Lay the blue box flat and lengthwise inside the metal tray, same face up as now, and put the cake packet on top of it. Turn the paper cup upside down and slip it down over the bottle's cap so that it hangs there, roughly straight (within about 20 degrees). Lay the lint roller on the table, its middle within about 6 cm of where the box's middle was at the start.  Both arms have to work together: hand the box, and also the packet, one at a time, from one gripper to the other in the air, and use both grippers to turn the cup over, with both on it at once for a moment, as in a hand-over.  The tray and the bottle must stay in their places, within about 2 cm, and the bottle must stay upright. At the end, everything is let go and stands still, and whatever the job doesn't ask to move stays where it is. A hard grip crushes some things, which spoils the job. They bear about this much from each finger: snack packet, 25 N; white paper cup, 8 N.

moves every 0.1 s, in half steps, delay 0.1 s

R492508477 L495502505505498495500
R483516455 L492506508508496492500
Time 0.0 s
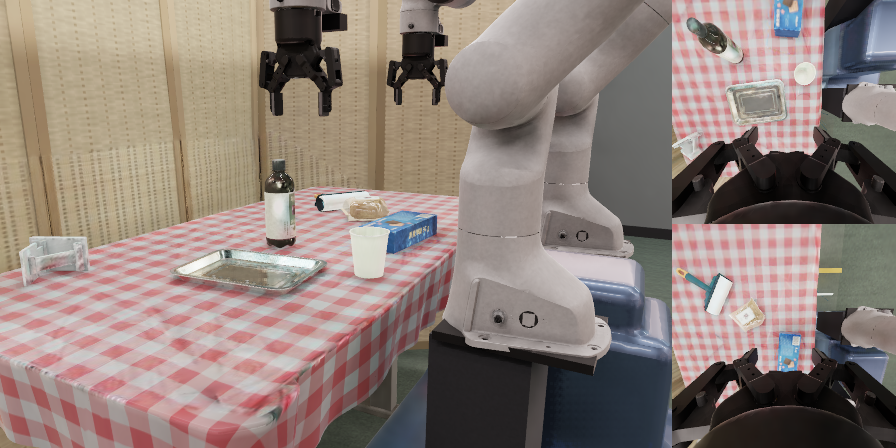C513 R549507584500600501587501450085e652423524 L487509477500600500586500449085e588423416

R474524428500498500500 L487508513513492487500
R469532407 L484512520516492482500
R469540398498498500500 L481516525518492479500
R480534425 L483514523514496482500
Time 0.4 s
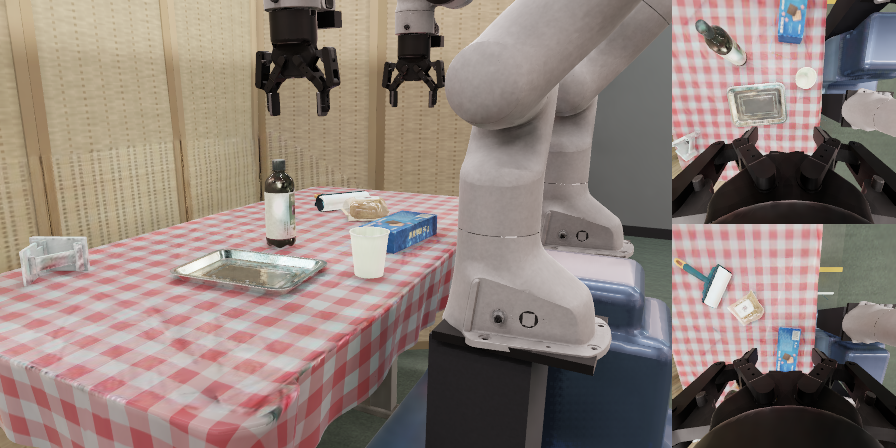C513 R545508575500600502588501452085e652423524 L486509477504600506588499452085e587422416

R483534428 L481516525514496482500
R480534427 L482514527516496480500
R475536413496500501500 L480514529520494479500
R480534425 L484512527516496482500
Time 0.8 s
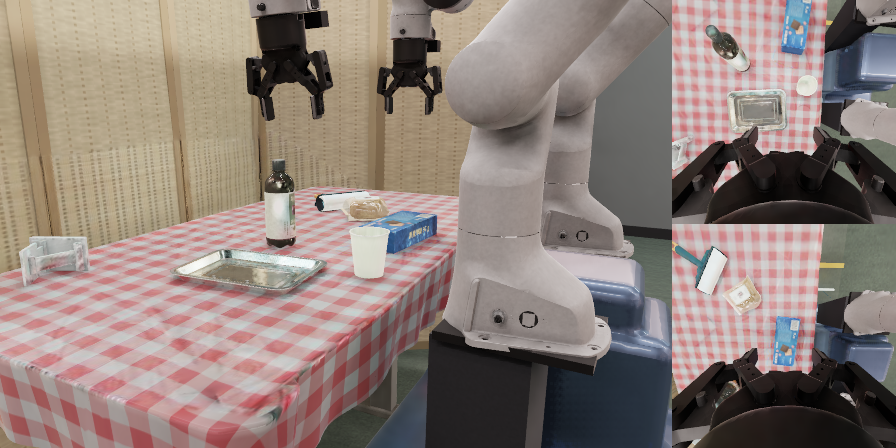C513 R542512565500600502588501453085e653423525 L484511479511599513590496456085e581420418

R477536421 L484514527516496480500
R474540420 L484514529518494479500
R471544412496500499500 L483514531519494477500
R474540426 L486512526516496480500
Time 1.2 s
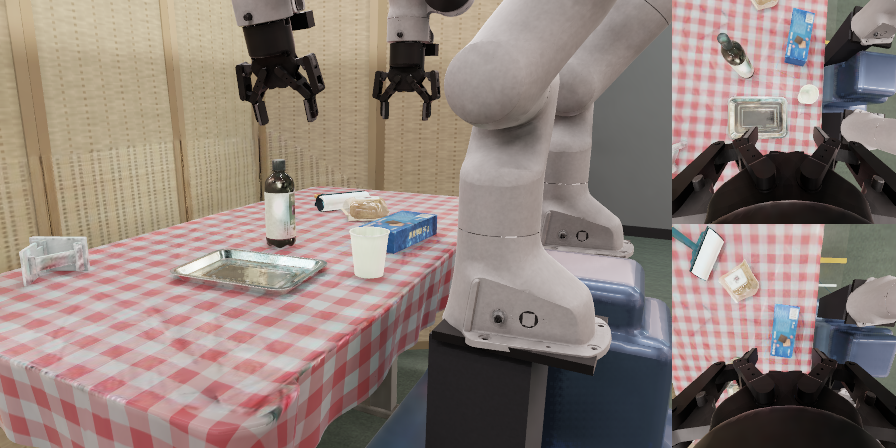C513 R538515554499600503589502454085e653423525 L481512481518596522591492459085e576418420

R473542422 L485512524516496480500
R470544419493502498500 L486510526515496478500
R468546411493500498500 L486510528519496477500
R471540425495500497500 L489508523516498480500
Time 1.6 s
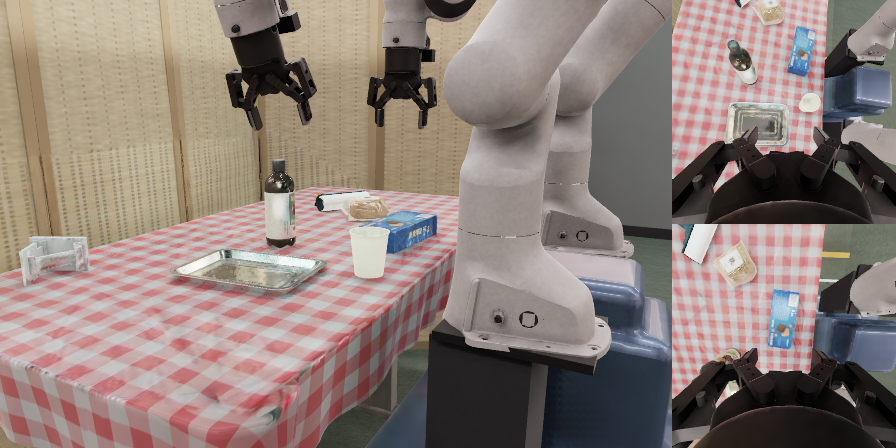C513 R535518543498600503590503456085e650422526 L479513483524592530592489463085e570417422

R471540421495500495500 L487510524516496480500
R468538417495502495500 L488510526517496477500
R463538406493502496500 L486510528519494475500
R466532420493502496500 L487510524516496480500
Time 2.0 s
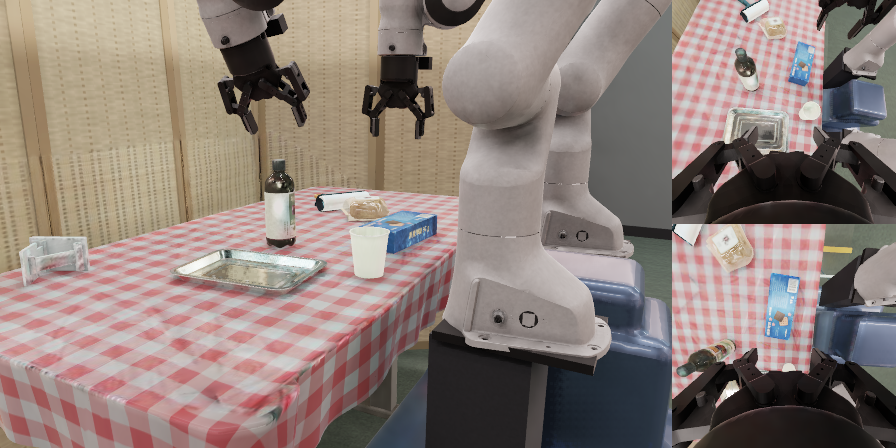C513 R531523533498600503590503457085e646420527 L477514486530588538592484465085e564416424

R465534416493500496500 L485510522516496480500
R465536414493500496500 L485510524516496480500
R462540404495500495500 L486510526519496477500
R468536417494502493500 L487510524516498482500
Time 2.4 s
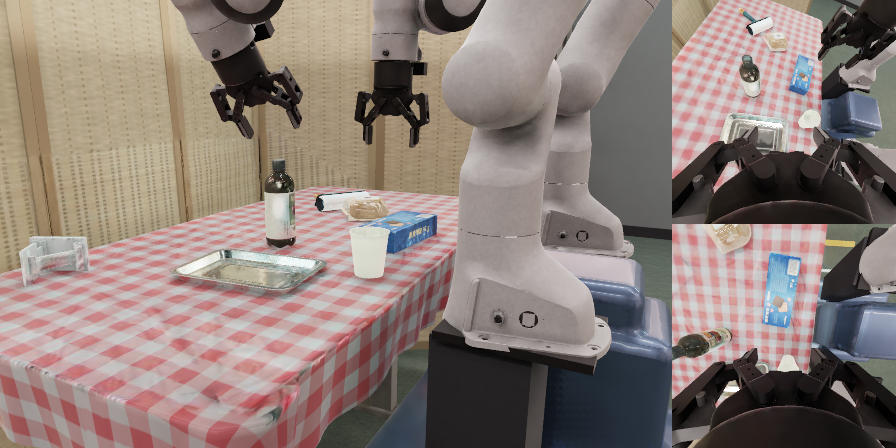C513 R527526522497600503591504458085e640418528 L475515488535582546592479468085e558415426

R469538413494500493500 L485510522514498482500
R465538414492500494500 L485510522514498482500
R461540407495500495500 L485508524516498482500
R469536421495500495500 L488506519513498485500
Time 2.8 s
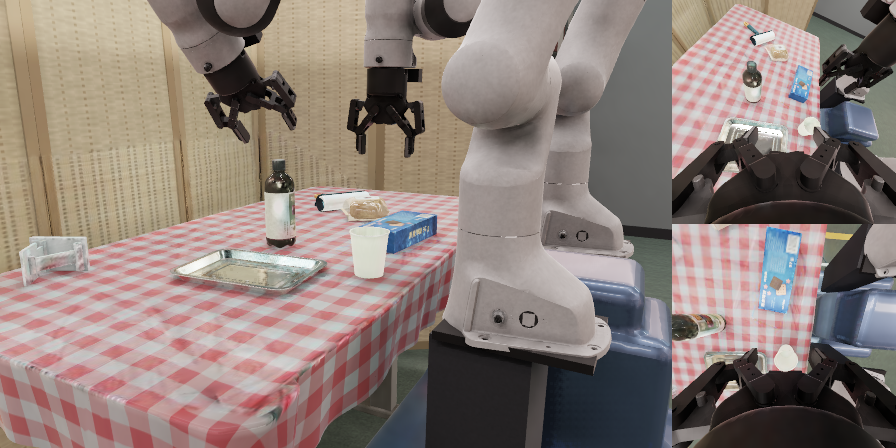C513 R523529510498600502591503459085e632417528 L473517490539576552592474469085e553415429

R468540419497500495500 L488508519513498487500
R467544422 L488506519511498487500
R463546416 L490506519513498487500
R467542430499498496500 L492506516512500489500
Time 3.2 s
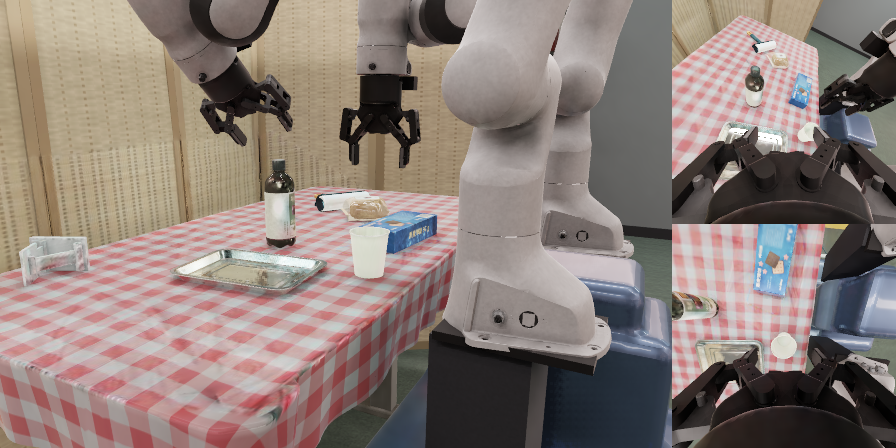C513 R520533499498600501591502459085e623416529 L472517491542571557591470470085e548415431

R467554432499498494500 L491506514510500489500
R466564436 L491506514510500489500
R468572438 L491504514510500489500
R476560450497500495500 L493504514508500492500
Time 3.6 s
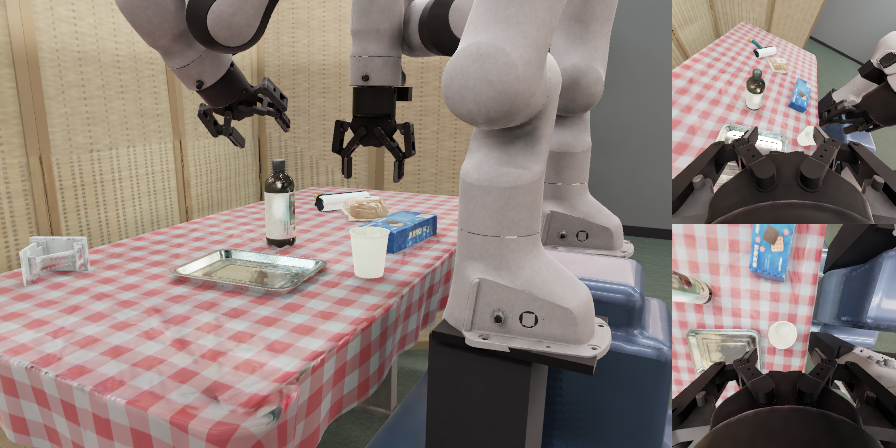C513 R516539490498600501592503461085e612416530 L471518492543567560590468471085e546416433

R481562463497500495500 L495504512507502494500
R484558477 L496502509505502497500
R488556484 L498500509505502497500
R491552488 L498500509505502497500
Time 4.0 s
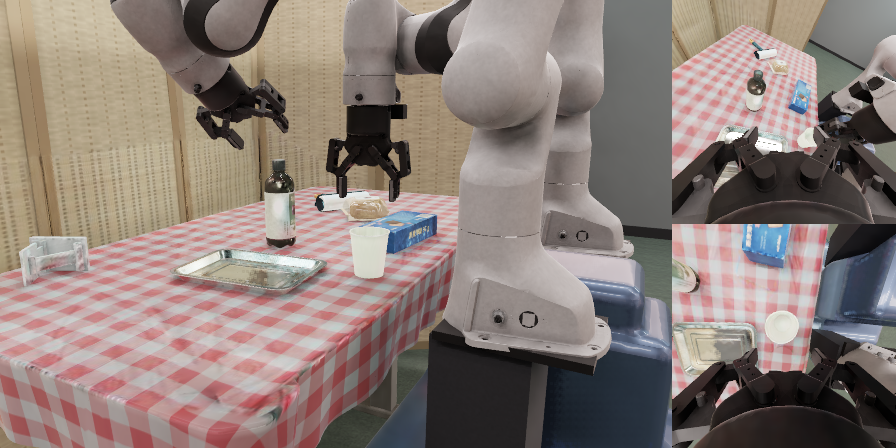C513 R514546485499600500592501461085e602418532 L470518493544566561590467471085e544416434

R493544489 L498502507
R494540491 L497504505
R492536494 L499504504
R492534494
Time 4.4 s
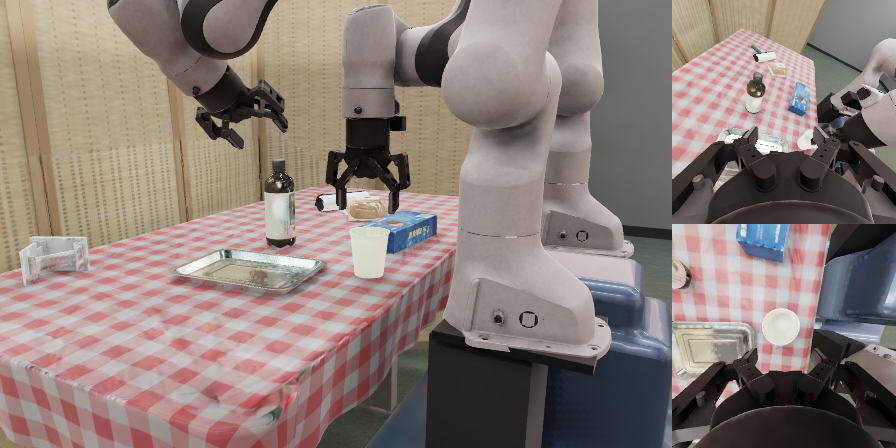C513 R514550484499600500592501461085e597419534 L470518493545564562589467470085e543416434

R494534493
R494536493
R496532493
R496528493
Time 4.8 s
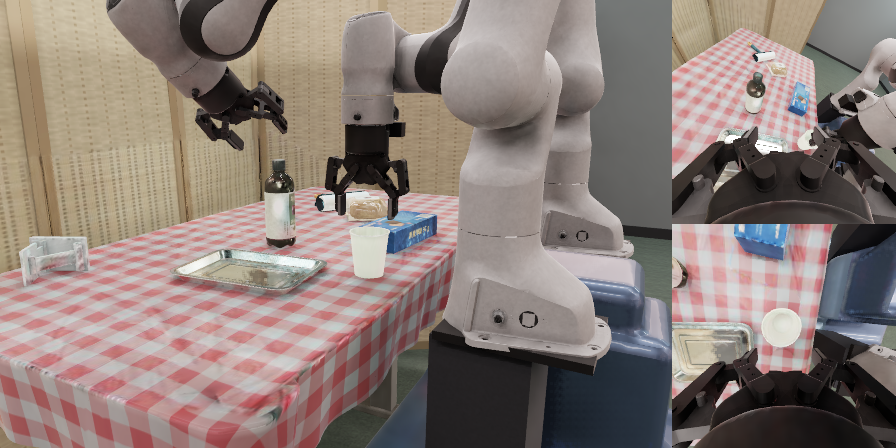C513 R514553484499600500592501461085e594420534 L470519494546564562589466469085e542416435

R496522493
R495518495
R495516495
R495516495
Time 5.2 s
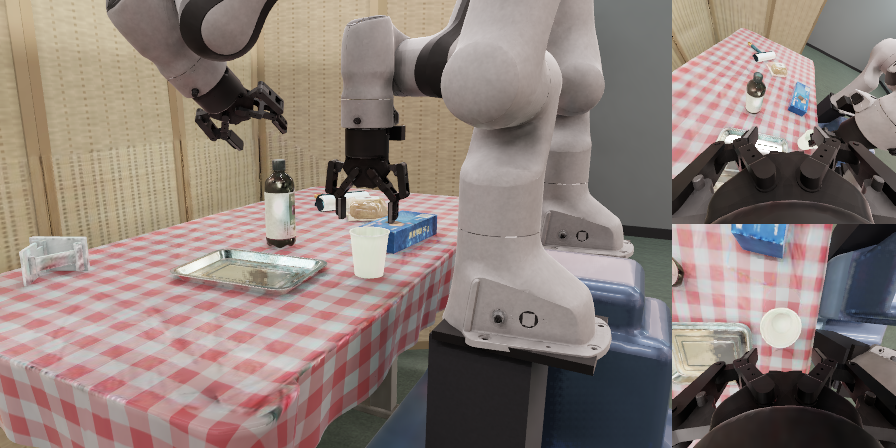C513 R514555484499600500592500461085e593420535 L470519494546564562589466469085e542416435

R497514495
R497512495
R497506497
hold
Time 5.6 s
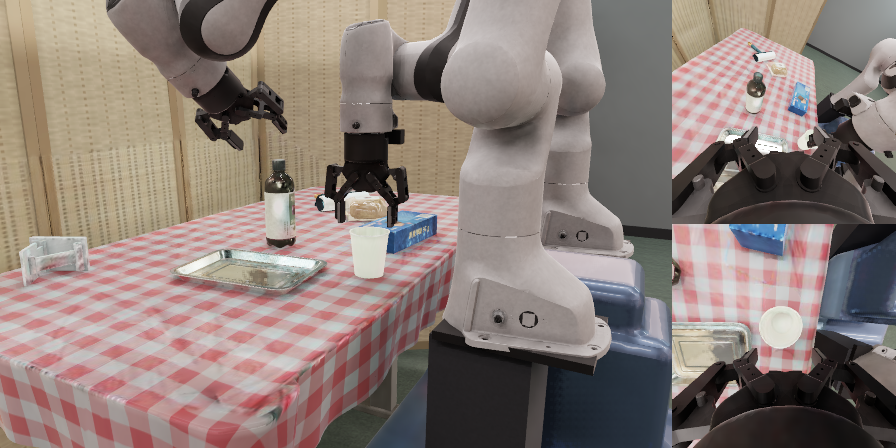C513 R514557484500600500592500461085e591421535 L470519494546564562589466469085e542416435

hold
R500496502
R500496502
R502496501
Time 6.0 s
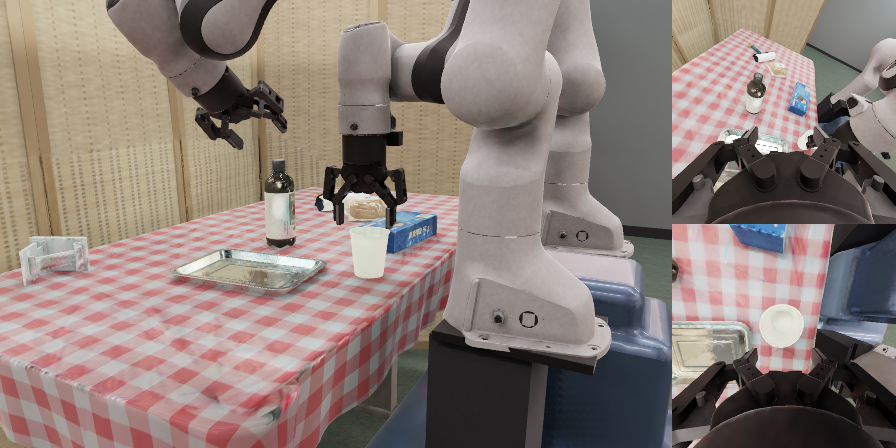C513 R513557483500600499592499460085e589422535 L470518494546564562589466469085e542416435

R502496501
R502496501
R503496503 L503502497
R503496503 L503502497
R501496504 L503502497
R501496504
R501496504
R501496504
R501496504
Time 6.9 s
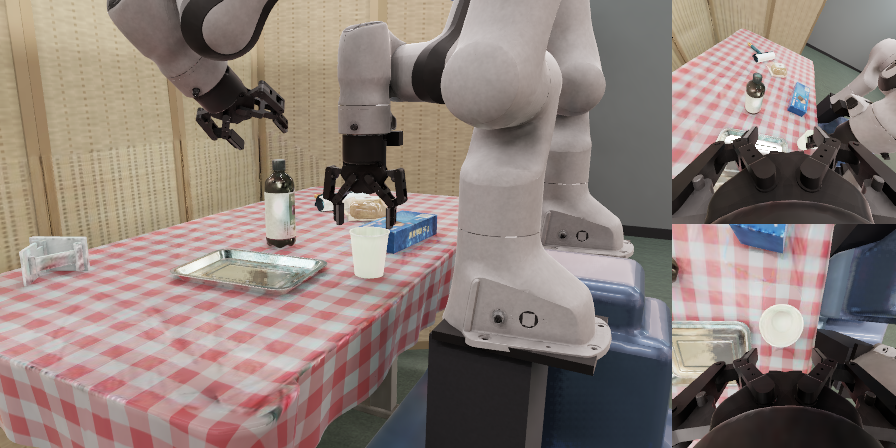C513 R513557483500600500592500461085e589422535 L470518494546564562589466469085e542416435

R503496503
R503498503
R503500503
R505502503
R505502503
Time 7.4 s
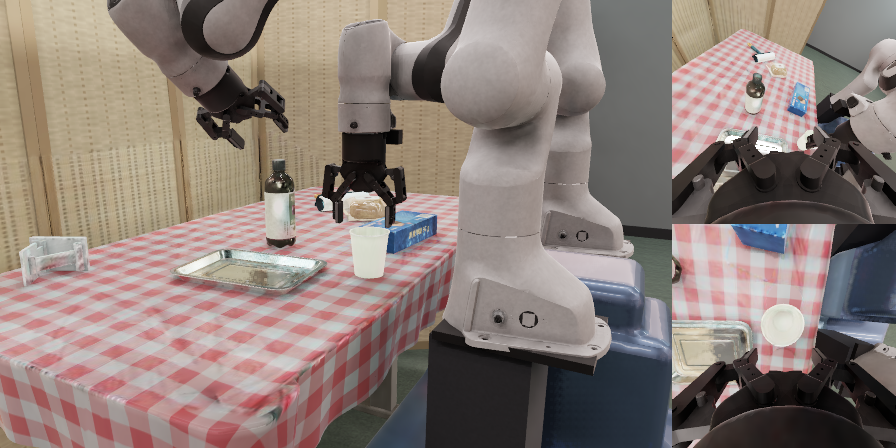C513 R513556483500600500592500461085e590421535 L470518494546564562589466469085e543416434

R505502503
R505514503
R501526504
R499540502
R494552501
R493562498
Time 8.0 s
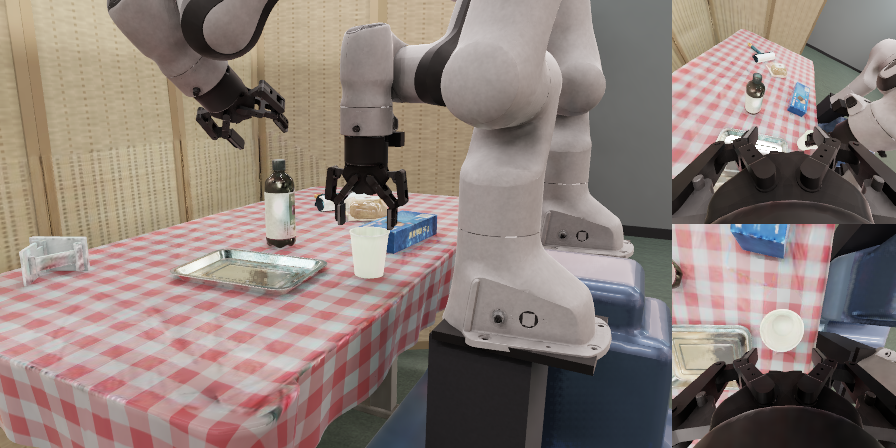C513 R514558485499600502592501460085e589422535 L470518494546564562589466469085e543416434

R495568495493498498500
R498568500493498498500
R499562506493500498500
R499550504493500498500
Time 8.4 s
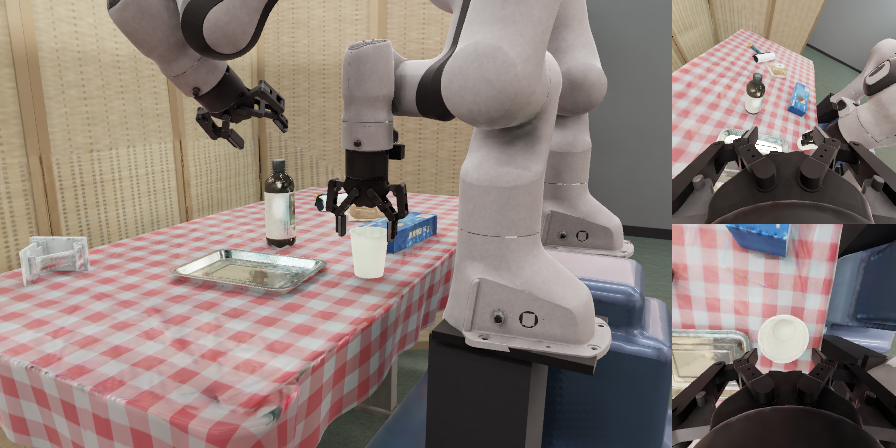C513 R514564488499600503592502461085e585423536 L470518494545564562589466469085e543416434

R501538506
R501528504
R501522506
R499520506
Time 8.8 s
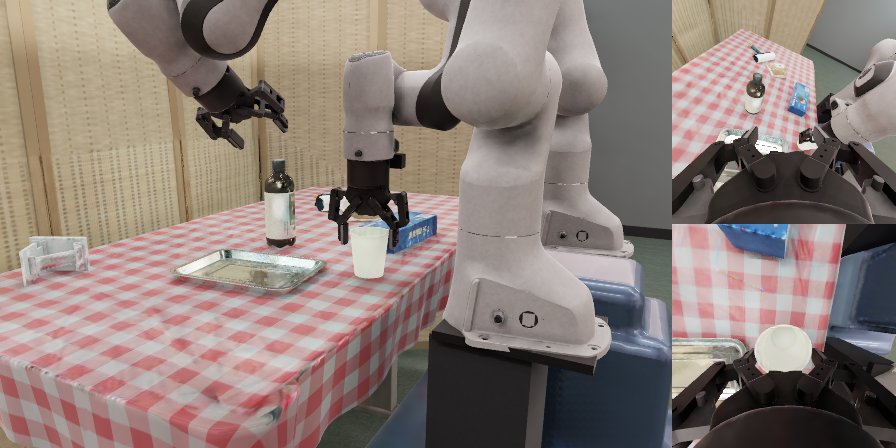C513 R515568490500600502592500460085e583424537 L470518494545564562589466469085e543416434

R500520510
R499518513
R499516515
R497514511
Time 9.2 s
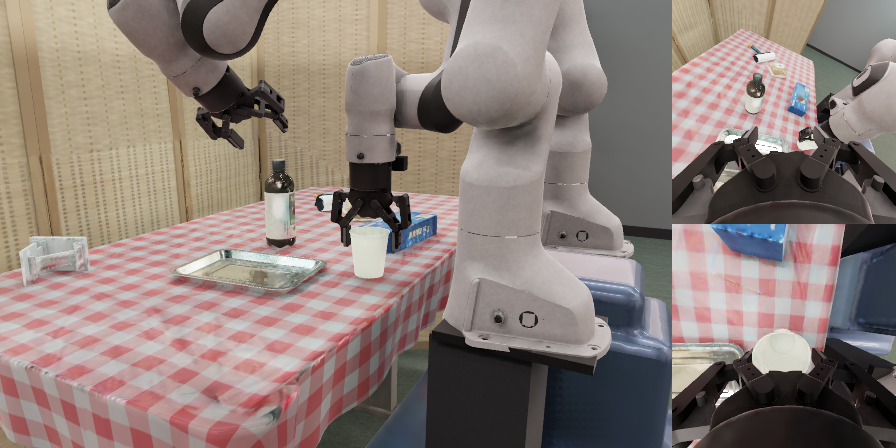C513 R516569492501600502591500459085e583425537 L470518494545564562589466469085e543416434

R496512507496496501500
R493508504496494501500
R492508502496494501500
R492508500496494501500
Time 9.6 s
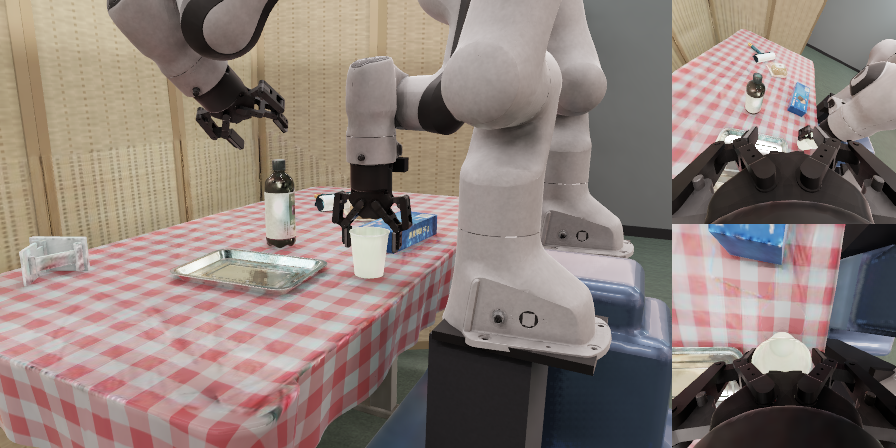C513 R517570493501600502591500459085e583425537 L470518494545564562589466469085e543416434

R492508500496494501500
R494508501496496501500
R496508501
R498508499
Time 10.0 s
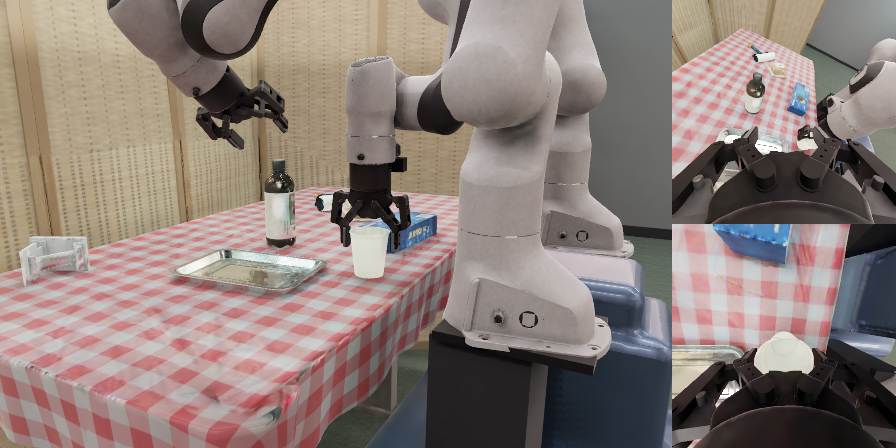C513 R516570493500600501592500460085e583425538 L470518493546564562589466469085e543416434

R499508496
R501506494
R499506494
R499502496
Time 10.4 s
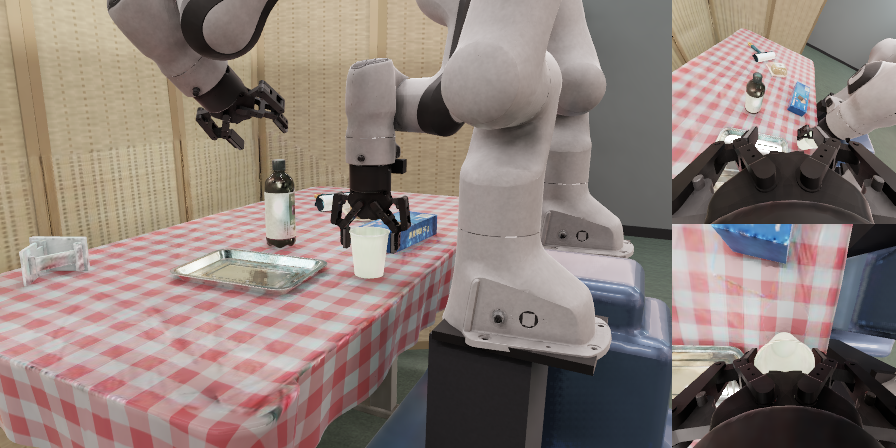C513 R516571493500600500592500461085e582425538 L470518494545564562589466469085e543416434

R497500497
R495498497
R495498497
R495498497
R496498499
hold
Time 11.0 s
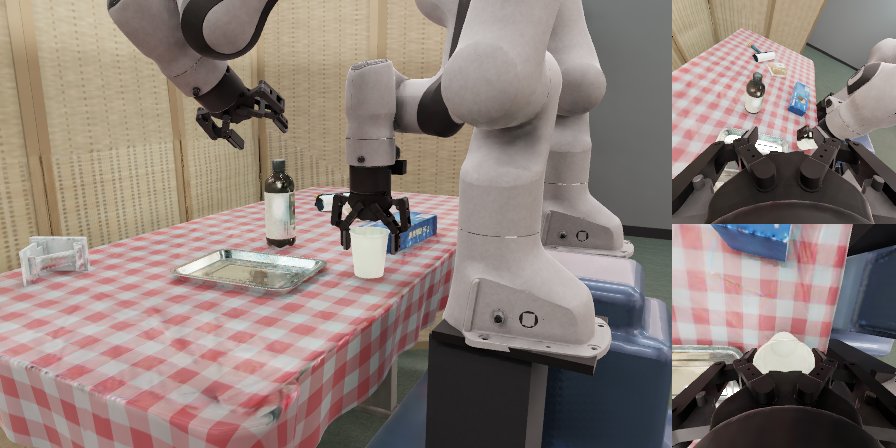C513 R516571493500600500592500461085e582425538 L470518494545564562589466469085e543416434

hold
hold
hold
R502500500500500500481
R502500500500500500481
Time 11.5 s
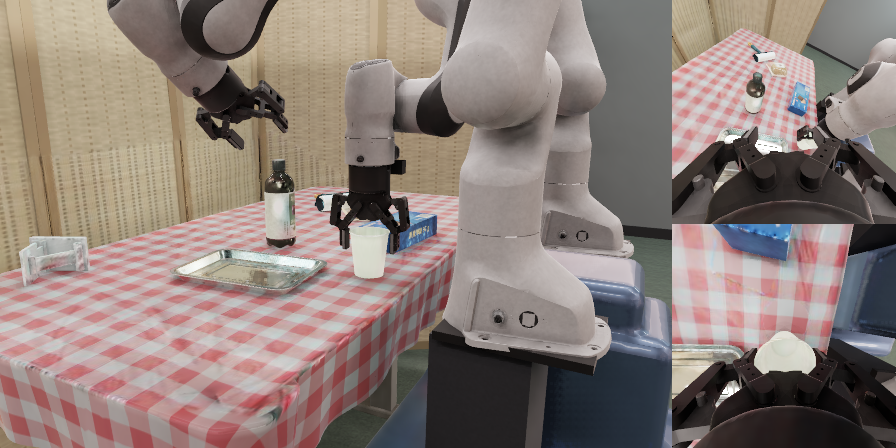C513 R516571493500600500592500461084e582425538 L470518494545564562589466469085e543416434

R502500500500500500483
hold
hold
hold
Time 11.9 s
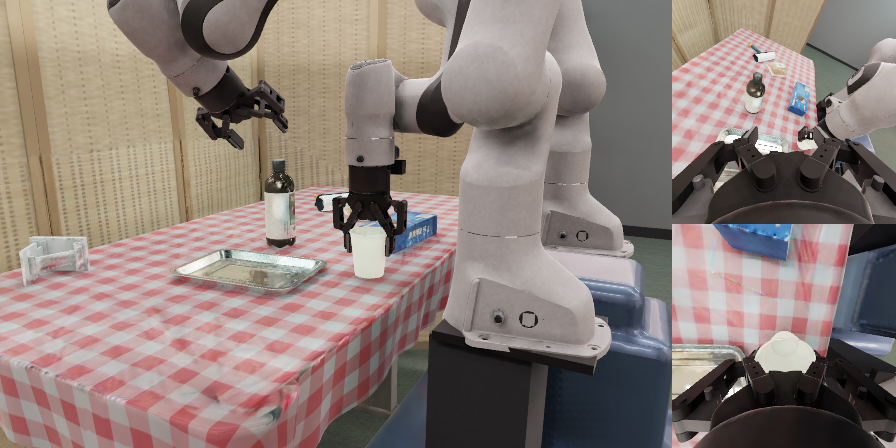C513 R516571493500600499592500461066e582425538 L470518494545564562589466469085e543416434

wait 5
R502476500 L497500505
R502450500 L496500509
R495422505496500501500 L493502514
R487396513492502500500 L492502516501498498500
R481386525490502502500 L490502517
R469396541478504503500 L494506516
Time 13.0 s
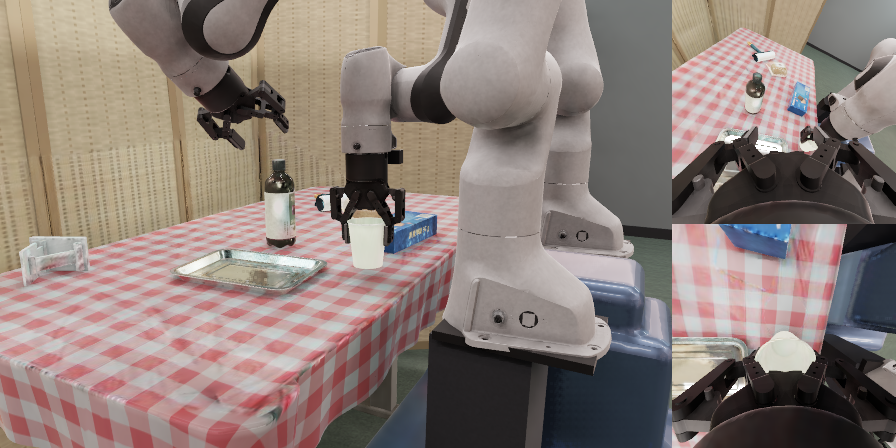C513 R514564491501600495592497461066e587423538 L470518494546564561589466469085e543416435

R456412548466506504500 L497510515505498497500
R447434554458506504500 L503514512505498497500
R441452555451506504500 L508518506505496497500
R439460546449506502500 L511518502505496497500
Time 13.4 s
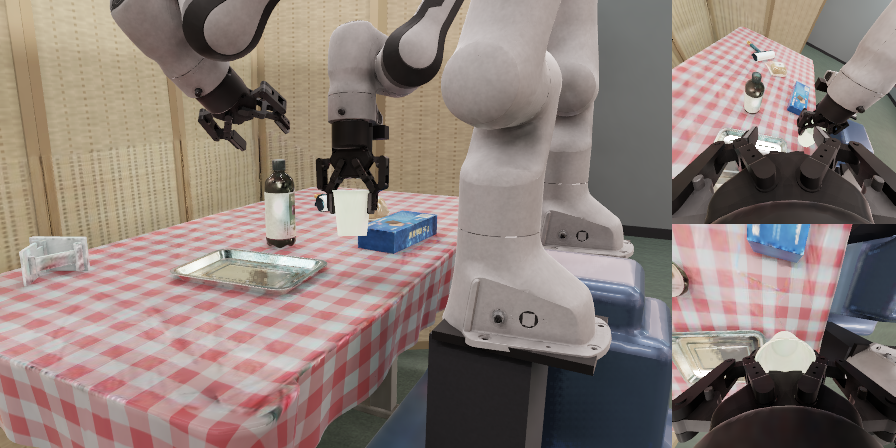C513 R507552497499598478591492460066e595419538 L471519495546564561589465469085e543416435

R439460535447506501500 L512516499508496498500
R437456521445506501500 L512512497508498498500
R434452510441506502500 L511510495508498500500
R436446499439506502500 L511506495509498502500
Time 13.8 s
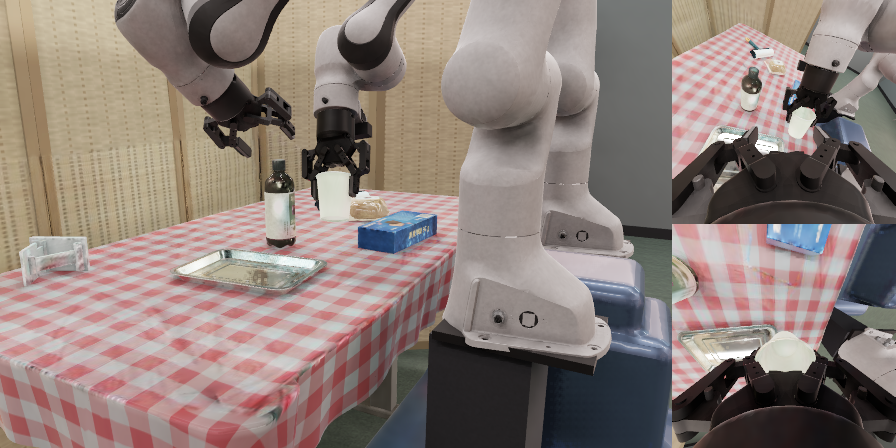C513 R500547504498591458590484460066e595419542 L473522494547564561588463470085e542416435

R437444495439506502500 L511504495509498502500
R453456491455506503500 L510500498509498502500
R456458488460506504500 L508498498509498502500
R461458485462504505500 L508498498509498504500
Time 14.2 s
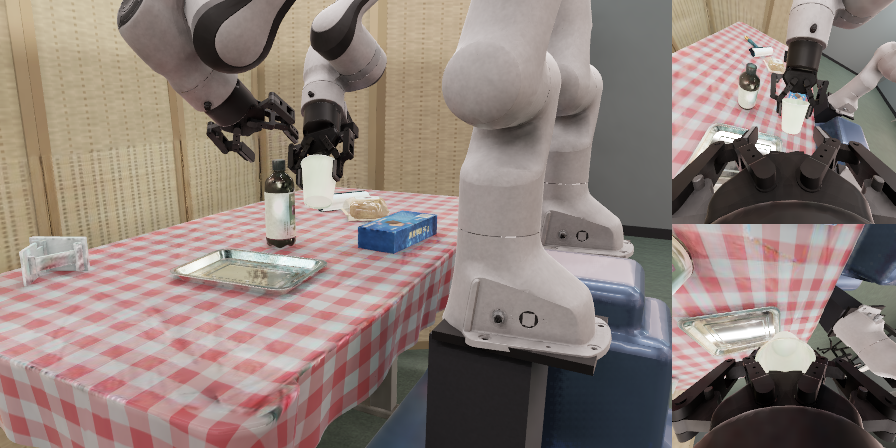C513 R492540506496576435589473463066e590422549 L475523492548563561588462471085e543416434

R467456483464504505500 L508498498509500504500
R468458487466504504500 L507496496509500504500
R469462491470504505500 L505496497509500504500
R471466493472504505500 L505496497509498504500
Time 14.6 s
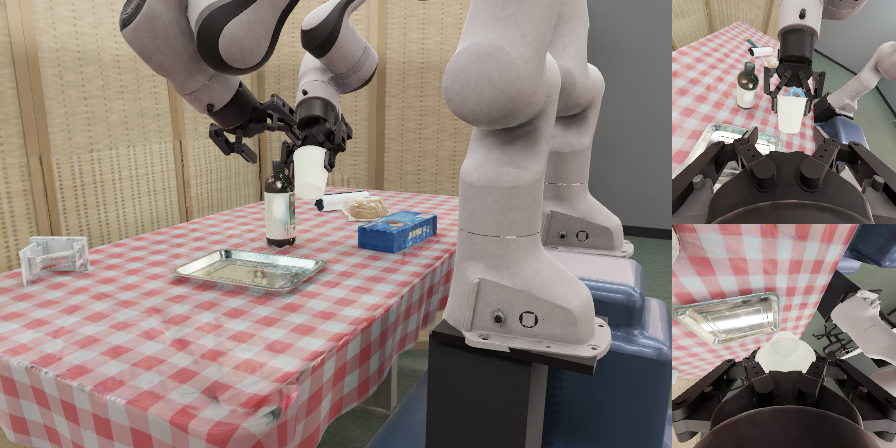C513 R488535505495566425588468466066e587423552 L476524492548563562588462471085e543416434

R473470492474504504500 L505496497509498504500
R475470492476504504500 L506496499509498504500
R475470492477504506500 L506496499509500504500
R477470491479504505500 L506496499507500504500
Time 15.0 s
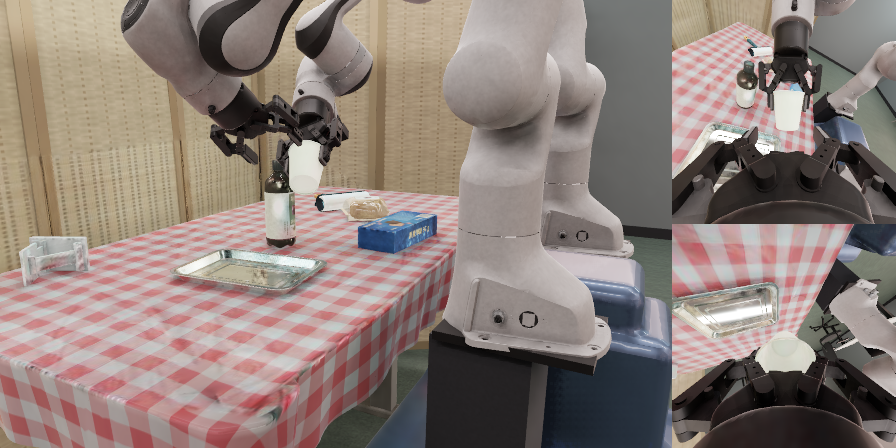C513 R486533505495560420588465468066e586424555 L477524491547563562588462471085e544416434

R482476492483504506500 L504494499507500502500
R486480493487502505500 L502494500507500502500
R488482493489502505500 L502494500507500502500
R490482492491502504500 L502494500507500502500
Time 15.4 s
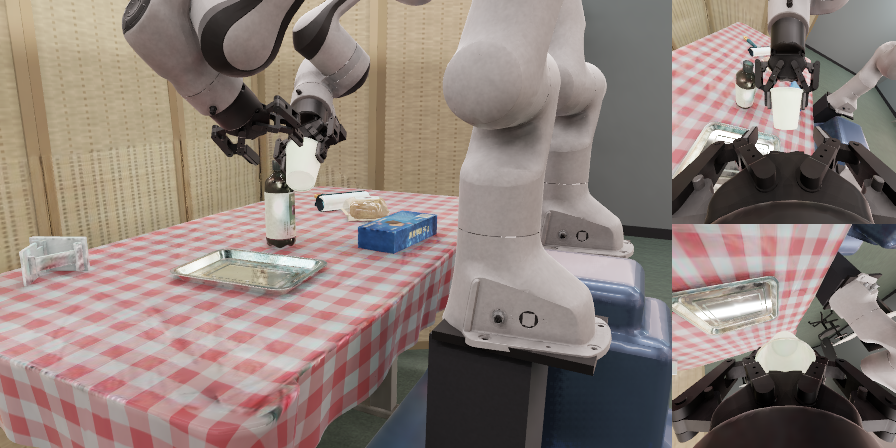C513 R485531505494556418588464469066e585425556 L477524491547562562588462471085e544416434

R490482492491502504500 L502494500507500502500
R491486496493502504500 L502494500507500502500
R493492498495502503500 L500494502507498502500
R498496499 L501494506
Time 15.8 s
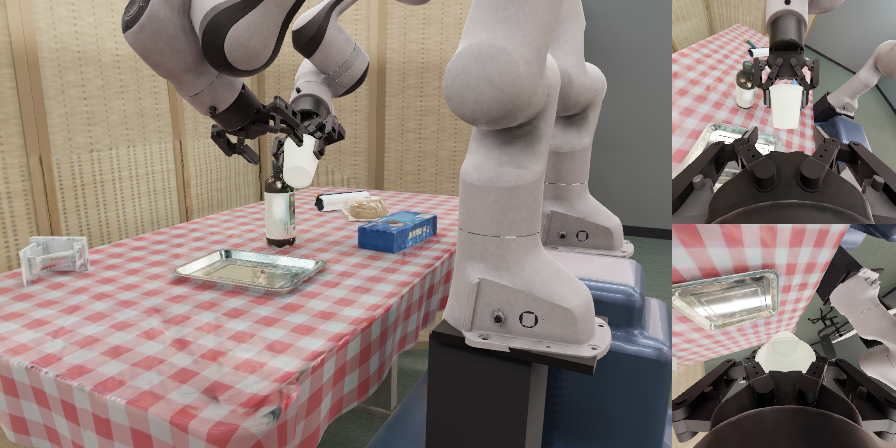C513 R484529504492553416588465470066e585425556 L477524490547562563588464470085e544416433

L502496508
L500498510
L498500509
L498502507
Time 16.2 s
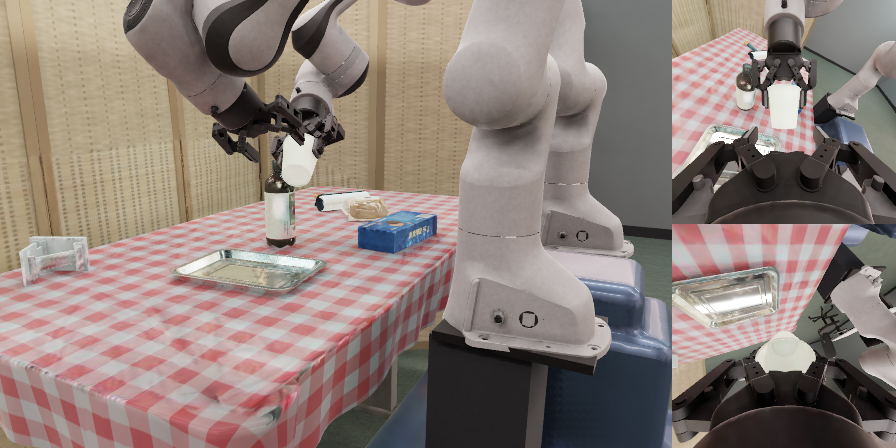C513 R483529504492552415588465469066e585425556 L477524490546561564589465470085e545416432

L497502505
L497502503
L496504501
L496504499
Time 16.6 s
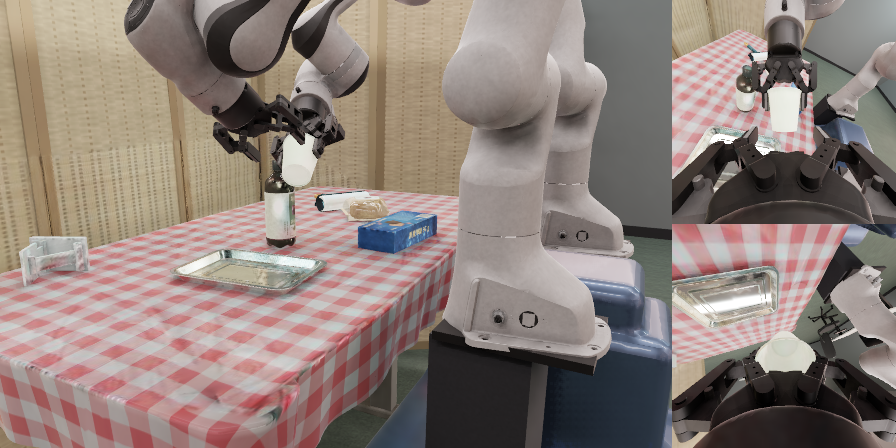C513 R484529504492552415589465470066e585425556 L478523491546561565589465470085e545416432

L498504499
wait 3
L509514512
L516526525498502500500
L527538537
L534544545
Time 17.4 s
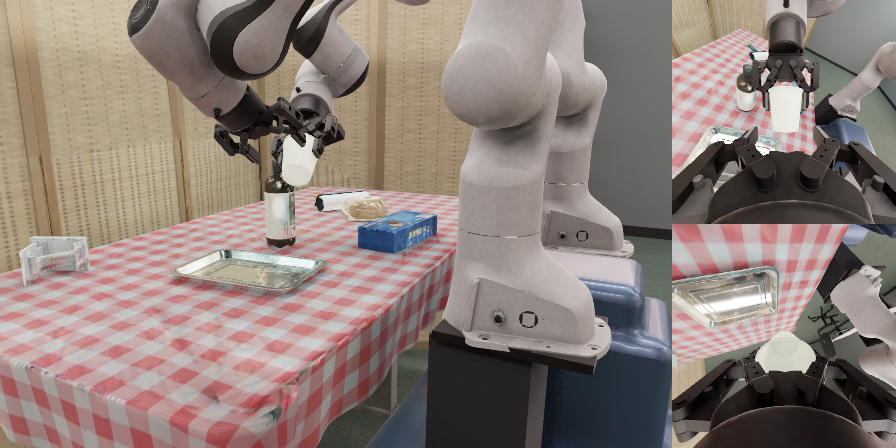C513 R484529504492552415589465470066e585425556 L478525492545561565589465470085e545416433

L536548547
L533544543
L524538533
L519530526
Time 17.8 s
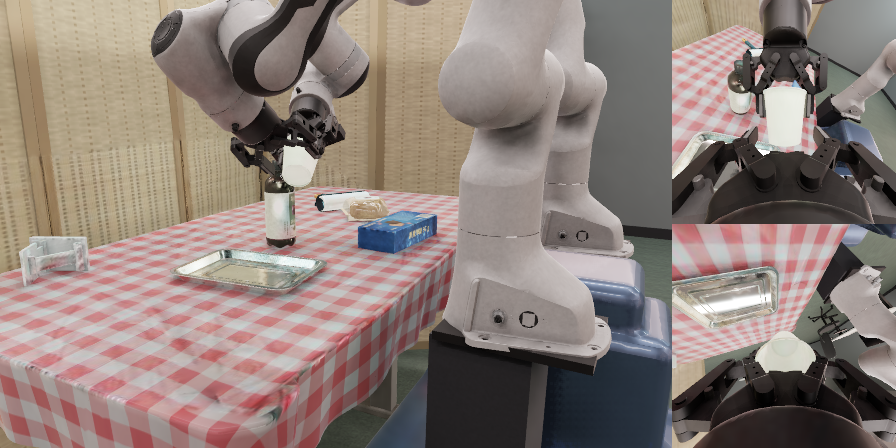C513 R484529504492552415589465470066e585425556 L484531499546561564589465470085e544416434

L511526522500504500500
L509522520
L509520518
L506516515
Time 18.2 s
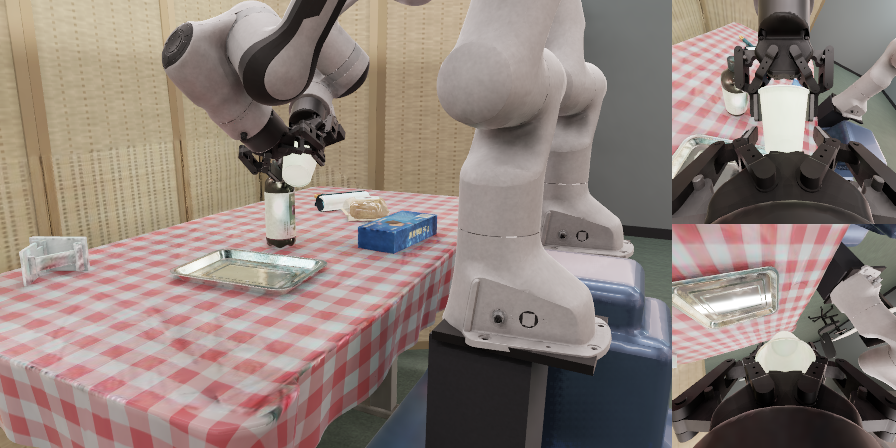C513 R484529504492552415588465470066e585425556 L486534502546561564589465470085e543416436

L506514515
L506514515
L508516517
L508516515
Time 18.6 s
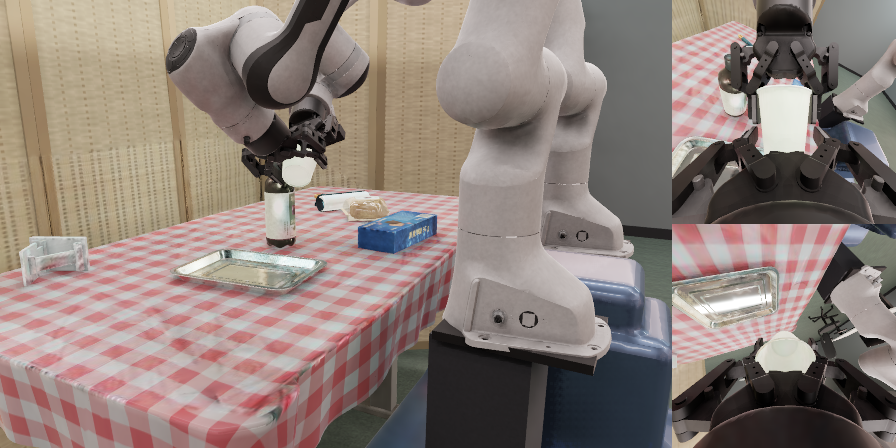C513 R484529504492552415588465470066e585425556 L487535503547561564588465469085e543416437

L507514511
L504510507
L499506506
L499504506
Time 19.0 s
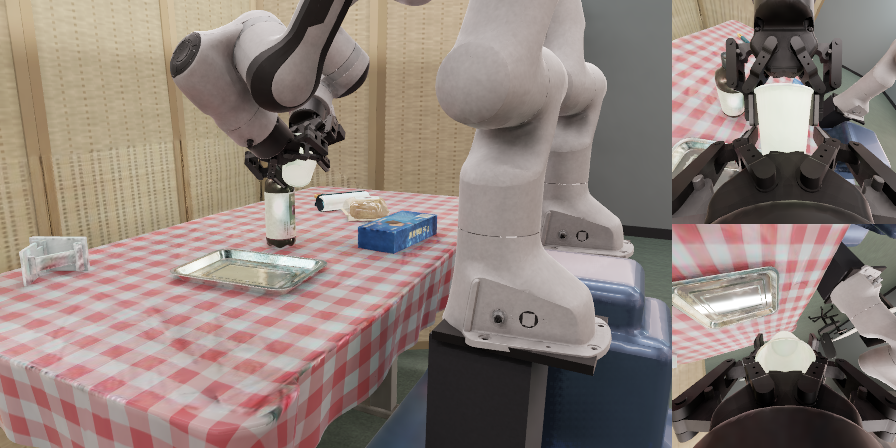C513 R484529504492552415588465470066e585425556 L488537504547561564588465469085e542416438

L499504506
L499504504
L499504502
L496502501
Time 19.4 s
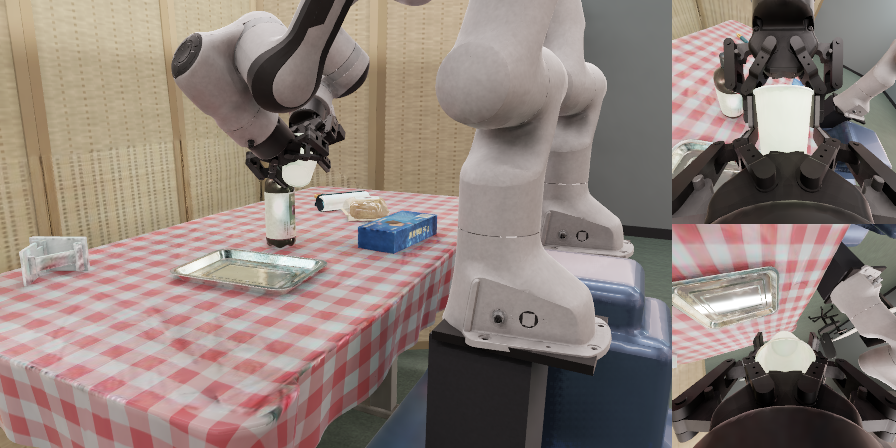C513 R484529504492552415588465470066e585425556 L488537505547562563588465469085e542416438

L496500499
L494498499
L494498499
L494498499
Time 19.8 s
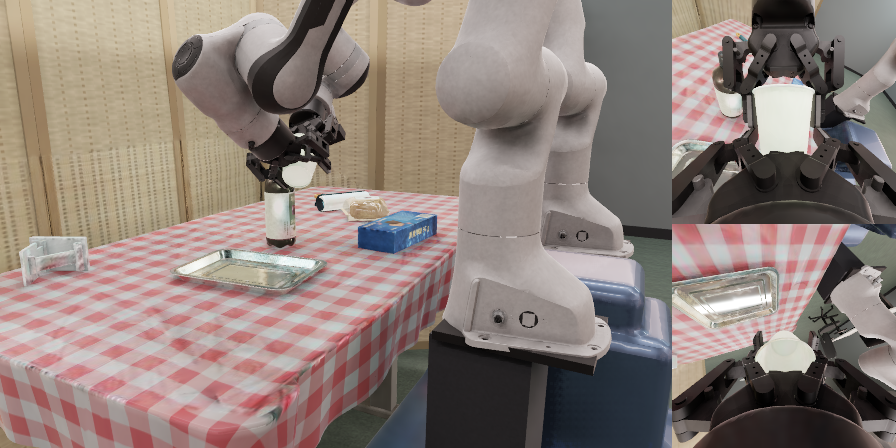C513 R484529504492552415588465469066e585425556 L488538505547562563588465469085e542417438

L496498499
L496498501
hold
hold
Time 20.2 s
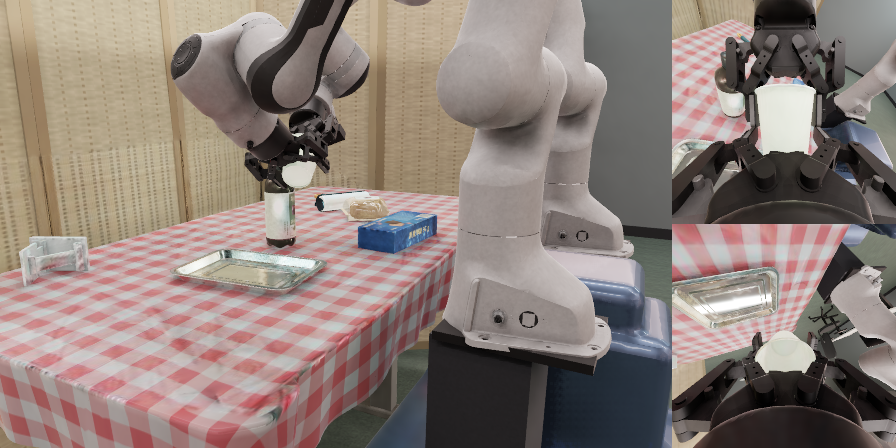C513 R484529504492552415588465469066e585425556 L488538505547562564588465469085e542417438

hold
hold
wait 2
L502498500502500500471
L502498500502500500471
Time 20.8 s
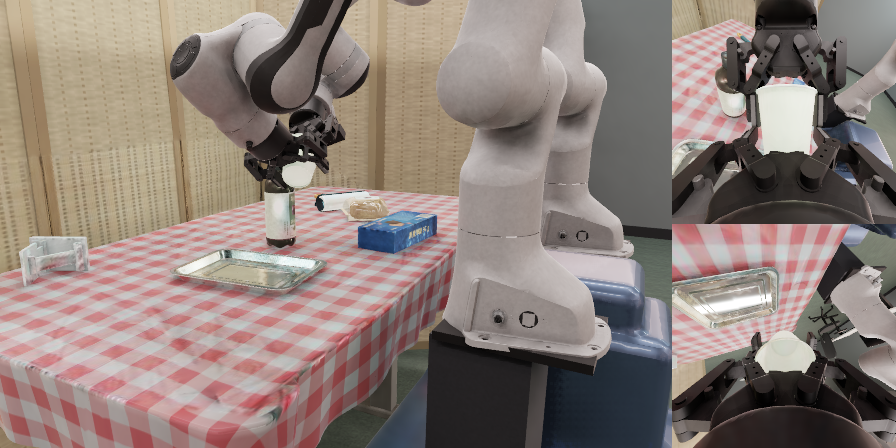C513 R484529504492552415588465469066e585425556 L487538505547562563588465469084e541417439

L502498500502500500472
L502498500500500500487
hold
hold
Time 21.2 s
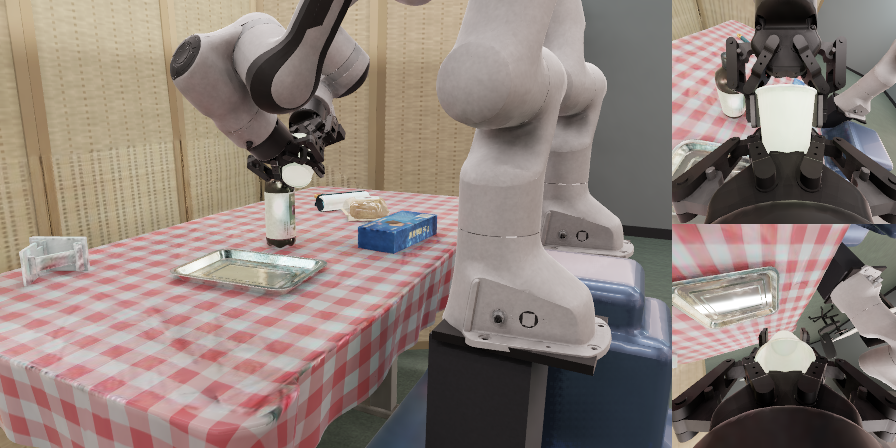C513 R484529504492553415588465469066e585425556 L487538505547562564588465469056e541417439

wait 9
R500500500500500500519
R500500500500500500519
R500500500500500500517
hold
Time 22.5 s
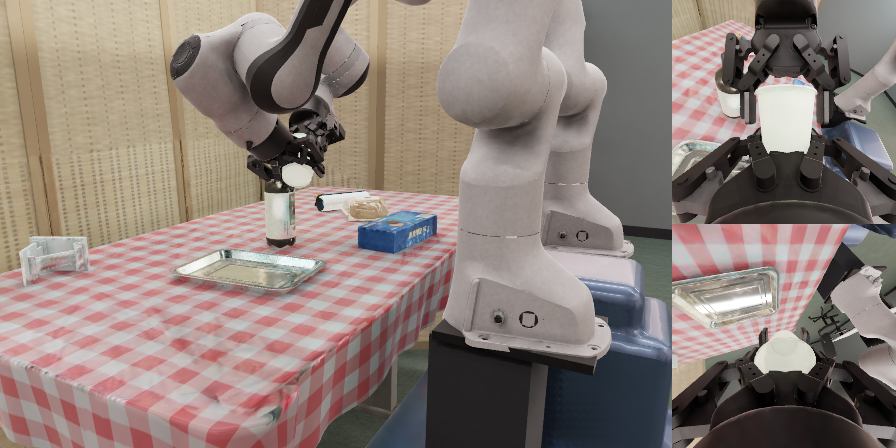C513 R484529504491553415589465469083e585425556 L487538505547562564588465469056e541417439

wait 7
R503488522
R504474542
R508460568500498500500
R511450588500496502500
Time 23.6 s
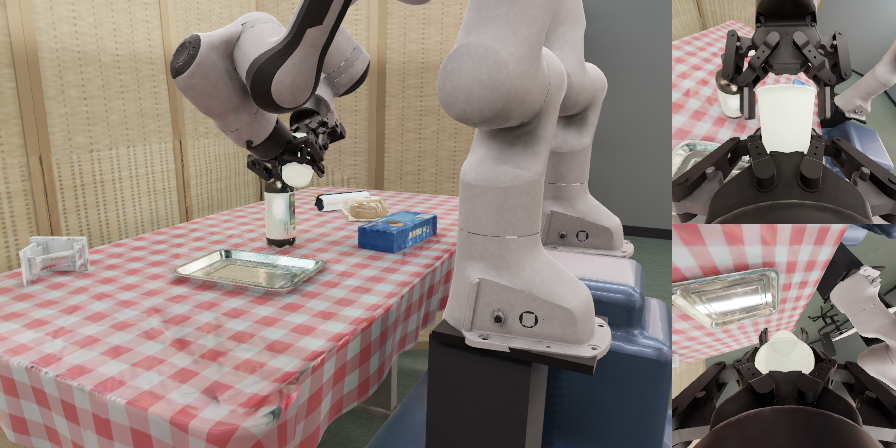C513 R484529505491552415588465469085e585425556 L487537505547562564588466469056e542417439

R513446596503492503500
R522462598501480514500
R529478594502468524500
R535504576499458531500 L500494502494496493500
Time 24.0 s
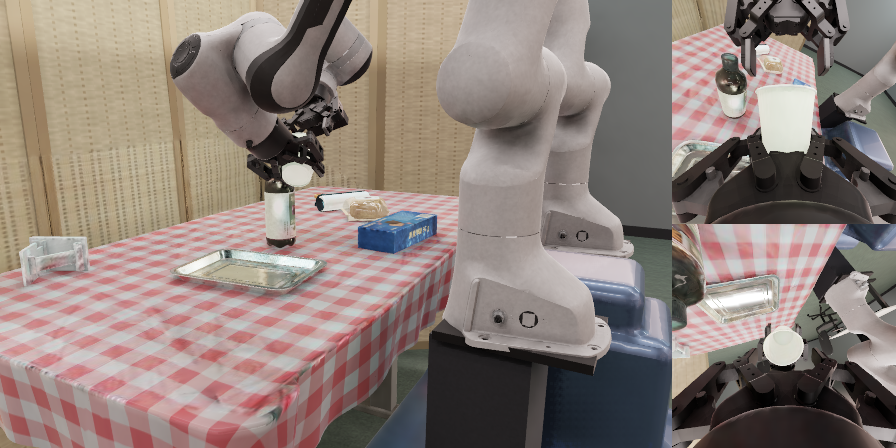C513 R486520519492550414590467472085e590423557 L487537505547562564588466469056e542417438

R535522557498454533500 L497486505491492488500
R531534542496452534500 L493476512482488478500
R526542533494452534500 L488464517476486471500
R523546534493450532500 L483458523473484465500
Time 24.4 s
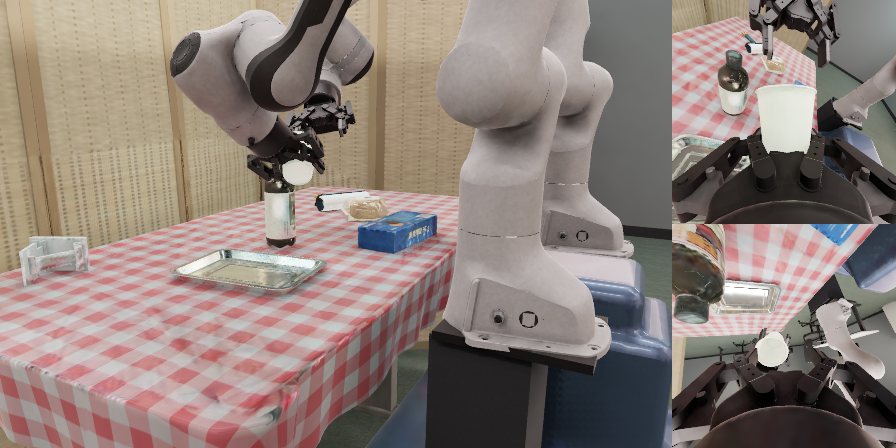C513 R493521527499548413598484491085e590423560 L488536506547561563587458476056e542416438

R521546536492450533500 L477454526471484464500
R520544540492452533500 L476456528468484462500
R519542543492452535500 L476460528466484461500
R521542542492452535500 L476464528466484461500
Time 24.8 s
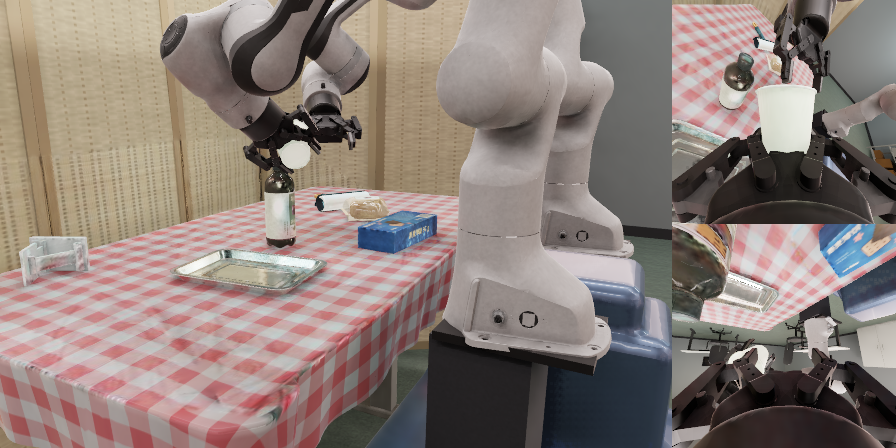C513 R498526530510547412599502513085e587426565 L486528509552560561579440492056e542416438

R521542542492452535500 L474470527465484459500
R521542542492452535500 L474474527465484459500
R523544544494450534500 L472478527465486459500
R523544544494450534500 L470480528465486459500
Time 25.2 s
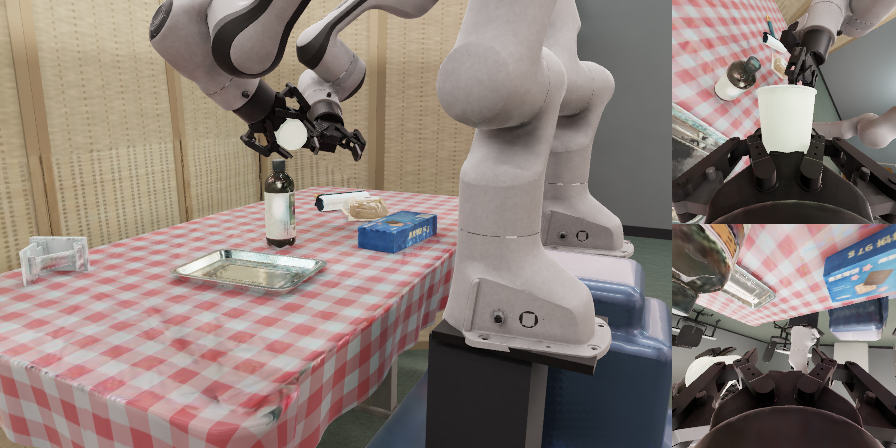C513 R503530534521546414592521533085e584429570 L484520512556558558565425512056e542417439

R523544544493452532500 L470480530465486457500
R523544546492452533500 L468478530465486457500
R526544547492452535500 L468478530465486459500
R529544553492452535500 L468478530465486459500
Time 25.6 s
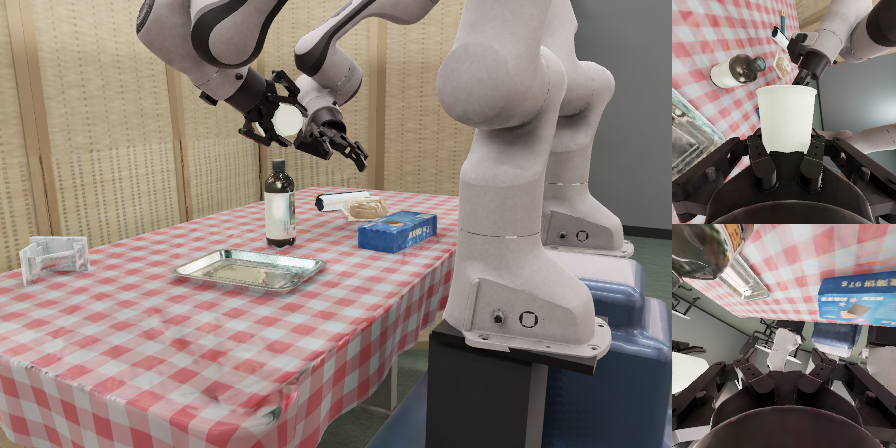C513 R508535538531548418577538551085e582432573 L482515515562555556546416530056e538418442

R532542556494452534500 L469478532467484459500
R537536561494452534500 L470482536467484459500
R542532562494452534500 L471486542469482458500
R545530565494452534500 L473494550469482458500
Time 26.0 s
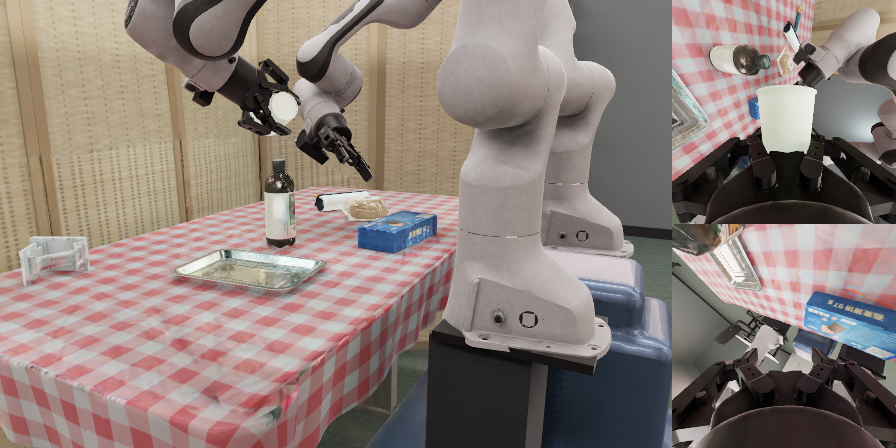C513 R514540544539552424555553564085e582433575 L480509517567551553525416549056e534419445

R549528566494452534500 L475502558471480458500
R555528567494452534500 L478510563473480455500
R559526566496452534500 L481514564473480455500
R563524565496452534460 L481518564473480455500
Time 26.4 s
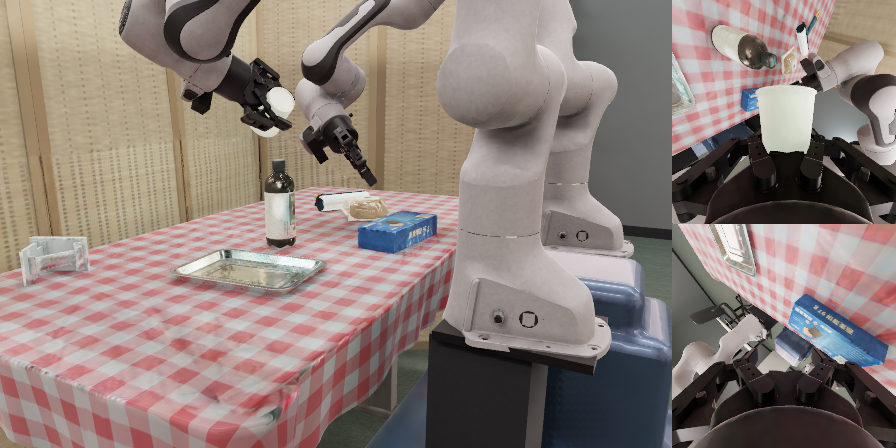C513 R519542551544556429533563570085e583433576 L479508521570547553505422562056e531421448

R563522565498452535460 L481518564471480458500
R563520565501452537460 L483518564471480458500
R561520565503454538460 L483516566473480457500
R561520565503454538466 L485514563473480457500
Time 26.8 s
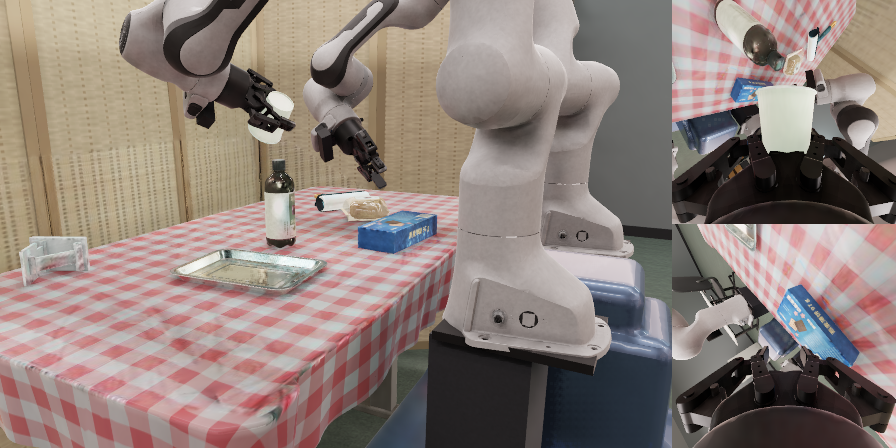C513 R528545560548560436502572570046e587431576 L478509529573540555479436574056e526424452

R564520567503452538477 L485516563473480457500
R564522567503452538492 L485516563473480457500
R564522569503452538500 L485516563473480457500
R564522569503452538500 L485516563473480457500
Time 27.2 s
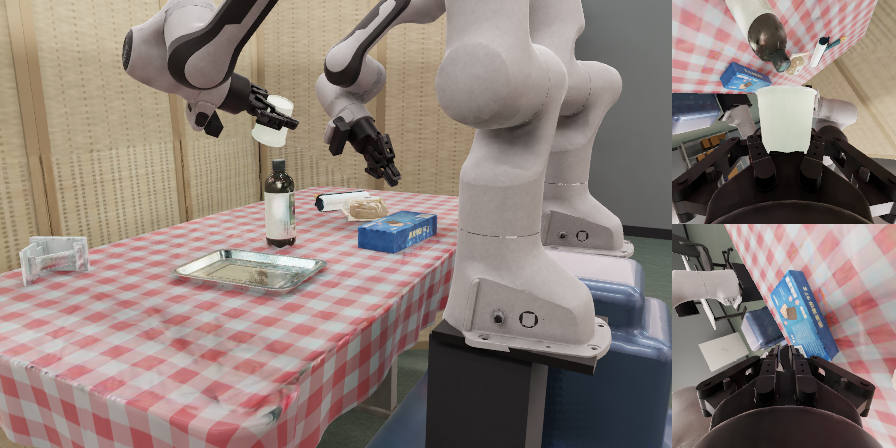C513 R536548567548568444474572565017e592427573 L478510535574534558459454579056e523426455

R564520569503452538500 L485518563473480457500
R564520569503454536500 L485518563474480459500
R559520566504456532500 L484518560476482461500
R546516553506466523500 L483518549483486471500
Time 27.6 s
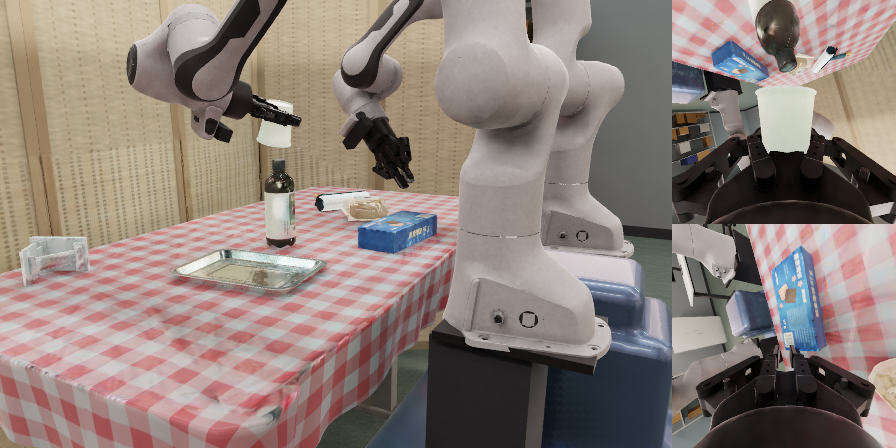C513 R544551575544575451448566555017e597423568 L478510541573528562443477578056e521428458

R536522545506472517500 L484518543489490478500
R528526539508476515500 L483516541489490482500
R523530536507478513500 L483516539492492483500
R521526534507482511500 L484516537493494487500
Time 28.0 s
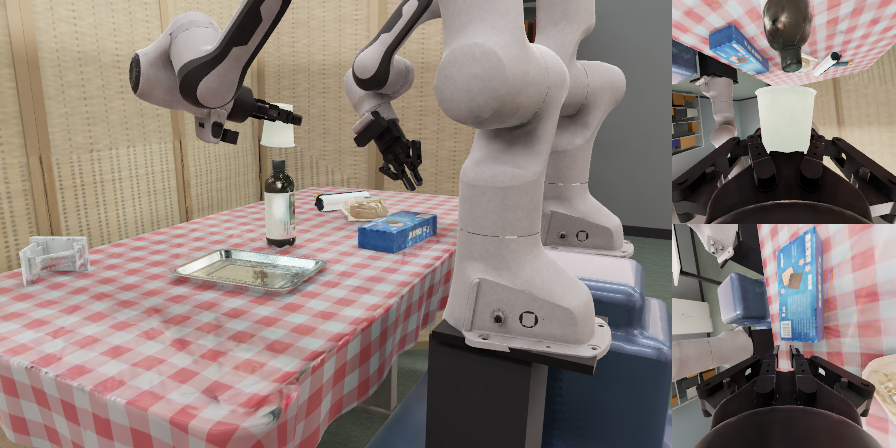C513 R549553579542579455437561548017e600421565 L478511544573525564436490576056e520429459

R516524531508486506500 L484516537496494491500
R511522528507488504500 L484516535498494492500
R509522527507490502500 L484518535499494494500
R506524523507490502500 L483518533499496494500
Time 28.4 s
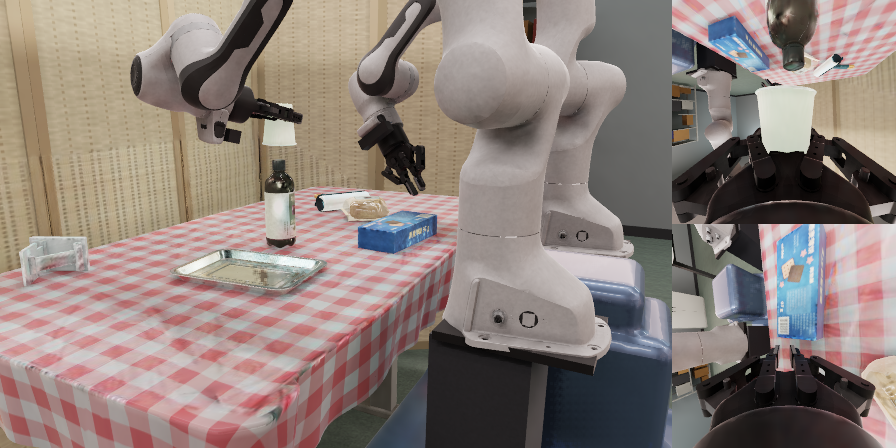C513 R551556580541580456433559546017e600421565 L478511546572524565434495575056e519429460

R504528524506490501500 L483520533497496495500
R503526522504492501500 L483520533499496494500
R501524520504492501500 L483518533
R499522521504492501500 L485518530
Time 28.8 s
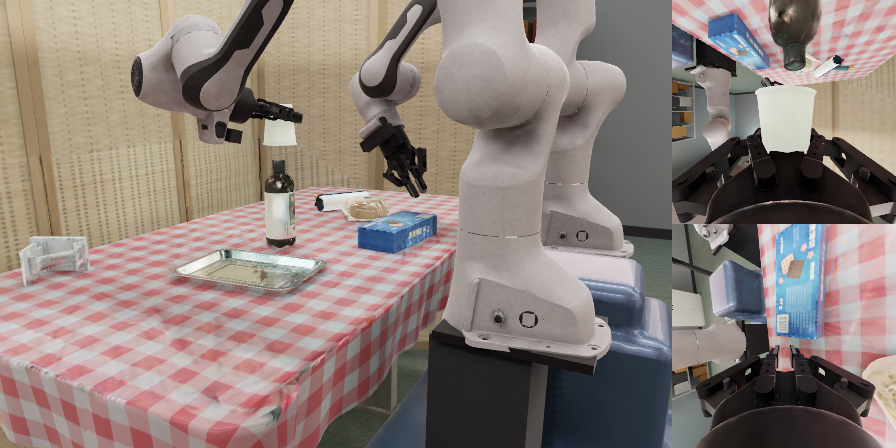C513 R552558581541581458432558546017e600421565 L478511546572523565433498575056e519429460

R497520521504492501500 L484518529
R496518519504492501500 L484518529
R496518519502494501500 L484518529
R497516515 L485518524
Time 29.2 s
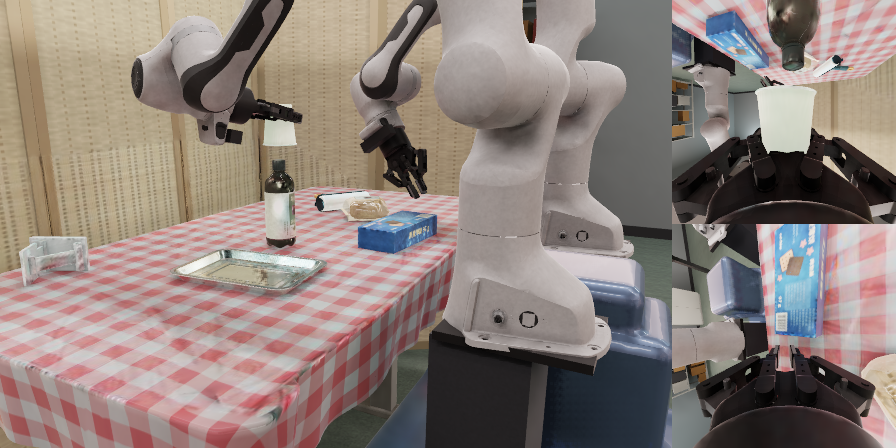C513 R552558582541582460431557546017e600421565 L477511547572523566433498574056e519430461

R496512509 L490514517
R495506505 L494508510
R493500504 L497500503
R493496504 L500494498
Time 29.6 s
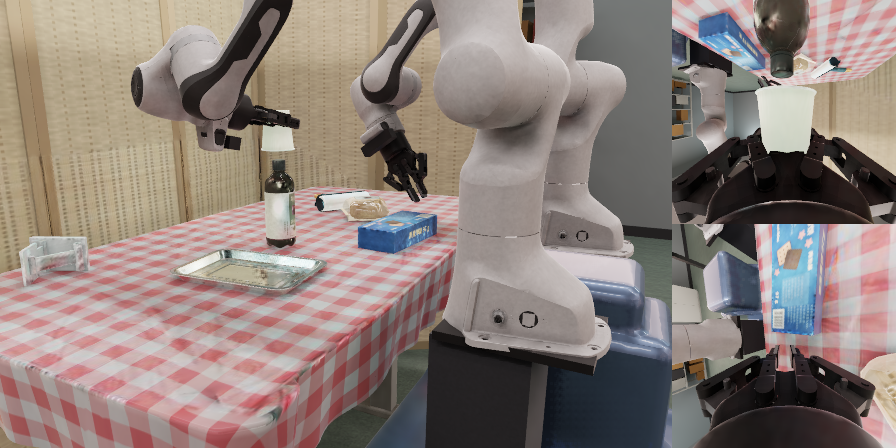C513 R552561583541582460431557545017e599422567 L476514551572522566433499574056e517432463

R495494503 L501492496
R499494502 L503492495
R500496500 L502494493
R503496497 L502494493
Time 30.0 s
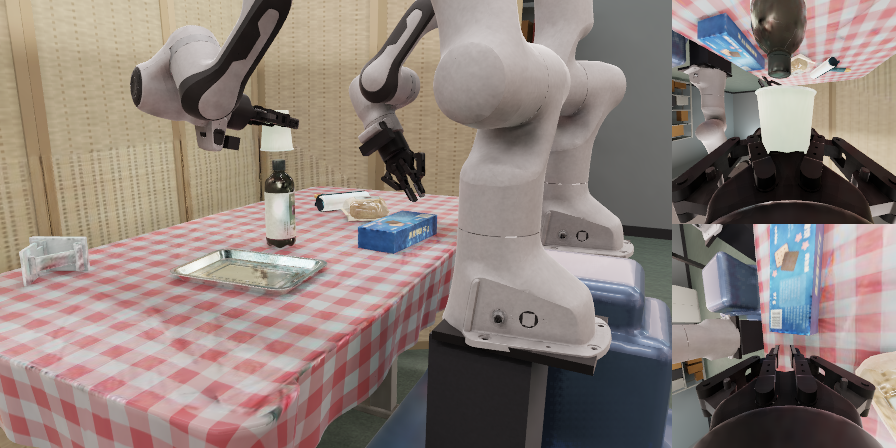C513 R551561583541582460430556545017e599422568 L475514551572522566433499574056e516432463

R503496497 L502494493
R503496497 L502494493
R503496497 L502496493
R502498500 L504498493
L504500493
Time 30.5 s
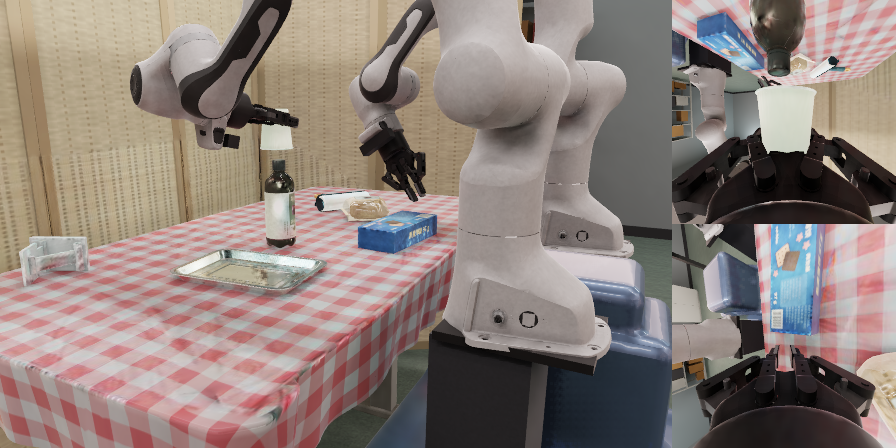C513 R551560583541582460431557545017e599422568 L475513551572523566433498574056e517432463

L505500495
L505502495
L505500497
L503500497
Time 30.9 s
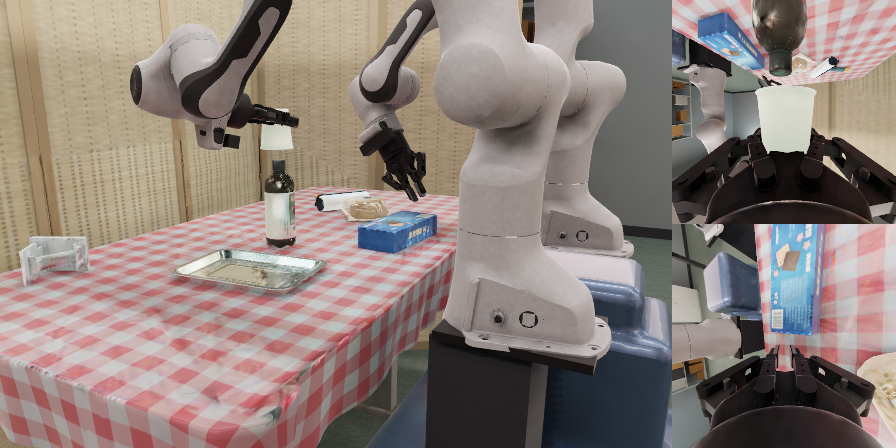C513 R552560583541582460431557544017e599422568 L475513550572522566432499574056e517432463

hold
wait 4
L500514498
L500528498500500498500
L501546496501500496500
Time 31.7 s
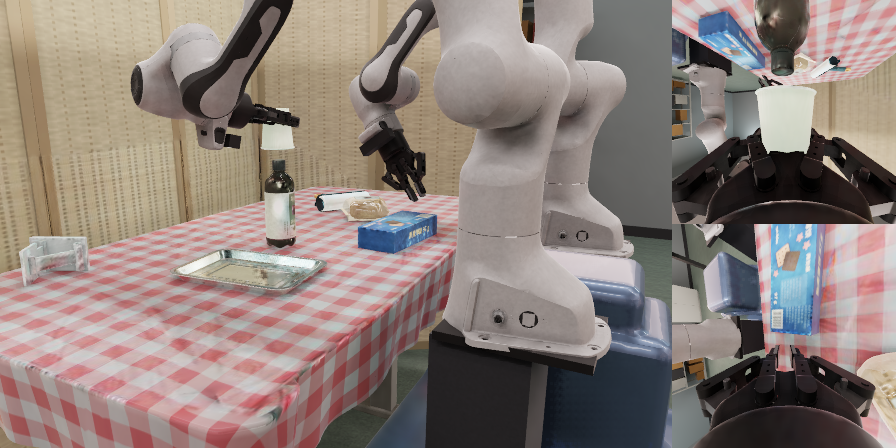C513 R551560583541582460431557544017e599422568 L476513550572522566432499573056e517432463

L499562496
L496574499
L494578501503500497500
L493576506
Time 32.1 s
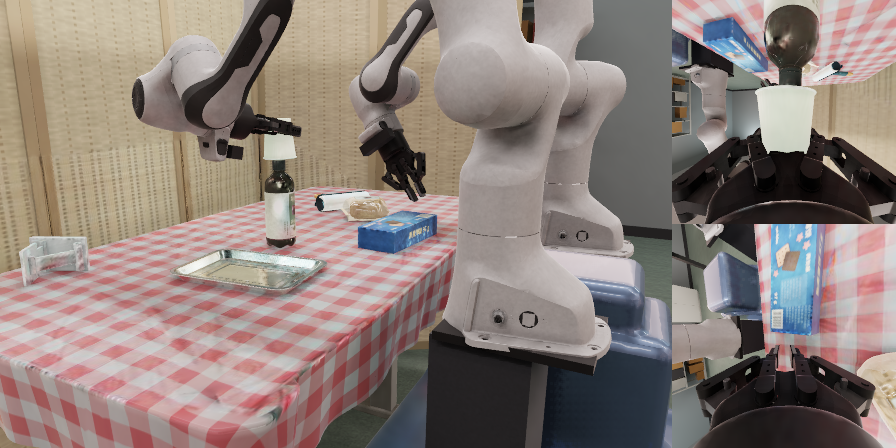C513 R551560583541582460431557544017e599422568 L477519548572521566432501573056e515433464

L492572510
L491564513
L489558515507500502500
L488550517505500503500
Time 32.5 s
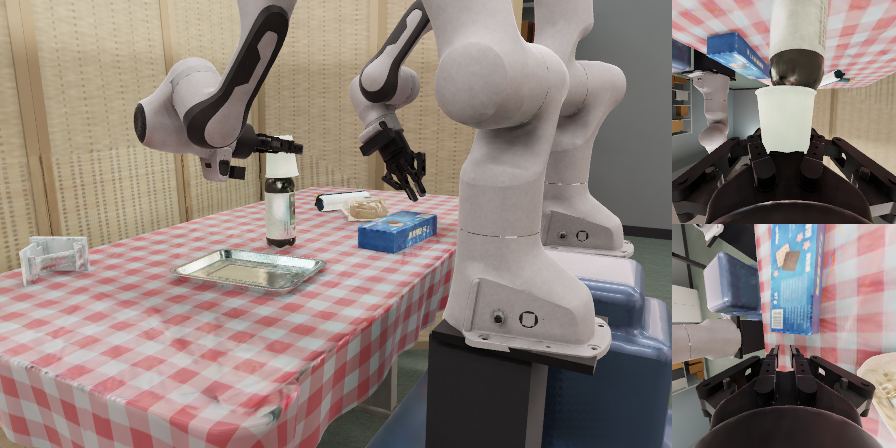C513 R551560583541582460431557545017e599422568 L477528547572520566432502573056e512437466

L485548516
L485544514
L485540514
L484536512
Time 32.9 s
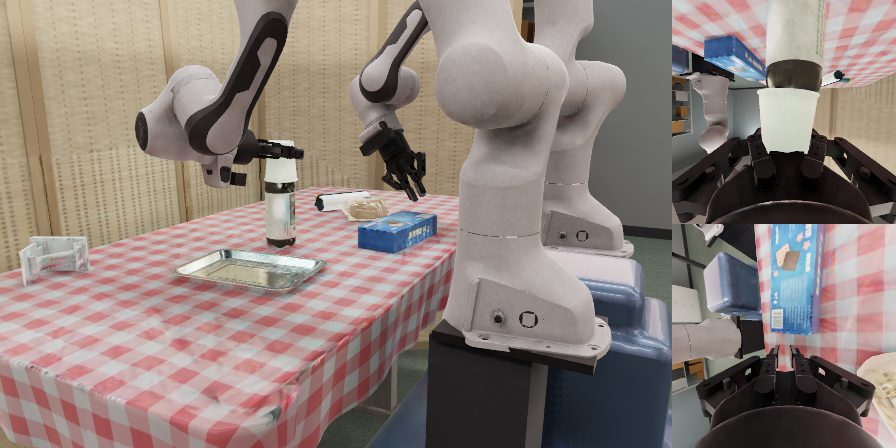C513 R551560583541582460431557545017e599422568 L478530548572519566432501574056e511438467

L484532512
L486532512501500504529
L488528511500500502529
L492516510502500501528
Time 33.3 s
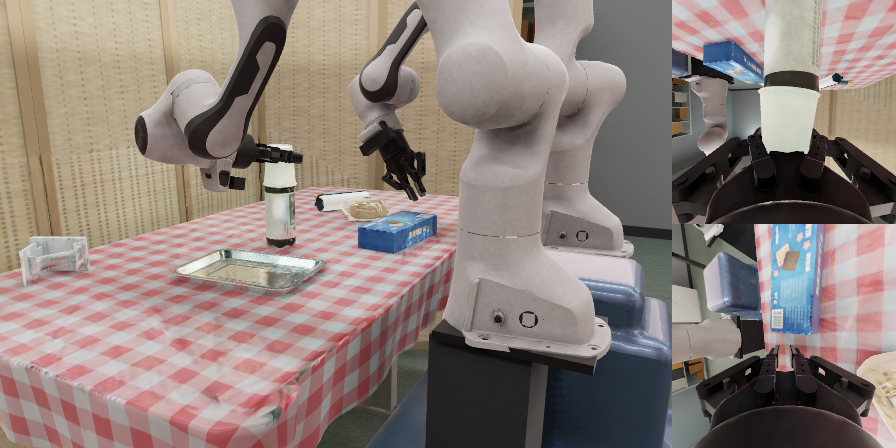C513 R551560583541582460431557545017e599422568 L477533548572520567432501573063e510439467

L492502508502500501516
L493490506
L497484503
L500486500
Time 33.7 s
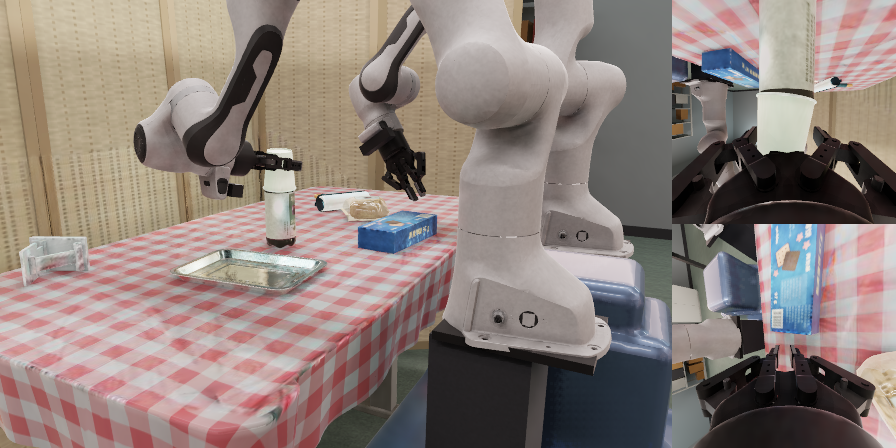C513 R551560583541582460431557545017e599422568 L475536549572520566432500574085e508442469

L504488499
L505490497
L507492496
L507492496
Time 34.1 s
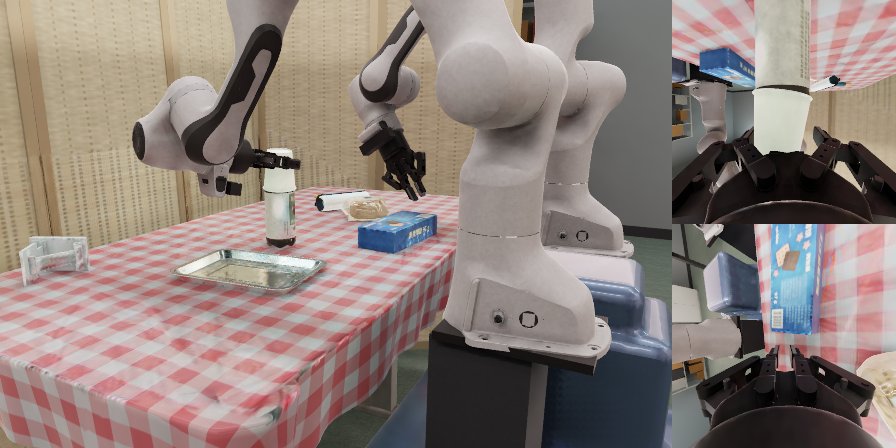C513 R551560583541582460431557545017e599422568 L475535550572520567432499573085e508442469

L507494496
L491482482
L476470467
L458458446
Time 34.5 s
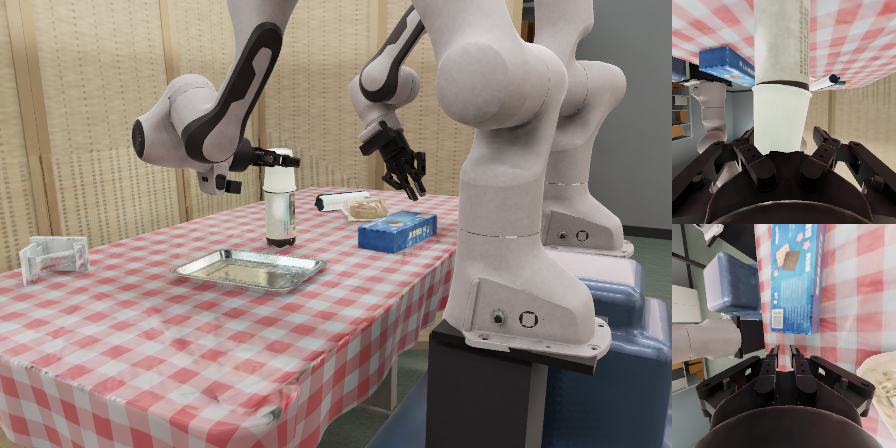C513 R551560583541582460431557545017e599422568 L474534549572520567432499573085e508441468

L449452432494500499500
L442452423490502500500
L461468442488504501500
L478486433476504504500
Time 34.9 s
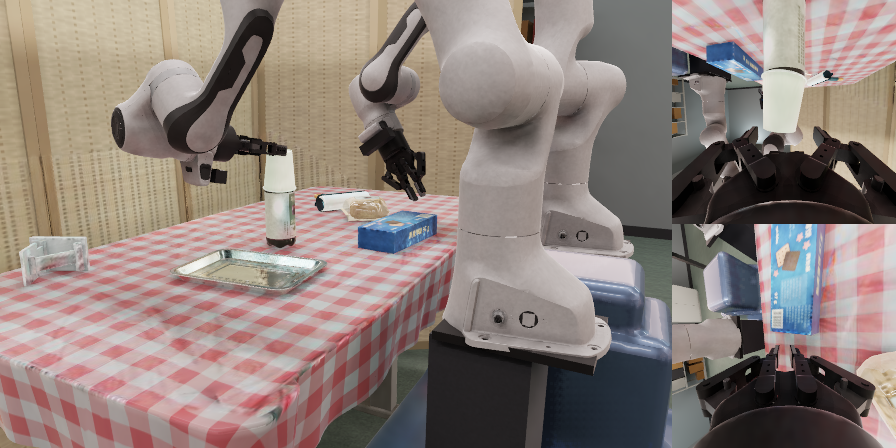C513 R551560583541582460431557545017e599422568 L467526541569518570429499571085e508439463

L494504423463504507500
L502510432463504507500
L518522430457498508500
L534536430449494512500
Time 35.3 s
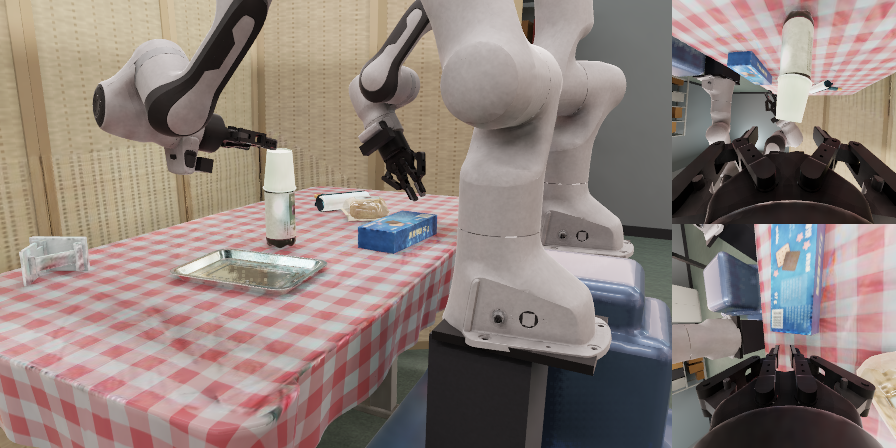C513 R551560583541582460431557545017e599422568 L464524532569527567429507570085e510435460

L550548426442494514460
L560550424440492515460
L568546432439492513460
L572546439440492515460
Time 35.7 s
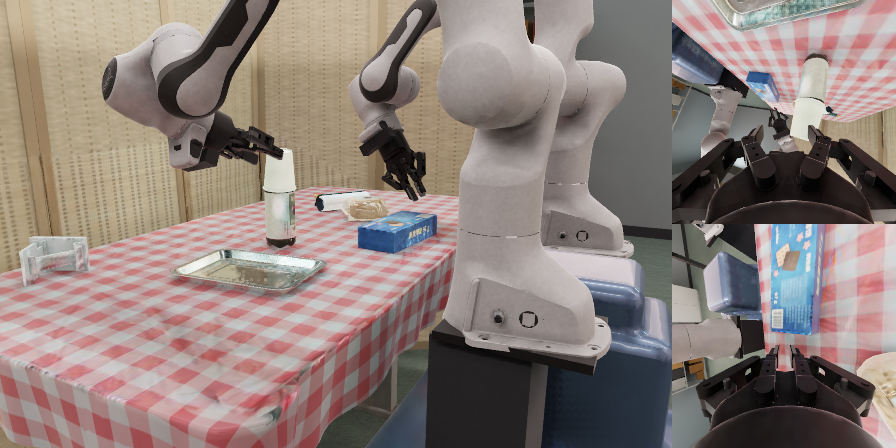C513 R552560583541582460431557545017e599422568 L469530522565547560426521563061e519428456

L580548458440492515463
L586548473442492514474
L568536484456494513488
L569534498460496512500
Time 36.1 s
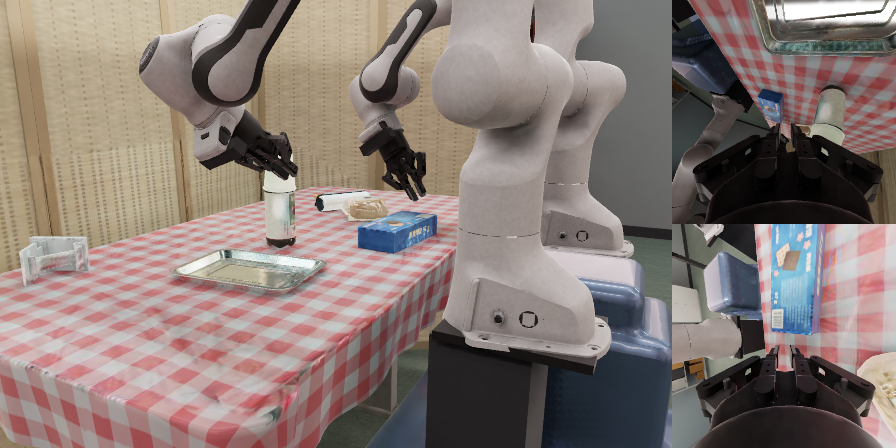C513 R552560583541582460431557545017e599422568 L480537518559564548421534552017e529422452

L569534506460496512500
L566536509460496512500
L572536518460496514500
L575536519458496514500
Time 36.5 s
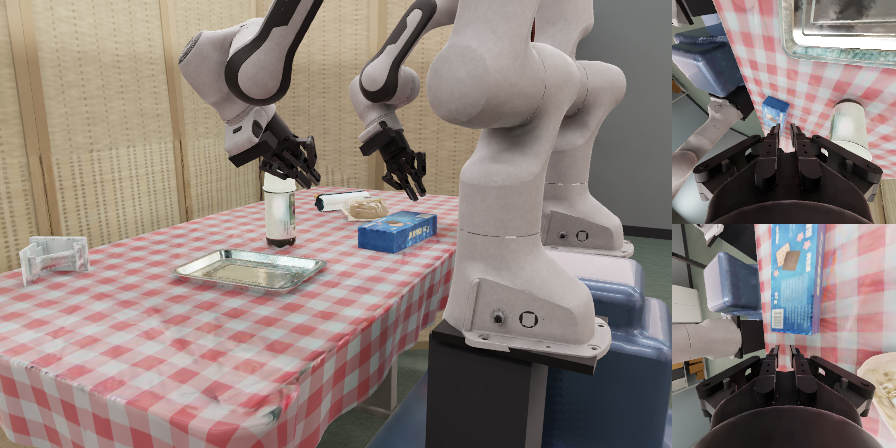C513 R552560583541582460431557545017e599422568 L490542520556574538419540542017e536419450

L570534518460498514500
L571536520460498514500
L567538521462496513500
L558536519464496513500
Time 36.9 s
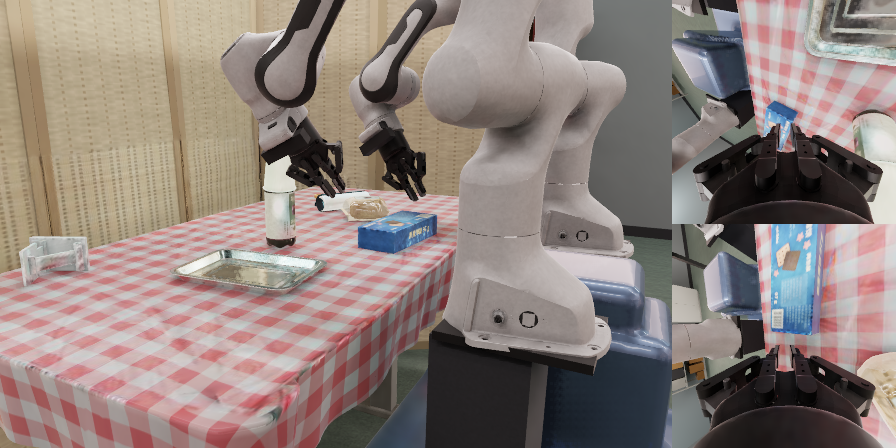C513 R552560583541582460431557545017e599422568 L503547524553581525416545532017e541418451

L546538513470498513500
L533536510476500512500
L520536507480500511500
L514536505482500511500
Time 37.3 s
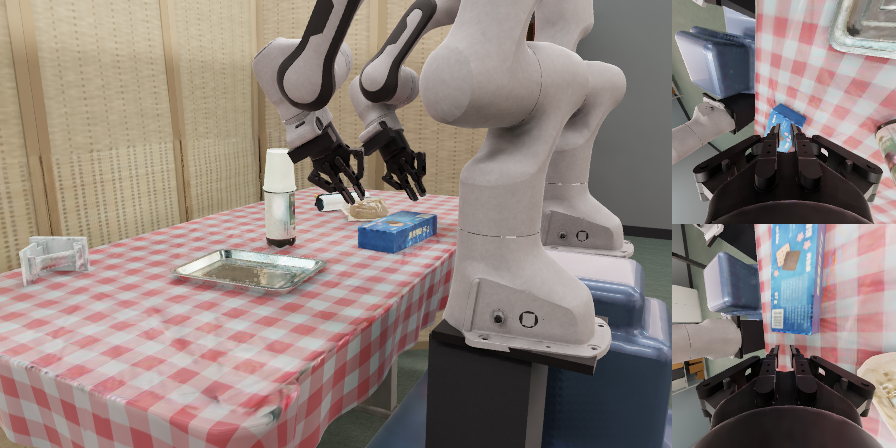C513 R552560583541582460431557545017e599422568 L511551527550585516414546524017e543418453

L505534503485502508500
L497534503487504507500
L490536502492504508500
L488536503492504508500
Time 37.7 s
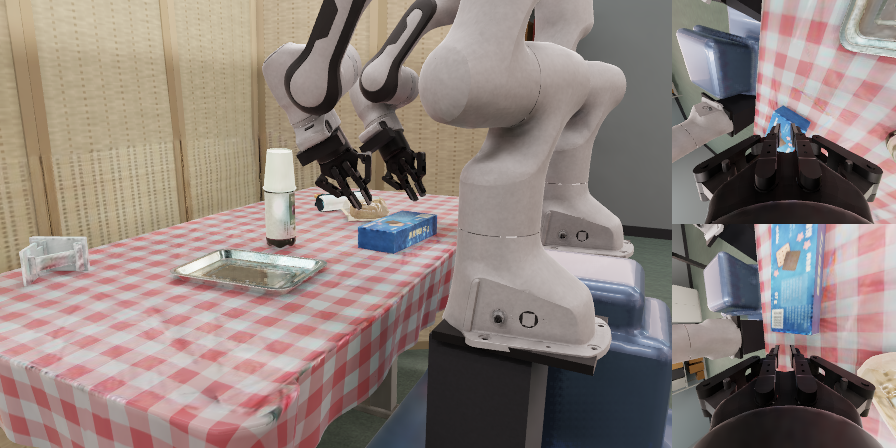C513 R552560583541582460431557545017e599422568 L515554527549586512414546520017e543419454

L488536503494504508500
L491536504493504506500
L491532506495504505500
L489526507496504507500
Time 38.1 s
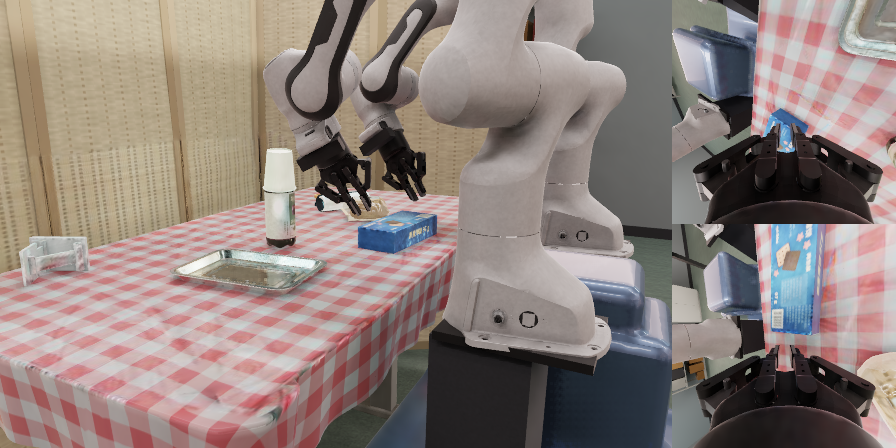C513 R552560583541582460431557545017e599422568 L515557527549587511413546519017e542419456

L490520509498504507500
L490516511498504507500
L492514510497504505500
L492514510497504505500
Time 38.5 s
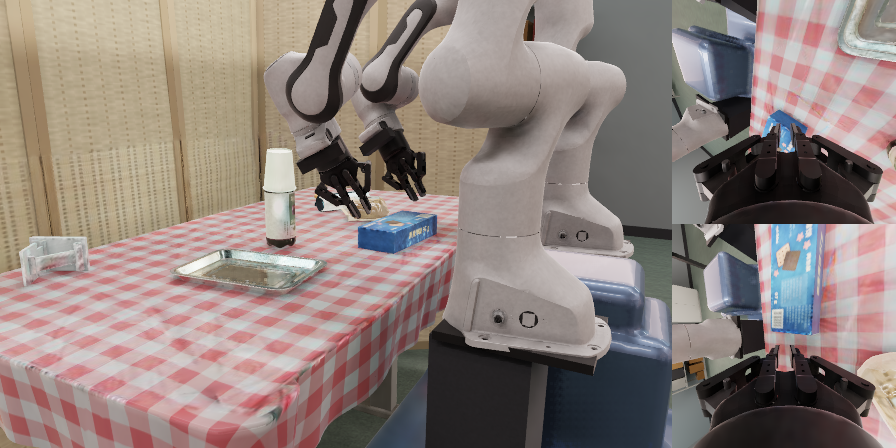C513 R552560583541582460431557545017e599422568 L515558526548587510413546519017e541420457

L492512508497504505500
L491510506
L489506505
L490502502
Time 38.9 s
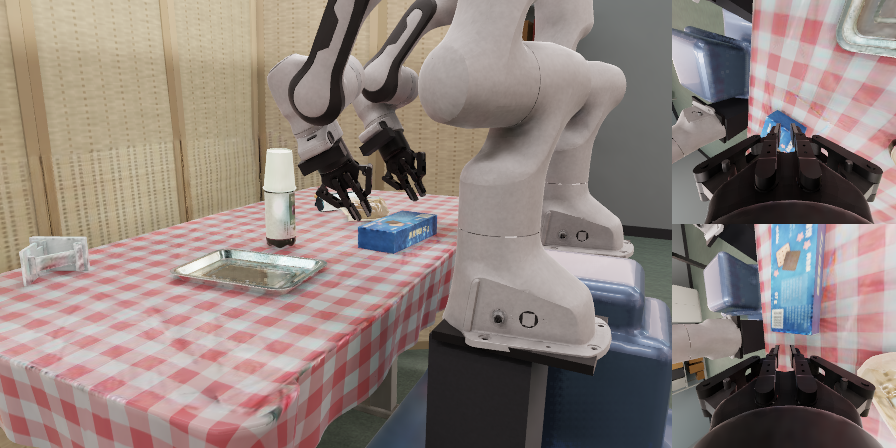C513 R552560583541582460431557545017e599422568 L515560527546588509413544520017e541420459

L492498500
L496496499
L500496498
L503496497
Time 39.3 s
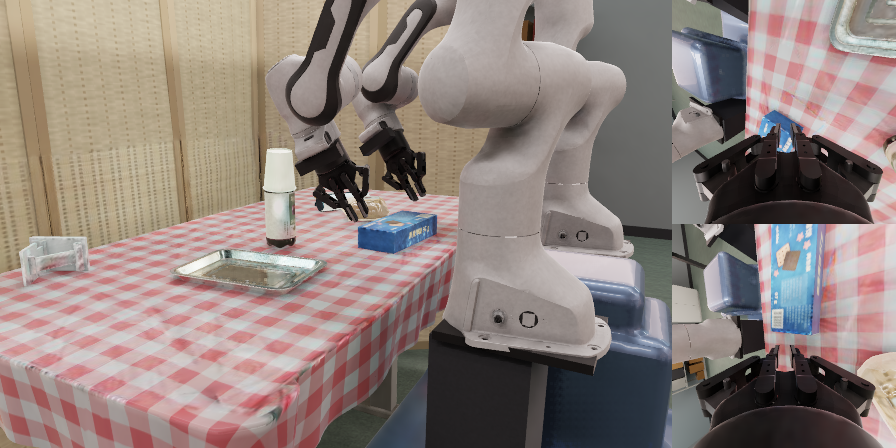C513 R552560583541582460431557545017e599422568 L513560528546589508412543520017e541421460

L506496499
L506496499
L503496497
L503496497
L503496497
L501496498
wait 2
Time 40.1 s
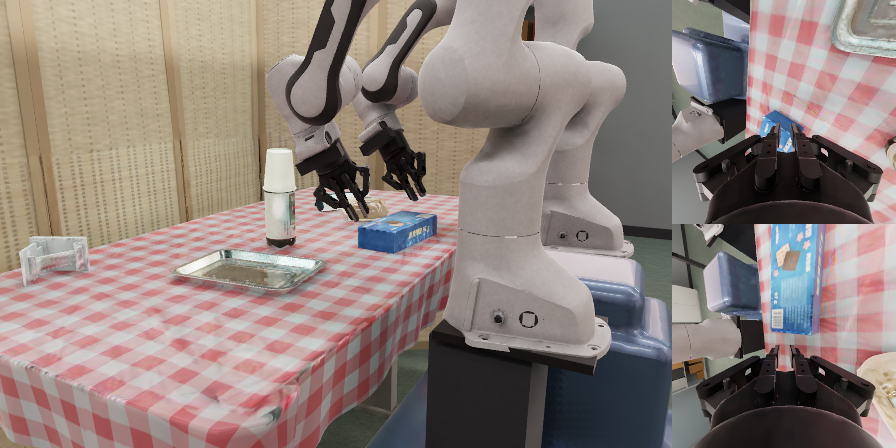C513 R552560583541582460431556545017e599422568 L514560528546588508412544520017e541421460

hold
R500514500 L500512500
R500528500 L500526500
R500546498 L500546500
R500562498500498498500 L500564500
R495570495 L502574508
R490574492499496494500 L504576517
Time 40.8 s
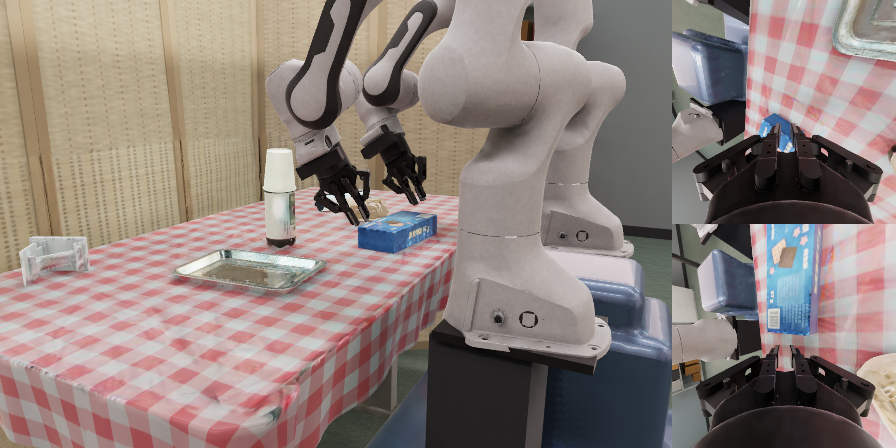C513 R552564583540583461430555545017e599423569 L514563526546588506413545519017e540422462

R484560483497498495500 L511560530
R478546478 L514544542506500501500
R477532481 L515528546508500500500
R476520487 L513520544508500500500
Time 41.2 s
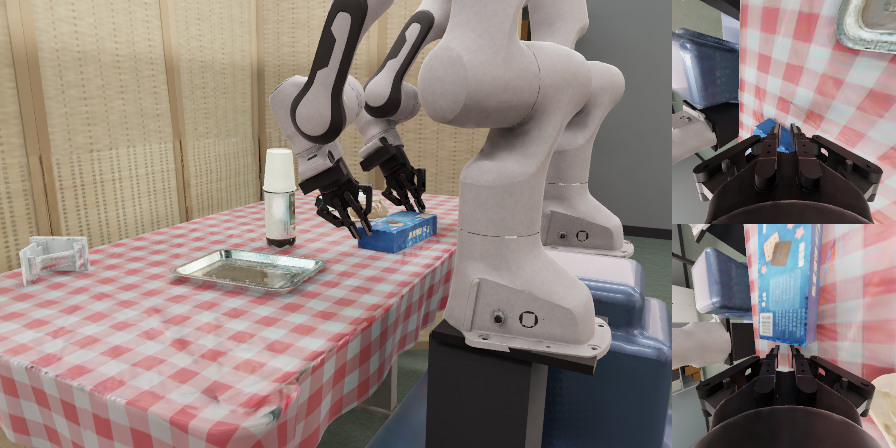C513 R551570580540582460430556545017e596426573 L515570527547588505413545519017e537424467

R478516495 L508516535508498500500
R482514500 L502516526506498501500
R472500488505502505500 L488502517513502509500
R465486475509506512500 L471488509518506516500
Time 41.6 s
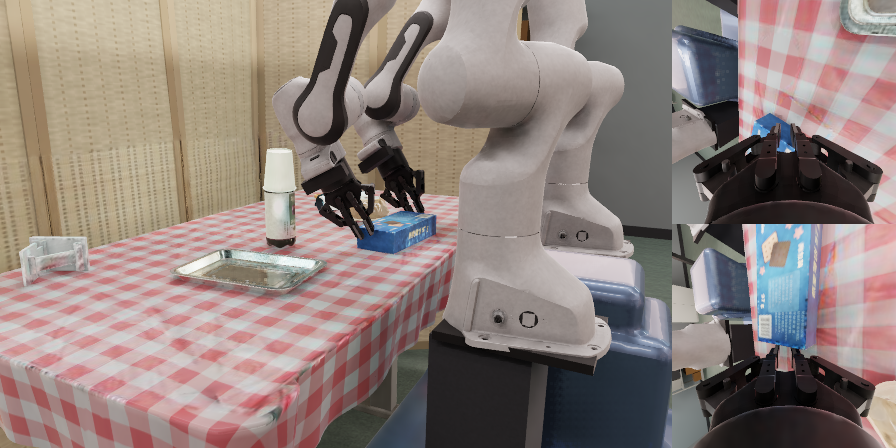C513 R550571579541583461430556545017e595426573 L516570529547588505413545520017e537425467

R454474456518514524500 L450478498527512526500
R451462434524520531500 L438466482533516535500
R457458418529522536500 L438462472536520539500
R467460413536520537500 L445460470539522540500
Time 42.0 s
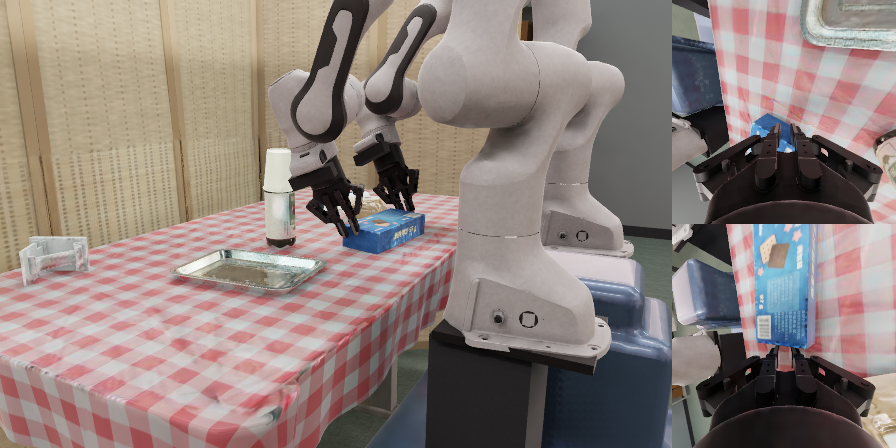C513 R543569576527590465428543554017e598423565 L506569528536593511410531530017e538423464

R473464416538520536500 L456460472540522538500
R477470421539518534500 L463464476542522537500
R476472426539518534500 L468470479541522535500
R474474428539516534500 L468474479541524535500
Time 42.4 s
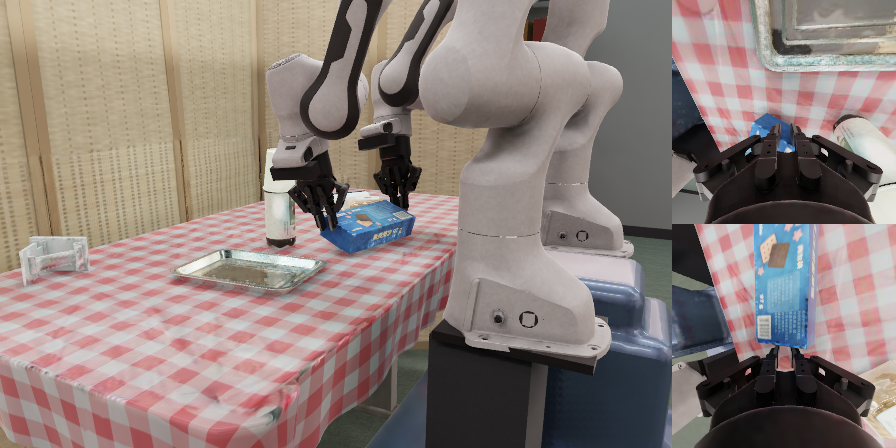C513 R538565567508597478430521568017e604417545 L496565524521595524410510542017e541420457

R474478428541518531500 L470478478541524533500
R474480428540520529500 L471480480541524533500
R474484428540522529500 L472484480541522533500
R474486428538522530500 L475486481541522533500
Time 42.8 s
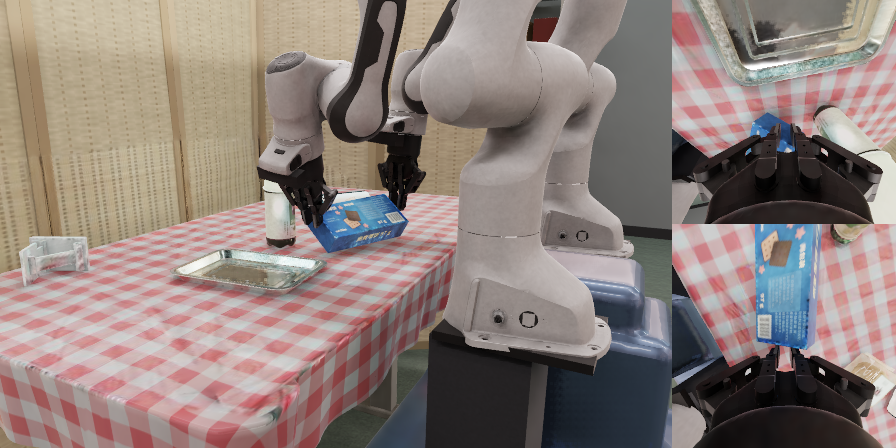C513 R535561558488599503437490577017e613417525 L488562521508589545417481553017e542419453

R477488429538520530500 L477488483542522531500
R478490435540520527500 L482490486544522528500
R478492444542520527500 L486494491545522526500
R476494450545520526500 L490500492545522524500
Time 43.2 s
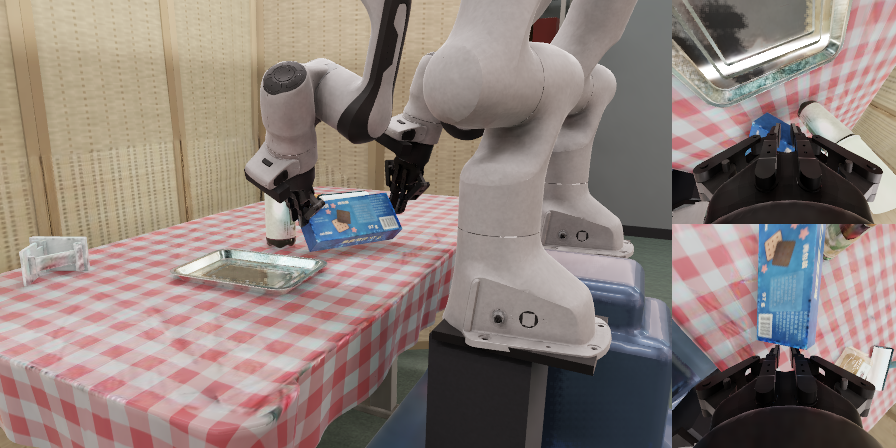C513 R534561549476595522447468579017e618420513 L482560519501580560427460555017e540419452

R475496457549522525500e610654300 L495512495547522524500
R476498459551522525500e633690309 L495522495546520522500
R475502457553522522500 L495534495544520522500
R473502455555522524500 L493540496544518520500
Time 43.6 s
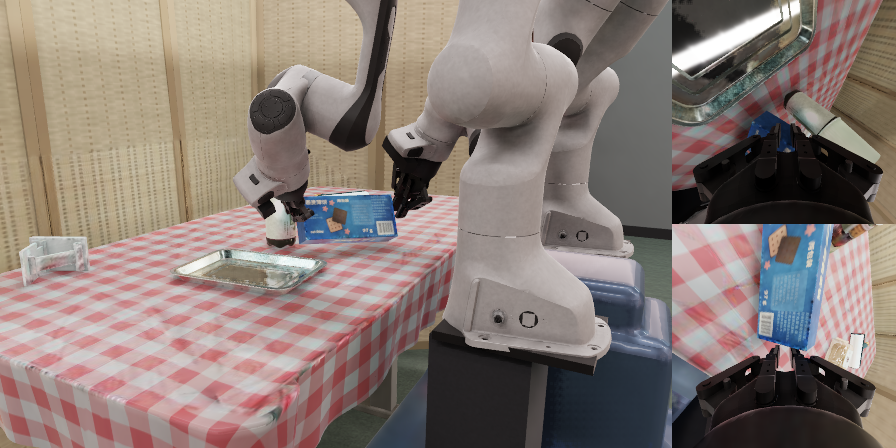C513 R534562543470583547463445574017e633439487 L479557519502560580442435549017e535420451

R475504457550518521500 L492542500537514518500
R475504457544514520500 L491542506533512517500
R477508464530508513500 L492542508519506512500
R478514470518504506500 L496542509510504508500
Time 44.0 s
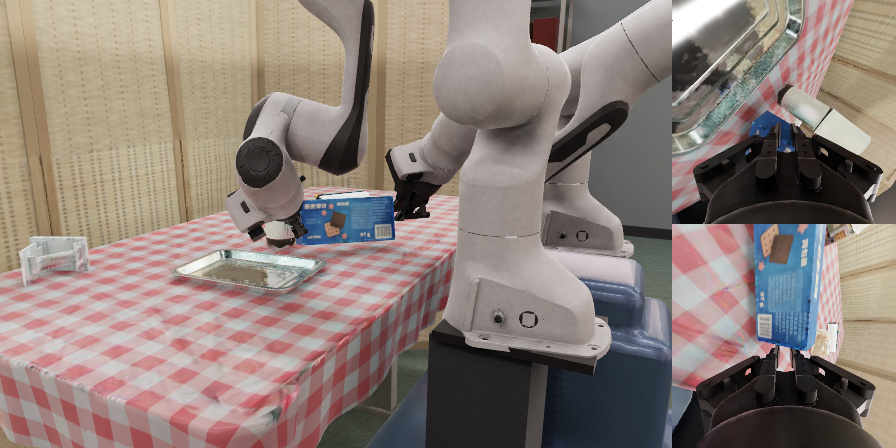C513 R534562540468567568476425562017e651465473 L478559518505542590451422539017e525424454

R492516477508500500500 L489534505503500505500
R505518480 L482526500
R520520483 L474520494
R534520486 L464520488
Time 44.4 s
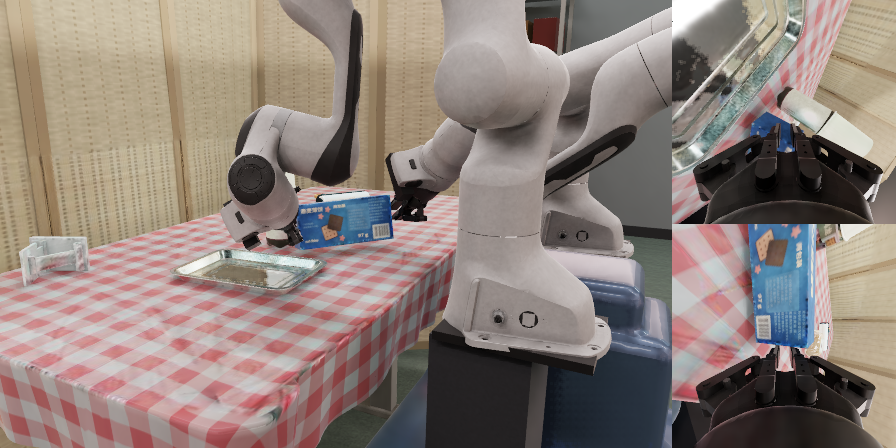C513 R533561540467561572479421557017e655473471 L477562519507540592453420538017e521427457

R534494488499502496540 L465514482499498504540
R532470488499502496540 L470510478499498502540
R521444487494502493540 L478506478499498502540
R513426485492502492540 L485502479498498500540
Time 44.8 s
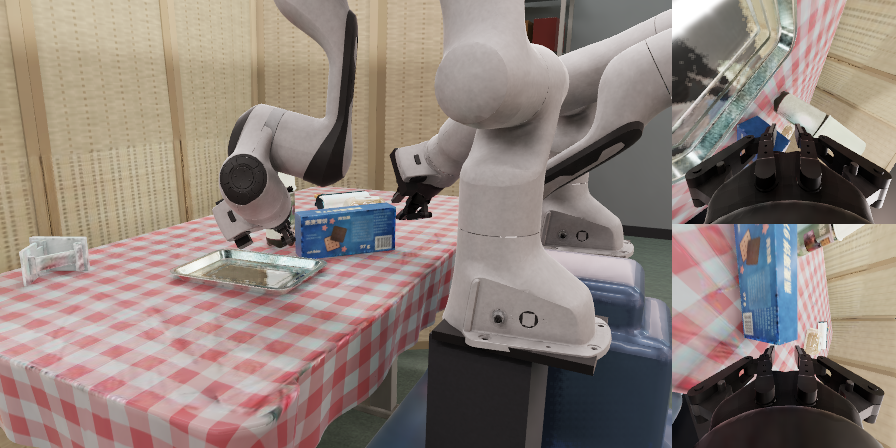C513 R534559540466561572480421558033e659473473 L474561519506539592454419537030e520428457

R505424488491500488540 L489498480498498500540
R490452486479500480527 L489488478498498500531
R473482484467502475515e429412503 L486478475500498500519
R462510480458502469500e384386497 L485468473500498500507
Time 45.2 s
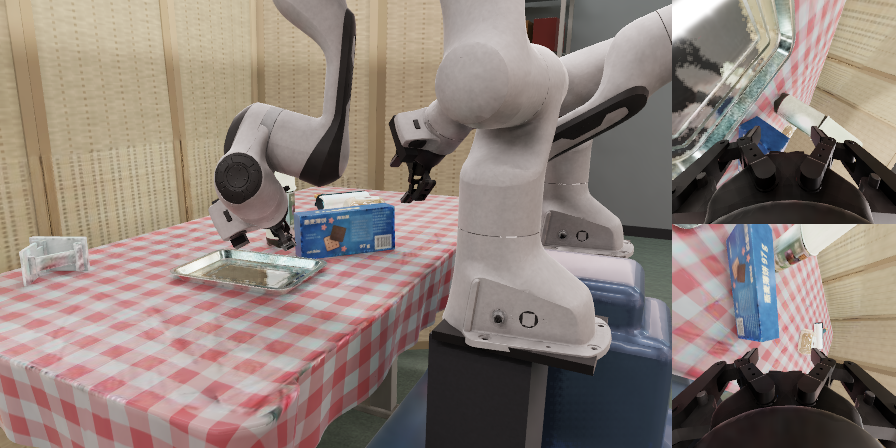C513 R533545539466566567480426564084e663467479 L472560517506540592454419538081e520428456

R454532472448504463500 L483462471
R447544461437506462500 L485460471
R441546453431506463500 L487462472
R439544445427504464500 L491466471
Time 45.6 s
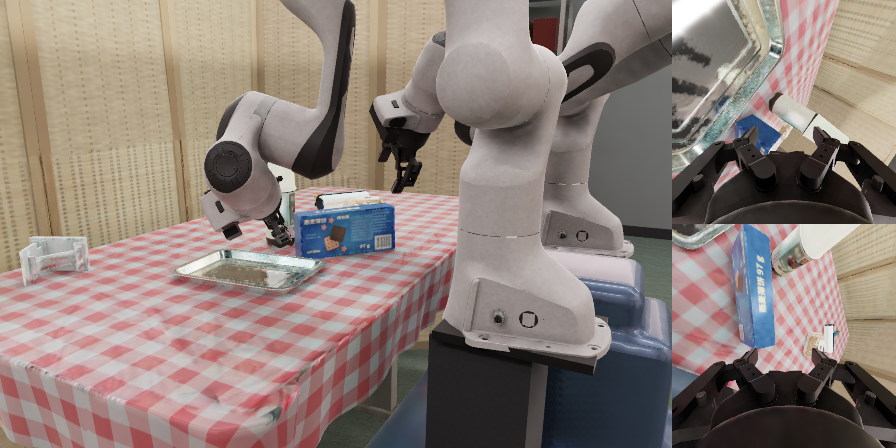C513 R527543540474579555474439575085e651455478 L470555514507539592454419538084e522426453

R438540441428504466500 L495470472
R455534443442502475500 L498482476
R458526444447500478500 L503486477496494501500
R462522445452500479500 L505490476496494501500
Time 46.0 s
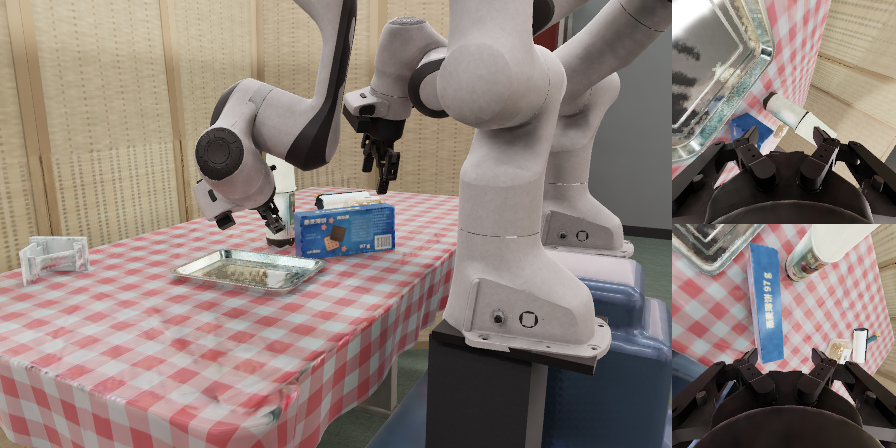C513 R520546538486593533471464589085e631439485 L468550513507538592455419537084e524424450

R465518449456498480500 L505490476496496499500
R464514453461498483500 L504492474496496499500
R465510457463498484500 L502492475496494501500
R467510459466498486500 L501494477496494501500
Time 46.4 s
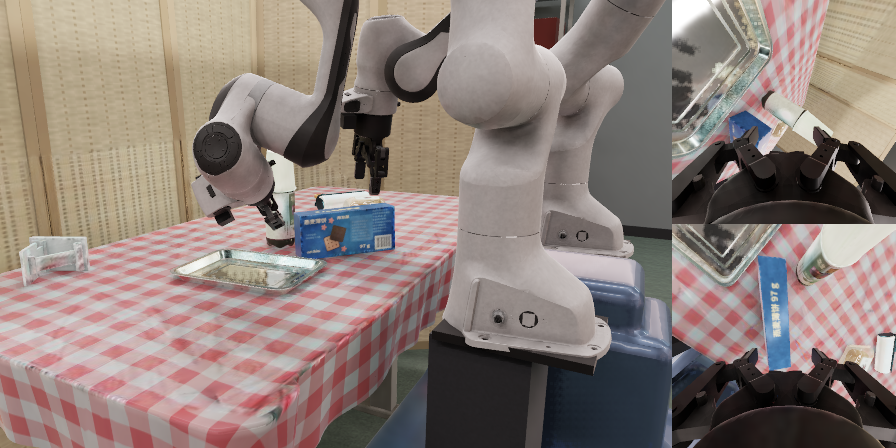C513 R516547535492598520471479593085e621432492 L468548512507538592454419537084e526423449

R472510460468498487500 L503496479496494501500
R472508460470496489500 L505496478496496501500
R470506462470496489500 L503494477496496501500
R475504463473496490500e449466568 L503496477496496501500
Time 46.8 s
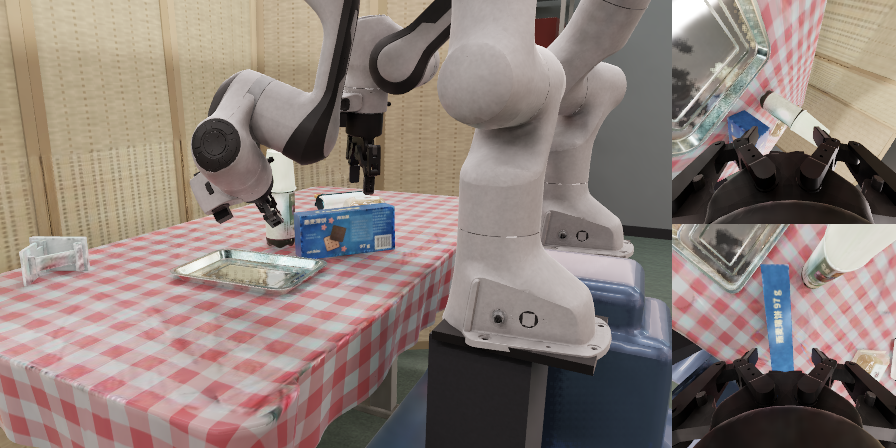C513 R514548534496599511471488595085e615429496 L467547511507538592454419537084e527422448

R479502466477496491500e459470559 L503498479496494501500
R484500469482496492500 L504500481496494501500
R489500470484494494500 L506502482496496501500
R490500474488494493500 L506504484496496501500
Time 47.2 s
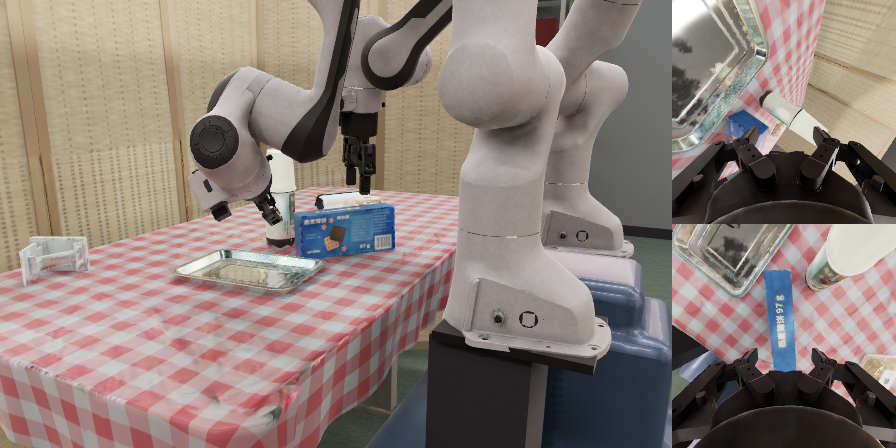C513 R512549533497600506472494596085e612427500 L467546511507538592454419537084e527422447

R490500476488494495500 L506504482496496501500
R491498480490494494500 L504504485496496501500
R493498487491496496500 L504502491
R496500493493498498500 L503500497
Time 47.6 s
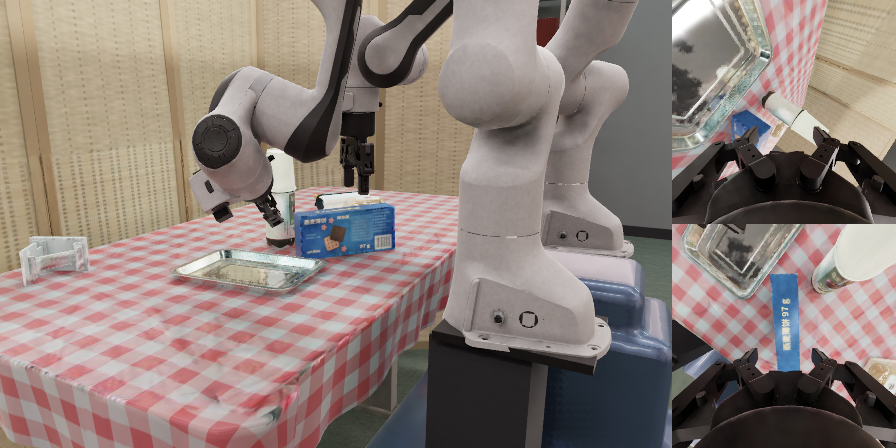C513 R511549530499600502470497595085e610426502 L467547509506539592453420537084e528421446

hold
R504502499 L501502504
R504502499 L499502504
L499504502
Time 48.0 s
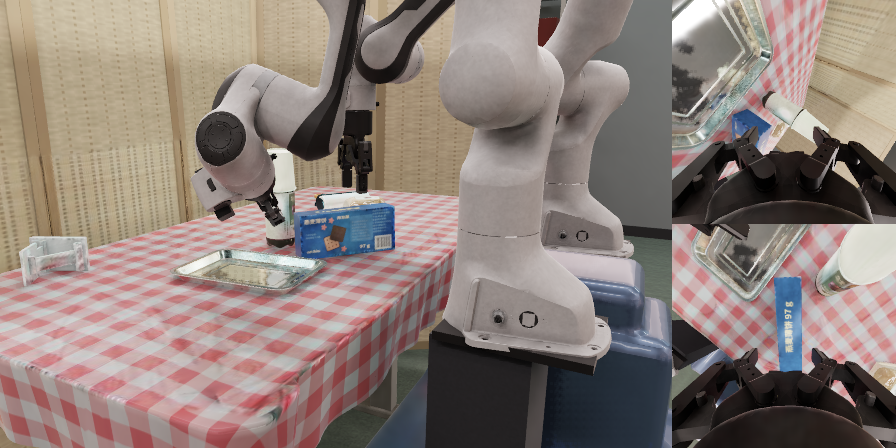C513 R510549529500600498469502595085e608424506 L468546508505539592454420537084e529421445

R503500503 L498504500
R503500503 L498504499
R503500505 L496504499
R503500505 L498504500
R503500505 L498504500
R501500506
R501500506
R502500508
R502500508
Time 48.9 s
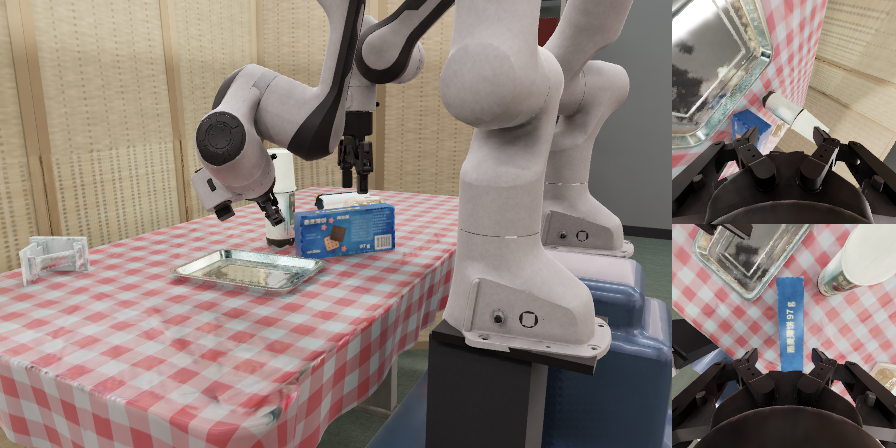C513 R510549529500600499469501595085e609424506 L468546509505540592454420537084e529421445

R501500506
hold
hold
hold
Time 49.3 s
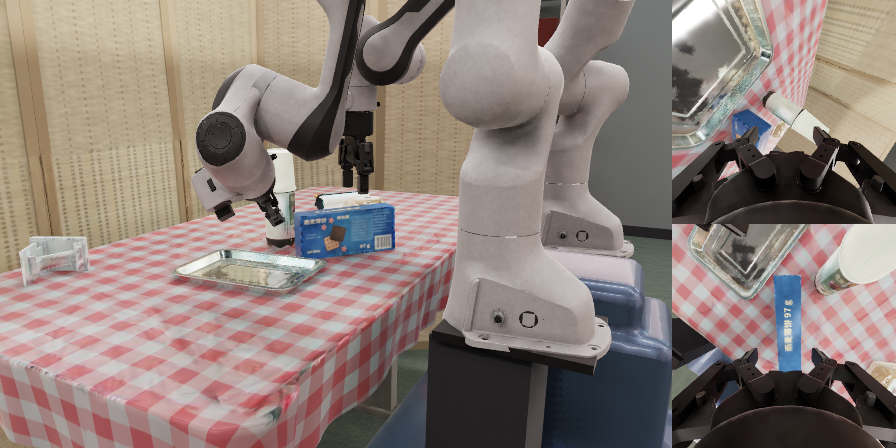C513 R511549530500600501469499595085e609425504 L468546508505540592454420537084e529421445

hold
hold
L497498503
L497498503
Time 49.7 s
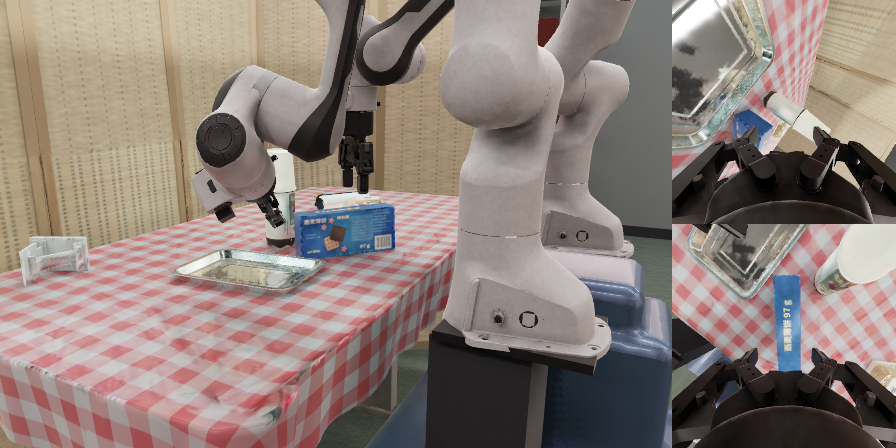C513 R511549530500600501469499595085e609425504 L468547508505540592454420538084e529421445

L497498503
L497498503
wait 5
R503512505498496500500 L502498500502498501500
R506524515498494500500 L501498498505498503500
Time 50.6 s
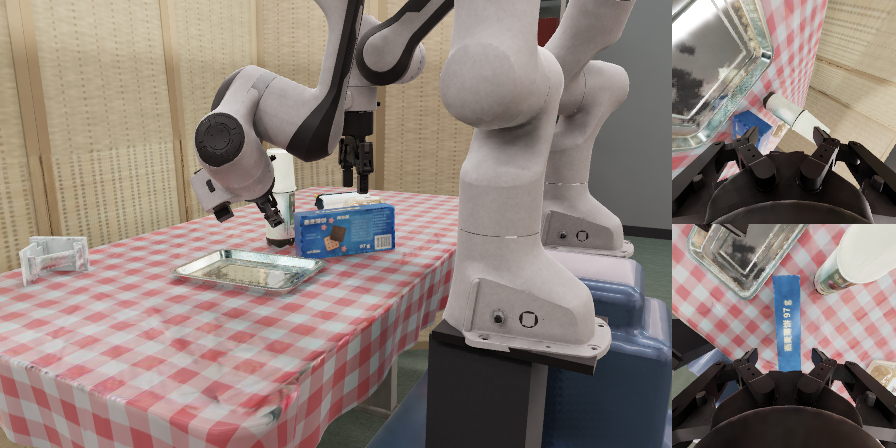C513 R511549530500600501469499595085e609425504 L468547509505540592454420538084e528421446

R509542520498492500500 L503496497507498504500
R510556522498488499500 L502498493510498506500
R504562516493490498500 L502498489512496507500
R499560506491492498500 L501498487514494507500
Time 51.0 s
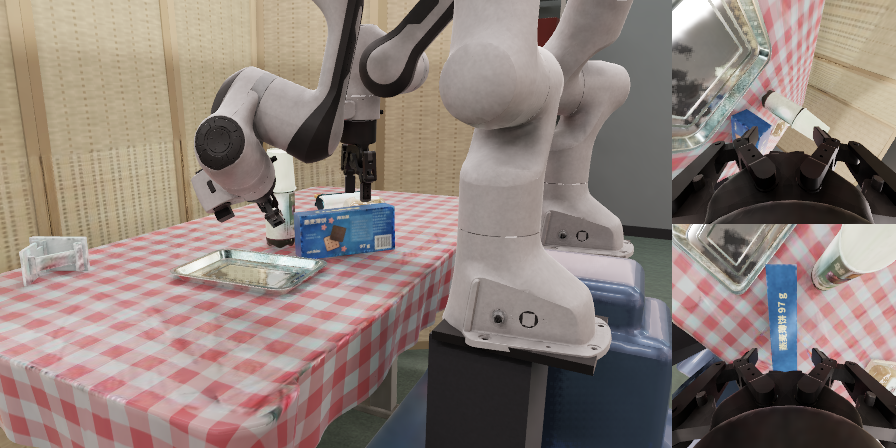C513 R512554533500600504468496595085e607426504 L468546509506538592456418536084e528421446

R495548497489494498500 L503498485516492508500
R492538494490494500500 L504498483517492510500
R491522490490494500500 L508496482517492512500
R491510490490494502500 L508496482519492512500
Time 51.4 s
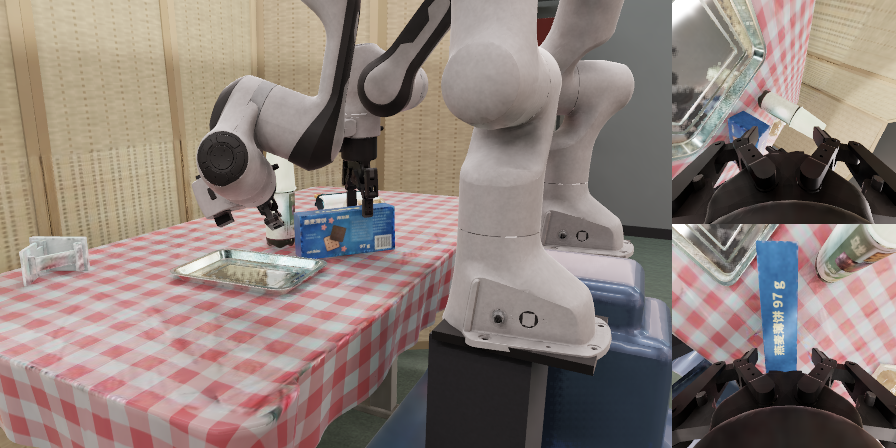C513 R513561535501600504467496594085e601427505 L468546508504532595458414531084e525423446

R489502490490496502500 L510494481519492512500
R489498490490496502500 L510494481519492512500
R491498490490496500460 L508496482519492512500
R491498490490494500460 L508496482519492512500
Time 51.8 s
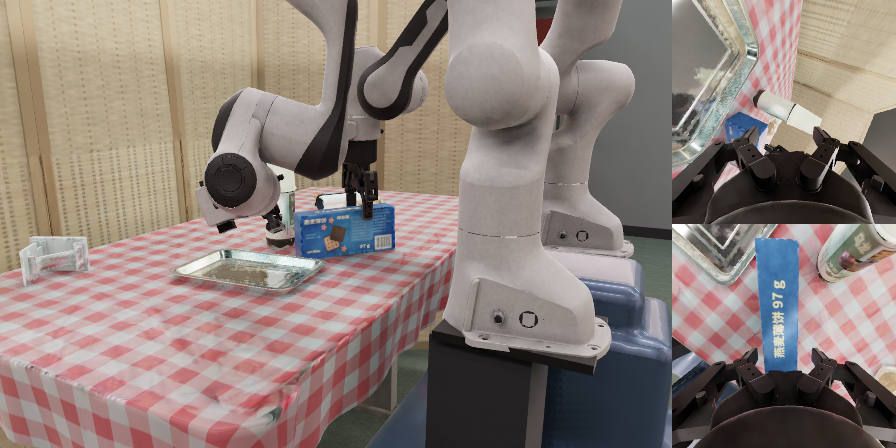C513 R513563535500600504467496594083e600427505 L469546507502523597464409522084e522424447

R492498492492496500460 L510494481519492512500
R492498492494498499468 L510494481519492512500
R495498495496500501483 L512492481519490512500
R497498497498500500491e498496509 L514490480519490512500
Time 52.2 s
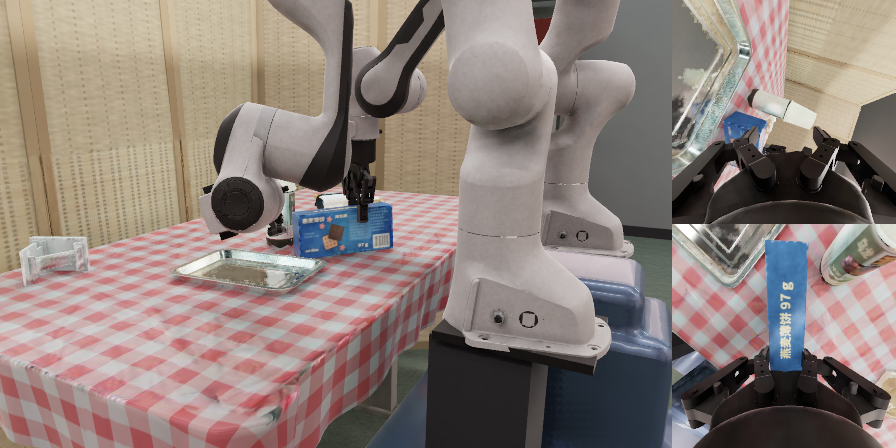C513 R512563534500600501465499594043e599426507 L470545505500513599469406513084e517427447

R501500498500500500491 L516488480519490512500
R502500500502500500491 L518486479519490512500
L518484479519492512500
L520482481519492512500
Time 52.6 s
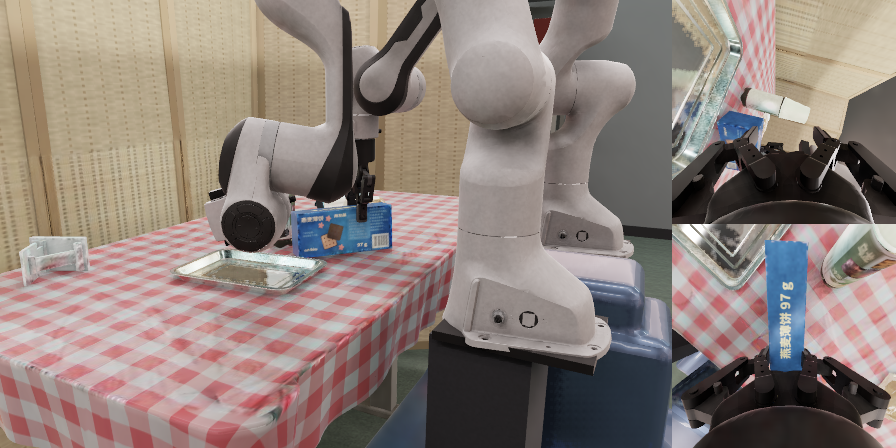C513 R512562533500600499465501594043e599426508 L472544503498503600474403503084e513429447

R501476504 L524482480519492512500
R501450504 L528480479519492512500
R502422501498500499490 L528480479517494510500
R509406494493502496490 L530482480514494509500
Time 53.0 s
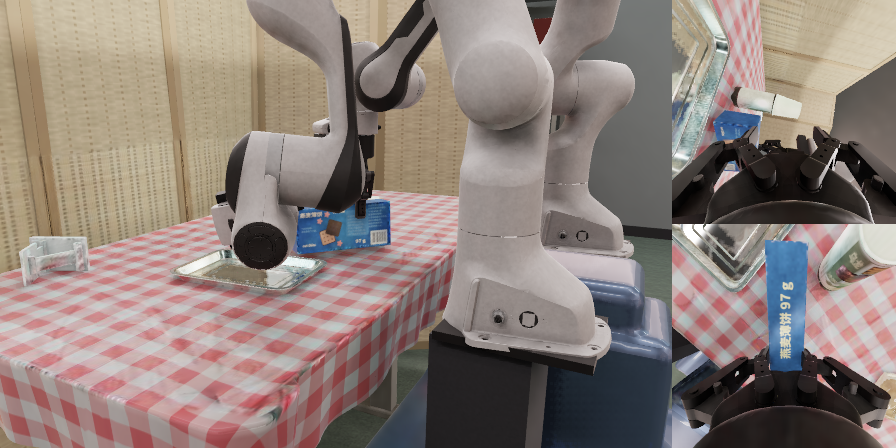C513 R511560534499600499465500593043e600425508 L474542502496495600479402494084e510431446

R512402489488504495490 L531482482513496509500
R512402481477508491490 L535478481515498511500
R511400477466510488490 L540474480515498511500
R506426484473508490490e524484533 L535478481512498507500
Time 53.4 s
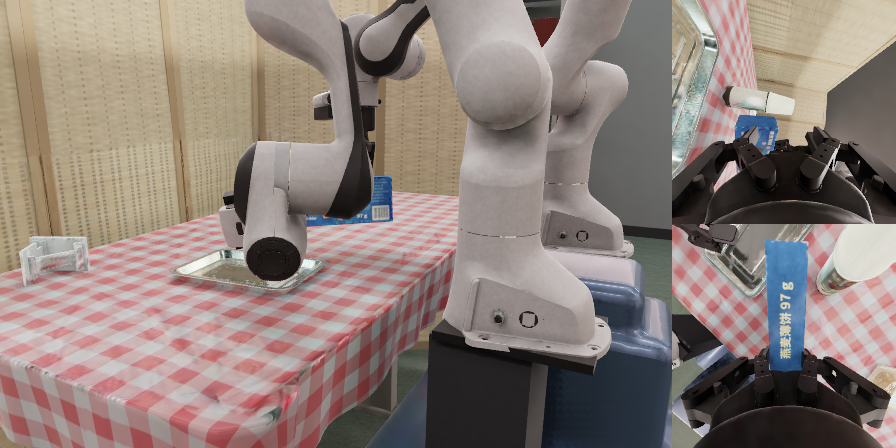C513 R512545532501600490466510594043e609422511 L476539500494486599485402485084e508433446

R504432481467510492490 L538478480512498507500
R503438470461510491490 L540474480514500509500
R503434460450510489490 L544472479515500511500
R496428458444510489490 L544472479517498510500
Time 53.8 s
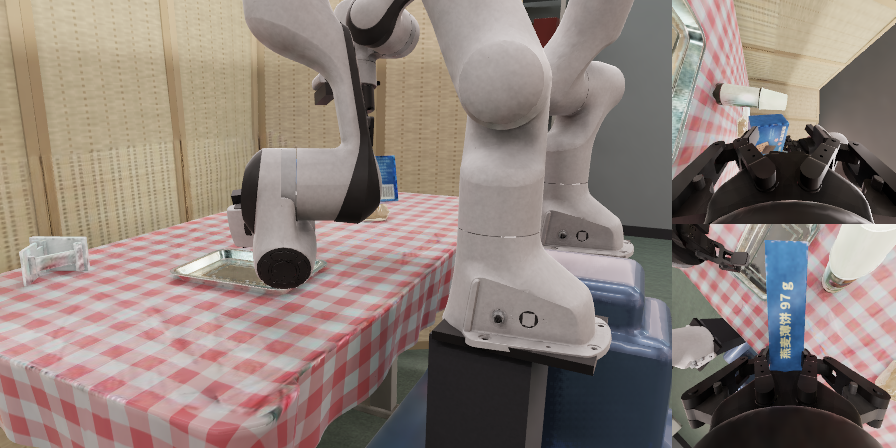C513 R513537531504597477472523593043e612420514 L479536498493480598488403479084e506434445

R486430460442510489490 L544474479515498511500
R478434460440512490490 L545476481514498509500
R466442463440512490490 L543476483514498509500
R457446465440512490490 L539476484514498509500
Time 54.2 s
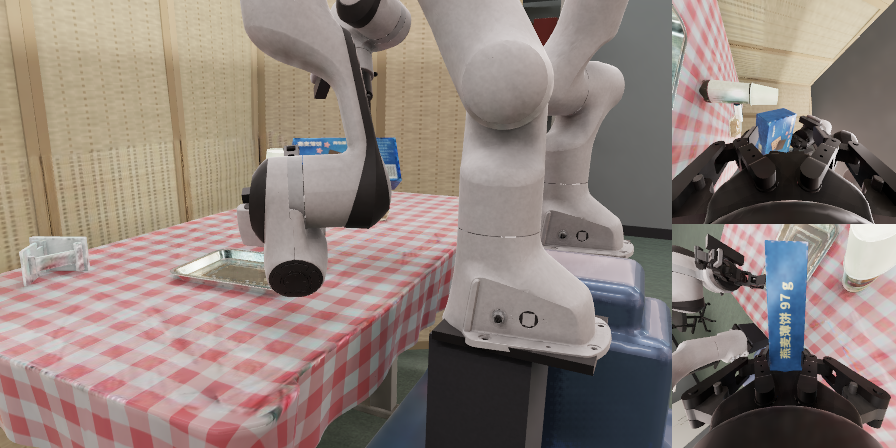C513 R513527526507587451480550584043e610418524 L483533496494471596494404471084e504436444

R445452470439512488490 L538478487512500507500
R440454473439512488490 L536480487512500507500
R450464479452510489490 L531484491508500506500
R452466481454510489490 L529484491507500504500
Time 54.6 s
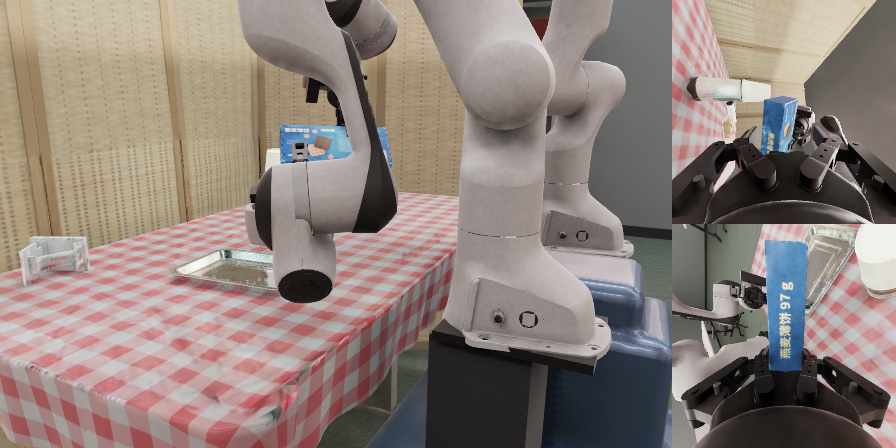C513 R507522523507571430486570570043e604417539 L486530494494466594498406466084e502437443

R458468479460508487490 L529486491507500504500
R462468480464508488490 L529484493507500504500
R467468481469506489490 L529486493507500504500
R471472484473506490490 L527488493505500503500
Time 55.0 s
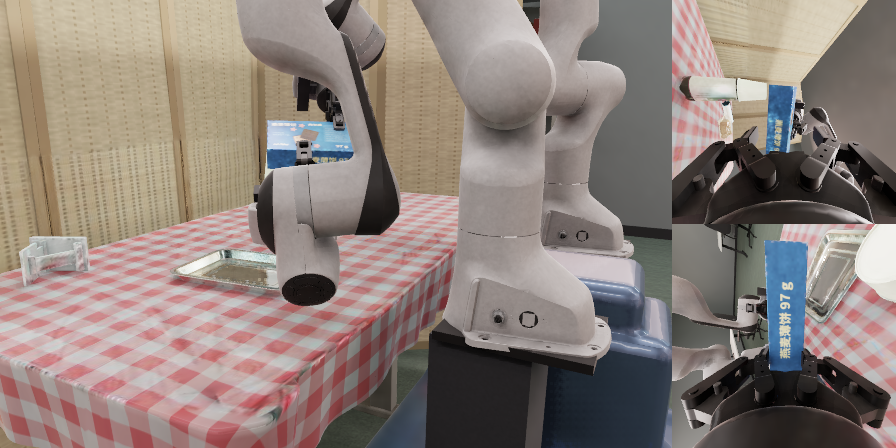C513 R502519521506557418490582556043e598419555 L488529493494463593500407463084e501438443

R474474488477506489490 L527488493
R479476489479504491490 L525488492505500503500
R479476489481504490490 L525486492505500503500
R478476487479504491490 L525486492505500503500
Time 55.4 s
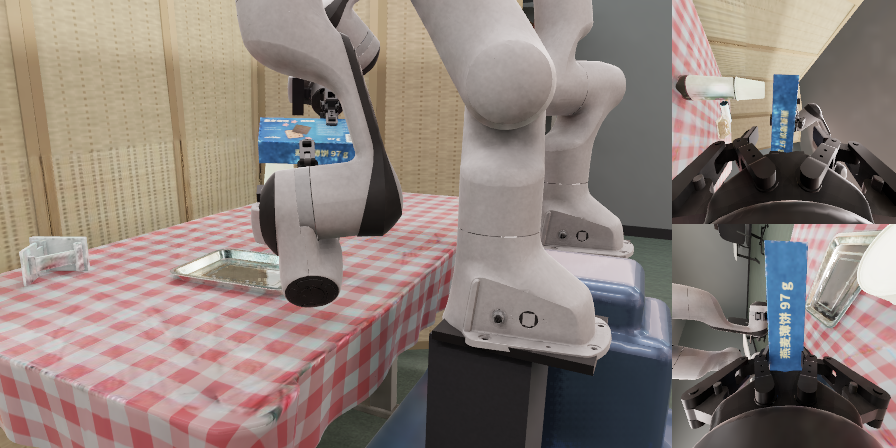C513 R499518520505549413493587549043e596422561 L489529493494462592501408462084e501438442

R481478488484504492490 L525488494
R487482491488502493490 L523490494
R492486492492500492490 L522490497
R494486493494500493490 L522490497
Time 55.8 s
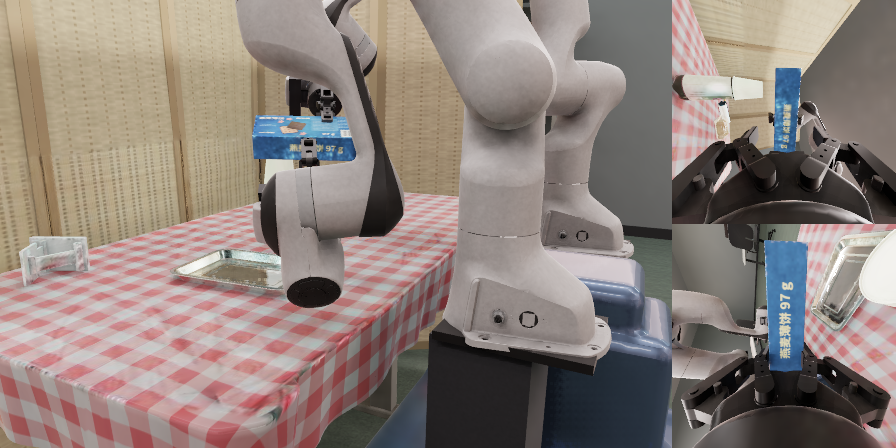C513 R497516520504543410495590543043e594423566 L489528493494461592501408461084e501438442

R494486493496500493490e490502494 L522492497
R496488493496500493490 L520492497
R496490493 L516492496
R497494495 L510494498
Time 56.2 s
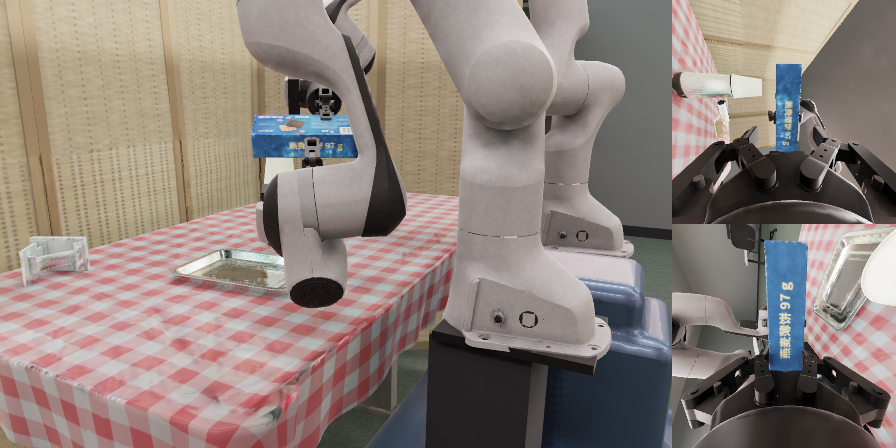C513 R496515519504541409497591541043e593424566 L491528492495460592501408460084e501438442

R499496496 L506494499
L502496500
L500496502
L499496502
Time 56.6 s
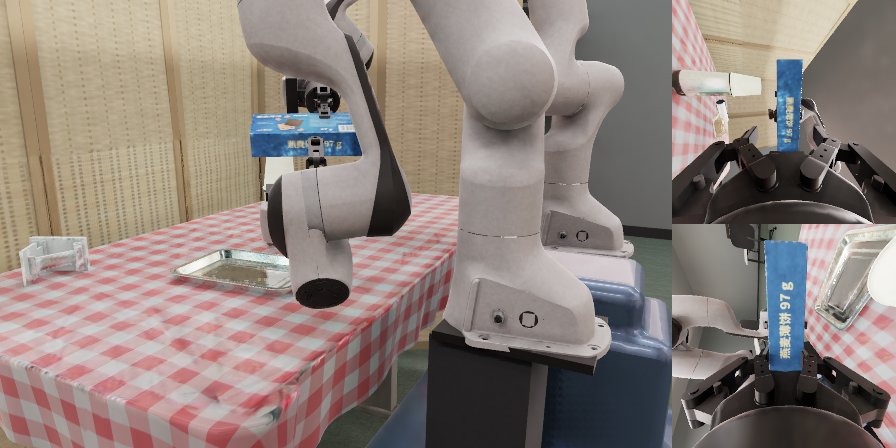C513 R496515519505540409498592540043e593424566 L492527492494460591501408460084e501438441

L499496502
L498496500
L498496500
hold
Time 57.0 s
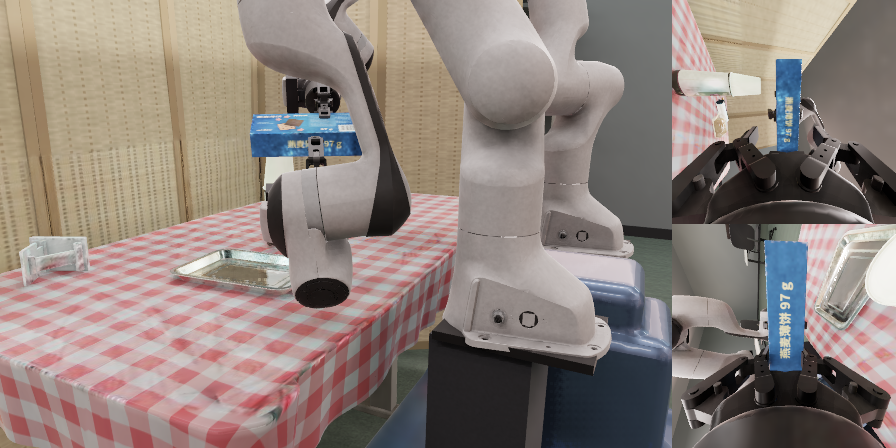C513 R496515519505540409498592540043e593424566 L492527492495460591502409460084e501438441

hold
hold
hold
hold
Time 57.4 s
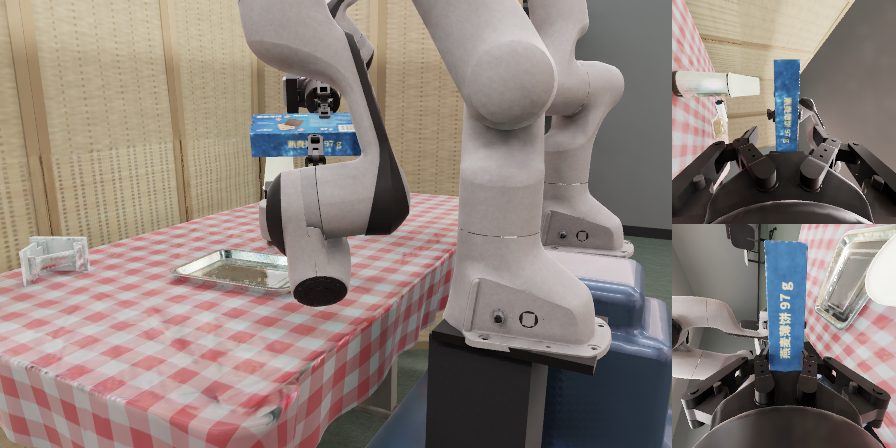C513 R496515519505540409498592540043e593424566 L492527492495459591502409459084e501438441

hold
L497496513
L494490526496502499500
L488480544492504500500
L483474558488504501500
L479470565486502501500
L481468566488500501500
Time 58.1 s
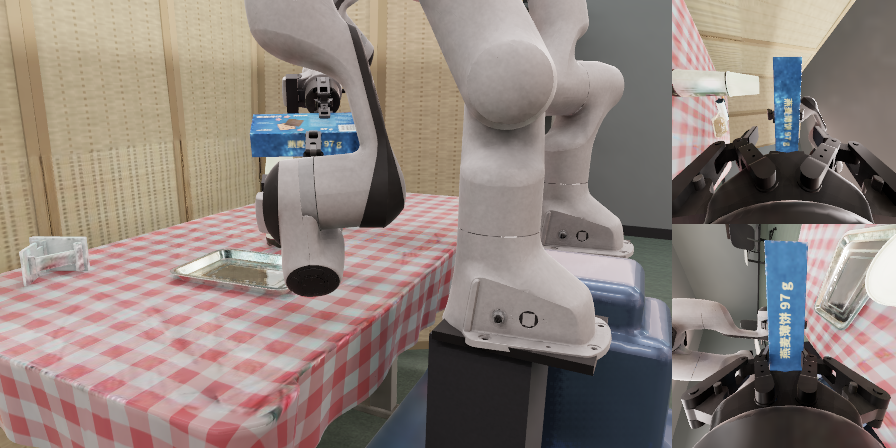C513 R496515519505540409498592540043e593424566 L491525496498462592502408462084e506434441

L483472558489500498500
L487478548491498498500
L488488534493496498500
L489496523495496497500
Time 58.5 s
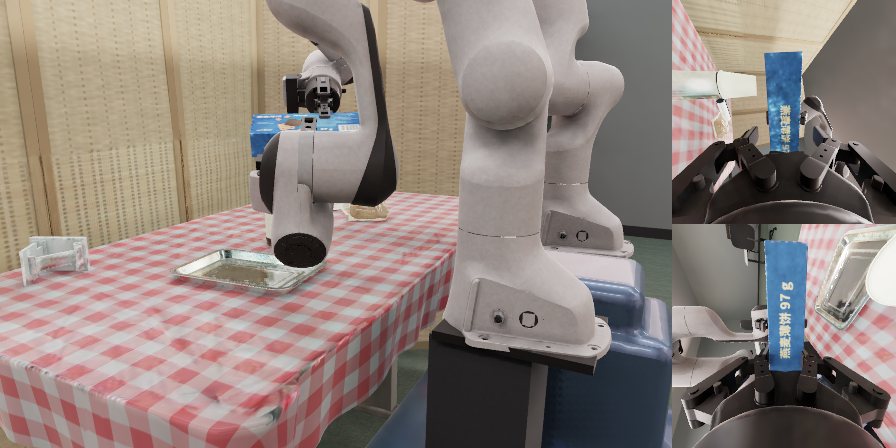C513 R496515519505540409498592540043e593424566 L490520503500466594503406466084e514428442

L491502514497496497500
L491506513497496495500
L489506513499496494500
L489506513499496494500
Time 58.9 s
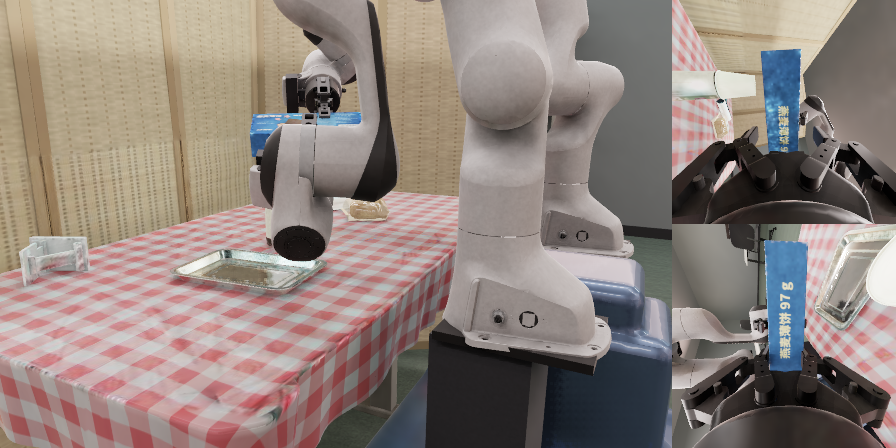C513 R496515519505540409498591540043e593424566 L490520504500467594503406467084e516426442

L493504512499496496460
L496504509500498498460
L499502504500500500460
L498500500500500500465
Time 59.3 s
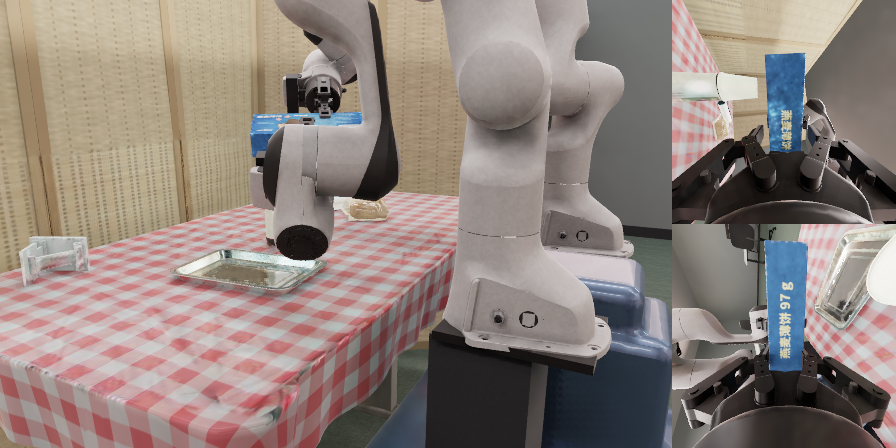C513 R496515519505541409498591540043e593424565 L489520505498467595502405467061e517426443

L498500499500500500480
L498502499500500500491
L498502499500500500491
L498502499500500500492
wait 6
R500500500500500500540
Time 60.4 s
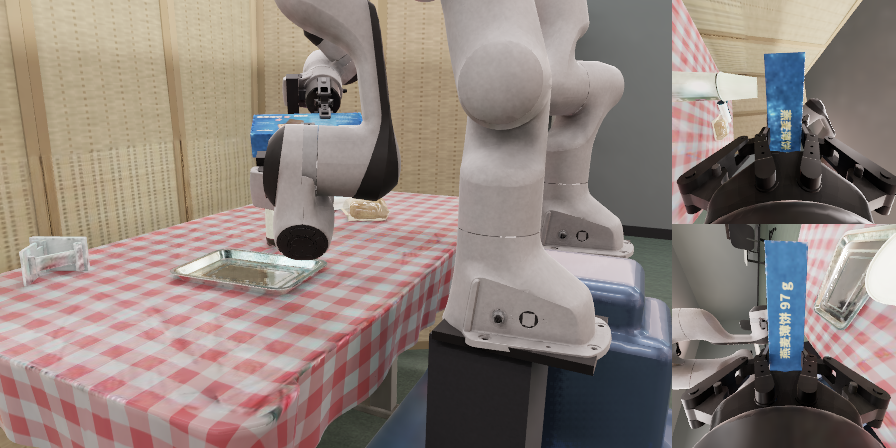C513 R496515519505541409498591540043e593424565 L489520505498467594502406467042e517426443

R500500500500500500540
R500500500500500500540
R500500502500500500530
R499500504502500500517
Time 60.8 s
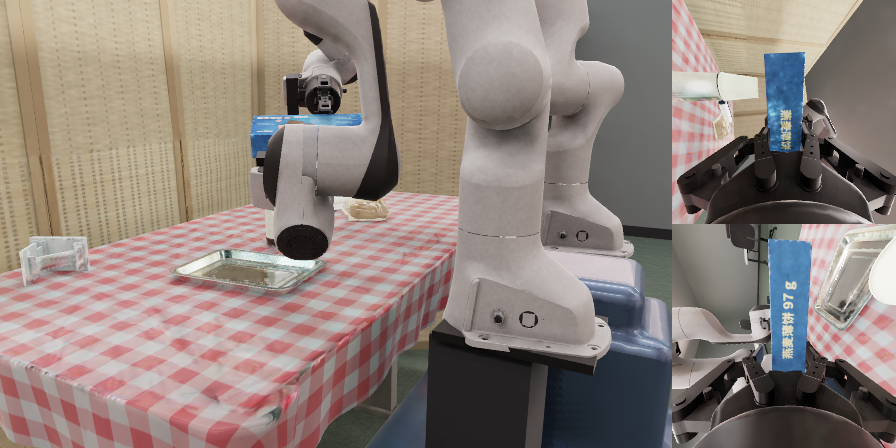C513 R496515518505540409498591540074e593424565 L489520505498468595502405468042e517426443

R499502504502500500505
R499502504
R499502504
R499502504
R499502504
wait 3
R498490525
R497480548
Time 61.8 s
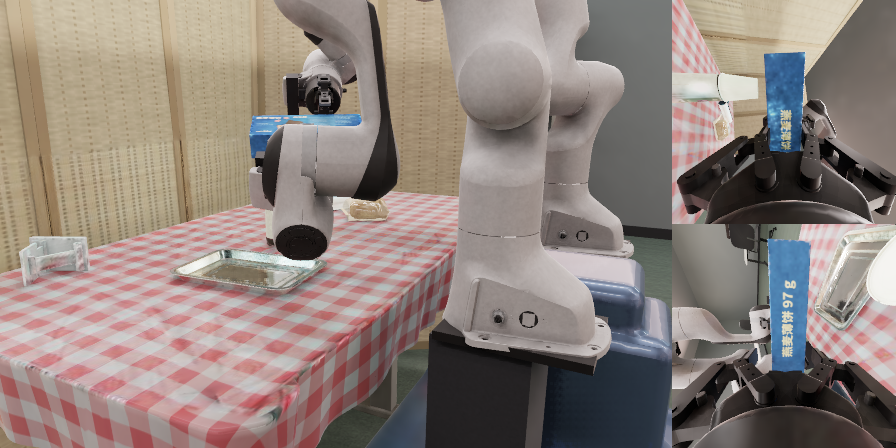C513 R496515519505541409498591541085e593424565 L488520505498468595502405468042e516427443

R498480575504498499500
R498484593510496498500
R497490599511496495500
R498514593518494491500 L495502497496502501490
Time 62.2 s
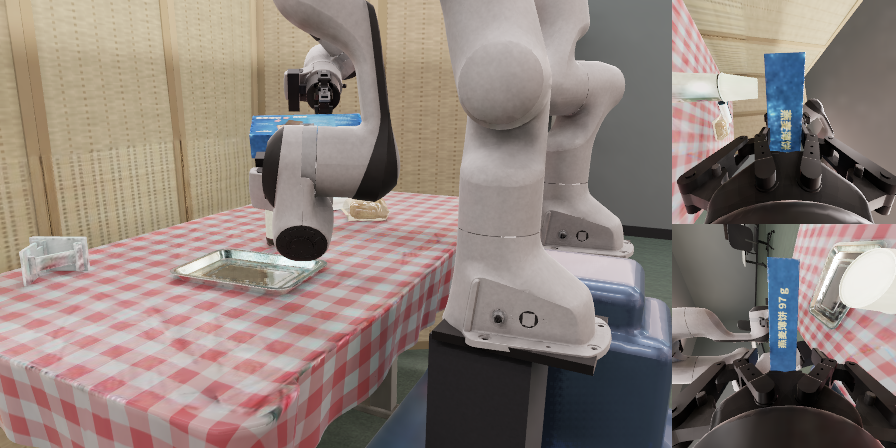C513 R496513529504544410497590543085e594424566 L488520505498467594502405467042e516427443

R497534583524492490500 L490506494490504502490
R496552575528490487500 L486510491486506503490
R491544547518492489500 L489510490486506503490
R484556543518494491500 L487514487483508504490
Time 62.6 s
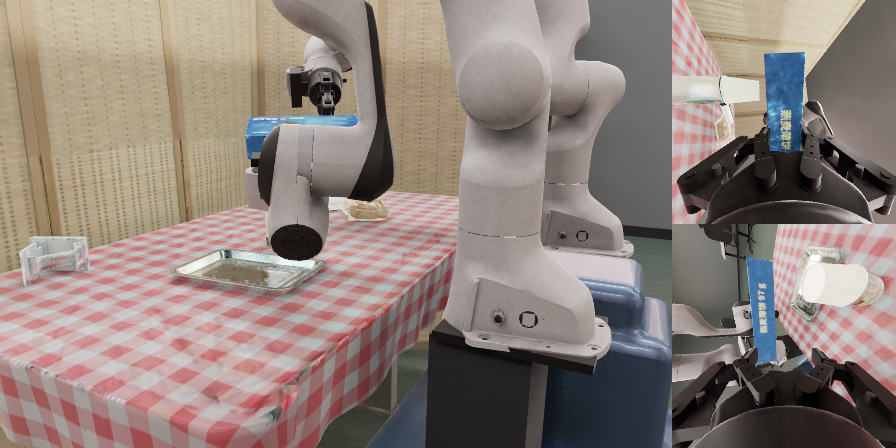C513 R497516543508556417498583556085e594424568 L486521505498469595502405469042e516427443

R480570546522492490500 L486516485477512506490
R482582554528492489500 L483518481473514507490
R481586558530492489500 L478516478469516508490
R480586560530492489500 L473514476465518508490
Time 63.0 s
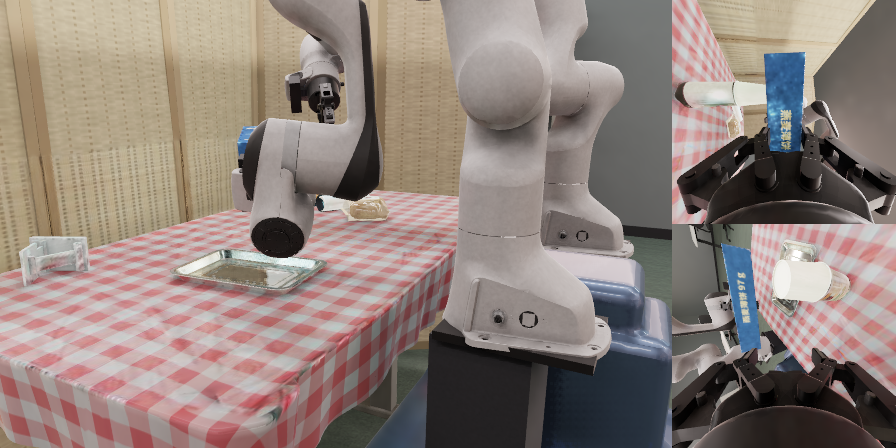C513 R498523550512565425499575566085e593425570 L483524503501476597502403476042e516427442

R480584560530494489500 L473512476465518508490
R481580566530494489500 L473514476465518510490
R484576572532494488500 L473516476465518510490
R486568569531494491500 L476520479465518510490
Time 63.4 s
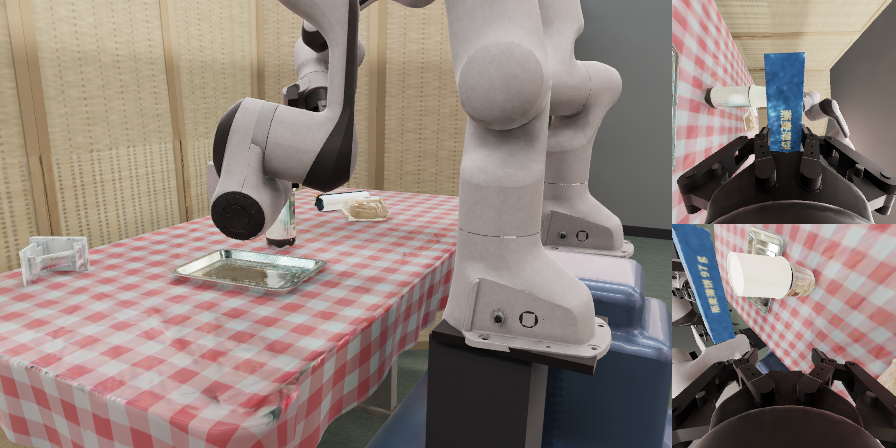C513 R499534562518578440499561579085e589428572 L477528500509492599503400491042e519425440

R489560575533494490500 L476526479465518508490
R493552580533492490500 L477530481465518508490
R495546581533492490500 L479530480465518508490
R496540585533494490500 L479534482465518508490
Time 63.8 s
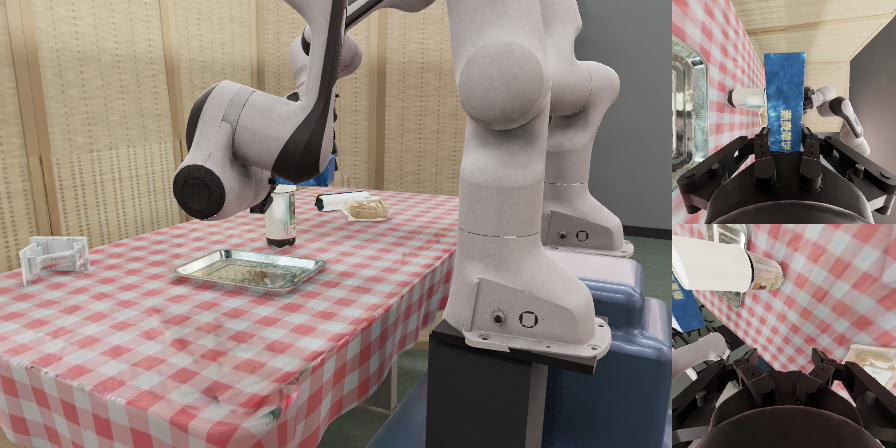C513 R500540573523586454499548588085e588429573 L473532497515505599505400504042e520424440

R496538587533494490500 L480540486463518509490
R499536589533494490500 L478544487463518509490
R499536591535494492500 L479548489465518508490
R501536590535494492500 L479552489465518508490
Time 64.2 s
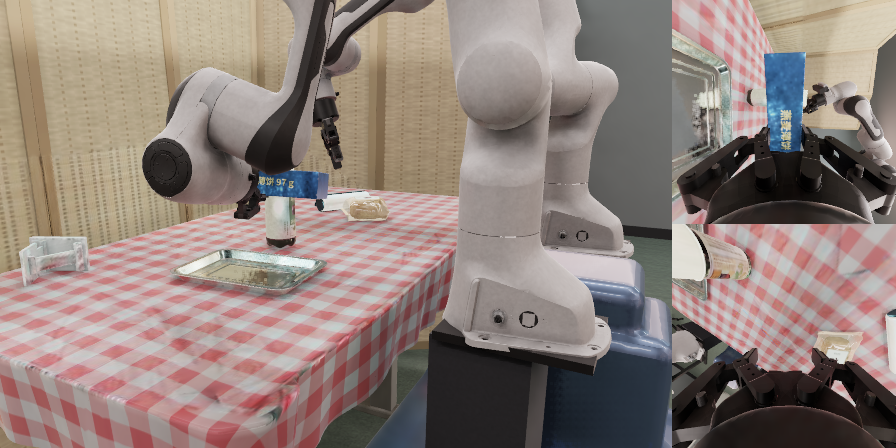C513 R503543589529592473497529596085e587430573 L468538494522522595509402520042e520424441

R501536590535494492500 L479558489465518508490
R496532561523496492500 L486548491473514507490
R498540558523496494500 L486546491475514506490
R501550562523496494500 L485546489473514507490
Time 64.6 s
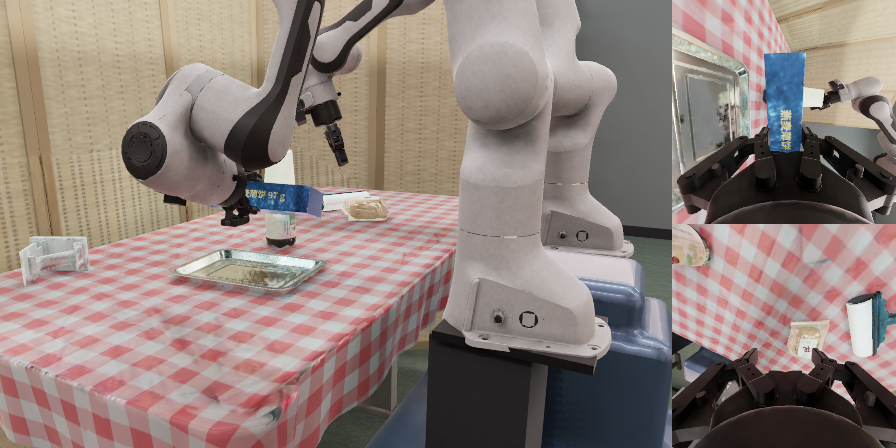C513 R506544601533594487495515599085e586430573 L465543493526533591513406531042e519425443

R503558565525494494500 L485546487471514507490
R501556545517496494500 L487534491477512506490
R502564526511498495500 L488530493479512505490
R503568512508498498500 L490528492481512505490
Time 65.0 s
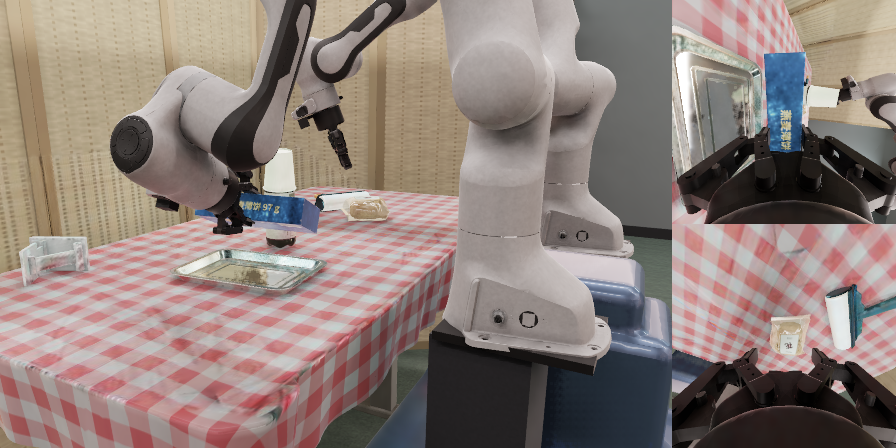C513 R509547612535594499493504600085e585431574 L463549492530542586516409539042e516427445

R503570505506498499500 L490528492481510505490
R505568503506498499500 L490526492483510506490
R502558500 L492522494485508506490
R500552498 L495518495485508506490
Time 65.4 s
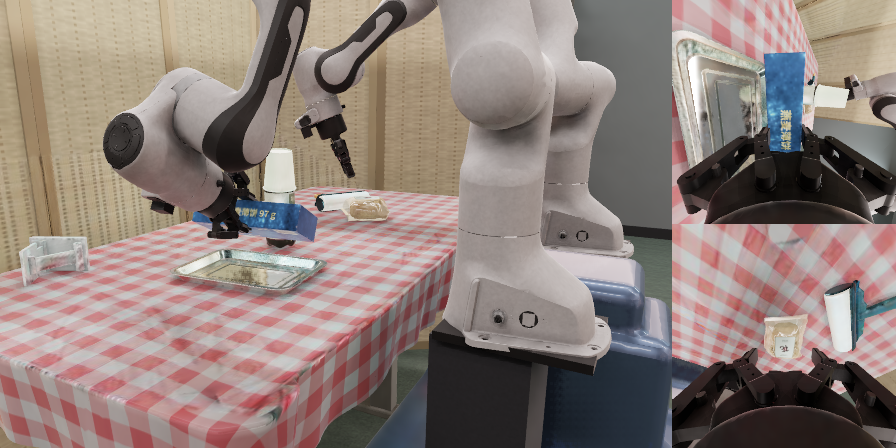C513 R511553614536593501493502600085e584432576 L461552492531547583517412543042e515428446

R497548497 L495516495484508504490
R497548497 L495514495484508504490
R497548495 L493514496487508505490
R497550495 L493516496487508505490
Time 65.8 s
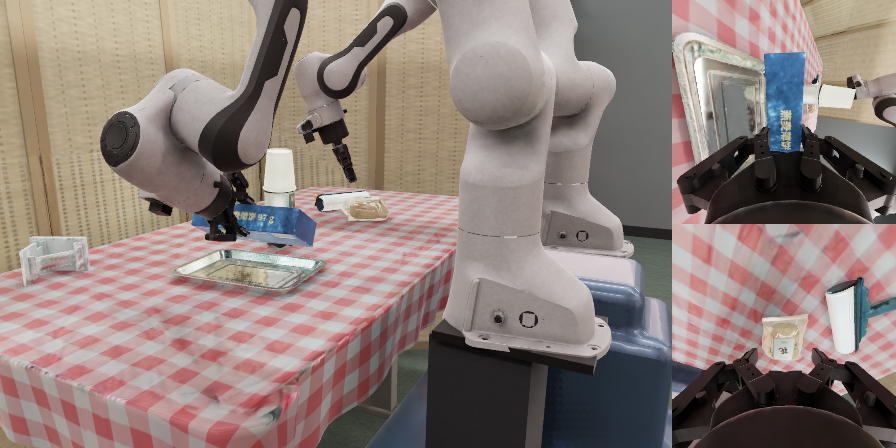C513 R512556614536593502493501600085e584433576 L461554491532549581518413546042e514428447

R497548495 L494514493487508505490
R495542495 L497512495489506505490
R493536496 L497508495491506504490
R490532494 L499506496491506504490
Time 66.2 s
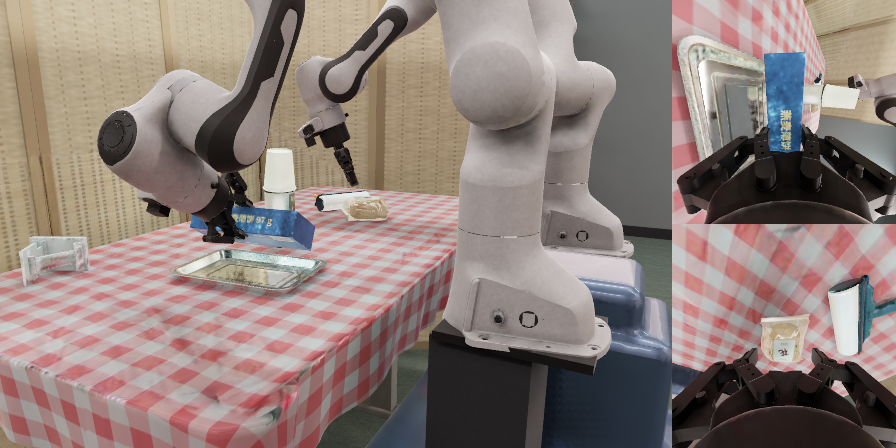C513 R513558614536593502493501600085e584433577 L460555491533551580519414547042e514429448

R490532494 L499506496491506504490
R492530494 L499506496491506504490
R495522495 L498502499493504504490
R498512499
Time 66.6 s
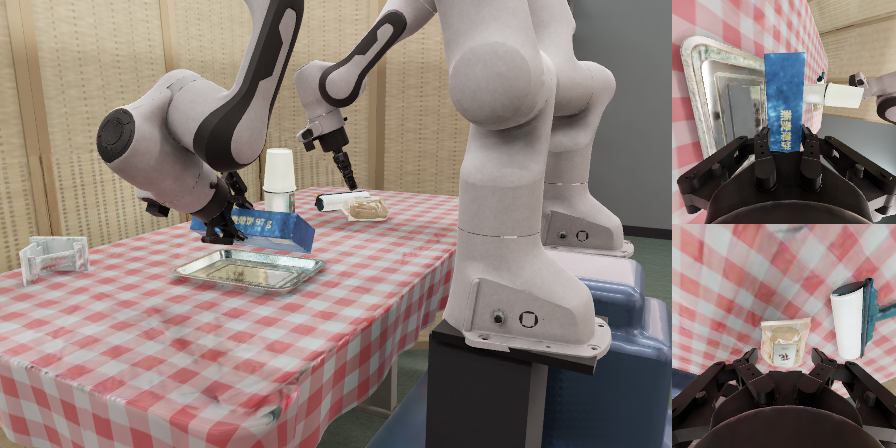C513 R512561613536593503492500600085e582434578 L460556491534553578521415549042e514429448

R499500502
R498492507 L501496498
R497490505 L503496497
R497490505 L503496497
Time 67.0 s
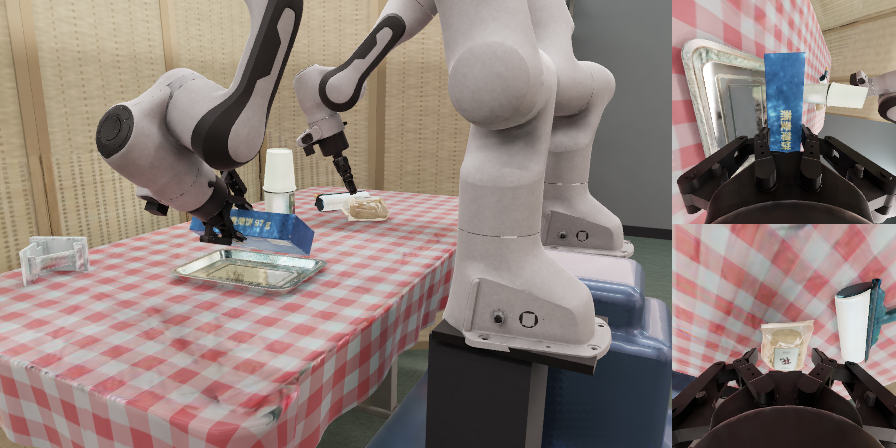C513 R512563613536593503492500600085e582435578 L460556491534555576522416550042e514429448

R499492502 L503494497
R500494502 L503494497
R504496499 L503494497
R504496499 L503496497
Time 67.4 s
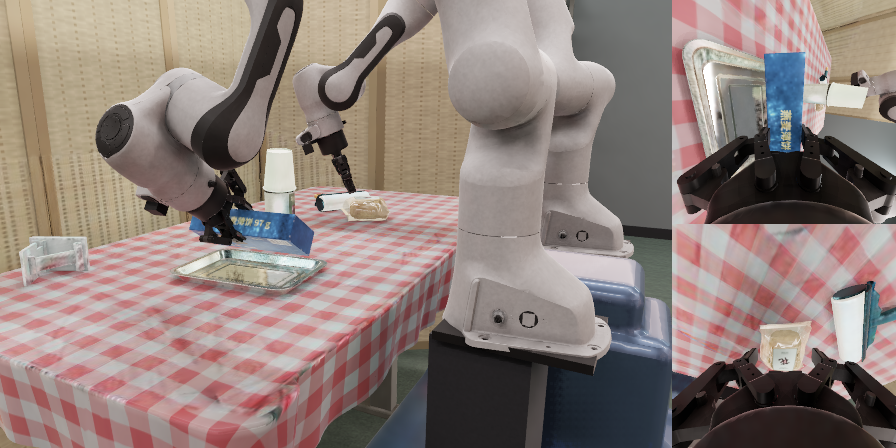C513 R511562614536593503492500600085e582435578 L459556491534555576522416550042e514429448

R504496499 L504498499
R504496499 L506498499
R504496499 L506500499
R504496499 L506500499
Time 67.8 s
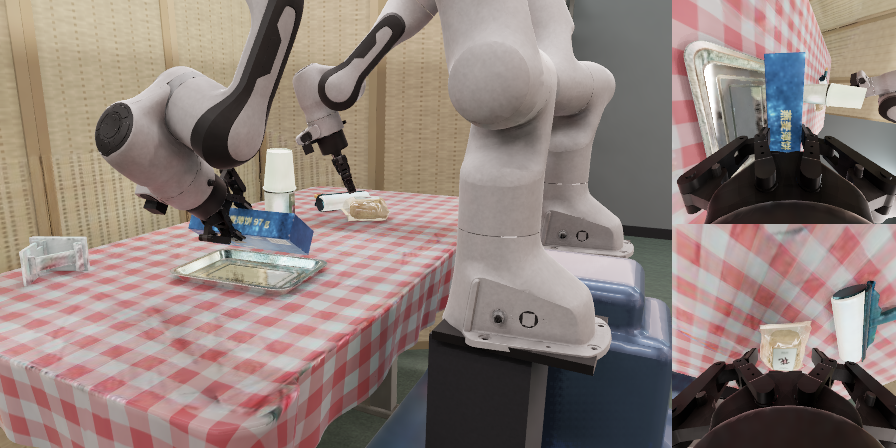C513 R511562614536593503492500600085e582435578 L459556491534555576522416550042e514429448

R502496500
hold
hold
hold
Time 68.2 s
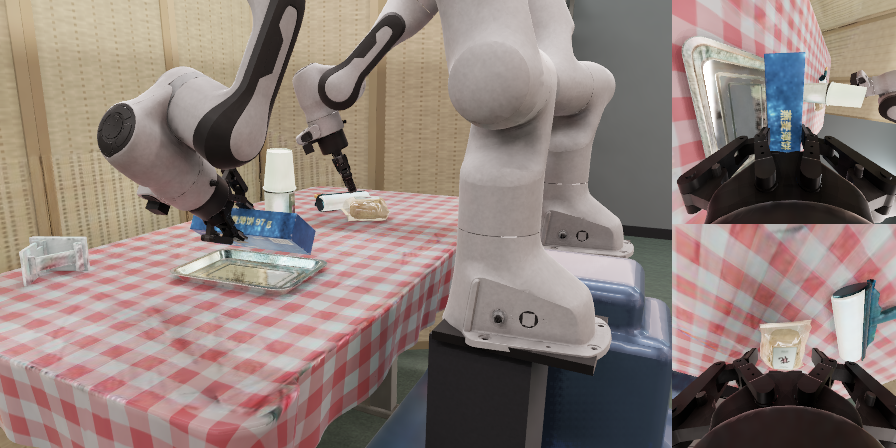C513 R512562614536593503492500600085e582435578 L460556491534555576522416550042e515428448

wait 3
R508514498 L499512502
R516528498 L501522504
R525546500 L501534506498500500490
R532564503 L502546508
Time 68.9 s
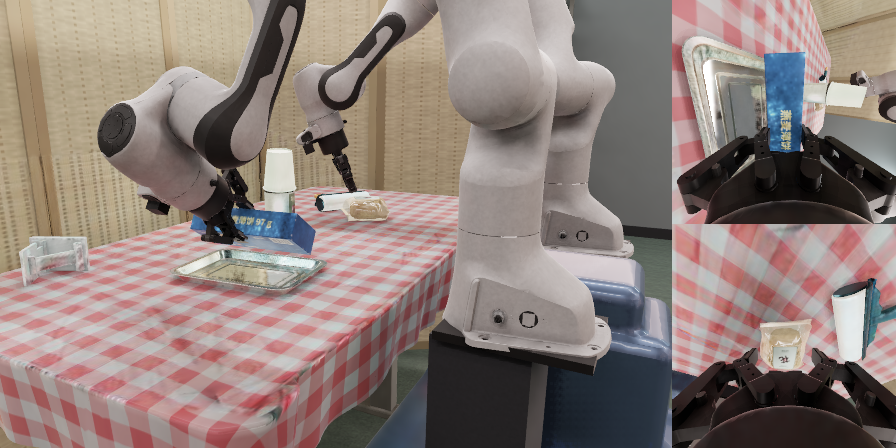C513 R512562614537593503492500600085e582435578 L460556491534555576522416550042e515428448

R530572503 L500552510499502502490
R526576504 L499554513
R517570502 L497550513
R513562501 L493546514
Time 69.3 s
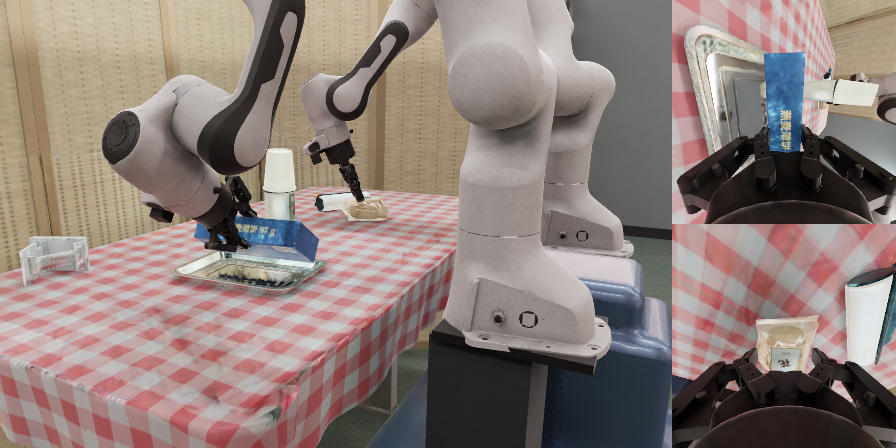C513 R517569614538593503491500600085e581436579 L462560490535556575522417552042e513429449

R504546501 L487536515
R500532502501504504500 L485528516
R499524502503506503500 L483522516
R497520503503506503500 L483522514
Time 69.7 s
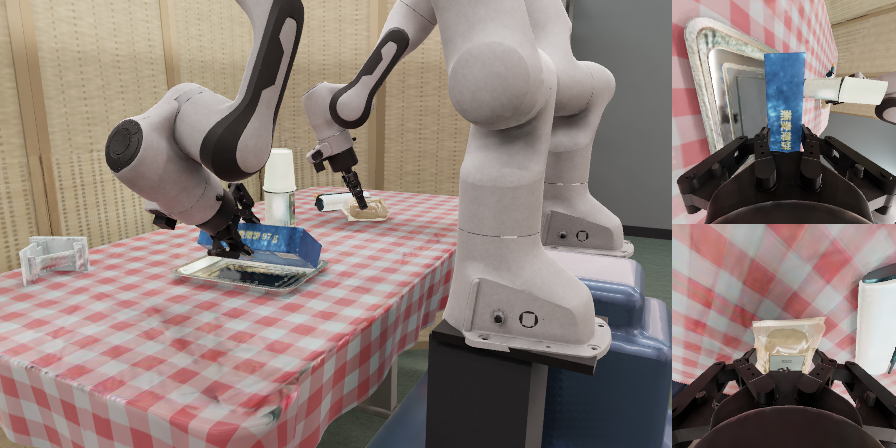C513 R519573614538593503490501600085e581438581 L463562490536557574522418552042e512431450

R497520503503504503500 L483522514
R497520503 L483522514
R498518500 L485520514
R500516500 L486514510
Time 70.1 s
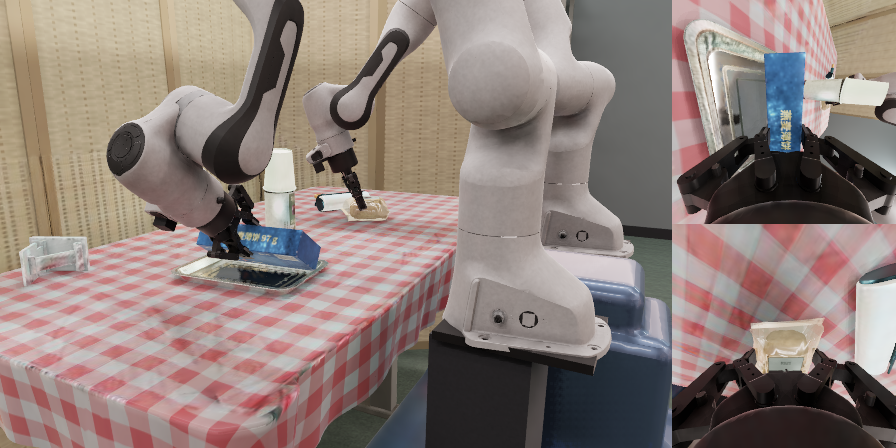C513 R518574614537593503491500600085e580438581 L462564491534556575522417552042e511431450

R500510500500502500481 L489508505
R500504500500502500481 L494506499
R498498500500500500483 L498506499
L499506496
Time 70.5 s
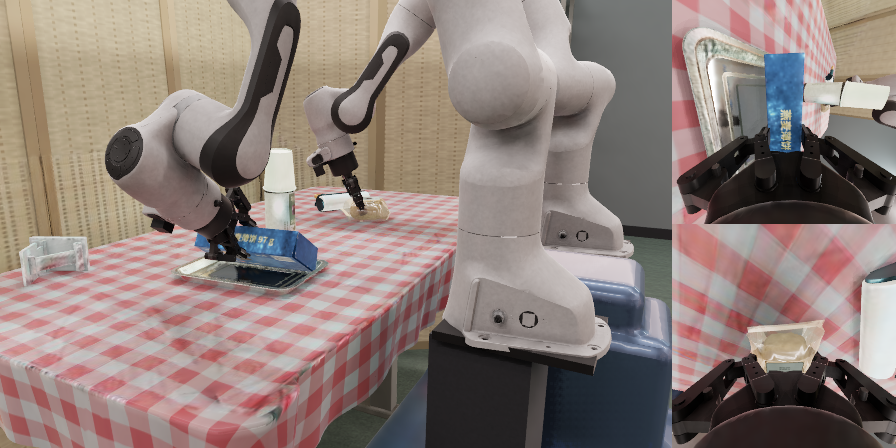C513 R518576614537593503492500600067e580439582 L461564492534556576523417551042e510432451

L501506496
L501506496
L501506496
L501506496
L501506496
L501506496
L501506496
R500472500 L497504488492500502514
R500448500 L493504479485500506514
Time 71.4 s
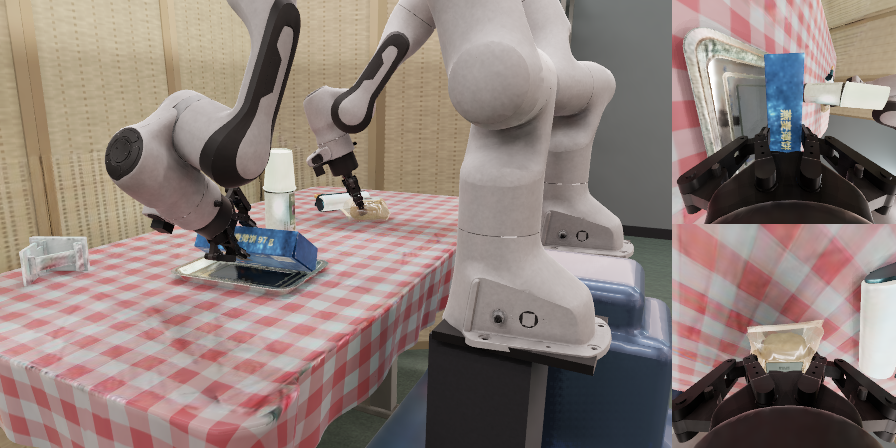C513 R518576614536593503492500600066e580438582 L461564492534556576523417551042e510432451

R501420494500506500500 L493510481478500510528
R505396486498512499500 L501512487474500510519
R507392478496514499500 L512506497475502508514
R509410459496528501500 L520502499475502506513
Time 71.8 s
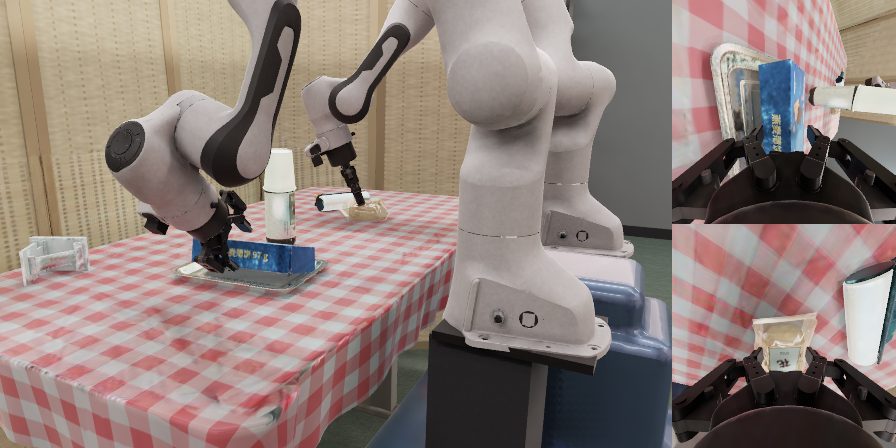C513 R517568615537593504495498600066e582436579 L457568490529564571527423558068e510432452

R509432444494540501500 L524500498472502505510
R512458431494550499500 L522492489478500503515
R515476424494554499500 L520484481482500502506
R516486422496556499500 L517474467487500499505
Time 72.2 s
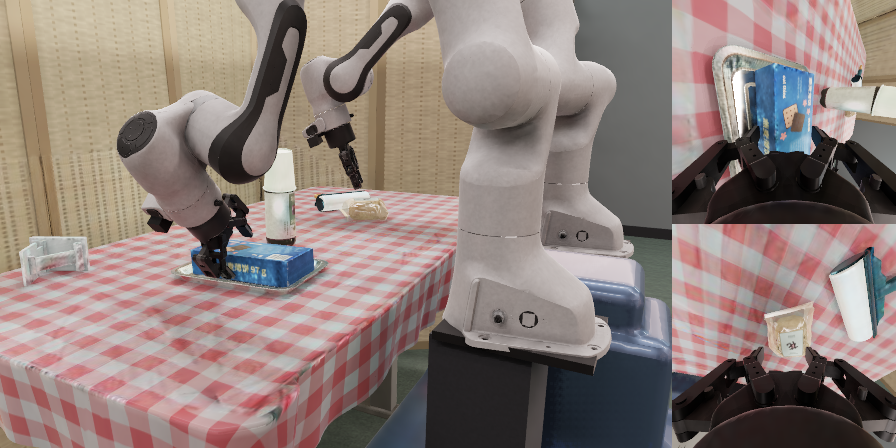C513 R516558610536593497512498599066e586431575 L457572492527572564530430565082e512432455

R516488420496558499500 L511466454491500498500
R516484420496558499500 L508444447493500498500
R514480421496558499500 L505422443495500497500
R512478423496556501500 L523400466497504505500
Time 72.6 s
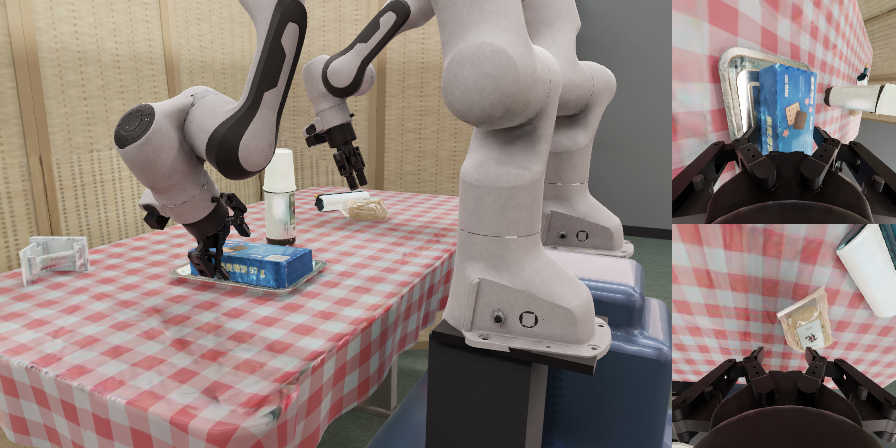C513 R516557601534593487539499592066e587430573 L455571487526574561532433567085e514430454

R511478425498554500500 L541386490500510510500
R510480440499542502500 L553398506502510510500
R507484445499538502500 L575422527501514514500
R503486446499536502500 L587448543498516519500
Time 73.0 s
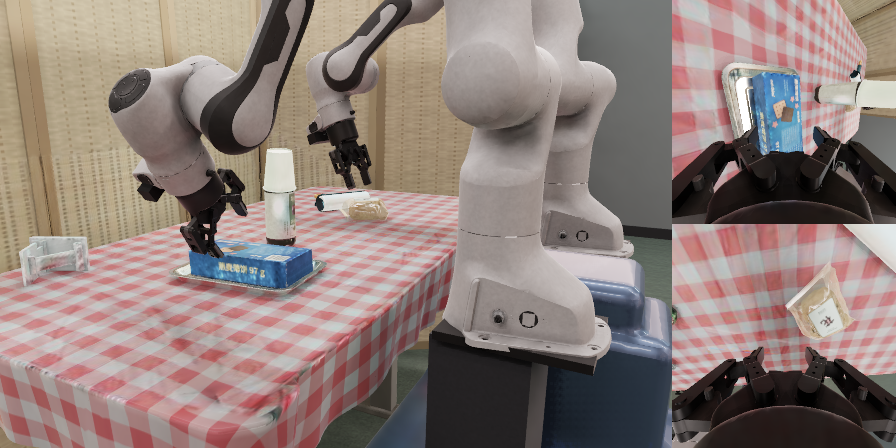C513 R516556593530593479559499580066e588428570 L455559486524575561539434565085e521425449

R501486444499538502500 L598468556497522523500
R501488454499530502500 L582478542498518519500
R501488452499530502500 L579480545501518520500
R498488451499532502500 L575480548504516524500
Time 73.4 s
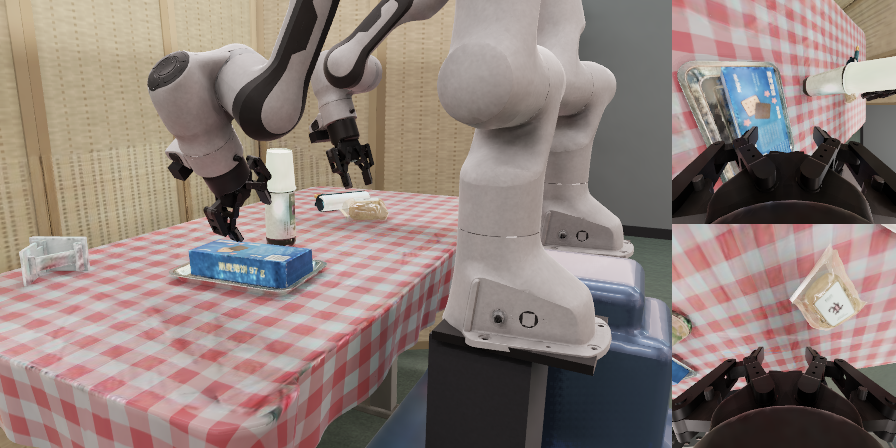C513 R515555588527593475571498571066e589426568 L464556495523578558551439561085e530421446

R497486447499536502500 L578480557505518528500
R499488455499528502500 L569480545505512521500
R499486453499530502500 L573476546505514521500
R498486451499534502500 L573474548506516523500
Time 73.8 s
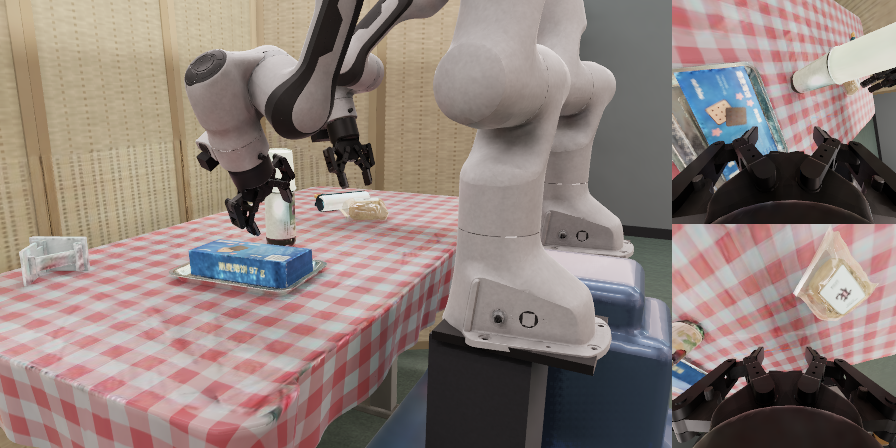C513 R514554584524593472579498561066e590425567 L471556502519580557561445556085e535419446

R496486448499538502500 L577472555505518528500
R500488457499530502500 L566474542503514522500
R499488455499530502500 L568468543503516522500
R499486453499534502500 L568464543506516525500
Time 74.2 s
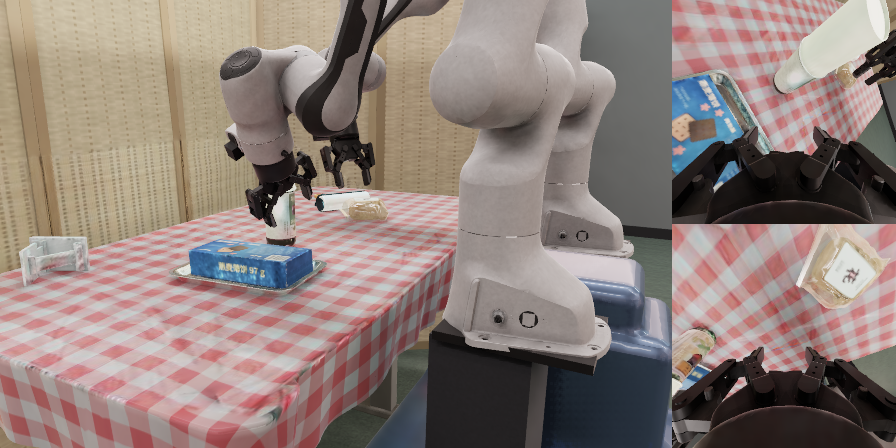C513 R512553579519593469587498548066e591424565 L480555512515581557573452549085e541418446

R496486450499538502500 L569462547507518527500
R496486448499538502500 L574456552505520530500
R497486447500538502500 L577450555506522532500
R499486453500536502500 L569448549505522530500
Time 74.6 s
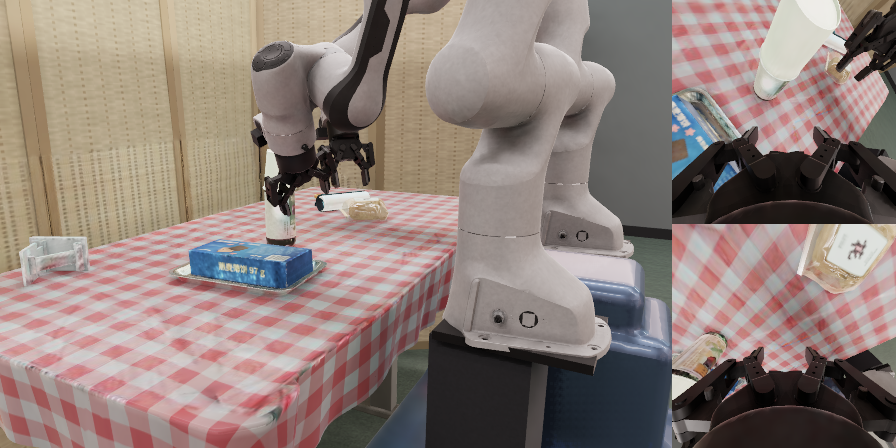C513 R510552575514593466593499536066e592423563 L486553520511581557582460542085e545417446

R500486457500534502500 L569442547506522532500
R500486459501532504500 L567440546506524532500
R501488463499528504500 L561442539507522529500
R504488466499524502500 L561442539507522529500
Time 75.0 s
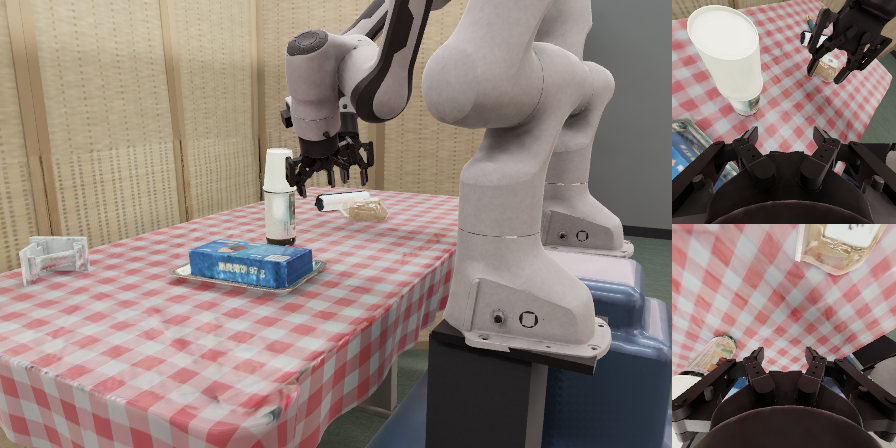C513 R508551569508593465598499520066e593422560 L496547532505582557592474529085e551416444

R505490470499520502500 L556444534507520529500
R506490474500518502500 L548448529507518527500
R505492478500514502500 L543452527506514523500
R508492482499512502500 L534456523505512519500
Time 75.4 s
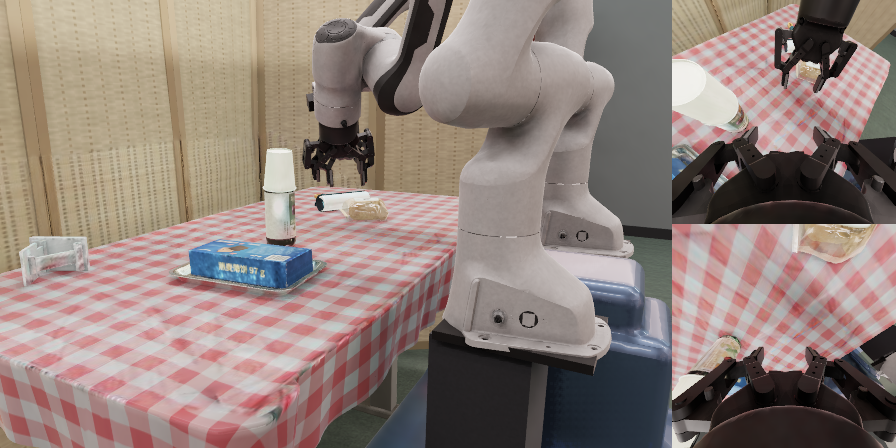C513 R507551567506593464599499513066e594421558 L502542538501581558597485519085e555415442

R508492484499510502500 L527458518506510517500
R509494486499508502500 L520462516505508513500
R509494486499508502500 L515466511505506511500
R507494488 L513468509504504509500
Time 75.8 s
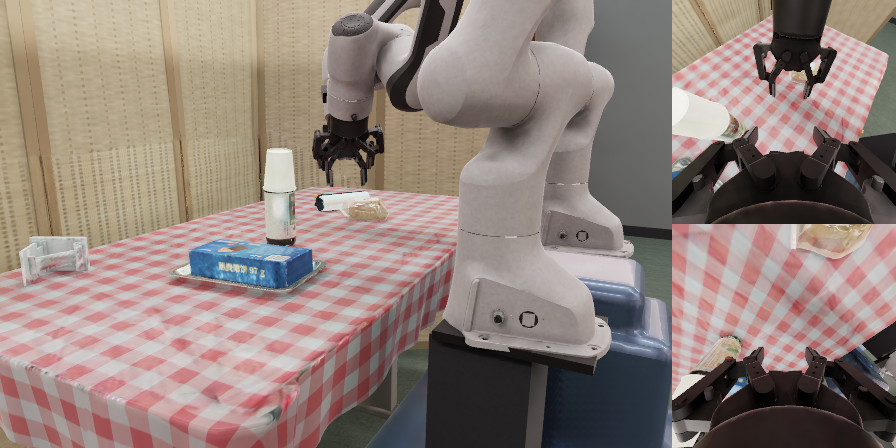C513 R507551566505593464599499510066e595421557 L507539543498581559599494513085e557415442

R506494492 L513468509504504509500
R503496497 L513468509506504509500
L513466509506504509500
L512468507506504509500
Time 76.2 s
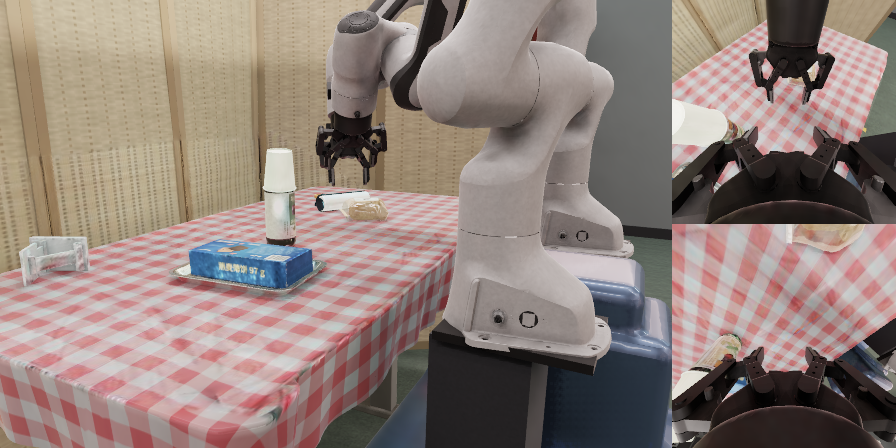C513 R508550565503593464600500508066e596420555 L509538544497581559599496511085e557415442

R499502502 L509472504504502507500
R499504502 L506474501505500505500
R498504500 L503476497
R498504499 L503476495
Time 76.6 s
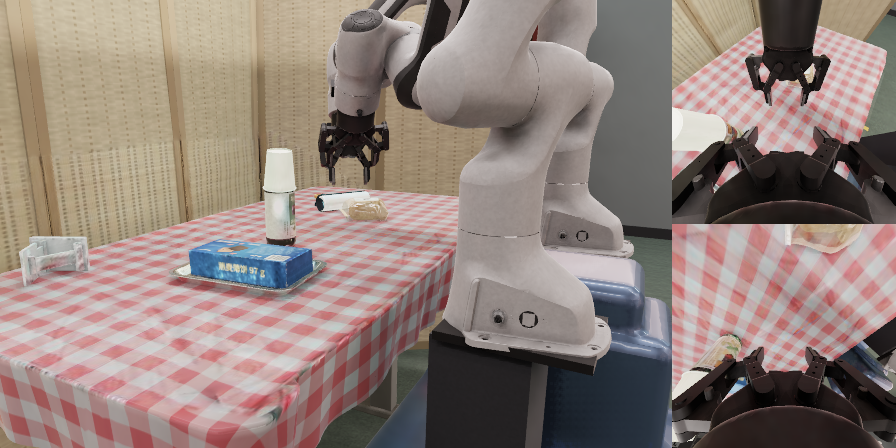C513 R509550565503593464600500508066e597420555 L510537546496580560600499509085e558415442

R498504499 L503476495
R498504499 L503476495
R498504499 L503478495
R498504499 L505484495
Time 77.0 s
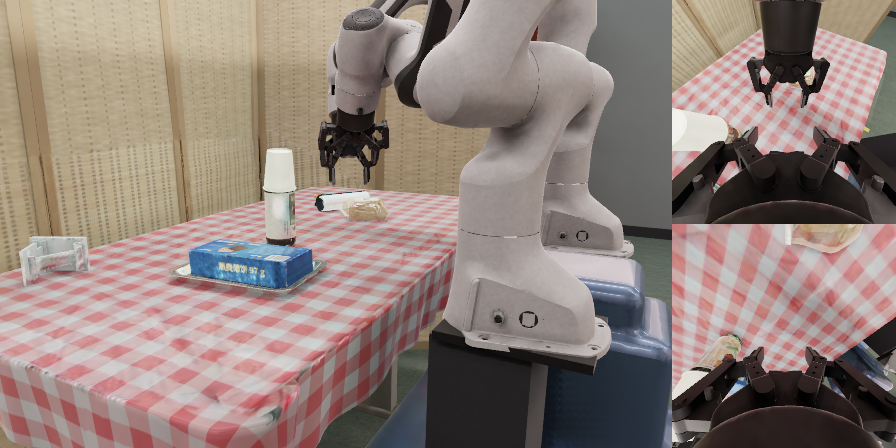C513 R509550565503593464600500508066e597420555 L509535546495579561600499509085e558415441

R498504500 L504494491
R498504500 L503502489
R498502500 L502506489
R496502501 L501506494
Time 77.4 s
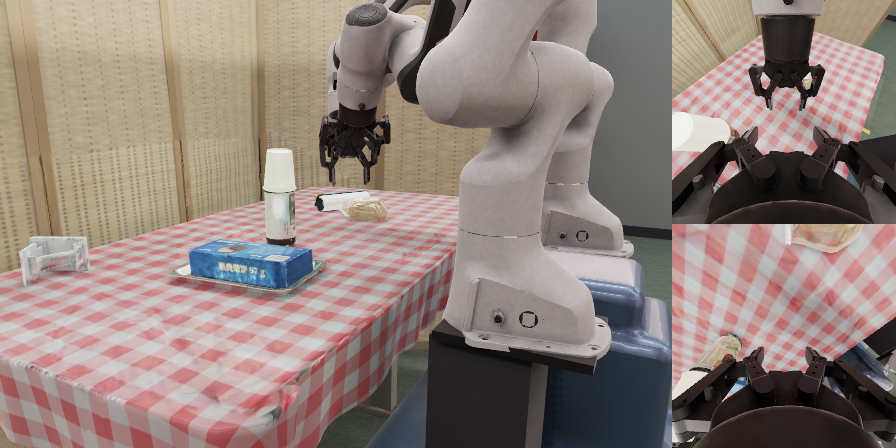C513 R509550565503593464600500508066e597420555 L510533546494578562600500509085e559415439

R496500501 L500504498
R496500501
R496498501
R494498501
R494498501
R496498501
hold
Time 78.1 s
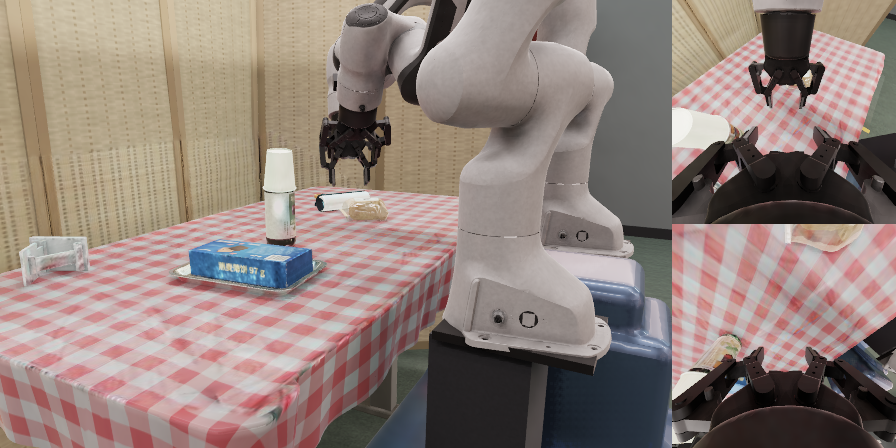C513 R509550565503593464600500508066e596420555 L510534545494579561600500509085e559415438

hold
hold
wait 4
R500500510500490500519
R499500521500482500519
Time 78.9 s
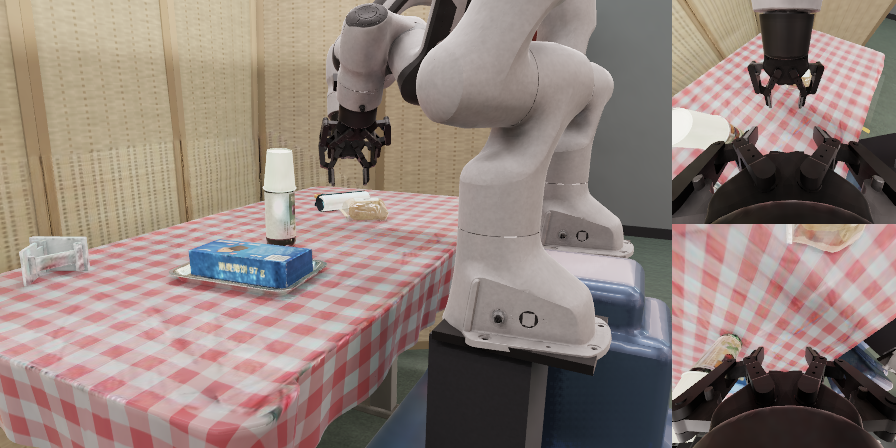C513 R508550565503593463600500508067e596420556 L510534545494579561600500509085e559415438

R501500539500468500517
R505500554501456498500
R506502566503448495500
R505504571503444495500
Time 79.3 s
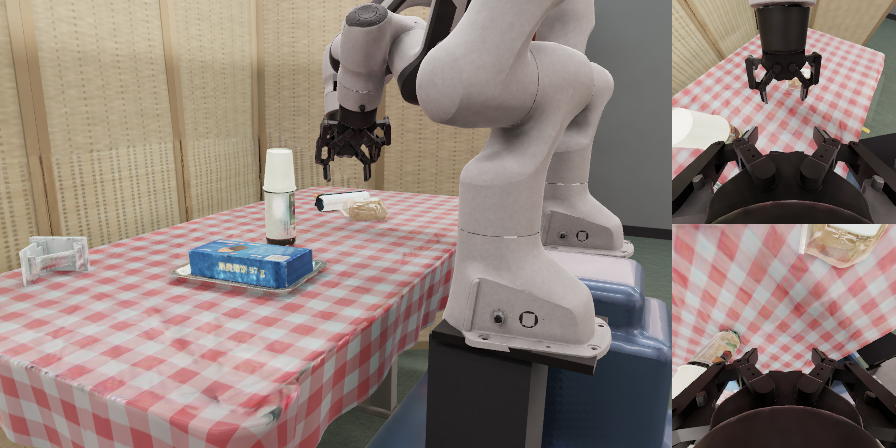C513 R508550567505593463598502520085e595421557 L510534545494579561600500509085e559415438

R505504571503444495500
R505504571503442495500
R504502569503442495500
R504500569503442495500
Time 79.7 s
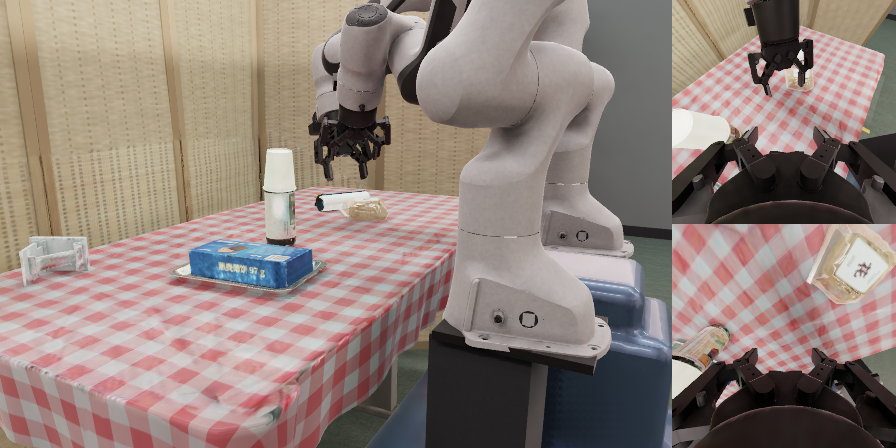C513 R508550577516593467587503550085e591424564 L510533545494579562600500509085e559415438

R504500569505442495500
R505498571505442495500
R505498571505442495500
R505496571505442495500
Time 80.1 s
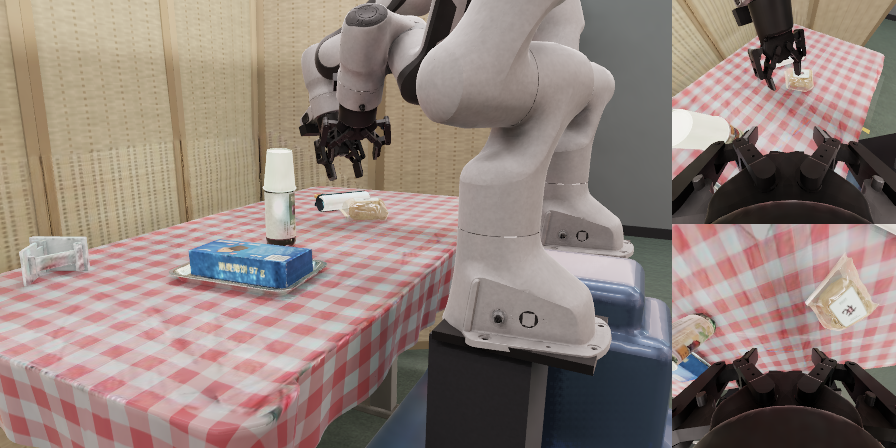C513 R508551586524593473569503572085e588427568 L510533545495579562600500509085e559415438

R505496573505442495500
R505496573505442497500
R505494573505442497500
R506494575507442496500
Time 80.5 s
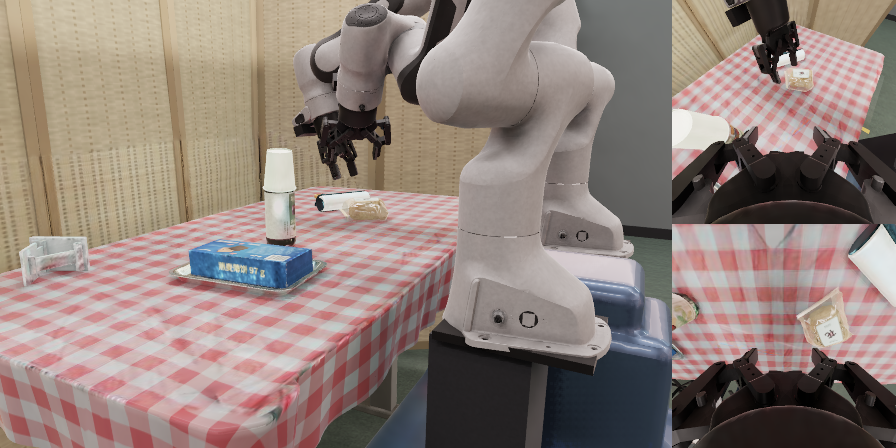C513 R508551594531593481545503589085e585430572 L510533545495579562600500509085e559415438

R506492575507442496500
R504492577507442496500
R506498575507444496500
R510504574507446496500
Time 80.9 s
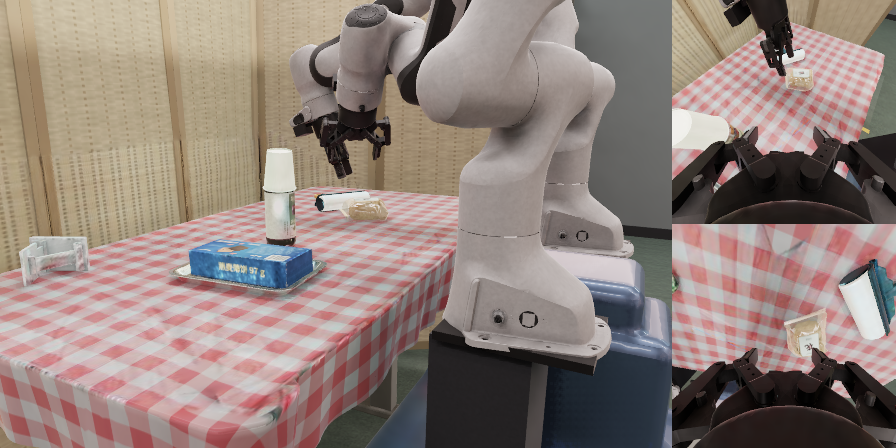C513 R508552603534594491517503598085e584431574 L510534545495579561600500509085e559415439

R515518562507460494500
R518528547507472496500
R515532537508482498500
R513530530508486500500
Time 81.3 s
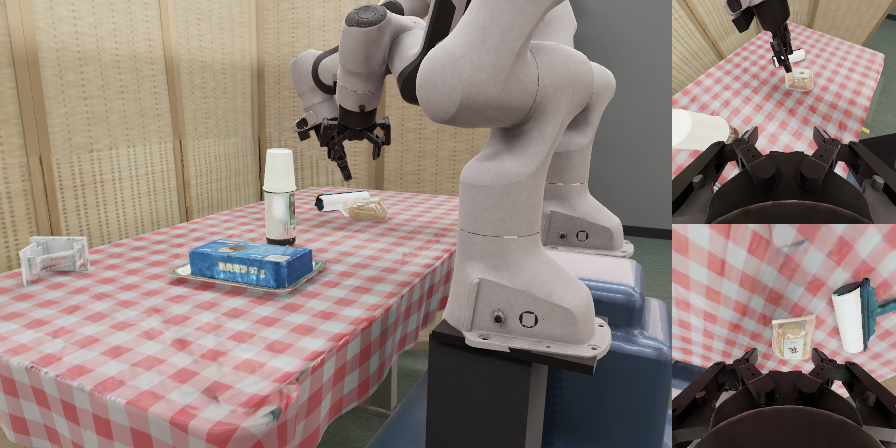C513 R510555610536593498498503600085e583433576 L510534545495579561600500509085e559415439

R512520524508488500500
R515514521508492500500
R517510519508494500500
R516508517508494500500
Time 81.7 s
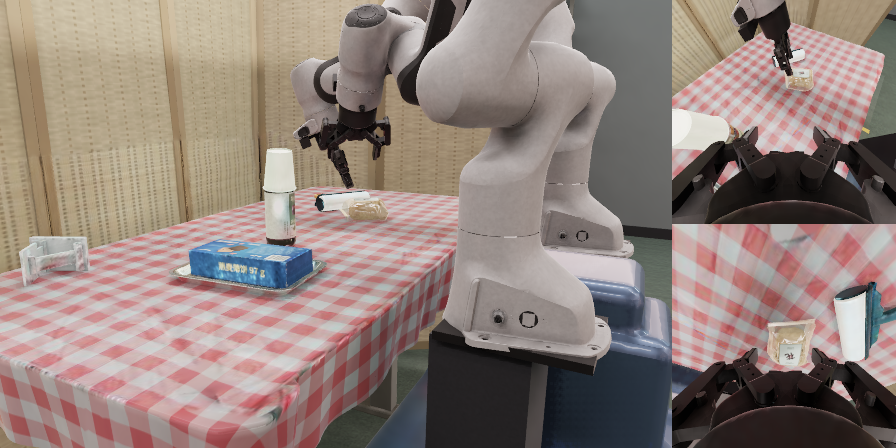C513 R510559611536593498495504600085e582435578 L510534545495579561600500509085e559415439

R516510517510494500500
R518512516510494498500
R516510515510496498500
R514506515508496500500
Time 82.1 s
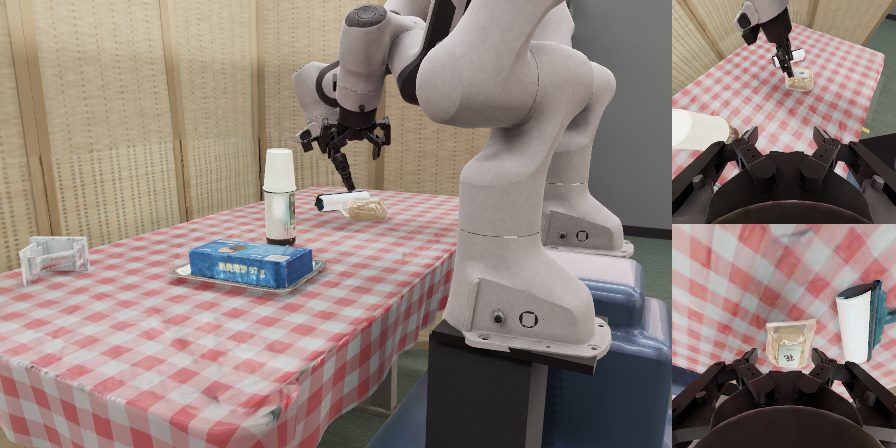C513 R511561612536593498494504600085e582435579 L510534545495579561600500509085e559415439

R510500516510496500500
R510496516510496500500
R510492516510496500500
R510492514510496500500
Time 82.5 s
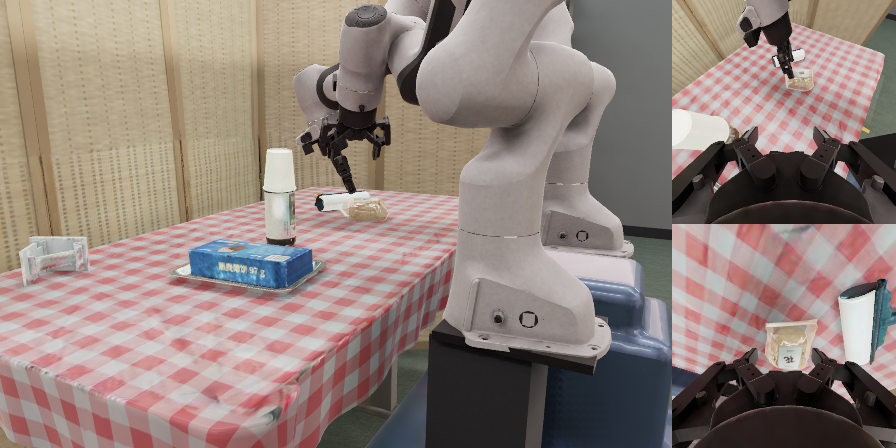C513 R512563612536593499493504600085e582436579 L510534545495579561600500509085e559415439

R509492510508498500500
R508492506506500501500
R507492502
R506490499
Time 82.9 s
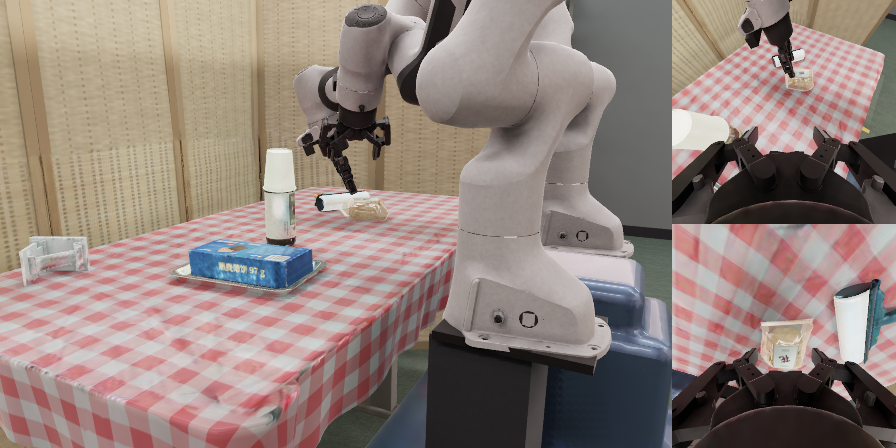C513 R512563614537593502491502600085e582436579 L510534545495579561600500509085e559415439

R503490497
R503492497
R501496498
hold
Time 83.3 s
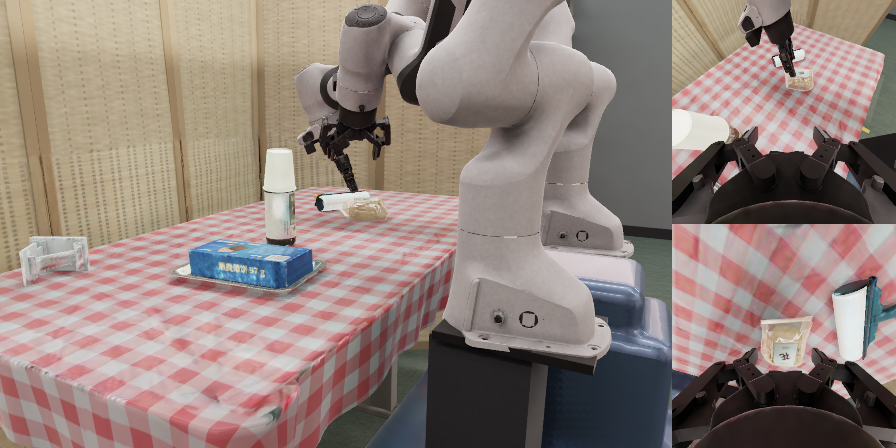C513 R513562614536593503492500600085e583435578 L510534545495579561600500509085e559415439

hold
R498504500
R498504500
R496502501
R496502501
R496502501
R496502501
R496502501
R496502501
R496502501
R496502501
R496502501
R500518502
R503532503
R509550504
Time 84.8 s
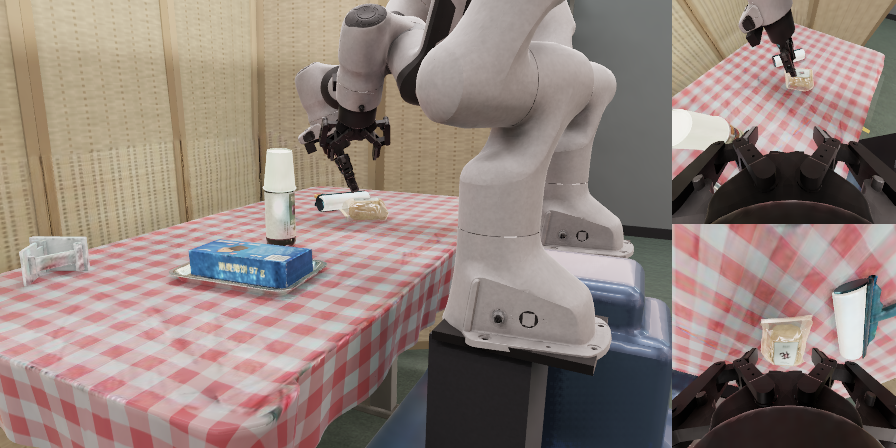C513 R513562613536593503492500600085e583435578 L510534545495579561600500509085e559415439

R514560505
R517558504
R519552504
R517540502
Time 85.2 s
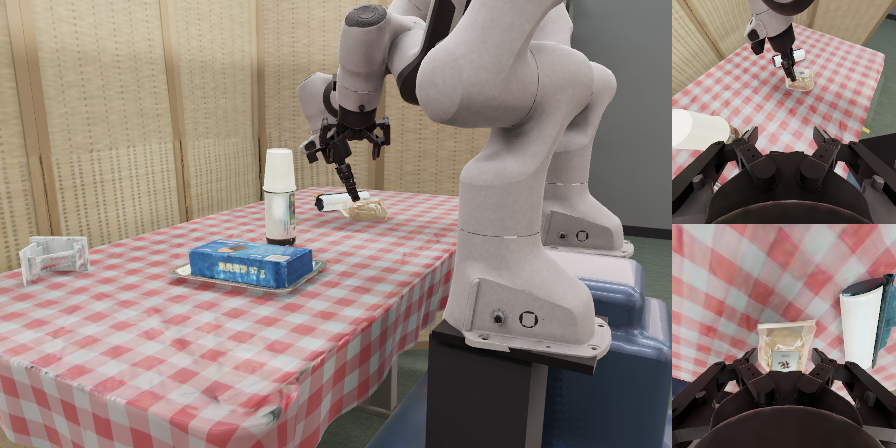C513 R514569614536593502492501600085e581437581 L510534545495579561600500509085e559415439

R515530503
R515524503
R513516503
R513518503
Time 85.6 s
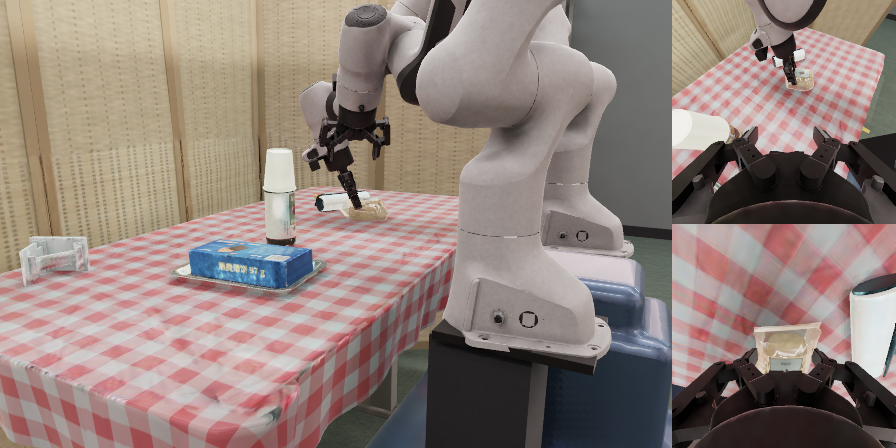C513 R515574614536593502492501600085e580439583 L510534545495579561600500509085e559415439

R513518503
R515522503
R513520503
R513516501
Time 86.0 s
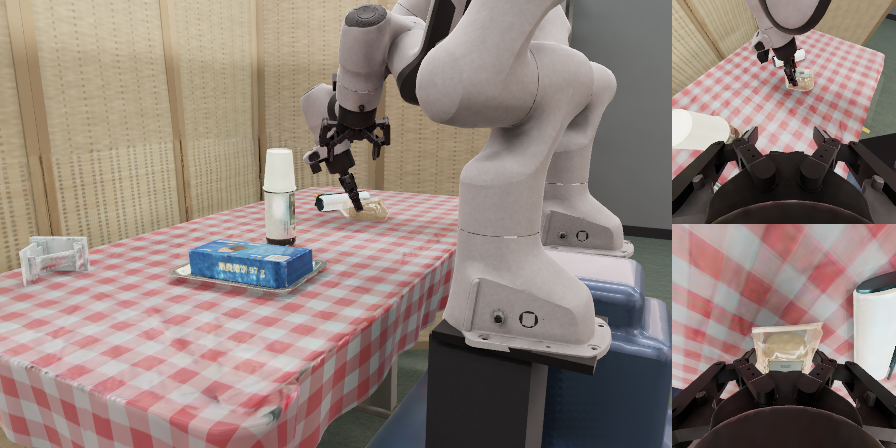C513 R516575614536593502492501600085e580439583 L510534545495579561600500509085e559415439

R509512502
R509508502
R507506502
R507506502
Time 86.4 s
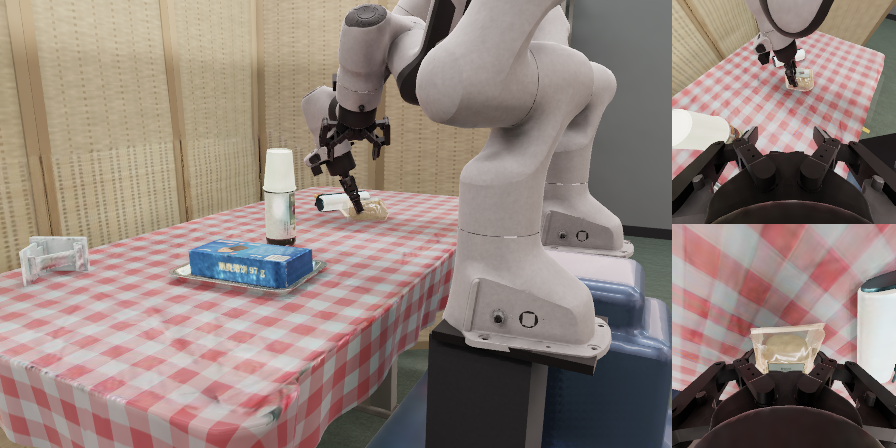C513 R516576614536593502492501600085e580440584 L510534545495579561600500509085e559415439

R506504501
R506504501
R502502500
R500500500500500500481
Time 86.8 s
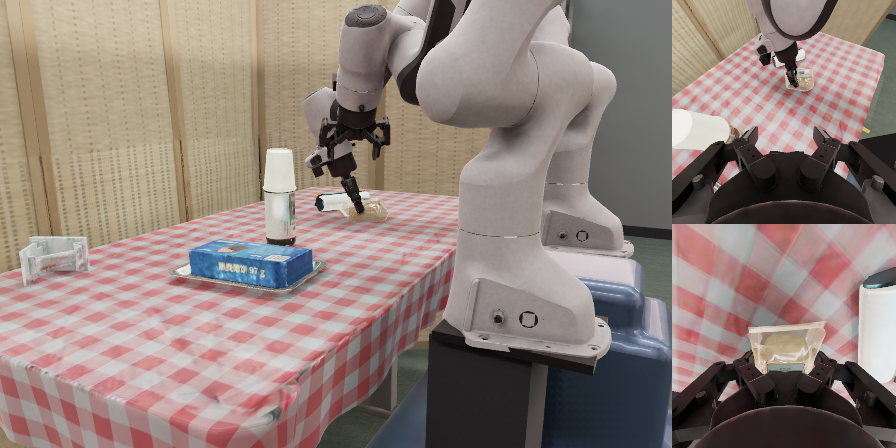C513 R517577614536593502492500600085e580440584 L510534545495579561600500509085e559415439

R498498499500500500481
R498498499500500500483
hold
hold
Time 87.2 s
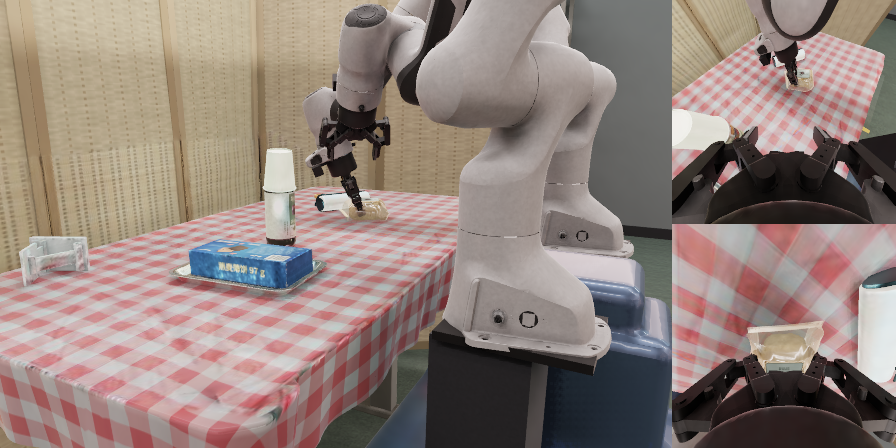C513 R517577614536593503492500600066e580439583 L510534545495579561600500509085e559415439

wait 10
R500476500
R500452500
R500412492500508500500
R502376481500516500500
R503374462498530499500
R504386448498542500500
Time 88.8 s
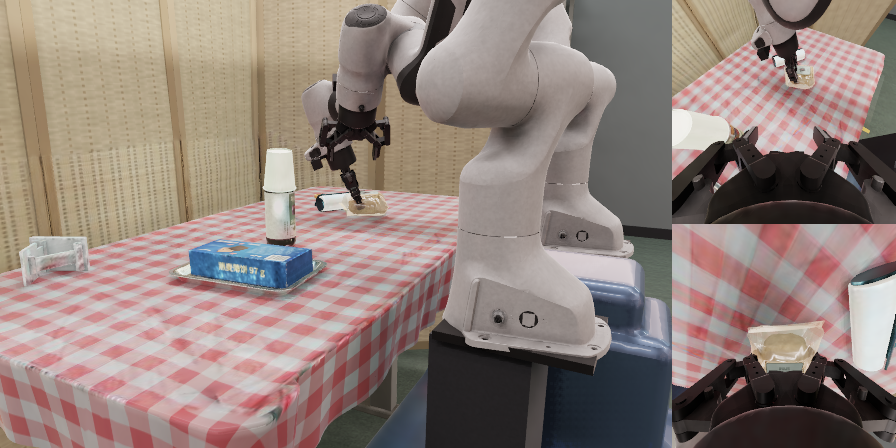C513 R517570614536593502496499600066e582437581 L510534545495579561600500509085e559415439

R508420438498550500500
R511450434498552500500
R516470430496554499500
R516476428496554499500
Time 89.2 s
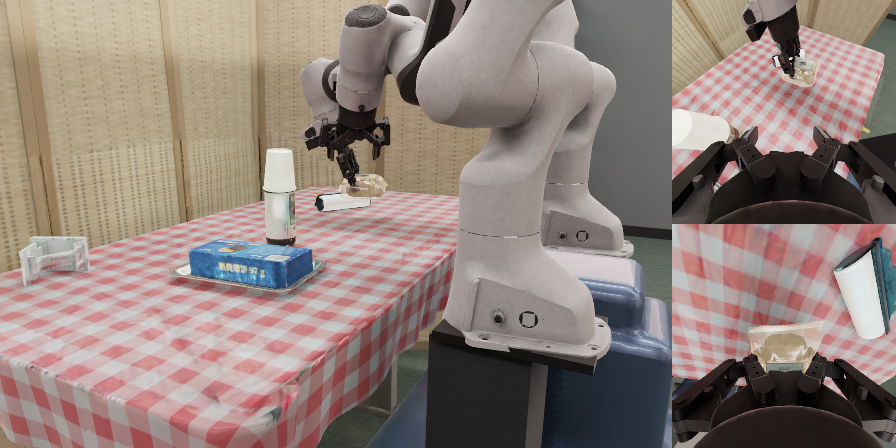C513 R515560607535593494520498598066e585431575 L510534545495579561600500509085e559415439

R516474428496554499500
R512470429498554499500
R510466430498554500500
R507464428498554500500
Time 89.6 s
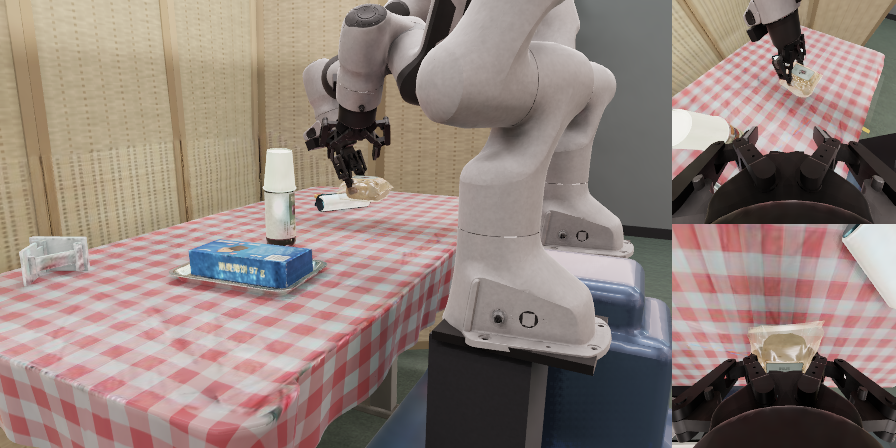C513 R516559598533593484546499589066e586430573 L510534545495579561600500509085e559415439

R503464429499554502500
R500466430499554502500
R495466429501554504500
R491468430501554504500
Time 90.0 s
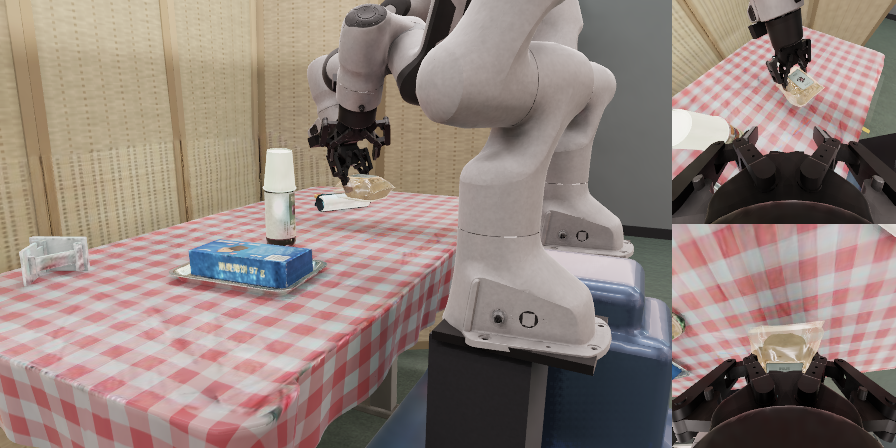C513 R515557589528593475569499573066e588428570 L510534545495579561600500509085e559415439

R491468430501554504500
R489468431500554502500
R490470432500554502500
R490470434500554502500
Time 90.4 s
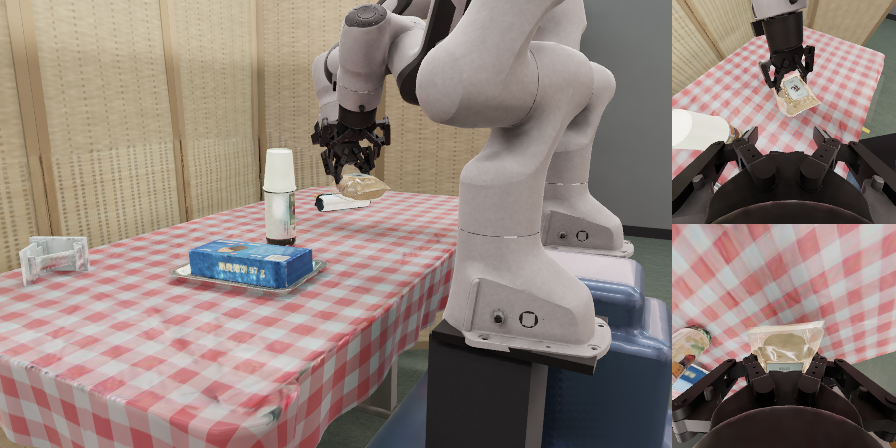C513 R512555580520593469586499551066e590425566 L510534545495579561600500509085e559415439

R496474451501540504500
R498474457501534504500
R499476461501532504500
R499476461499530502500
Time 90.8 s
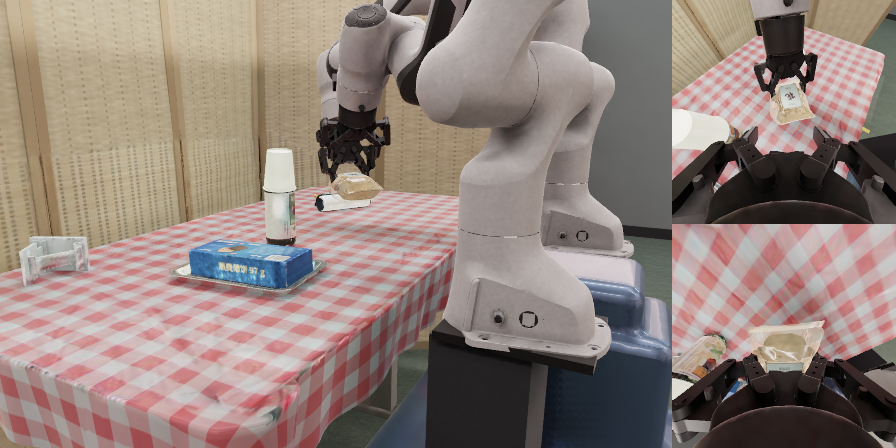C513 R510554573513593466595499532066e592423563 L510534545495579561600500509085e559415439

R499476463500526502500
R500478467500524502500
R499478469501522504500
R500480473499518504500
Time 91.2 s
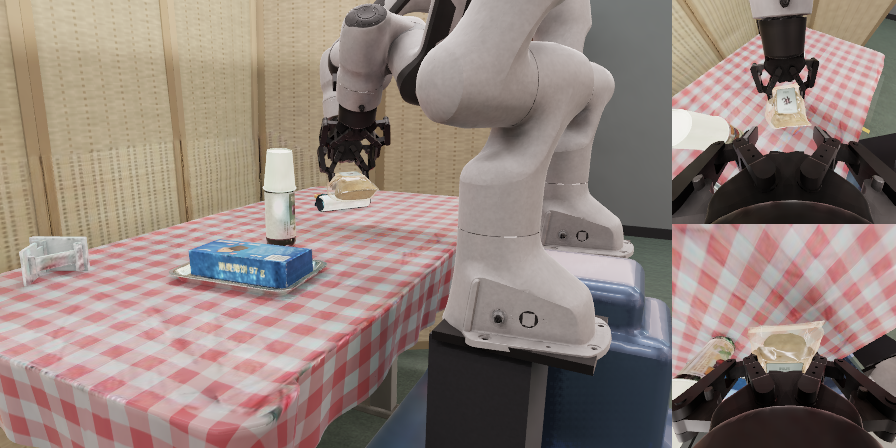C513 R509553569509593464598498519066e593422560 L510534545495579561600500509085e559415439

R500480473499516504500
R500480473501518504500
R501480477501514504500
R504482481501510504500
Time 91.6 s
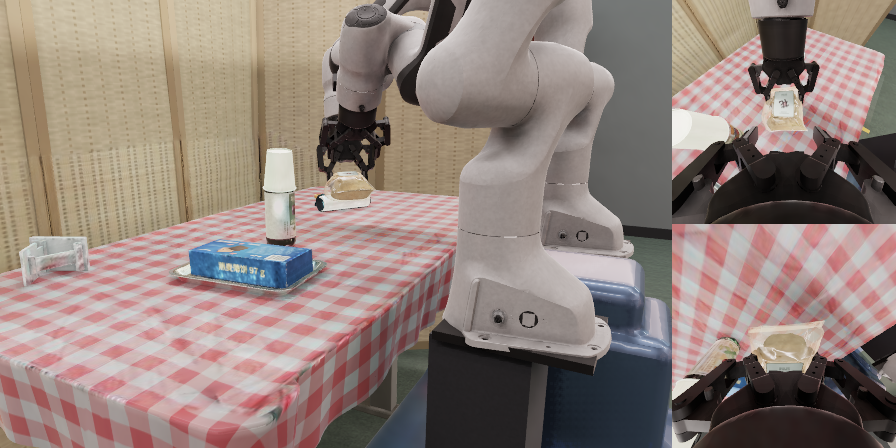C513 R508552567506593464599498511066e594422559 L510534545495579561600500509085e559415439

R507482486501506504500
R505482488
R506482490
R505482488
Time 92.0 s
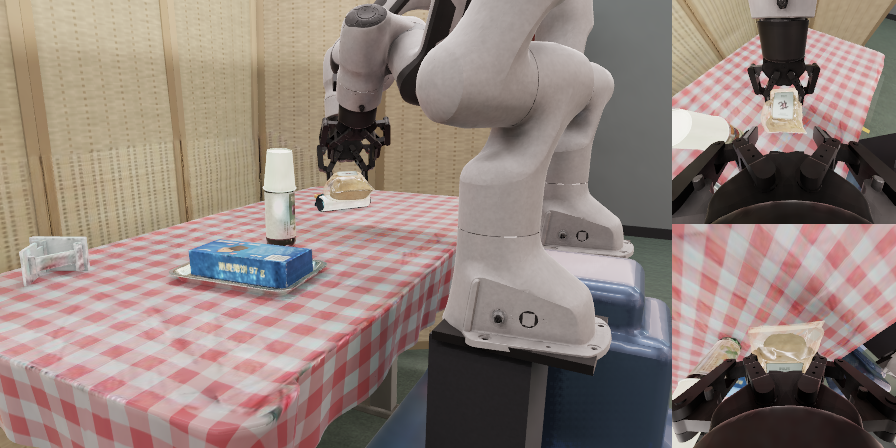C513 R508552566505593464600498509066e594421558 L510534545495579561600500509085e559415439

R506484490
R505488495
R504494499
hold
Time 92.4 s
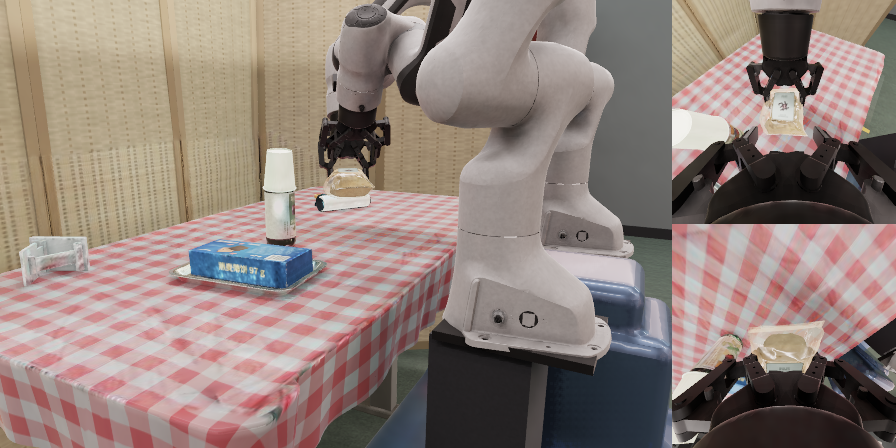C513 R508550564503593464600500508066e596420555 L510534545495579561600500509085e559415439

R501504504
R499506504
R497504503
R496504501
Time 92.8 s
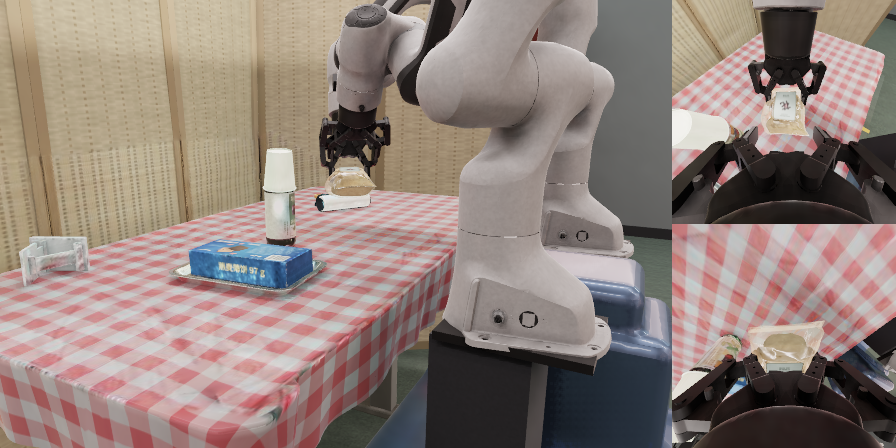C513 R509550565503594465600500507066e597420554 L510534545495579561600500509085e559415439

R496504499
R495504497
R495504497
R496504499
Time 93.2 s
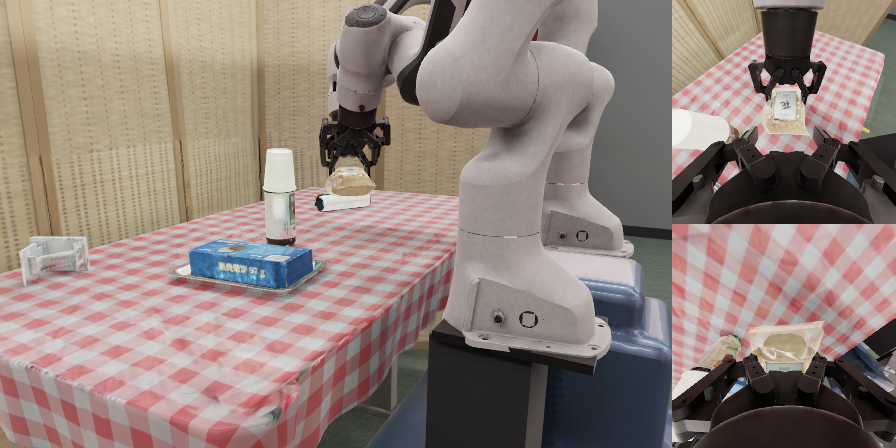C513 R509549565503594465600500508066e597420554 L510534545495579561600500509085e559415439

R496504499
R496504501
R496502501
R494502501
R494500501
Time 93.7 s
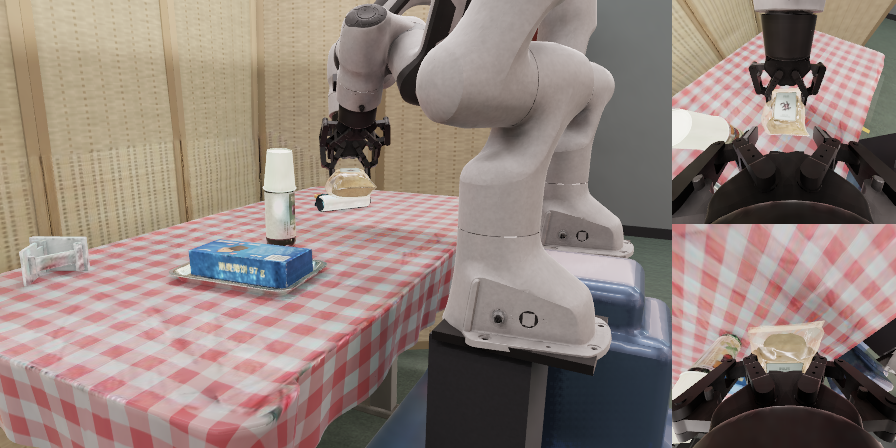C513 R509550565503593464600500508066e597420555 L510534545495579561600500509085e559415439

R494498501
R496498501
R496498501
hold
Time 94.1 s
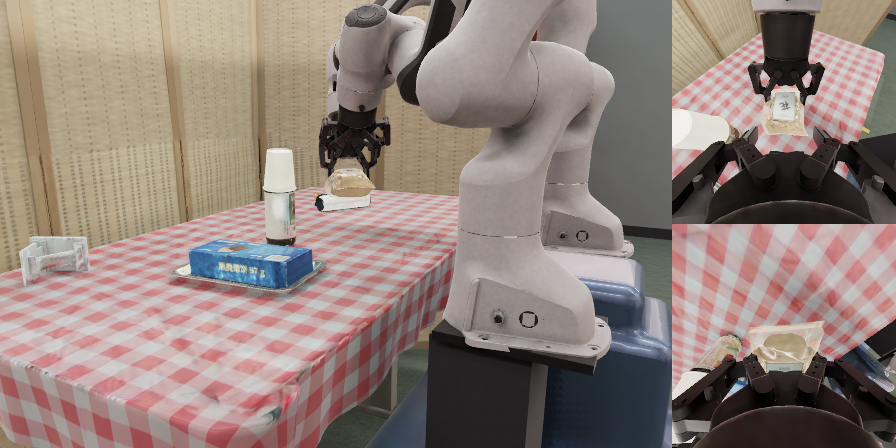C513 R508550565503593464600500508066e596420555 L510534545495579561600500509085e559415439

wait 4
L498516511
L499532523499498502500
L499552537
L496564550
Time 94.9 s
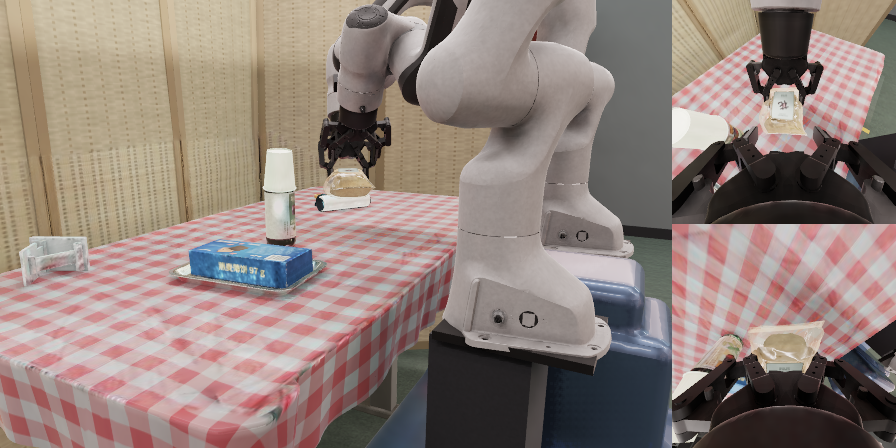C513 R508550565502593464600501508066e596420555 L511534545494579562600500510085e558415440

L489566556
L483564558
L480558554
L481550548499496502500
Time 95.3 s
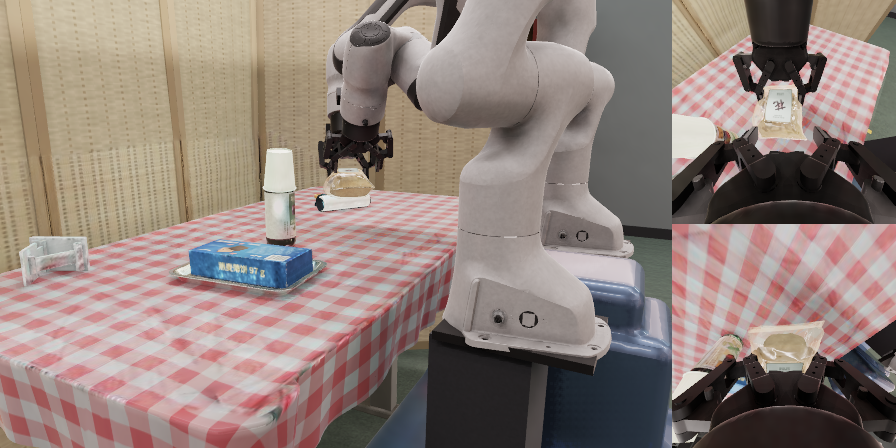C513 R508550565502593464600501508066e596420555 L512540549494579561600500509085e555416448

L484542543
L486532536
L485528532
L487528530
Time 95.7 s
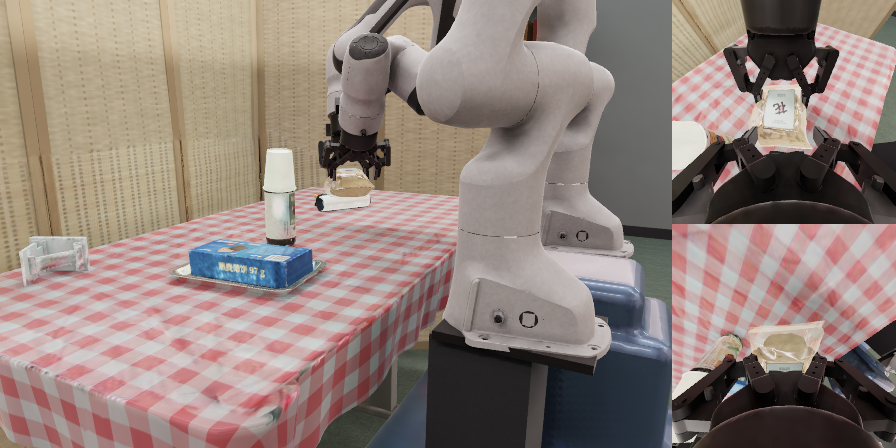C513 R508550565503593464600500508066e596420555 L511546553494579561600500510085e551418455

L487528530
L487530530
L486528528
L488526526
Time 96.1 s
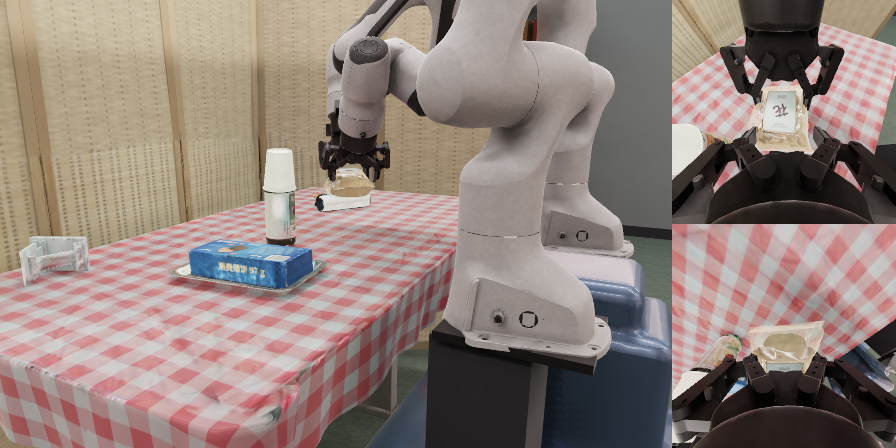C513 R508550565503593464600500508066e596420555 L511547555494579561600500510085e550419457

L489522521
L490520519
L490518519
L490518517
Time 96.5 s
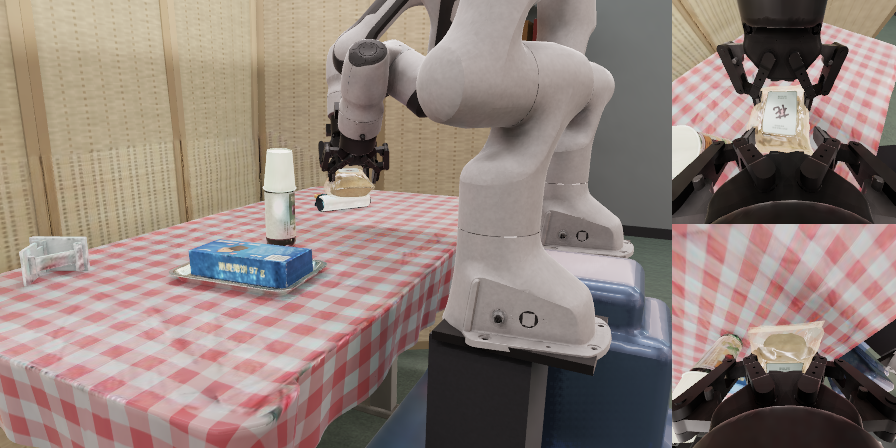C513 R508550565503593464600500508066e596420555 L510548555494579561599500510085e549419459

L490518517
L493514512
L496508507
L500500502499500502481
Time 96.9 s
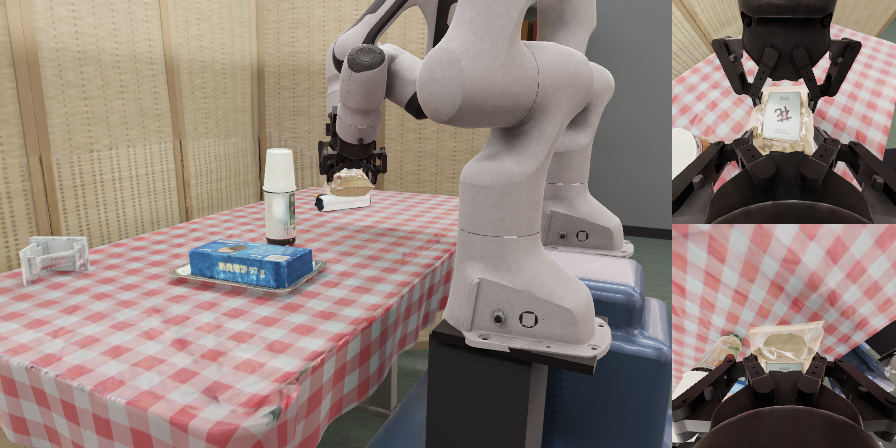C513 R508550565503593464600500508066e596420555 L509550557493579561599501511085e548420462

L504494499500500502481
L505492497500500502482
L505492497
R501500498 L505494495
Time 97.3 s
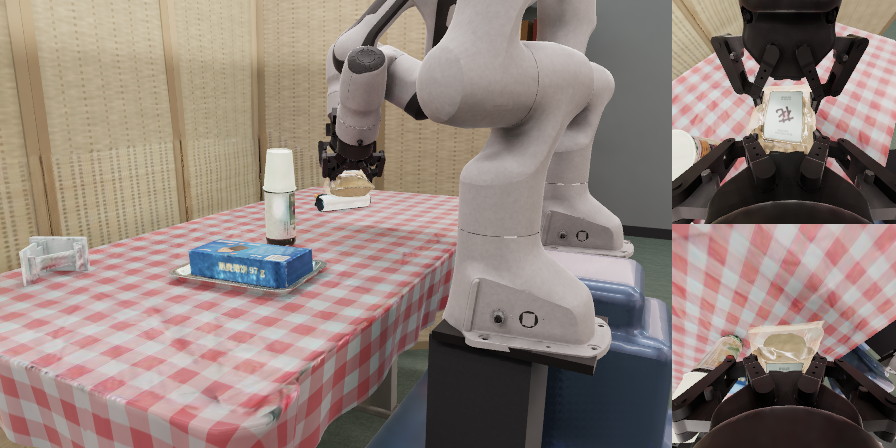C513 R508550565502593464600500508066e596420556 L509551558492579560599501511066e547421463

R501500498 L505494495
R501500498 L505494497
R501500498 L505494497
L503494497
L503494497
L503494497
L503494497
L503494497
L504494499
L502494500
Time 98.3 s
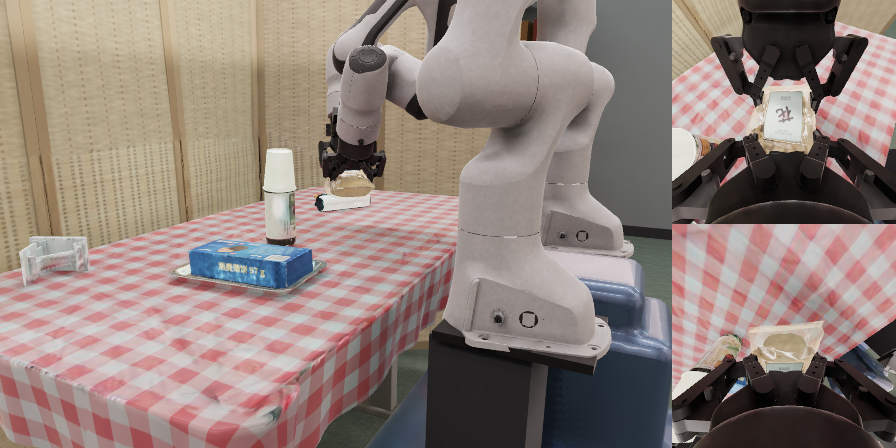C513 R508550565503593464600500508066e596420556 L509551557492580560599502512066e547421463

L502494501
L502494501
L502494501
L502496501
R499500504500500500519 L503496503
R499500504500500500519 L501496504
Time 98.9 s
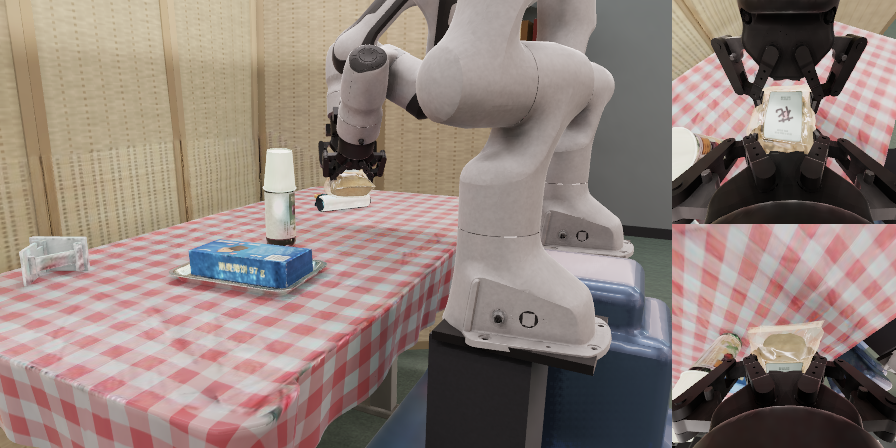C513 R508550564503593463600500509067e596420555 L509550557492579560599502511066e548421462

R499500504500500500517 L501498504
R499500504 L498506499
R499500504 L494516493
R499500504 L494518493
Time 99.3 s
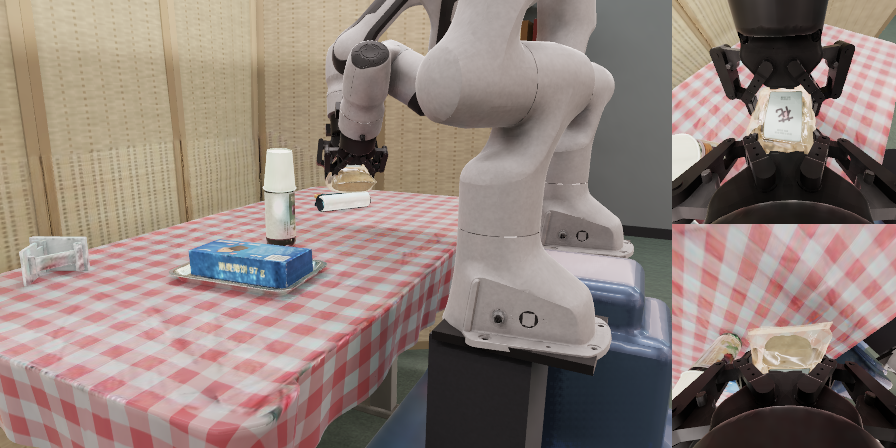C513 R508550564504593463600499508085e596420555 L510548558492578562599503510066e549420461

R499500504 L495516495
R499500504 L495516497
R499500504 L494512499
R499502504 L495510503
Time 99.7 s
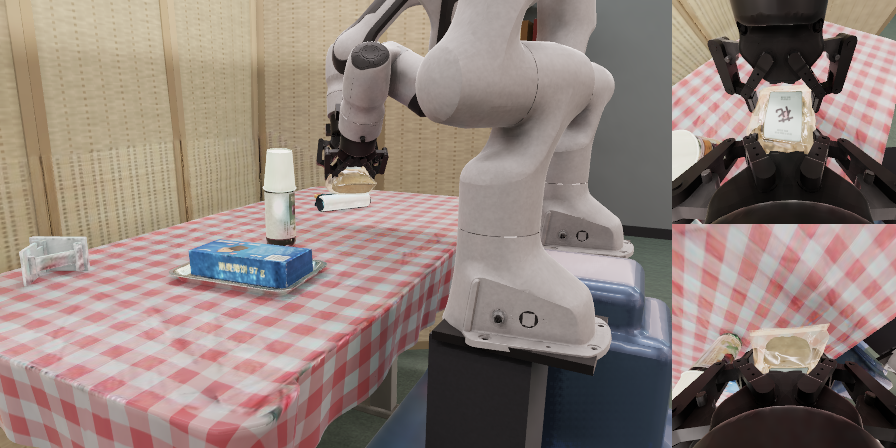C513 R508550564503593463600500508085e596420555 L510549557492579561599503510066e549420461

L495506505
R500480510 L496502507
R500458518 L496498507
R500436535 L496496509
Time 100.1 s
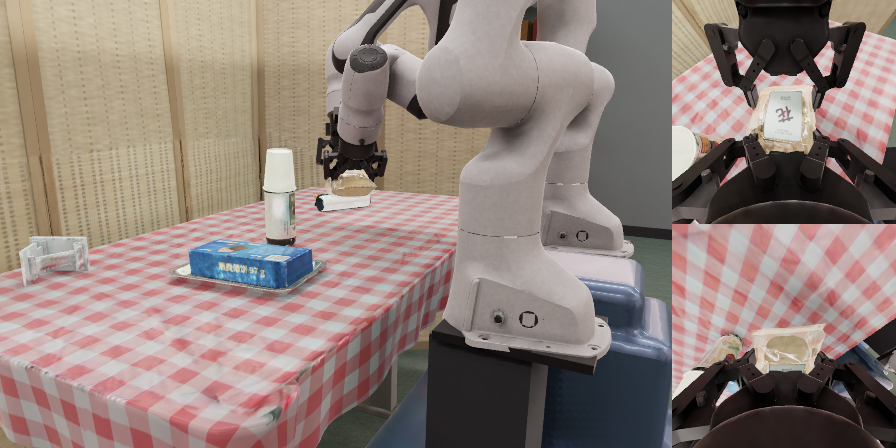C513 R508549565503593463600500508085e596420555 L509550556492579560599501511066e548420462

R502420551502498501500 L498496509
R505416556505496503500 L499498506
R509438570507492502500 L499500504
R513464579509490504500
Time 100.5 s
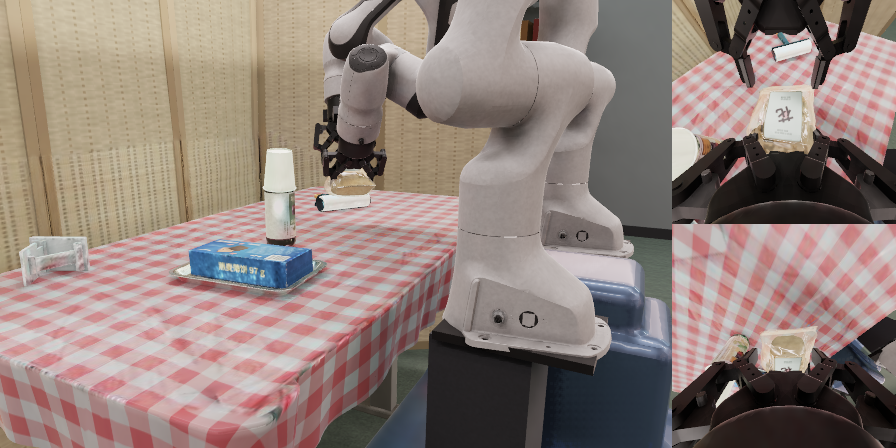C513 R506540572503593463600500507085e598419555 L509550557492579561599501511066e548420462

R513488587509488504500
R511500563507490502500
R507514562504488501500 L499502486500506500500
R501528564504486501500 L495502470500508500500
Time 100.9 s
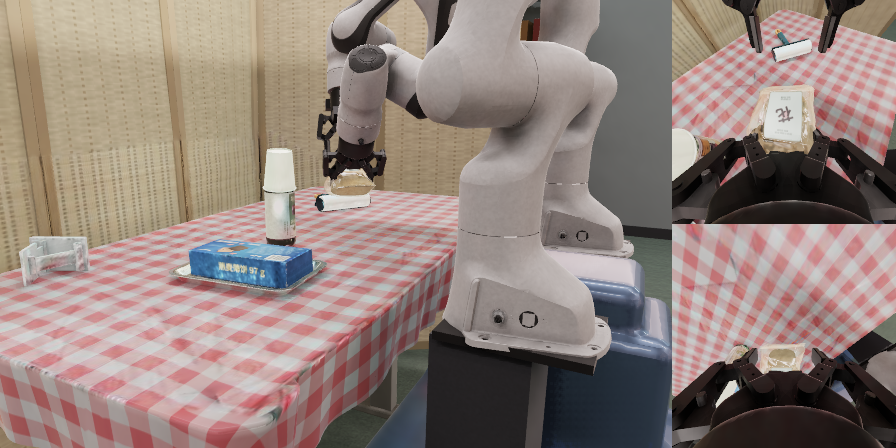C513 R508537584503595469600501510085e600419556 L509550558492579561599501511066e548421462

R496538575505484503500 L494502456500510500500
R492534560503488503500 L497502455500508498500
R489538566503488505500 L497498437501512498500
R490540570503488505500 L497492420501516498500
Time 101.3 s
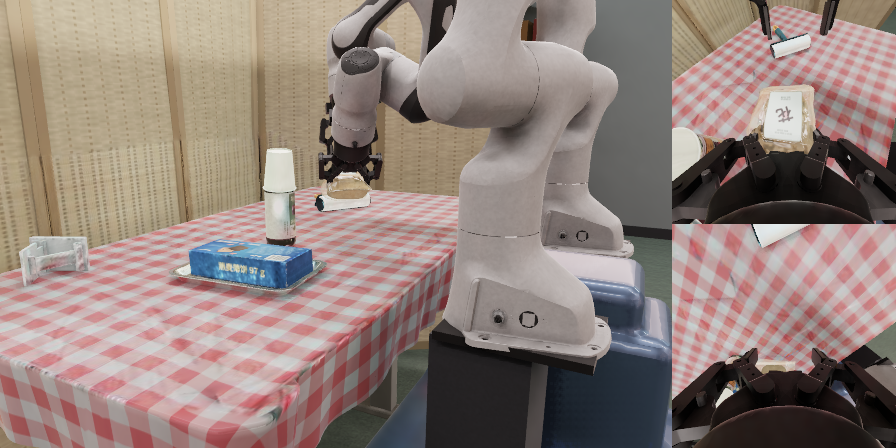C513 R509541595505596472599499515085e598421561 L507552555494580560600502506066e547420462

R491542580506486507500 L495488404503520497500
R490532562503488505500 L498484414503514497500
R489532566505488505500 L496482408506514499500
R486530571505486505500 L496482406506518499500
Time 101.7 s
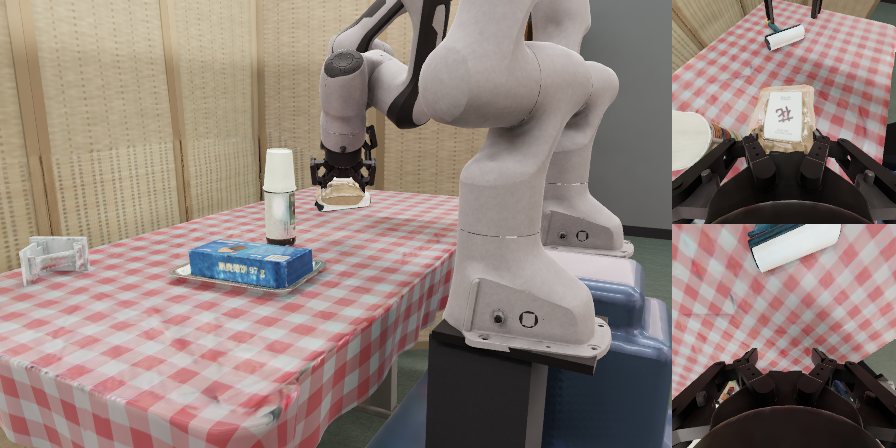C513 R510546605505597476598500519085e595424567 L504554546500580560600501498066e547419457

R485532584508484506500 L493484397504522499500
R485524565506488507500 L496484415504518499500
R482522570506488507500 L489484414504516499500
R479518575508486506500 L486484415506516499500
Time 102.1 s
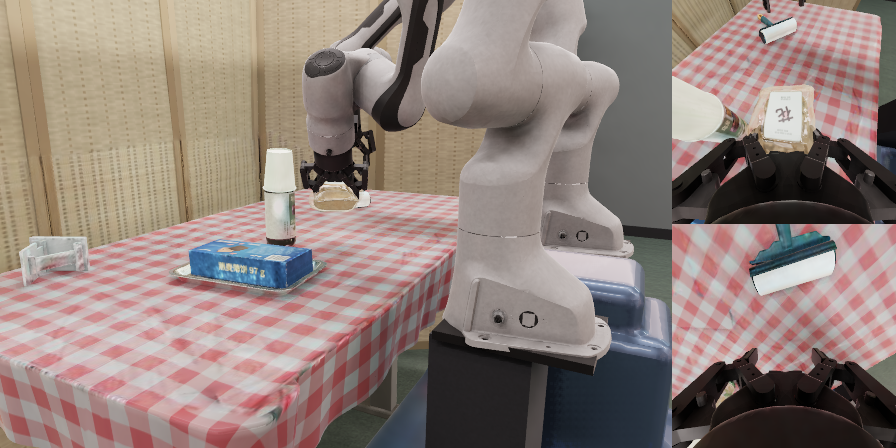C513 R510550616505598480597500523085e593427573 L501554535506580559599501489066e548417451

R476516586510484506500 L478486409506520499500
R477512567508486506500 L484486426506514499500
R472506573508486506500 L478486427506514499500
R469502577508484506500 L474488428506516501500
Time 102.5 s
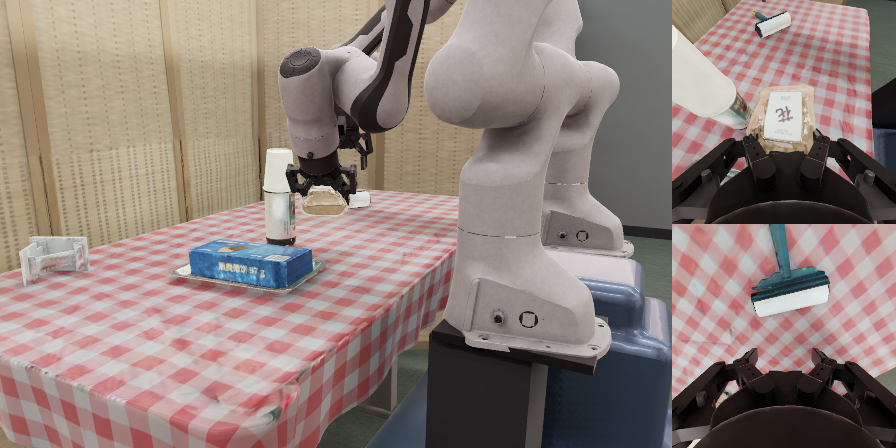C513 R509551626505599484596500528085e591430577 L496554526510580559598500482066e547417447

R466498589510482508500 L465488424506520501500
R469498569508484506500 L475488438506514501500
R468496572508484506500 L467488440506514501500
R466494574507484504500 L462490445506514501500
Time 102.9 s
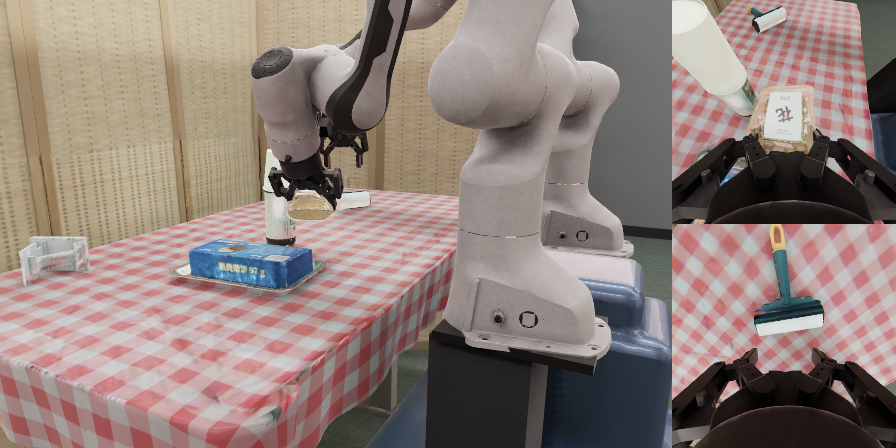C513 R506551639503599490594500534085e589433582 L489555515515580558597499475066e545416444

R463490585510482506500 L449490442506516501500
R468492565505486505500 L457492457506512501500
R468500565505486505500 L448496455504514501500
R468508565507484502500 L446504454504516501500
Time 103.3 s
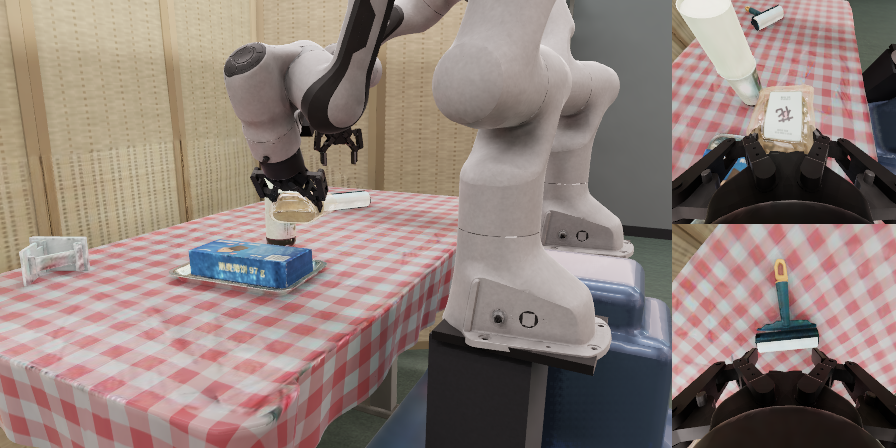C513 R503550650502600495592500538085e587437586 L482554507518580557595500470066e543417442

R468512572507484502500 L438506447504518499500
R469530559505486503500 L428508441504518499500
R473544543503488503500 L428508441504518499500
R476548527502490501500 L436508450504516499500
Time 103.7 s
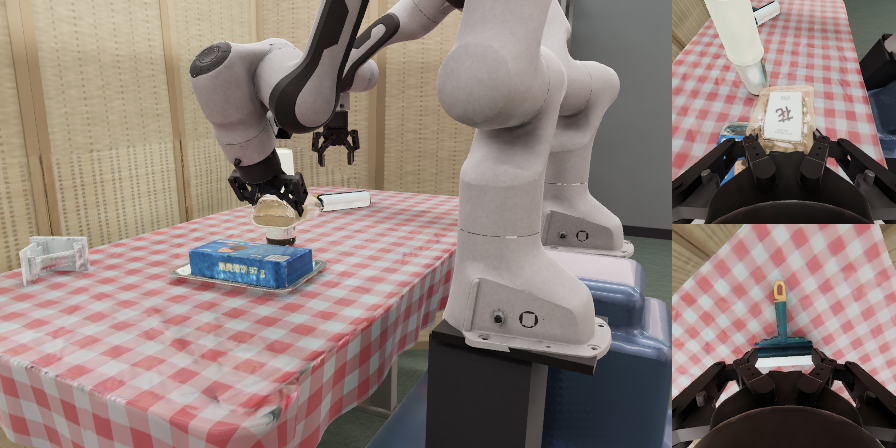C513 R501552659501600499591499542085e585442590 L475554500522580556593500464066e539418443

R477544514503490503500 L447506459504516499500
R477534508503492503500 L458504469504514499500
R478522503503492503500 L467502475504512499500
R480514503503494503500 L474500479504510501500
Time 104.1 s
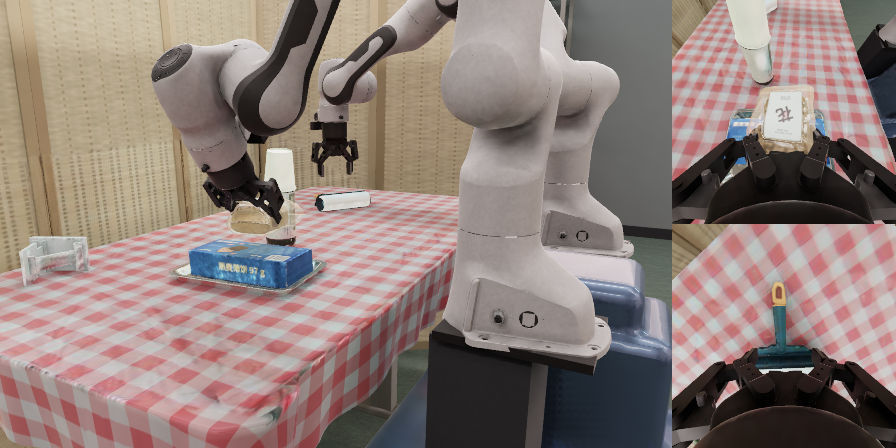C513 R500560662502600499590499544085e583447594 L465556492525580554591499459066e531420445

R482506502503494503500 L482496484504510501500
R483500504503494503500 L487496487506508501500
R483498504503494503500 L488494486506508499500
R483496504503494503500 L487494487506508499500
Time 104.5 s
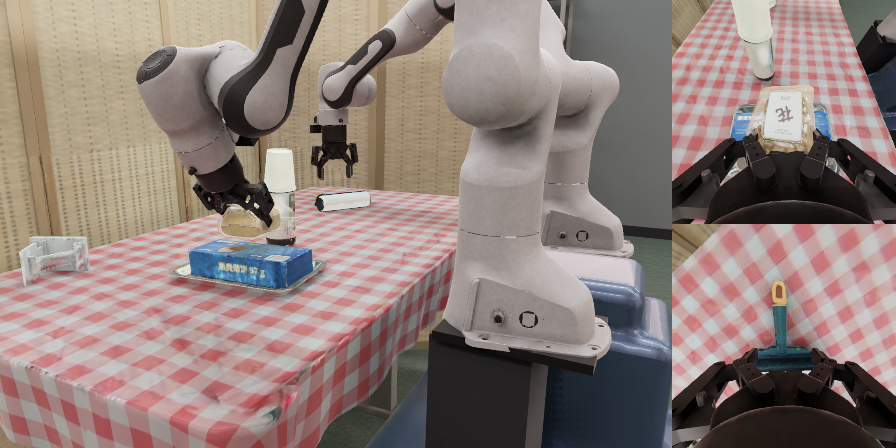C513 R500562662502600499590499544085e582448594 L462556490527580554590499457066e528421446

R482496502503494503500 L486494485504508501500
R482496502503494503500 L486494485504508501500
R486498501 L491494490504508501500
R490498500 L496494493506506501500
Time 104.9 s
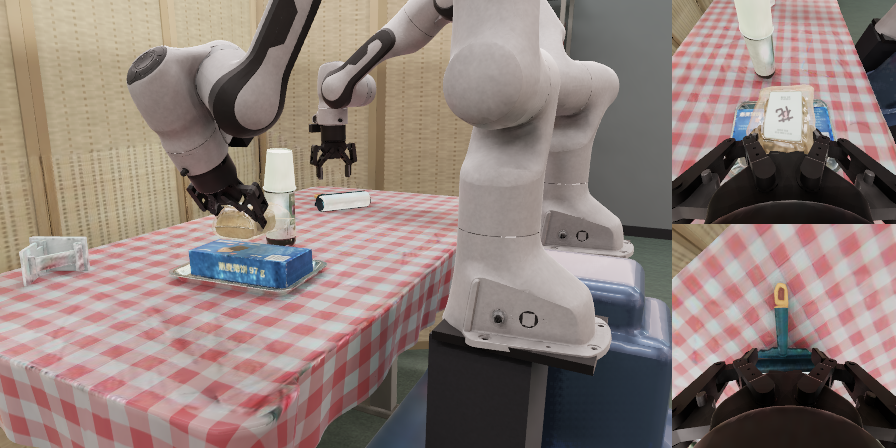C513 R499562662501600500589499546085e582448594 L460556488527580553590499456066e527422446

R496500501 L499494496506506501500
L501492498506506501500
L501492498504506501500
L501492498504504501500
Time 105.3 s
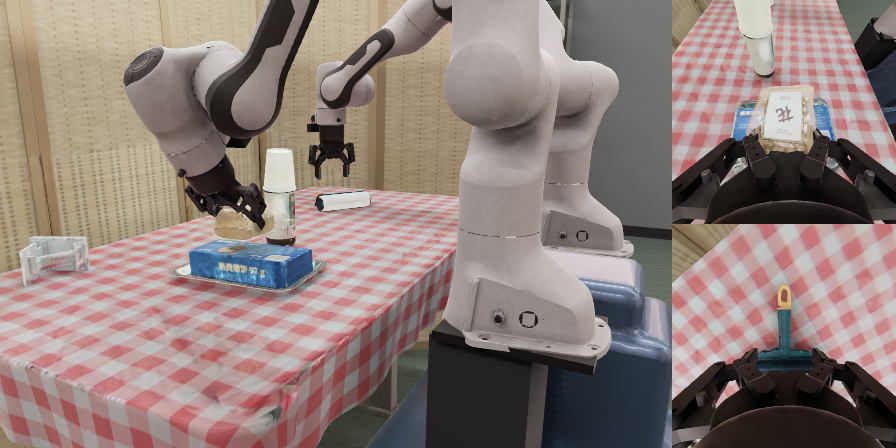C513 R498562662500600500588499547085e581448594 L460557488528580553589499455066e526422446

L500492498
L500494498
L500496500
hold
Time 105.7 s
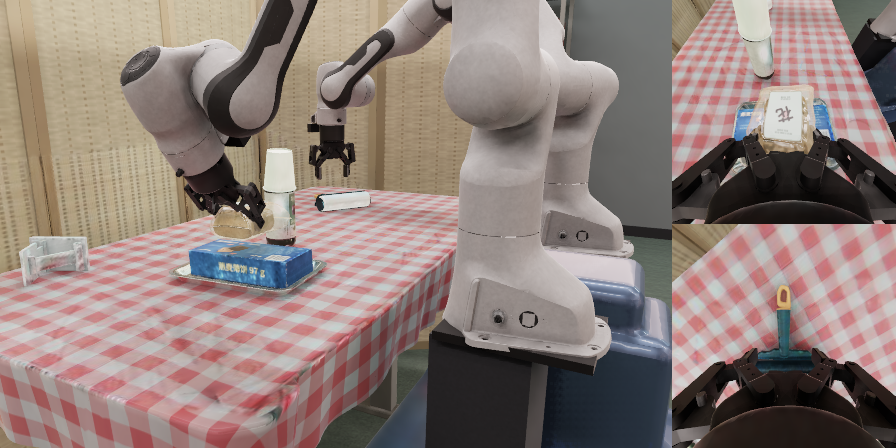C513 R498562663500600500588499547085e581448594 L459556487528579554588500453066e526422446

hold
hold
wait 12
R499516502498500500475 L503508503
R497530505498500500475 L503520505500496500500
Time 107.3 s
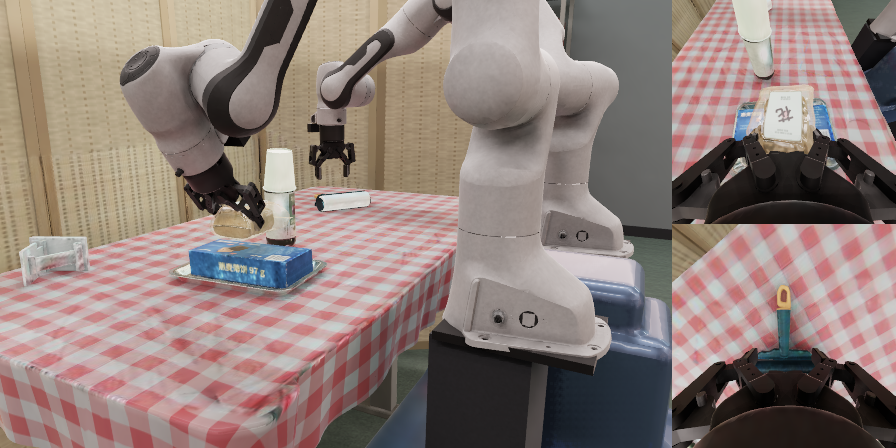C513 R498562663500600500588499547084e581448594 L459556487529579554588500453066e526422446

R494552510498500500477 L504532507502494500500
R491570514500500500493 L502542508502492501500
R490576519 L502550510502490501500
R491574523 L500552508500490502500
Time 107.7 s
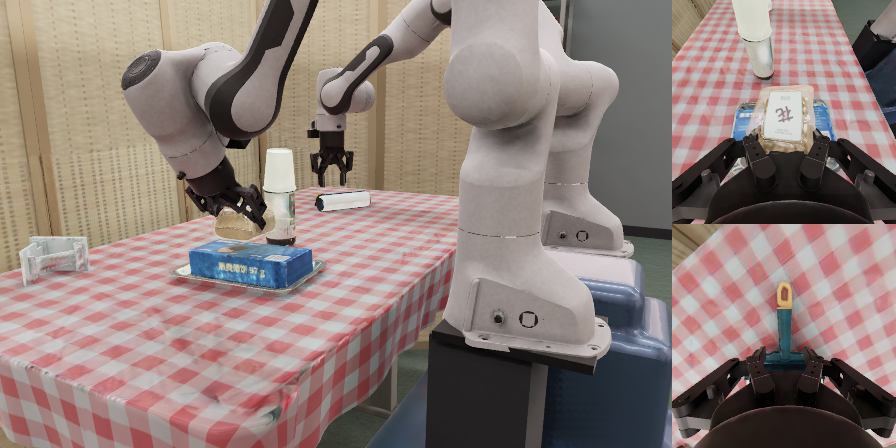C513 R497567662500600499589500546060e580451596 L460557488529579555589500454066e525423446

R492562525 L499548506500490502500
R491548523 L497542505501490504500
R493528520 L497532503501492504500
R494514516505498497500 L496524501501494504500
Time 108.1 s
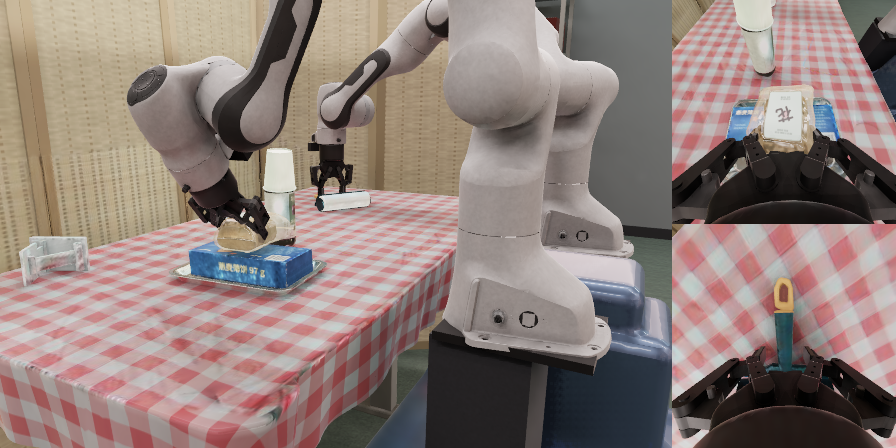C513 R497577664499600498589502545060e578457599 L460562489528578556590499456066e523424448

R497504513505496497500 L498518500501494504500
R498500511505496497500 L496516501501494504500
R500500510505496497500 L496516501501494504500
R500502508505496497500 L496516501501496504500
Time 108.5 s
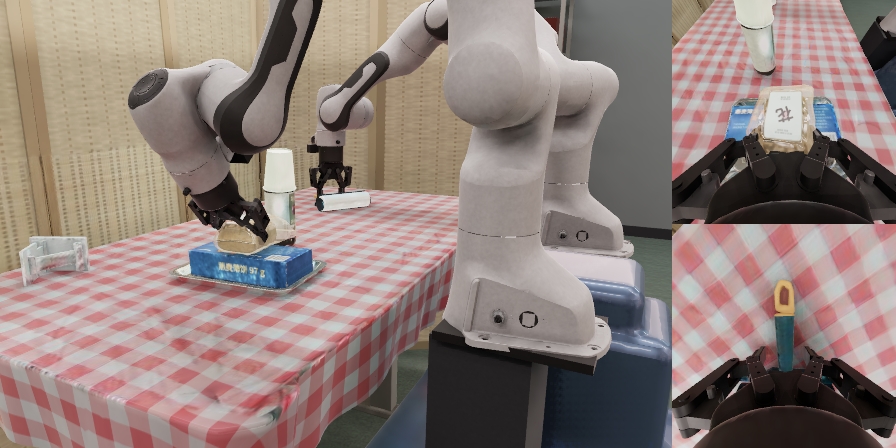C513 R496578665499600498589502545060e578458599 L460563489527578556590500457066e522424449

R499502506503498497460 L500514500500496502519
R499502504503498497460 L500510500500498502519
R499502504501500498460 L500506500500498500518
R500502502500500500467 L498502499500500500506
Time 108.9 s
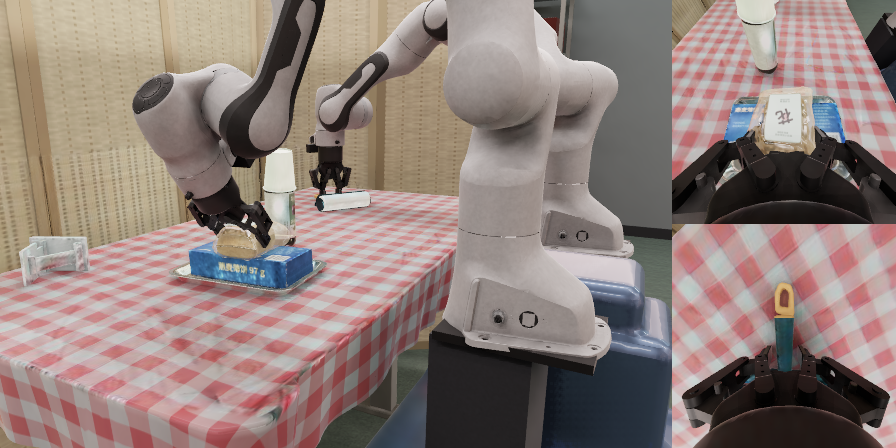C513 R496577666500600500588500547034e577458599 L460564489525579557591501458082e522425449

R502502501500500500483
R502504501500502500484
R502502500500502500484
R502502500500502500484
R502502500
R502502500
R502502500
hold
R505488488 L495480487
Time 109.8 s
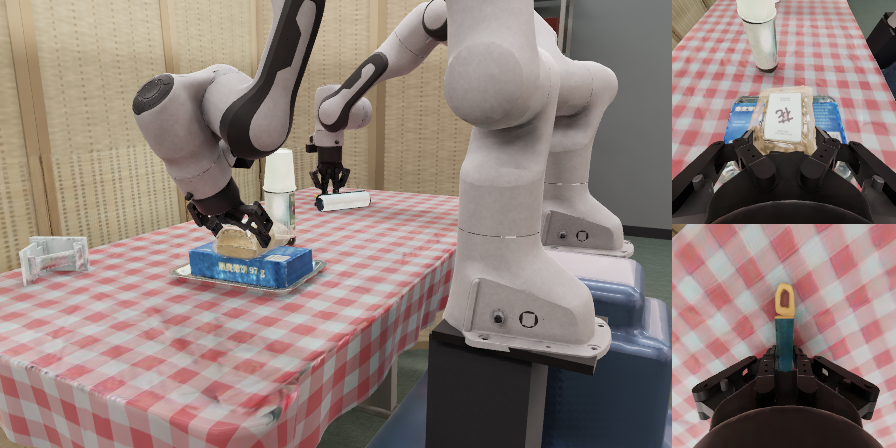C513 R496577666500600500588500547025e577459599 L460565489525579557591501459085e522425449

R508472475 L488462474
R516444449 L479426454
R524418420500504500490 L475392438
R530408396500510500490 L480372441
R540406383500516500490 L488366451
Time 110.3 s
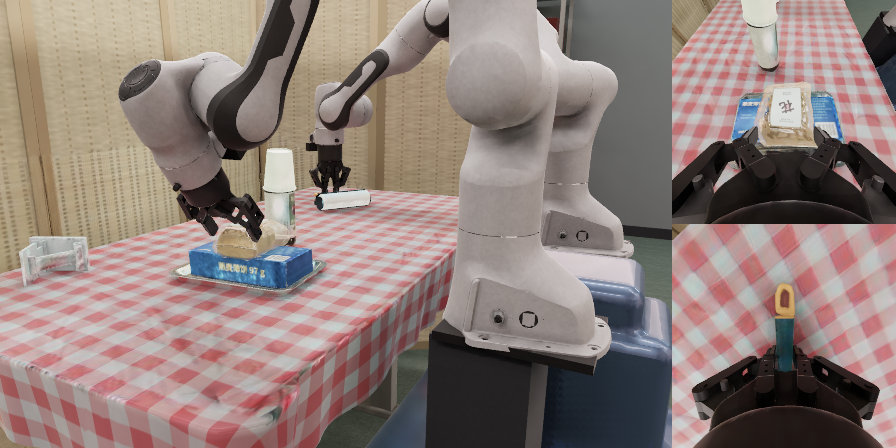C513 R496575662500600500589500546025e578455597 L456559483524579556591502458085e524423446

R546414378500520500490 L497374464
R541436399498518500490 L507406478
R543452399498522500490 L510418483
R542462395497526503490 L513422485497500495500
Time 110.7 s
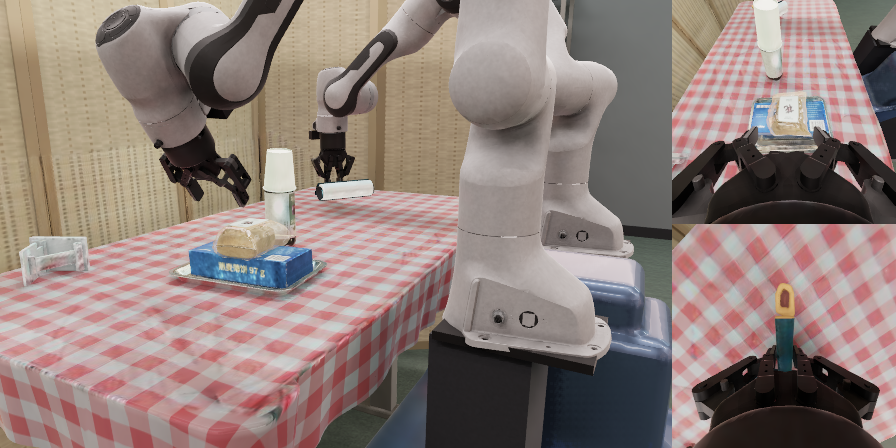C513 R499566651501600501592499539025e581444590 L453544478523578558591504459085e532419439

R542468385497532503490 L510416483496500493500
R536470401497526503490 L511428485497500495500
R537466396497528503490 L511428485497500495500
R538464394497530503490 L513432485497500495500
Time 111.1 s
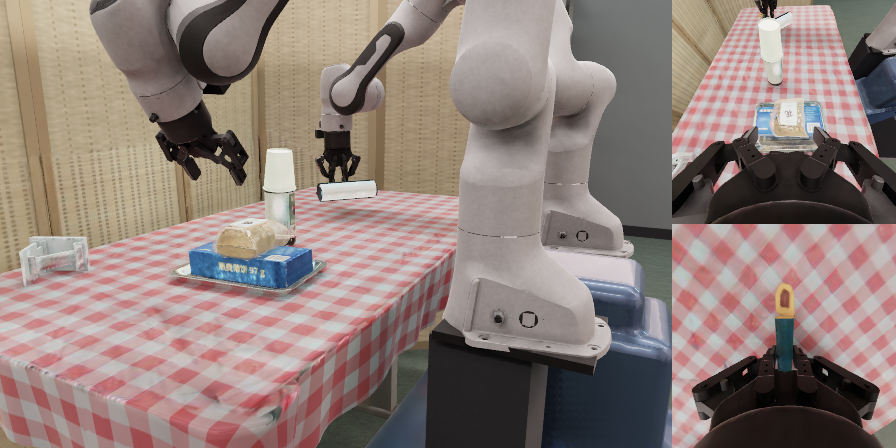C513 R502565639502600502596498527025e584437583 L452534477523578558591504458085e538417436

R543464387497534505490 L515432484496500493500
R539468406497528503490 L515444484496498493500
R540468402497526503490 L513450485497498495500
R537468398497526503490 L515454484495498495500
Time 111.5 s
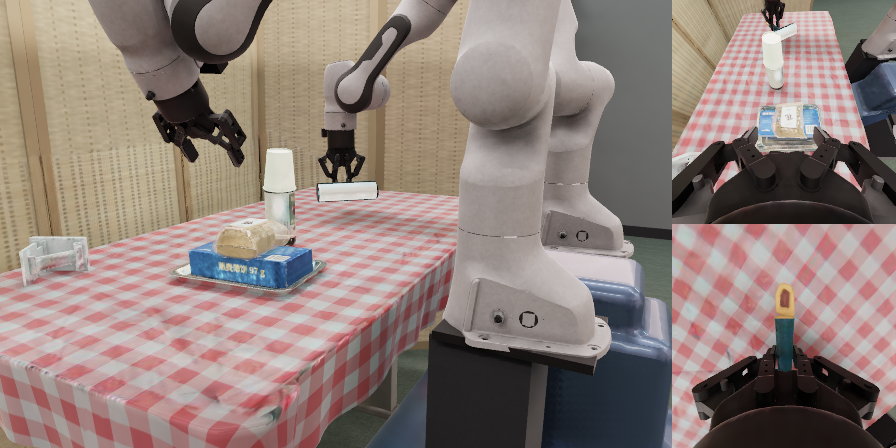C513 R505563627502600501599498514025e586432577 L452526477523578558591504458085e541417434

R535470389497528505490 L515456484494500493500
R532472404497522505490 L515462486494500493500
R529472398499518502490 L516470488496500493500
R526472395499516502490 L516478488496500493500
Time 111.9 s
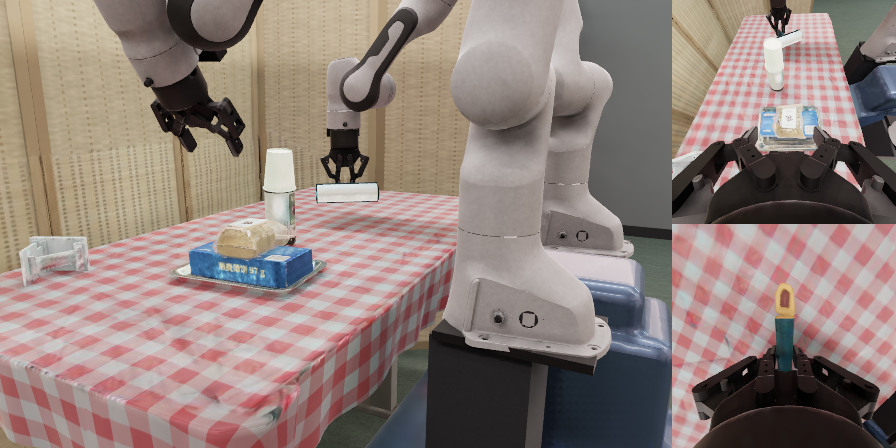C513 R507562615501600501600498504025e588428571 L452522477523578558591504459085e543416433

R522474388499518502490 L518484488496500493500
R523476406497514505490 L515486486494500493500
R526476403497510505490 L515486486495500495500
R532476402497506503490 L512486489
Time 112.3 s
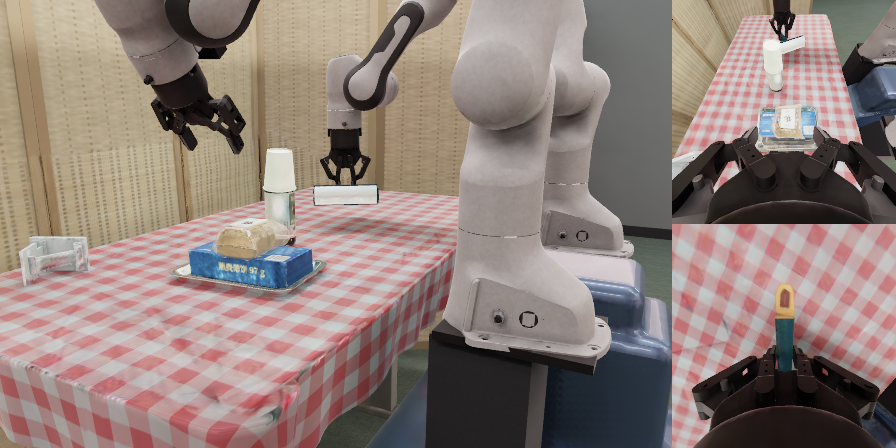C513 R507561603501600501600499499025e590425565 L452522476524579557591503458085e544416433

R536478395 L509486496
R534478411 L506492501
R544480411499498502490 L505498503
R555482413499492504490 L503504503
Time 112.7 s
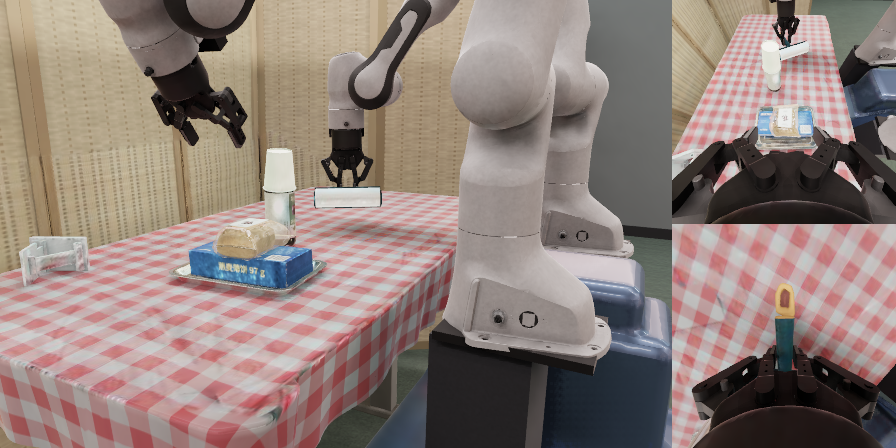C513 R508561591502600500600498499025e592423560 L453519474524579556591502459085e545416432

R566484406499488504490 L503506503
R562484423500490502490 L503506503
R570484425500484502490 L502506501
R577484428500480502490 L500506500
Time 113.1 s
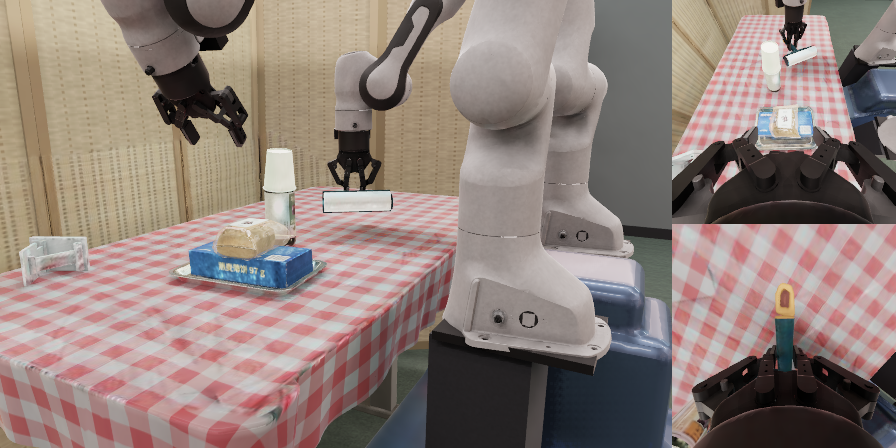C513 R512561580501600500600499504025e594421555 L454519475525579556591501458085e546416431

R586486424499474502490 L500506498
R578486440499480502490 L500506498
R582490441501478504490 L498504499
R582494441501478504490 L498504500
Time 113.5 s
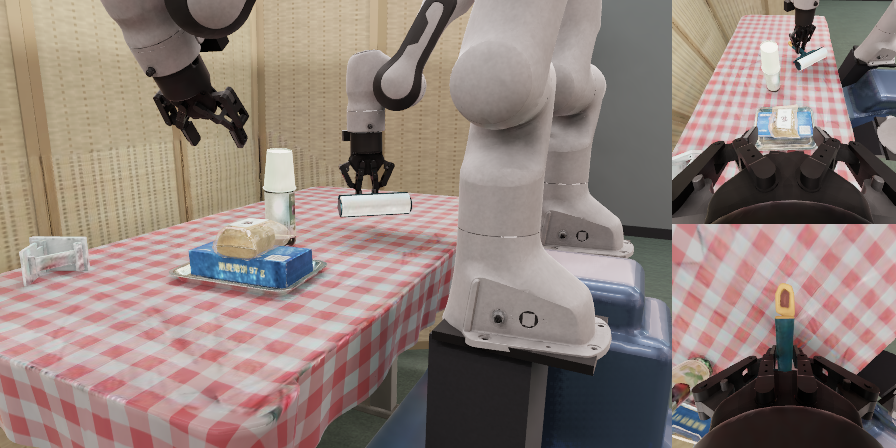C513 R520561569502600499599499516025e600418549 L454519475525579556591501458085e546416431

R582498441501476504490 L496502501
R569496454502482501490 L496502501
R560504467503486503490 L496502501
R552510475503490503490 L496502501
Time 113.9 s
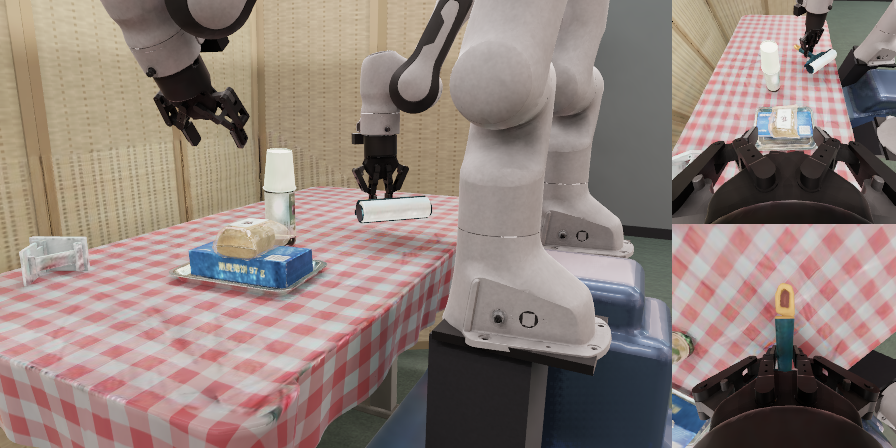C513 R527563561502600499596499527025e604417544 L454520475525579556591501458085e546416431

R547518480501492504490 L496502501
R545520483500494502490
R540514486
R533514492
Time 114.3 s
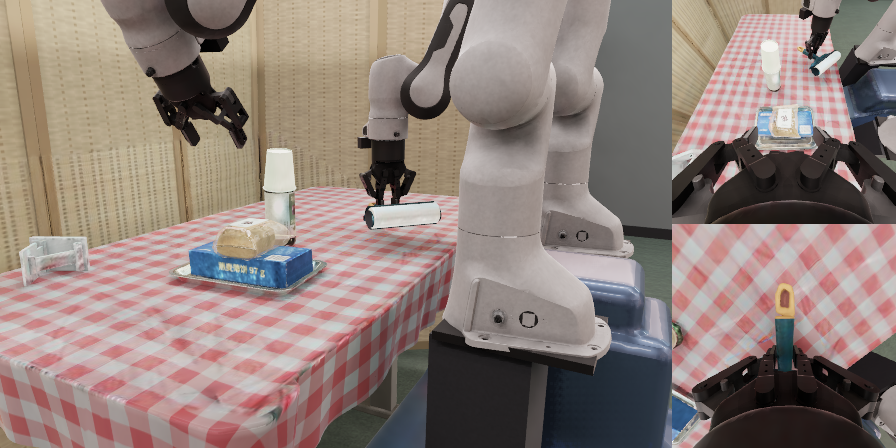C513 R531565559501600500595499531025e605417542 L454520475524579556591501459085e546416431

R526516496
R522520497
R522524499
R522528499
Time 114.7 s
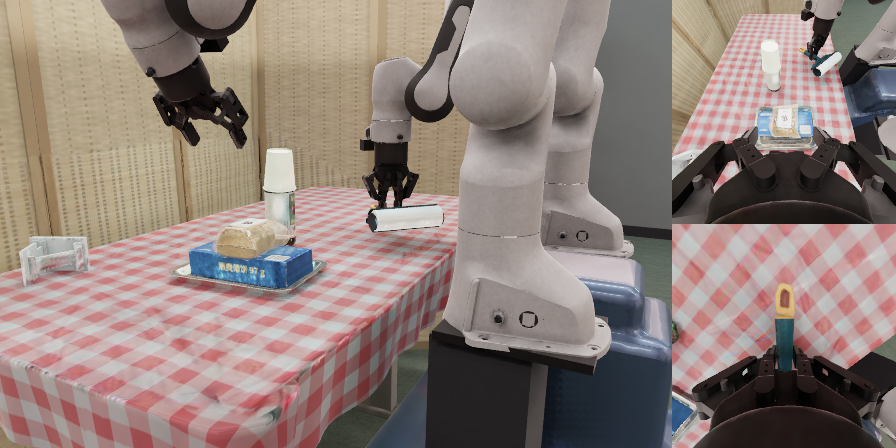C513 R532566558500600501595500532025e604417543 L454520475524579556591501459085e546416431

R521526501
R521520503
R522514505
R520510505
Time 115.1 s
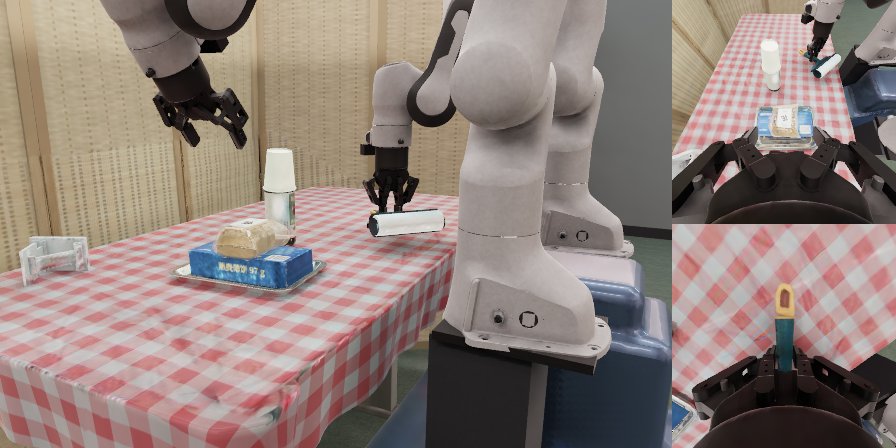C513 R532569557500600500594500533025e602417544 L454520475525579556591501459085e545416432

R518506506
R518506506
R518506506
R515504503
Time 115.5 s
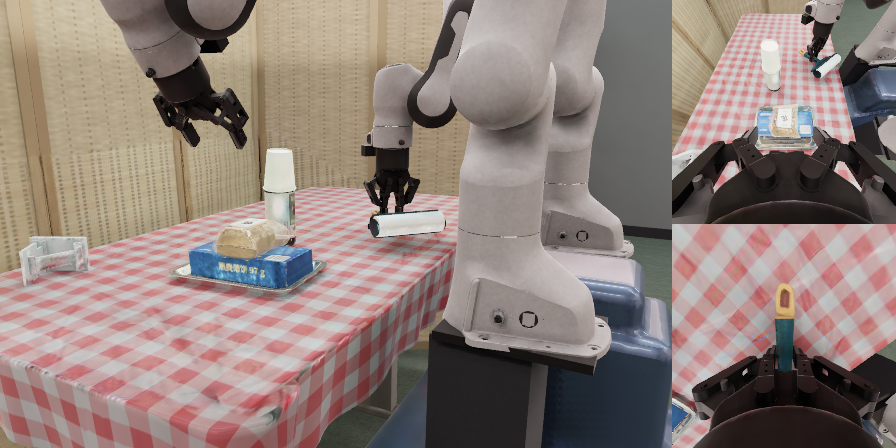C513 R533570557500600500595500532025e602417545 L454520475525579556591501458085e545416432

R510502500
R504500499
hold
R498496500
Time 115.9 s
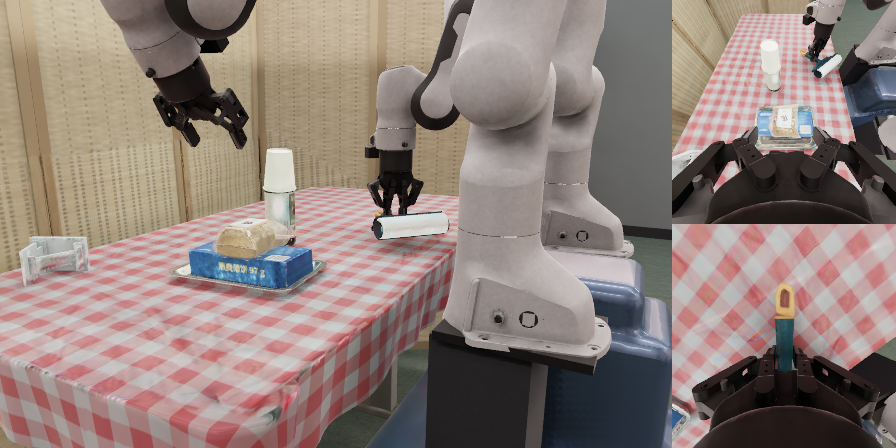C513 R534570557500600500595500532025e602417545 L454520475525579556591501458085e545416432

R499496502
R499496502
R499496502
R499496502
R499496502
R499496502
R499496502
R499496502
R499496502
R499496502
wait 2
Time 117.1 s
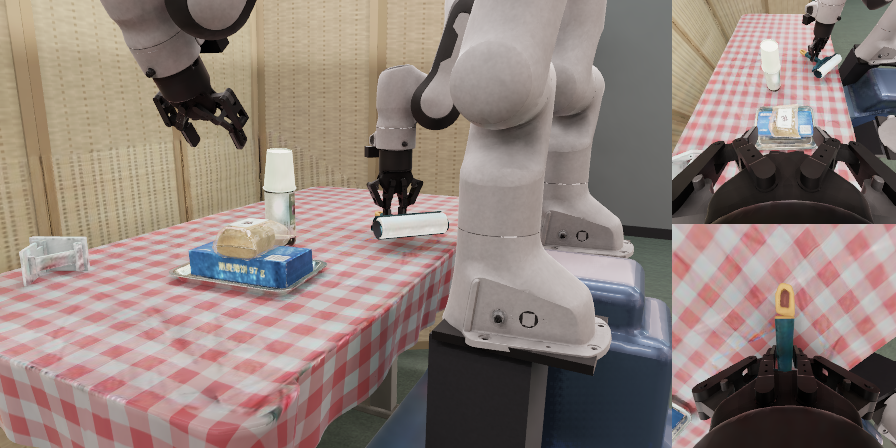C513 R534570558500600500595500532025e602417545 L454520475525579556591501458085e545416432

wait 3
R502514500496498499490
R500526502494498499490
R500536502492496500490
R499546502492496500490
R496552499490494500490
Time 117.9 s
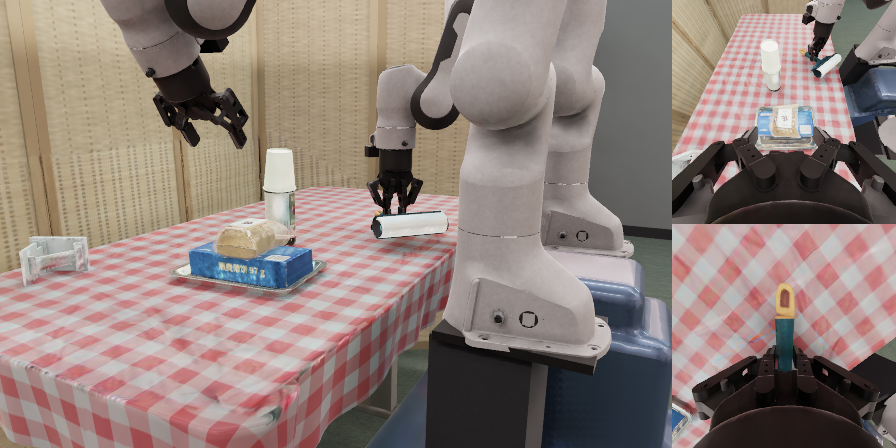C513 R534570559500600500595500532025e602417545 L454520475524579556591501458085e545416432

R495554497490496500490
R492544494490496500490
R490534494492498500490
R488526495494496499490
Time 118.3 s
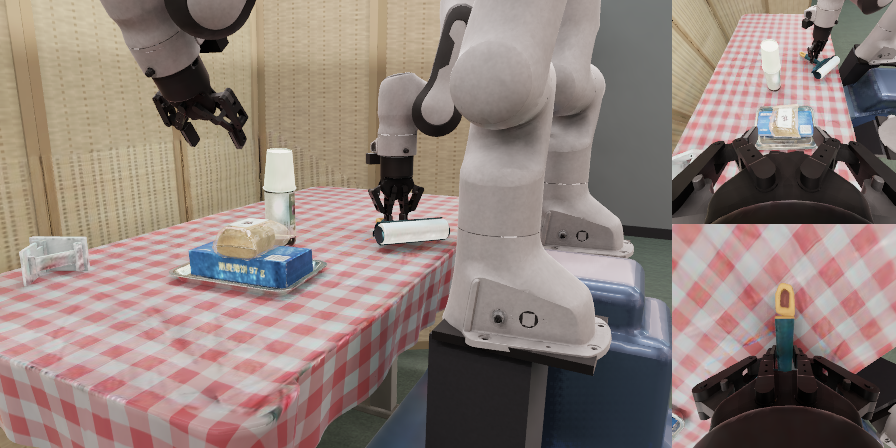C513 R535575559500600498595501532025e598419549 L453520475524579556591501458085e545416432

R489520497494496501490
R489518497496496501535
R491518496496498501535
R493518496496498499535
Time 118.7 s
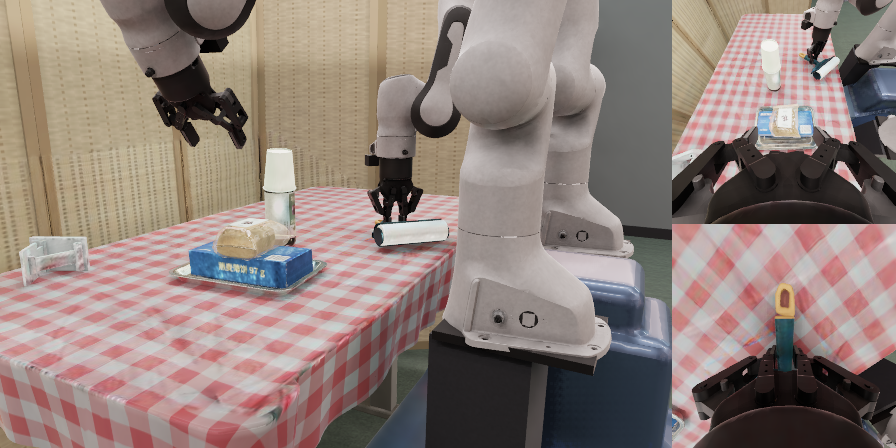C513 R535575559500600497595501533025e597419550 L453520475524579556591501458085e545416432

R495516495496498499524
R497512497496498499511
R498506499
hold
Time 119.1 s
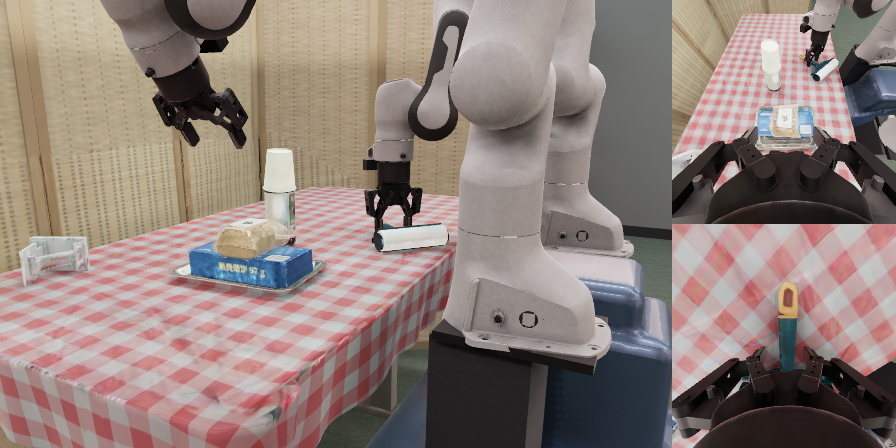C513 R534578558500600495594501534060e594420553 L453520475524579556591502458085e545416432

R500496502
R502494501
R502494501
R502494501
R502494500
R502472500502502501525
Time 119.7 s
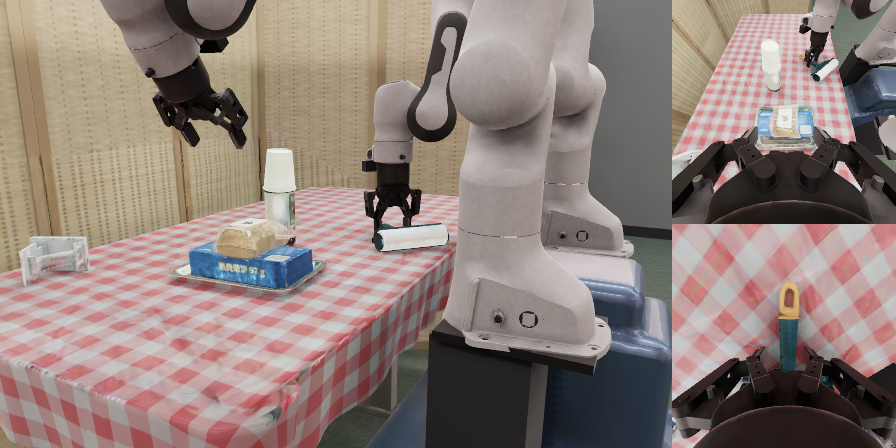C513 R533578558500600495594502534060e593421553 L453520475524579556591501458085e545416432

R502450500502502501525
R504412501502500501523
R509380502504500499510
R511354503
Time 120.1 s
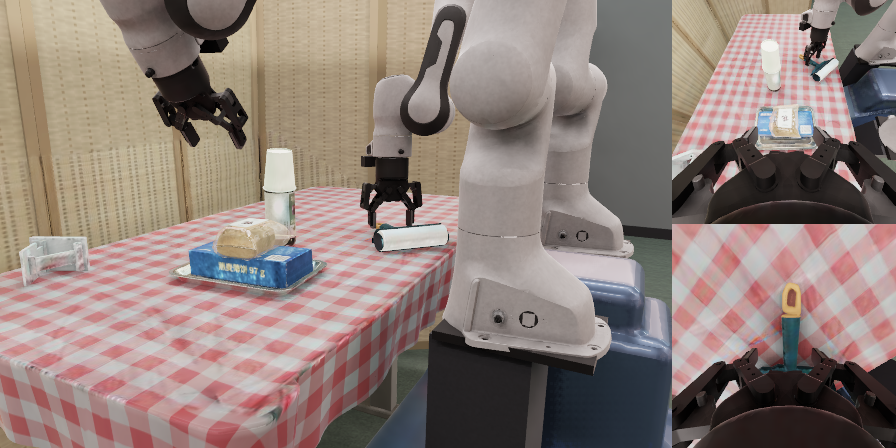C513 R532573558500600493594503533085e598419549 L453520475524579556591501458085e545416432

R511338503508500500500
R511342502506500501500
R511354495
R512378491
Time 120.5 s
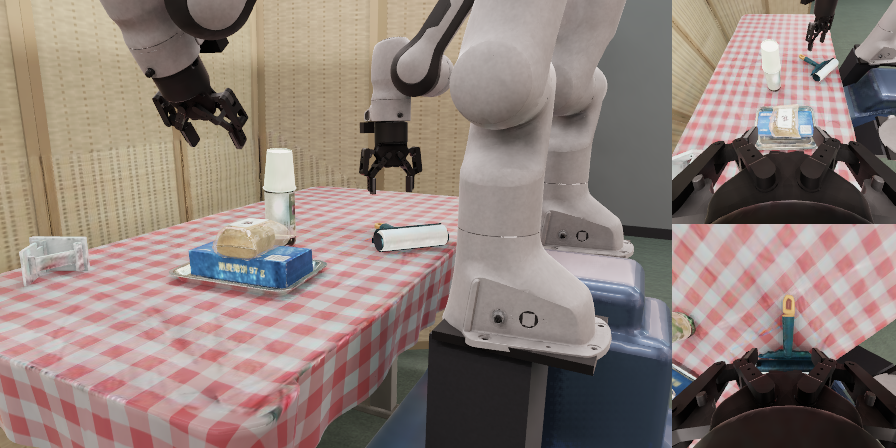C513 R532553560501600495594501534085e616416532 L453520475524579556591501458085e545416432

R512398489
R509434487
R507464488e541506490
R507484486e523502503
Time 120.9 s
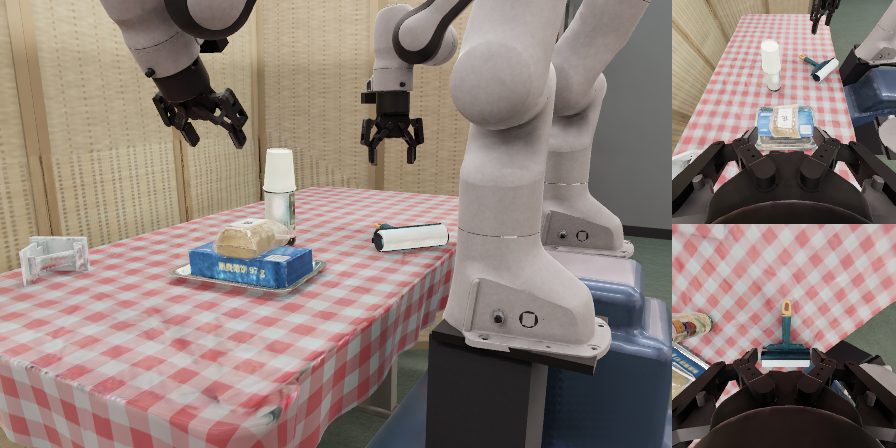C513 R533539560500600497594501534085e628418522 L453520475524579556591501458085e545416432

R507496486
R509498487
R509500487
R508500490
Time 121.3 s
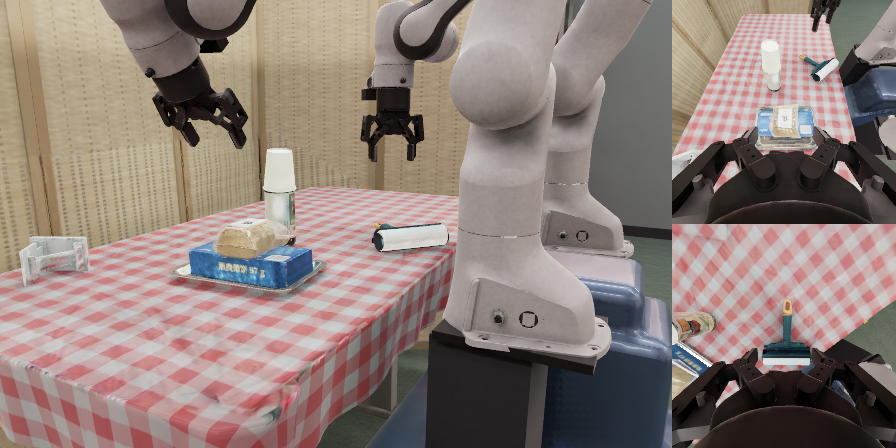C513 R533537559500600496594502534085e630418523 L453520475524579556591502458085e545416432

R504500493
R503500497
hold
hold
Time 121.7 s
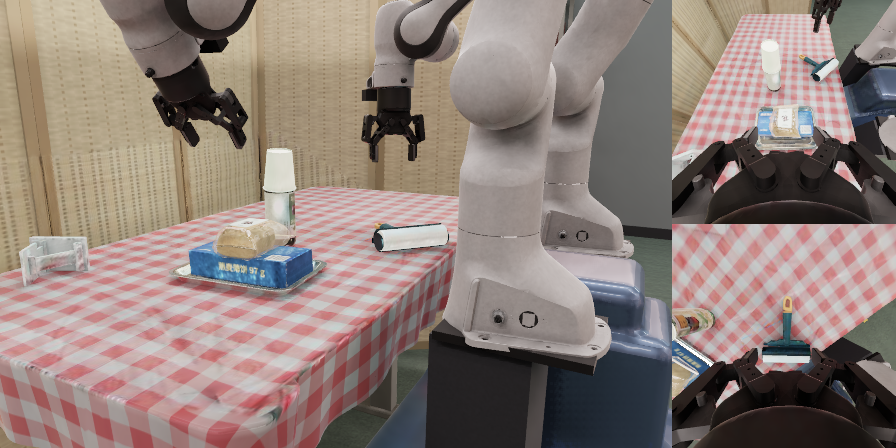C513 R533537558500600495594502535085e630418523 L453520475524579556591502458085e545416432

hold
hold
hold
hold
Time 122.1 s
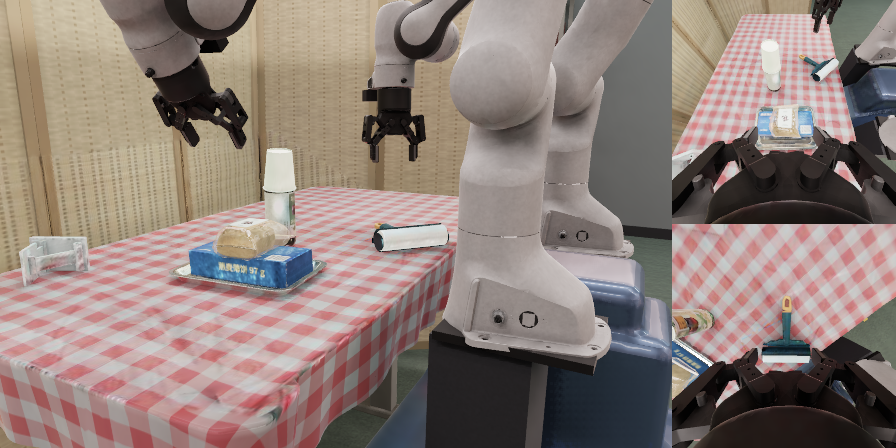C513 R534537558500600495594501534085e631418523 L453520475524579556591502458085e545416432

hold
hold
hold
hold
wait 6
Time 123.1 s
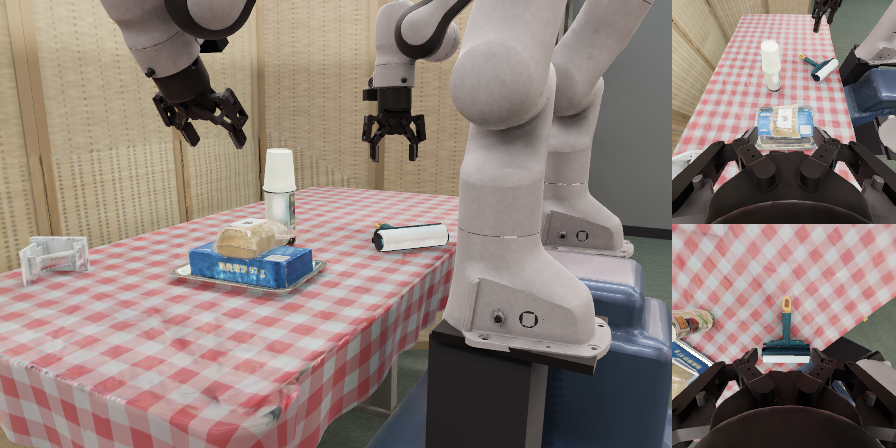C513 R534537558500600495594502533085e631418523 L454520475525579556591501458085e545416432

hold
hold
hold
hold
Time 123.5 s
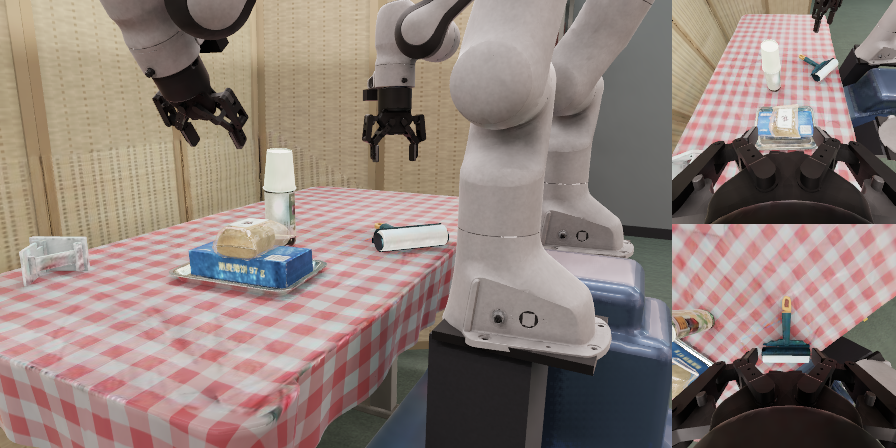C513 R534537558500600495594502534085e631418523 L454520475525579556591501458085e545416432

done
